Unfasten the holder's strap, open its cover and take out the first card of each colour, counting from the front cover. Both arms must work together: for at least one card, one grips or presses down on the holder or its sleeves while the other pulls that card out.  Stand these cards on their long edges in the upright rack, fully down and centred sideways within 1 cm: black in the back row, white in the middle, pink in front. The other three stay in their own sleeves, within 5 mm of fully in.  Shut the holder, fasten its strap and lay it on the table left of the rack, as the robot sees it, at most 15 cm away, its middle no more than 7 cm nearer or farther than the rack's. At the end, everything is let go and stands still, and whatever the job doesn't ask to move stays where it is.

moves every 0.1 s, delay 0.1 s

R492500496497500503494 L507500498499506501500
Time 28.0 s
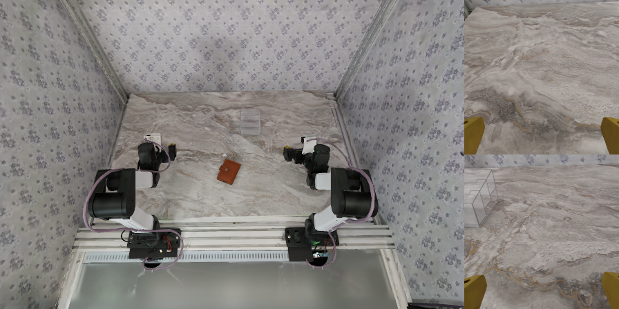C560 R572720384480542588598508518093 L419721386495547588600503504093

R484501492494501506494 L514500495498511503500
R465501483487501513483 L530500490496524506492
R451499476482503518486 L544498485495535509492
R444500470477505522479 L554496482494543510488
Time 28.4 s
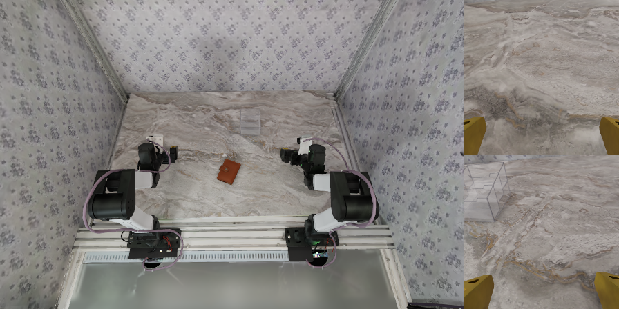C560 R564721381474547584597516521078 L423723384503550586600506493089

R444504468473508523486 L560496480494547511492
R447505470471510524478 L563496480493550511490
R447502472471512524485 L563493481494551511493
R446499472471512525478 L562492480494551510490
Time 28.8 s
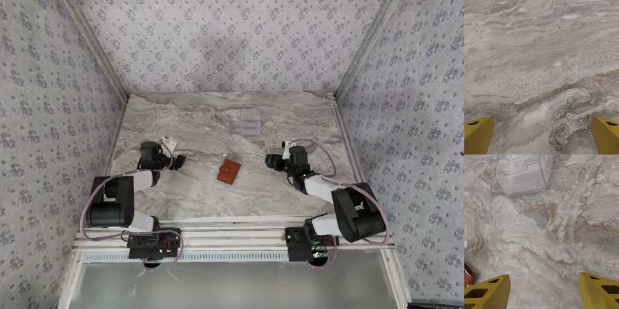C560 R542722370461560570590541515050 L438724379532559574587513452076

R445497472472512525486 L561494476493551510492
R444495473472512525479 L560499472491550510489
R442496474471512524485 L558505468489550511492
R441498475471511524481 L556508465488550511490
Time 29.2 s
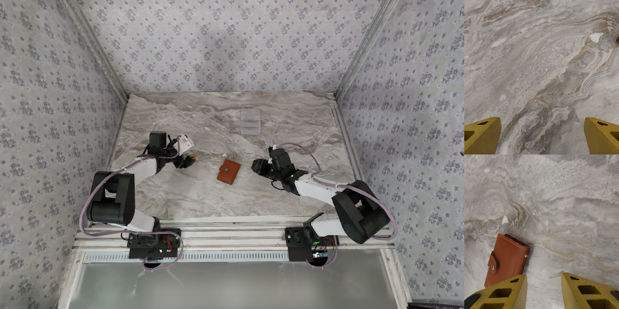C560 R525723360450566556579561500027 L454720377552565554558519421066

R440498475471510524488 L554506464487549510493
R451497481476509521488 L552505463487549510490
R460492488483508518495 L550504461486548510493
R473486499491506514500 L548503459486548510490
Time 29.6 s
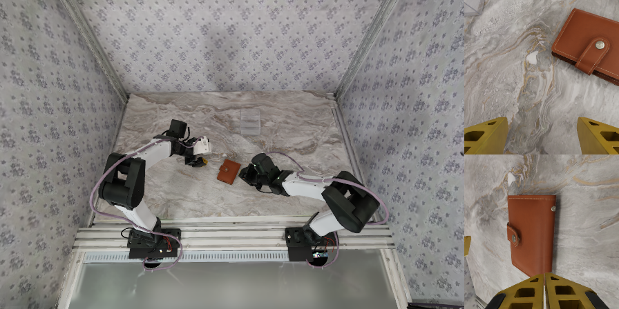C560 R507726349440570539565571473000 L474722371561578517506516402053

R481484505497504511500 L545503458485547511492
R485483508500503508500 L533502461486538509493
R487485508501501506500 L520502464486530508500
R488486507502500505500 L503501469488518506500
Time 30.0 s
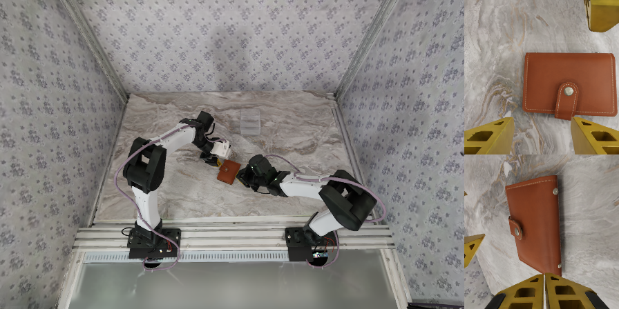C560 R504726348438569537559572465000 L491722366554583487462510408044

R489487507502500505500 L496500477490510505500
R491489505502500504500 L494500482491505504500
R494493503501500503500 L495500486492503503500
R496497501 L496500490493502502500
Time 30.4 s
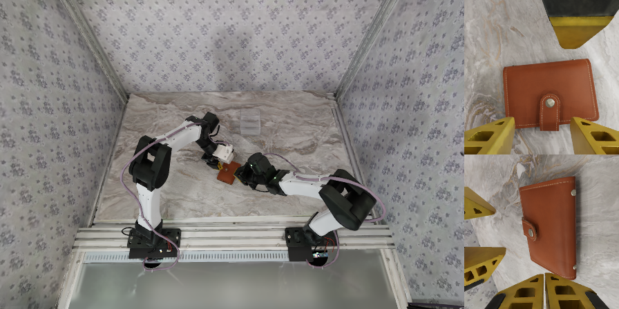C560 R502723349436566538557575465000 L491722362549584478452505412043

L496500490494501502500
L497500491494501502500
L498499492495500501500
L499500495497500501500
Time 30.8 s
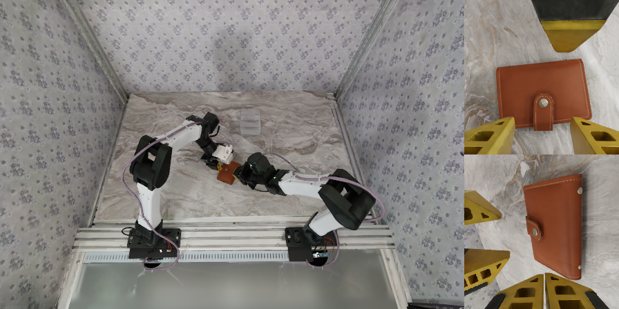C560 R501723350435565538556576466000 L491722361548584475451502413043

L500500496
L501500498
hold
hold
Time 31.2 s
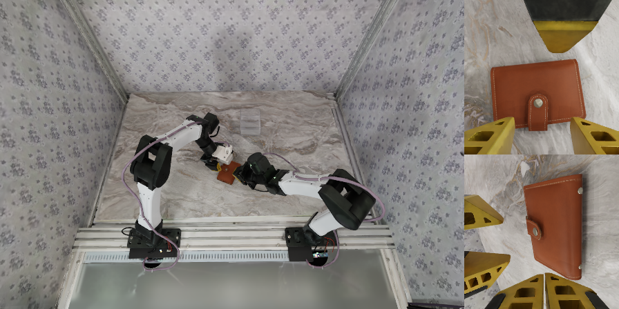C560 R501723350435565538556576466000 L490722360547584473451499413043

hold
L502504501
L503508501
L504512502
L505514503
L505515503
L505514503
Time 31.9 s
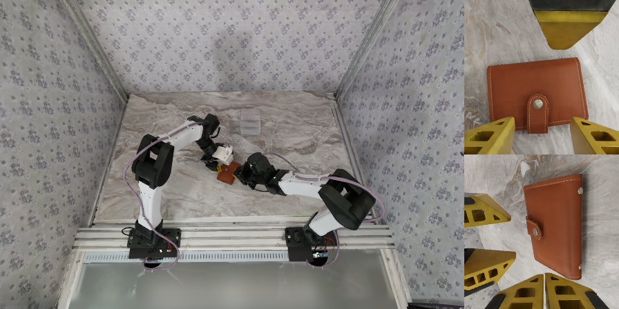C560 R501723350435565538556576466000 L490725360546584472451498413043

L504513502
L503514501
L503514500
L503515500
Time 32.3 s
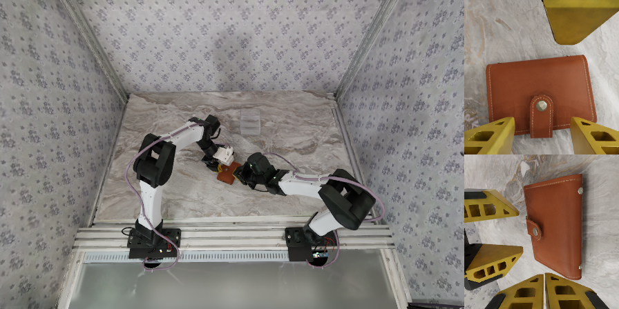C560 R501723350435565538556576466000 L491727360546584473451499413043

L503512500
L503509500
L503506500
L502505500
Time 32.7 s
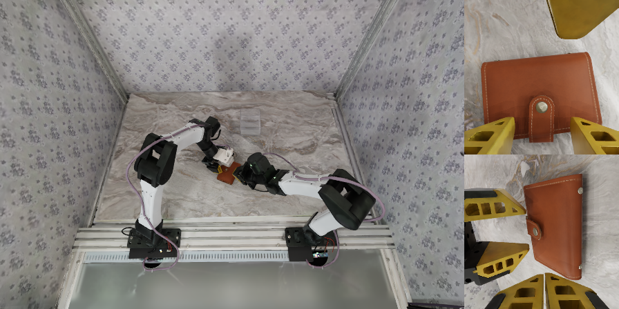C560 R501723350435565538556576466000 L491729360546584473451499413043

L502505499
L502504499
L502502500
hold
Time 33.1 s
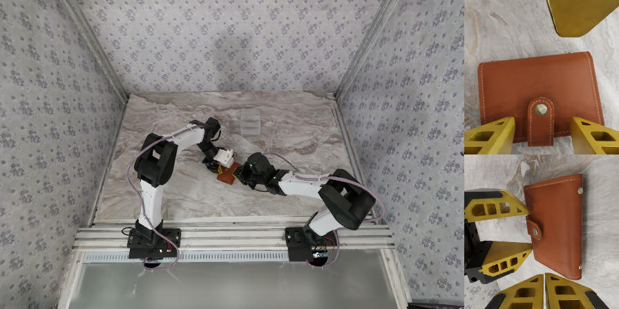C560 R501723350435565538556576466000 L491731360546584473450500413043

hold
hold
hold
hold
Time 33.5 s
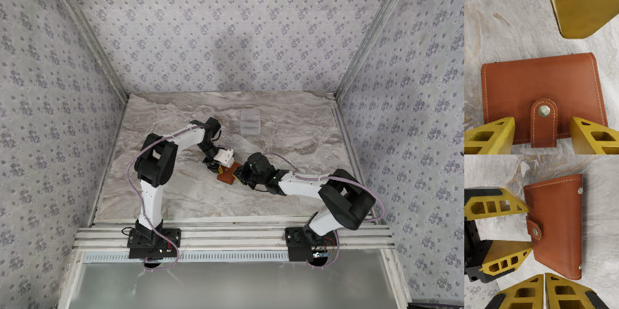C560 R501723350435565538556576466000 L491731361547584474451500413043

L499500499499500500465
L499501499499500500465
L499501499499500500483
L499501500500500500490
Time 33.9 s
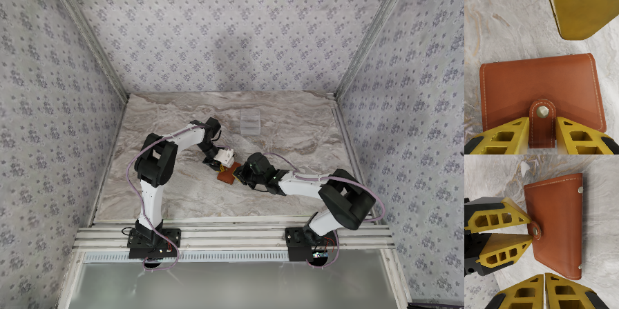C560 R501723350435565538556576466000 L491730360547584473451500413020

L499500500500500500490
L499500500500500500490
L499493500
L499485500
L498482499500495500490
L496480499500490500490
L495480498500482500490
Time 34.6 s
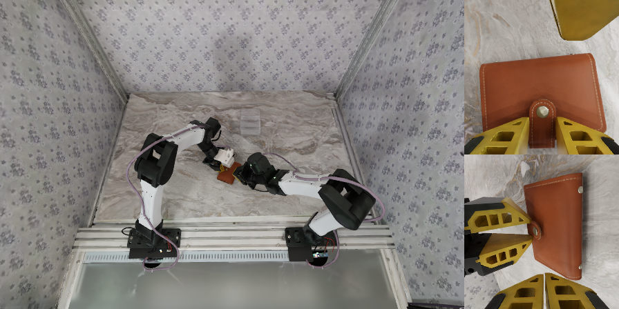C560 R501723350435565538556576466000 L492730360547584473452499412020

L495479498500477500490
L495479501502473500490
L497480508504471499490
L498480512506470499490
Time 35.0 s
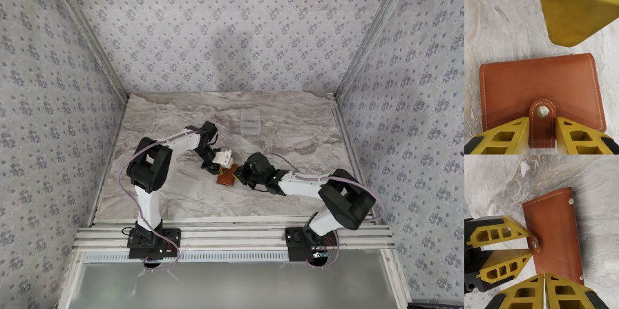C560 R501723350435565538556576466000 L489730356550584477467494406020

L498480516508469499490
L498481519509469500490
L498481520510469500490
L498481520510468501490
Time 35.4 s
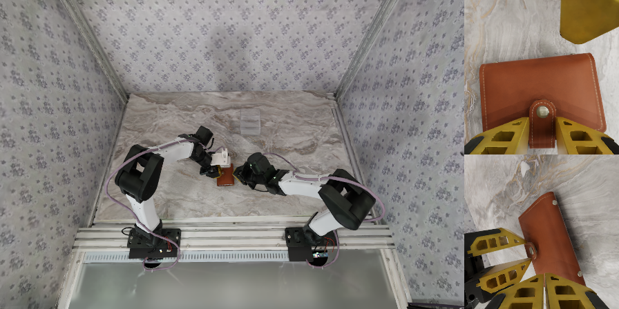C560 R501723350435565538556576466000 L487729354553584489494490401020

L497481520510468501490
L496482522510468501490
L496483523511469501490
L497486523511476500490
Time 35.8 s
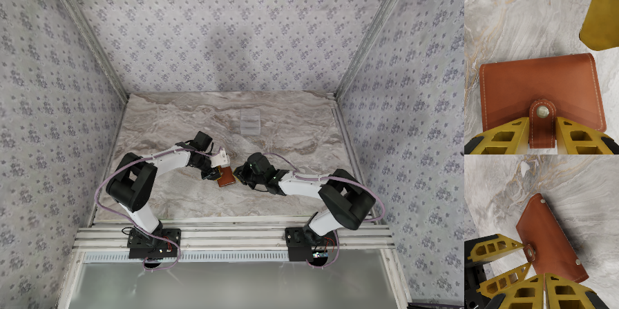C560 R501723350435565538556576466000 L486729353552585502520490403020

L497488523511483500490
R497501504 L496491523511488500490
R494503508 L496493522511491501490
R493504510 L496494521511493502490
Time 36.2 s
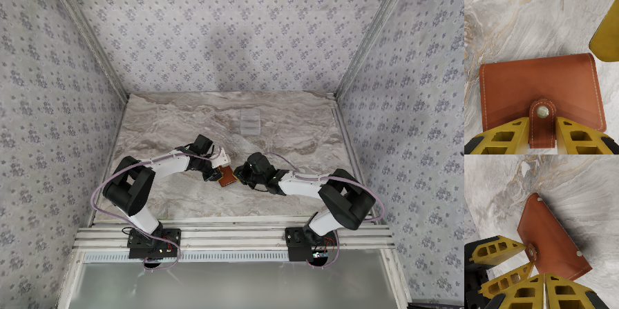C560 R501723350435565538556576466000 L487729353552585509534489406020

R495504508 L496494521510493502490
R497503507 L496496520510494502490
R496502508 L496498520510494502490
R495503509 L496499520510494502490
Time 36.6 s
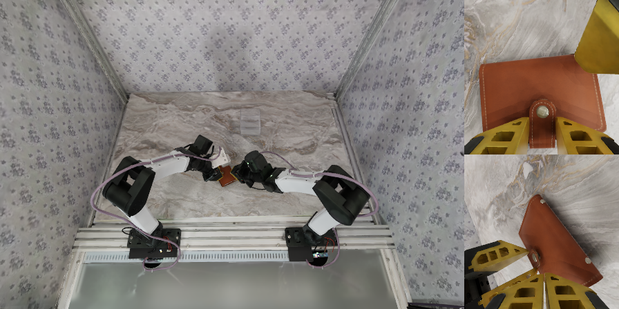C560 R499724352435566538556575465000 L487729353552585510534490407020

R495504509 L496501519509494503490
R495504508 L496502519509494503490
R497503506 L495502518509494503490
R499502504 L495502519509494503490
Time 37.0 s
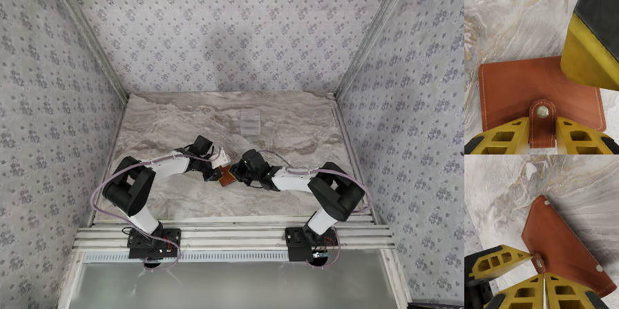C560 R496724354435566538556575466000 L487729354553584511535491407020

R501501503 L495502518509495503490
R501502502 L495502518509495503490
R501502502 L495501518509495503490
R501502502 L495501518509495503490
R501502502 L495501518509495503490
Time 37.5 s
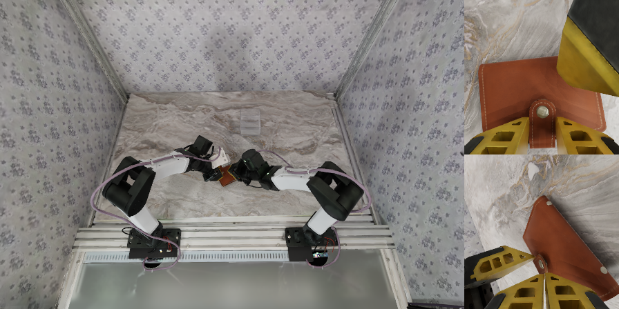C560 R496724354434565538556576466000 L487730354553584511535491407020

R502502502 L495501518509495503490
R502501502 L495502518509495504490
R502500502 L495501518509495504490
L495501518509495503490
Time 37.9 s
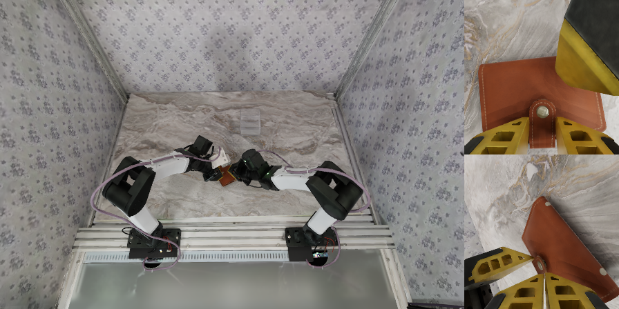C560 R496725354434565538556576465000 L487730354553584512535491407020

L494501518509495503490
L495501518509495504490
L495502518508495504490
R502500495 L496501514509495504490
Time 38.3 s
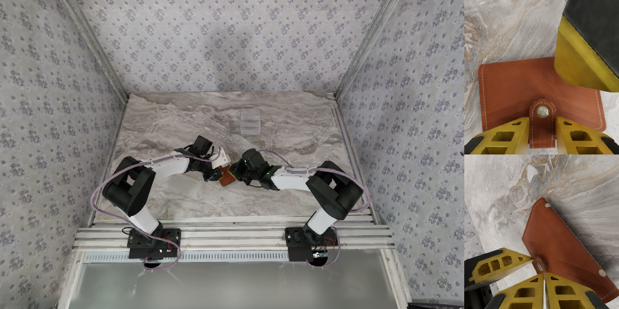C560 R496725354434565538556576466000 L487730354553584512535491407020

R503500490 L496500512509495504490
R503500490 L496500512509495504490
R504501487 L496499510508495503490
R506500485 L497498508507495503490
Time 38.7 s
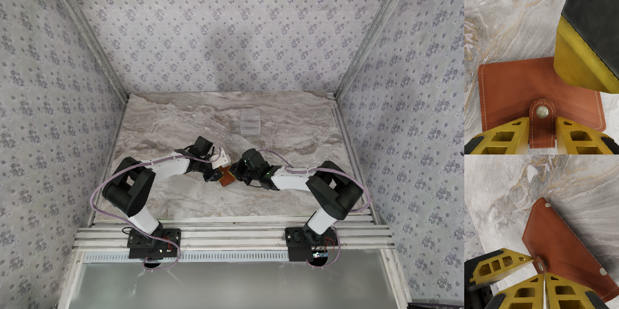C560 R496725354434565538556576466000 L487730354553584513536492407020

R507500483 L497498506507495503490
R505498485 L496497506507495503490
R504498489 L496497504506496503490
R504499491 L497496503505496503490
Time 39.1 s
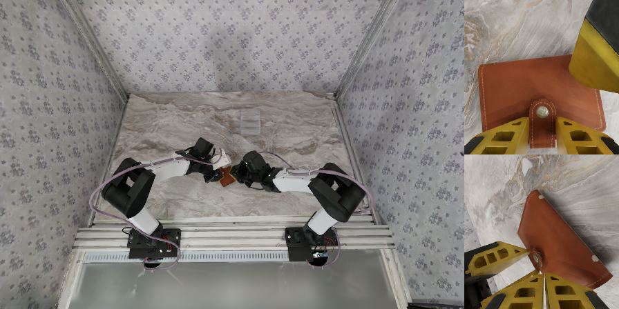C560 R497725352434566537556576467000 L487730354552584516537495407020

R504500492 L497496503504496502490
R504499492 L496496503504496502490
R503499495 L496498503504496502490
R503499498 L496500503504496502490
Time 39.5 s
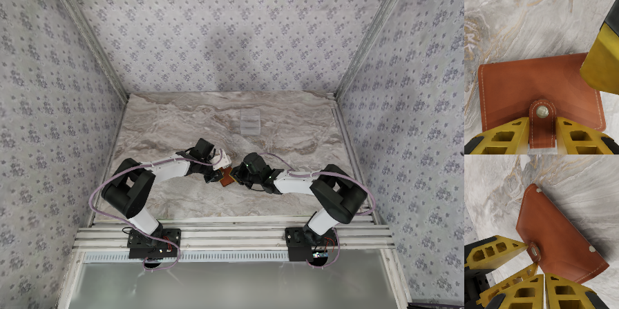C560 R498725350434565537556576467000 L488730354551584517537496407020

R503501500 L496499503503497502490
R502502500 L496499503503497502490
L496499503503497502490
L496499503503497502490
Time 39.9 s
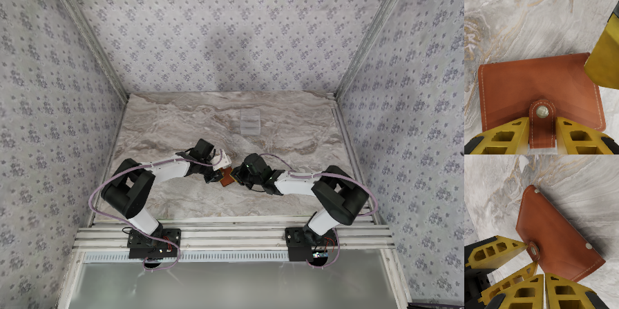C560 R498725350434565538556576466000 L488730354551584517538496407020

L496499503503497502490
L496499503503497502490
L496499503503497502490
L496499503503497502490
R501506498500501500500 L496499503503497502490
R502511497500503500500 L496499503503497502490
R501515498 L496499503503497502490
R500517500 L496499503503497502490
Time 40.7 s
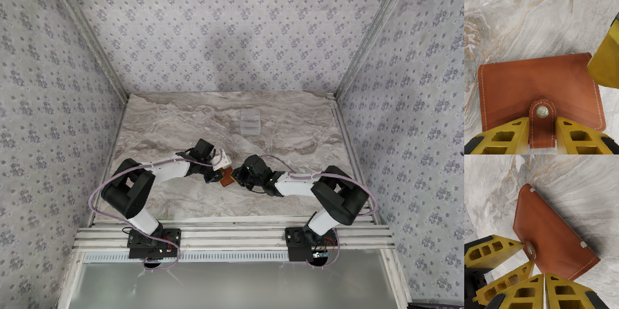C560 R499726349435565539555576465000 L488730354551584518538497407020

R502519500 L496499503503497502490
R506523497 L496499503503497502490
R506518497 L496499503503497502490
R504516498 L496499503503497502490
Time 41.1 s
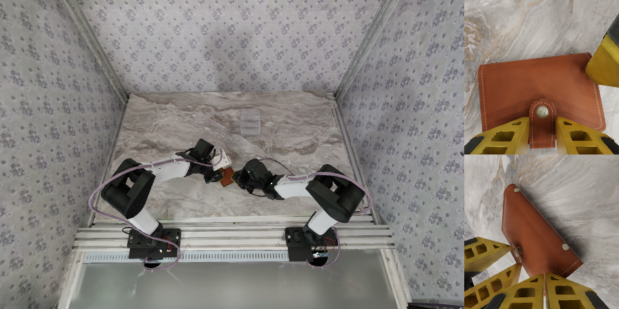C560 R500730348435565540554576465000 L488730354551584518538497407020

R504514499 L496499503503497502490
R506517497 L496499503503497502490
R506517497 L496499503502497502490
R506518497497500496500 L496499503502497502490
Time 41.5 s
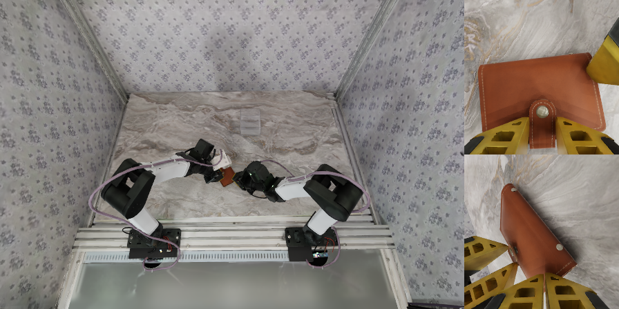C560 R500731348433562541552578467000 L488730354551584518537497407020

R506518497497500496500 L496499503503497502490
R506518497496500495500 L496499503502497502490
R506517497496500496500 L496498503502497501490
R506516497496500495500 L496497503505497495490
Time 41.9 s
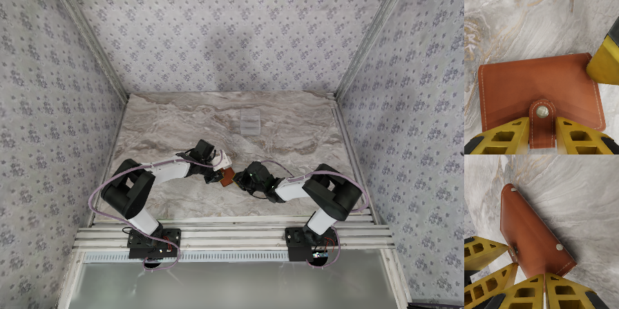C560 R500731348433561542552579467000 L488730354551584519538498407020

R506516497496500495500 L496496503508497489490
R505516496496500495500 L498495502510498484490
R506516496496500495500 L500494504512500481490
R506516495496500495500 L501493504513502480490
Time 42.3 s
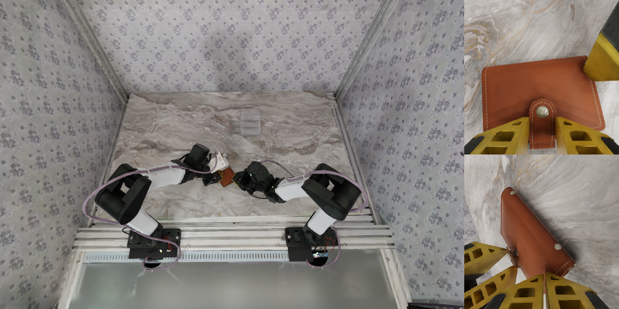C560 R500731348433561542552579468000 L487730353559577526541500409020

R507516496496500495500 L501492504513502480490
R506516496496500495500 L501492504513502480490
R506516496496500495500 L501492504513502479490
R506516495496500495500 L502492504513502479490
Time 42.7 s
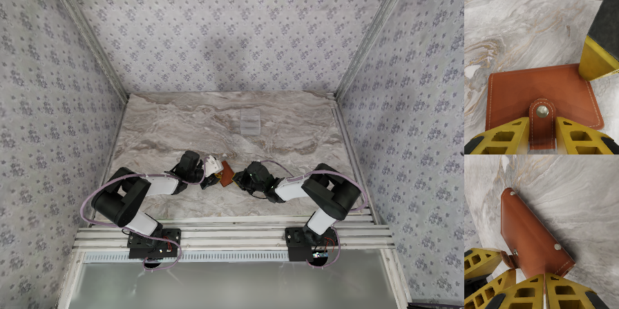C560 R500731348433561542551579468000 L486729353572560535542503409020

R507515495496500495500 L502491504513502478490
R507516496496500495500 L503492505509502484531
R507516496496500495500 L504492505506502490531
R507516495496500495500 L505492505504502495521
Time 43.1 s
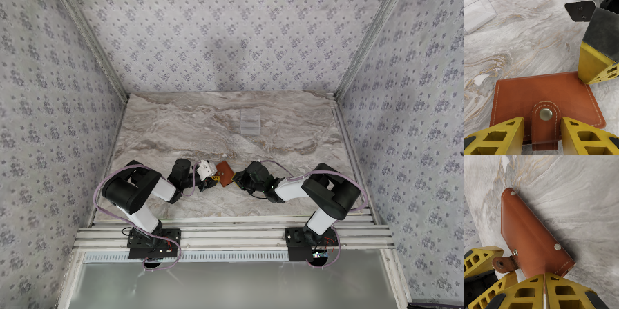C560 R500731348433561542551579468000 L485729353581543540543504410028

R506516495496500495500 L507486504506504495500
R507516495496500495500 L507486504507504496500
R507516495496500495500 L508486504507504496500
R507516495496500495500 L507487505507504496500
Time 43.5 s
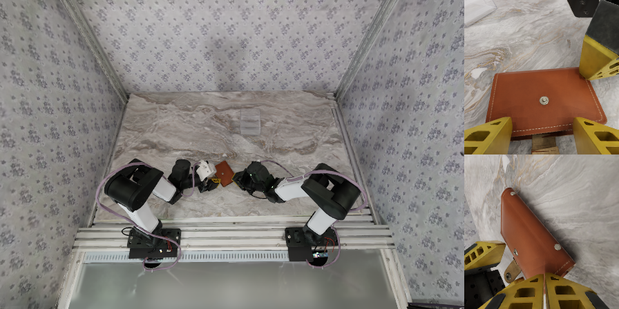C560 R500731348433561542551579468000 L484730352581544540544501410048

R507516495496500495500 L506489505506503497500
R507516495496500495500 L505491505505502498500
R507516495496500495500 L503492505504501499500
R507516495496500495500 L502494505504501499500
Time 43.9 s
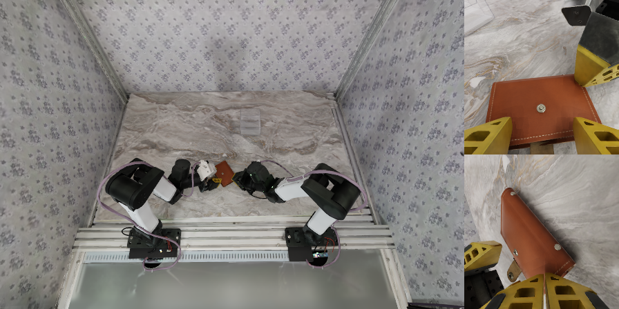C560 R500731348433561542551580468000 L486729352583540539542502409048

R507516495496500495500 L501496504
R507516495496500495500 L500498502
R507516495496500495500
R507516495496500495500 L499502501
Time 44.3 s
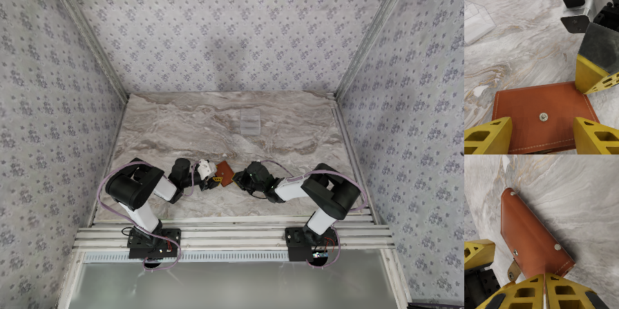C560 R500731348433561542551580468000 L486727353584538539541504409048

R507516495496500495500 L499502501
R507516495496500495500
R507516495496500495500
R507516495496500495500
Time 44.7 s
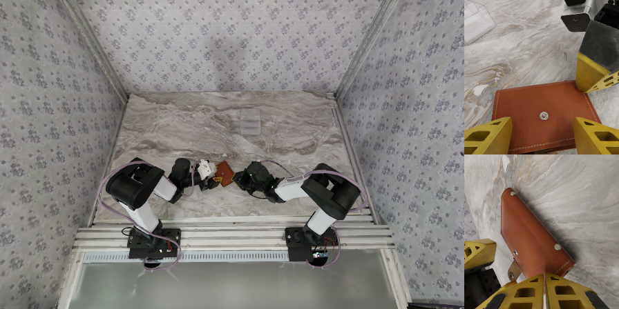C560 R500731348433561542551580468000 L486727353584539539541505409048

R507516495496500495500
R506513496496500495500 L499498499503502504500
R505509497496500495500 L498496497507504508500
R503501498496500495500 L496492492515509516496
R500493500496500495500 L495488487522514523500
R500484500496500495500 L494491484526517529493
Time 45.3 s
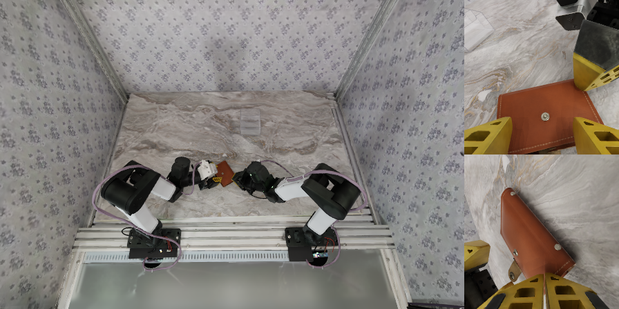C560 R500731348433561542551579468000 L486726353583540539537513408048

R501474500497500496500 L493500481527518534495
R505469506494503494514 L493513479526518537493
R508469513491506492510 L492519479526517539495
R518477522484512485526 L492522482528517539494
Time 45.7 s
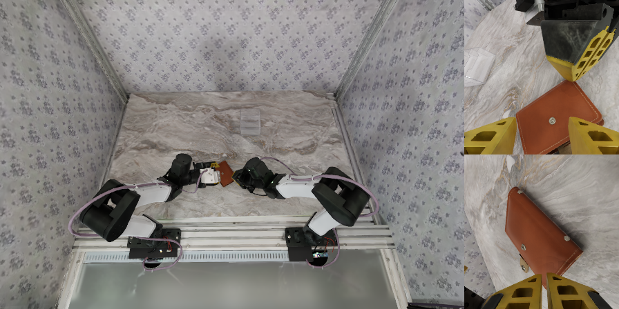C560 R500727348436566539555575464003 L487718350580546538513548413040

R530487526478516479518 L493520485530517539495
R539494527474519475529 L494519488531517538494
R543504522470520472519 L494517491532516536495
R547510516467520470529 L493512495527512530500
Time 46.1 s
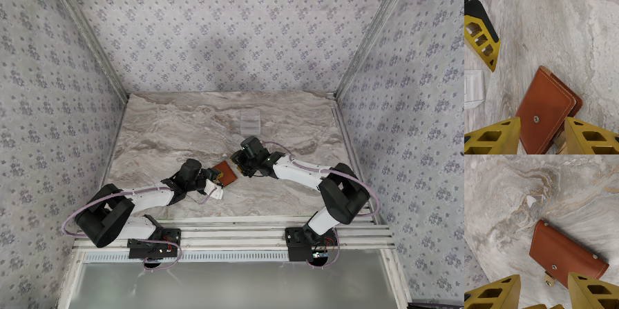C560 R503716361451579537558561446042 L488724344569562538472571436033

R549508513466520469520 L492508499522509524500
R550504511467520470528 L490506501514504517500
R551501509467520471518 L491503502508500511500
R546501499471517475516 L492502501504499507500
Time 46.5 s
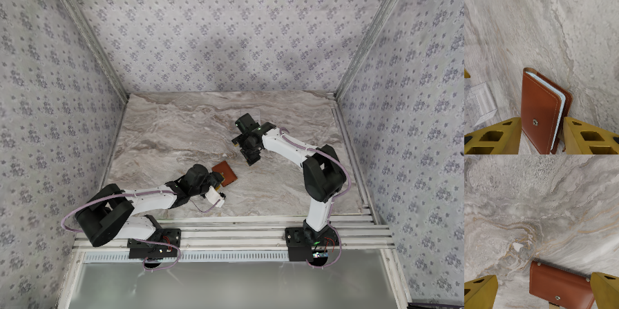C560 R511717373477595522556531423079 L488726343561566543451575455032

R541501491475513478507 L494502500502498505500
R533500481481508484500 L495501499501498504500
R525499480486505488500 L495501499501498504500
R520498482490504491500 L496501499501499503500
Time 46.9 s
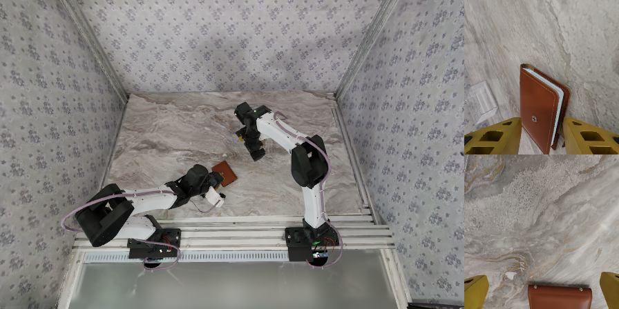C560 R518717376493600507550509414090 L487727343559567545449574457032

R516498487492503493500 L497499499
R513497491493503494500 L499498500
R512497492494503495500
R511498492495502496500
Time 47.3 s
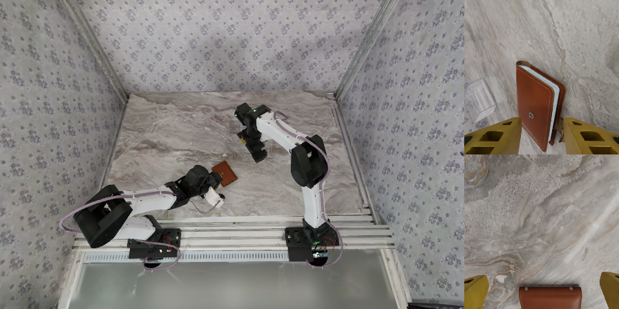C560 R519717374496600504549505413090 L486727343557568546447573457032

R511501491495502496500
R508501493496501497500
R504501495497500498500
R501501498
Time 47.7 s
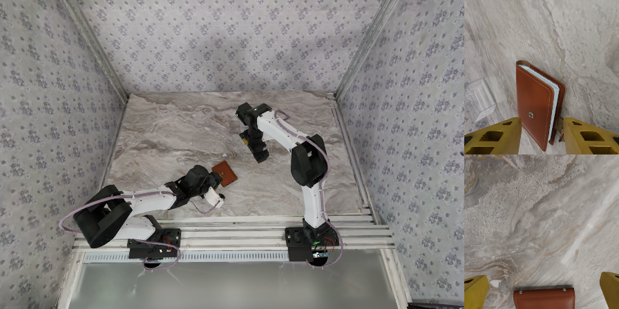C560 R522717373500600500547500412090 L486727343557568546447573457032

hold
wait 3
L502504502500498500500
L504509505500495500500
L506511507500494500500
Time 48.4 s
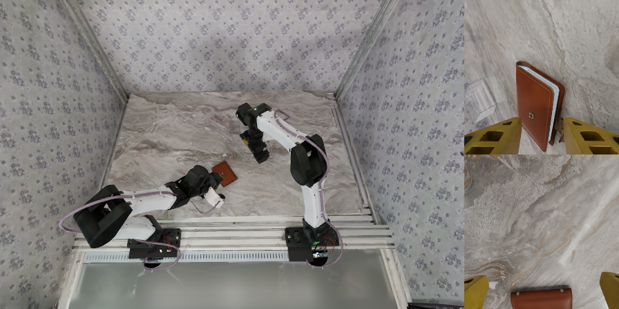C560 R522717372500600499547499412090 L487727343557568546447573457032

L507511510499493499500
L509505512500493498500
L512499513501494496500
L512497513501496496500
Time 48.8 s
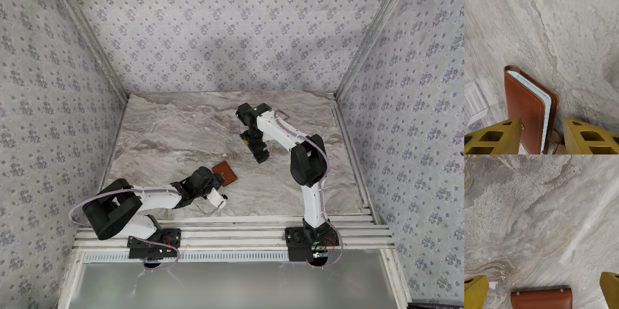C560 R522717372500600499547499412090 L488731344554570547446571455032

L510497511500496497500
L508494509500496497500
L506490507500496498500
L505487506499497499500
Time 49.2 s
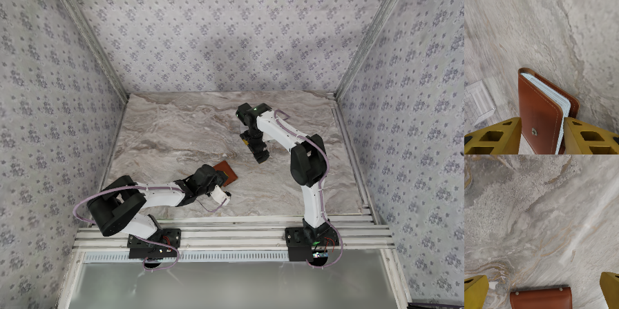C560 R522717372500600499547499412090 L491729346555568548448573456032

L505483506498497499500
L507479508498497499500
L509477509498497499500
L512480510498497500508
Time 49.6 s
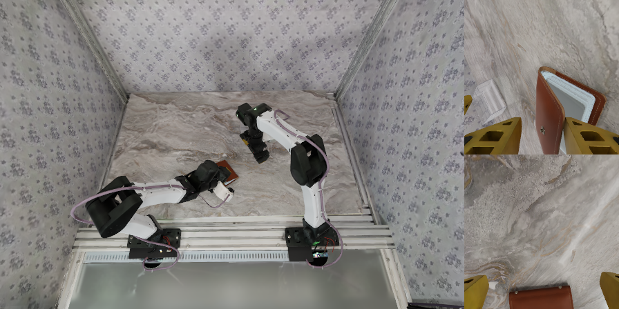C560 R522717372500600499547499412090 L495722349556567549449574457032

L513483510497497501508
L516489511496497501511
L517496513496497502507
L518507514495496503505
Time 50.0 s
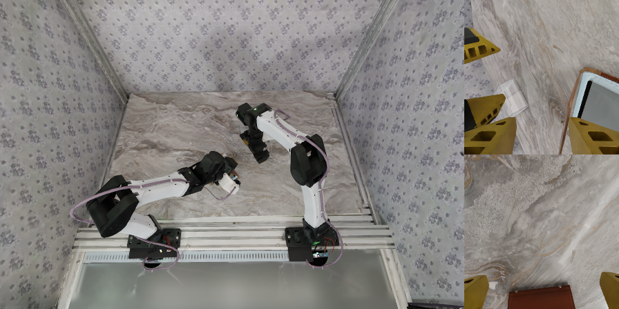C560 R522717372500600499547499412090 L501713352558564550451577459041

L518512514495496504500
L518516513495496503500
L515519511495497503500
L510523509495497503500
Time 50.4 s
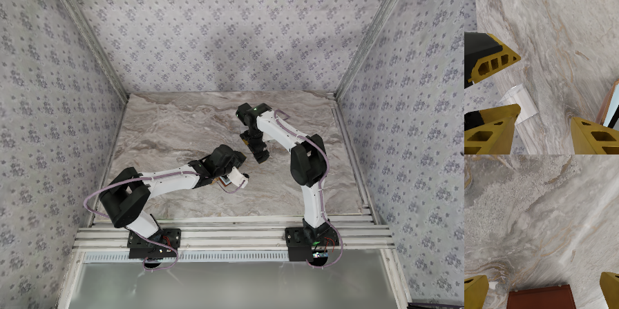C560 R522717372500600499547499412090 L509711358557564551451577459044

L504523504495497503500
L502525503495497503500
L502525503495497503500
L504525503495497503500
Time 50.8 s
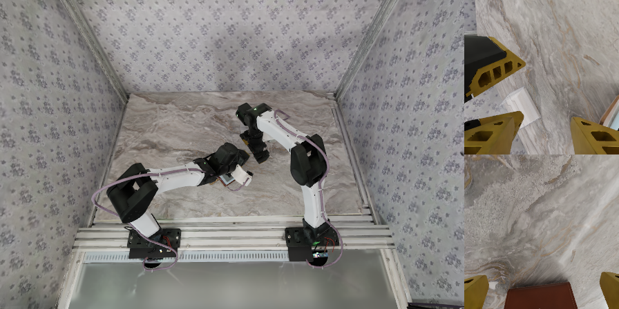C560 R522717372500600499547499412090 L512712360557565550451576458044

L503525503495497503500
L502527502495497503500
L501528502495497504500
L500528501494497504500
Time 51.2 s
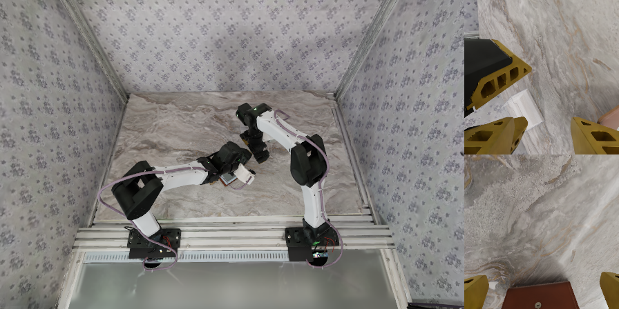C560 R522717372500600499547499412090 L515712362558564551451577459044

L497528499494497505500
R498500499 L496528498494497505500
R498500499 L495527497494497505500
L495527497494498505500
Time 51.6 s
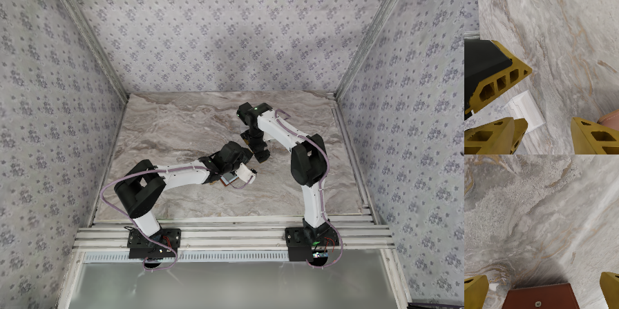C560 R523717373501600499547499412090 L516713363558563551452577459044

L495527497494498505500
L495527497494498505500
R498500499 L494526496494498505500
R497500498 L492525494494498505500
R496500497 L490525493494498506500
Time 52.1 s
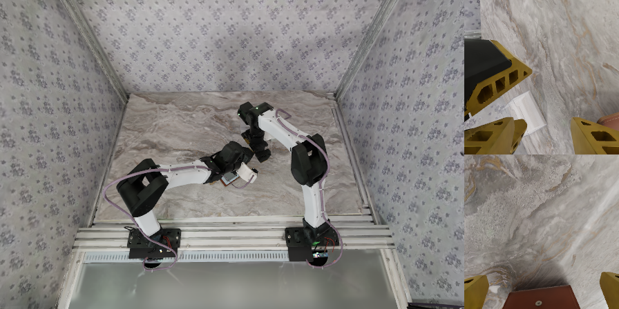C560 R524717374501600499547499412090 L517713364558562552453578459044

R496500497 L490524493494499506500
R496500497 L490524493494499506500
R496500497 L490524493494499506500
R501493503500498501500 L490524493494499506500
R505486508500496501500 L490524493494499507500
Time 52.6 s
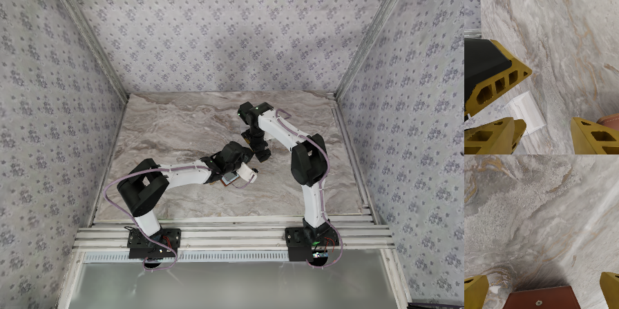C560 R524717374502600500547499412090 L518713364558562552454578458044

R510481513499494501500 L493521494494500507500
R516479513498493499500 L496517496495500507500
R518483509498494498500 L499509497496501504500
R521492500495496496500 L509490504
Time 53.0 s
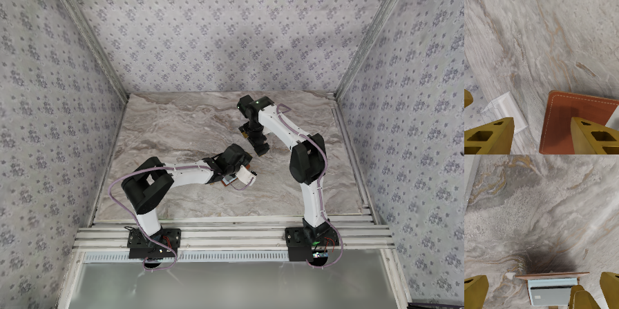C560 R521711379496600504551505414090 L514722362551571549448570452044

R519500493494497495500 L517477510504501494500
R516502492494498496500 L522477514505501493493
R514501494495498496500 L521480513505501493493
R514501495496499497500 L518483511504501494495
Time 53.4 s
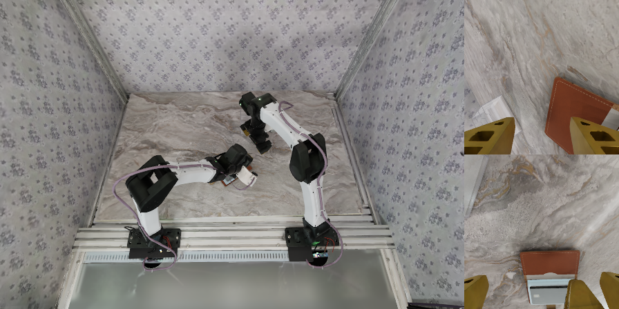C560 R523710380497600503553504415090 L515724363550573547446568451043

R514500495496499497500 L516484510505501493495
R512500497497499497500 L516483510505501493495
R509500497498500498500 L516483510505501492500
R504500498 L517481511506501491500
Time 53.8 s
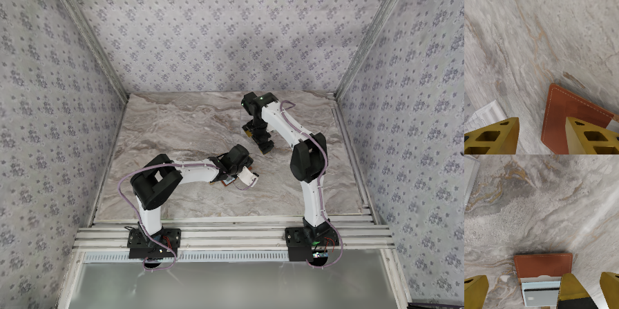C560 R526710379499600499553500415090 L516727363548575546444566450036

L517477511507501491500
L517473512507500490500
L517471512507500490500
L517471511507501490500
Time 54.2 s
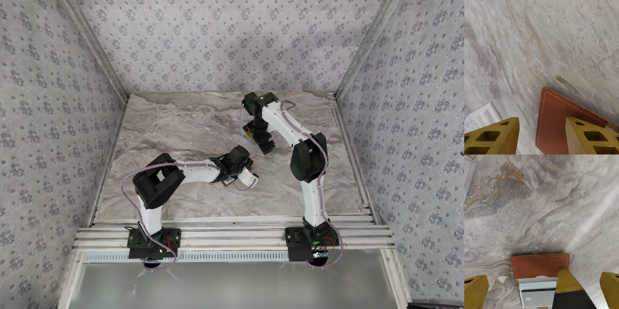C560 R526710378499600499554499416090 L516729363547576545444565449036

L517471511507501490500
L517471511507501490500
L516473511507501491500
L512478508505500492500
L507485505504500495500
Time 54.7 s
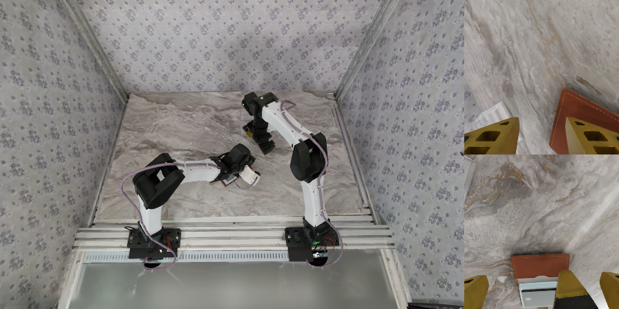C560 R526710378499600499554499416090 L519726365550572547446569451036

L503490502502500497500
L501493500
L500494500
L500495499
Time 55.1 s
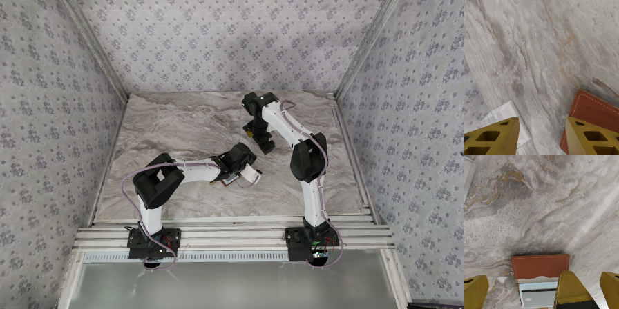C560 R526710378500600499554499416090 L521724366553569549449572453036

L500495499
L500496499
L499497499
hold
L499502499
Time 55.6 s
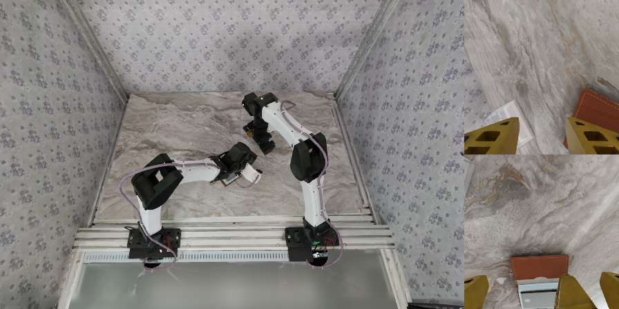C560 R526710378500600499554499416090 L521722366554568550450573454036

L499503499
L499503499
L499503499
L499503499
L499503499
L499503500
L499502500
L485505495498502502489
L471508490497503504489
L471508489497503504494
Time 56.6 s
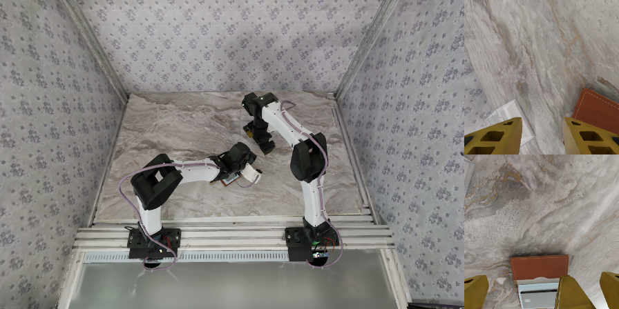C560 R526710378500600498554499416090 L520722365554568549450573454029

R491505496 L466507489496504505490
R483511491501499500500 L462509489496505506490
R484510492 L467513488496505506494
R477509491 L463515485495506508491
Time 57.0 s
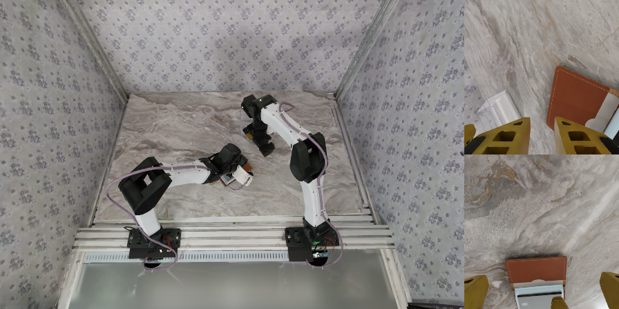C560 R526713376501600496554496416090 L511722362553570548448571453018

R474508493503499502500 L462516483494507508491
R480505495503500502500 L466515485494506507495
R478507494503500502500 L463514484494507507490
R476511492503500502500 L461516482494508508490
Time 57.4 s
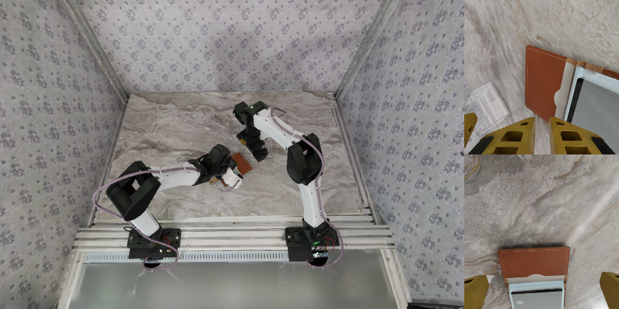C560 R520717373502600497555496417090 L501723360551573545445568452005

R480509494 L466517482494507507500
R476510492 L478514486495506506500
R474512492502500502500 L490512489496505504500
R480510494 L493512491496505504500
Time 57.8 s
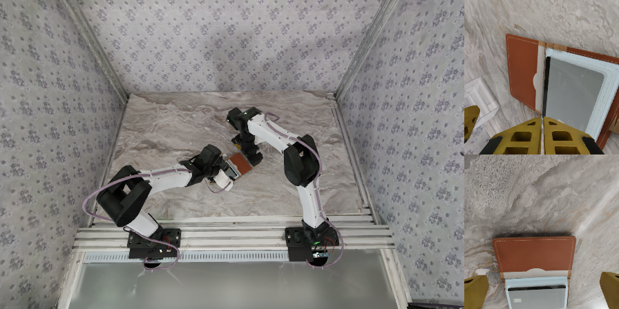C560 R514720369501600498556497417090 L494724358550576542441565452000

R479512493 L493511492496504504500
R481515493 L492511492496504504500
R481518492 L493510493497502503500
R484517493 L494508495498501502500
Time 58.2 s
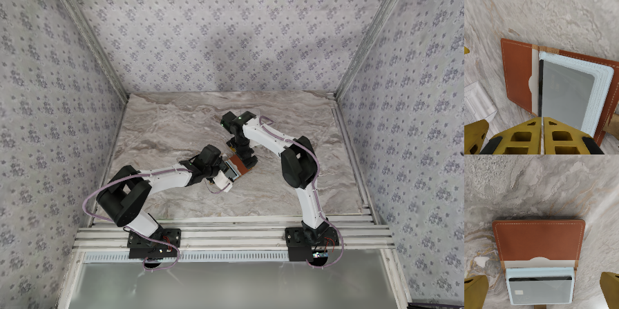C560 R509721367500600500557500418090 L493725356550577539439564453000

R486517495499500499500 L497505497
R488518496
R489518495
R489518495
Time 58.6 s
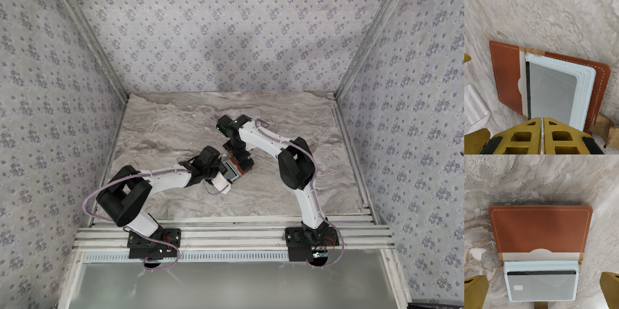C560 R505723365499600500557500418090 L492727355549579537438562452000

R489517495
R490517496
R490518495
R492516496
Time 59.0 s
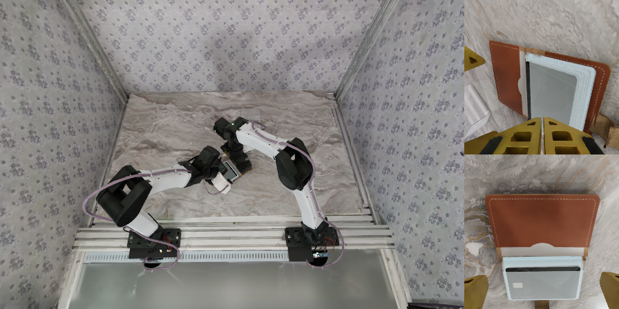C560 R503725364499600500557501418090 L492727355549579537438562452000

R494514497
R496513499
R497513499
R497513499
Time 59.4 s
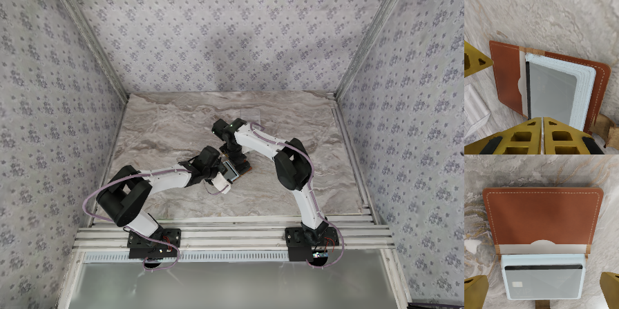C560 R502725363499600500557501418090 L492727355549579537438562452000

R497511499
R498505499
hold
hold
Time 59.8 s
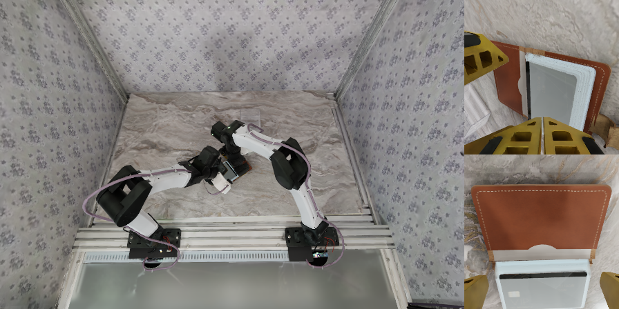C560 R501729363501600499557498418090 L492727355549579537438562452000

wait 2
R498499499
R496500497
R496500497
R497500498
hold
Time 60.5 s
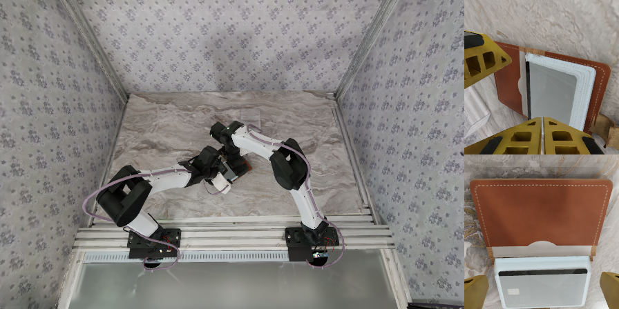C560 R500729362501600499557499418090 L492727355549579537438562452000

hold
hold
R500502501 L498505501500498500500
R500505501 L495511502500496500500
R500508501 L495516502499496501500
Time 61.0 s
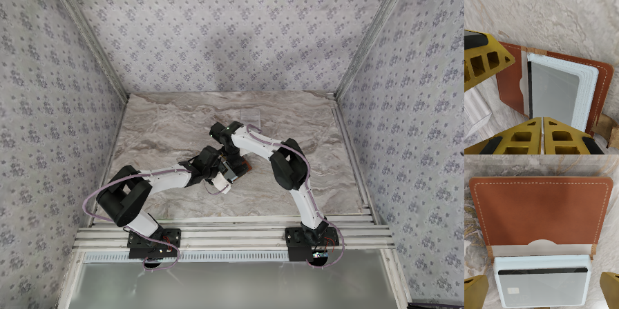C560 R500729362501600499557499418090 L492727355550578538438562453000

R500511500 L495520501499497501500
R501514499 L497517502499497501500
R502515499 L497515501499497501500
R502511499 L497510501
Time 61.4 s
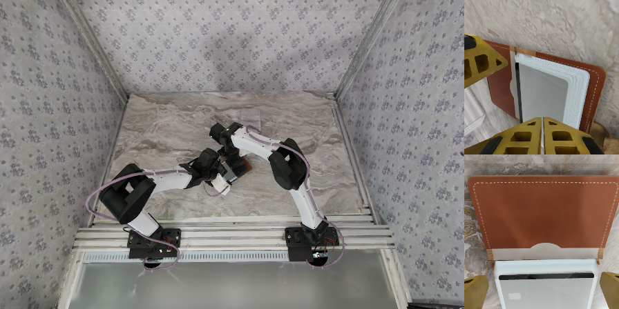C560 R500731362500600499557499418090 L491730355550578538439563452000

R501507499 L496509501
R501504499 L494512498499498502500
R501504499 L492514496498498502500
R502503499 L491515495498498502500
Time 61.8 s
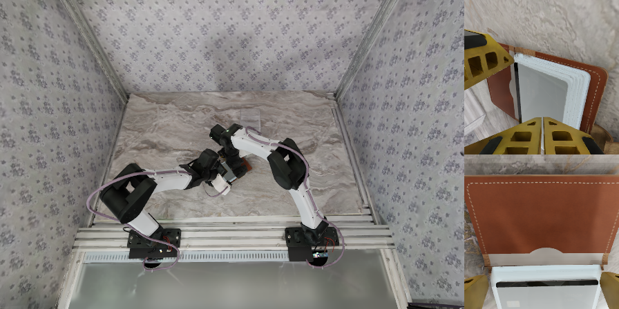C560 R499732362500600499557500418090 L491731355550577539439564452000

R502503498 L492515495498498502500
R502503498 L491516494498498502500
R502503498 L489518492497498503500
R501502499 L488519491496498504500
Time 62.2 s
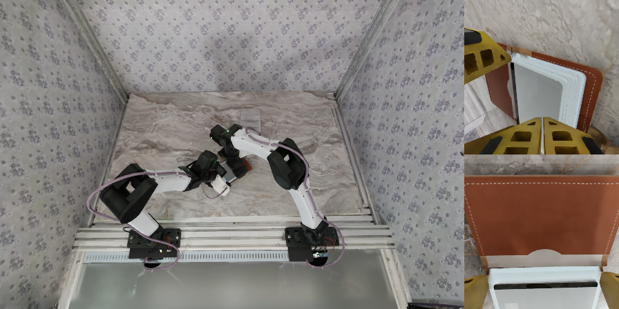C560 R500733362500600499557499418090 L491732355552575541441566454000

L488519491495498505500
L488519491494498505500
L488519491494498506500
L488519490494498506500
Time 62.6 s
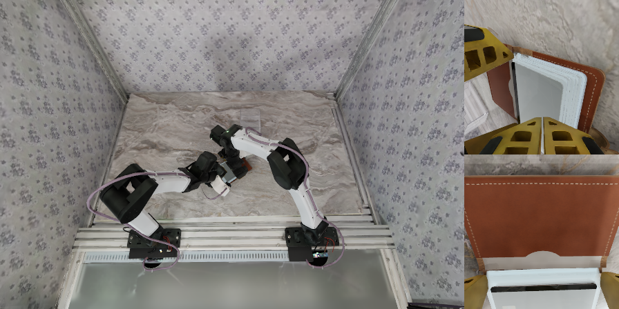C560 R500733362501600499557499418090 L491732355553574542442567455000

L488519491494498506500
L488518491494498506500
L488518491494498506500
L488518491494498506500
L489518491494498506500
L489518491494498506500
L489518491494498506500
L490516491494499505500
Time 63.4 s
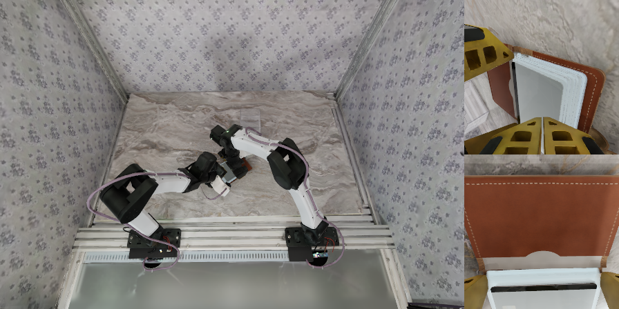C560 R500733362501600499557499418090 L491732355553573542442568455000

L490516491494499505500
L490516491495499505500
R500499500500500500488 L490516491495499505500
R500499500500500500488 L490516491495499505500
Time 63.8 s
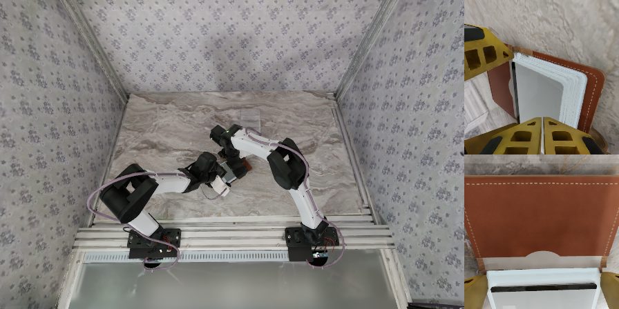C560 R500733362501600499557499418088 L491732355553573542442568455000

R500500500500500500493 L490515491494499506500
R500499500500500500494 L490516491494499506500
R500499500500500500494 L490516491494499506500
R500499500500500500494 L490515491494499506500
R500499500500500500504 L490516491494499506500
L490516491494499506500
L490515491494499506500
L490516491494499506500
L490516491494499506500
L490516491494499506500
L490515491494499506500
L490516491494499506500
R503499501501500499500 L490516491494499506500
R505498503502500498500 L490516491494499506500
R508497505502501498500 L490515491494499506500
R511497506502501497500 L490516491494499506500
R516497509502502497500 L490516491494499506500
R520497511502501497500 L490516491494499506500
R525496514502502497500 L490516491494499506500
R531496517502502497500 L490516491494499506500
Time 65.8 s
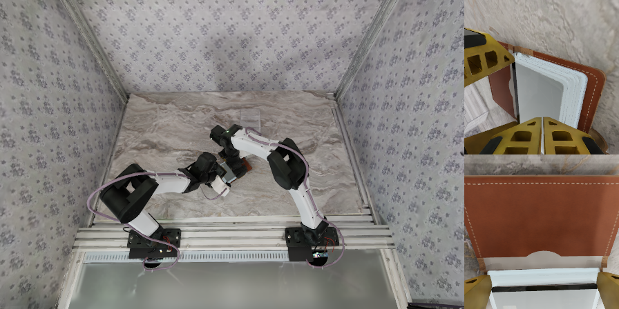C560 R500733362500600499557499418084 L491732355553573543443568454000

R535496520503503497500 L490516491494500506500
R538496522503503496500 L490516491494500506500
R538495522504503495500 L490516491494500506500
R534495519504502494500 L490515491495500506500
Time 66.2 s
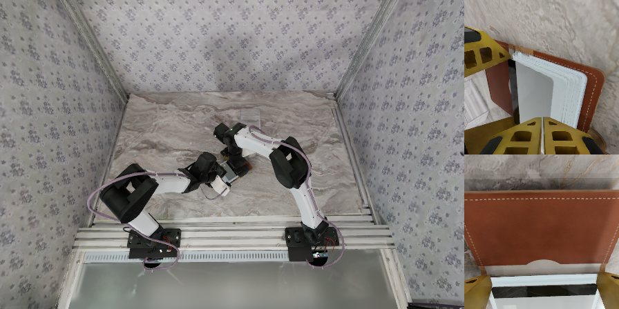C560 R502734364497600497556499417084 L491732356554573543443569454000

R534495519505502493500 L490515491494500506500
R535495519505502493500 L490515491494500506500
R537495520505503493500 L490515490494500506500
R537495520505503493500 L490515490494500506500
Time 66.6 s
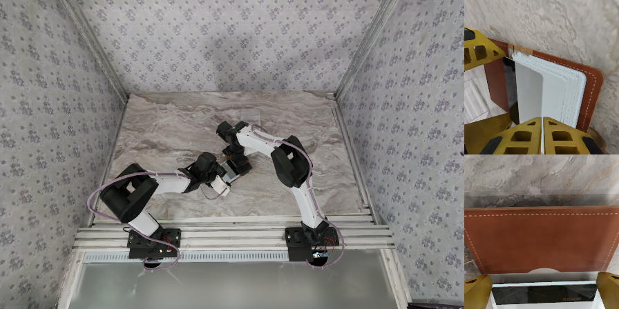C560 R504734365497600496556499417084 L491732356554573543443569454000

R535495518505503493500 L490515490494500506500
R532494517505502493500 L490515490494500506500
R528494514505502493500 L490515490494500506500
R525494512505501493500 L490515490494500506500
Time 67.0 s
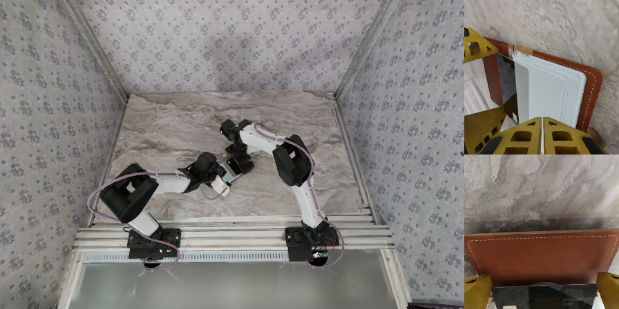C560 R507734367497600497555499416084 L491732356554573543443569454000

R522494510505501494500 L490515490494500506500
R522494510504501494500 L490516490494500506500
R519493509504501495500 L490516490494500506500
R514493506503500496500 L490515490494500506500
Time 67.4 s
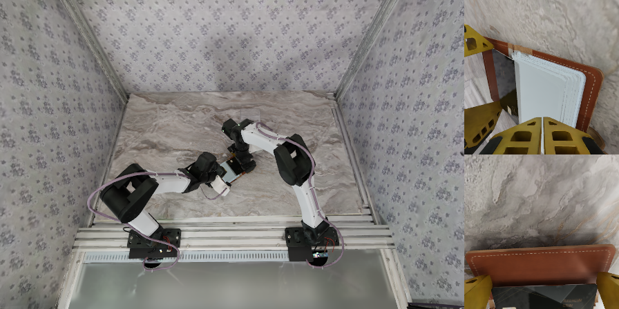C560 R510734369501600498554498416084 L491732356554573543443569454000

R508493502 L490515490494500506500
R499492497 L490515490494500506500
R495493494499498503500 L490515490494500506500
R494495494499498503500 L490515490494500506500
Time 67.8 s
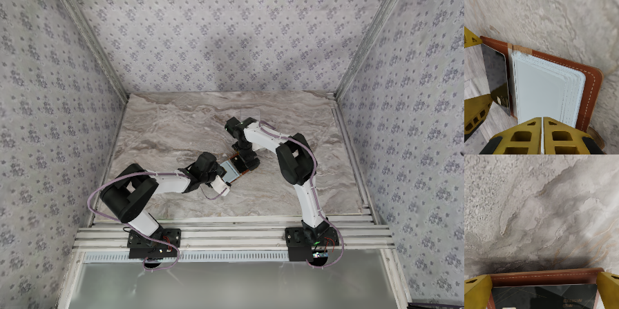C560 R515733372506600502553499415084 L491732356554573543443569454000

R494498495499499503500 L490515490494500506500
R493500496 L490515490494500506500
R495502497 L490515490494500506500
R496502498 L490515490494500506500
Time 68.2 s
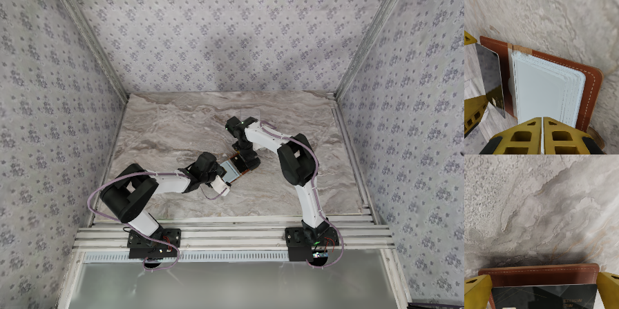C560 R515732371505600502553499415084 L491732356554573543443569454000

R496502498 L490515490494500506500
R497501499 L490515490494500506500
R498501500 L490515490494500506500
L490515490494500506500
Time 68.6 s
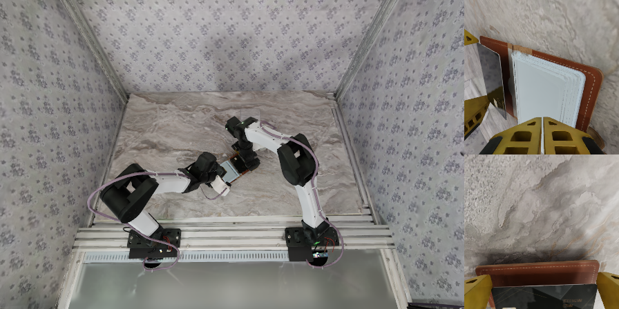C560 R514732371503600501553499415084 L491732356554573543443569454000

L490515490494500506500
L490515490494500506500
L490515490494500506500
L490515490494500506500
L490515490494500506500
L490515490494500506500
R500490505504497498500 L492511492494500506500
R500479509507494496500 L494507494494500506500
R502470514510491494500 L495502495494500506500
R503461520513490493500 L497499497495500506500
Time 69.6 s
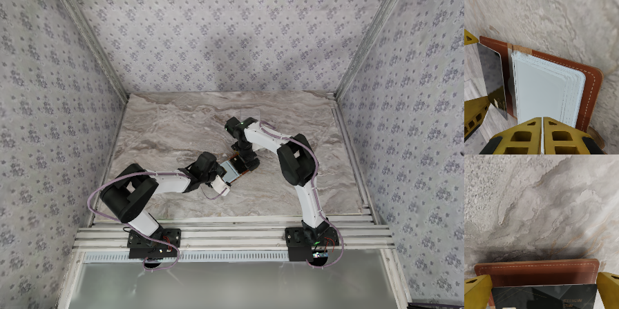C560 R514731371504600502555499417084 L491732356553574542443568454000

R506460525517488491500 L498494498496500505500
R509463527519486489500 L500489500497500504500
R511470529520484488500 L500483500498500503500
R510473534521483487500 L501476500
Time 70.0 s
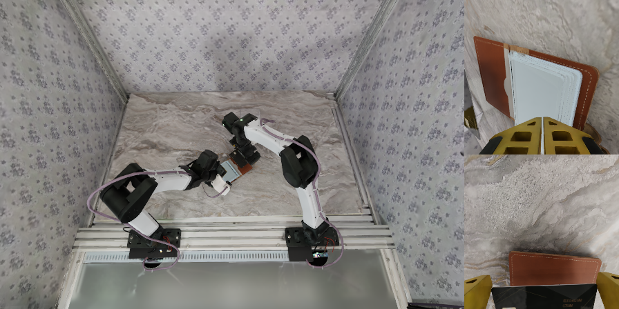C560 R514724375508599514563506422084 L491732355550577539441564451000

R509475540523483488500 L502473496502498499514
R507476542525482488500 L505470493506496495508
R507477543525482488500 L510469490510494491512
R506477543525482488500 L515467488513492488506
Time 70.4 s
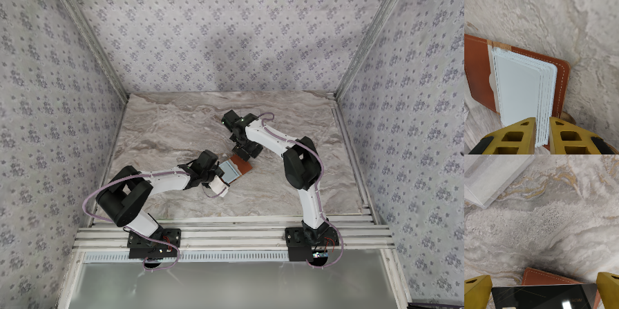C560 R517719383515594532577510437084 L487732351543582537438557446009

R505475546526483489500 L519464490516491485514
R505473547527483489500 L521462493517489483511
R505471548528484489500 L521460504516491483506
R504469549528484490500 L523458514515493483500
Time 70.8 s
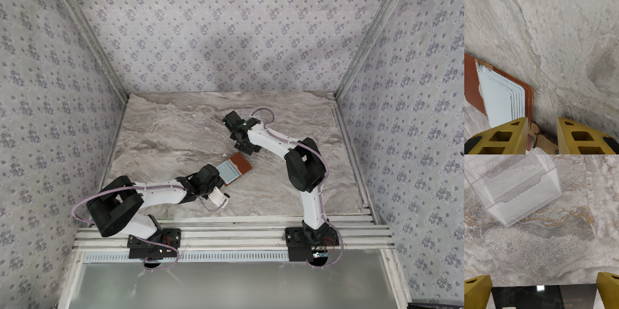C560 R518718389516586548587510452084 L486733342542581541441558445022

R505467550529485490500 L523458519513495483500
R507465551529485491500 L522461517512497485500
R507463551530485491500 L521463515511499486500
R505461550530486492500 L521463514511500486500
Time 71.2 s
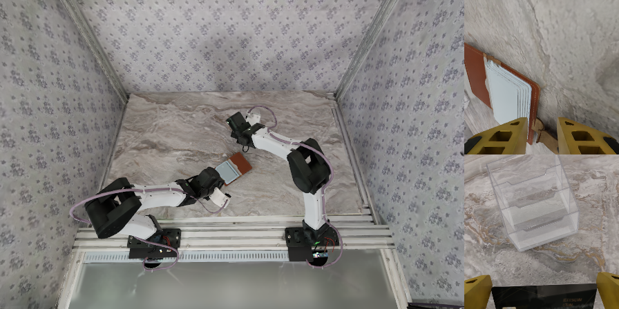C560 R519716398513575565595508471084 L486732342541578546446562444022

R503462542526490494500 L520466512510501487500
R502461539524492496500 L517474510508501490500
R502462536523493497500 L513483507505501493500
R504464533521494497500 L509489505503500496500
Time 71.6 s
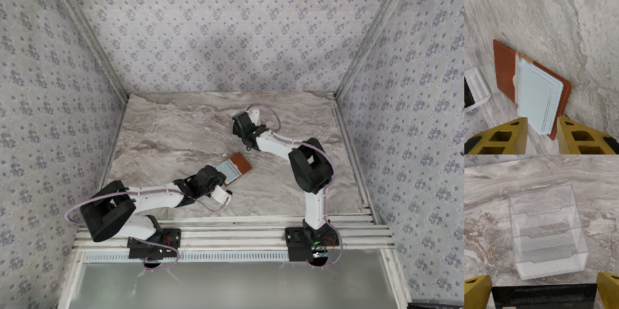C560 R519713407507562578599504488084 L490725345548571552452571448022

R505467528519495498500 L506493503502500498500
R503468526517496499500 L505495502
R502470524516496500500 L503496502
R501471523516496501500 L501498502
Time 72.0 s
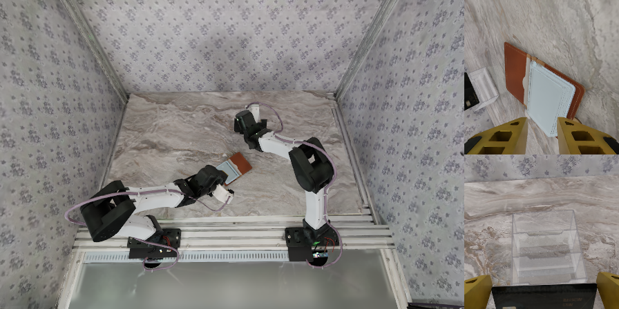C560 R521710412505554584600499495084 L492723345550568554454573450022

R502474522515496501500
R502476520513497501500 L499502500
R501476519513497502500 L499502500
R501478517511498502500 L499502500
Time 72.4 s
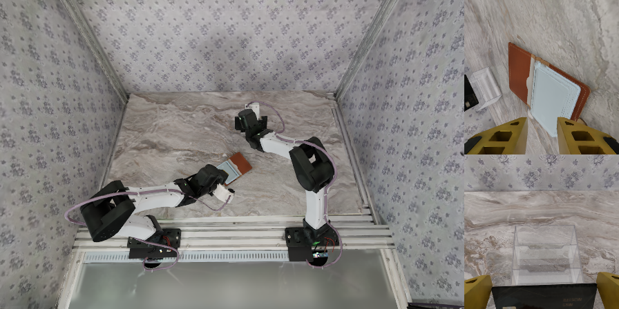C560 R521708414502549587600497499084 L492722346550568554454574450022

R501481515510499503500 L499502500
R502482513509500503500 L498503499
R502483513508500503500 L499503499
R502484512508501503500 L499503499
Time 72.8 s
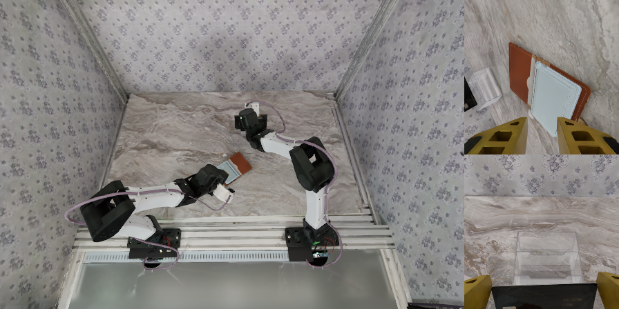C560 R520707415501547588600497501084 L492722346550568554454574450022

R503484512508501503500 L499503499
R502485511507501503500 L499502499
R500488508506500503500 L499503499
R498492506504500502500 L499503499
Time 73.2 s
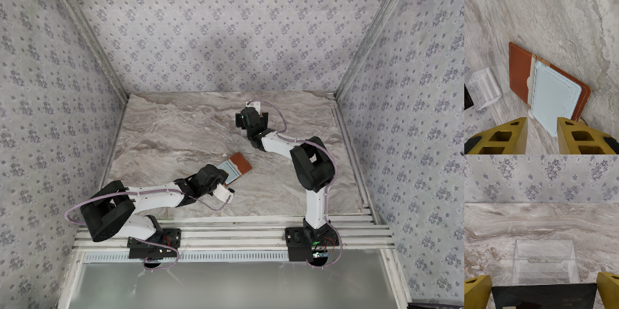C560 R521705417500544590600498501084 L492722346550568554454574450022

R497495503503500502500 L499502499
R498498502 L499502499
L499502499
L499502499
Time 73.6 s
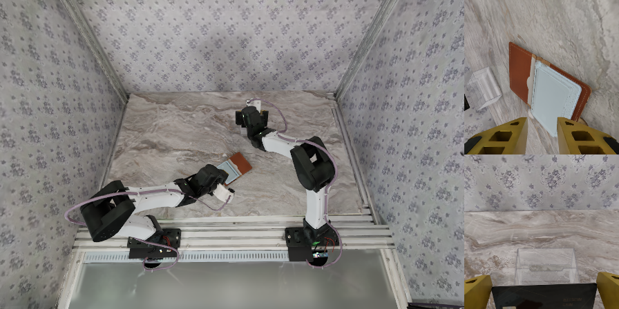C560 R521702418500540592600500500084 L492722346550568554454574450022

R499502500 L499502499
R500502500 L499502499
R499502500 L499502500
R500502500
R500502500
R500502500
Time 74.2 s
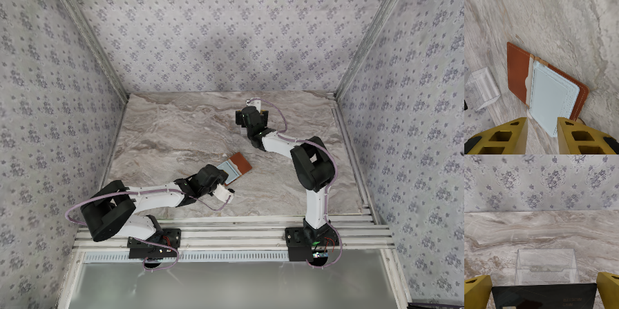C560 R521702418500540592600500500084 L492723346550568554454573450022

R500502500
R500502500
R500502500
R500502500
hold
R499502500
R501502511
R502502523
R503502534
R505501536
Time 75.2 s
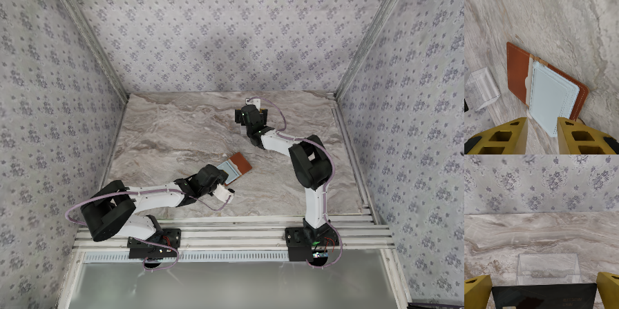C560 R521703423499539592600501500084 L492723346550568554454573450022

R504503523
R503504519497499497500
R501506517497499497500
R501505520497499497500
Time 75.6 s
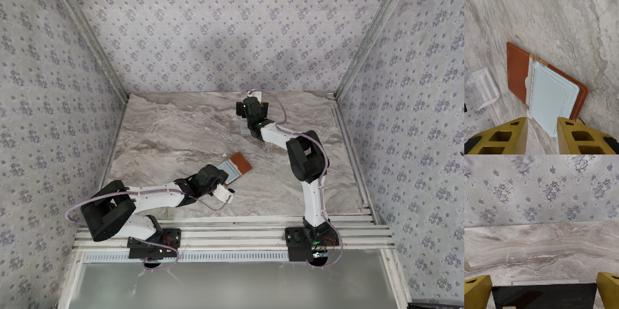C560 R522702431500538592600503499084 L492723346550568554454573450022

R503506513497499497500
R504507510496499496500
R503506509497499497500
R502505510497499497500
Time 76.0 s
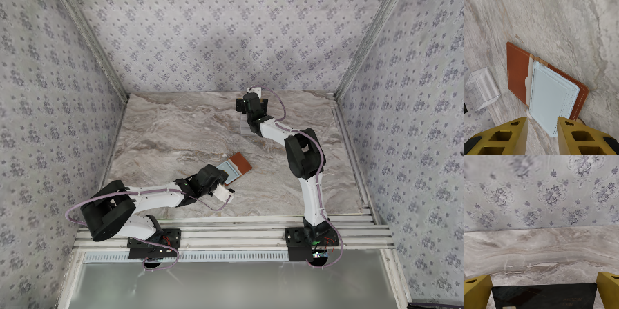C560 R522702437500539592600502499084 L492723346550568554454573450022

R503506510497500497500
R503506509497500497500
R503506509497500497500
R503506508497499497500
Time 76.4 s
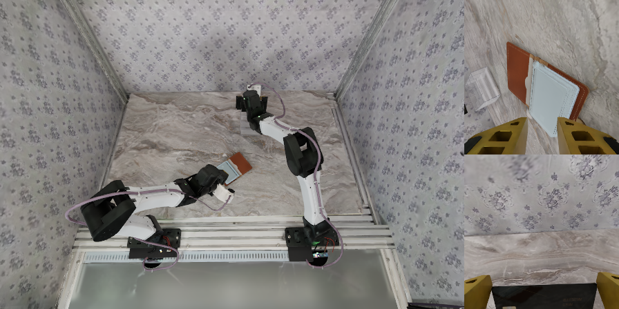C560 R522702440500539592600503499084 L492723346550568554454573450022

R504506506497499497500
R504506503497499497500
R503505501497499497500
R501505501498499497500
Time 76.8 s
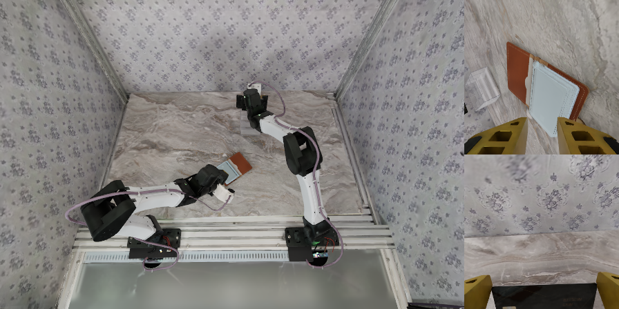C560 R523703442500539592600502499084 L492723346550568554454573450022

R501504501498499497500
R501504501
R502503500
R502502500
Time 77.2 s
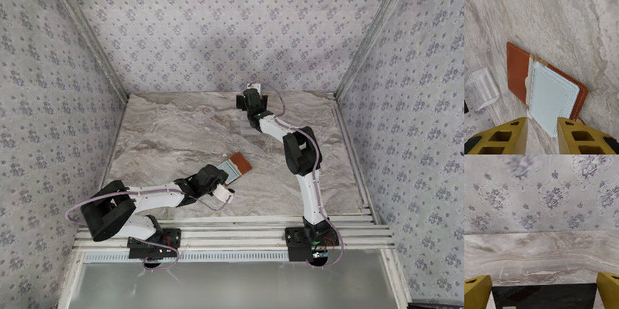C560 R523703442500540591600500500084 L492723346550568554454573450022

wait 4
R499502499
R498504497
R498505496
R498507495
R497511494
R497514493
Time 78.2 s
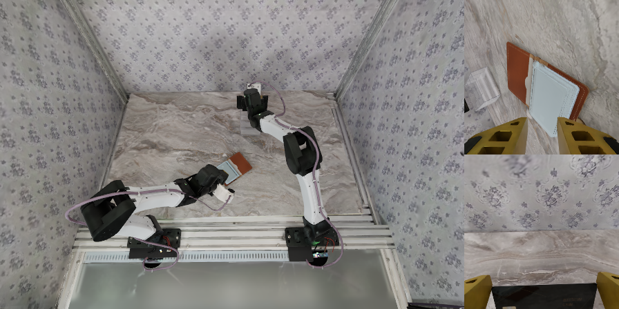C560 R523704442501541591600499500084 L492723346550568554454573450022

R497517492
R496517492
R496517494
R497515495
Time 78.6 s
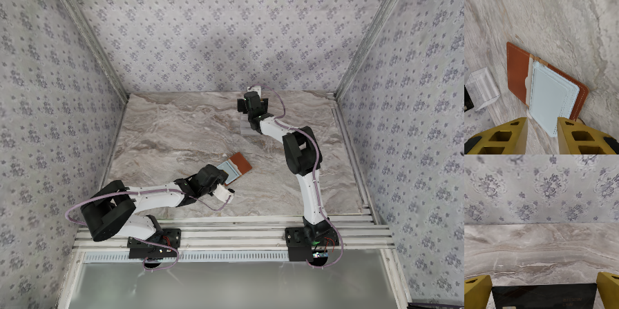C560 R524708441501543590600498500084 L492723346550568554454573450022

R497516496
R498520495
R498523494
R499526493
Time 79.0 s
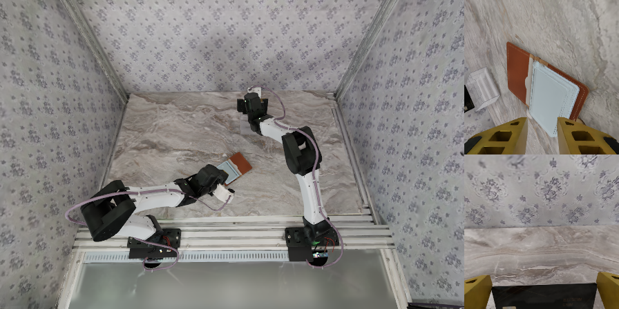C560 R524708441500539592600500500084 L492723346550568554454573450022

R499528492
R499528492497500499500
R499528491496500499500
R499527491496500499500
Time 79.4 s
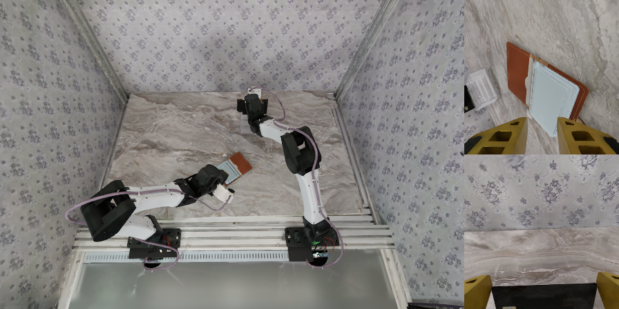C560 R523708442500537593600501499084 L492723346550568554454573450022

R498518492
R498510493
R497508494
R498505495
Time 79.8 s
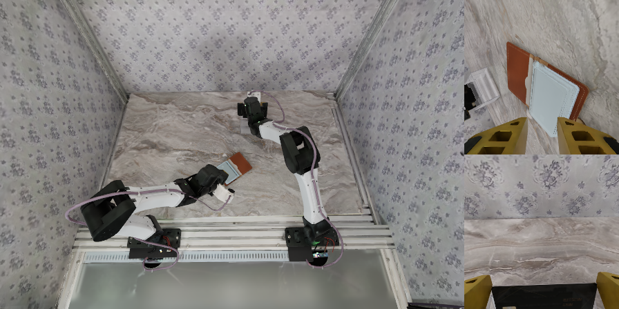C560 R524714440501541591600499500084 L492723346550568554454573450022

R497499498
R496497499
R497497499
R498497500
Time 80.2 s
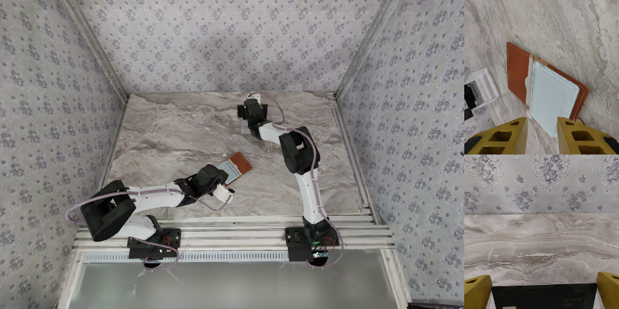C560 R524716439500541591600499500084 L492723346550568554454573450022

R500497500
R502497501
R502497501
R502497501
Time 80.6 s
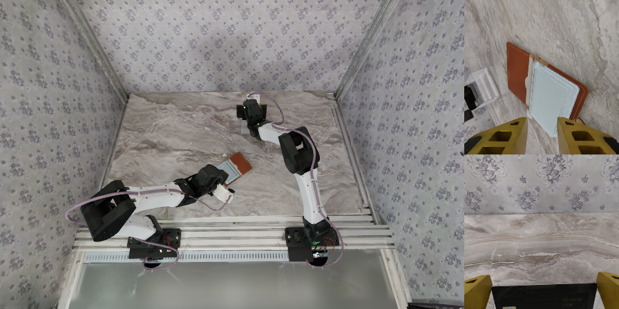C560 R523716439500541591600499500084 L492723346550568554454573450022

R502497501
R502497501
R502497501
R502497501
R501497501
R501498500
R501498500
R501498500
R501498500
hold
R500498500500500500514
R500498500500500500509
R500498500500500500507
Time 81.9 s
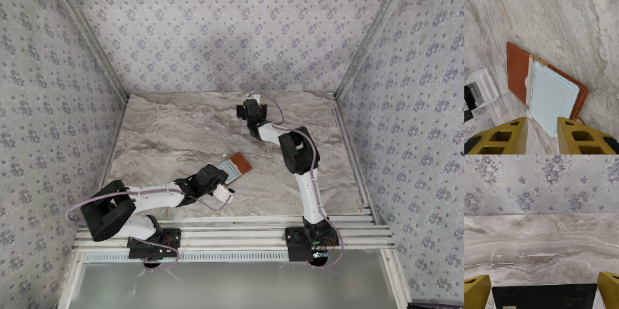C560 R523716439500541591600499500086 L492723346550568554454573450022

hold
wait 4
R500493494
R499488488
R500479479
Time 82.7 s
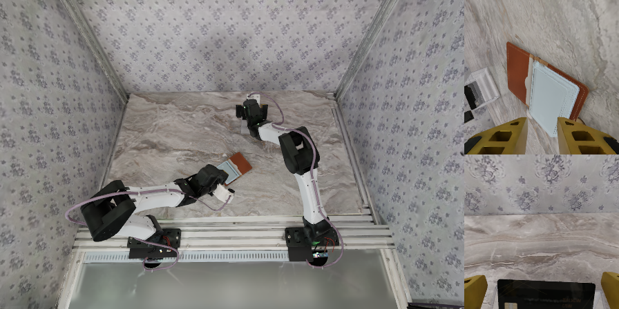C560 R523716439501541591600499500092 L492723346550568554454573450022

R499468472
R494469467497502503500
R491478464493505504500
R489497462485509506500
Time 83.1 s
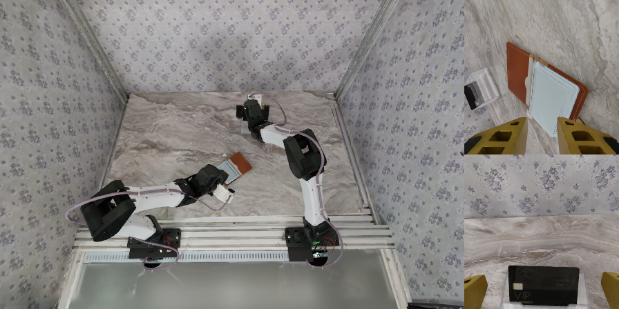C560 R523707432501540592600502498092 L492723346550568554454573450022

R490515458479511506500
R492523457475513507500
R492518458475515508500
R493510459477516509500
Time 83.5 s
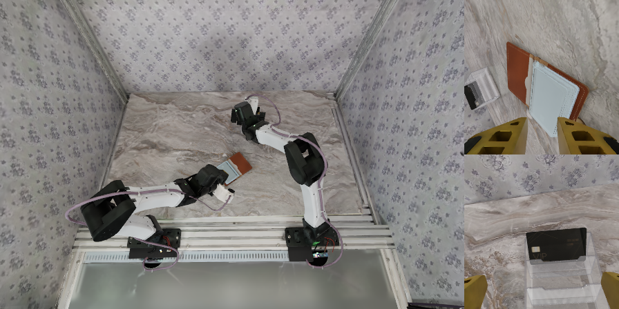C560 R518709422504552585599508491092 L492723346550568554454573450022

R493509457477517509500
R495514454475516508500
R495518452474516507500
R494523451472515507500
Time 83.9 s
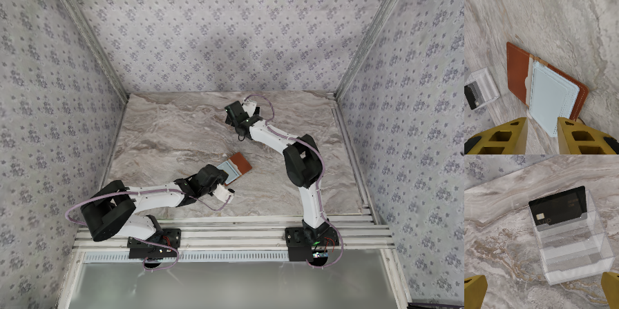C560 R513708411508569572595518473092 L492723346550568554454573450022

R493528449471515507500
R492534448469514507500
R492539445467514506500
R492538444467513506500
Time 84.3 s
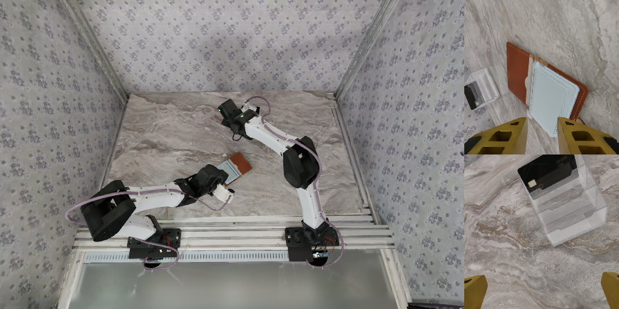C560 R508708401507581558587524457092 L492723346550568554454573450022

R492535443467513506500
R492532443468513506500
R491530443468514506500
R491531444467514506500
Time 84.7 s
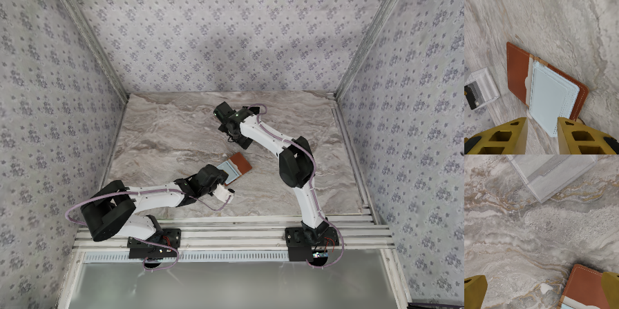C560 R504713390502592539578523442092 L492723346550568554454573450022

R492530446468513505500
R496526456473509502500
R498526459475508502489
R499525463477507501489
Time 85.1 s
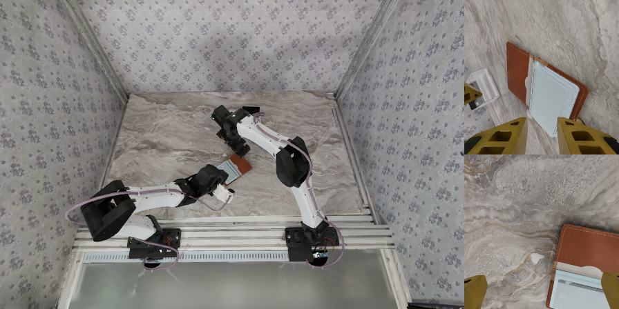C560 R500717381497597522569518430092 L492723346550568554454573450022

R499526464478507501494
R503526468480505498500
R505527469480504497488
R507529469481503496488
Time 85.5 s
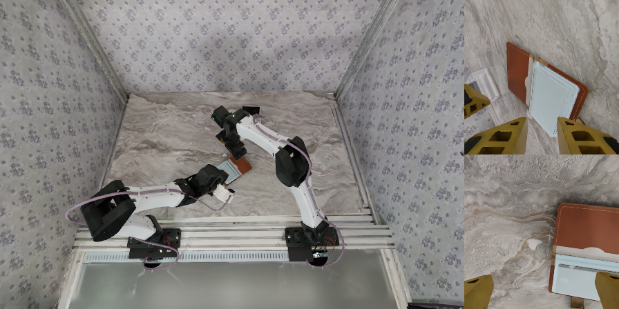C560 R497718377490599514563517424082 L492723346550568554454573450022

R508529469480503496493
R509529469481503496500
R508529470481503497500
R508529471481503497500
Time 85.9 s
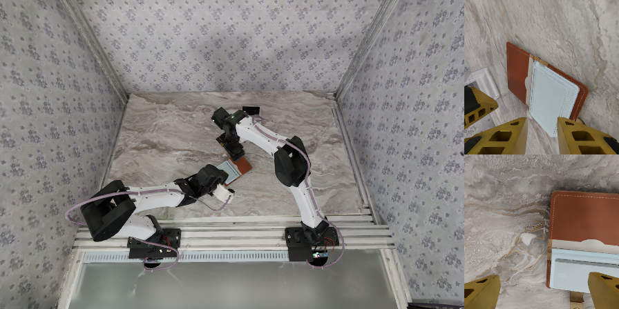C560 R496721374488599507560513421070 L492723346550568554454573450022

R507526475483502497500
R507523477485501496500
R508522478486500495500
R509521479487500495500
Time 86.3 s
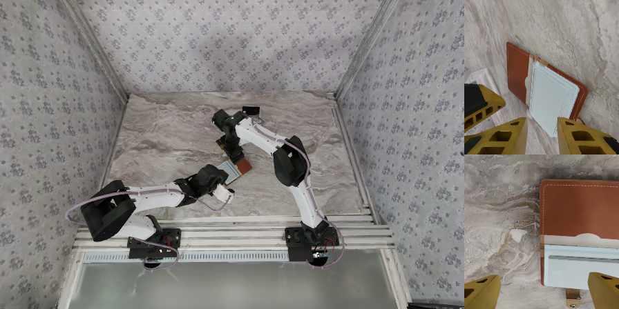C560 R495723372486599503559511420070 L492723346550568554454573450022

R510521480487500494500
R510521480488500494500
R510518481489500494500
R510511484491500495500
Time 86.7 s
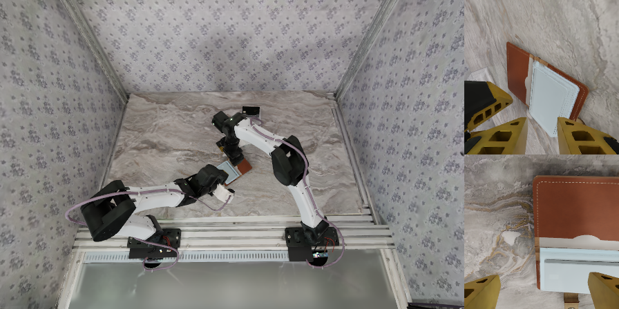C560 R495726371487599498559506420070 L492723346550568554454573450022

R508503489494500497500
R505499493497500498500
R503499496
R502499498
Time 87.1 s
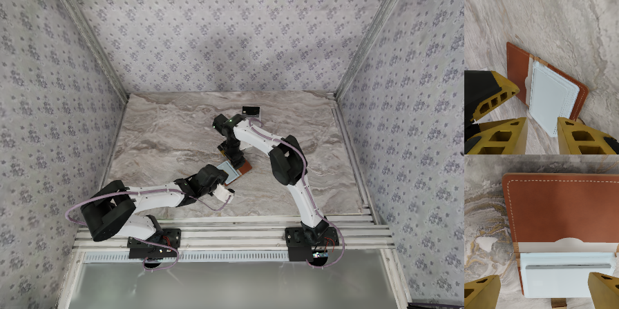C560 R497728367490599492559500419070 L492723346550568554454573450022

hold
hold
R500498501
R499498502
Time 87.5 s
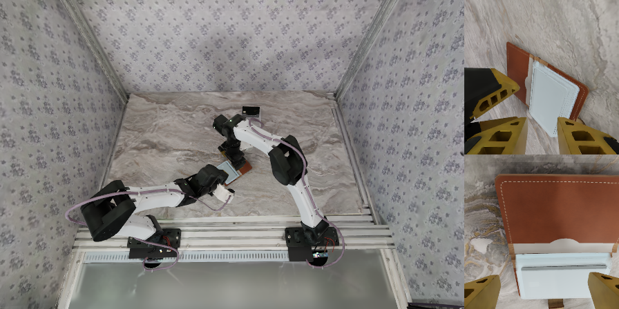C560 R498728367491599491559498419070 L492723346550568554454573450022

R499498502
R499498502
R500498502
R499498502
R499498502
R499498501
R499498502
R500498502
R500498502
R499498501
R499499502501500500482
R498500502501500500482
R498501503501500500473
R497502503501500500482
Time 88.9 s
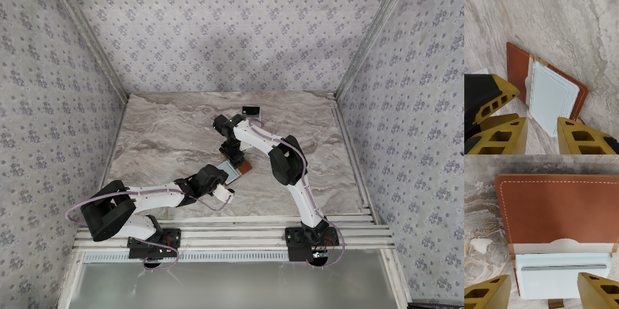C560 R498728367491599491559498419053 L492723346550568554454573450022

R497504504501500500473
R496504505501500500482
R496505505501501500473
R496507505501501500482
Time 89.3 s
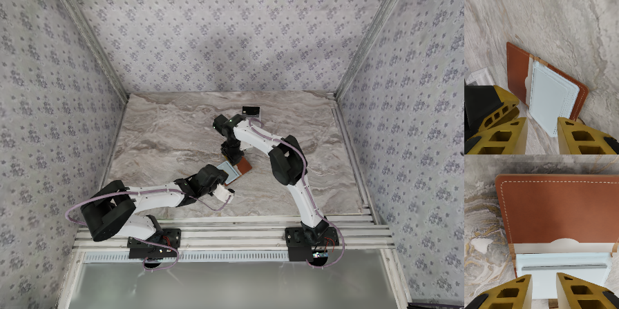C560 R497728367490599491559499419012 L492723346550568554454573450022

R497508505500500500495
R497508505
R497508504
R497507503
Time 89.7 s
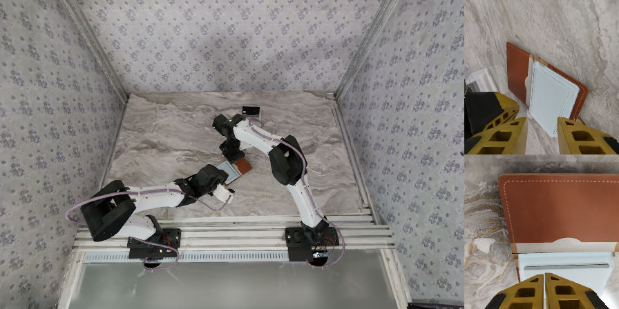C560 R497728367490599492559499419000 L492723346550568554454573450022

R497506504
R497506504
R497504503
R498501502
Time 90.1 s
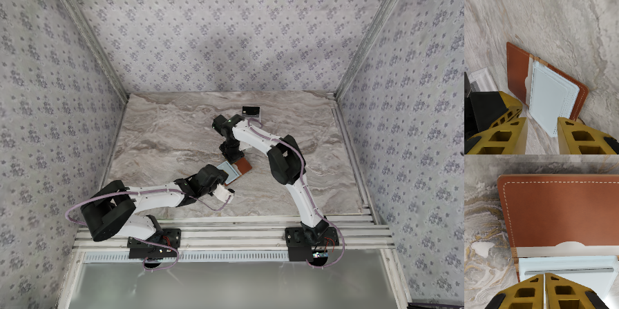C560 R497730367491599491559498419000 L492723346550568554454573450022

R498499502
R498499503
R498499502
R498499502
hold
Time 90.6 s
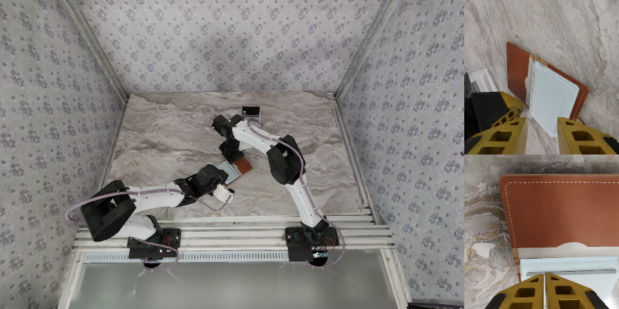C560 R497730368491599491559498419000 L492723346550568554454573450022

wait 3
R500503500
R500506500
R500508499
R501511498
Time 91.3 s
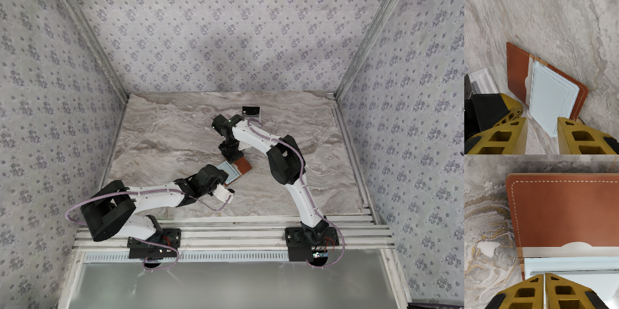C560 R496730369490599493559500419000 L492723346550568554454573450022

R502514497
R504516495
R505515494498500497500
R506514493497500497500
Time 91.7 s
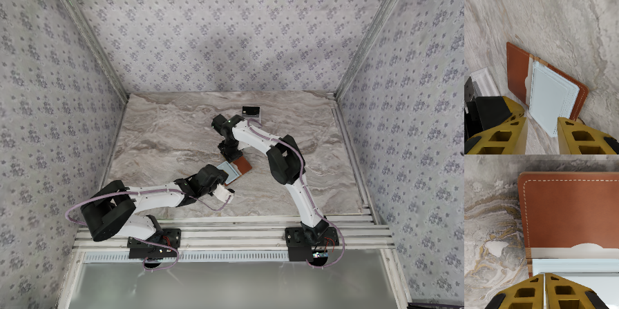C560 R495730370488599494559502419000 L492723346550568554454573450022

R506511494497500497500
R506510494497500497500
R506510494498500497500
R506509494498500498500
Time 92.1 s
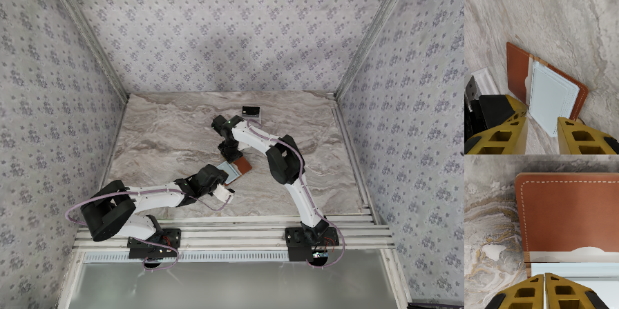C560 R495732370488599494559502419000 L492723346550568554454573450022

R506508494498500498500
R504504497
hold
hold
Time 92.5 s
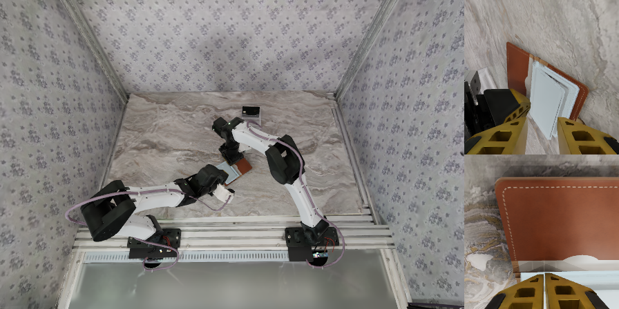C560 R496734368490599492559499419000 L492723346550568554454573450022

hold
R500500499
R500501499
hold
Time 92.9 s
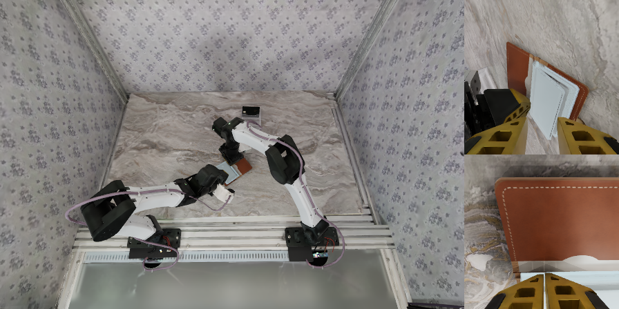C560 R496734368490599492559499419000 L492723346550568554454573450022

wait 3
R500494500
R500488500
R500482500
R500476500
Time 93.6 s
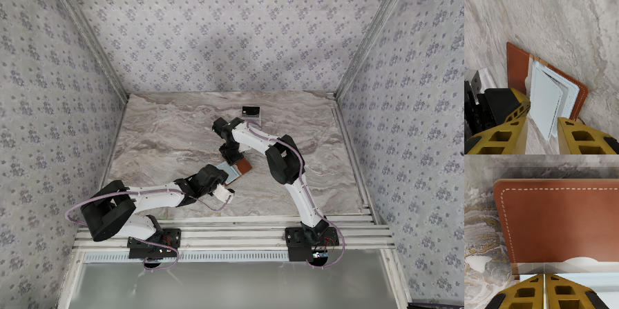C560 R496734368491599492559499419000 L492723346550568554454573450022

R499479500
R499486499
R501491497
R501491497
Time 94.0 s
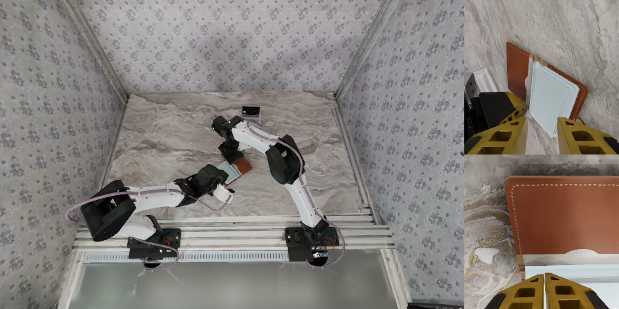C560 R496732369490599493559500419000 L492723346550568554454573450022

R501492497
R501492497
R501492497
R501491497
R501492497
R500492498
R499492499
R498492501
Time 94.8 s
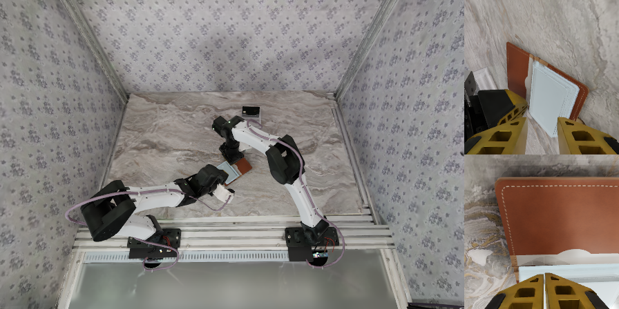C560 R497732368491599491559498419000 L492723346550568554454573450022

R497493501
R497494501
R498495501
R498496500
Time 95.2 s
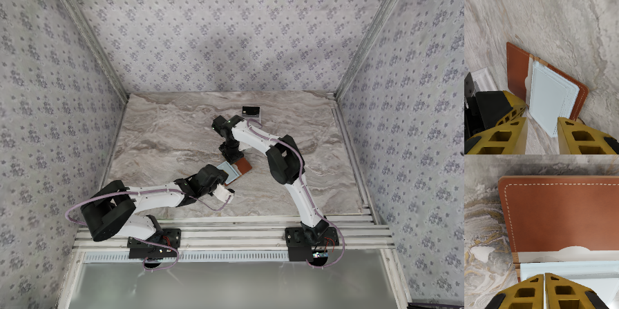C560 R497731368491599491559498419000 L492723346550568554454573450022

R499496501
R499496501
R499496501
R499498500
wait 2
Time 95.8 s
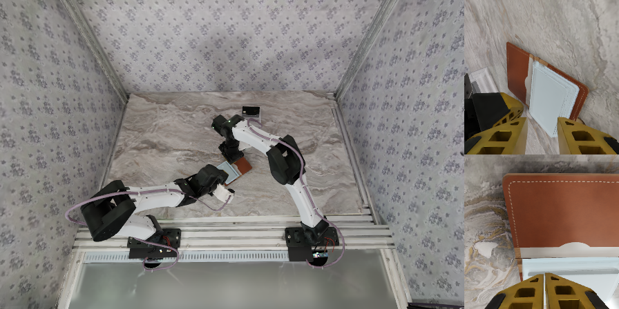C560 R496730368491599492559499419000 L492723346550568554454573450022

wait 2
R498501499
R497501498
R497501498
R498501499
hold
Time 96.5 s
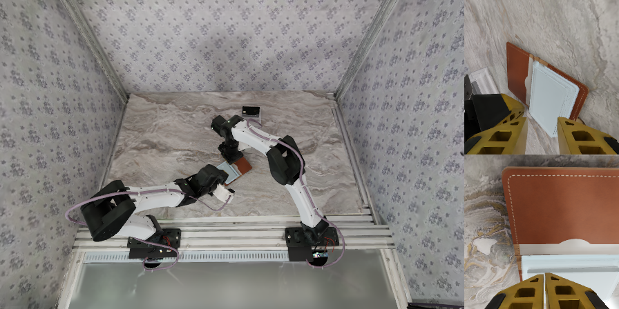C560 R496730367491599492559499420000 L492723346550568554454573450022

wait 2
R500504501
R500507501
R500509501
R500512501
R500515501
R500517501
R501517501
R501515500
R501514500
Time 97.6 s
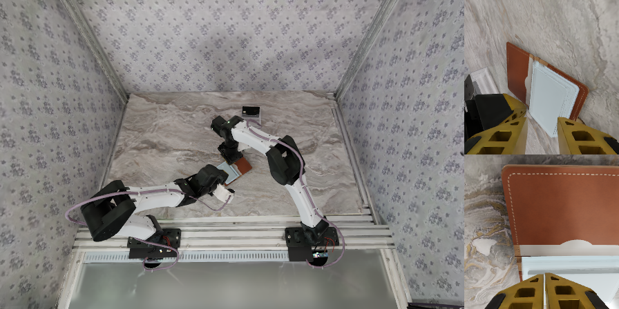C560 R495731367490599492559500420000 L492723346550568554454573450022

R501514500
R501514500
R501511500
R500508501
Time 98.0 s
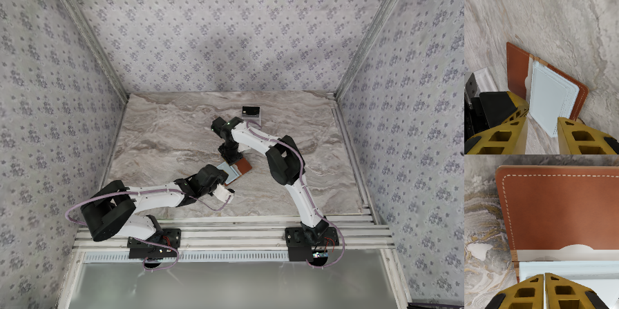C560 R496732367490599492559499419000 L492723346550568554454573450022

R500506501
R501505500
R501505500
R502505499
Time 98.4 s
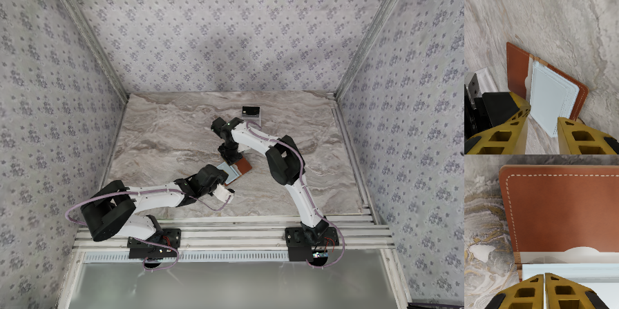C560 R495733368490599493559501419000 L492723346550568554454573450022

R501504499
R501504498
R501504498
R501504499
R501503499
R501503499
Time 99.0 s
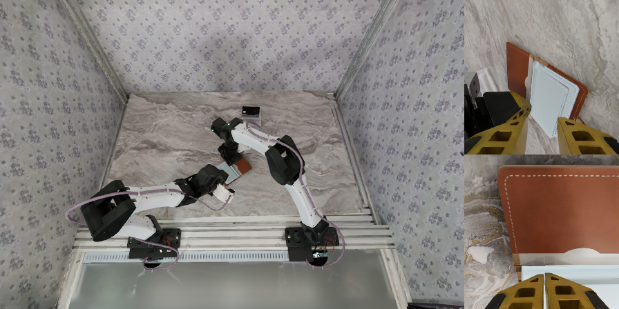C560 R495733368490599493559500419000 L492723346550568554454573450022

R501502499
R501502499
R501502499
R500502499
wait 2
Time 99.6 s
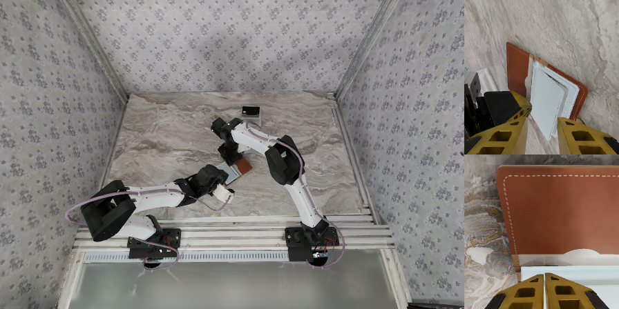C560 R495733368490599493559500419000 L492723346550568554454573450022

hold
hold
hold
hold
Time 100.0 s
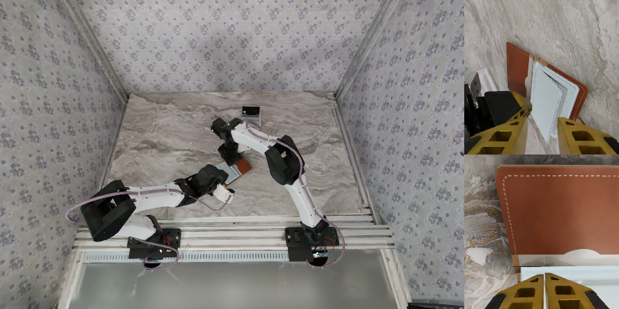C560 R495734368490599493559500419000 L492723346550568554454573450022

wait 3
L501503501
L502505502
L502505502
L503506503
L505505504
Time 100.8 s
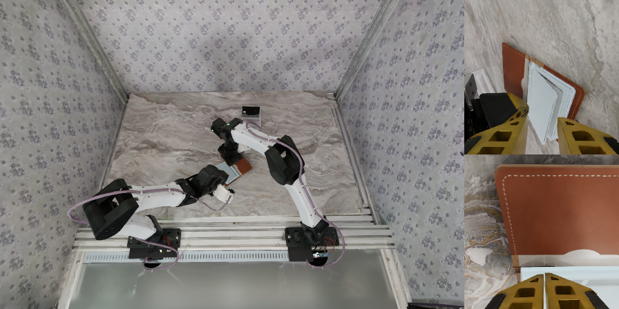C560 R495734368490599492559500419000 L492724346549569553453572450022

L504505504
L504505504501499499500
L504504505
L504504504
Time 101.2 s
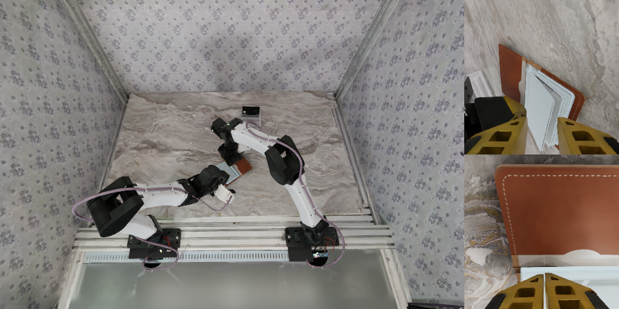C560 R495734368490599492559500419000 L493726347549569553453572449022

L503502503
L502500502
L502499502
L501500502
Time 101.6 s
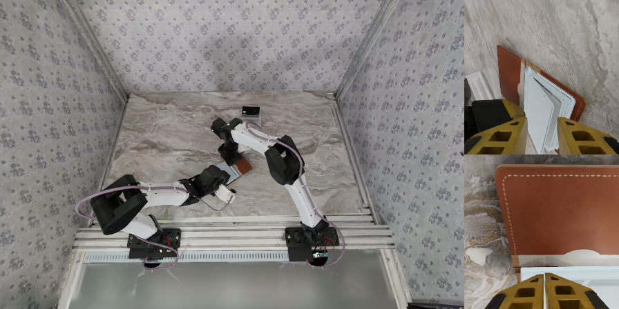C560 R495734368490599492559500419000 L493727347549569553453572450022

hold
hold
hold
hold
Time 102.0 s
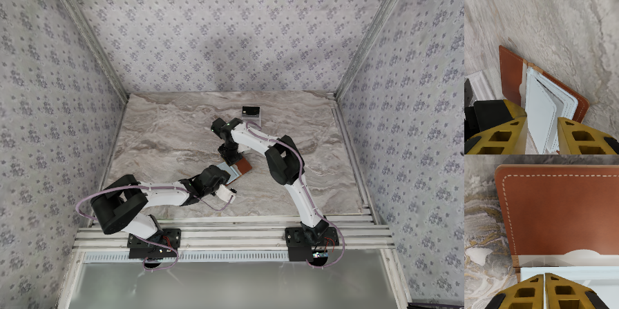C560 R495734368490599492559500419000 L494727347549568554453573450022

hold
hold
hold
L500501501
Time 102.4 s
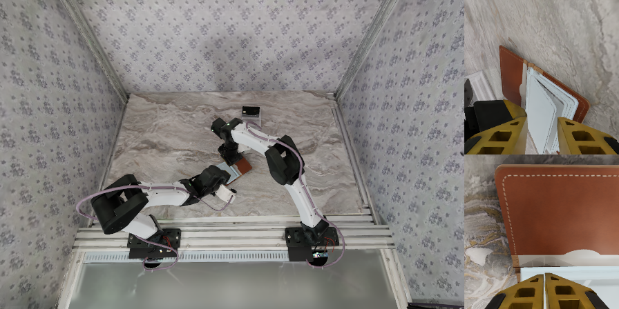C560 R495734368490599492559500419000 L494727347550568554453573450022

L501502502
L502503504
L503503504
L504501505
L505499506
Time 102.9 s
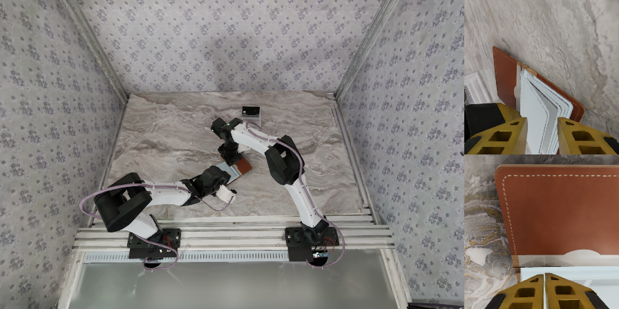C560 R495734368490599492559500419000 L494729347549569553453572449022

L505497506
L504495506
L504494506
L504494506
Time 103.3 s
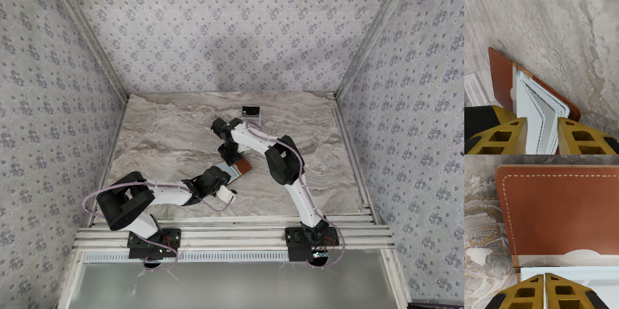C560 R495734368490599492559500419000 L494731347548570553452572449022

L505493506
L504494506
L504494505
L504493505
L505493505
L504493505
L504493505
L504494504
L503494504
L503495502
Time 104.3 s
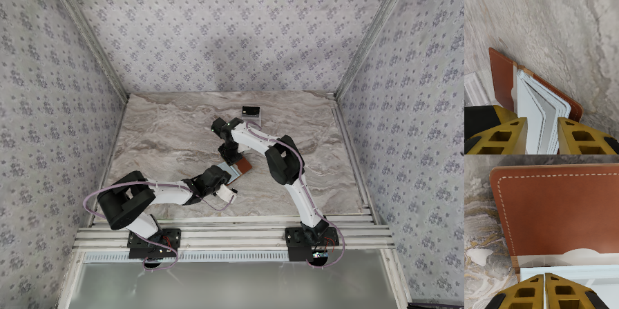C560 R495734368490599492559500419000 L495730348548570553453572449022

L501494500
L499492498
L498491497
L496489495
L496489495
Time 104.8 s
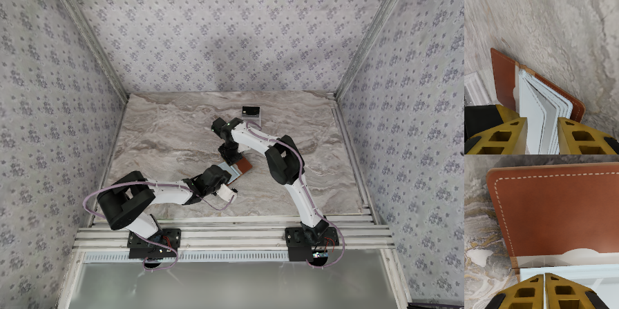C560 R495734368490599492559500419000 L495730348548569553453572449023

L496492495
L495499494
L493504493
L493504493
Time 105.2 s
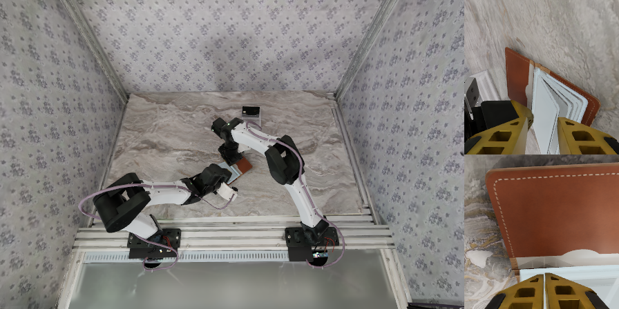C560 R495734368490599492559500419000 L496726349551566555455575451023

L493504493
L493504493498500502500
L493506493498500503500
L493509493497500503500
L494511494497500503500
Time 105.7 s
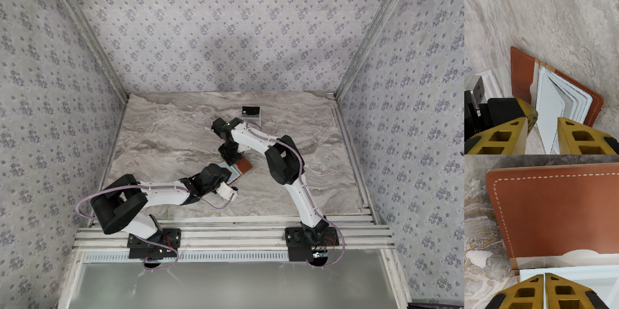C560 R495734368490599492559500419000 L496724349551565556456576451023

L495509495498500503500
L497506496
L498503498
L500502499
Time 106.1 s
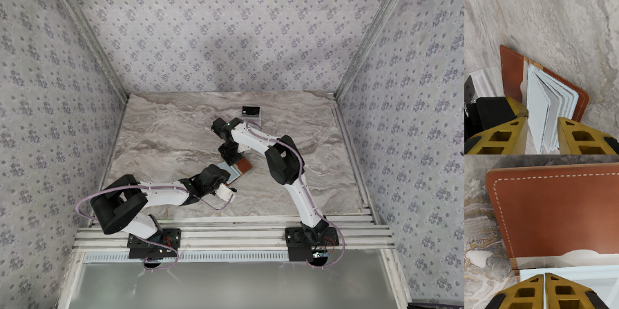C560 R495734368490599492559500419000 L494727348549568554454573450023

hold
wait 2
L503500500500498499500
L505500501500496499500
L505500501500496499500
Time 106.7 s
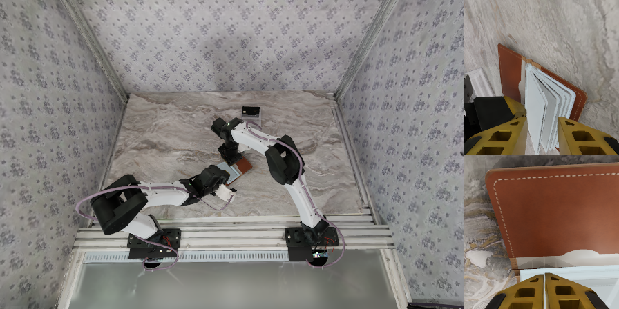C560 R495734368490599492559500419000 L493727348549568555454573449023

L504500502500497500500
L503500503
L503501503
L503501503
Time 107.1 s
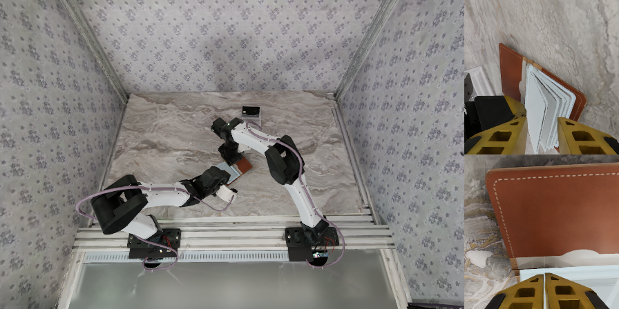C560 R495734368490599492559500419000 L494727347547568556456573448023

L504501503
L504500503
L504497503
L503496502
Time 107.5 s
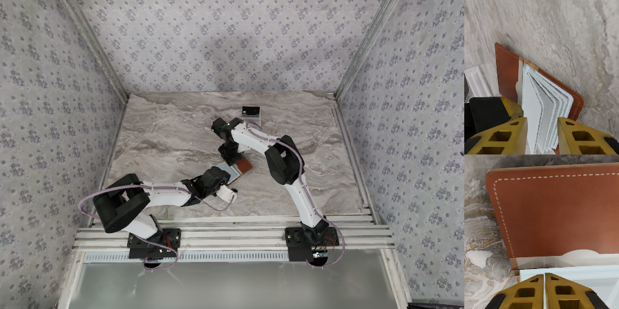C560 R495734368490599492559500419000 L494728347546569556456573447023

L502498501
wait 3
L501501501
L502503502
L503504503
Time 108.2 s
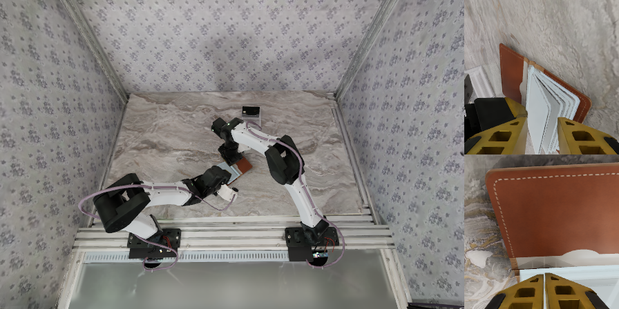C560 R495734368490599492559500419000 L495727348547568556456573448023

L503503504
L504501505
L505499506
L505497506502500497500
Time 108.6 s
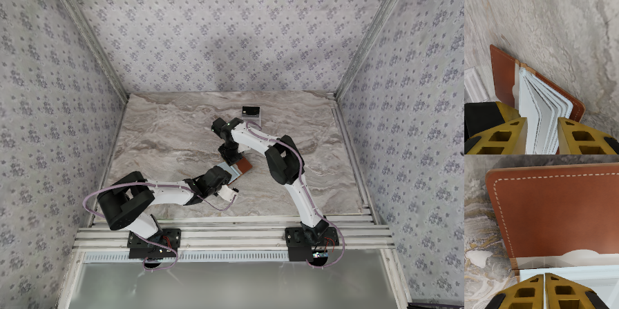C560 R495734368490599492559500419000 L495730348545570555454571446023

L505495505502500497500
L505494505502500496500
L505494505502500496500
L505494505502500496500
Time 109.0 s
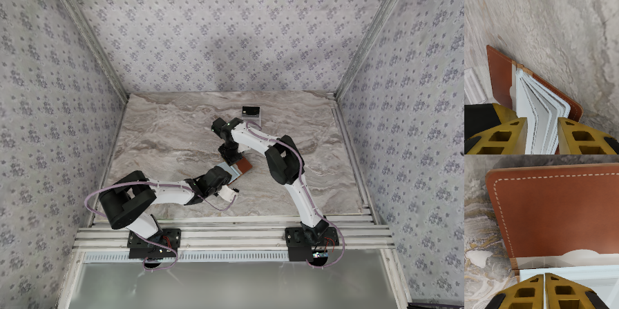C560 R495734368490599492559500419000 L495730348545571555454571446023

L505494504502500497500
L504495503502501497500
L503496502
L502497501
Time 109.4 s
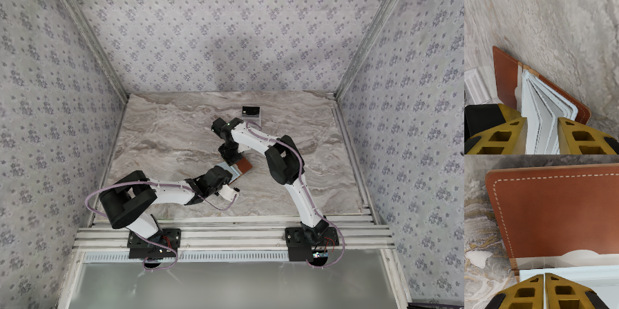C560 R496734368490599492559499419000 L496729349546569556456572447023

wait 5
L497499498
L496497497
L495495495
L494493494
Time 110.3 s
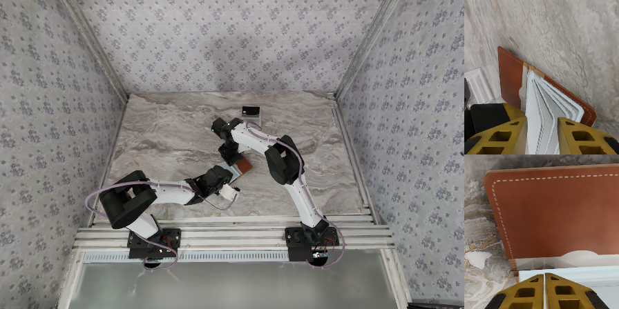C560 R496734368490599492559499419000 L496729349547568556457573448023

L494491494
L494493494
L493499494498500503500
L493502494498500504500
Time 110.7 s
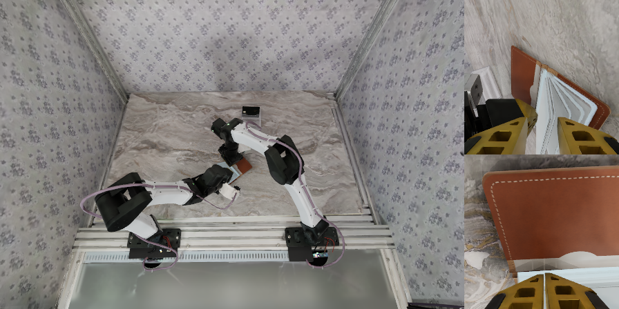C560 R496734367491599492559499419000 L497725350549565558459576449023

R500499502 L494502494498500504500
R500499502 L494501494498500503500
R500499502 L495501494498500503500
R500499502 L495500494498500503500
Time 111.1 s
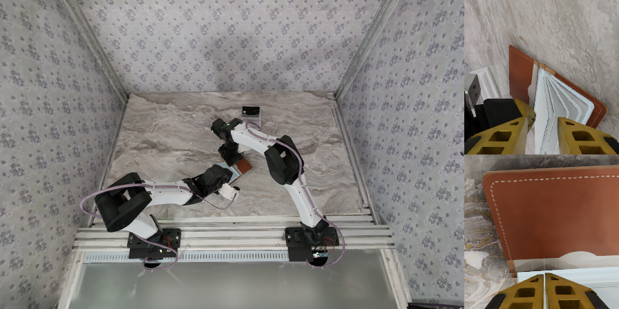C560 R496734367491599492559499419000 L496726349548566557458575449023

R500499502 L496501495
R500499502 L497501497
L498501498
R500499502
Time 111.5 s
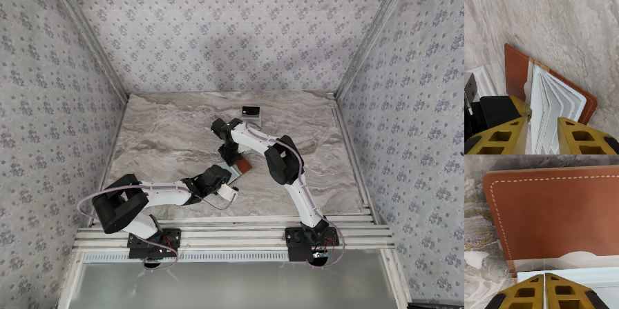C560 R496734367491599492559499419000 L495726348547568556456573448023

R500499502
L502498501
L502498501
hold
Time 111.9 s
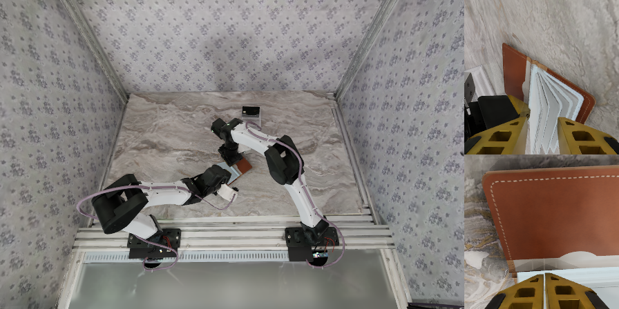C560 R496734367491599492559499419000 L495726348546569556456573447023

hold
hold
R500498501
R499498501
R499498501
R499498500
R500498501
R500498501
R500498501
R499498500
R499498500
R499498500
R500498501
R500498501
R500498501
R499498500
R499498500
R499498500
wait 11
R500498501
R500498501
R500498501
R500498500
R500498500
R500498500
hold
hold
hold
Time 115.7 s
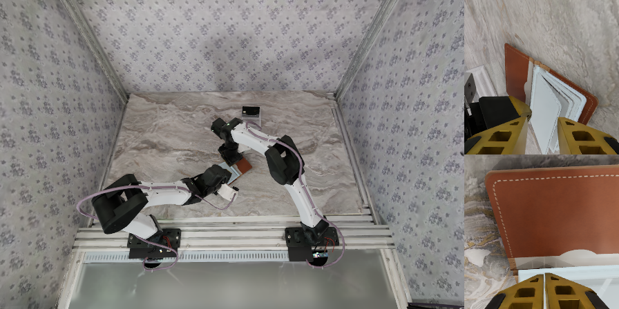C560 R496734367491599492559499419000 L495725348547568556456573447023

hold
hold
hold
hold
R500501500
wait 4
R500501500 L499502499
R500502500 L498504498
L498504498
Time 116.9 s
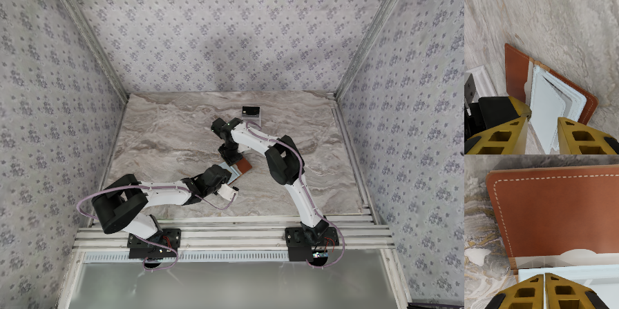C560 R495734367490599492559499419000 L495725348547568556456573448023

L498504498
L497505498
L496506498
L496506498
L496506498
L496506497
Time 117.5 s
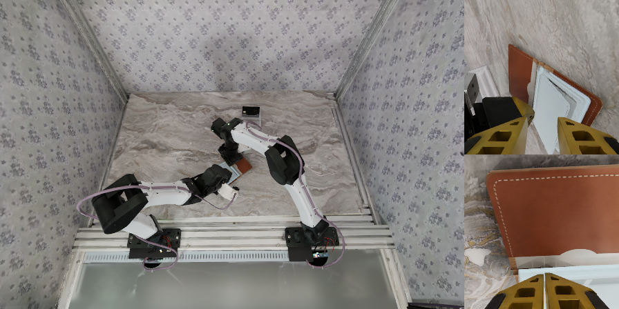C560 R495734367490599492559499419000 L496725349547567557457574448023

L496506497
L497505498
L498503499
hold
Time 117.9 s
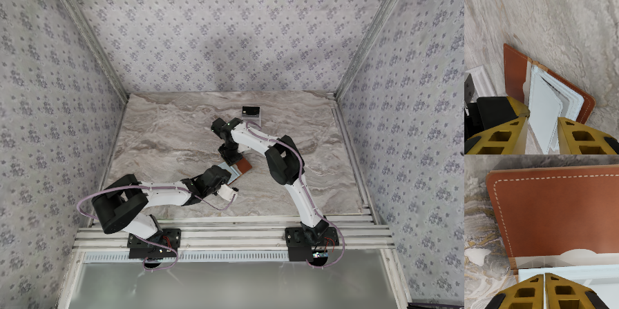C560 R495734367490599492559499419000 L495726348547568556456573448023

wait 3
R500501500 L500502500
R500500500 L501503500
L501504501
L501503501
hold
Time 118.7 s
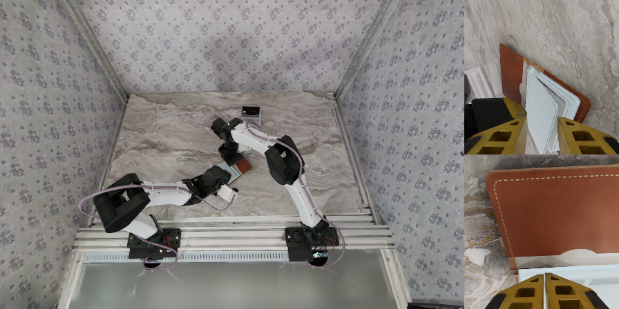C560 R495734367490599492559499419000 L495727348546569556456573447023

hold
hold
hold
hold
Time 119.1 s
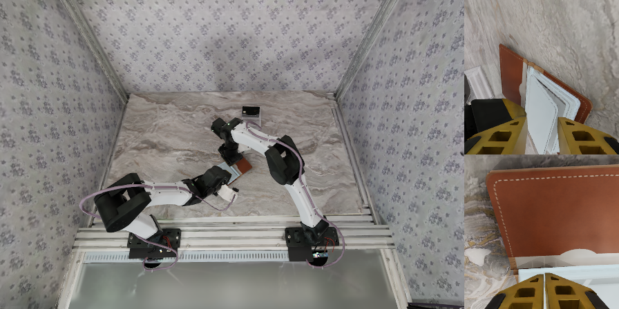C560 R495734367490599492559499419000 L495727348547568556456573447023

L501501501
L501502501
L502503501
L503502502
L503502502
L504501503501500498500
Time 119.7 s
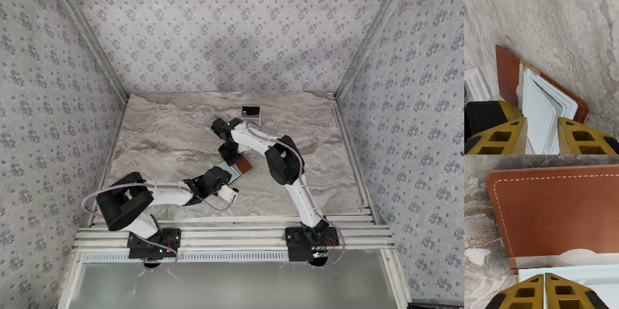C560 R495734367490599492559499419000 L495729348546569556456572447023

L504499503
L505497503
L505495503
L504495503
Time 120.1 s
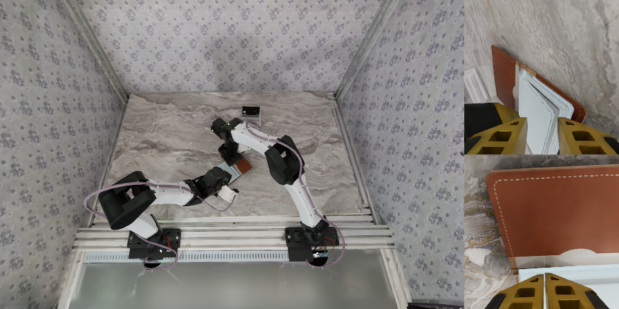C560 R495734367490599492559499419000 L495730348546569556455572447023

L503496502
L502497502
L502498501
L502498501
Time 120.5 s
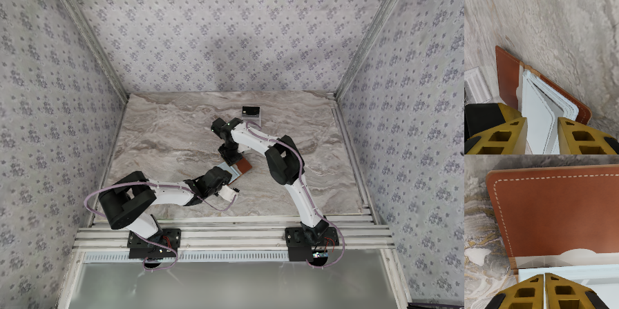C560 R495734367490599492559499419000 L495729349547568556456573448023

L502498501
L501498501
L501499501
hold
L502498500
L502499500
L501499501
L501499501
L501499501
L502498500
L502499500
L502499500
hold
L501498501
hold
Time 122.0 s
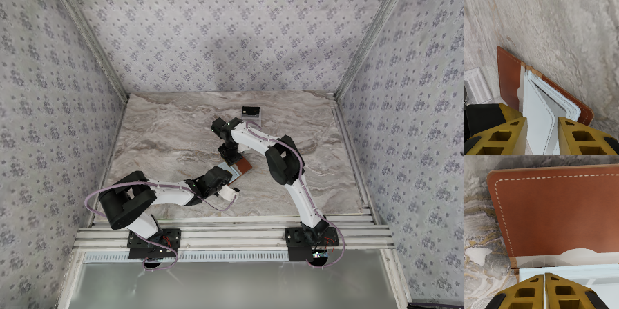C560 R495733367490599492559499419000 L496729349547568556457573448023

hold
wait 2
R500492500
R500484500
R501477499
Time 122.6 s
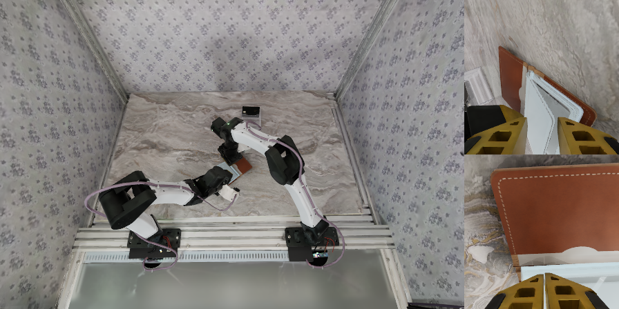C560 R495732368490599493559500419000 L496729349547568557457574448023

R503476497
R513477497499500496514
R521477498500500494510
R534479502503500491525
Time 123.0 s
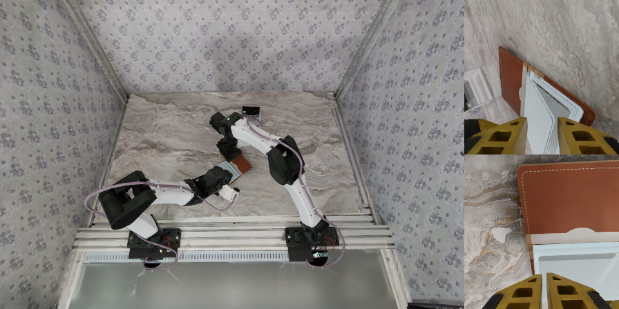C560 R494726369489599493559501419007 L496729349547568557457574448023

R545477508506500489516
R542477511508500491510
R542479510506500492522 L503493505
R540484508504499493522 L506485509
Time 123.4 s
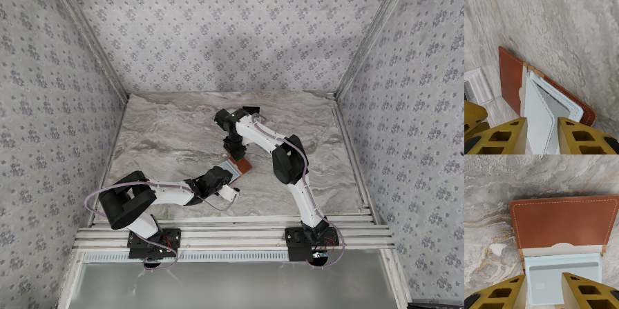C560 R502722371495600496558500418032 L496729349547568557457574448023

R540489508503498494532 L510481513
R541491509502498495522 L509482514
R540489510502498496532 L509489514498501504510
R538487511503498496522 L510495513497501505510
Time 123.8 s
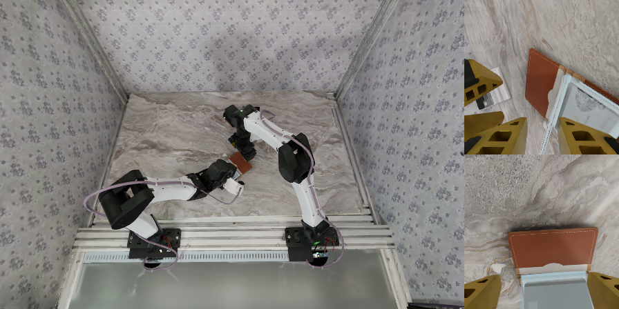C560 R511721375497600497557499418074 L502720354549564559461577450025

R529488505503498496511 L510503511496502506511
R521490500502497496500 L508510509496502507506
R515491496502497496500 L506512507496502506500
R513492495501498496500 L502512503497502506500
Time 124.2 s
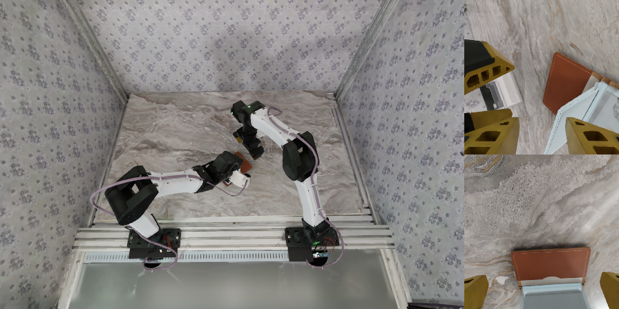C560 R516720378497600498557500418090 L507717359548565559461576449036

R513492495501498496500 L501512502498502505500
R512492496502499497500 L501512502498502505500
R511492497502499497500 L502512504498502504500
R507494499 L503511505498502504500
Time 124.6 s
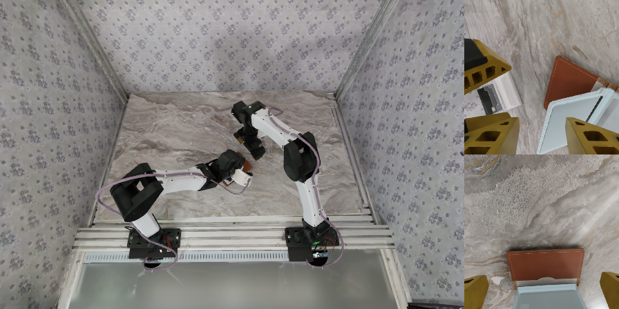C560 R517719377498600498559499419090 L508718360548566559460575448036

R504498501 L503510505498503504500
R503502501 L504510505499503504500
R501503500 L501510502498503504500
R500503500 L499511500498502504500
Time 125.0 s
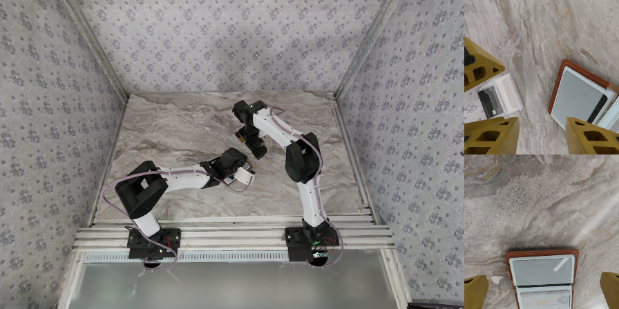C560 R519717377500600500559500419090 L511718363547566558460575448036

R499502500 L497509499498502503500
L497509499498502503500
L497509499498502503500
L497509499498502503500
L497508499499502503500
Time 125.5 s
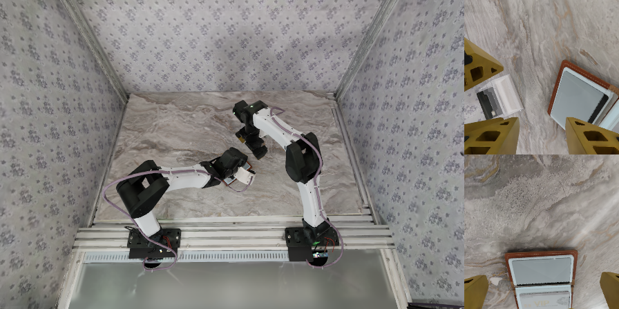C560 R519718377500600500559499419090 L511719363547566558459575448036

L498506498499502503500
L499504498
L499503499
hold
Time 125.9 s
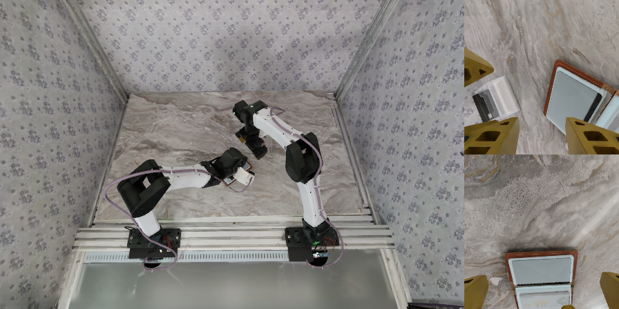C560 R519718377500600500559499419090 L511721363547568557456573448036

hold
hold
hold
L487504495498502502489
L473509490496505504489
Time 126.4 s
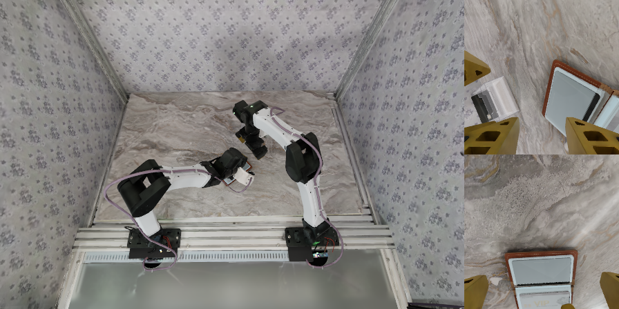C560 R519718377500600500559499419090 L510721362547568556456573448036

R492506494 L461514485494507506480
R484510489499499500500 L455513479493509507486
R478515484 L459508477494511505479
R472518481500498501500 L461507476494512505486
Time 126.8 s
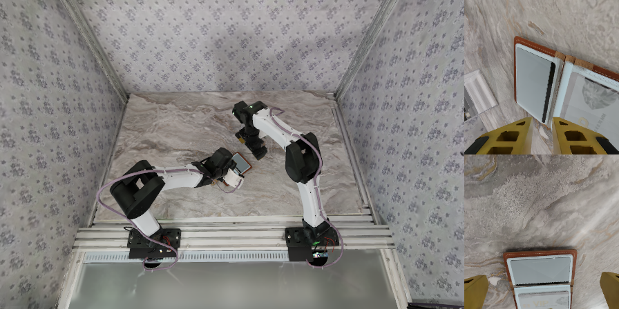C560 R518718375501600499559499420090 L499727360544575549449566445009

R470521481 L473505480495510503500
R470520484502500502500 L486503484497507502500
R478514492502501502500 L496500488498505500500
R479514493502501502500 L498499489499504500500
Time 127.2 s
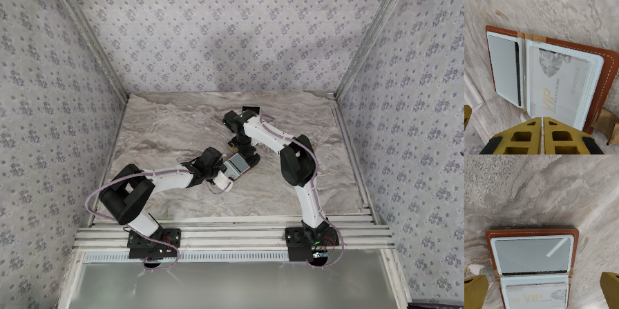C560 R511723368502600497563497422090 L491728357544578543443562446000

R481514494502501502500 L497499490
R481517492 L497499491
R484515493 L497499493
R486515494 L499499496
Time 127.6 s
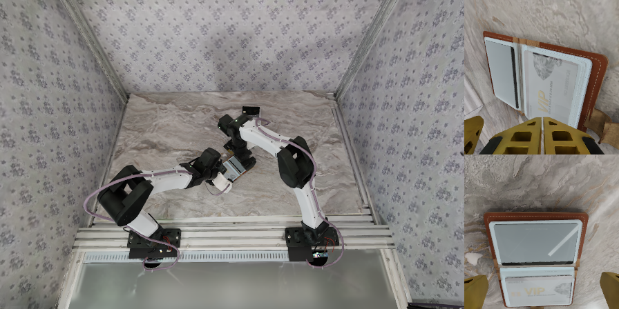C560 R507724366501600499563498422090 L491728356545579542442562447000

R487515496 L500499498
R488516495
R487516494
R488516494500500500500
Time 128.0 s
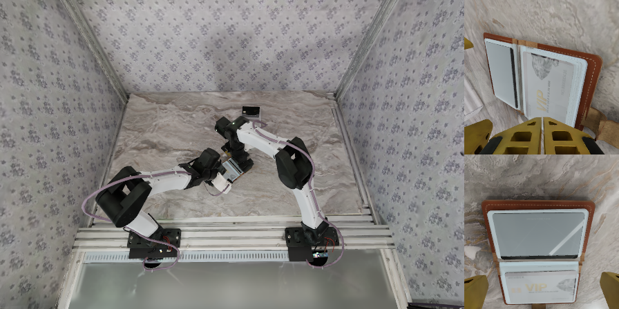C560 R504725365501600499563499422090 L490728355546579541442562447000

R488516494
R489515494
R491514496
R494512498
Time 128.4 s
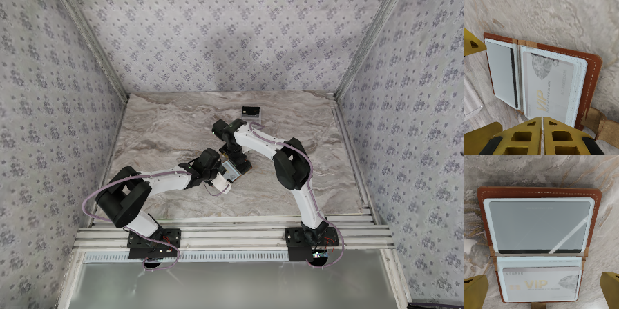C560 R502726363501600499564499423090 L490728355546579541442562447000

R495512499
R495512499
R495512499
R496510498
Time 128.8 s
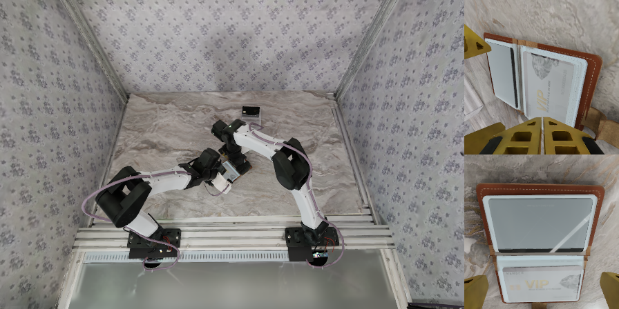C560 R502727363501600499563499423090 L490728355546579541442562447000

R497506499
R498502500
hold
hold
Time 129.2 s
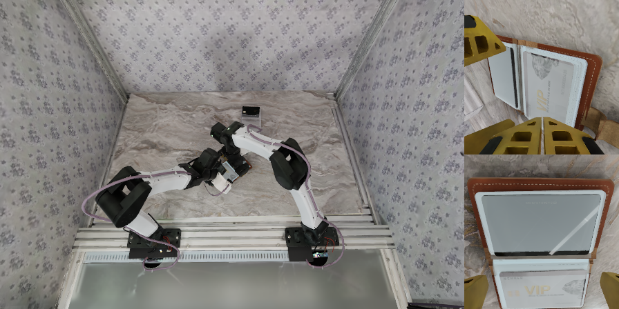C560 R501729363501600499563499422090 L490728355546579541442562447000

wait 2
R500502499 L501506500
R499505498 L503511501
R498508498 L503515501
R498510498 L504517503
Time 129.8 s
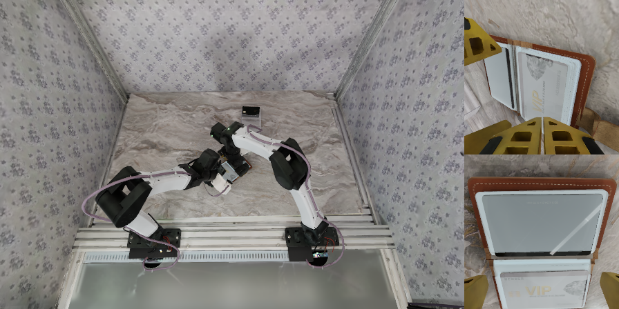C560 R501730362501600499563499422090 L490729355545579541441561447000

R498511499 L504517504
R499512500 L505513504
R499508501 L505509504
R498505501 L504507503
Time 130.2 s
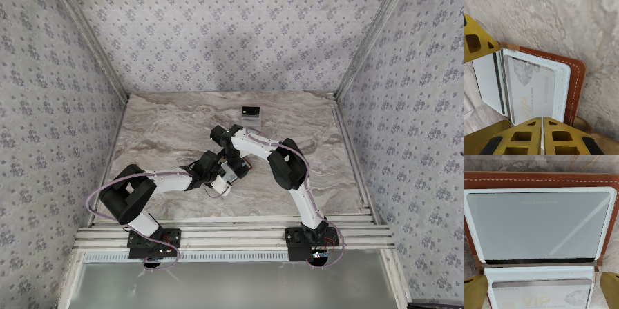C560 R500733362501600499563498422090 L490732355545579541441561446000

R498501502 L501510500
L499513499
L499513498
L498513497
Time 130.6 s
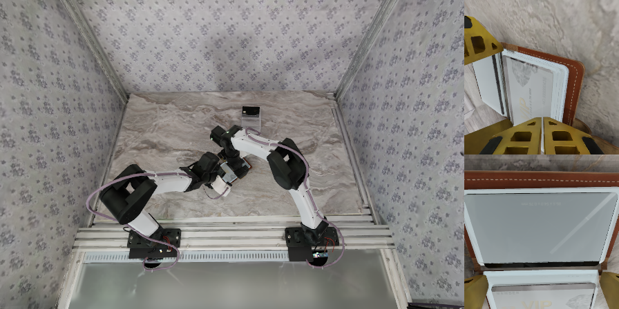C560 R500734362501600499563499422090 L489733354546578542442562447000

L496516495
L494518494
L494518493497499502500
L494518493497499503500
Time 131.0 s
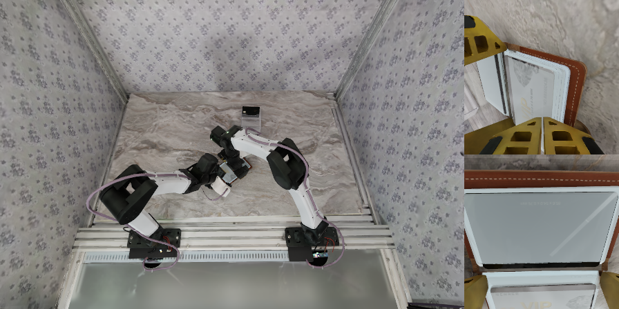C560 R500734362501600499563499422090 L490733355548576544444565449000

L494518493496499504500
L494518493496499504500
L494518493495499504500
L494518493495499504500
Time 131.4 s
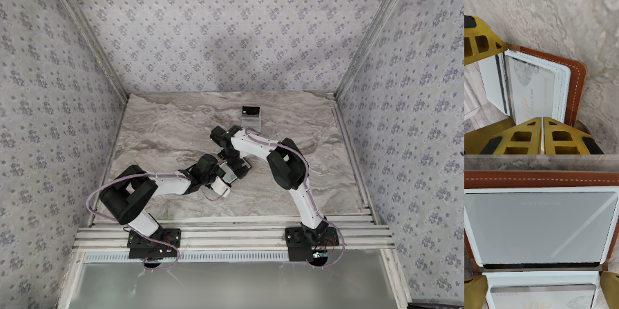C560 R500734362501600499563499422090 L490733355549575545444566450000

L494518493495499504500
L494518493495499504500
L494518493495499504500
R499499500500499501487 L494518493495499504500
R499499500500499501487 L494518493495499504500
R500499500500499501493 L494518493495499504500
R500499500500499501494 L494518493495499504500
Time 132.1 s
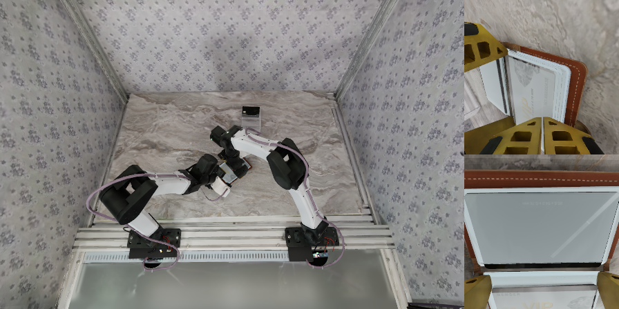C560 R500734362501600499563499422084 L490733355549575545444566450000

R500499500500500501494 L494518493495499504500
R500499500500500501494 L494518493495499504500
R500497500502500498504 L493518493495499504500
R501495500504500495500 L494518493495499504500
R502493500506500492500 L494518493495499504500
R503491501508500490500 L493518493495499504500
R503492501507500492500 L493518493495499504500
R503494500504500494500 L493518493495499504500
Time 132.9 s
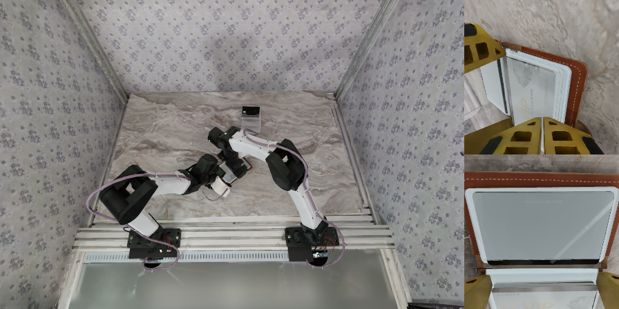C560 R500734362505600504564500423084 L490733355549575545444566450000

R503495500502501496500 L493518492495499505500
R503496500502501496500 L493518492495499505500
R502496500502501497500 L493518493495499505500
R503496500501501497500 L493518493495499505500
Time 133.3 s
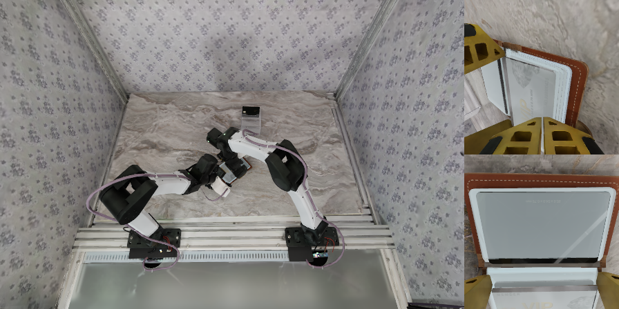C560 R500733362507600506564500423084 L490733355549575545444566450000

R502496500 L493518493495499504500
R502497500 L493518493495499505500
R502497500 L493518492495499505500
R502497500 L493518492495499505500
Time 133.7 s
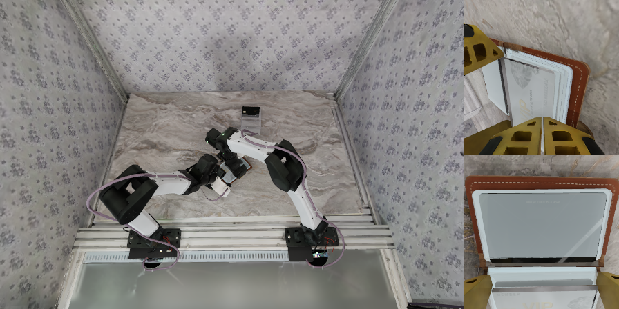C560 R500733362509599507563499423084 L490733355549574545445567450000

R502498500 L493518492495499505500
R501498499 L492518492495499505500
R501498499 L492518492495499505500
R501498499 L492518492495499505500
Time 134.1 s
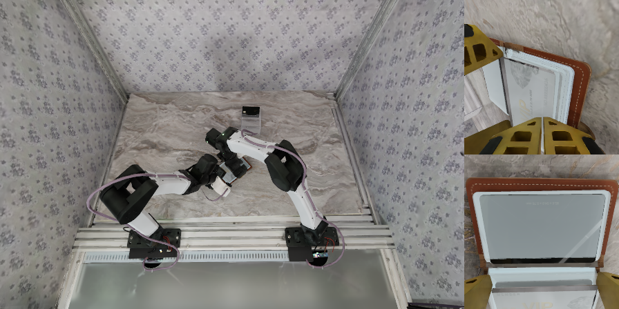C560 R500733362510599507563499423084 L490733355550574545445567450000

R501498499 L492518492494499505500
L492518492494499505500
L492518492494499505500
L492518492494499505500
L492518492494499505500
L492518492494499505500
L492518492494499505500
L492518492494499505500
L492518492494499505500
L492518492494499505500
L492518492494499505500
R503498501500500500500 L492518492494499505500
R505498502501500499500 L492518492494499505500
R508497504 L492518492494499505500
R510496506501501498500 L492518492494499505500
R515496509 L492518492494499505500
R519495513 L492518492494499505500
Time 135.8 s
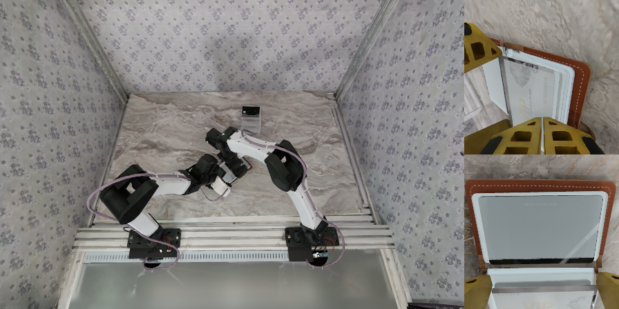C560 R501733362510599507563499422084 L490733355550574545445567451000

R522494516502501499500 L492518491494499506500
R526493518 L492517492495499505500
R528493519503501498500 L491517492494498506500
R526493518503501498500 L491517491494498506500
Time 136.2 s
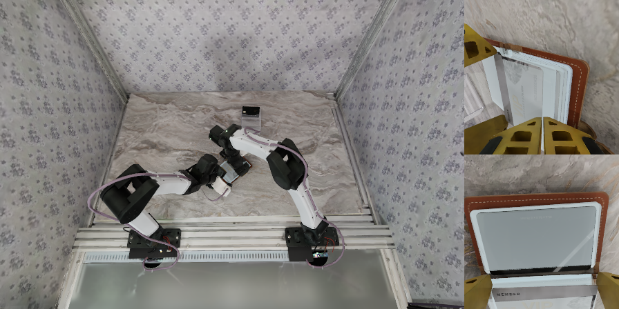C560 R504732365509599505561498421084 L491733355551573546445568451000

R522494514503499498500 L491517491494498506500
R516495509503498498500 L491516491494499506500
R514496508503498498500 L491516491494499506500
R514496509504498498500 L491516491494499506500
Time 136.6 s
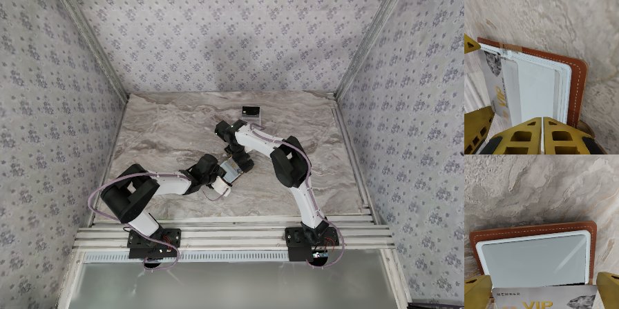C560 R508731368510599504559498419084 L491733355551573546446568451000

R515495510504498498500 L491516491494499506500
R517495511504498498500 L491516491494499506500
R515496510504498498500 L491516491494499506500
R513497508504498498500 L491516491494499506500
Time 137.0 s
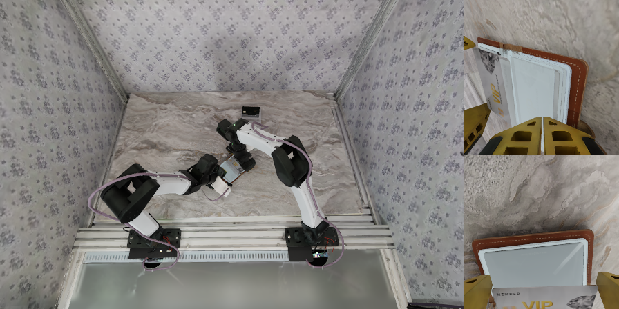C560 R510731369510599504559498419084 L491733355551573546446568451000

R510497506504498498500 L491516491494499506500
R509498505504498498500 L490516491494499506500
R509498505503498498500 L491516491494499506500
R509498505504498498500 L491516491494499506500
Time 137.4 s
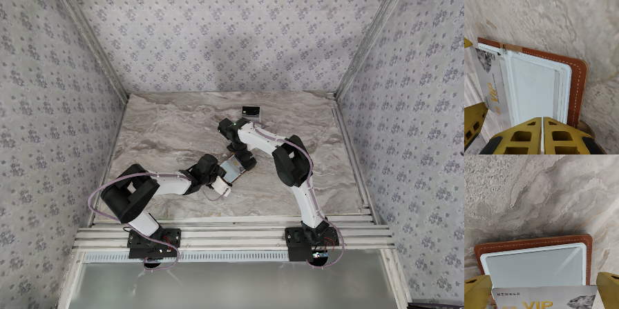C560 R511730370510599504559498419084 L491733355551573546446568451000

R507498506503498499500 L491516491494499506500
R503500505503498500500 L490516491494499506500
R499502505 L491516491494499506500
R498504504 L491516491494499506500
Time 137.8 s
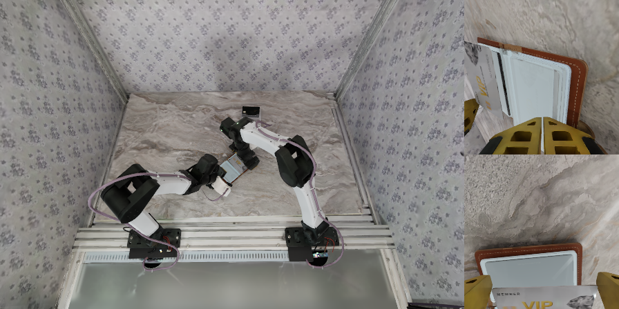C560 R514729370512599506560498420084 L491733355550573546446568451000

R496504504 L491516491494499506500
R496503504 L491516491494499506500
R497503502 L491516491495499506500
R498502501 L491516491494499506500
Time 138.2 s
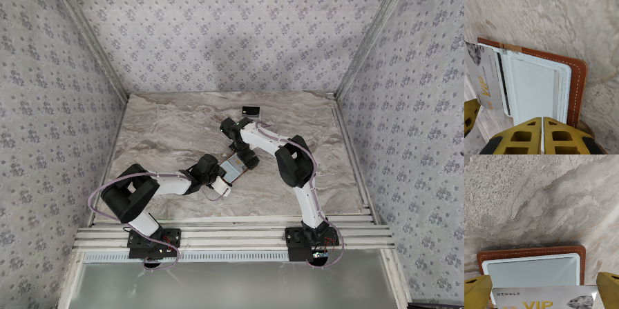C560 R513729371511599508561499421084 L491733355550573546446568451000

R499502500 L491516491494499506500
L491516491494499506500
L491516491494499506500
R500502499 L491516491494499506500
L491516491495499506500
R500502499 L491516491494499506500
L490516491494499506500
L491516491494499506500
L491516491494499506500
L491516491495499506500
L491516491494499506500
L490516491494499506500
R501491503502498498500 L492511493494499506500
R502480507505495496500 L494507494494499506500
R503470512509492495500 L495503496494499506500
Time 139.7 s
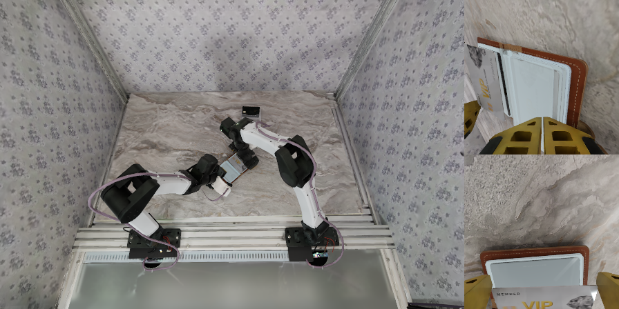C560 R513729371511599508561500421084 L491733355550573546446568451000

R504461517511490494500 L497499497495499505500
R506461519514487492500 L498494498496499505500
R508460521517485491500 L499489500497499504500
R508463523519483491500 L500483500498499503500
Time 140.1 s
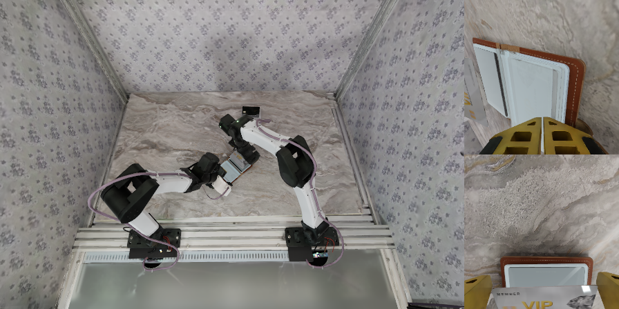C560 R515725377516597518567503426084 L491733355548577543443564448000

R506465527522482491500 L500476501
R504469529523481491500 L502473497503497498514
R503472532524480491500 L506469496507495495508
R501471535525480491500 L511467494511492491512
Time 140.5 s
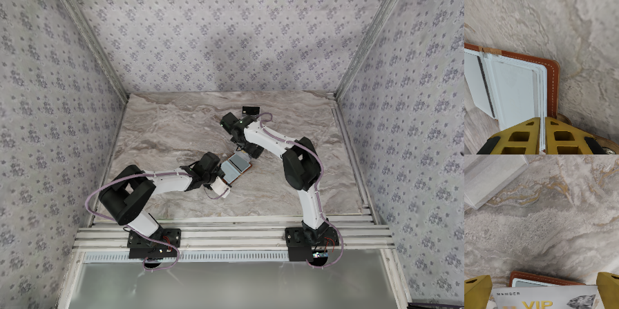C560 R518719381520592533577506436084 L488733352543582538440557444002

R499468537526480492500 L511470492513489489506
R498465540527481493500 L511470494515486487514
R499464540527481493500 L515465499517484484511
R498462541528481493500 L516461511517486483506
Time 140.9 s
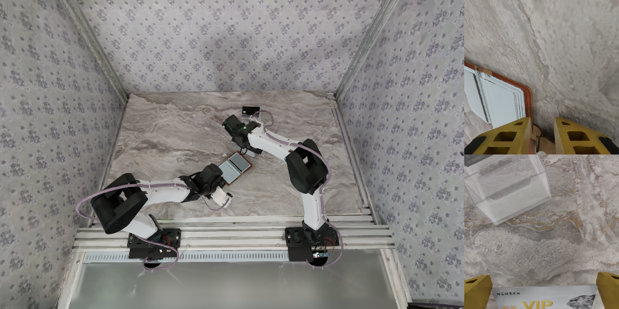C560 R520717388521582553590506456084 L489734341541581541441558444020

R500461542528482493500 L516460519515489483500
R501458544529482494500 L515461523513491485500
R500457543529483495500 L515463521512493486500
R497458535525487498500 L515465520511494487500
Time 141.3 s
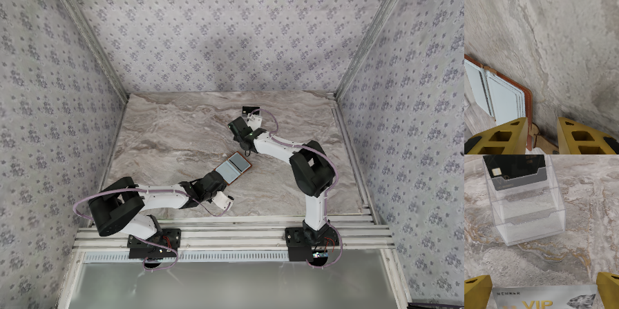C560 R522716395517572568596504473084 L489733340541578547446562443022

R496456533524489499500 L515465520511495487500
R495456530522490499500 L515468517510497488500
R497458527521490500500 L513475513507498491500
R497460523519492501500 L510483509505499494500
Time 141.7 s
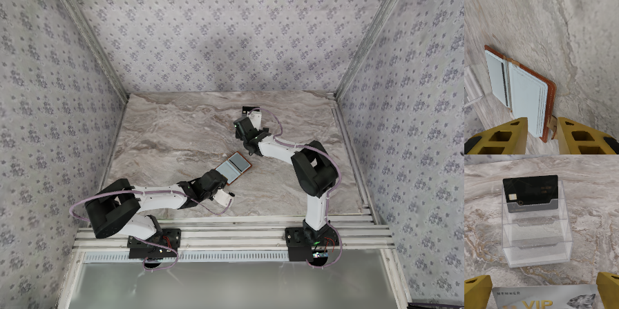C560 R523713403511560579599500487084 L491727343544572554453569446022

R496461521518492502500 L508490505503500496500
R494461520517492503500 L506492504502500497500
R494462519516492503500 L504495502
R494464517515493504500 L502498501
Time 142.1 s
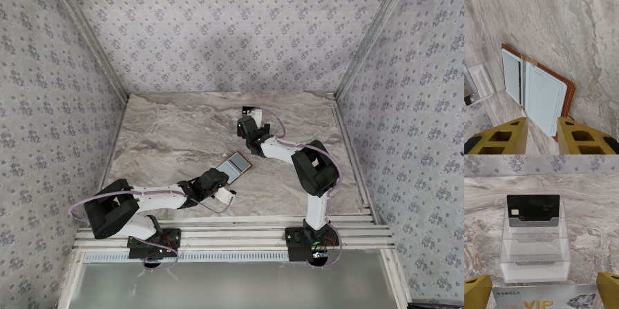C560 R524711406508553584600496493084 L492724345546568557456573448022

R493465515514493504500
R493466514514493504500
R493467512512495505500
R493469510511496506500
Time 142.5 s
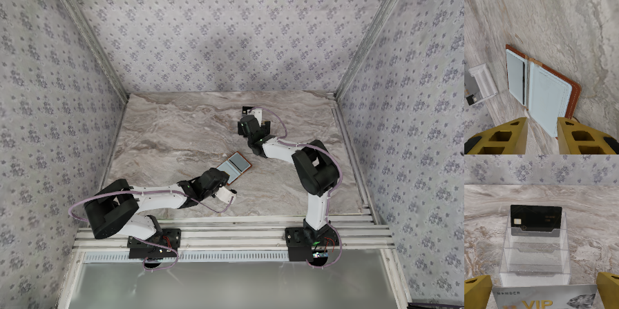C560 R524710409506549587600494496084 L493724345547568557457574448022

R493470509510497506500
R493470508510497506500
R494471507509497506500
R495473507508498506500
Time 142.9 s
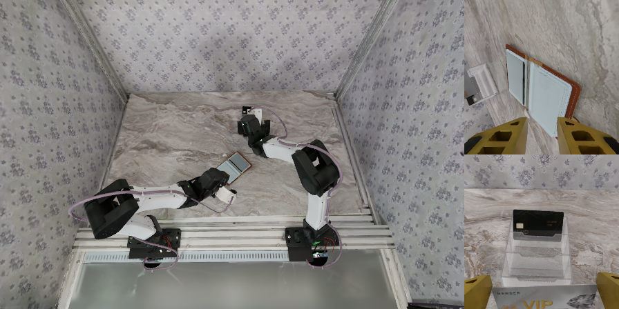C560 R524708410504547588600495498084 L493724345547568557457574448022

R496478505507499505500
R497487504504499503500
R498496502
hold
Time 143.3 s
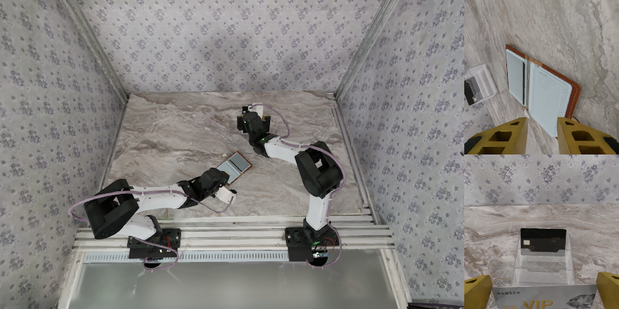C560 R523702411501541591600500499084 L493724345547568557457574448022

hold
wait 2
R501502511500501500500
R502504523500502500500
R502505533
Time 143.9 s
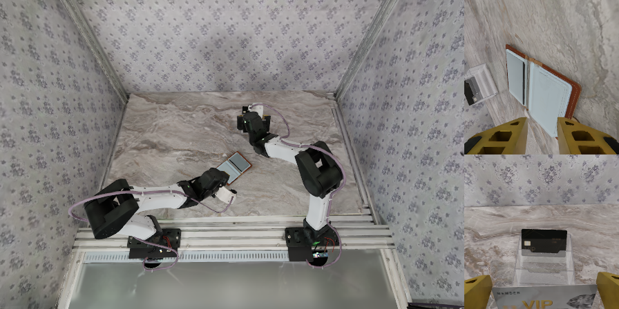C560 R523701412500540592600500500084 L493724345547568557457574448022

R500510539499503499500
R498518535497502498500
R497520529496501497500
R497521523495501497500
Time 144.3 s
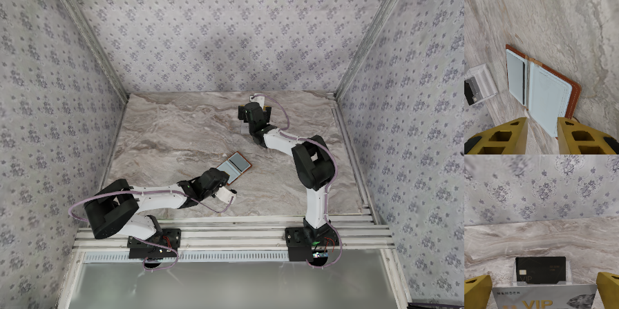C560 R524699423503536593600503496084 L493724345547568557457574448022

R498521514494500497500
R499523512494500497500
R499525510493500496500
R499526512493500496500
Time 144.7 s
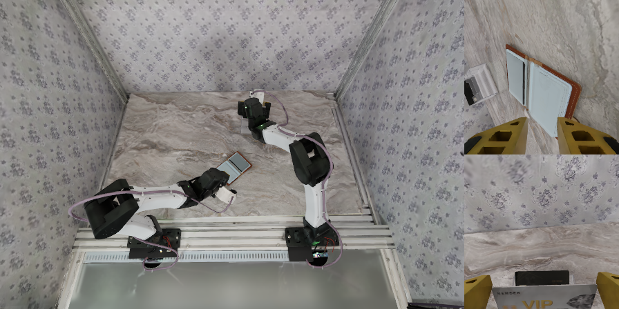C560 R524698428503535594600503495084 L493724345547568557457574448022

R499526511493501496500
R499525510493501497500
R499525510493501497500
R499525510493501497500
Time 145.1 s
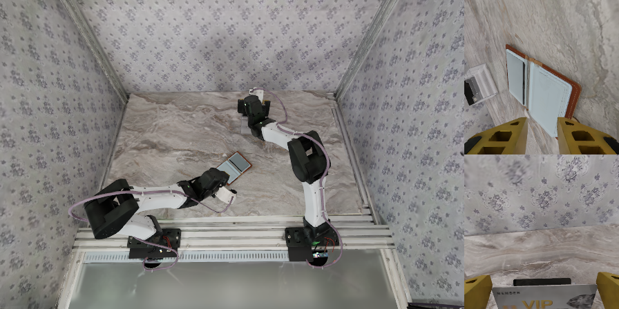C560 R524699432504536593600503495084 L493724345547568557457574448022

R500525507493500497500
R499526504493500497500
R499526502493500497500
R498525502494500497500
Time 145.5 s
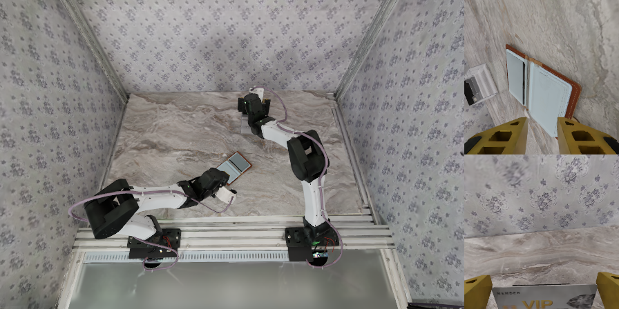C560 R525699433505536593600503494084 L493724345547568557457574448022

R498525502494500497500
R498525502494500497500
R499523501494500497500
R499514499496500498500
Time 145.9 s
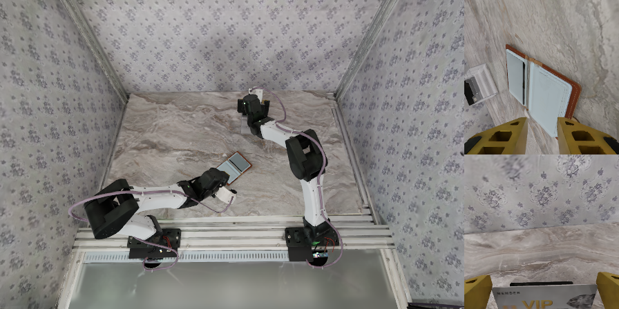C560 R524703434505538592600501494084 L493724345547568557457574448022

R499504500
R499497500
R499496501
R499498500
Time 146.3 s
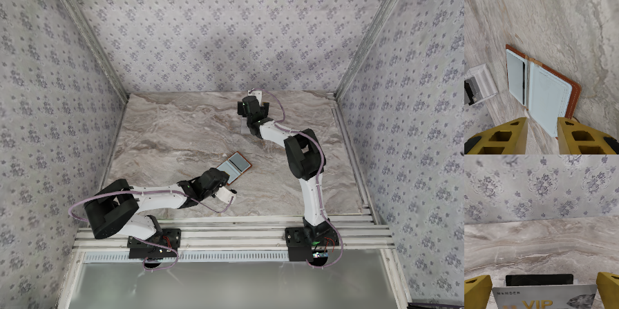C560 R524705434506541591600499494084 L493724345547568557457574448022

R499498500
R499498500
R499498500
R499498500
R499498500
R499498500
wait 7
R500500499
R499502498
R498504496
R499506495
R500510494
R500514492
R499520491
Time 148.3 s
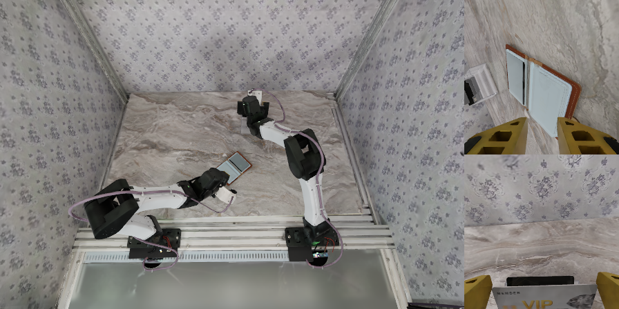C560 R524705434505540591600500494084 L493724345547568557457574448022

R499523491
R499523492
R500526492
R501526493
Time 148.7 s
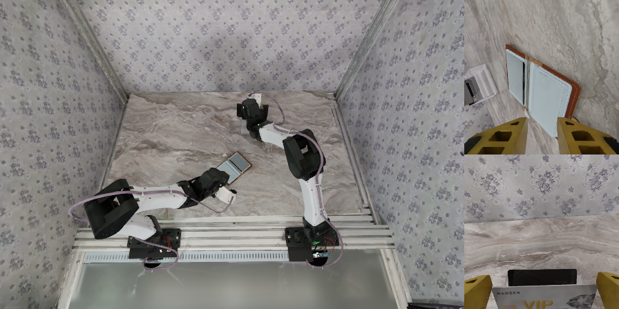C560 R524708433505539592600501495084 L493724345547568557457574448022

R502527493
R502526494
R502525493
R502525493
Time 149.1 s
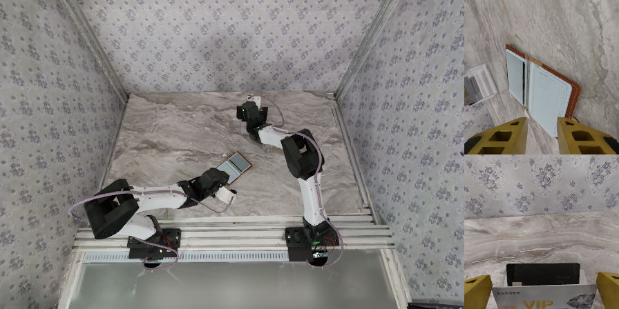C560 R523711432504539592600501495084 L493724345547568557457574448022

R502523493
R503520494
R503518494
R503517493
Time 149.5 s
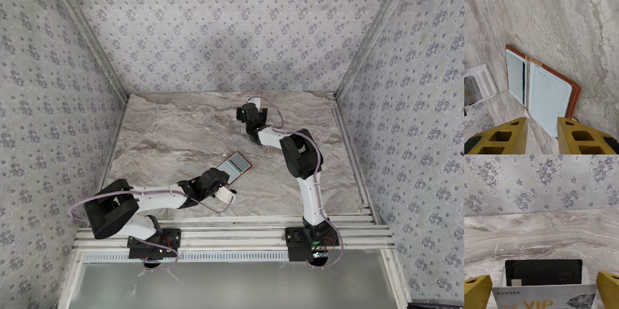C560 R523713432504539592600501495084 L493724345547568557457574448022

R503517493
R503518493497501498500
R502515494
R501509497
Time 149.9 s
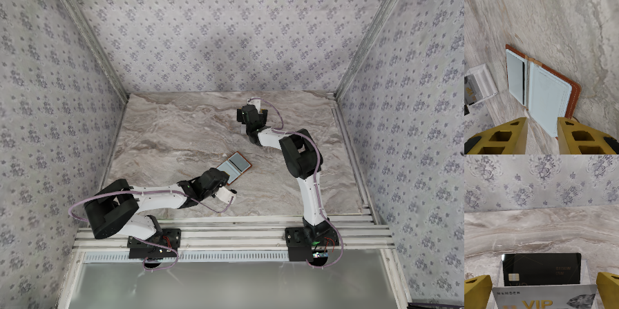C560 R524715431505540591600500495084 L493724345547568557457574448022

R501503499
hold
hold
hold
R500500500500500500514
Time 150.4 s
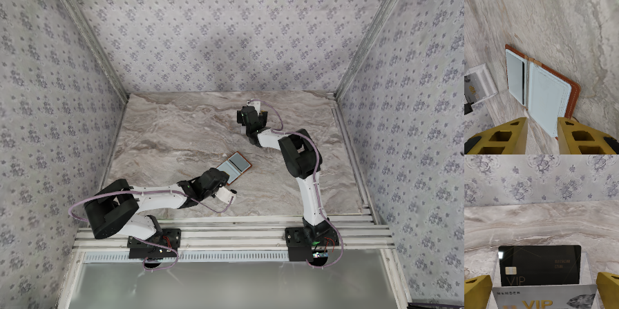C560 R524717431506541591600499494084 L493724345547568557457574448022

R500500500500500500509
R500500500500500500507
hold
hold
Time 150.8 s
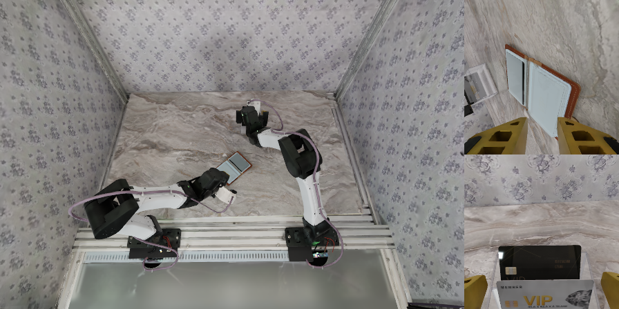C560 R524717431506541591600499494092 L493724345547568557457574448022

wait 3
R500494494
R500488488
R499477478
R497461472
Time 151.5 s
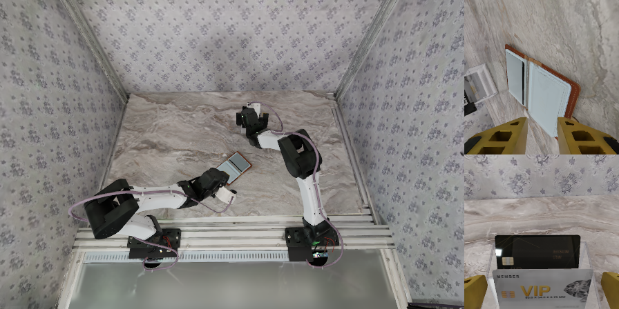C560 R524720428506543590600498494092 L493724345547568557457574448022

R494457467498503504500
R492462467494506507500
R491477466487510509500
R492493464481513509500
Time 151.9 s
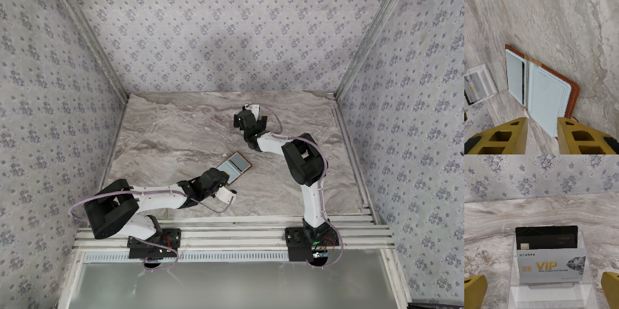C560 R520713419506545589600502492092 L493724345547568557457574448022

R492497464478514510500
R493496462477515510500
R495498460476516510500
R496502458474516510500
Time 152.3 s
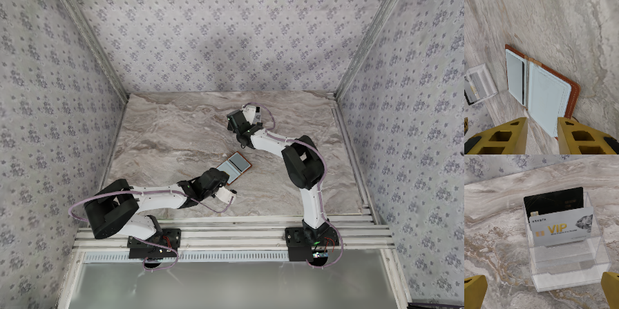C560 R515713410509561579597511480092 L493724345547568557457574448022

R495508455473516510500
R494516453471515509500
R494523450469514508500
R494523448468513508500
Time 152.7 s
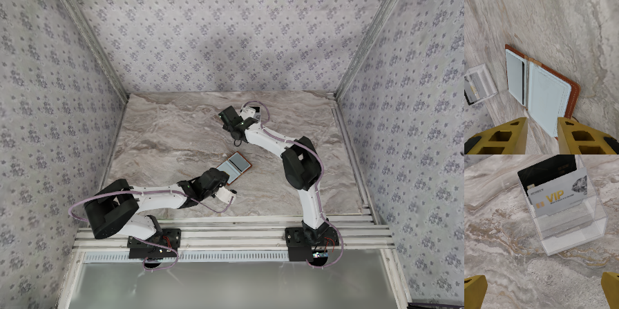C560 R510712402510575565591519464092 L493724345547568557457574448022

R494519448468514508500
R493514448468514509500
R492513447469514509500
R493513445468513509500
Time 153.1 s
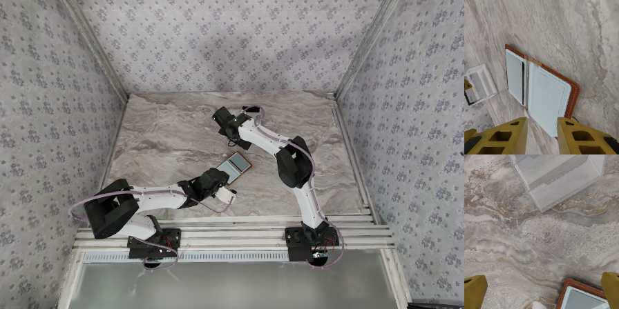C560 R505717392507589545584519449092 L493724345547568557457574448022

R494514445468513508500
R493513448468513508500
R497508458474510505500
R499508461477509504490
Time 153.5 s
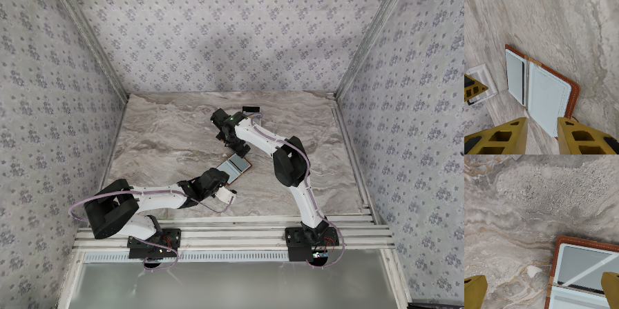C560 R501721383501597526576516437092 L493724345547568557457574448022

R500507463479507504490
R500508465480507504494
R502508469482505501500
R505510470482504500487
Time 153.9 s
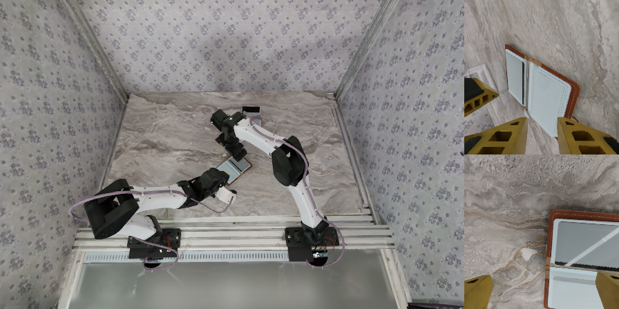C560 R497724377494599513569514429083 L493724345547568557457574448022

R507512471482503499487
R508510471483503499493
R509510472483503499500
R510510472483504498500
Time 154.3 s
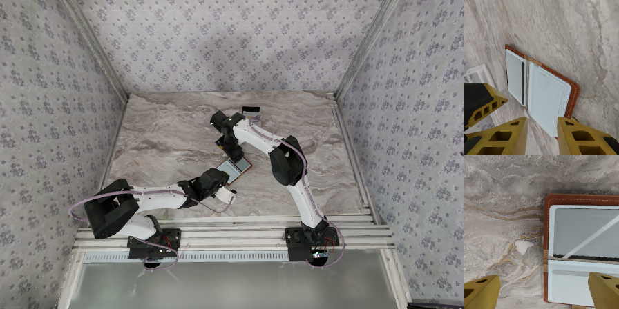C560 R495726375490599507566512426071 L493724345547568557457574448022

R509511473483504498500
R510510474485503498500
R511507476486502497500
R511504479488501497500
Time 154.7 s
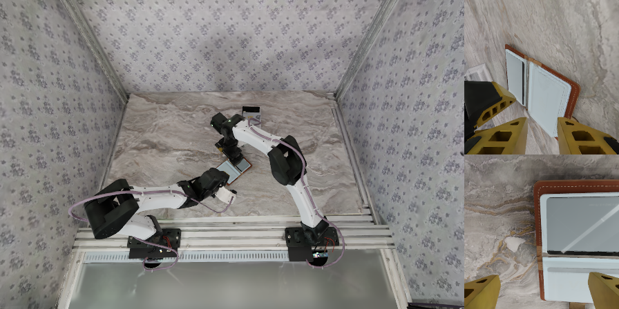C560 R494728373488599502564509424071 L493724345547568557457574448022

R510501481489501497500
R510501482490501497500
R511501482490501497500
R511501483490500496500
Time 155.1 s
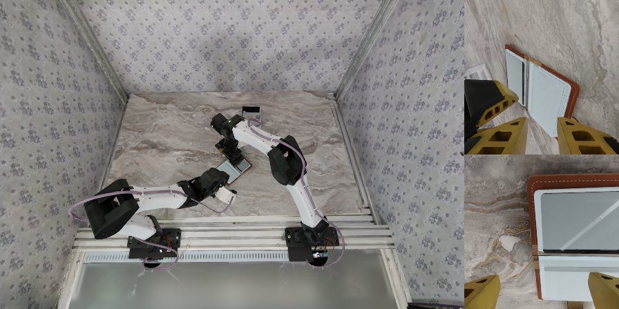C560 R494729371488599500564508423071 L493724345547568557457574448022

R511501484492500496500
R510501488494500496500
R507499493496500497500
R506499496498500498500
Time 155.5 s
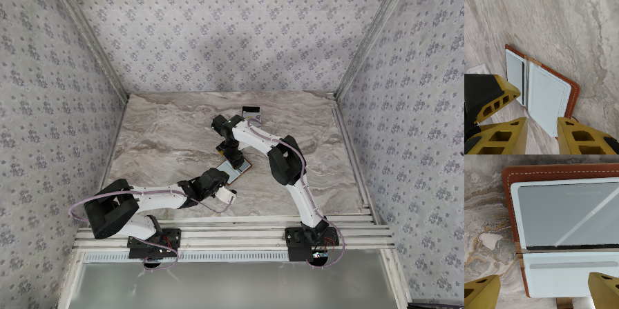C560 R496729368490599493564501423071 L493724345547568557457574448022

R503499499
R501499501
R501499502
R500499502
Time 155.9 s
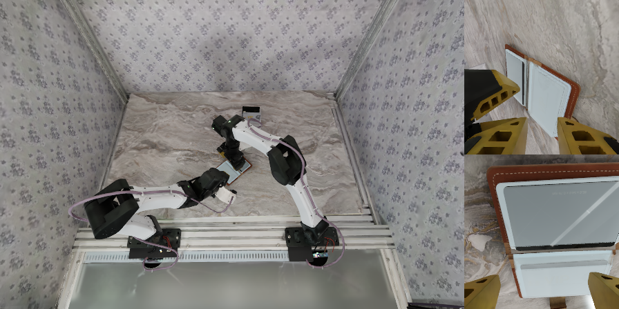C560 R497729367491599491564499423071 L493724345547568557457574448022

R500499502
R500499502
R500499502
R500499502
R500499502
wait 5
R499500502500499500482 L502500502500497500500
R498501502500499500482 L504500504500494500500
R498502503500498500473 L504499505500494500500
R497503503500498500482 L504495505501495499500
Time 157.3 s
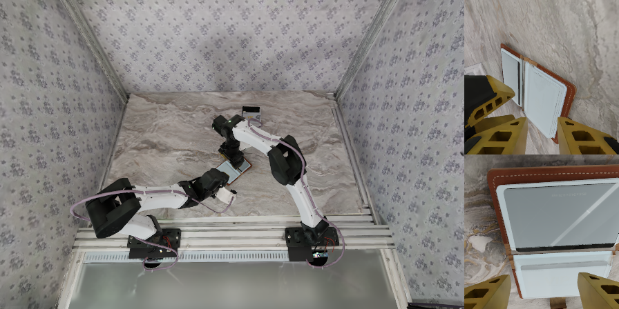C560 R497729367491599491564499423049 L492726345545569556457572446022

R496504504500497500473 L505490506502496498500
R497506504500497500482 L505489507502497498500
R497506504500497500473 L506489506502497498500
R497506503500497500481 L506489506503498498500
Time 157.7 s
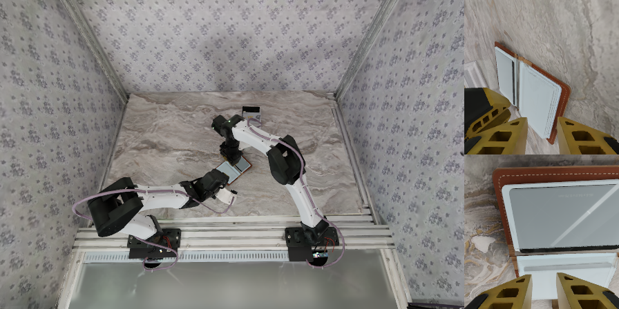C560 R496730367491599491565499424012 L492726345543570557457571444022

R496504503500497500495 L505491505502498498500
R496503503 L502496503
R497502503 L501498502
R498502502
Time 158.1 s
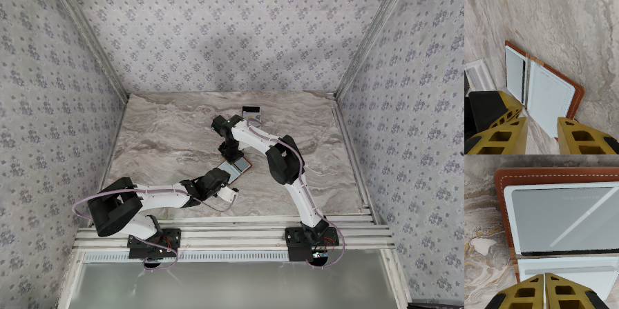C560 R496731368491599491565499424000 L494724346543568559460573445022

R498502502
R498502502
R498502501
hold
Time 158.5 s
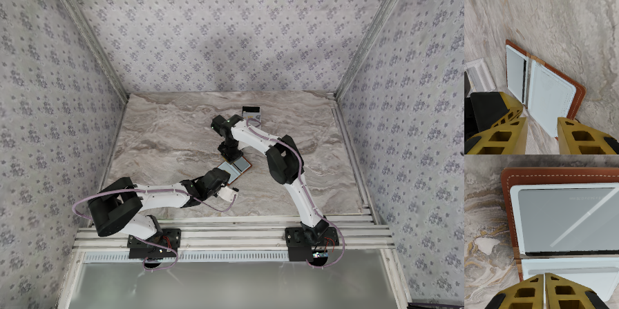C560 R496731368491599491566499425000 L494724346543568559460573445022

hold
hold
hold
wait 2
R501503499
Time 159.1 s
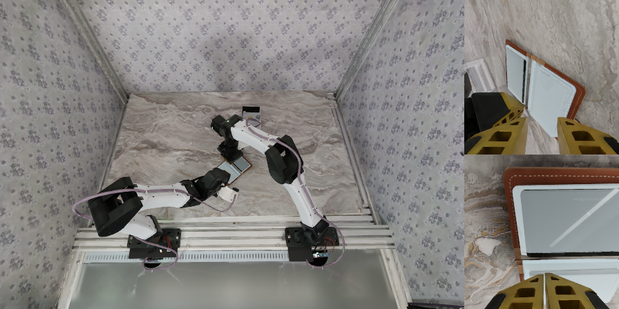C560 R496731368491599491567499425000 L494724346543568559460573445022

R501506499
R500508499
R500511499
R500513499
R500514499
R500513500
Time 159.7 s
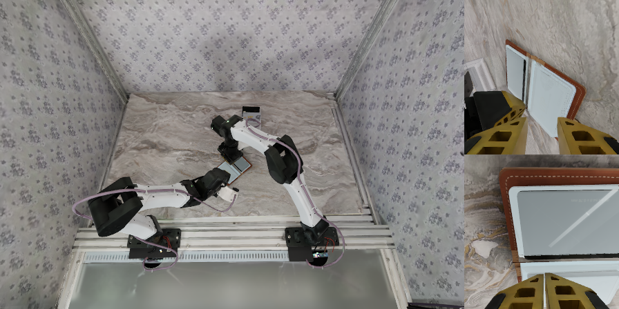C560 R496732368492599490567498425000 L494724346543568559460573445022

R499511501
R498509502
R498508501
R498508501
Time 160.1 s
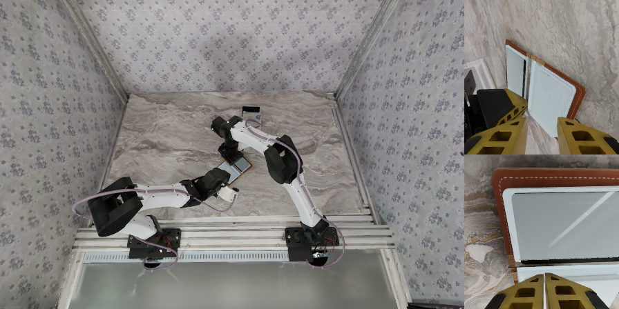C560 R496733368492599490567497425000 L494724346543568559460573445022

R499507501
R498504502
R498502501
hold
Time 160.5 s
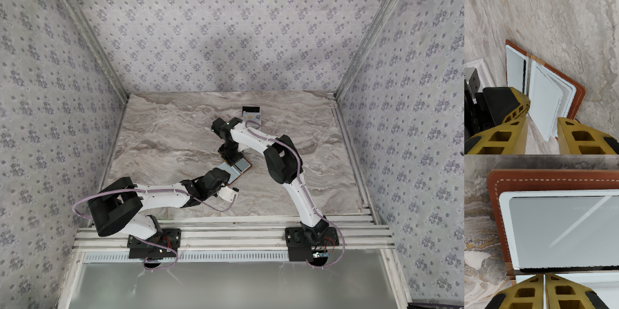C560 R496735368492599490567498425000 L494724346543568559460573445022

hold
hold
hold
hold
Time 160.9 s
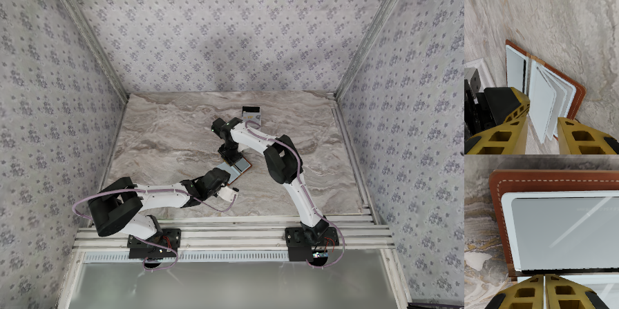C560 R496735368492599491567499425000 L494724346543568559460573445022

L502502501
L504504502
L505504503
L506503504501500498500
L508501505502500496500
L508501505502500496500
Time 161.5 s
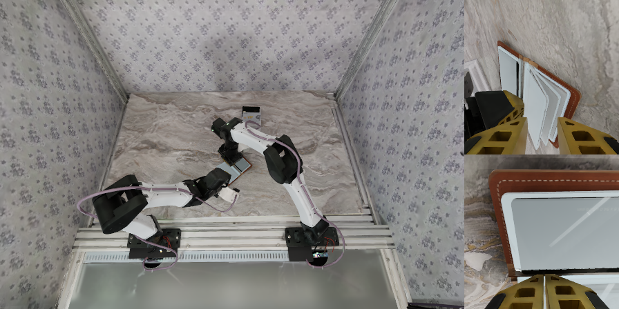C560 R496735368491599491567499425000 L494727347542570558458572444022

L506499504502500496500
L504498503502500497500
L503497502502500497500
L502498501
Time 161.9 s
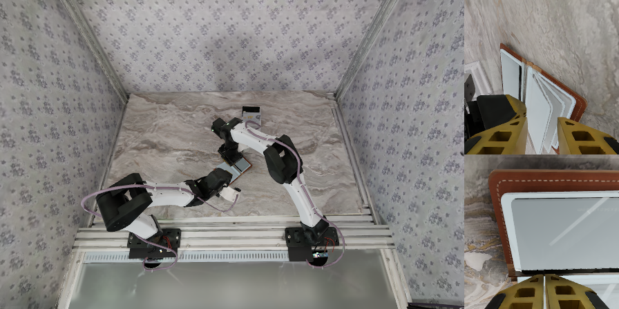C560 R496735368491599491567499425000 L496727348543568559460573445022

hold
hold
hold
L499502499
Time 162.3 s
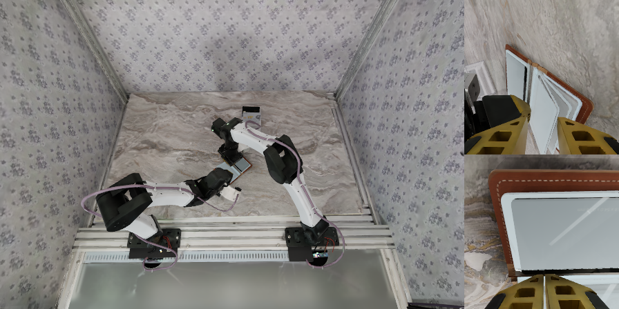C560 R496735368491599491567499425000 L496726348544567560461575446022

L498503499
L497503498
L497504498
L497504498
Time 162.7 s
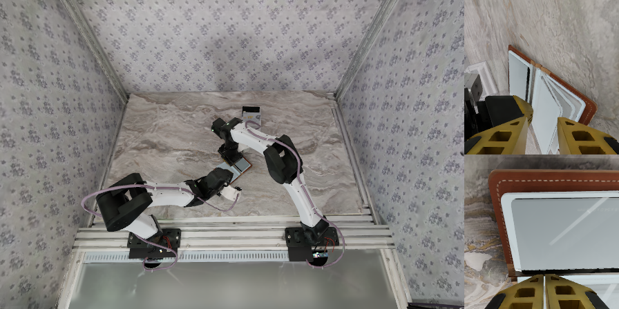C560 R496735368491599491567499425000 L497726348545566560462575446022

L498502499
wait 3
L500502501
L501503502
L501504503
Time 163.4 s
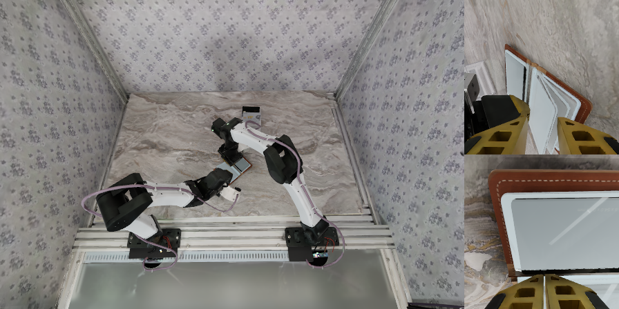C560 R496735368491599491567499425000 L496727348545567560461575446022

L502503504501499499500
L503501506
L503501506
L502500506
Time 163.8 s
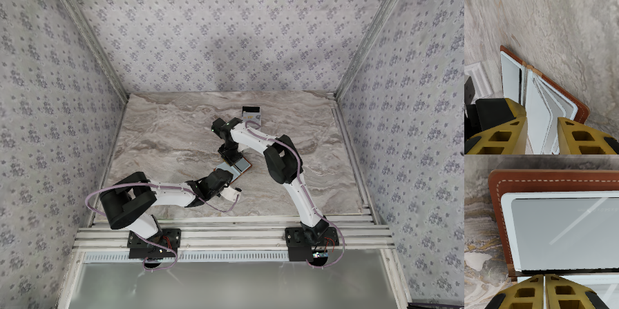C560 R496735368491599491567499425000 L497728348544567560461574446022

L501498504
L501497504
L501497503
L501497503
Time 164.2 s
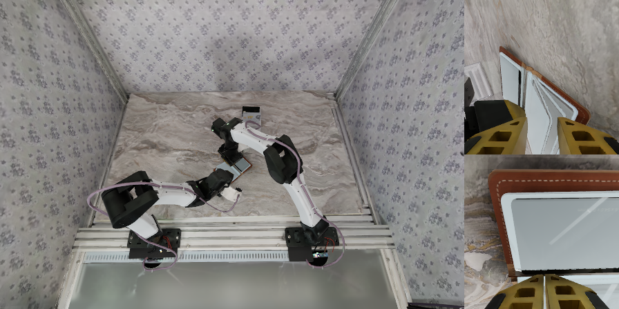C560 R496735368491599491567499425000 L497729348544567560461574446022

L501498503
L500498502
L500499502
L500499502
L500499502
L500499502
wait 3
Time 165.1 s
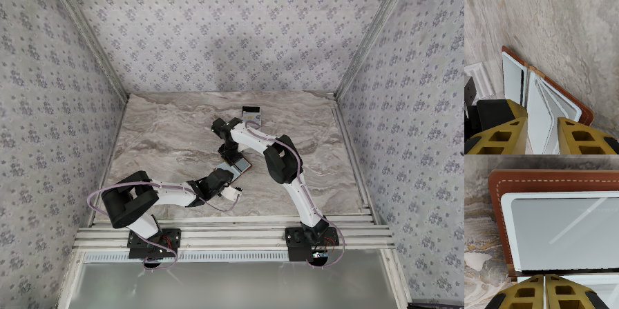C560 R496735368491599491567499425000 L497729349545566560462575446022

R500491500
R500483500
R500475500
R500468500
R508462503502500498514
R517460505503500496510
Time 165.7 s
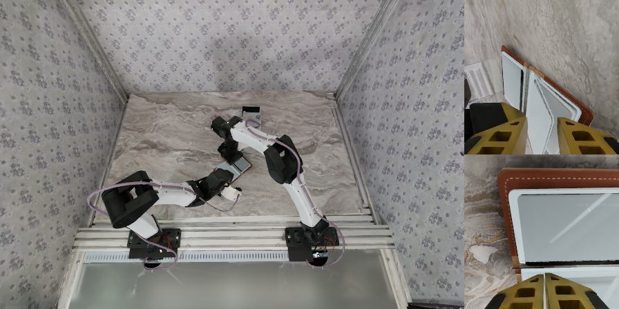C560 R496733368491599491567499425000 L497729349545566560462575446022

R530460508505500493525
R541456515509500491517
R536459517510500493510
R535464516508499494522 L504492506499501501500
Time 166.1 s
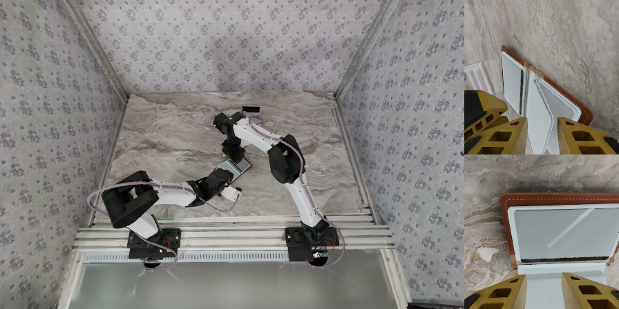C560 R501727371495600494566498425027 L497729349545566560462575446022

R534474512504498495521 L506486512499501502500
R535481511502498495532 L510482515498501503505
R537482512501499496522 L510486512497503504505
R537480512501498496532 L510494508496503506509
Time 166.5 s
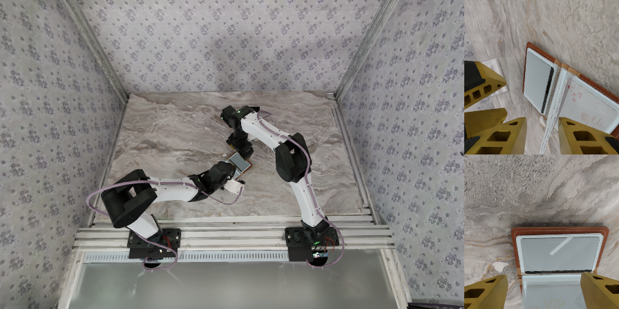C560 R507723375497600498566500424058 L500723354545564563464577447024

R535478512502498497521 L510500507495503506507
R526479507502497497511 L512505506494504506509
R518479502502497497500 L511507506495504505506
R511480498502497497500 L510508504495504504500
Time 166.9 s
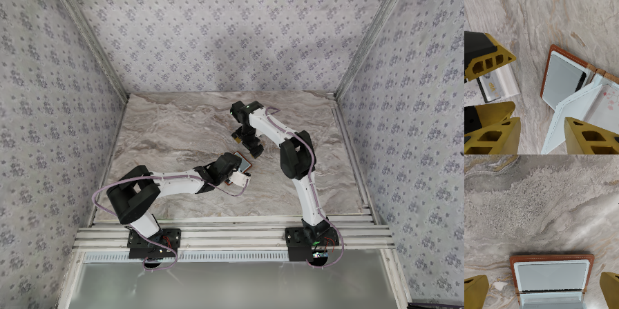C560 R516723380498600497565500424090 L505718361543564563463577447035

R509481497502498497500 L505509498495504503500
R509481498502499497500 L505510497496503503500
R509481497502499498500 L505510497496503502500
R507482498 L507510499496503502500
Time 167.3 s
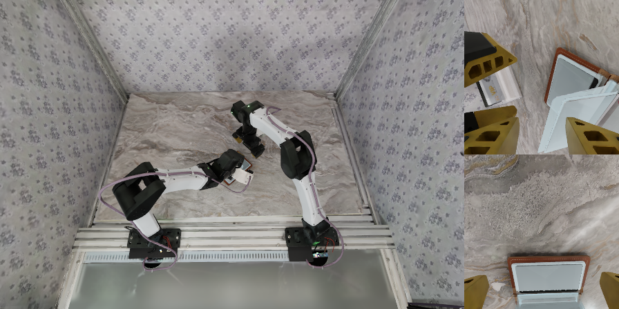C560 R516723380499600497566499425090 L507718363543565563462576447036

R505487500 L507508499496503502500
R503495501 L507507500497503501500
R501500502 L507507500497503501500
R500501503 L504508498497503502500
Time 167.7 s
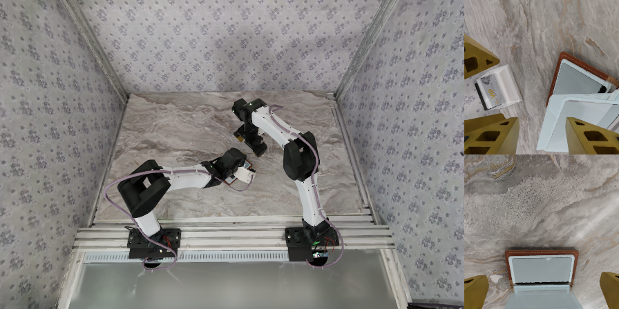C560 R518718379500600499567499426090 L509719365542566562462575447036

R499501504 L504506496497503501500
R499501503 L503504495497504501500
R499502503 L502504495497504501500
R499503501 L502504495497503501500
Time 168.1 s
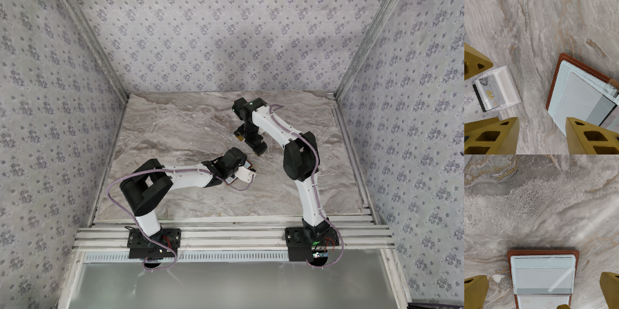C560 R518717379500600500567500425090 L510720366542566562461575446036

R499504501 L502504495497503501500
R499504500 L502504495497503501500
R499504500 L501504495497502501500
R499504500 L499504496
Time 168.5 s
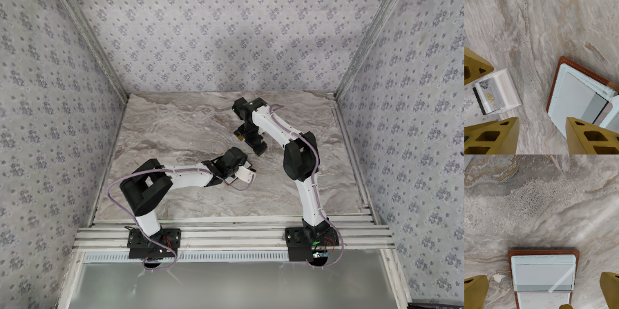C560 R518717380500600500566500425090 L511720365543567561461575446036

R499504500 L499503498
R499504500 L499502499
R499504500
R499504500
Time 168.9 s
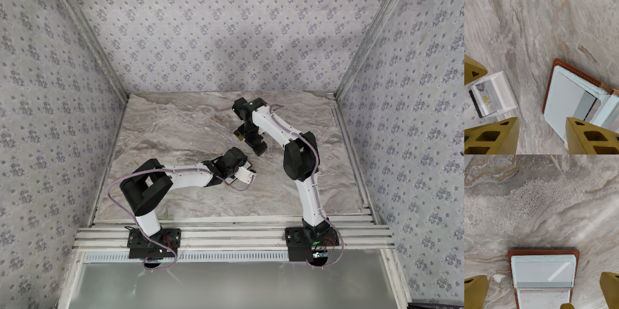C560 R518717380500600500566500425090 L511721364543568559459573445036

R499503500
R499503500
R499503500
R499503500
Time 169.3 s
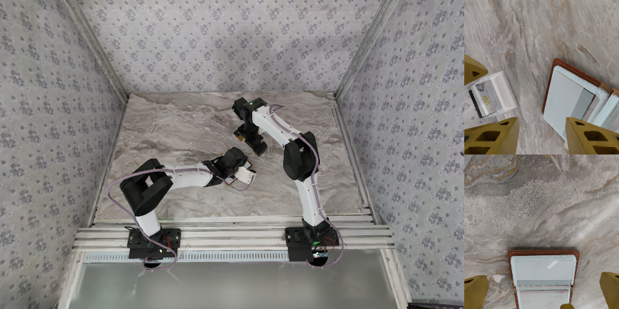C560 R518717379500600499566500425090 L511721364543568559459573445036

hold
hold
hold
hold
L487505494498502502489
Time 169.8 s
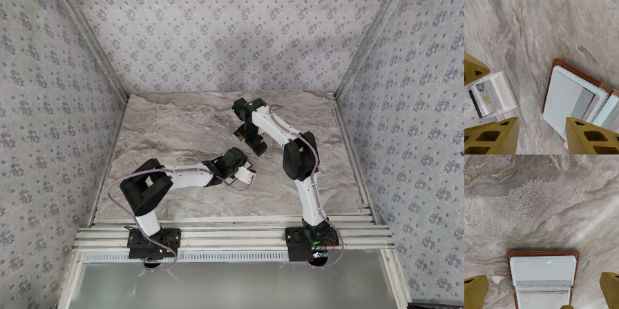C560 R518718379500600499566499425090 L511721364543568559459573445036

L474511488496505504489
L474511488496505504492
R492505494 L470507484496507504485
R486510488 L471501482496509502486
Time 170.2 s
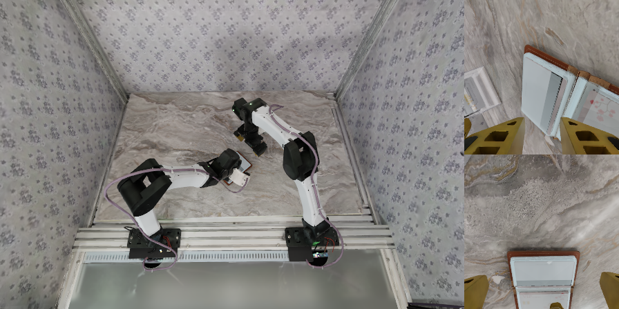C560 R518718380500600499566500425090 L504727362541573555455568442023

R487510487 L476499484497508502493
R482510483 L473503482496509503486
R479508483 L471507479495511504486
R484506486 L474507480496509504500
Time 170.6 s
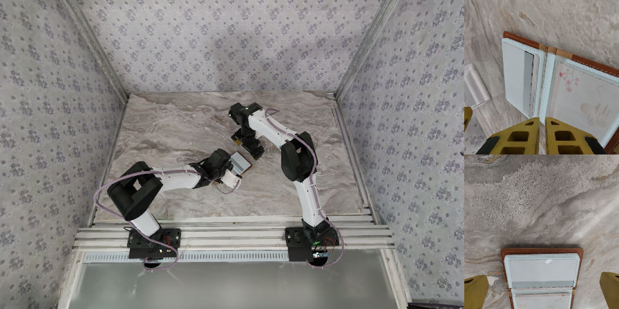C560 R515722376501600498567498426090 L496728359542576550451565442001

R482505485 L484502485497507502500
R480505484 L496498490499506500500
R478506482 L498497492500504500500
R478505482 L497497493500503500500
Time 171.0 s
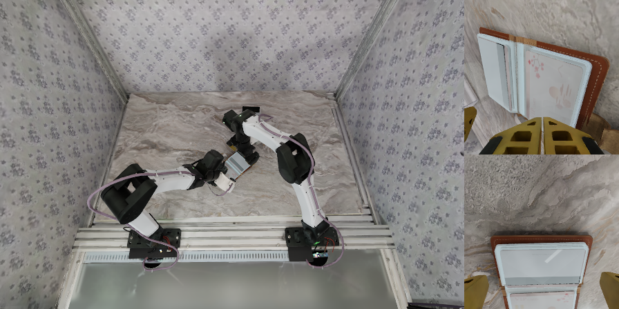C560 R510727371501600498567497426090 L491730357542579545446562442000

R481502485 L497497493
R489500491 L497497494
R492500492 L498499496
R492499492 L499501498
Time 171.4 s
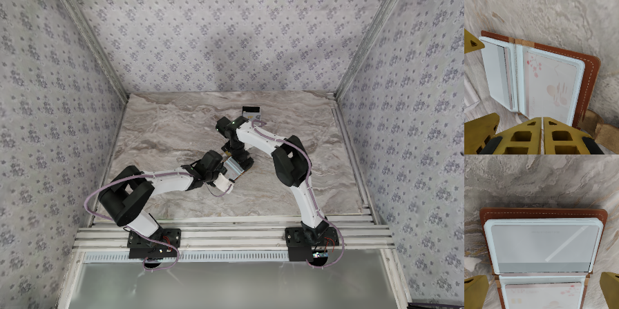C560 R505729368501600498567498426090 L491729356543578545446562444000

R491500491 L499502499
R491499490
R492500490
R493501490
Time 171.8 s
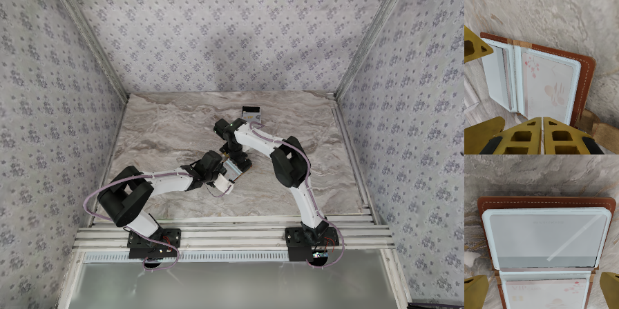C560 R503730366500600499567499426090 L491729355543579544445562444000

R493501490
R495500492
R497499494
R499499495
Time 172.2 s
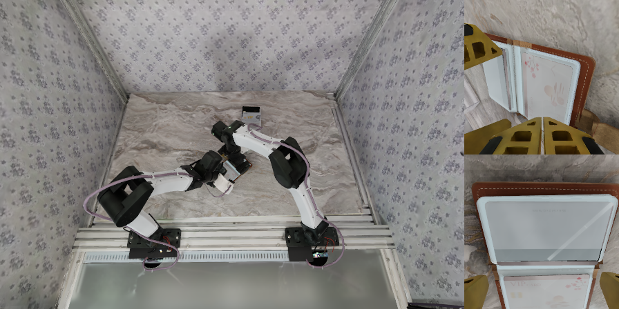C560 R501731365500600499567500425090 L491729355543579544445562444000

R499498495
R500499495
R500499495
R499498495
R498496497
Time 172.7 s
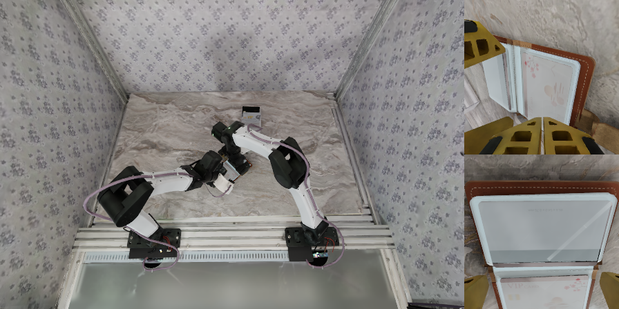C560 R501731364500600499566499425090 L491729355543579544445562444000

R499495499
R500495500
R500495501
R500495501
R500496501
R500496501
R500496501
R500496501
R500496501
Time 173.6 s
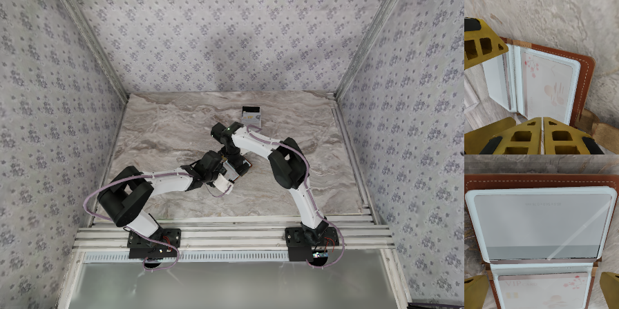C560 R501731363501600499566499425090 L491729355543579544445562444000

R500497500
hold
hold
hold
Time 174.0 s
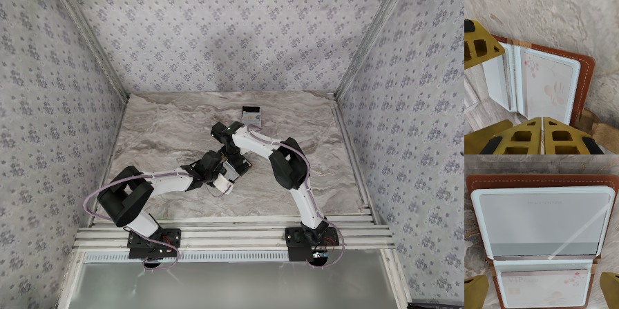C560 R500730363500600499566500425090 L491729355543579544445562444000

hold
R500503499 L502505501
R499505498499499499500 L504511502
R498508498 L504515502
R498511498 L504517502
R498515498 L504512502
R498518498 L505505504
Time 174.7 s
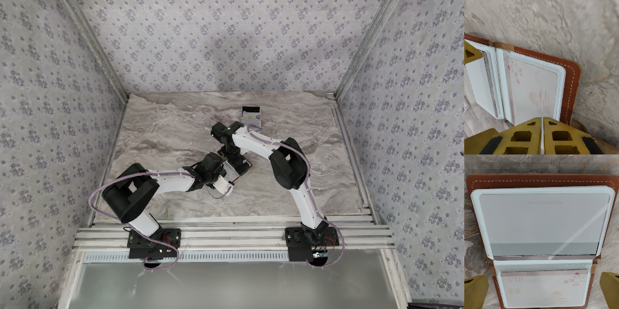C560 R501731363500600499566500425090 L490734355542580543444560443000

R498517498 L504504502
R497515499 L502505501
R497513499 L500508498
R497512499 L498510496
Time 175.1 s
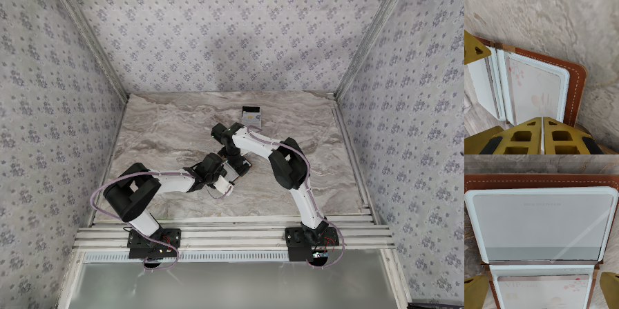C560 R501732363500600499566500425090 L491734355543579544445562444000

R498512498 L496512495
R498512498 L494514493
R498512498 L493516491497501502500
R500511498 L491519489497500503500
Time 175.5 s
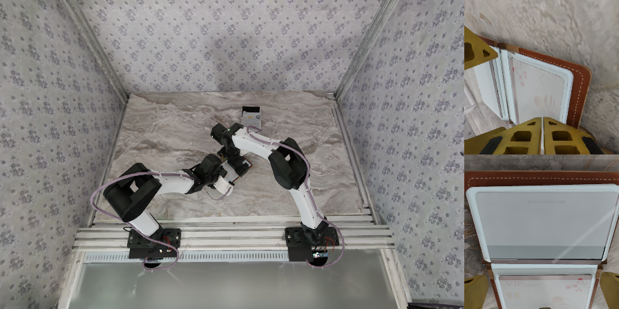C560 R500732363499600500566500425090 L491734356545576547447565446000

R501511499 L490519488496500504500
R501508499 L490519488495500505500
R501504500 L490519488494500506500
L490519488494500506500
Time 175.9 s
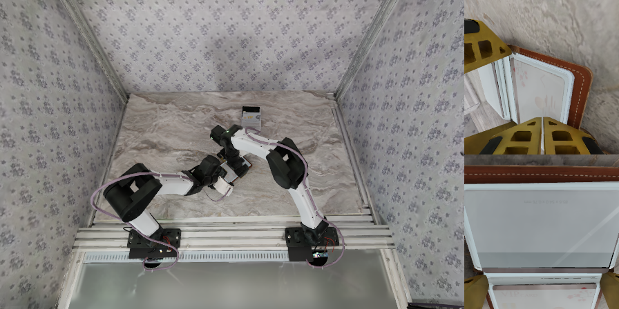C560 R500735363500600499567499425090 L491734356547574548448568448000

L490519488494500506500
L490519488494500506500
L490519488494500506500
L491518489494500506500
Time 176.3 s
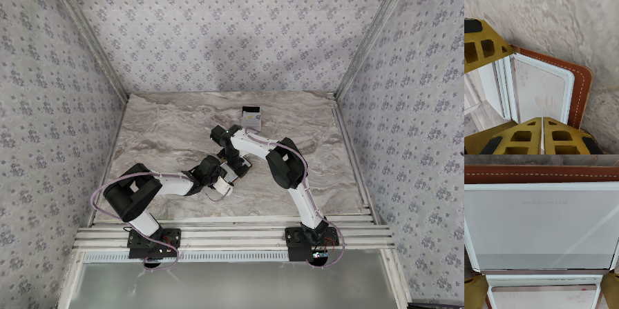C560 R500735363501600499567499425090 L491734356548573549449568448000

L491518489494500506500
R500499500501500500488 L491518489494500506500
R500499500501500500488 L491517490494500506500
R500499500500500500493 L491518489494500506500
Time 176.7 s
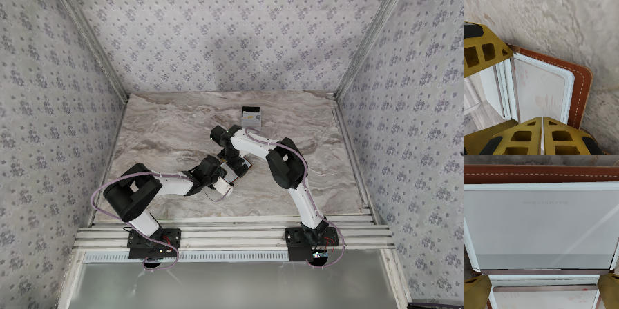C560 R500735363501600499567499425085 L491734356548573549449568448000

R500499500500500500494 L491518489494500506500
R500499500500500500494 L491518489494500506500
R500499500500500500494 L491518489494500506500
R501497500503500498504 L491517489494500506500
R501495501505500495500 L491517490494500506500
R501493501508500492500 L491517490494500506500
R502491502509500490500 L491518489494500506500
R503488502510500489500 L491517489494500506500
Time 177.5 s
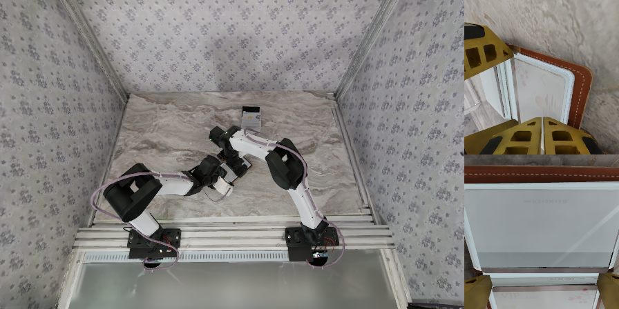C560 R500735363503600501567499426084 L491734356548573549449568448000

R503488502510500489500 L491518489494500506500
R503490502507501492500 L491518489494500506500
R503491502505501494500 L491518489494500506500
R503493501502501496500 L490518489494500506500
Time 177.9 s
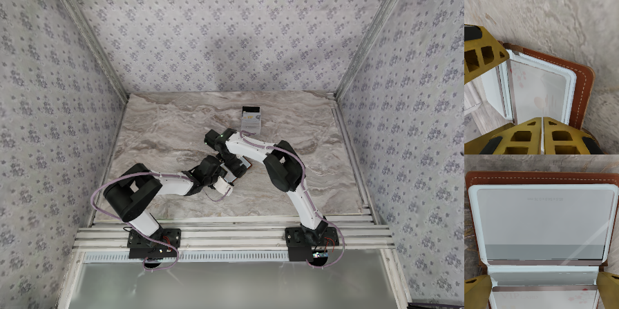C560 R500733363511599510567500426084 L491733356548573549449568448000

R502493501502501497500 L490518489494500506500
R502493501501501497500 L490518489494500506500
R502493501501501497500 L490518489493500506500
R502494501 L490518489493500506500
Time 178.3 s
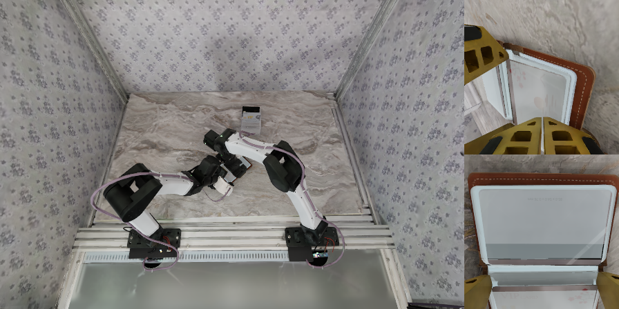C560 R500733363513599511567499426084 L492733356548573549449569448000

R502494501 L490518489493500506500
R502495501 L490519488493500506500
R502495501 L490519488493500506500
R501496501 L490519488493500506500
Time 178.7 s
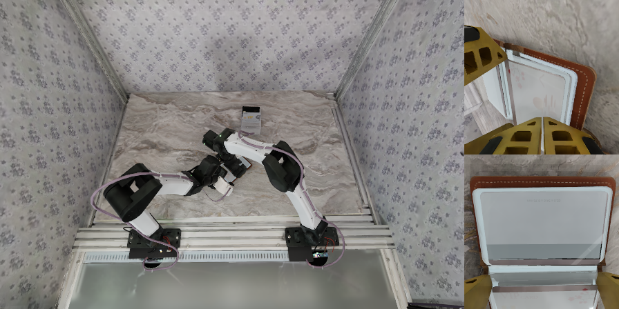C560 R500733363515598511566499425084 L492733356548572549449569448000

R501496500 L490519488493500506500
R501497500 L489519488493500507500
R500497500 L489520488493500507500
R500497500 L489520488493500507500
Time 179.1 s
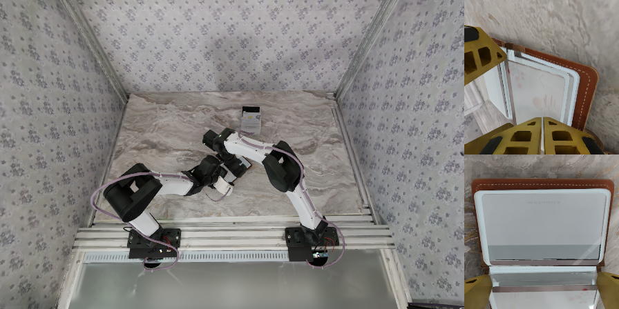C560 R500733363515598512566499425084 L492733356548572549449569449000

R502496501501500500500 L489520488493500507500
R504495503501500499500 L489520487493500507500
R508494505502501499500 L489520488493500507500
R510493507 L489520488493500507500
R513492510502501498500 L489520487493500507500
R517490513 L489520487493500507500
R520489516 L489519488493500507500
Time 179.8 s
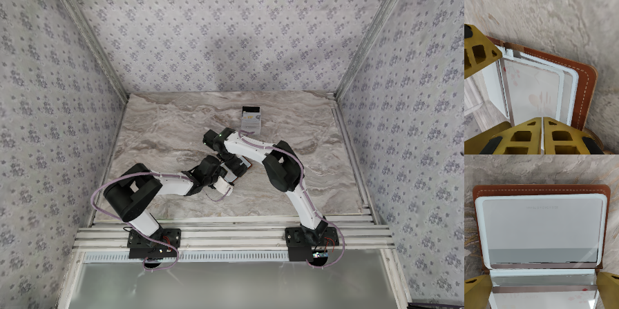C560 R501732364517598512566498425084 L492733356548572549449569449000

R523488518502502499500 L489519488493500507500
R521489516503502499500 L489519488493500507500
R523489518503503499500 L489519488493500507500
R521490516503502499500 L489519488493500507500
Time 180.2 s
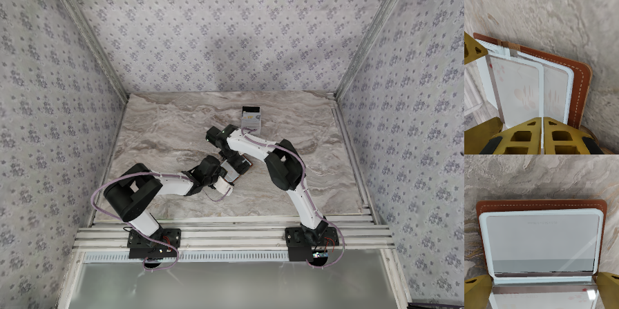C560 R505730367517598512565498424084 L492733356548572549449569449000

R519493514503501498500 L490518489493500506500
R514496511 L490517489493500506500
R512496509 L490517489493500506500
R512496509 L490517489493500506500
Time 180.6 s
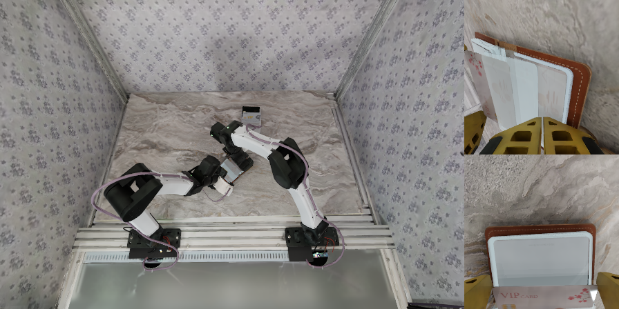C560 R508729369518598512564498423084 L492734356548573549449569449000

R514495511 L490517489493500506500
R515495512 L490517489493500506500
R512496510 L490517489493500506500
R509497507 L490517489493500506500
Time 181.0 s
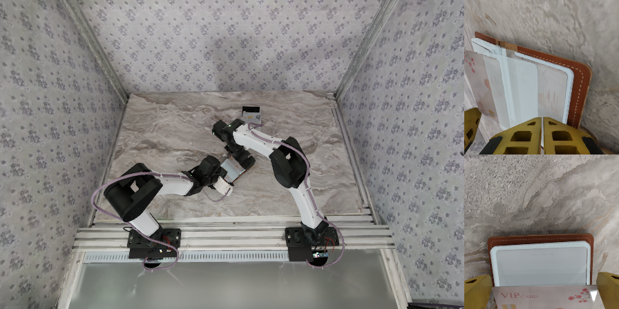C560 R510728371519598512563498423084 L492734356548573549449569449000

R506497505 L490517489493500506500
R505498504 L490517489493500506500
R505497505 L490517489493500506500
R505498505 L490517489493500506500
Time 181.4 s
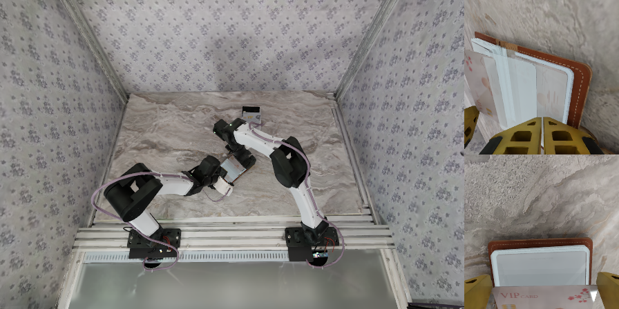C560 R511728371519597512563498423084 L492734356548573549449569449000

R505498504 L490517489493500506500
R503500502 L490517489493500506500
R501502500 L490517489493500506500
R499504499 L490517489493500506500
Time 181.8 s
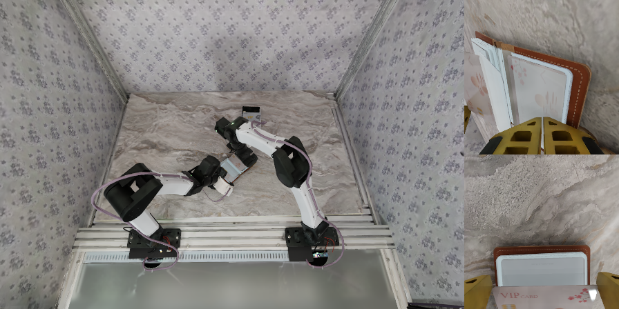C560 R513726373519597514564499423084 L492734356548573549449569448000

R499504499 L490517489493500506500
R499504499 L490517489493500506500
R499503499 L490517489493500506500
R499503498 L490517489493500506500
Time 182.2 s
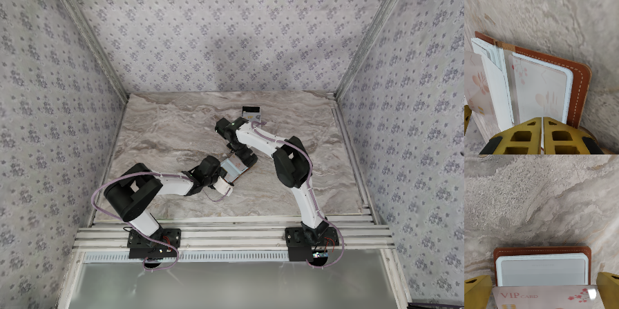C560 R513727373519597515564499423084 L492734356548573549449569448000

R499502498 L490517489493500506500
R499501499 L490517489493500506500
L490517489493500506500
L490517489493500506500
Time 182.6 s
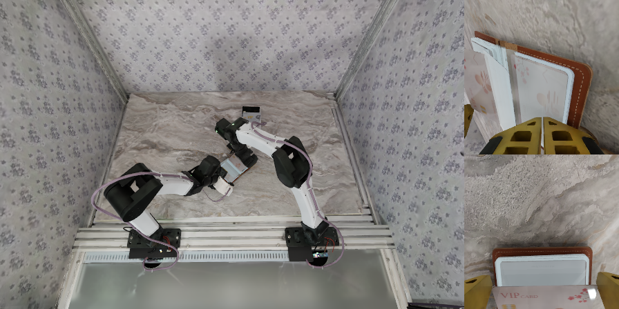C560 R513727373519597515564499423084 L492734356548573549449569449000

L490517489493500506500
L490517489493500506500
L490517489493500506500
L490517489493500506500
L490517489493500506500
L490517489493500506500
L490517489493500506500
L490517489493500506500
R502499501 L490517489493500506500
R504498503 L490517489493500506500
R506498505 L490517489493500506500
R508497507 L490517489493500506500
R509496508 L490517489493500506500
R510495508 L490517489493500506500
R508495507 L490517489493500506500
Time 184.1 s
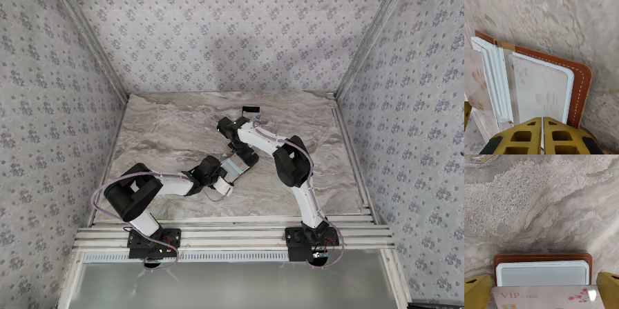C560 R514727374519597514564499423084 L492734356548573549449569448000

R505495505 L490517489493500506500
R502495504 L490517489493500506500
R501495503 L490517489493500506500
R501495503 L490517489493500506500
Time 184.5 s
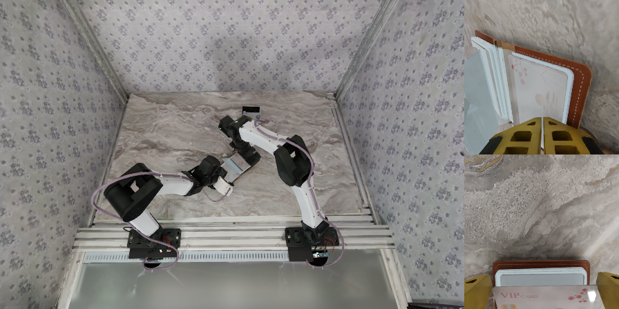C560 R516727375519597513564498424084 L492734356548573549449569448000

R501495503 L490517489493500506500
R501495503 L490517489493500506500
R501495503 L490517489493500506500
R500496503 L490517489493500506500
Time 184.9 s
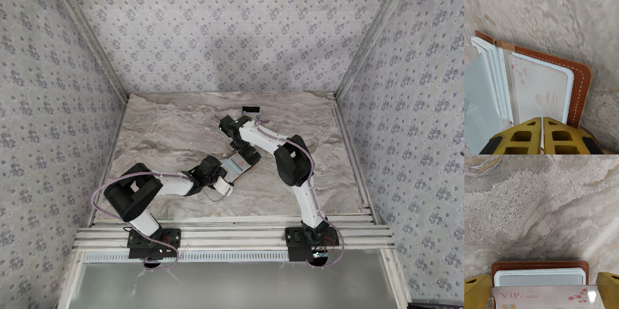C560 R516727375519597513564497424084 L492734356548573549449569448000

R499496503 L490517489493500506500
R499496502 L490517489493500506500
R499497501 L490517489493500506500
L490517489493500506500
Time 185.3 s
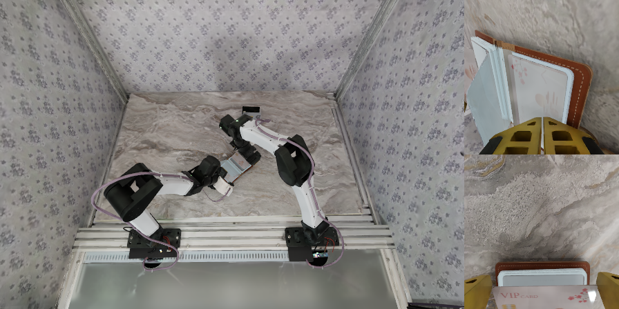C560 R516726376519597514564499423084 L492734356548573549449569448000

L490517489494500506500
L490517489493500506500
L490517489493500506500
L490517489493500506500
L490517489493500506500
L490517489493500506500
L490517489493500506500
L490517489493500506500
L490517489493500506500
L490517489493500506500
L490517489493500506500
L490517489493500506500
L490517489493500506500
L490517489493500506500
L490517489494500506500
R501490504503498498500 L492512491493500506500
R502479508506495497500 L494508493493500506500
R503470514509493495500 L495504495493500506500
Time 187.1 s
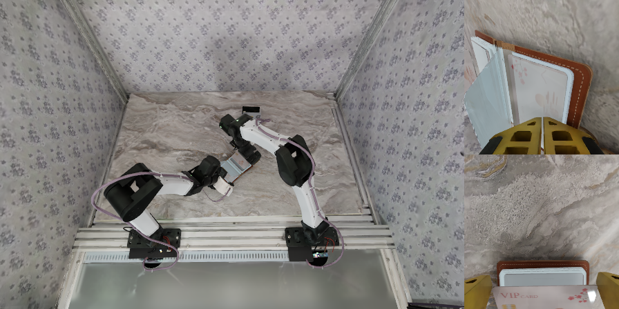C560 R516725376519597515565499424084 L492734356548573549448568448000

R504464517511492494500 L497499496494500505500
R505467519514488492500 L498494498495500504500
R506473519517486490500 L500489500496500503500
R507480522519483489500 L500482500497500502500
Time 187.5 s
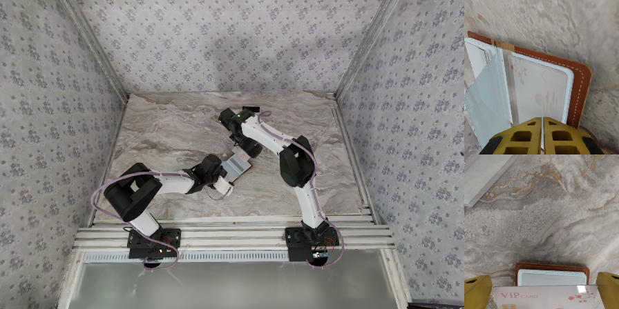C560 R517716381521595525570503429084 L491734356545577546446564446000

R506487526521483489500 L501475500
R501490530522482489500 L503472497502498498514
R498489534524481490500 L508469495505496494508
R495487536525481491500 L512469492509493491512
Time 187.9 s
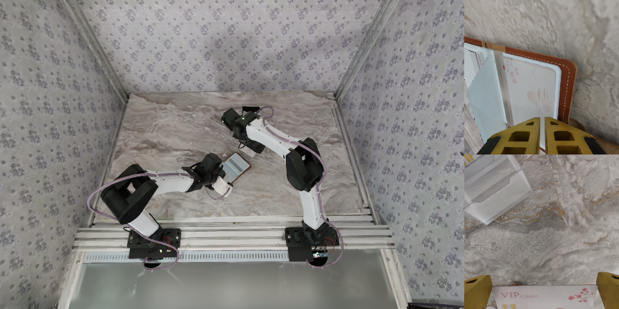C560 R522713384525589539580504440084 L489734353540581541443558442002

R495484536526481492500 L514472488512490489506
R494481538528481493500 L514471490514487487514
R495479539528481493500 L516470493515485485511
R494477540528481493500 L516468504514486485506
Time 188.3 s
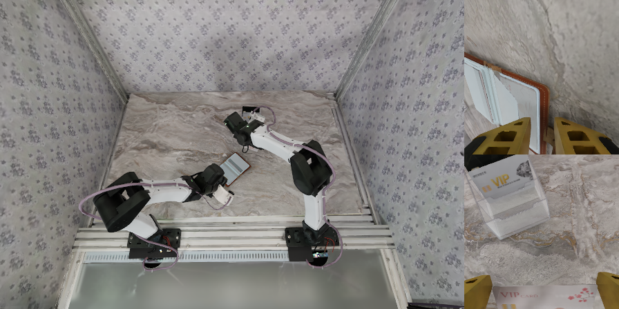C560 R523712391523577560592503460084 L489734343540580545444560442019

R494475541528483494500 L517463515514488484500
R495476535524488497500 L515464519512490485500
R496476532523490498500 L516464519511493486500
R495475528522490498500 L517465517510495486500
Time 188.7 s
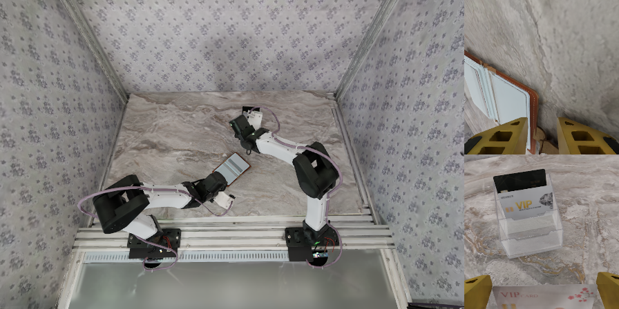C560 R523710398517564575597501478084 L489734342537578551449563441022

R497477525521491499500 L517465516510496487500
R497477522518493500500 L517468514509497488500
R496477521517494501500 L514476511507498491500
R495477519517494502500 L512484507504499493500
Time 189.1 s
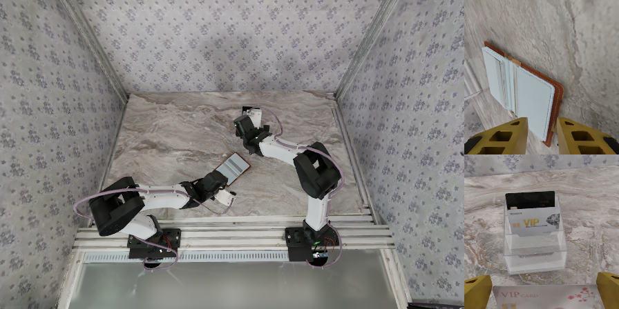C560 R523708403513556582599497487084 L491728344541572556455569443022

R496480518516493502500 L509489505503500496500
R496482514514495503500 L507492503502500497500
R495481513513495504500 L504496502
R493481512512495505500
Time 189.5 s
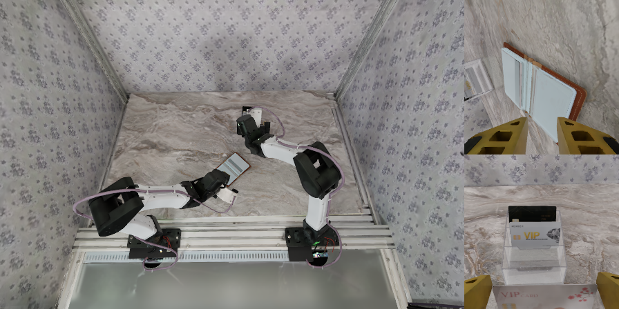C560 R524707406511549586599494491084 L493725346543568559459573445022

R493484510511496505500
R494485508510497506500
R494487507509498506500
R495488506508498506500
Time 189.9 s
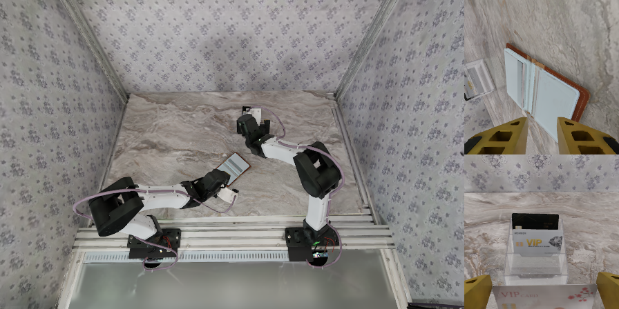C560 R524705407509546588600494493084 L494725346544568559460574446022

R495488506508498506500
R495488505507498506500
R495487506507499505500
R495486505506500505500
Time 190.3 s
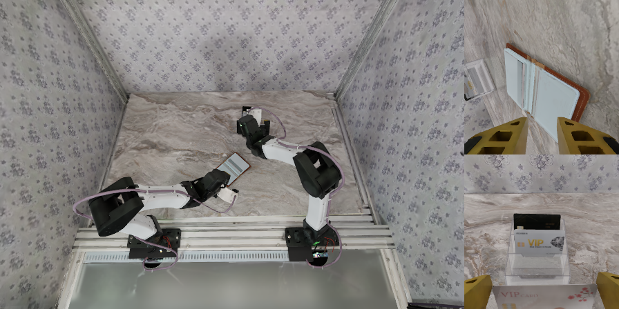C560 R523706408507545589600496495084 L494725346544568559460574446022

R497489504505500504500
R498493503503500502500
R499497501
hold
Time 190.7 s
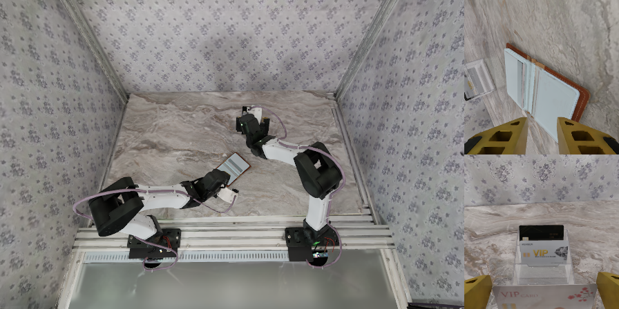C560 R522702409505540591600500495084 L494725346544568559460574446022

hold
R500502499
R500502499
R500502499
R500502500
hold
R500502499
R500502499
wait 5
R501505511
R503508522
R503509531
R502513535
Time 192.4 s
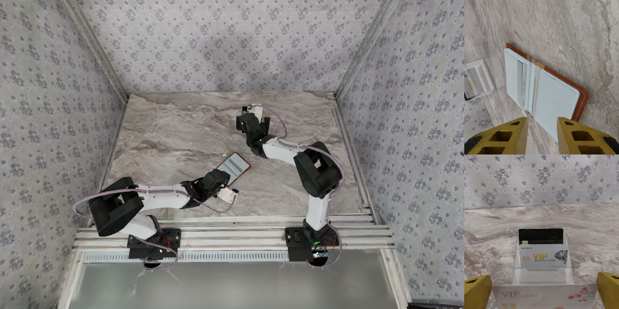C560 R523702411506540592600500494084 L494725346544568559460574446022

R499515530
R496513520
R495510518499499500500
R496509517
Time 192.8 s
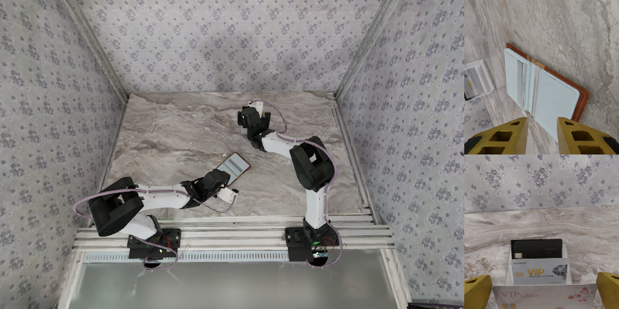C560 R525704418507540591600499493084 L494725346544568559460574446022

R497509518
R499512517
R499514516
R499514516
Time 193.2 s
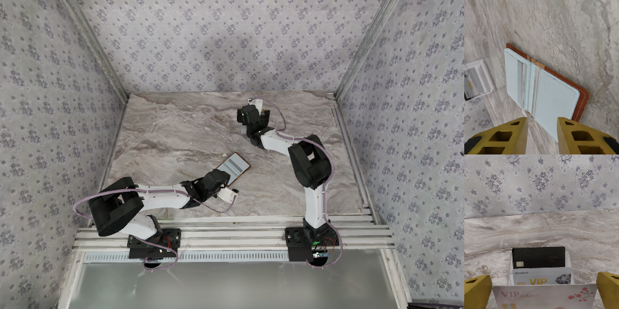C560 R524703422507539592600500492084 L494725346544568559460574446022

R499514515
R498513513
R498512510
R498512508
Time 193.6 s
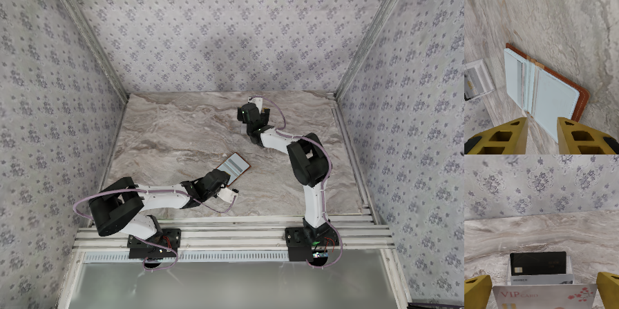C560 R524704424507539592600500492084 L494725346544568559460574446022

R498512507
R498512507
R498512507
R499511505
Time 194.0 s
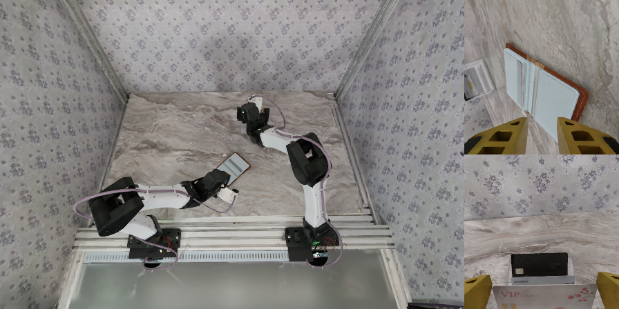C560 R524705425507539592600500493084 L494725346544568559460574446022

R500508503
R499502501
R499499501
R499498501
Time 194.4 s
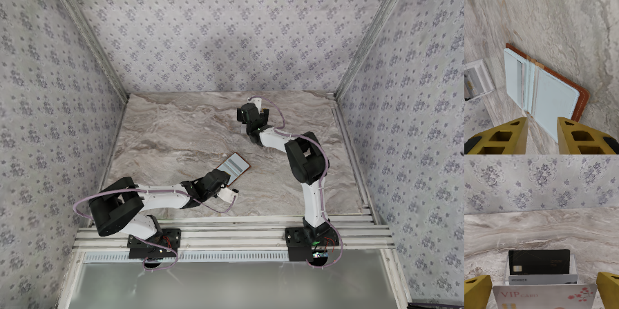C560 R524707426506541591600499494084 L494725346544568559460574446022

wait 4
R499502498
R499504497
R498506496
R498507495
R497511493
R497513492
R498518491
R499521491
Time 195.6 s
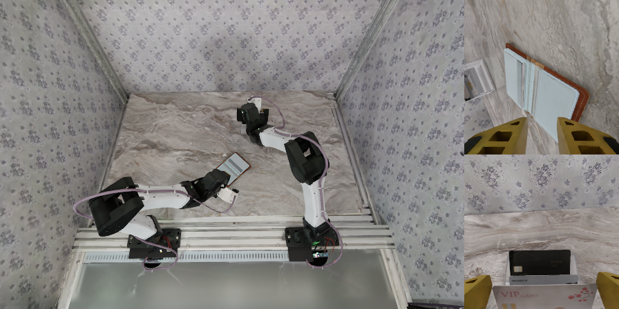C560 R524708426506541591600499494084 L494725346544568559460574446022

R498522491
R498520492
R498520492
R497517492
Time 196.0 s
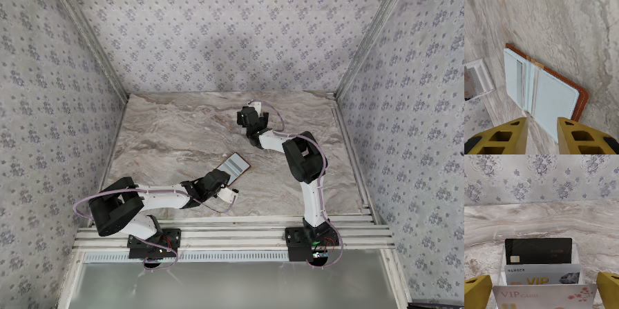C560 R524713425506542590600498494084 L494725346544568559459574446022

R497514493
R497512493503501502500
R498511493503501502500
R498512492
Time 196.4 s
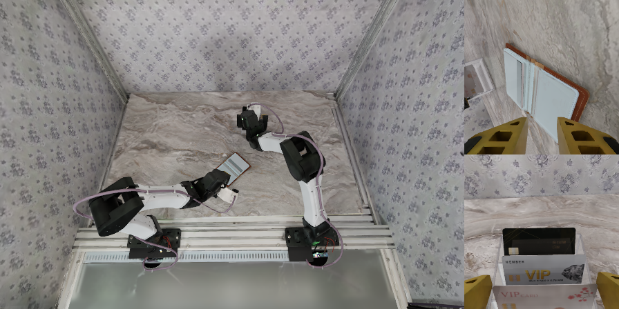C560 R524717424506542590600498494084 L494725346544568559459574446022

R498511493
R498509493
R498507493
R498506493
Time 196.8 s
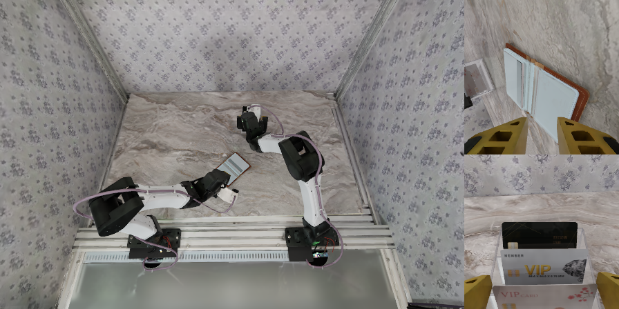C560 R524719424506542591600499494084 L494725346544568559459574446022

R498505493
R498505493
R498504494
R500501497
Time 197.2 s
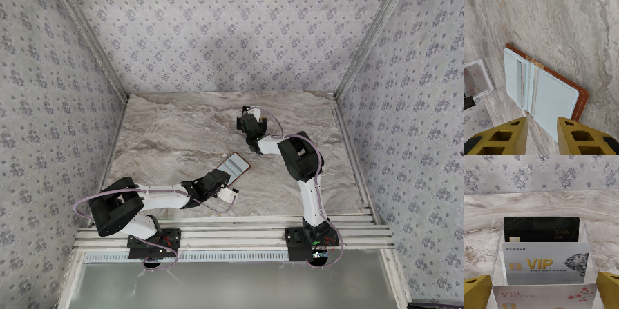C560 R523720423505542591600499495084 L494725346544568559459574446022

hold
R502499500
hold
hold
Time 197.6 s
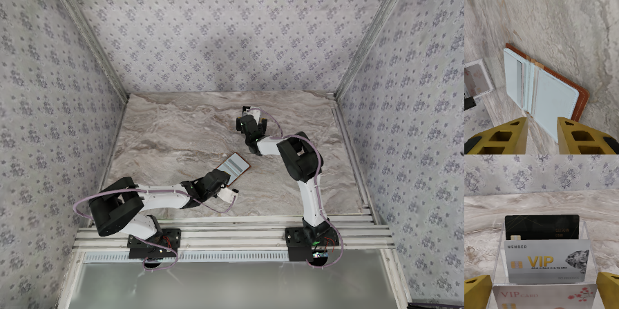C560 R523720422506540591600500494084 L494725346544568559459574446022

hold
hold
R500501500499500499514
R500501500499500499509
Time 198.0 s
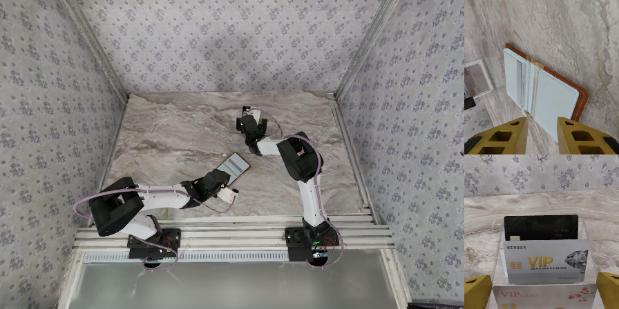C560 R523720422506540591600500493085 L494725346544568559459574446022

R500501500499500499507
hold
hold
hold
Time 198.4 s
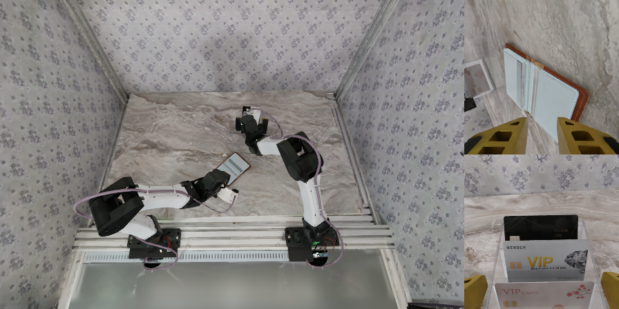C560 R523720422506540591600500493092 L494725346544568559459574446022

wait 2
R500498498
R500496496
R499488489
R498481482
R498472472
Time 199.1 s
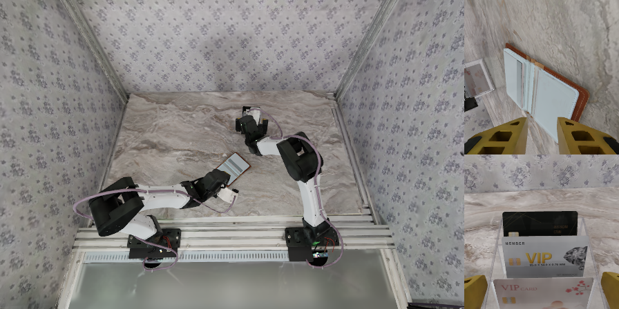C560 R523721421507542591600498493092 L494725346544568559459574446022

R499461466500499501500
R499460464491491503491
R499466464481484504491
R498478460471477504485
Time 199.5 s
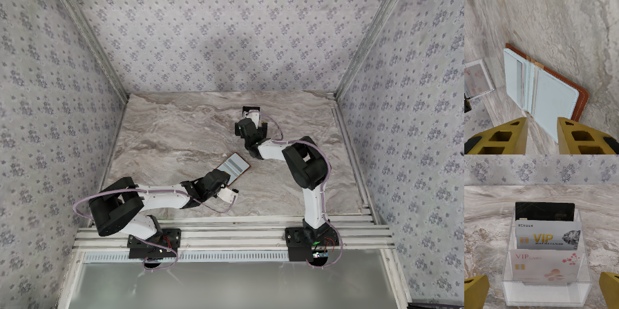C560 R522717413505545589600496496089 L494725346544568559459574446022

R497491456464473504490
R497496455460471503486
R495494452460468503490
R493492447460467504485
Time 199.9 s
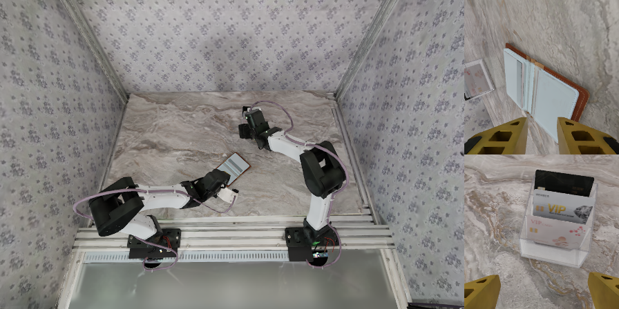C560 R522713403488568572599501516070 L494725346544568559459574446022

R493492443459466504490
R494498443461467504488
R496510444461469504492
R498525443462472503492 L499501502498501501500
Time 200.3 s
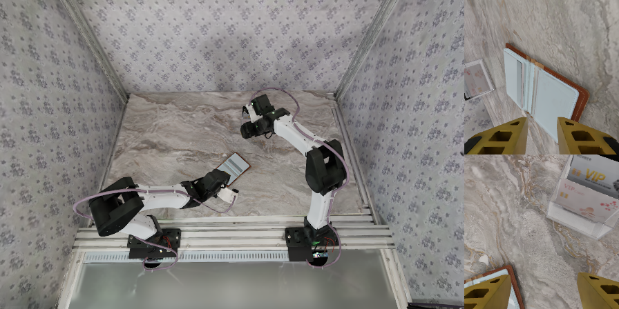C560 R519709393470588536590514542051 L494725346544568559459574446022

R500528446466476503495 L497503505497502502500
R499525452470478504493 L496505510495504504489
R498520458474480505495 L495506515494506505489
R498519464475482506494 L495506515493508505488
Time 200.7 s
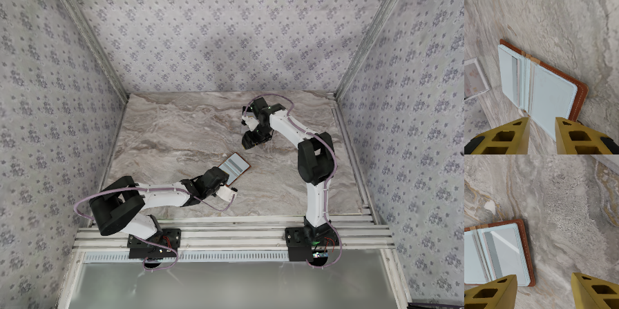C560 R519719382468595504581525553043 L492726347542570558458572444019

R499519465476483506500 L495507513492510505494
R500513469479486506500 L497507509492510505491
R500506473482489506500 L499507505493509504494
R500496479487493506500 L501505500495508503500
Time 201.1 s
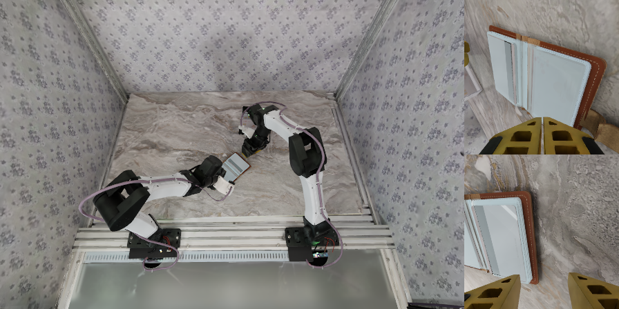C560 R519729375470593478571537559038 L490728354541576551451565442000

R500491484490496506500 L501504497496506501500
R500489487492498506500 L501502497497504500500
R500489488493499505500 L501501498498502500500
R500490489493500505500
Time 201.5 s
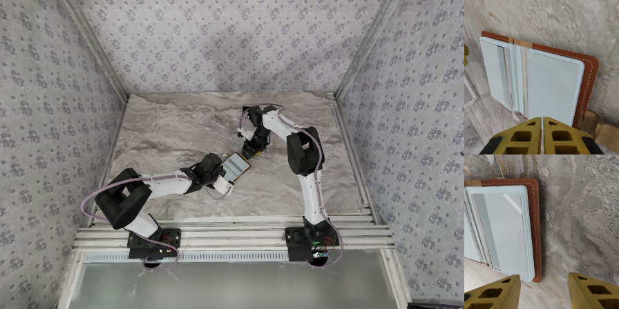C560 R519730373470592474568540561038 L490729354542578547447563443000

R500490489493500505500
R500491491494500504500
R500493493495500503500
R500495494497500502500
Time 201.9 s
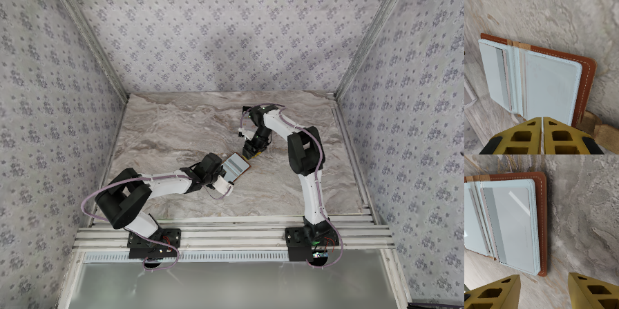C560 R519729372467589470567545559038 L490729353542579546446562443000

R500498496
R500500498
hold
hold
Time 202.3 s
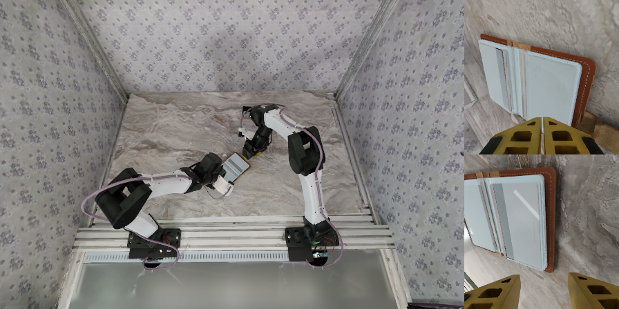C560 R519728370465588468566547558038 L490729353542579545446562443000

hold
L501505501
L501511501
R498505497 L501514502
R495509495 L502513502
R494512494500501499500 L502509502502500497500
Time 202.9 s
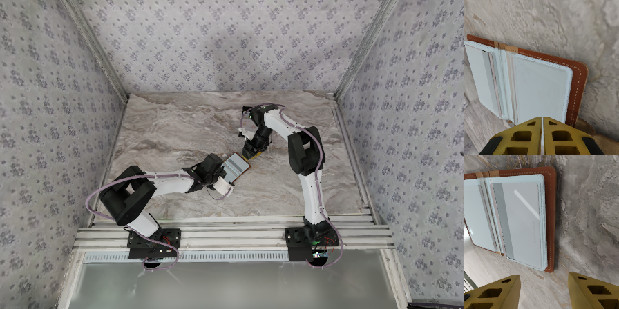C560 R519728370465588468566547558038 L490732353540580544445559441000

R491513496 L501507500502500498500
R491511501503502500500 L499506498
R490510502503502501500 L497506497
R488507501504501501500 L494509494
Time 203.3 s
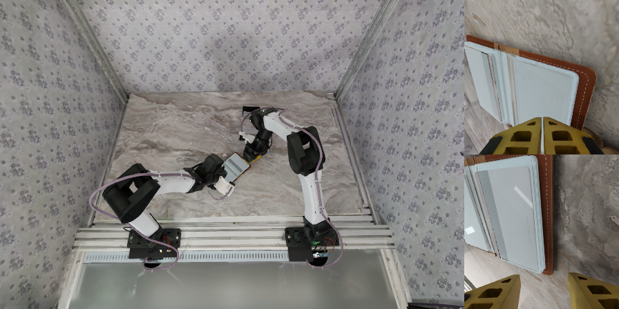C560 R519731368466588465567548556038 L491734354541579545446561442000

R487505499503501501500 L492513491
R485503497503501501500 L489516489
R485501497503501501500 L487519487
R487499498503501501500 L487518486
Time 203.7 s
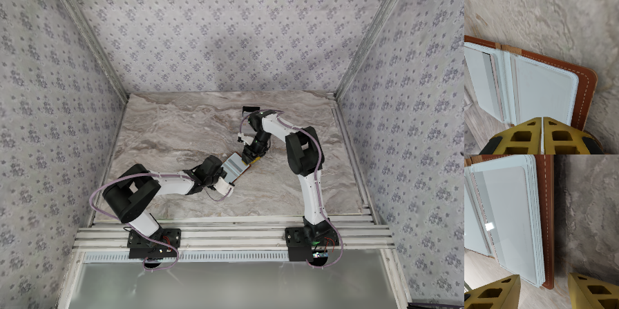C560 R518733367467588466568548556038 L491734354544577547448564444000

R489497501504501502500 L487518486497500503500
R490494502505501501500 L486518486496500504500
R490491502506501500500 L486518486495500505500
R489487501507501499500 L486518486495500505500
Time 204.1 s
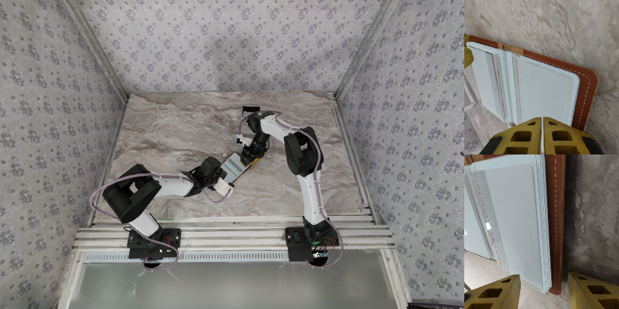C560 R517734366467588465568548556038 L491734355546575549449567446000

R489484500508501498500 L486518486495499505500
R491481501509501497500 L486518486495500505500
R490480501509501497500 L486518486494500506500
R488478498509500496500 L486518486494500506500
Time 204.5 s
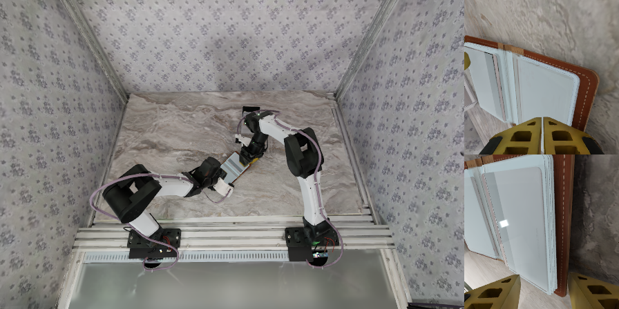C560 R516732365469589467569545557038 L491734355546574549450567446000

R487476496509500495500 L486518486494499506500
R487478496508500497500 L487517486494500506500
R486477495507501498500 L486517486494500506500
R485478494506501498500 L487517486494500506500
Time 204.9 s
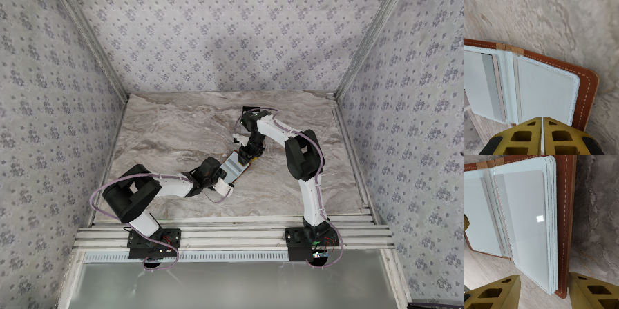C560 R515729365474592472571538560038 L491734355546574549450568446000

R485479493506501498500 L487517487495499505500
R487480494506501498500 L487516487495500505500
R489480496506501498500 L487517487494500505500
R492480498507501497500 L486518486494500506500
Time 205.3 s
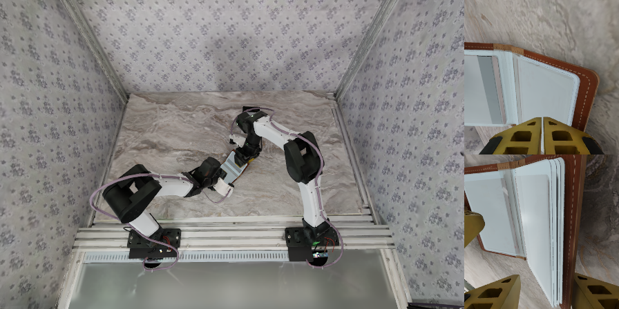C560 R511726362476593474571536561038 L491734355546574549450568446000

R493480499507502497500 L486518486494499506500
R493480500507501497500 L486518486494500506500
R493480501507501498500 L486518486494500506500
R495481503507501498500 L486518486494500506500
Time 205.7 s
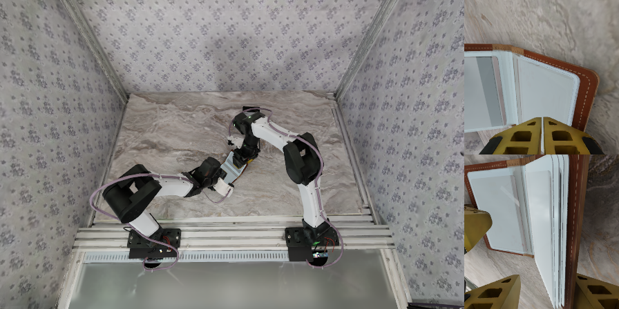C560 R510725360478594474572534561038 L491734355546574549450568446000

R496483504507502499500 L486518486494500506500
R497483505507502499500 L486518486494499506500
R496483505507501500500 L486518486494500506500
R496484504507501500500 L486518486494499506500
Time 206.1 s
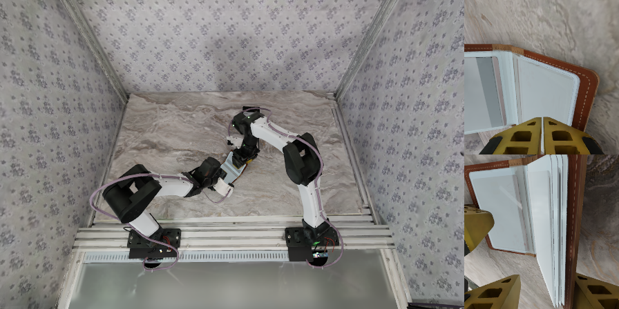C560 R510725360479595475573532561038 L491734355546574549450568446000

R496485504506501500500 L486517486494500506500
R497490503504501500500 L486518486494500506500
R499497503 L486518486494499506500
R501502501 L487517486494500506500
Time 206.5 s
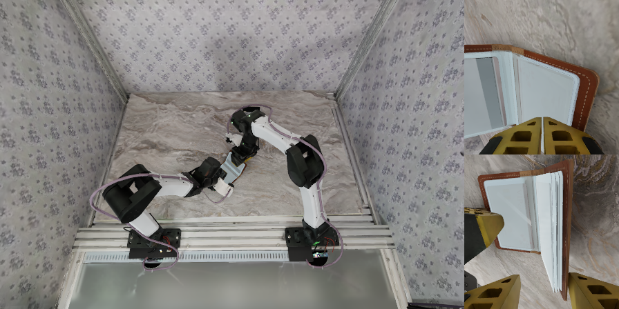C560 R508720361479596480573529562038 L491734355546574549450568446000

R501503500 L486517486494500506500
R501503500 L487517487494500506500
R500503500 L487517487495500505500
R500503500 L487517487495500505500
R500503500 L487517487494499506500
R500503500 L486518486494500506500
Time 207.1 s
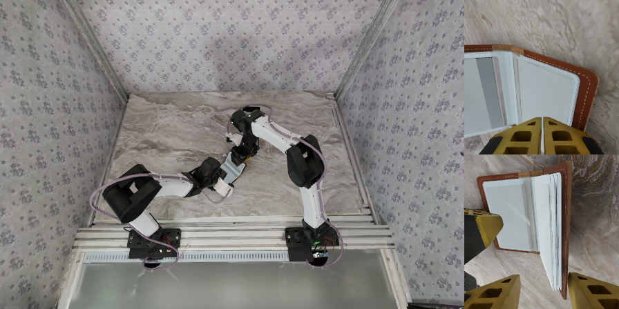C560 R509720361479596481573528562038 L491734355546574549450568446000

R500503500 L486518486494500506500
R500503500 L487517487494499506500
R500503500 L487517486494499506500
R500503500 L487517486494500506500
R500503500 L487517487495500505500
R500503500 L487517487495499505500
R500503500 L487517487494500506500
R500502500 L486518486494499506500
R500502500 L486517486494500506500
R500502500 L487517487494500506500
R500502499 L488515487494500506500
R500502499 L489513489494499506500
R500502500 L491508491494499506500
L494504494494499506500
L496499496495500505500
L498495498496500504500
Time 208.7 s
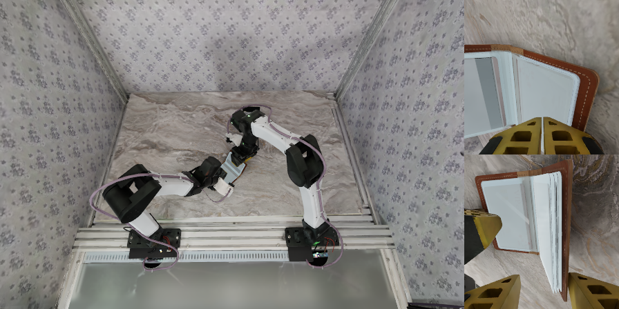C560 R509721361479596481573528562038 L491734355546575548449566445000

L498489498497499503500
L499483499498500502500
L499475499
L501468501
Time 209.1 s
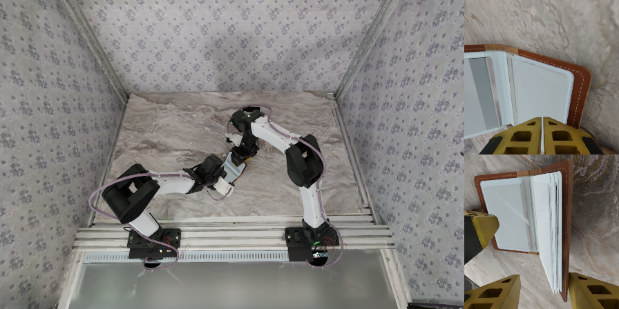C560 R509721361479596480573528562038 L490734354541580544445560442000

L500466496504497496500
L498468490507494494500
R499499499 L493475480510490492500
R498498498501500500500 L488484473512486491500
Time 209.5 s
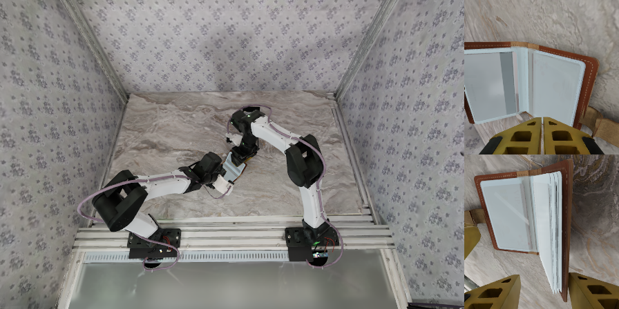C560 R509721361479596480573528562038 L490727353543578545447562443000

R491495492503500497500 L483489474511486491500
R485492486505500494500 L483486482511486491500
R480491481508500492500 L482483487510488491500
R479489481509501492500 L482484486508490492500
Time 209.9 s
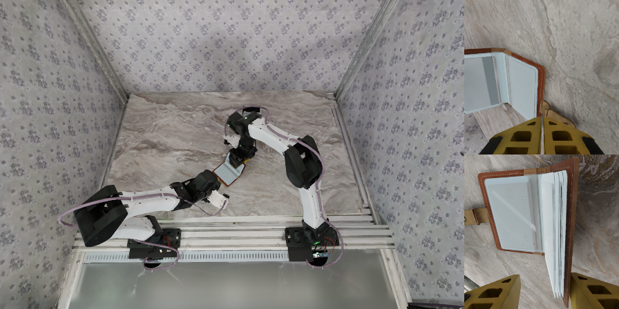C560 R507721359481596481573527563038 L485727340541575551451566443000

R481490484511502492500 L480489486504489491514
R483490488512504492500 L478494486500487491506
R483494490513504492500 L480498490492477483505
R483497491513504492500 L484499494485469476500
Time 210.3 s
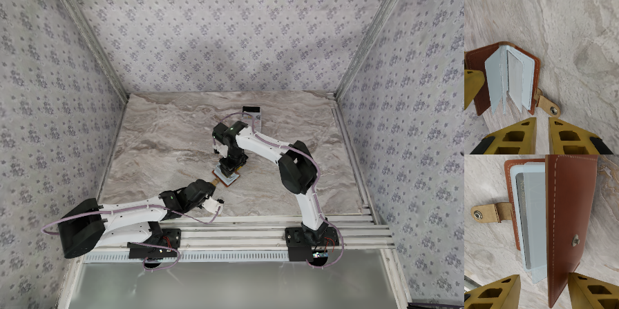C560 R499722350492599485573516566038 L479724334544570556461571442006

R485502495512504494500 L487500498480462470500
R487508499510504496500 L488499499477459466500
R490514503507505498500 L489499499476457464507
R492519506506504499500 L490498499475457462507
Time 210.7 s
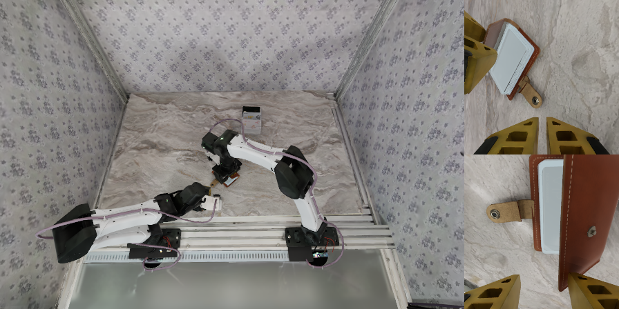C560 R494722345498600492574507567038 L476725332543571556499562422006

R495521506505503499500 L491499500474457461509
R497522504504502499500 L492499501474457461506
R500515504504504501500 L495499501474458461507
R501508505503506503500 L498498502474459460505
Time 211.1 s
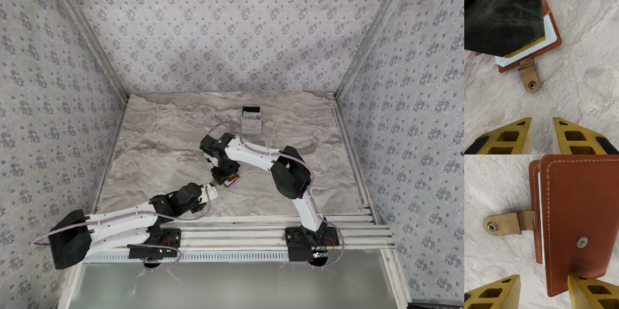C560 R493726345498600493575506566038 L473726332543570557543539419014

R506496508501515512500 L499498503473459461506
R508484511500524520500 L502496505473459461500
R507476511499531528493 L505494508473459460506
R499471515500535533493 L507493510473458461500
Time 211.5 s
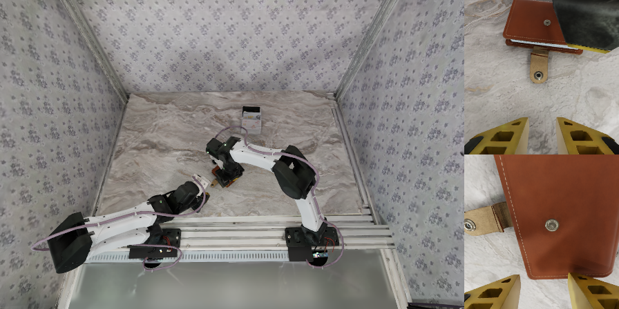C560 R496731344495599491580510559038 L471727332543572555579500438020

R489476512501535536487 L510492512474458460505
R483483509500535537490 L513489515475458460500
R481487509499536538485 L516485518476458459506
R479485513499537539490 L518482520477458458505
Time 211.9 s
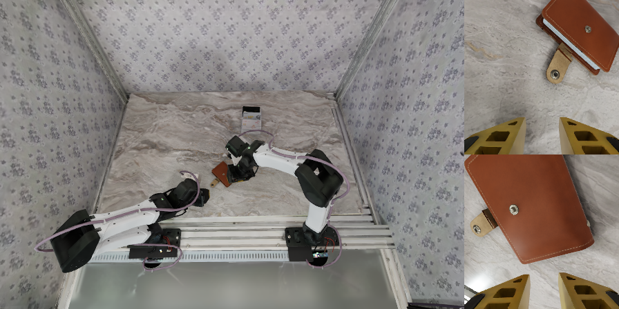C560 R501728343465594494591535524020 L470731333542575551590459486026

R477481517501537540489 L521477522479459458505
R477477519502537540494 L521476523479459458500
R477473520504531536492 L519477521484466464500
R478470522505525531500 L517478518489473470500
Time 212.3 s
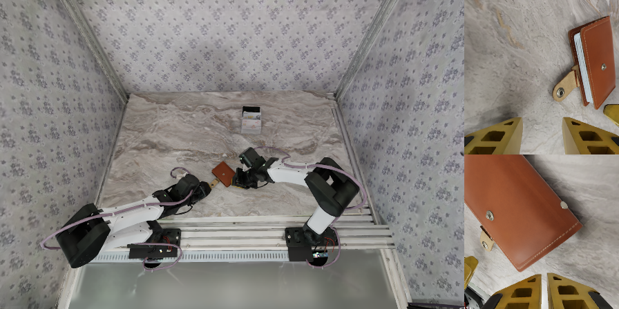C560 R501733341443582506581557489002 L472731336544575549570437533030

R478467522507516524500 L515478515495482479500
R482467519508509519500 L513479514500489485500
R486470515508505514500 L511479513503493489500
R490475510508503511500 L510481512504495491500
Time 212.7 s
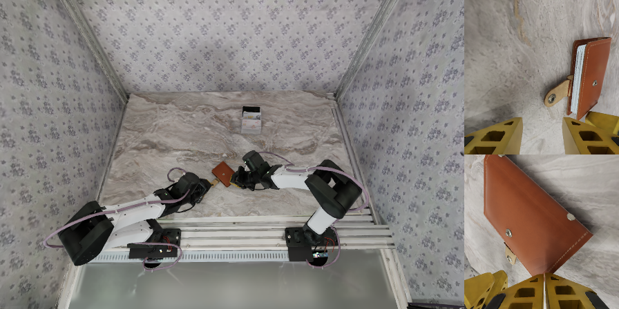C560 R498731344434573515570568477000 L474730337546574549554433550030

R493478508507502509500 L509482512505496492500
R494479507507502509500 L509482512505497493500
R494481507506501507500 L508484510505498494500
R494487506505500505500 L506488507504499496500
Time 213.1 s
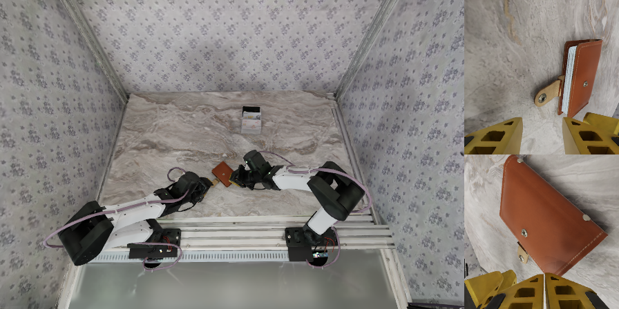C560 R497727345430569519565572477000 L476728339549571551549430551030

R496493504503500503500 L503493504502499498500
R497497503 L501497501
L500498501
hold
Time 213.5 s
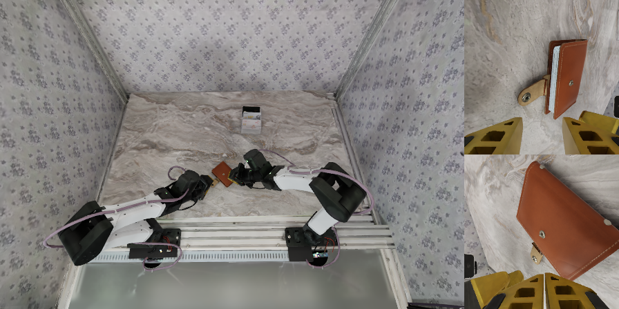C560 R496725346428565522562576480000 L477726340550569553546427551030

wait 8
L498501499
L499501499
L498502499
L498503499
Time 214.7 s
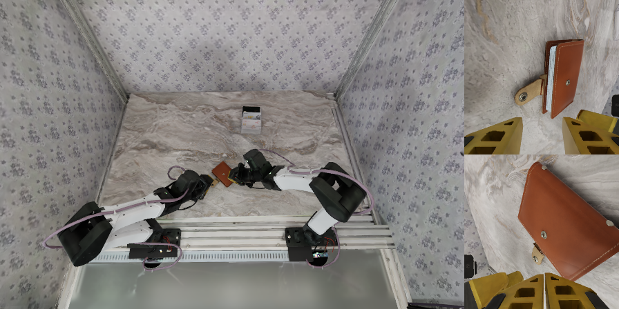C560 R495724347427565522562576480000 L477725340551568553546427550030

L498503499
R500508498500501500500 L499507500500501501500
R499514496 L499511501500503501500
R500520497 L500514501500503501500
R501523498 L501516501500504500500
R500515499 L502514499500504500500
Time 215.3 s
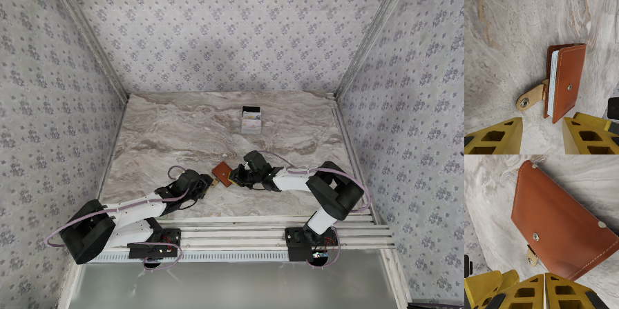C560 R496728346428566521562575479000 L477727341549568554546427550030

R499507500 L501514497500505499500
R499503500 L502513497500505499500
R502506498 L502512496499504499500
R504510496 L502510495499504500500
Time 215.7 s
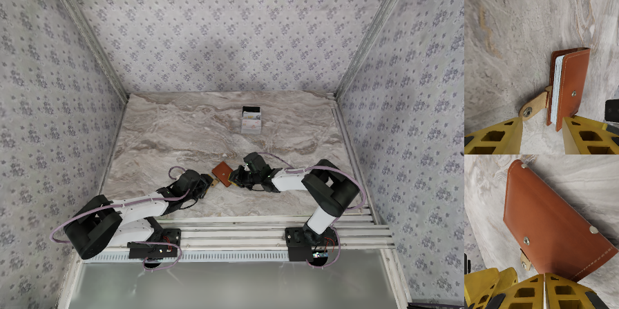C560 R496730346427565522561576479000 L477729343549568554546427550030

R506512495 L502508494499504499500
R506513496 L501508494499504499500
R506512496 L501508493499505499500
R505512497 L500509493499504500500
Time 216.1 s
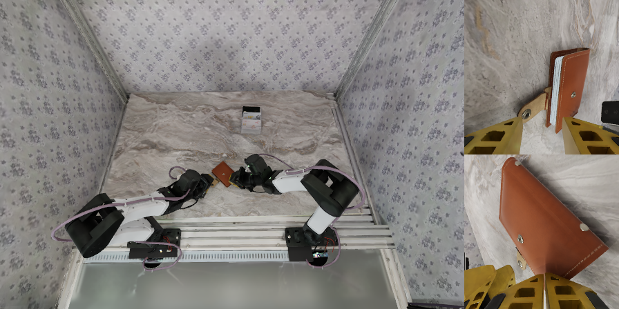C560 R496731346426564522561577480000 L477729343550567555546426550030

R505512497 L500508494499504500500
R506512497499502497500 L501504497
R506511497498502497500
R506511496498501497500
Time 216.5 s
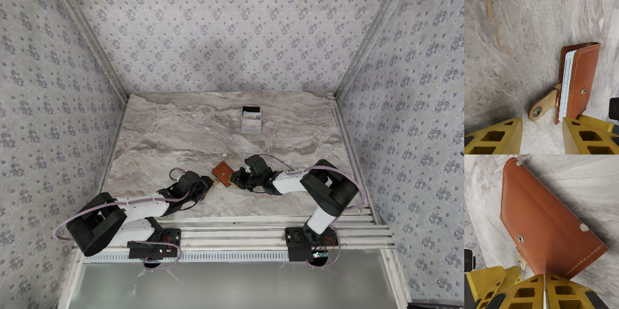C560 R496731346426563523560578481000 L477731341551568552547427549030

R506512496498501497500
R506512496498501497500
R505511496498501497500 L499501499
R505511496498501496500 L499501500
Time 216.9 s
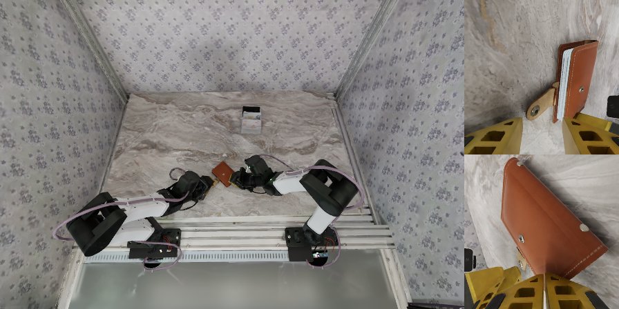C560 R496731346425562524559578481000 L477731341552567552547426548030

R505511497497501496500
R505511497497501496500
R505511496497501496500
R505511497497501496500
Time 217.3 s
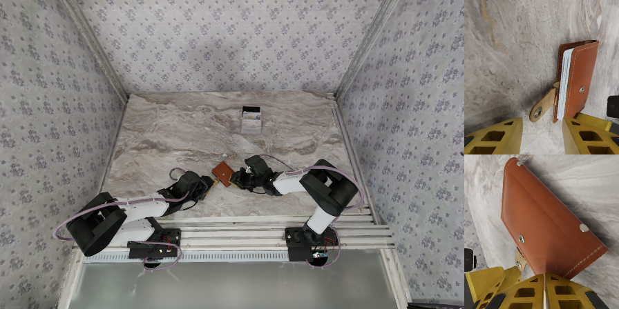C560 R496731346425562524559579481000 L477731341552567552547426548030

R506511496497501496500
R505511496497501496500
R505511496497501496500
R505511496497501496500
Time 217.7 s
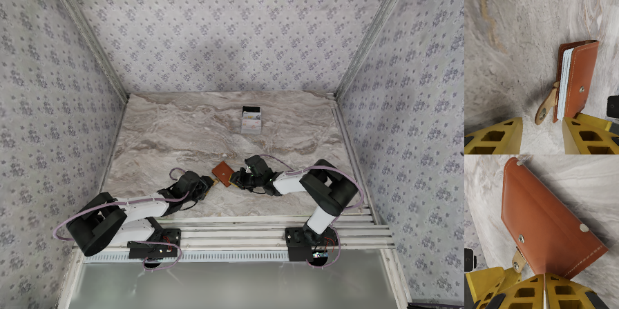C560 R496731346425562524559579481000 L477731341552567552547426548030

R505511496497501496500
R506511496497501496500
R506511496498501496500
R505511496498501496500
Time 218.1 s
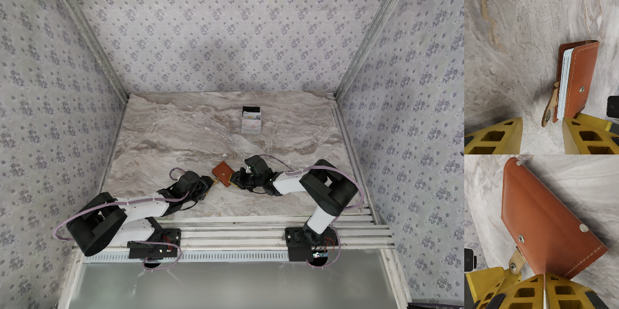C560 R496731346425562524559579481000 L477731341552568552547426548030

R506511496497501496500
R506511496497501496500 L504500504
R505511496497501496500 L509500508
R505511496497501496500 L514497512
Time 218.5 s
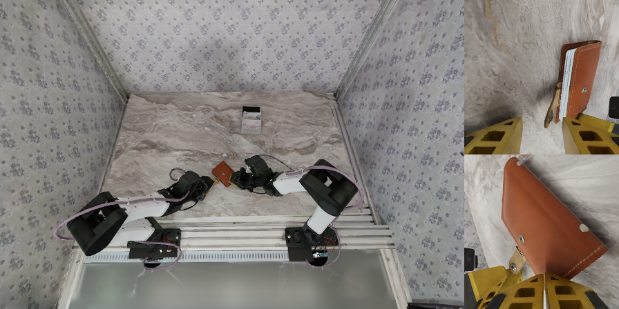C560 R496731346425562524559579481000 L477732341551569551548427549030

R506511496497501496500 L518490516
R506511496497501495500 L516485514
R505511496497501496500 L515480512
R506511496497501496500 L516474513
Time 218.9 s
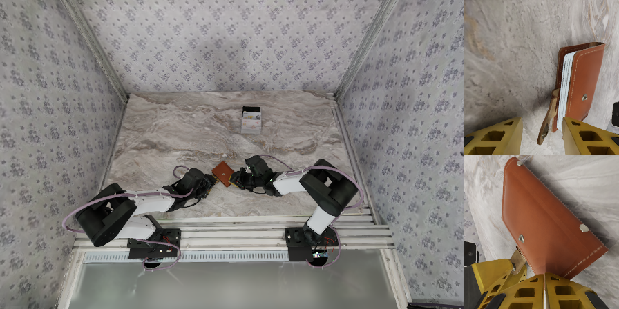C560 R496731346425562524559579481000 L480732344551570551549428550030

R505510496497501496500 L516472513
R506511496497501495500 L518474515
R506511496497501495500 L519477515
R506511496497501495500 L515485511
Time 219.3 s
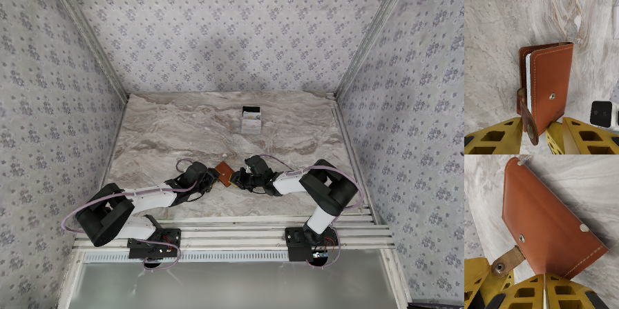C560 R496731346425562524559579481000 L484725348552568552548427548030

R506510496497501496500 L514493510
R506510496497501496500 L514498509
R506510496497501495500 L515497511
R506511496497501495500 L514495510
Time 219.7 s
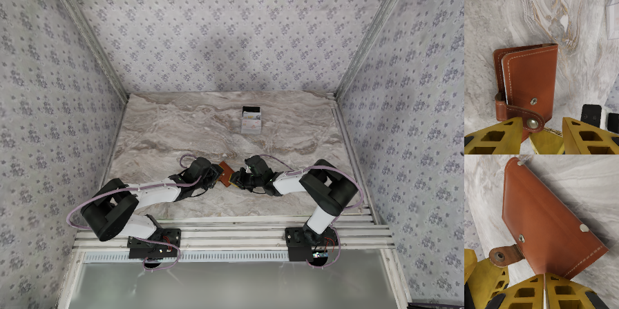C560 R496731346425562524559579481000 L488724352552569551548427549030

R505510496497501496500 L512495509
R505510496497501496500 L513495509
R506510496497501496500 L513496509
R506510496497501496500 L514495510
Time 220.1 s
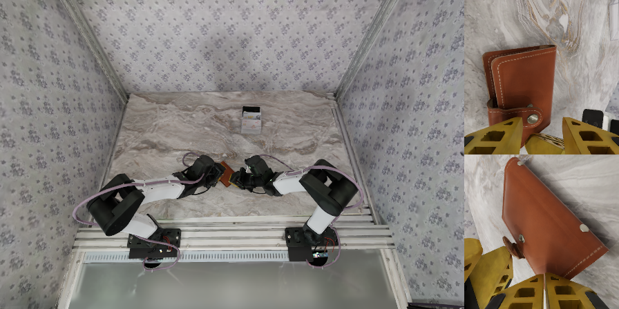C560 R496731346425562524559579481000 L489726353551570550549429550030

R506511496497501495500 L515492511502500497500
R506510496497501496500 L514491510502500497500
R506510496497501496500 L511491508502500497500
R506510496497501496500 L510491506502500497500
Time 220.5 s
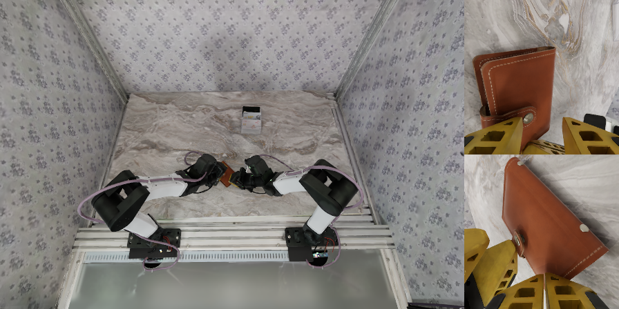C560 R496731346425562524559579481000 L491727355550571550550429550030

R506510496497501495500 L510491505502500497500
R506510496497501496500 L510491505502500497500
R506510496497501496500 L510491505502500497500
R506511496497501495500 L508492505502500497500
R506510496497501495500 L506493503502500498500
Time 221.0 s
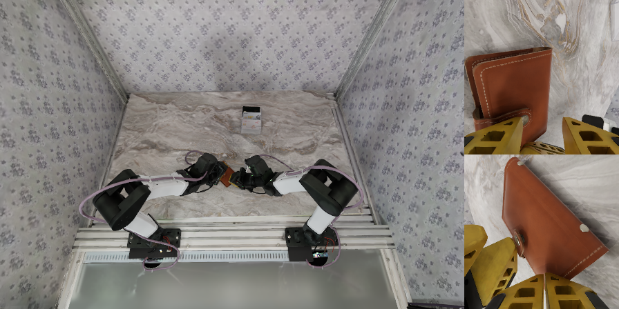C560 R496731346425562524559579481000 L492726356551570550549429550031

R506510496497501496500 L504495501
R506510496497501496500 L502497500
R506510496497501496500
R506510496497501496500
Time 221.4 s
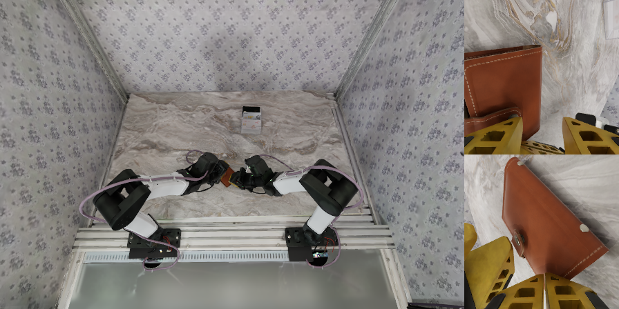C560 R496731346425562524559579481000 L493725356552569551549427549031

R505510496497501496500
R505510496497501496500 L499502499
R506510496497501495500 L498505498
R506510496497501496500 L496508497
R506510496497501496500 L494512495
R506510496497501496500 L492517493
R506510496497501496500 L490521492498499502500
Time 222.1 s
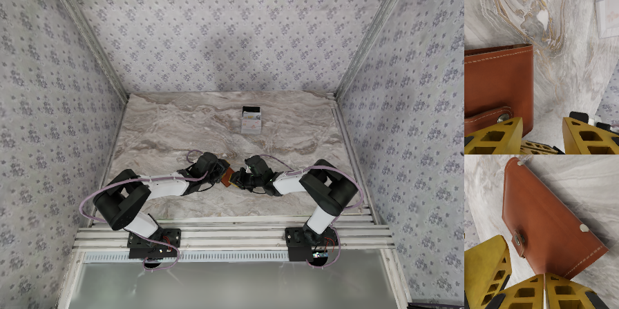C560 R496731346425562524559579481000 L494724357554566552547425547031

R505510496497501496500 L490519492498499502500
R505510496497501496500 L491515493498499502500
R506510496497501495500 L493511495
R506510496497501495500 L493511495498500503500
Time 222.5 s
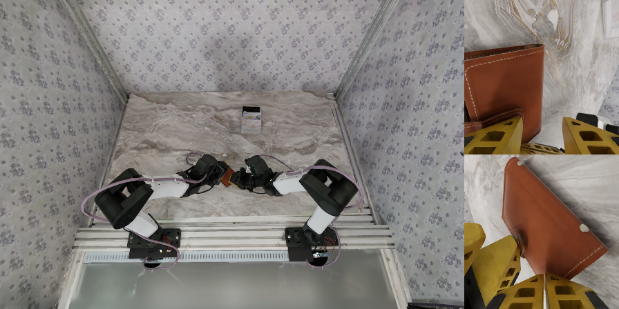C560 R496731346425562524559579481000 L493726356554566552546425547031

R506510496497501496500 L492512494498500503500
R506511496497501496500 L492512494498500503500
R506510496497501495500 L493511495498500503500
R506510496497501495500 L493511495498500503500
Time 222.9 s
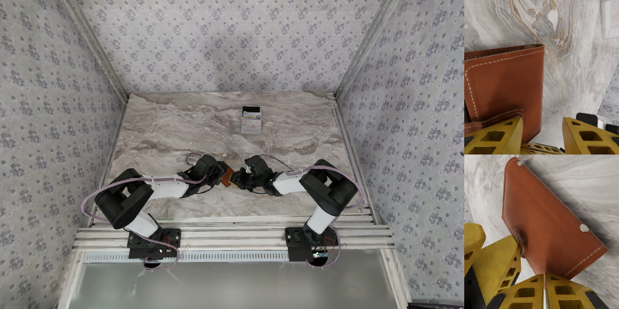C560 R496731346425562524559579481000 L493726356554566553546424547031

R506510496497501496500 L493511495497500504500
R506511496497501496500 L493510495497500504500
R506510496497501495500 L494510495497500504500
R506510496497501496500 L494510495497500504500
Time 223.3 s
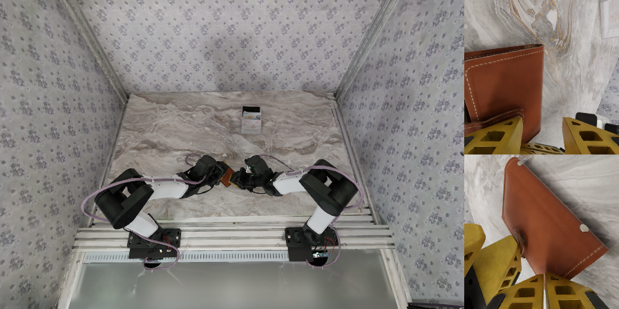C560 R496731346425562524559579481000 L493726356554565553545424547031

R506510496497501496500 L494510495497500504500
R506510496497501495500 L494510495497500504500
R506510496497501496500 L494509496497500503500
R506510496497501496500 L495508496498500503500
R504507497497501496500 L495508496498500503500
R503503498497501496500 L496508496498500503500
R502495499497501496500 L495508496498500503500
R500487500497501496500 L495508496498500503500
R500479500498501496500 L495508496498500503500
R500472500499500497500 L495508496498500503500
R503465503502500498500 L496506497498500503500
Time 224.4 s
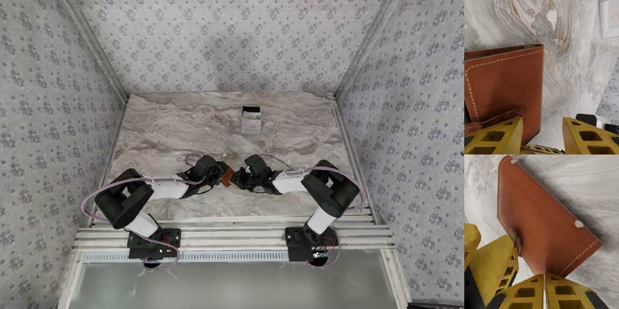C560 R497731345428566522562575478000 L493726356555565553545424546031

R503457509505500499500 L496504497497500503500
R526455520514498493500 L498498499497500503500
R549458528522496485500 L499493500497500503500
R570462535528496478500 L500485499498500503500
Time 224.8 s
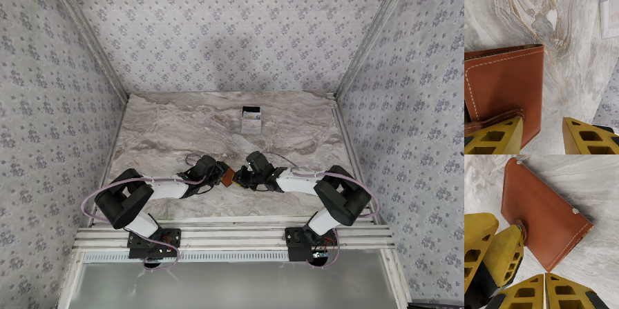C560 R502725345433571523567571479000 L493726356554565553545424547031

R578465535530494474500 L500478499
R575468532529492472514 L500471500
R572470530529491472508 L504464503
R561472527527490474523 L506463504501498508516
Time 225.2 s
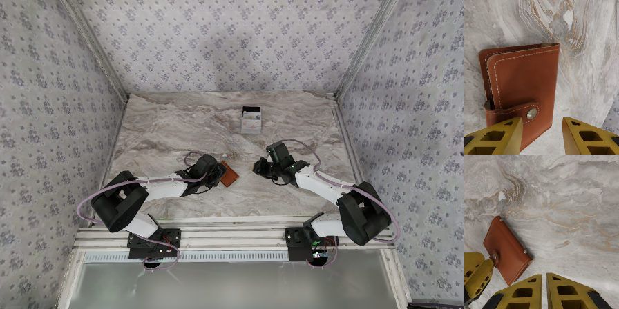C560 R526720355451578540583556493006 L490727353549573548551432552031

R552473526525491477516 L510462507500496518516
R546476524524491478531 L513463508500494525522
R544477524523492479521 L509474506499492531515
R545477524523493480531 L503492502496490535522
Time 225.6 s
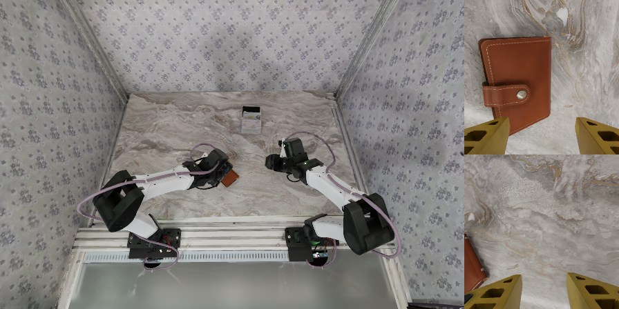C560 R543717362466578552593536506040 L493721352532584544564447555055

R545478524523493480520 L501500501495489537515
R544477526524493480530 L504500502496488537522
R542473530526493480520 L507499503497488536515
R533470528525493484518 L504495502499490529514
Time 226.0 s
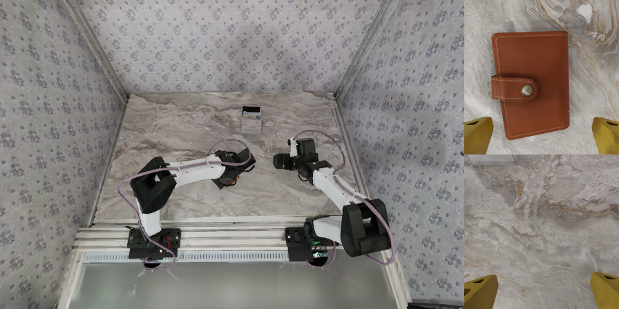C560 R556718365477578558597520512074 L496725351497593536576478562079

R525469526523494487508 L499492502500491522507
R514469521519495491505 L494486502502493512500
R507470517516496494500 L498483504504495505500
R504472515514497497500 L502483505505497500500
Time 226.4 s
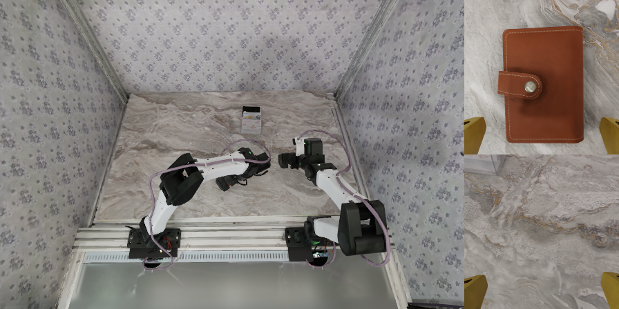C560 R565718369484574566598505518092 L496729350468590529574505567091

R504473513513498498500 L507485507506497498500
R503474512512499498500 L510486509506498496500
R503474512512499499500 L512486509507498495500
R502477510510499499500 L510489507505499496500
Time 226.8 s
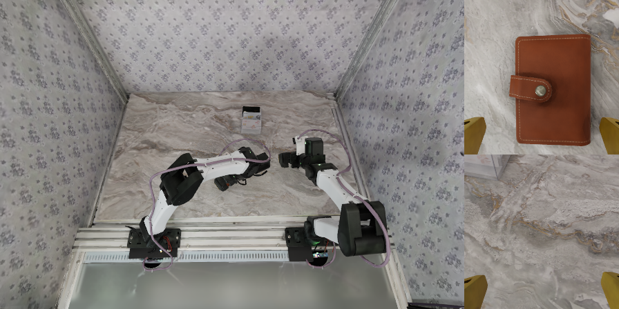C560 R565716371484571569598503520092 L495727350465589529573506568091

R502484508507499500500 L506493504504499497500
R500491505504499500500 L504496503
R499495503 L502498502
R498497502 L502498501
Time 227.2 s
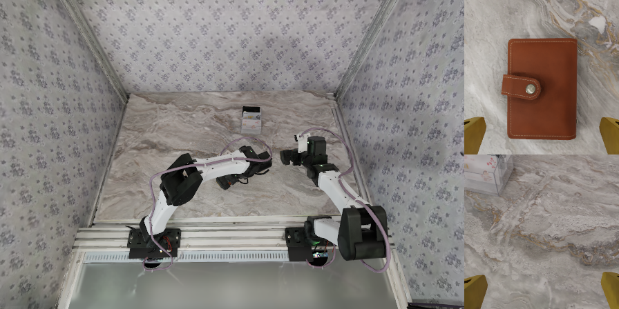C560 R566712373485566573598500520092 L497725351467589532572502569091

R498498501 L502498501
R498498500 L502498501
R499498500 L502498501
R499498500 L502498501
L502498501
L502498501
L502499501
L502499501
L502499501
L501499501
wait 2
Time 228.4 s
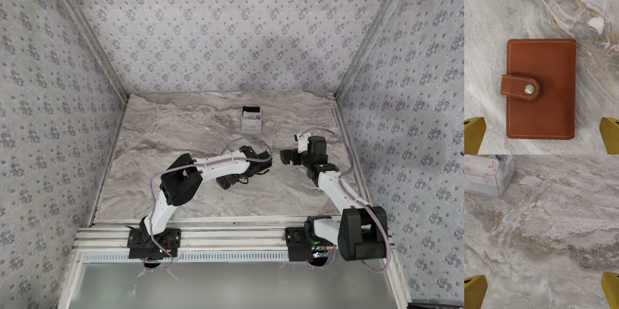C560 R566711373485565574598500520092 L497725351467589533572502569091

hold
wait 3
L499504498
L499508498500501500500
L498513497499502501500
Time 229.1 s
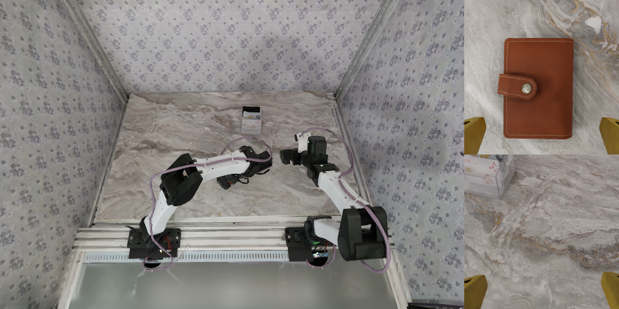C560 R566711373484565574598500520092 L498726351468589533572500569091

L497517496
L497517496
L498517497
L498516497
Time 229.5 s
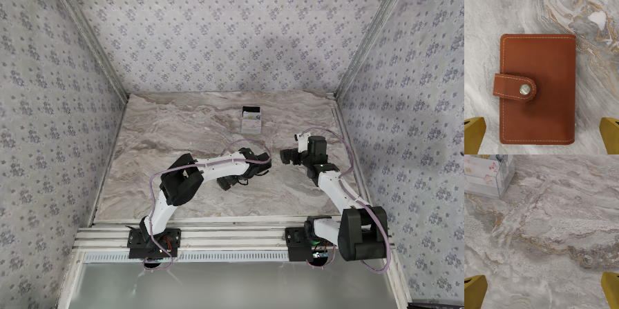C560 R566711373484565574598500520092 L497728351468589533572500569091

L498517497
L497518496498502502500
L496520495498502503500
L496518495498502503500
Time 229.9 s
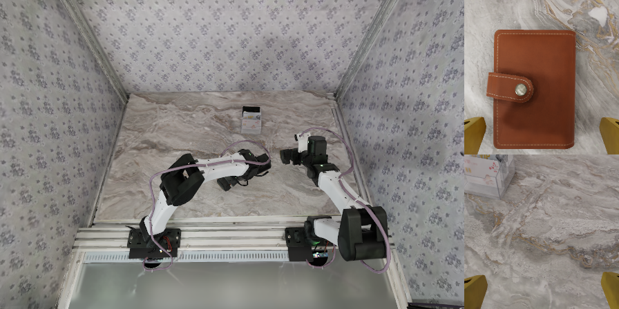C560 R566711373484565574598500520092 L498730352470589534572498569091

L497515496498502503500
L497513496498502503500
L496512496498502504500
L495512495497502504500
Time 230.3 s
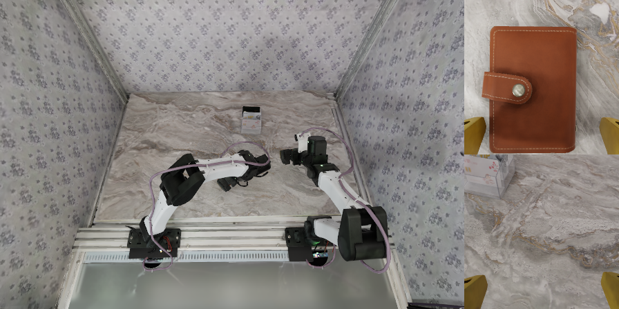C560 R566711373484565574598500520092 L498731352471589535572497569091

L495512495497502504500
L496511495498501504500
L497510497498501503500
L498509498498501503500
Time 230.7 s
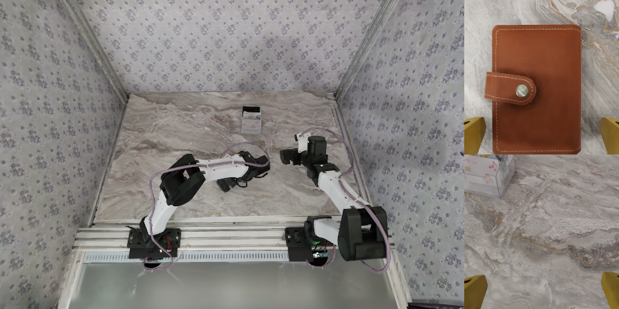C560 R566711373484565574598500520092 L497732351470589534573499568091

L497507499
L498505499
hold
hold
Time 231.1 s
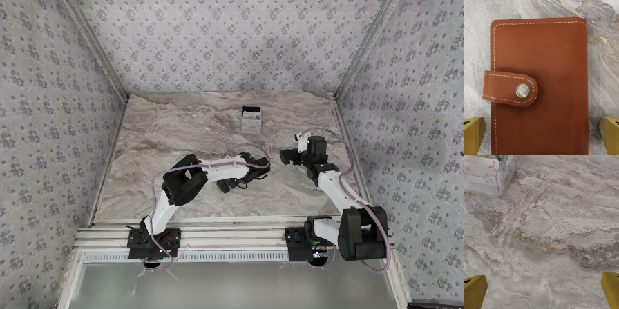C560 R566711373484565574598500520092 L497734351468589533574501567091

hold
L499500500500499500495
L499500500500499500495
L499500500500499500492
L499500500500499500492
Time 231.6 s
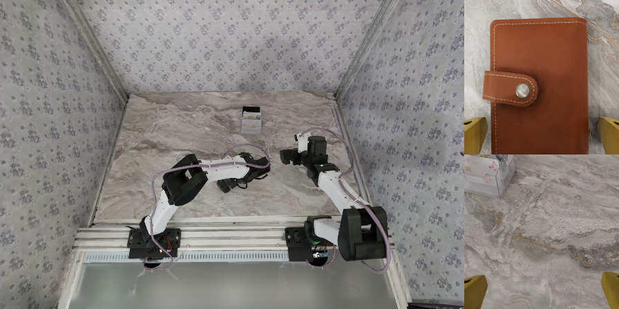C560 R566711373484565574598500520092 L497734351468589533574501567088

L499500500500499500492
L499500500500499500492
L499500500500500500492
L499500500500500500492
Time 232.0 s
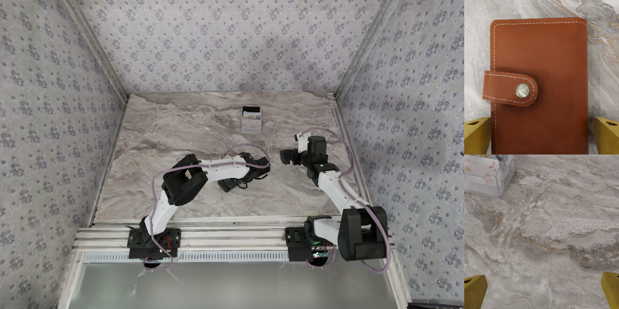C560 R566711373484565574598500520092 L497734351468589533574501567077

L500500500500500500492
L500500500500500500495
L500500500500500500495
L500489500500500500506
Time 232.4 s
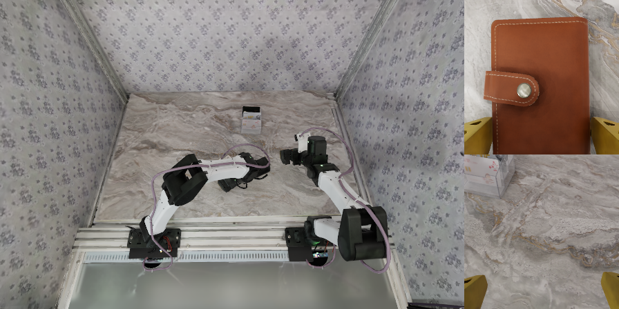C560 R566711373484565574598500520092 L497734351468589533574501567075

L500479500
L500472502
L500464505
L500465518501506499500
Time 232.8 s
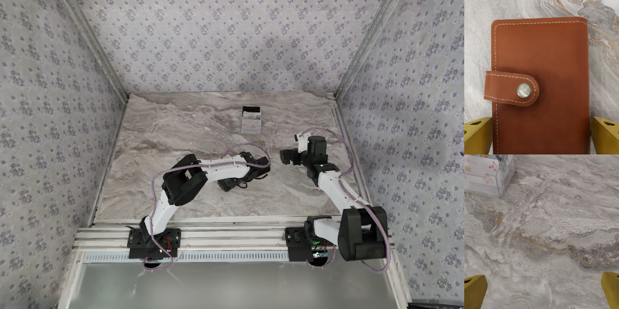C560 R566711373484565574598500520092 L497733350467589533574503567075

L497468529501512498500
L494473542501516498500
L497474551502519497500
L504474543504517495500
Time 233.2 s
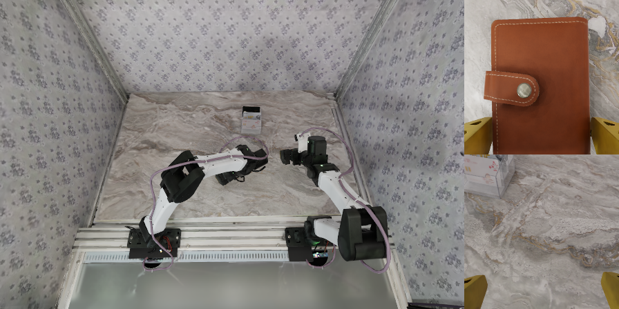C560 R566711373484565574598500520092 L494731357467589532579508561075

L508473544505519494500
L511473548506521493500
L512473544507518492500
L510473549507518492500
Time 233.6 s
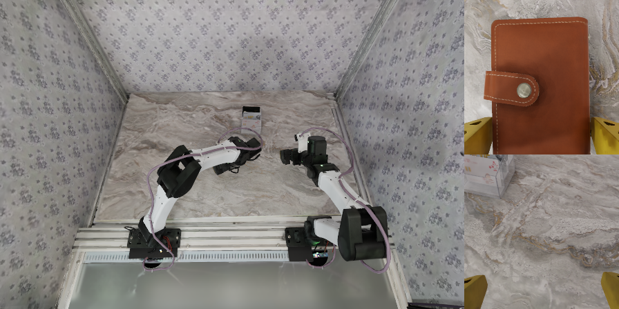C560 R566711373484565574598500520092 L491731367471589534587510548075

L512473552506520492500
L515473545506518491500
L515474549506519491500
L514478551505520492500
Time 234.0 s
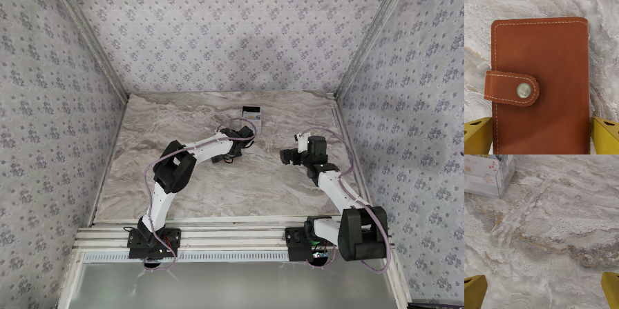C560 R566711373484565574598500520092 L489730378477590538593509536075

L515480545505518492500
L514483550506518493500
L512488551505520494500
L514488545505518493500
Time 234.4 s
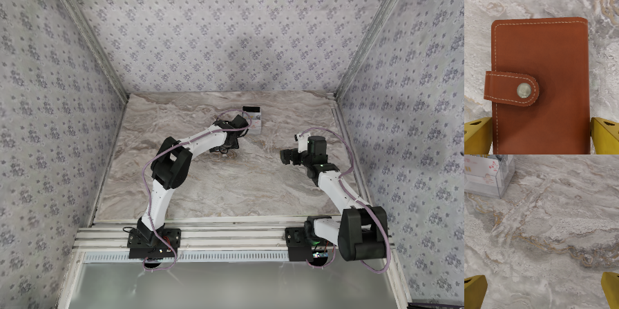C560 R566711373484565574598500520092 L488727389485590540598508521075

L513486546505518493500
L514483544505517493500
L516482544506517492500
L514483537506514493500
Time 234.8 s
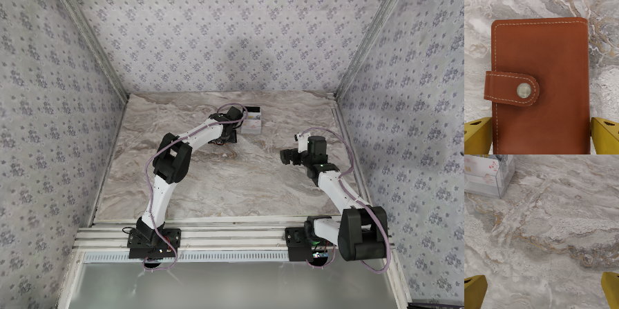C560 R566711373484565574598500520092 L487729399491591540600507507075

L513488530506512493500
L514490528506510493500
L515491526507509493500
L515488526507507492500
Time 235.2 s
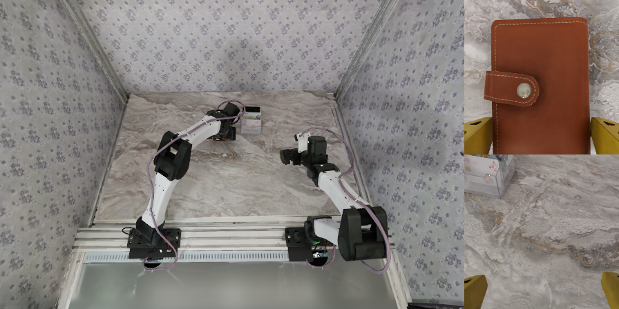C560 R566711373484565574598500520092 L487730404494592539600507498075

L515487524508505492500
L515486522508504492500
L515488521509503492500
L515491520508502492500
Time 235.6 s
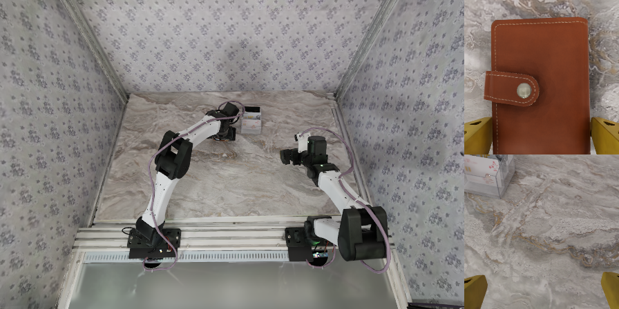C560 R566711373484565574598500520092 L487732405496592538600507495075

L514492519508502492500
L512493517507502493500
L511492516506502493500
L511491515506502493500
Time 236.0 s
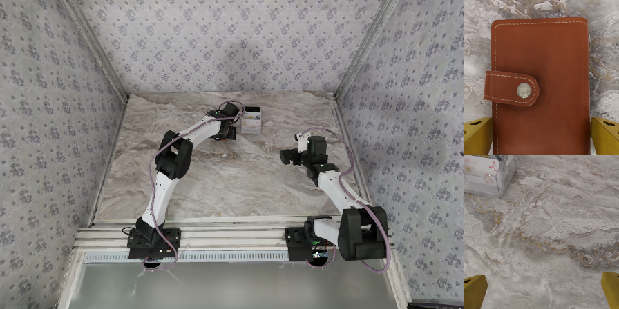C560 R566711373484565574598500520092 L488732406497592540600506495075

L511491515506502493500
L511491515506502493500
L510491514506502494500
L509492513505502495500
L507493510504501496500
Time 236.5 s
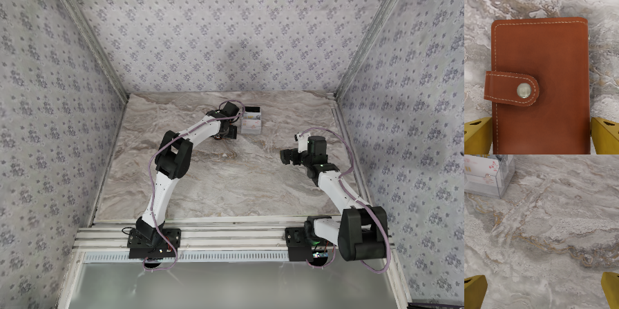C560 R566711373484565574598500520092 L489732408500591542600503494075

L505494507503501497500
L504495505
L502496503
L501497502
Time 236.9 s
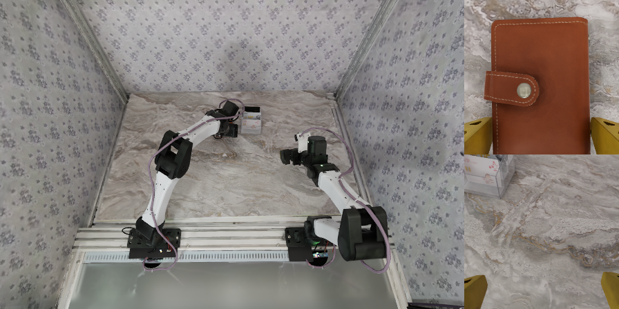C560 R566711373484565574598500520092 L490731410503590544600501493075

L500498501
L500498501
L500498501
L500498501
L500498501
L500498501
L500498501
L500498501
L500498500
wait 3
L500502500
L500505500
L500508500
L500511500
L499514498
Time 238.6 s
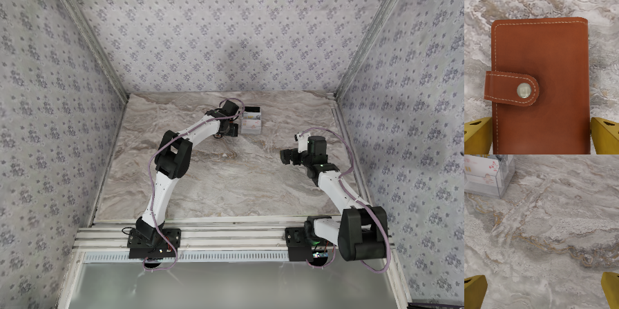C560 R566711373484565574598500520092 L491730411503589546600500493075

L498518497
L497519496
L497518494497500502500
L497517494497500502500
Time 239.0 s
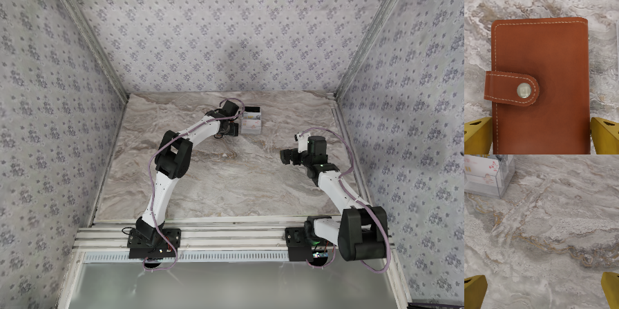C560 R566711373484565574598500520092 L491731411504588547600499493075

L496516494497500502500
L496515494497500502500
L496515494497500502500
L497514494497500502500
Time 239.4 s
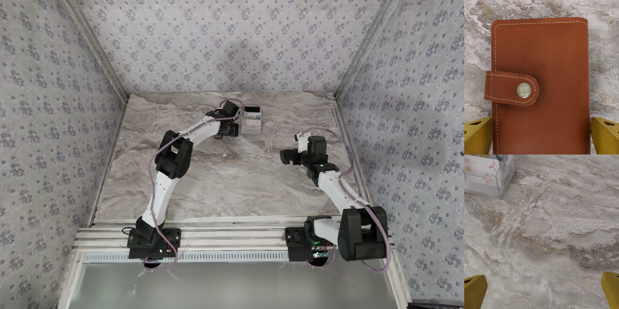C560 R566711373484565574598500520092 L491732411504588546600499493075

L498509496
L499504498
L499502499
L499502499
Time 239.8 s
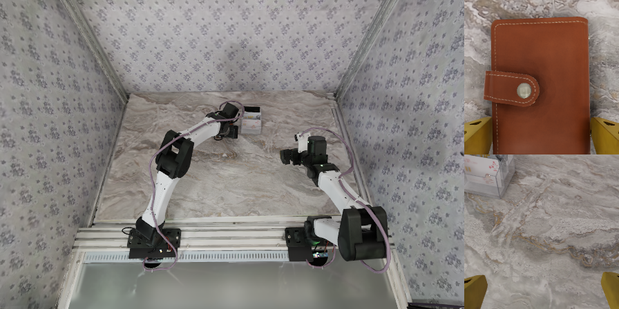C560 R566711373484565574598500520092 L491734410503589545600500493075

L499502499
L499502499
L499502499
L499502499
L499502499
L499502499
L499502499
L500502499
L499502499
hold
L500502499
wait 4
L499501499500500500518
L500501499500500500518
L500499500500500500512
L501496501
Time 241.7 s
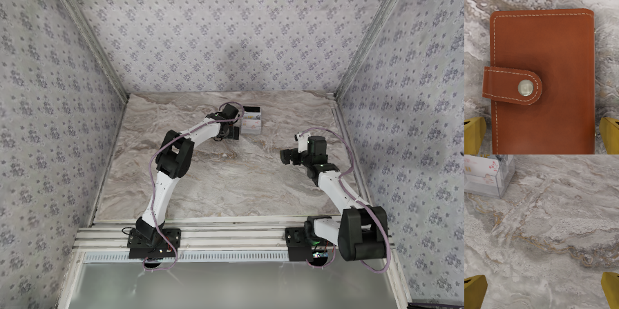C560 R566711373484565574598500520092 L490736410502590544600501493090

L501496501
L502496501
L501484499
L500473497
L485464491
L470455485
L459451481
L455448484503500498500
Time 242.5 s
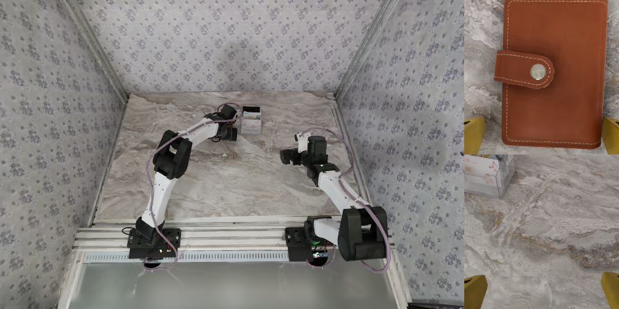C560 R566711373484565574598500520092 L487735407501591542600502493091

L457451488504500497500
L472461491504501497500
L475465490504502496500
L474465489504503496500
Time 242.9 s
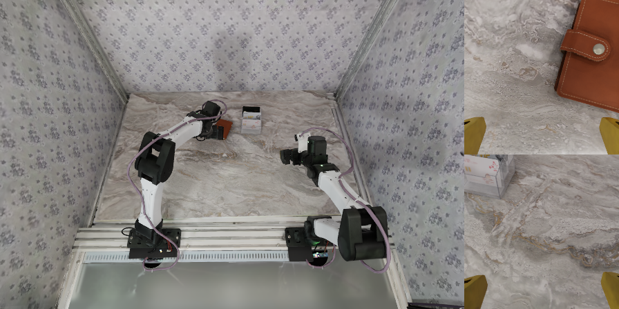C560 R566711373484565574598500520092 L472726403499591542600504496091

L468463487504502496500
L474460494506502496500
L478461495507502496500
L483466493506503496500
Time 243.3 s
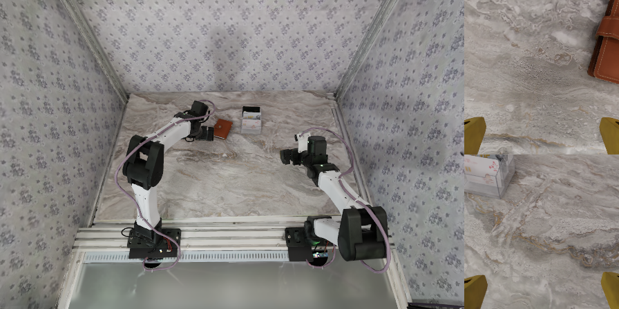C560 R566711373484565574598500520092 L460722399498591541600504496091

L483470491504503496500
L485470494505502496500
L488471495505502496500
L491473494505502496500
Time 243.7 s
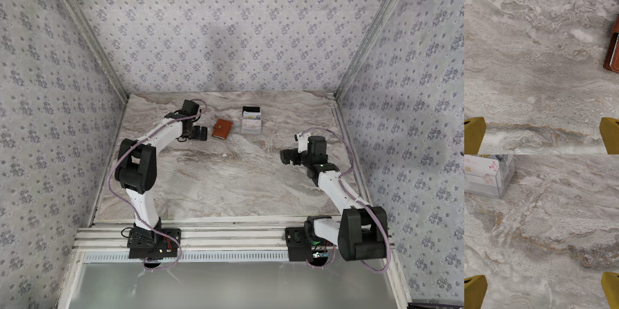C560 R566711373484565574598500520092 L454719397499591541600503495091

L496475495504502496500
L496476496504502497500
L496476496504502497500
L495475495504502497500
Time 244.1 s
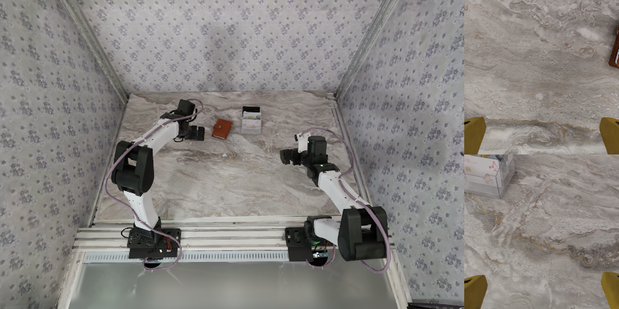C560 R566711373484565574598500520092 L451718396500591542600503494091

L493475494504501497500
L494475493504501497500
L497477494504501497500
L499479494503501497500
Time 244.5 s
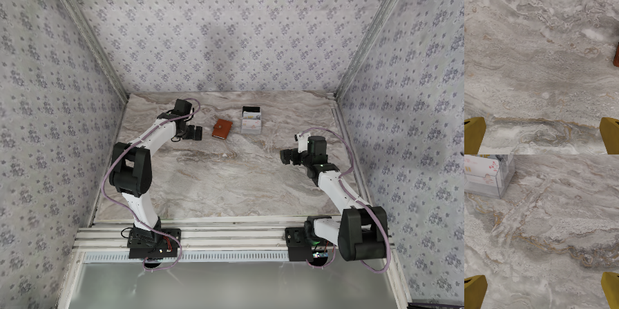C560 R566711373484565574598500520092 L449716396500591542600503494091

L501480495503501497500
L501480495503501497500
L501481495503501497500
L501480495503501497500
L500482496503501497500
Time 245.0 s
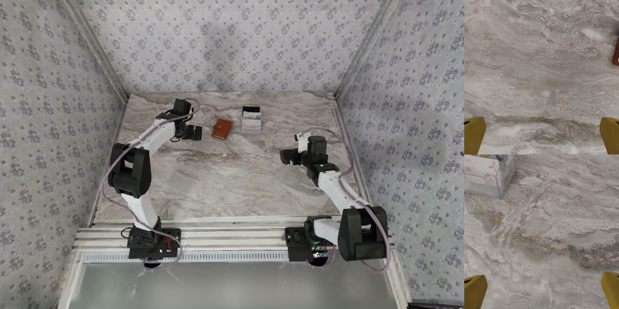C560 R566711373484565574598500520092 L449715395501590543600502494091

L500488497
L500497498
L500503498
L500504499
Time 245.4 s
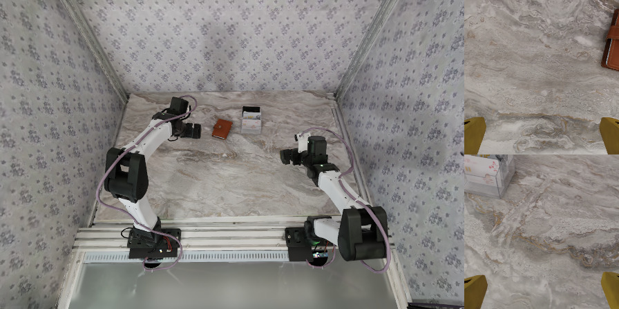C560 R566711373484565574598500520092 L449710395503589546600500493091

L500503500
L500502501
L500502501
L500502501
L500502501
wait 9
L504504506499502498493
L507507512499505495493
L514511524498511489474
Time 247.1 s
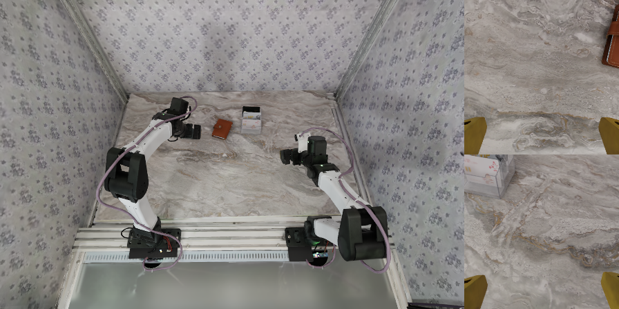C560 R566711373484565574598500520092 L449712394504590544600500492088

L522510537499516483478
L529506547501520478467
L534505549501522475477
L537505546501524474467
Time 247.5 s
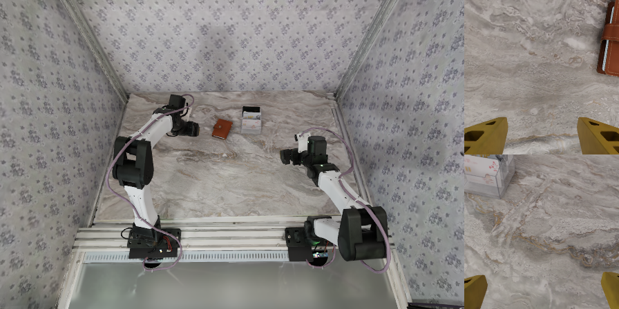C560 R566711373484565574598500520092 L452719403521591537597485482049

L537505543500524474478
L537507535498525474472
L536509529496525474482
L534511515496521478487
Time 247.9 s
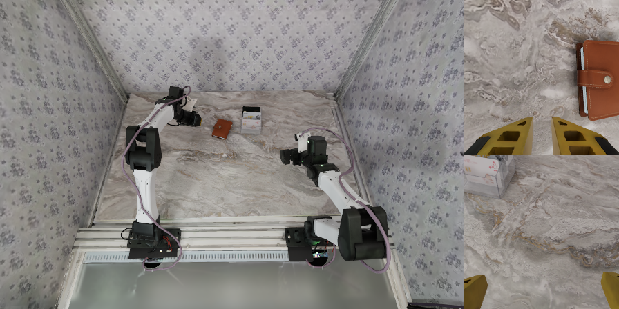C560 R566711373484565574598500520092 L459724418545584532588467465013

L530512503495517482500
L528512493495514486500
L527510495497512487500
L524507495497510489500
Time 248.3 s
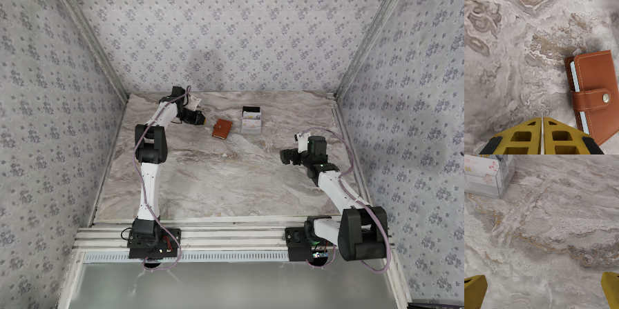C560 R566711373484565574598500520092 L467731424563575520573451453000

L521506494497508491500
L516501495498506493500
L514497494498505494500
L513494495499504495500
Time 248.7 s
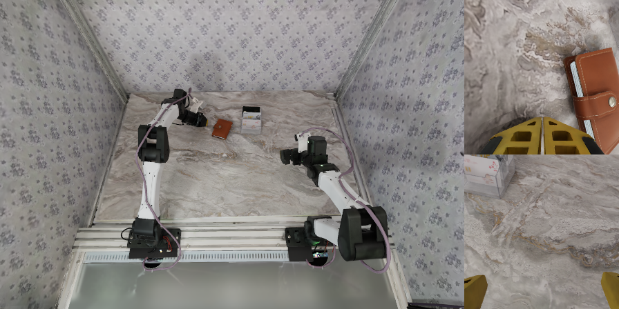C560 R566711373484565574598500520092 L469735424568572516569447450000

L512495495499504496500
L511496495499503496500
L511496495498503496500
L510497496498503497500
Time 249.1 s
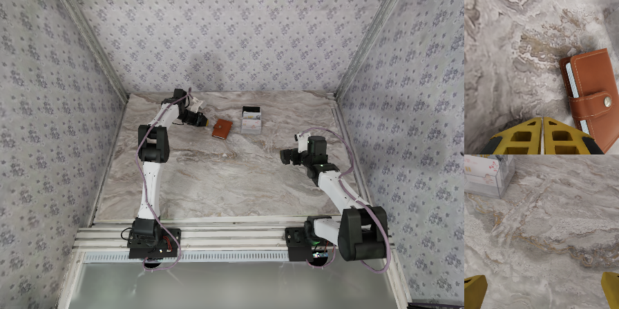C560 R566711373484565574598500520092 L470734424569571516567446450000

L508498497499502498500
L504501497
L501502497
L498502498
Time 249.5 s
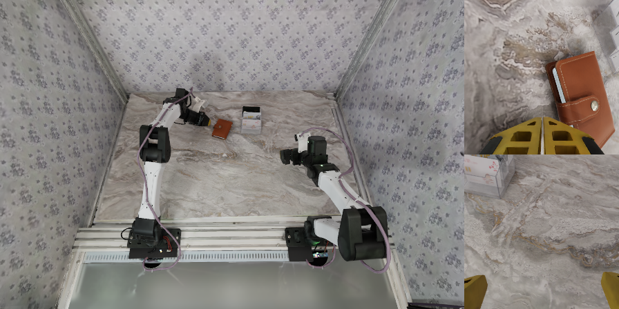C560 R566711373484565574598500520092 L473733424571569514565444448000

L498503498
L498503498
L498502499
hold
L499498501
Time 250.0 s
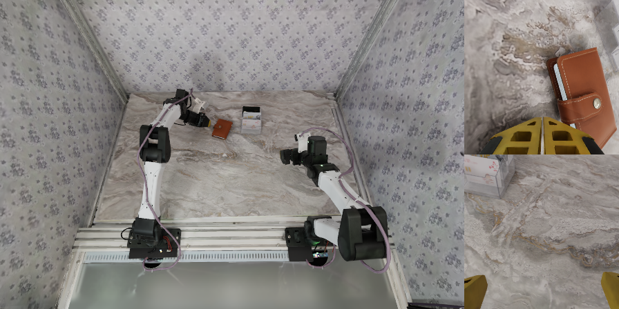C560 R566711373484565574598500520092 L473734423571569513565443449000

L499498501
L499498501
L499497502
L499497502
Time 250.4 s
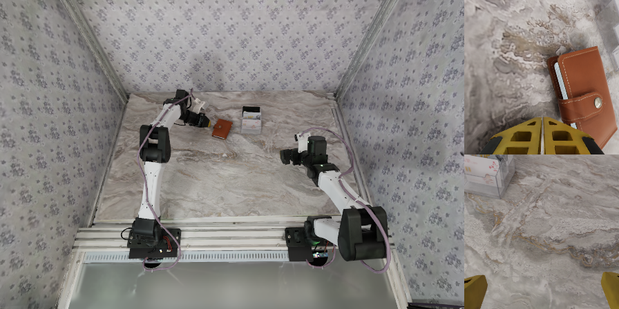C560 R566711373484565574598500520092 L473734423571569513565443449000

L500497502
L500497502
L500497502
L499497502
L500497502
L504497500
L508497498
L511497497
L515495496
L518495495500501500500
L519495494
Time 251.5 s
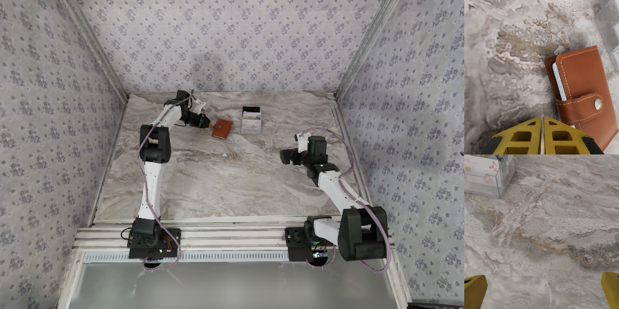C560 R566711373484565574598500520092 L474735422571569513564443448000

L518495494
L515495495
L513495496
L513495496
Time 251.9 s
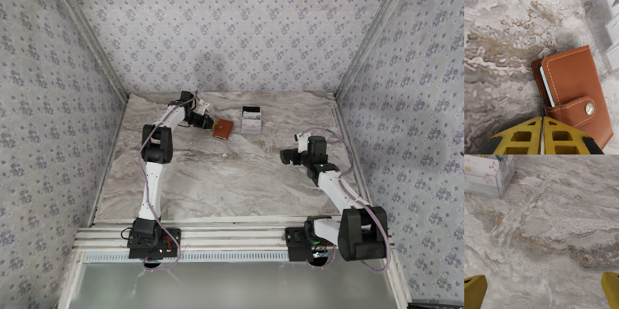C560 R566711373484565574598500520092 L478735421572568512563443447000

L510495497
L507495497
L497493501
L489492503
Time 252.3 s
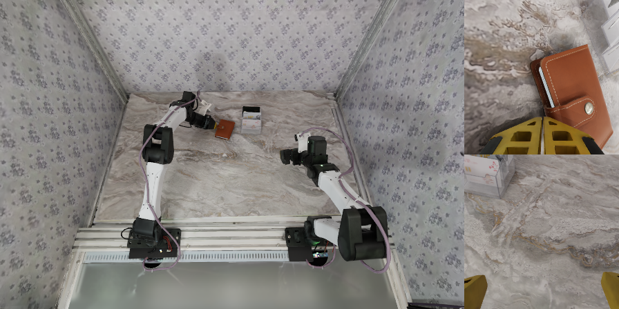C560 R566711373484565574598500520092 L480735420572568512563443447000

L479485502500496504500
L471477502501494507500
L458465499503489512500
L449454495505486516500
L447446492506484519500
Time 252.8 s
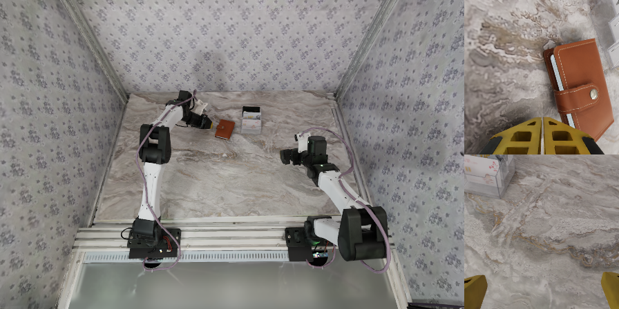C560 R566711373484565574598500520092 L473732419568572514568445452000

L448445494507483520500
L453457494505483518500
L457471492501484516500
L465485493499486513500
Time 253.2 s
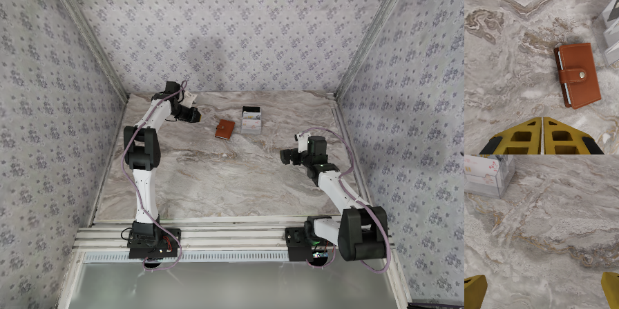C560 R566711373484565574598500520092 L461715417554579529581461456000

L471491494498488510500
L479495494498491508500
L484493496499493505500
L488491498500494504500
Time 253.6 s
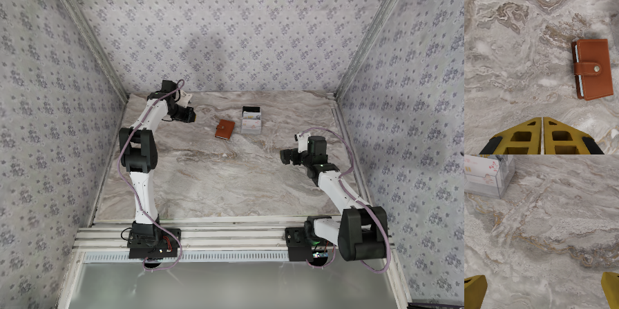C560 R566711373484565574598500520092 L456714416545584531586467462000

L489490498500495503500
L489489498500495503500
L490489498500495503500
L491490499501496502500
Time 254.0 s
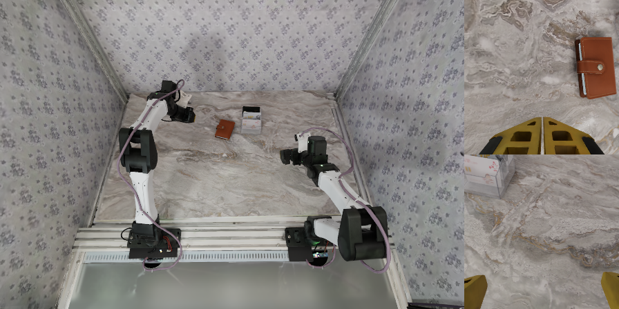C560 R566711373484565574598500520092 L455714416544584531588468464000

L494493500501497501500
L497499500
L499503500
L500505500
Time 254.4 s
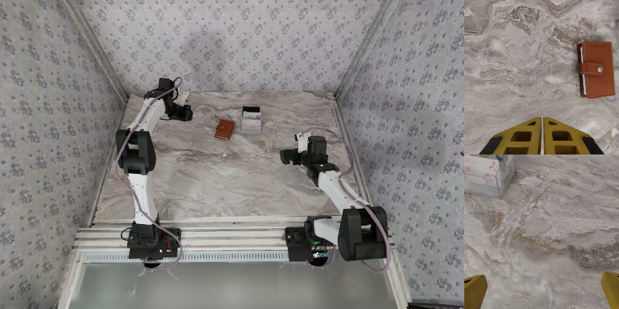C560 R566711373484565574598500520092 L453710416541585534589470466000

L501504500
L501504500
L501503500
L501502501
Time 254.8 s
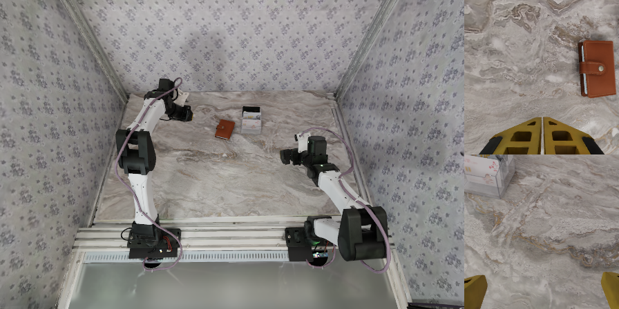C560 R566711373484565574598500520092 L452711415541585533589470467000

L501502501
L501502501
L501502501
L501502501
L501502501
L501502501
L501502501
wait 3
L501501501500501500540
L501501501500501500540
L501501501500501500540
L501501501500500500540
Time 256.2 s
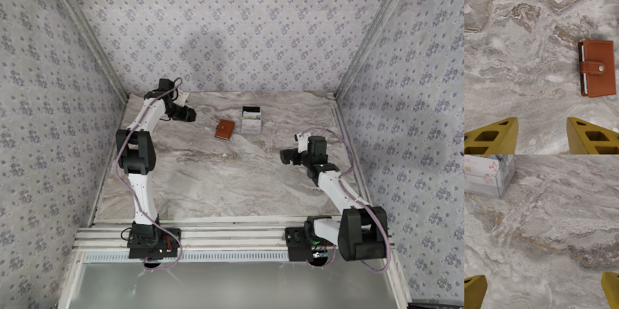C560 R566711373484565574598500520092 L452711415541585533589470467037

L500501501500500500540
L501501501500500500528
L501501501500500500513
L501501501500500500505
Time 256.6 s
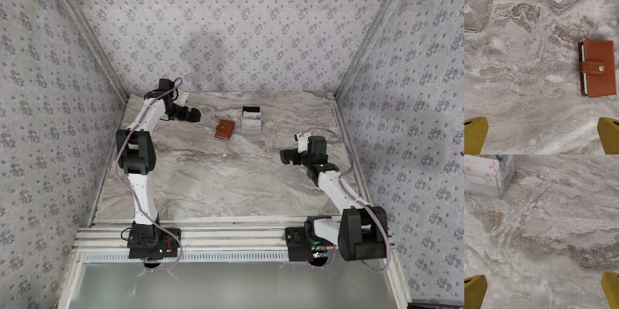C560 R566711373484565574598500520092 L452711415541585533589470467089

hold
hold
hold
hold
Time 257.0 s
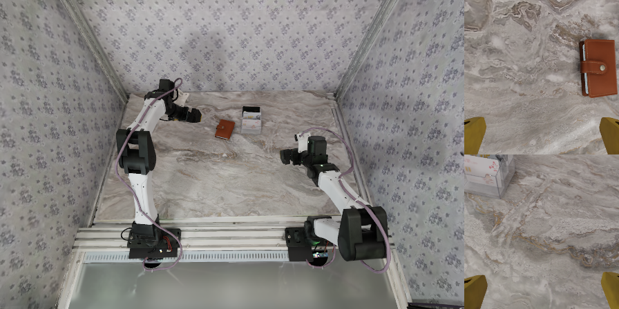C560 R566711373484565574598500520092 L452712415541585533589470467091

hold
hold
hold
hold
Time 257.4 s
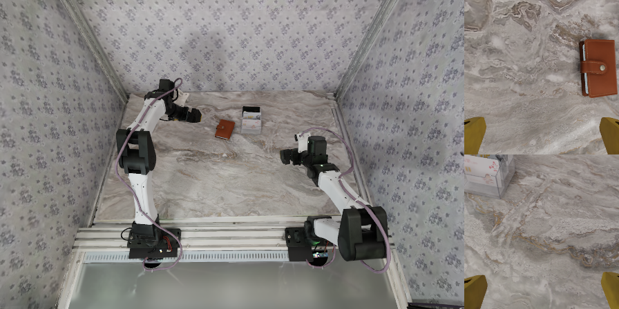C560 R566711373484565574598500520092 L452712415541585533589470467091

hold
hold
hold
hold
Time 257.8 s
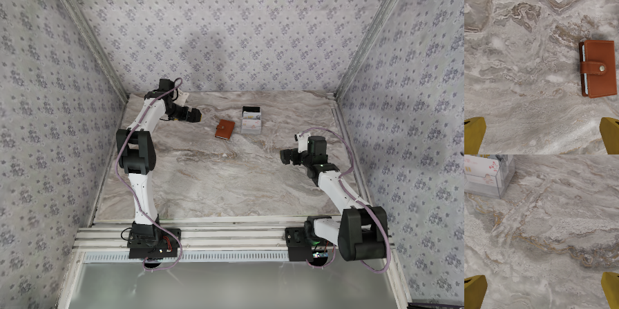C560 R566711373484565574598500520092 L452711415541585533589470467091

hold
hold
hold
hold
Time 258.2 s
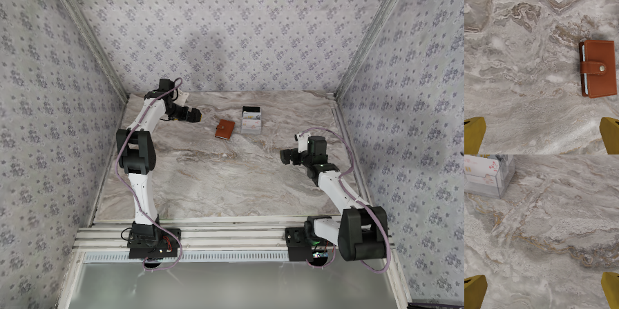C560 R566711373484565574598500520092 L452711415541585533589470467091

done
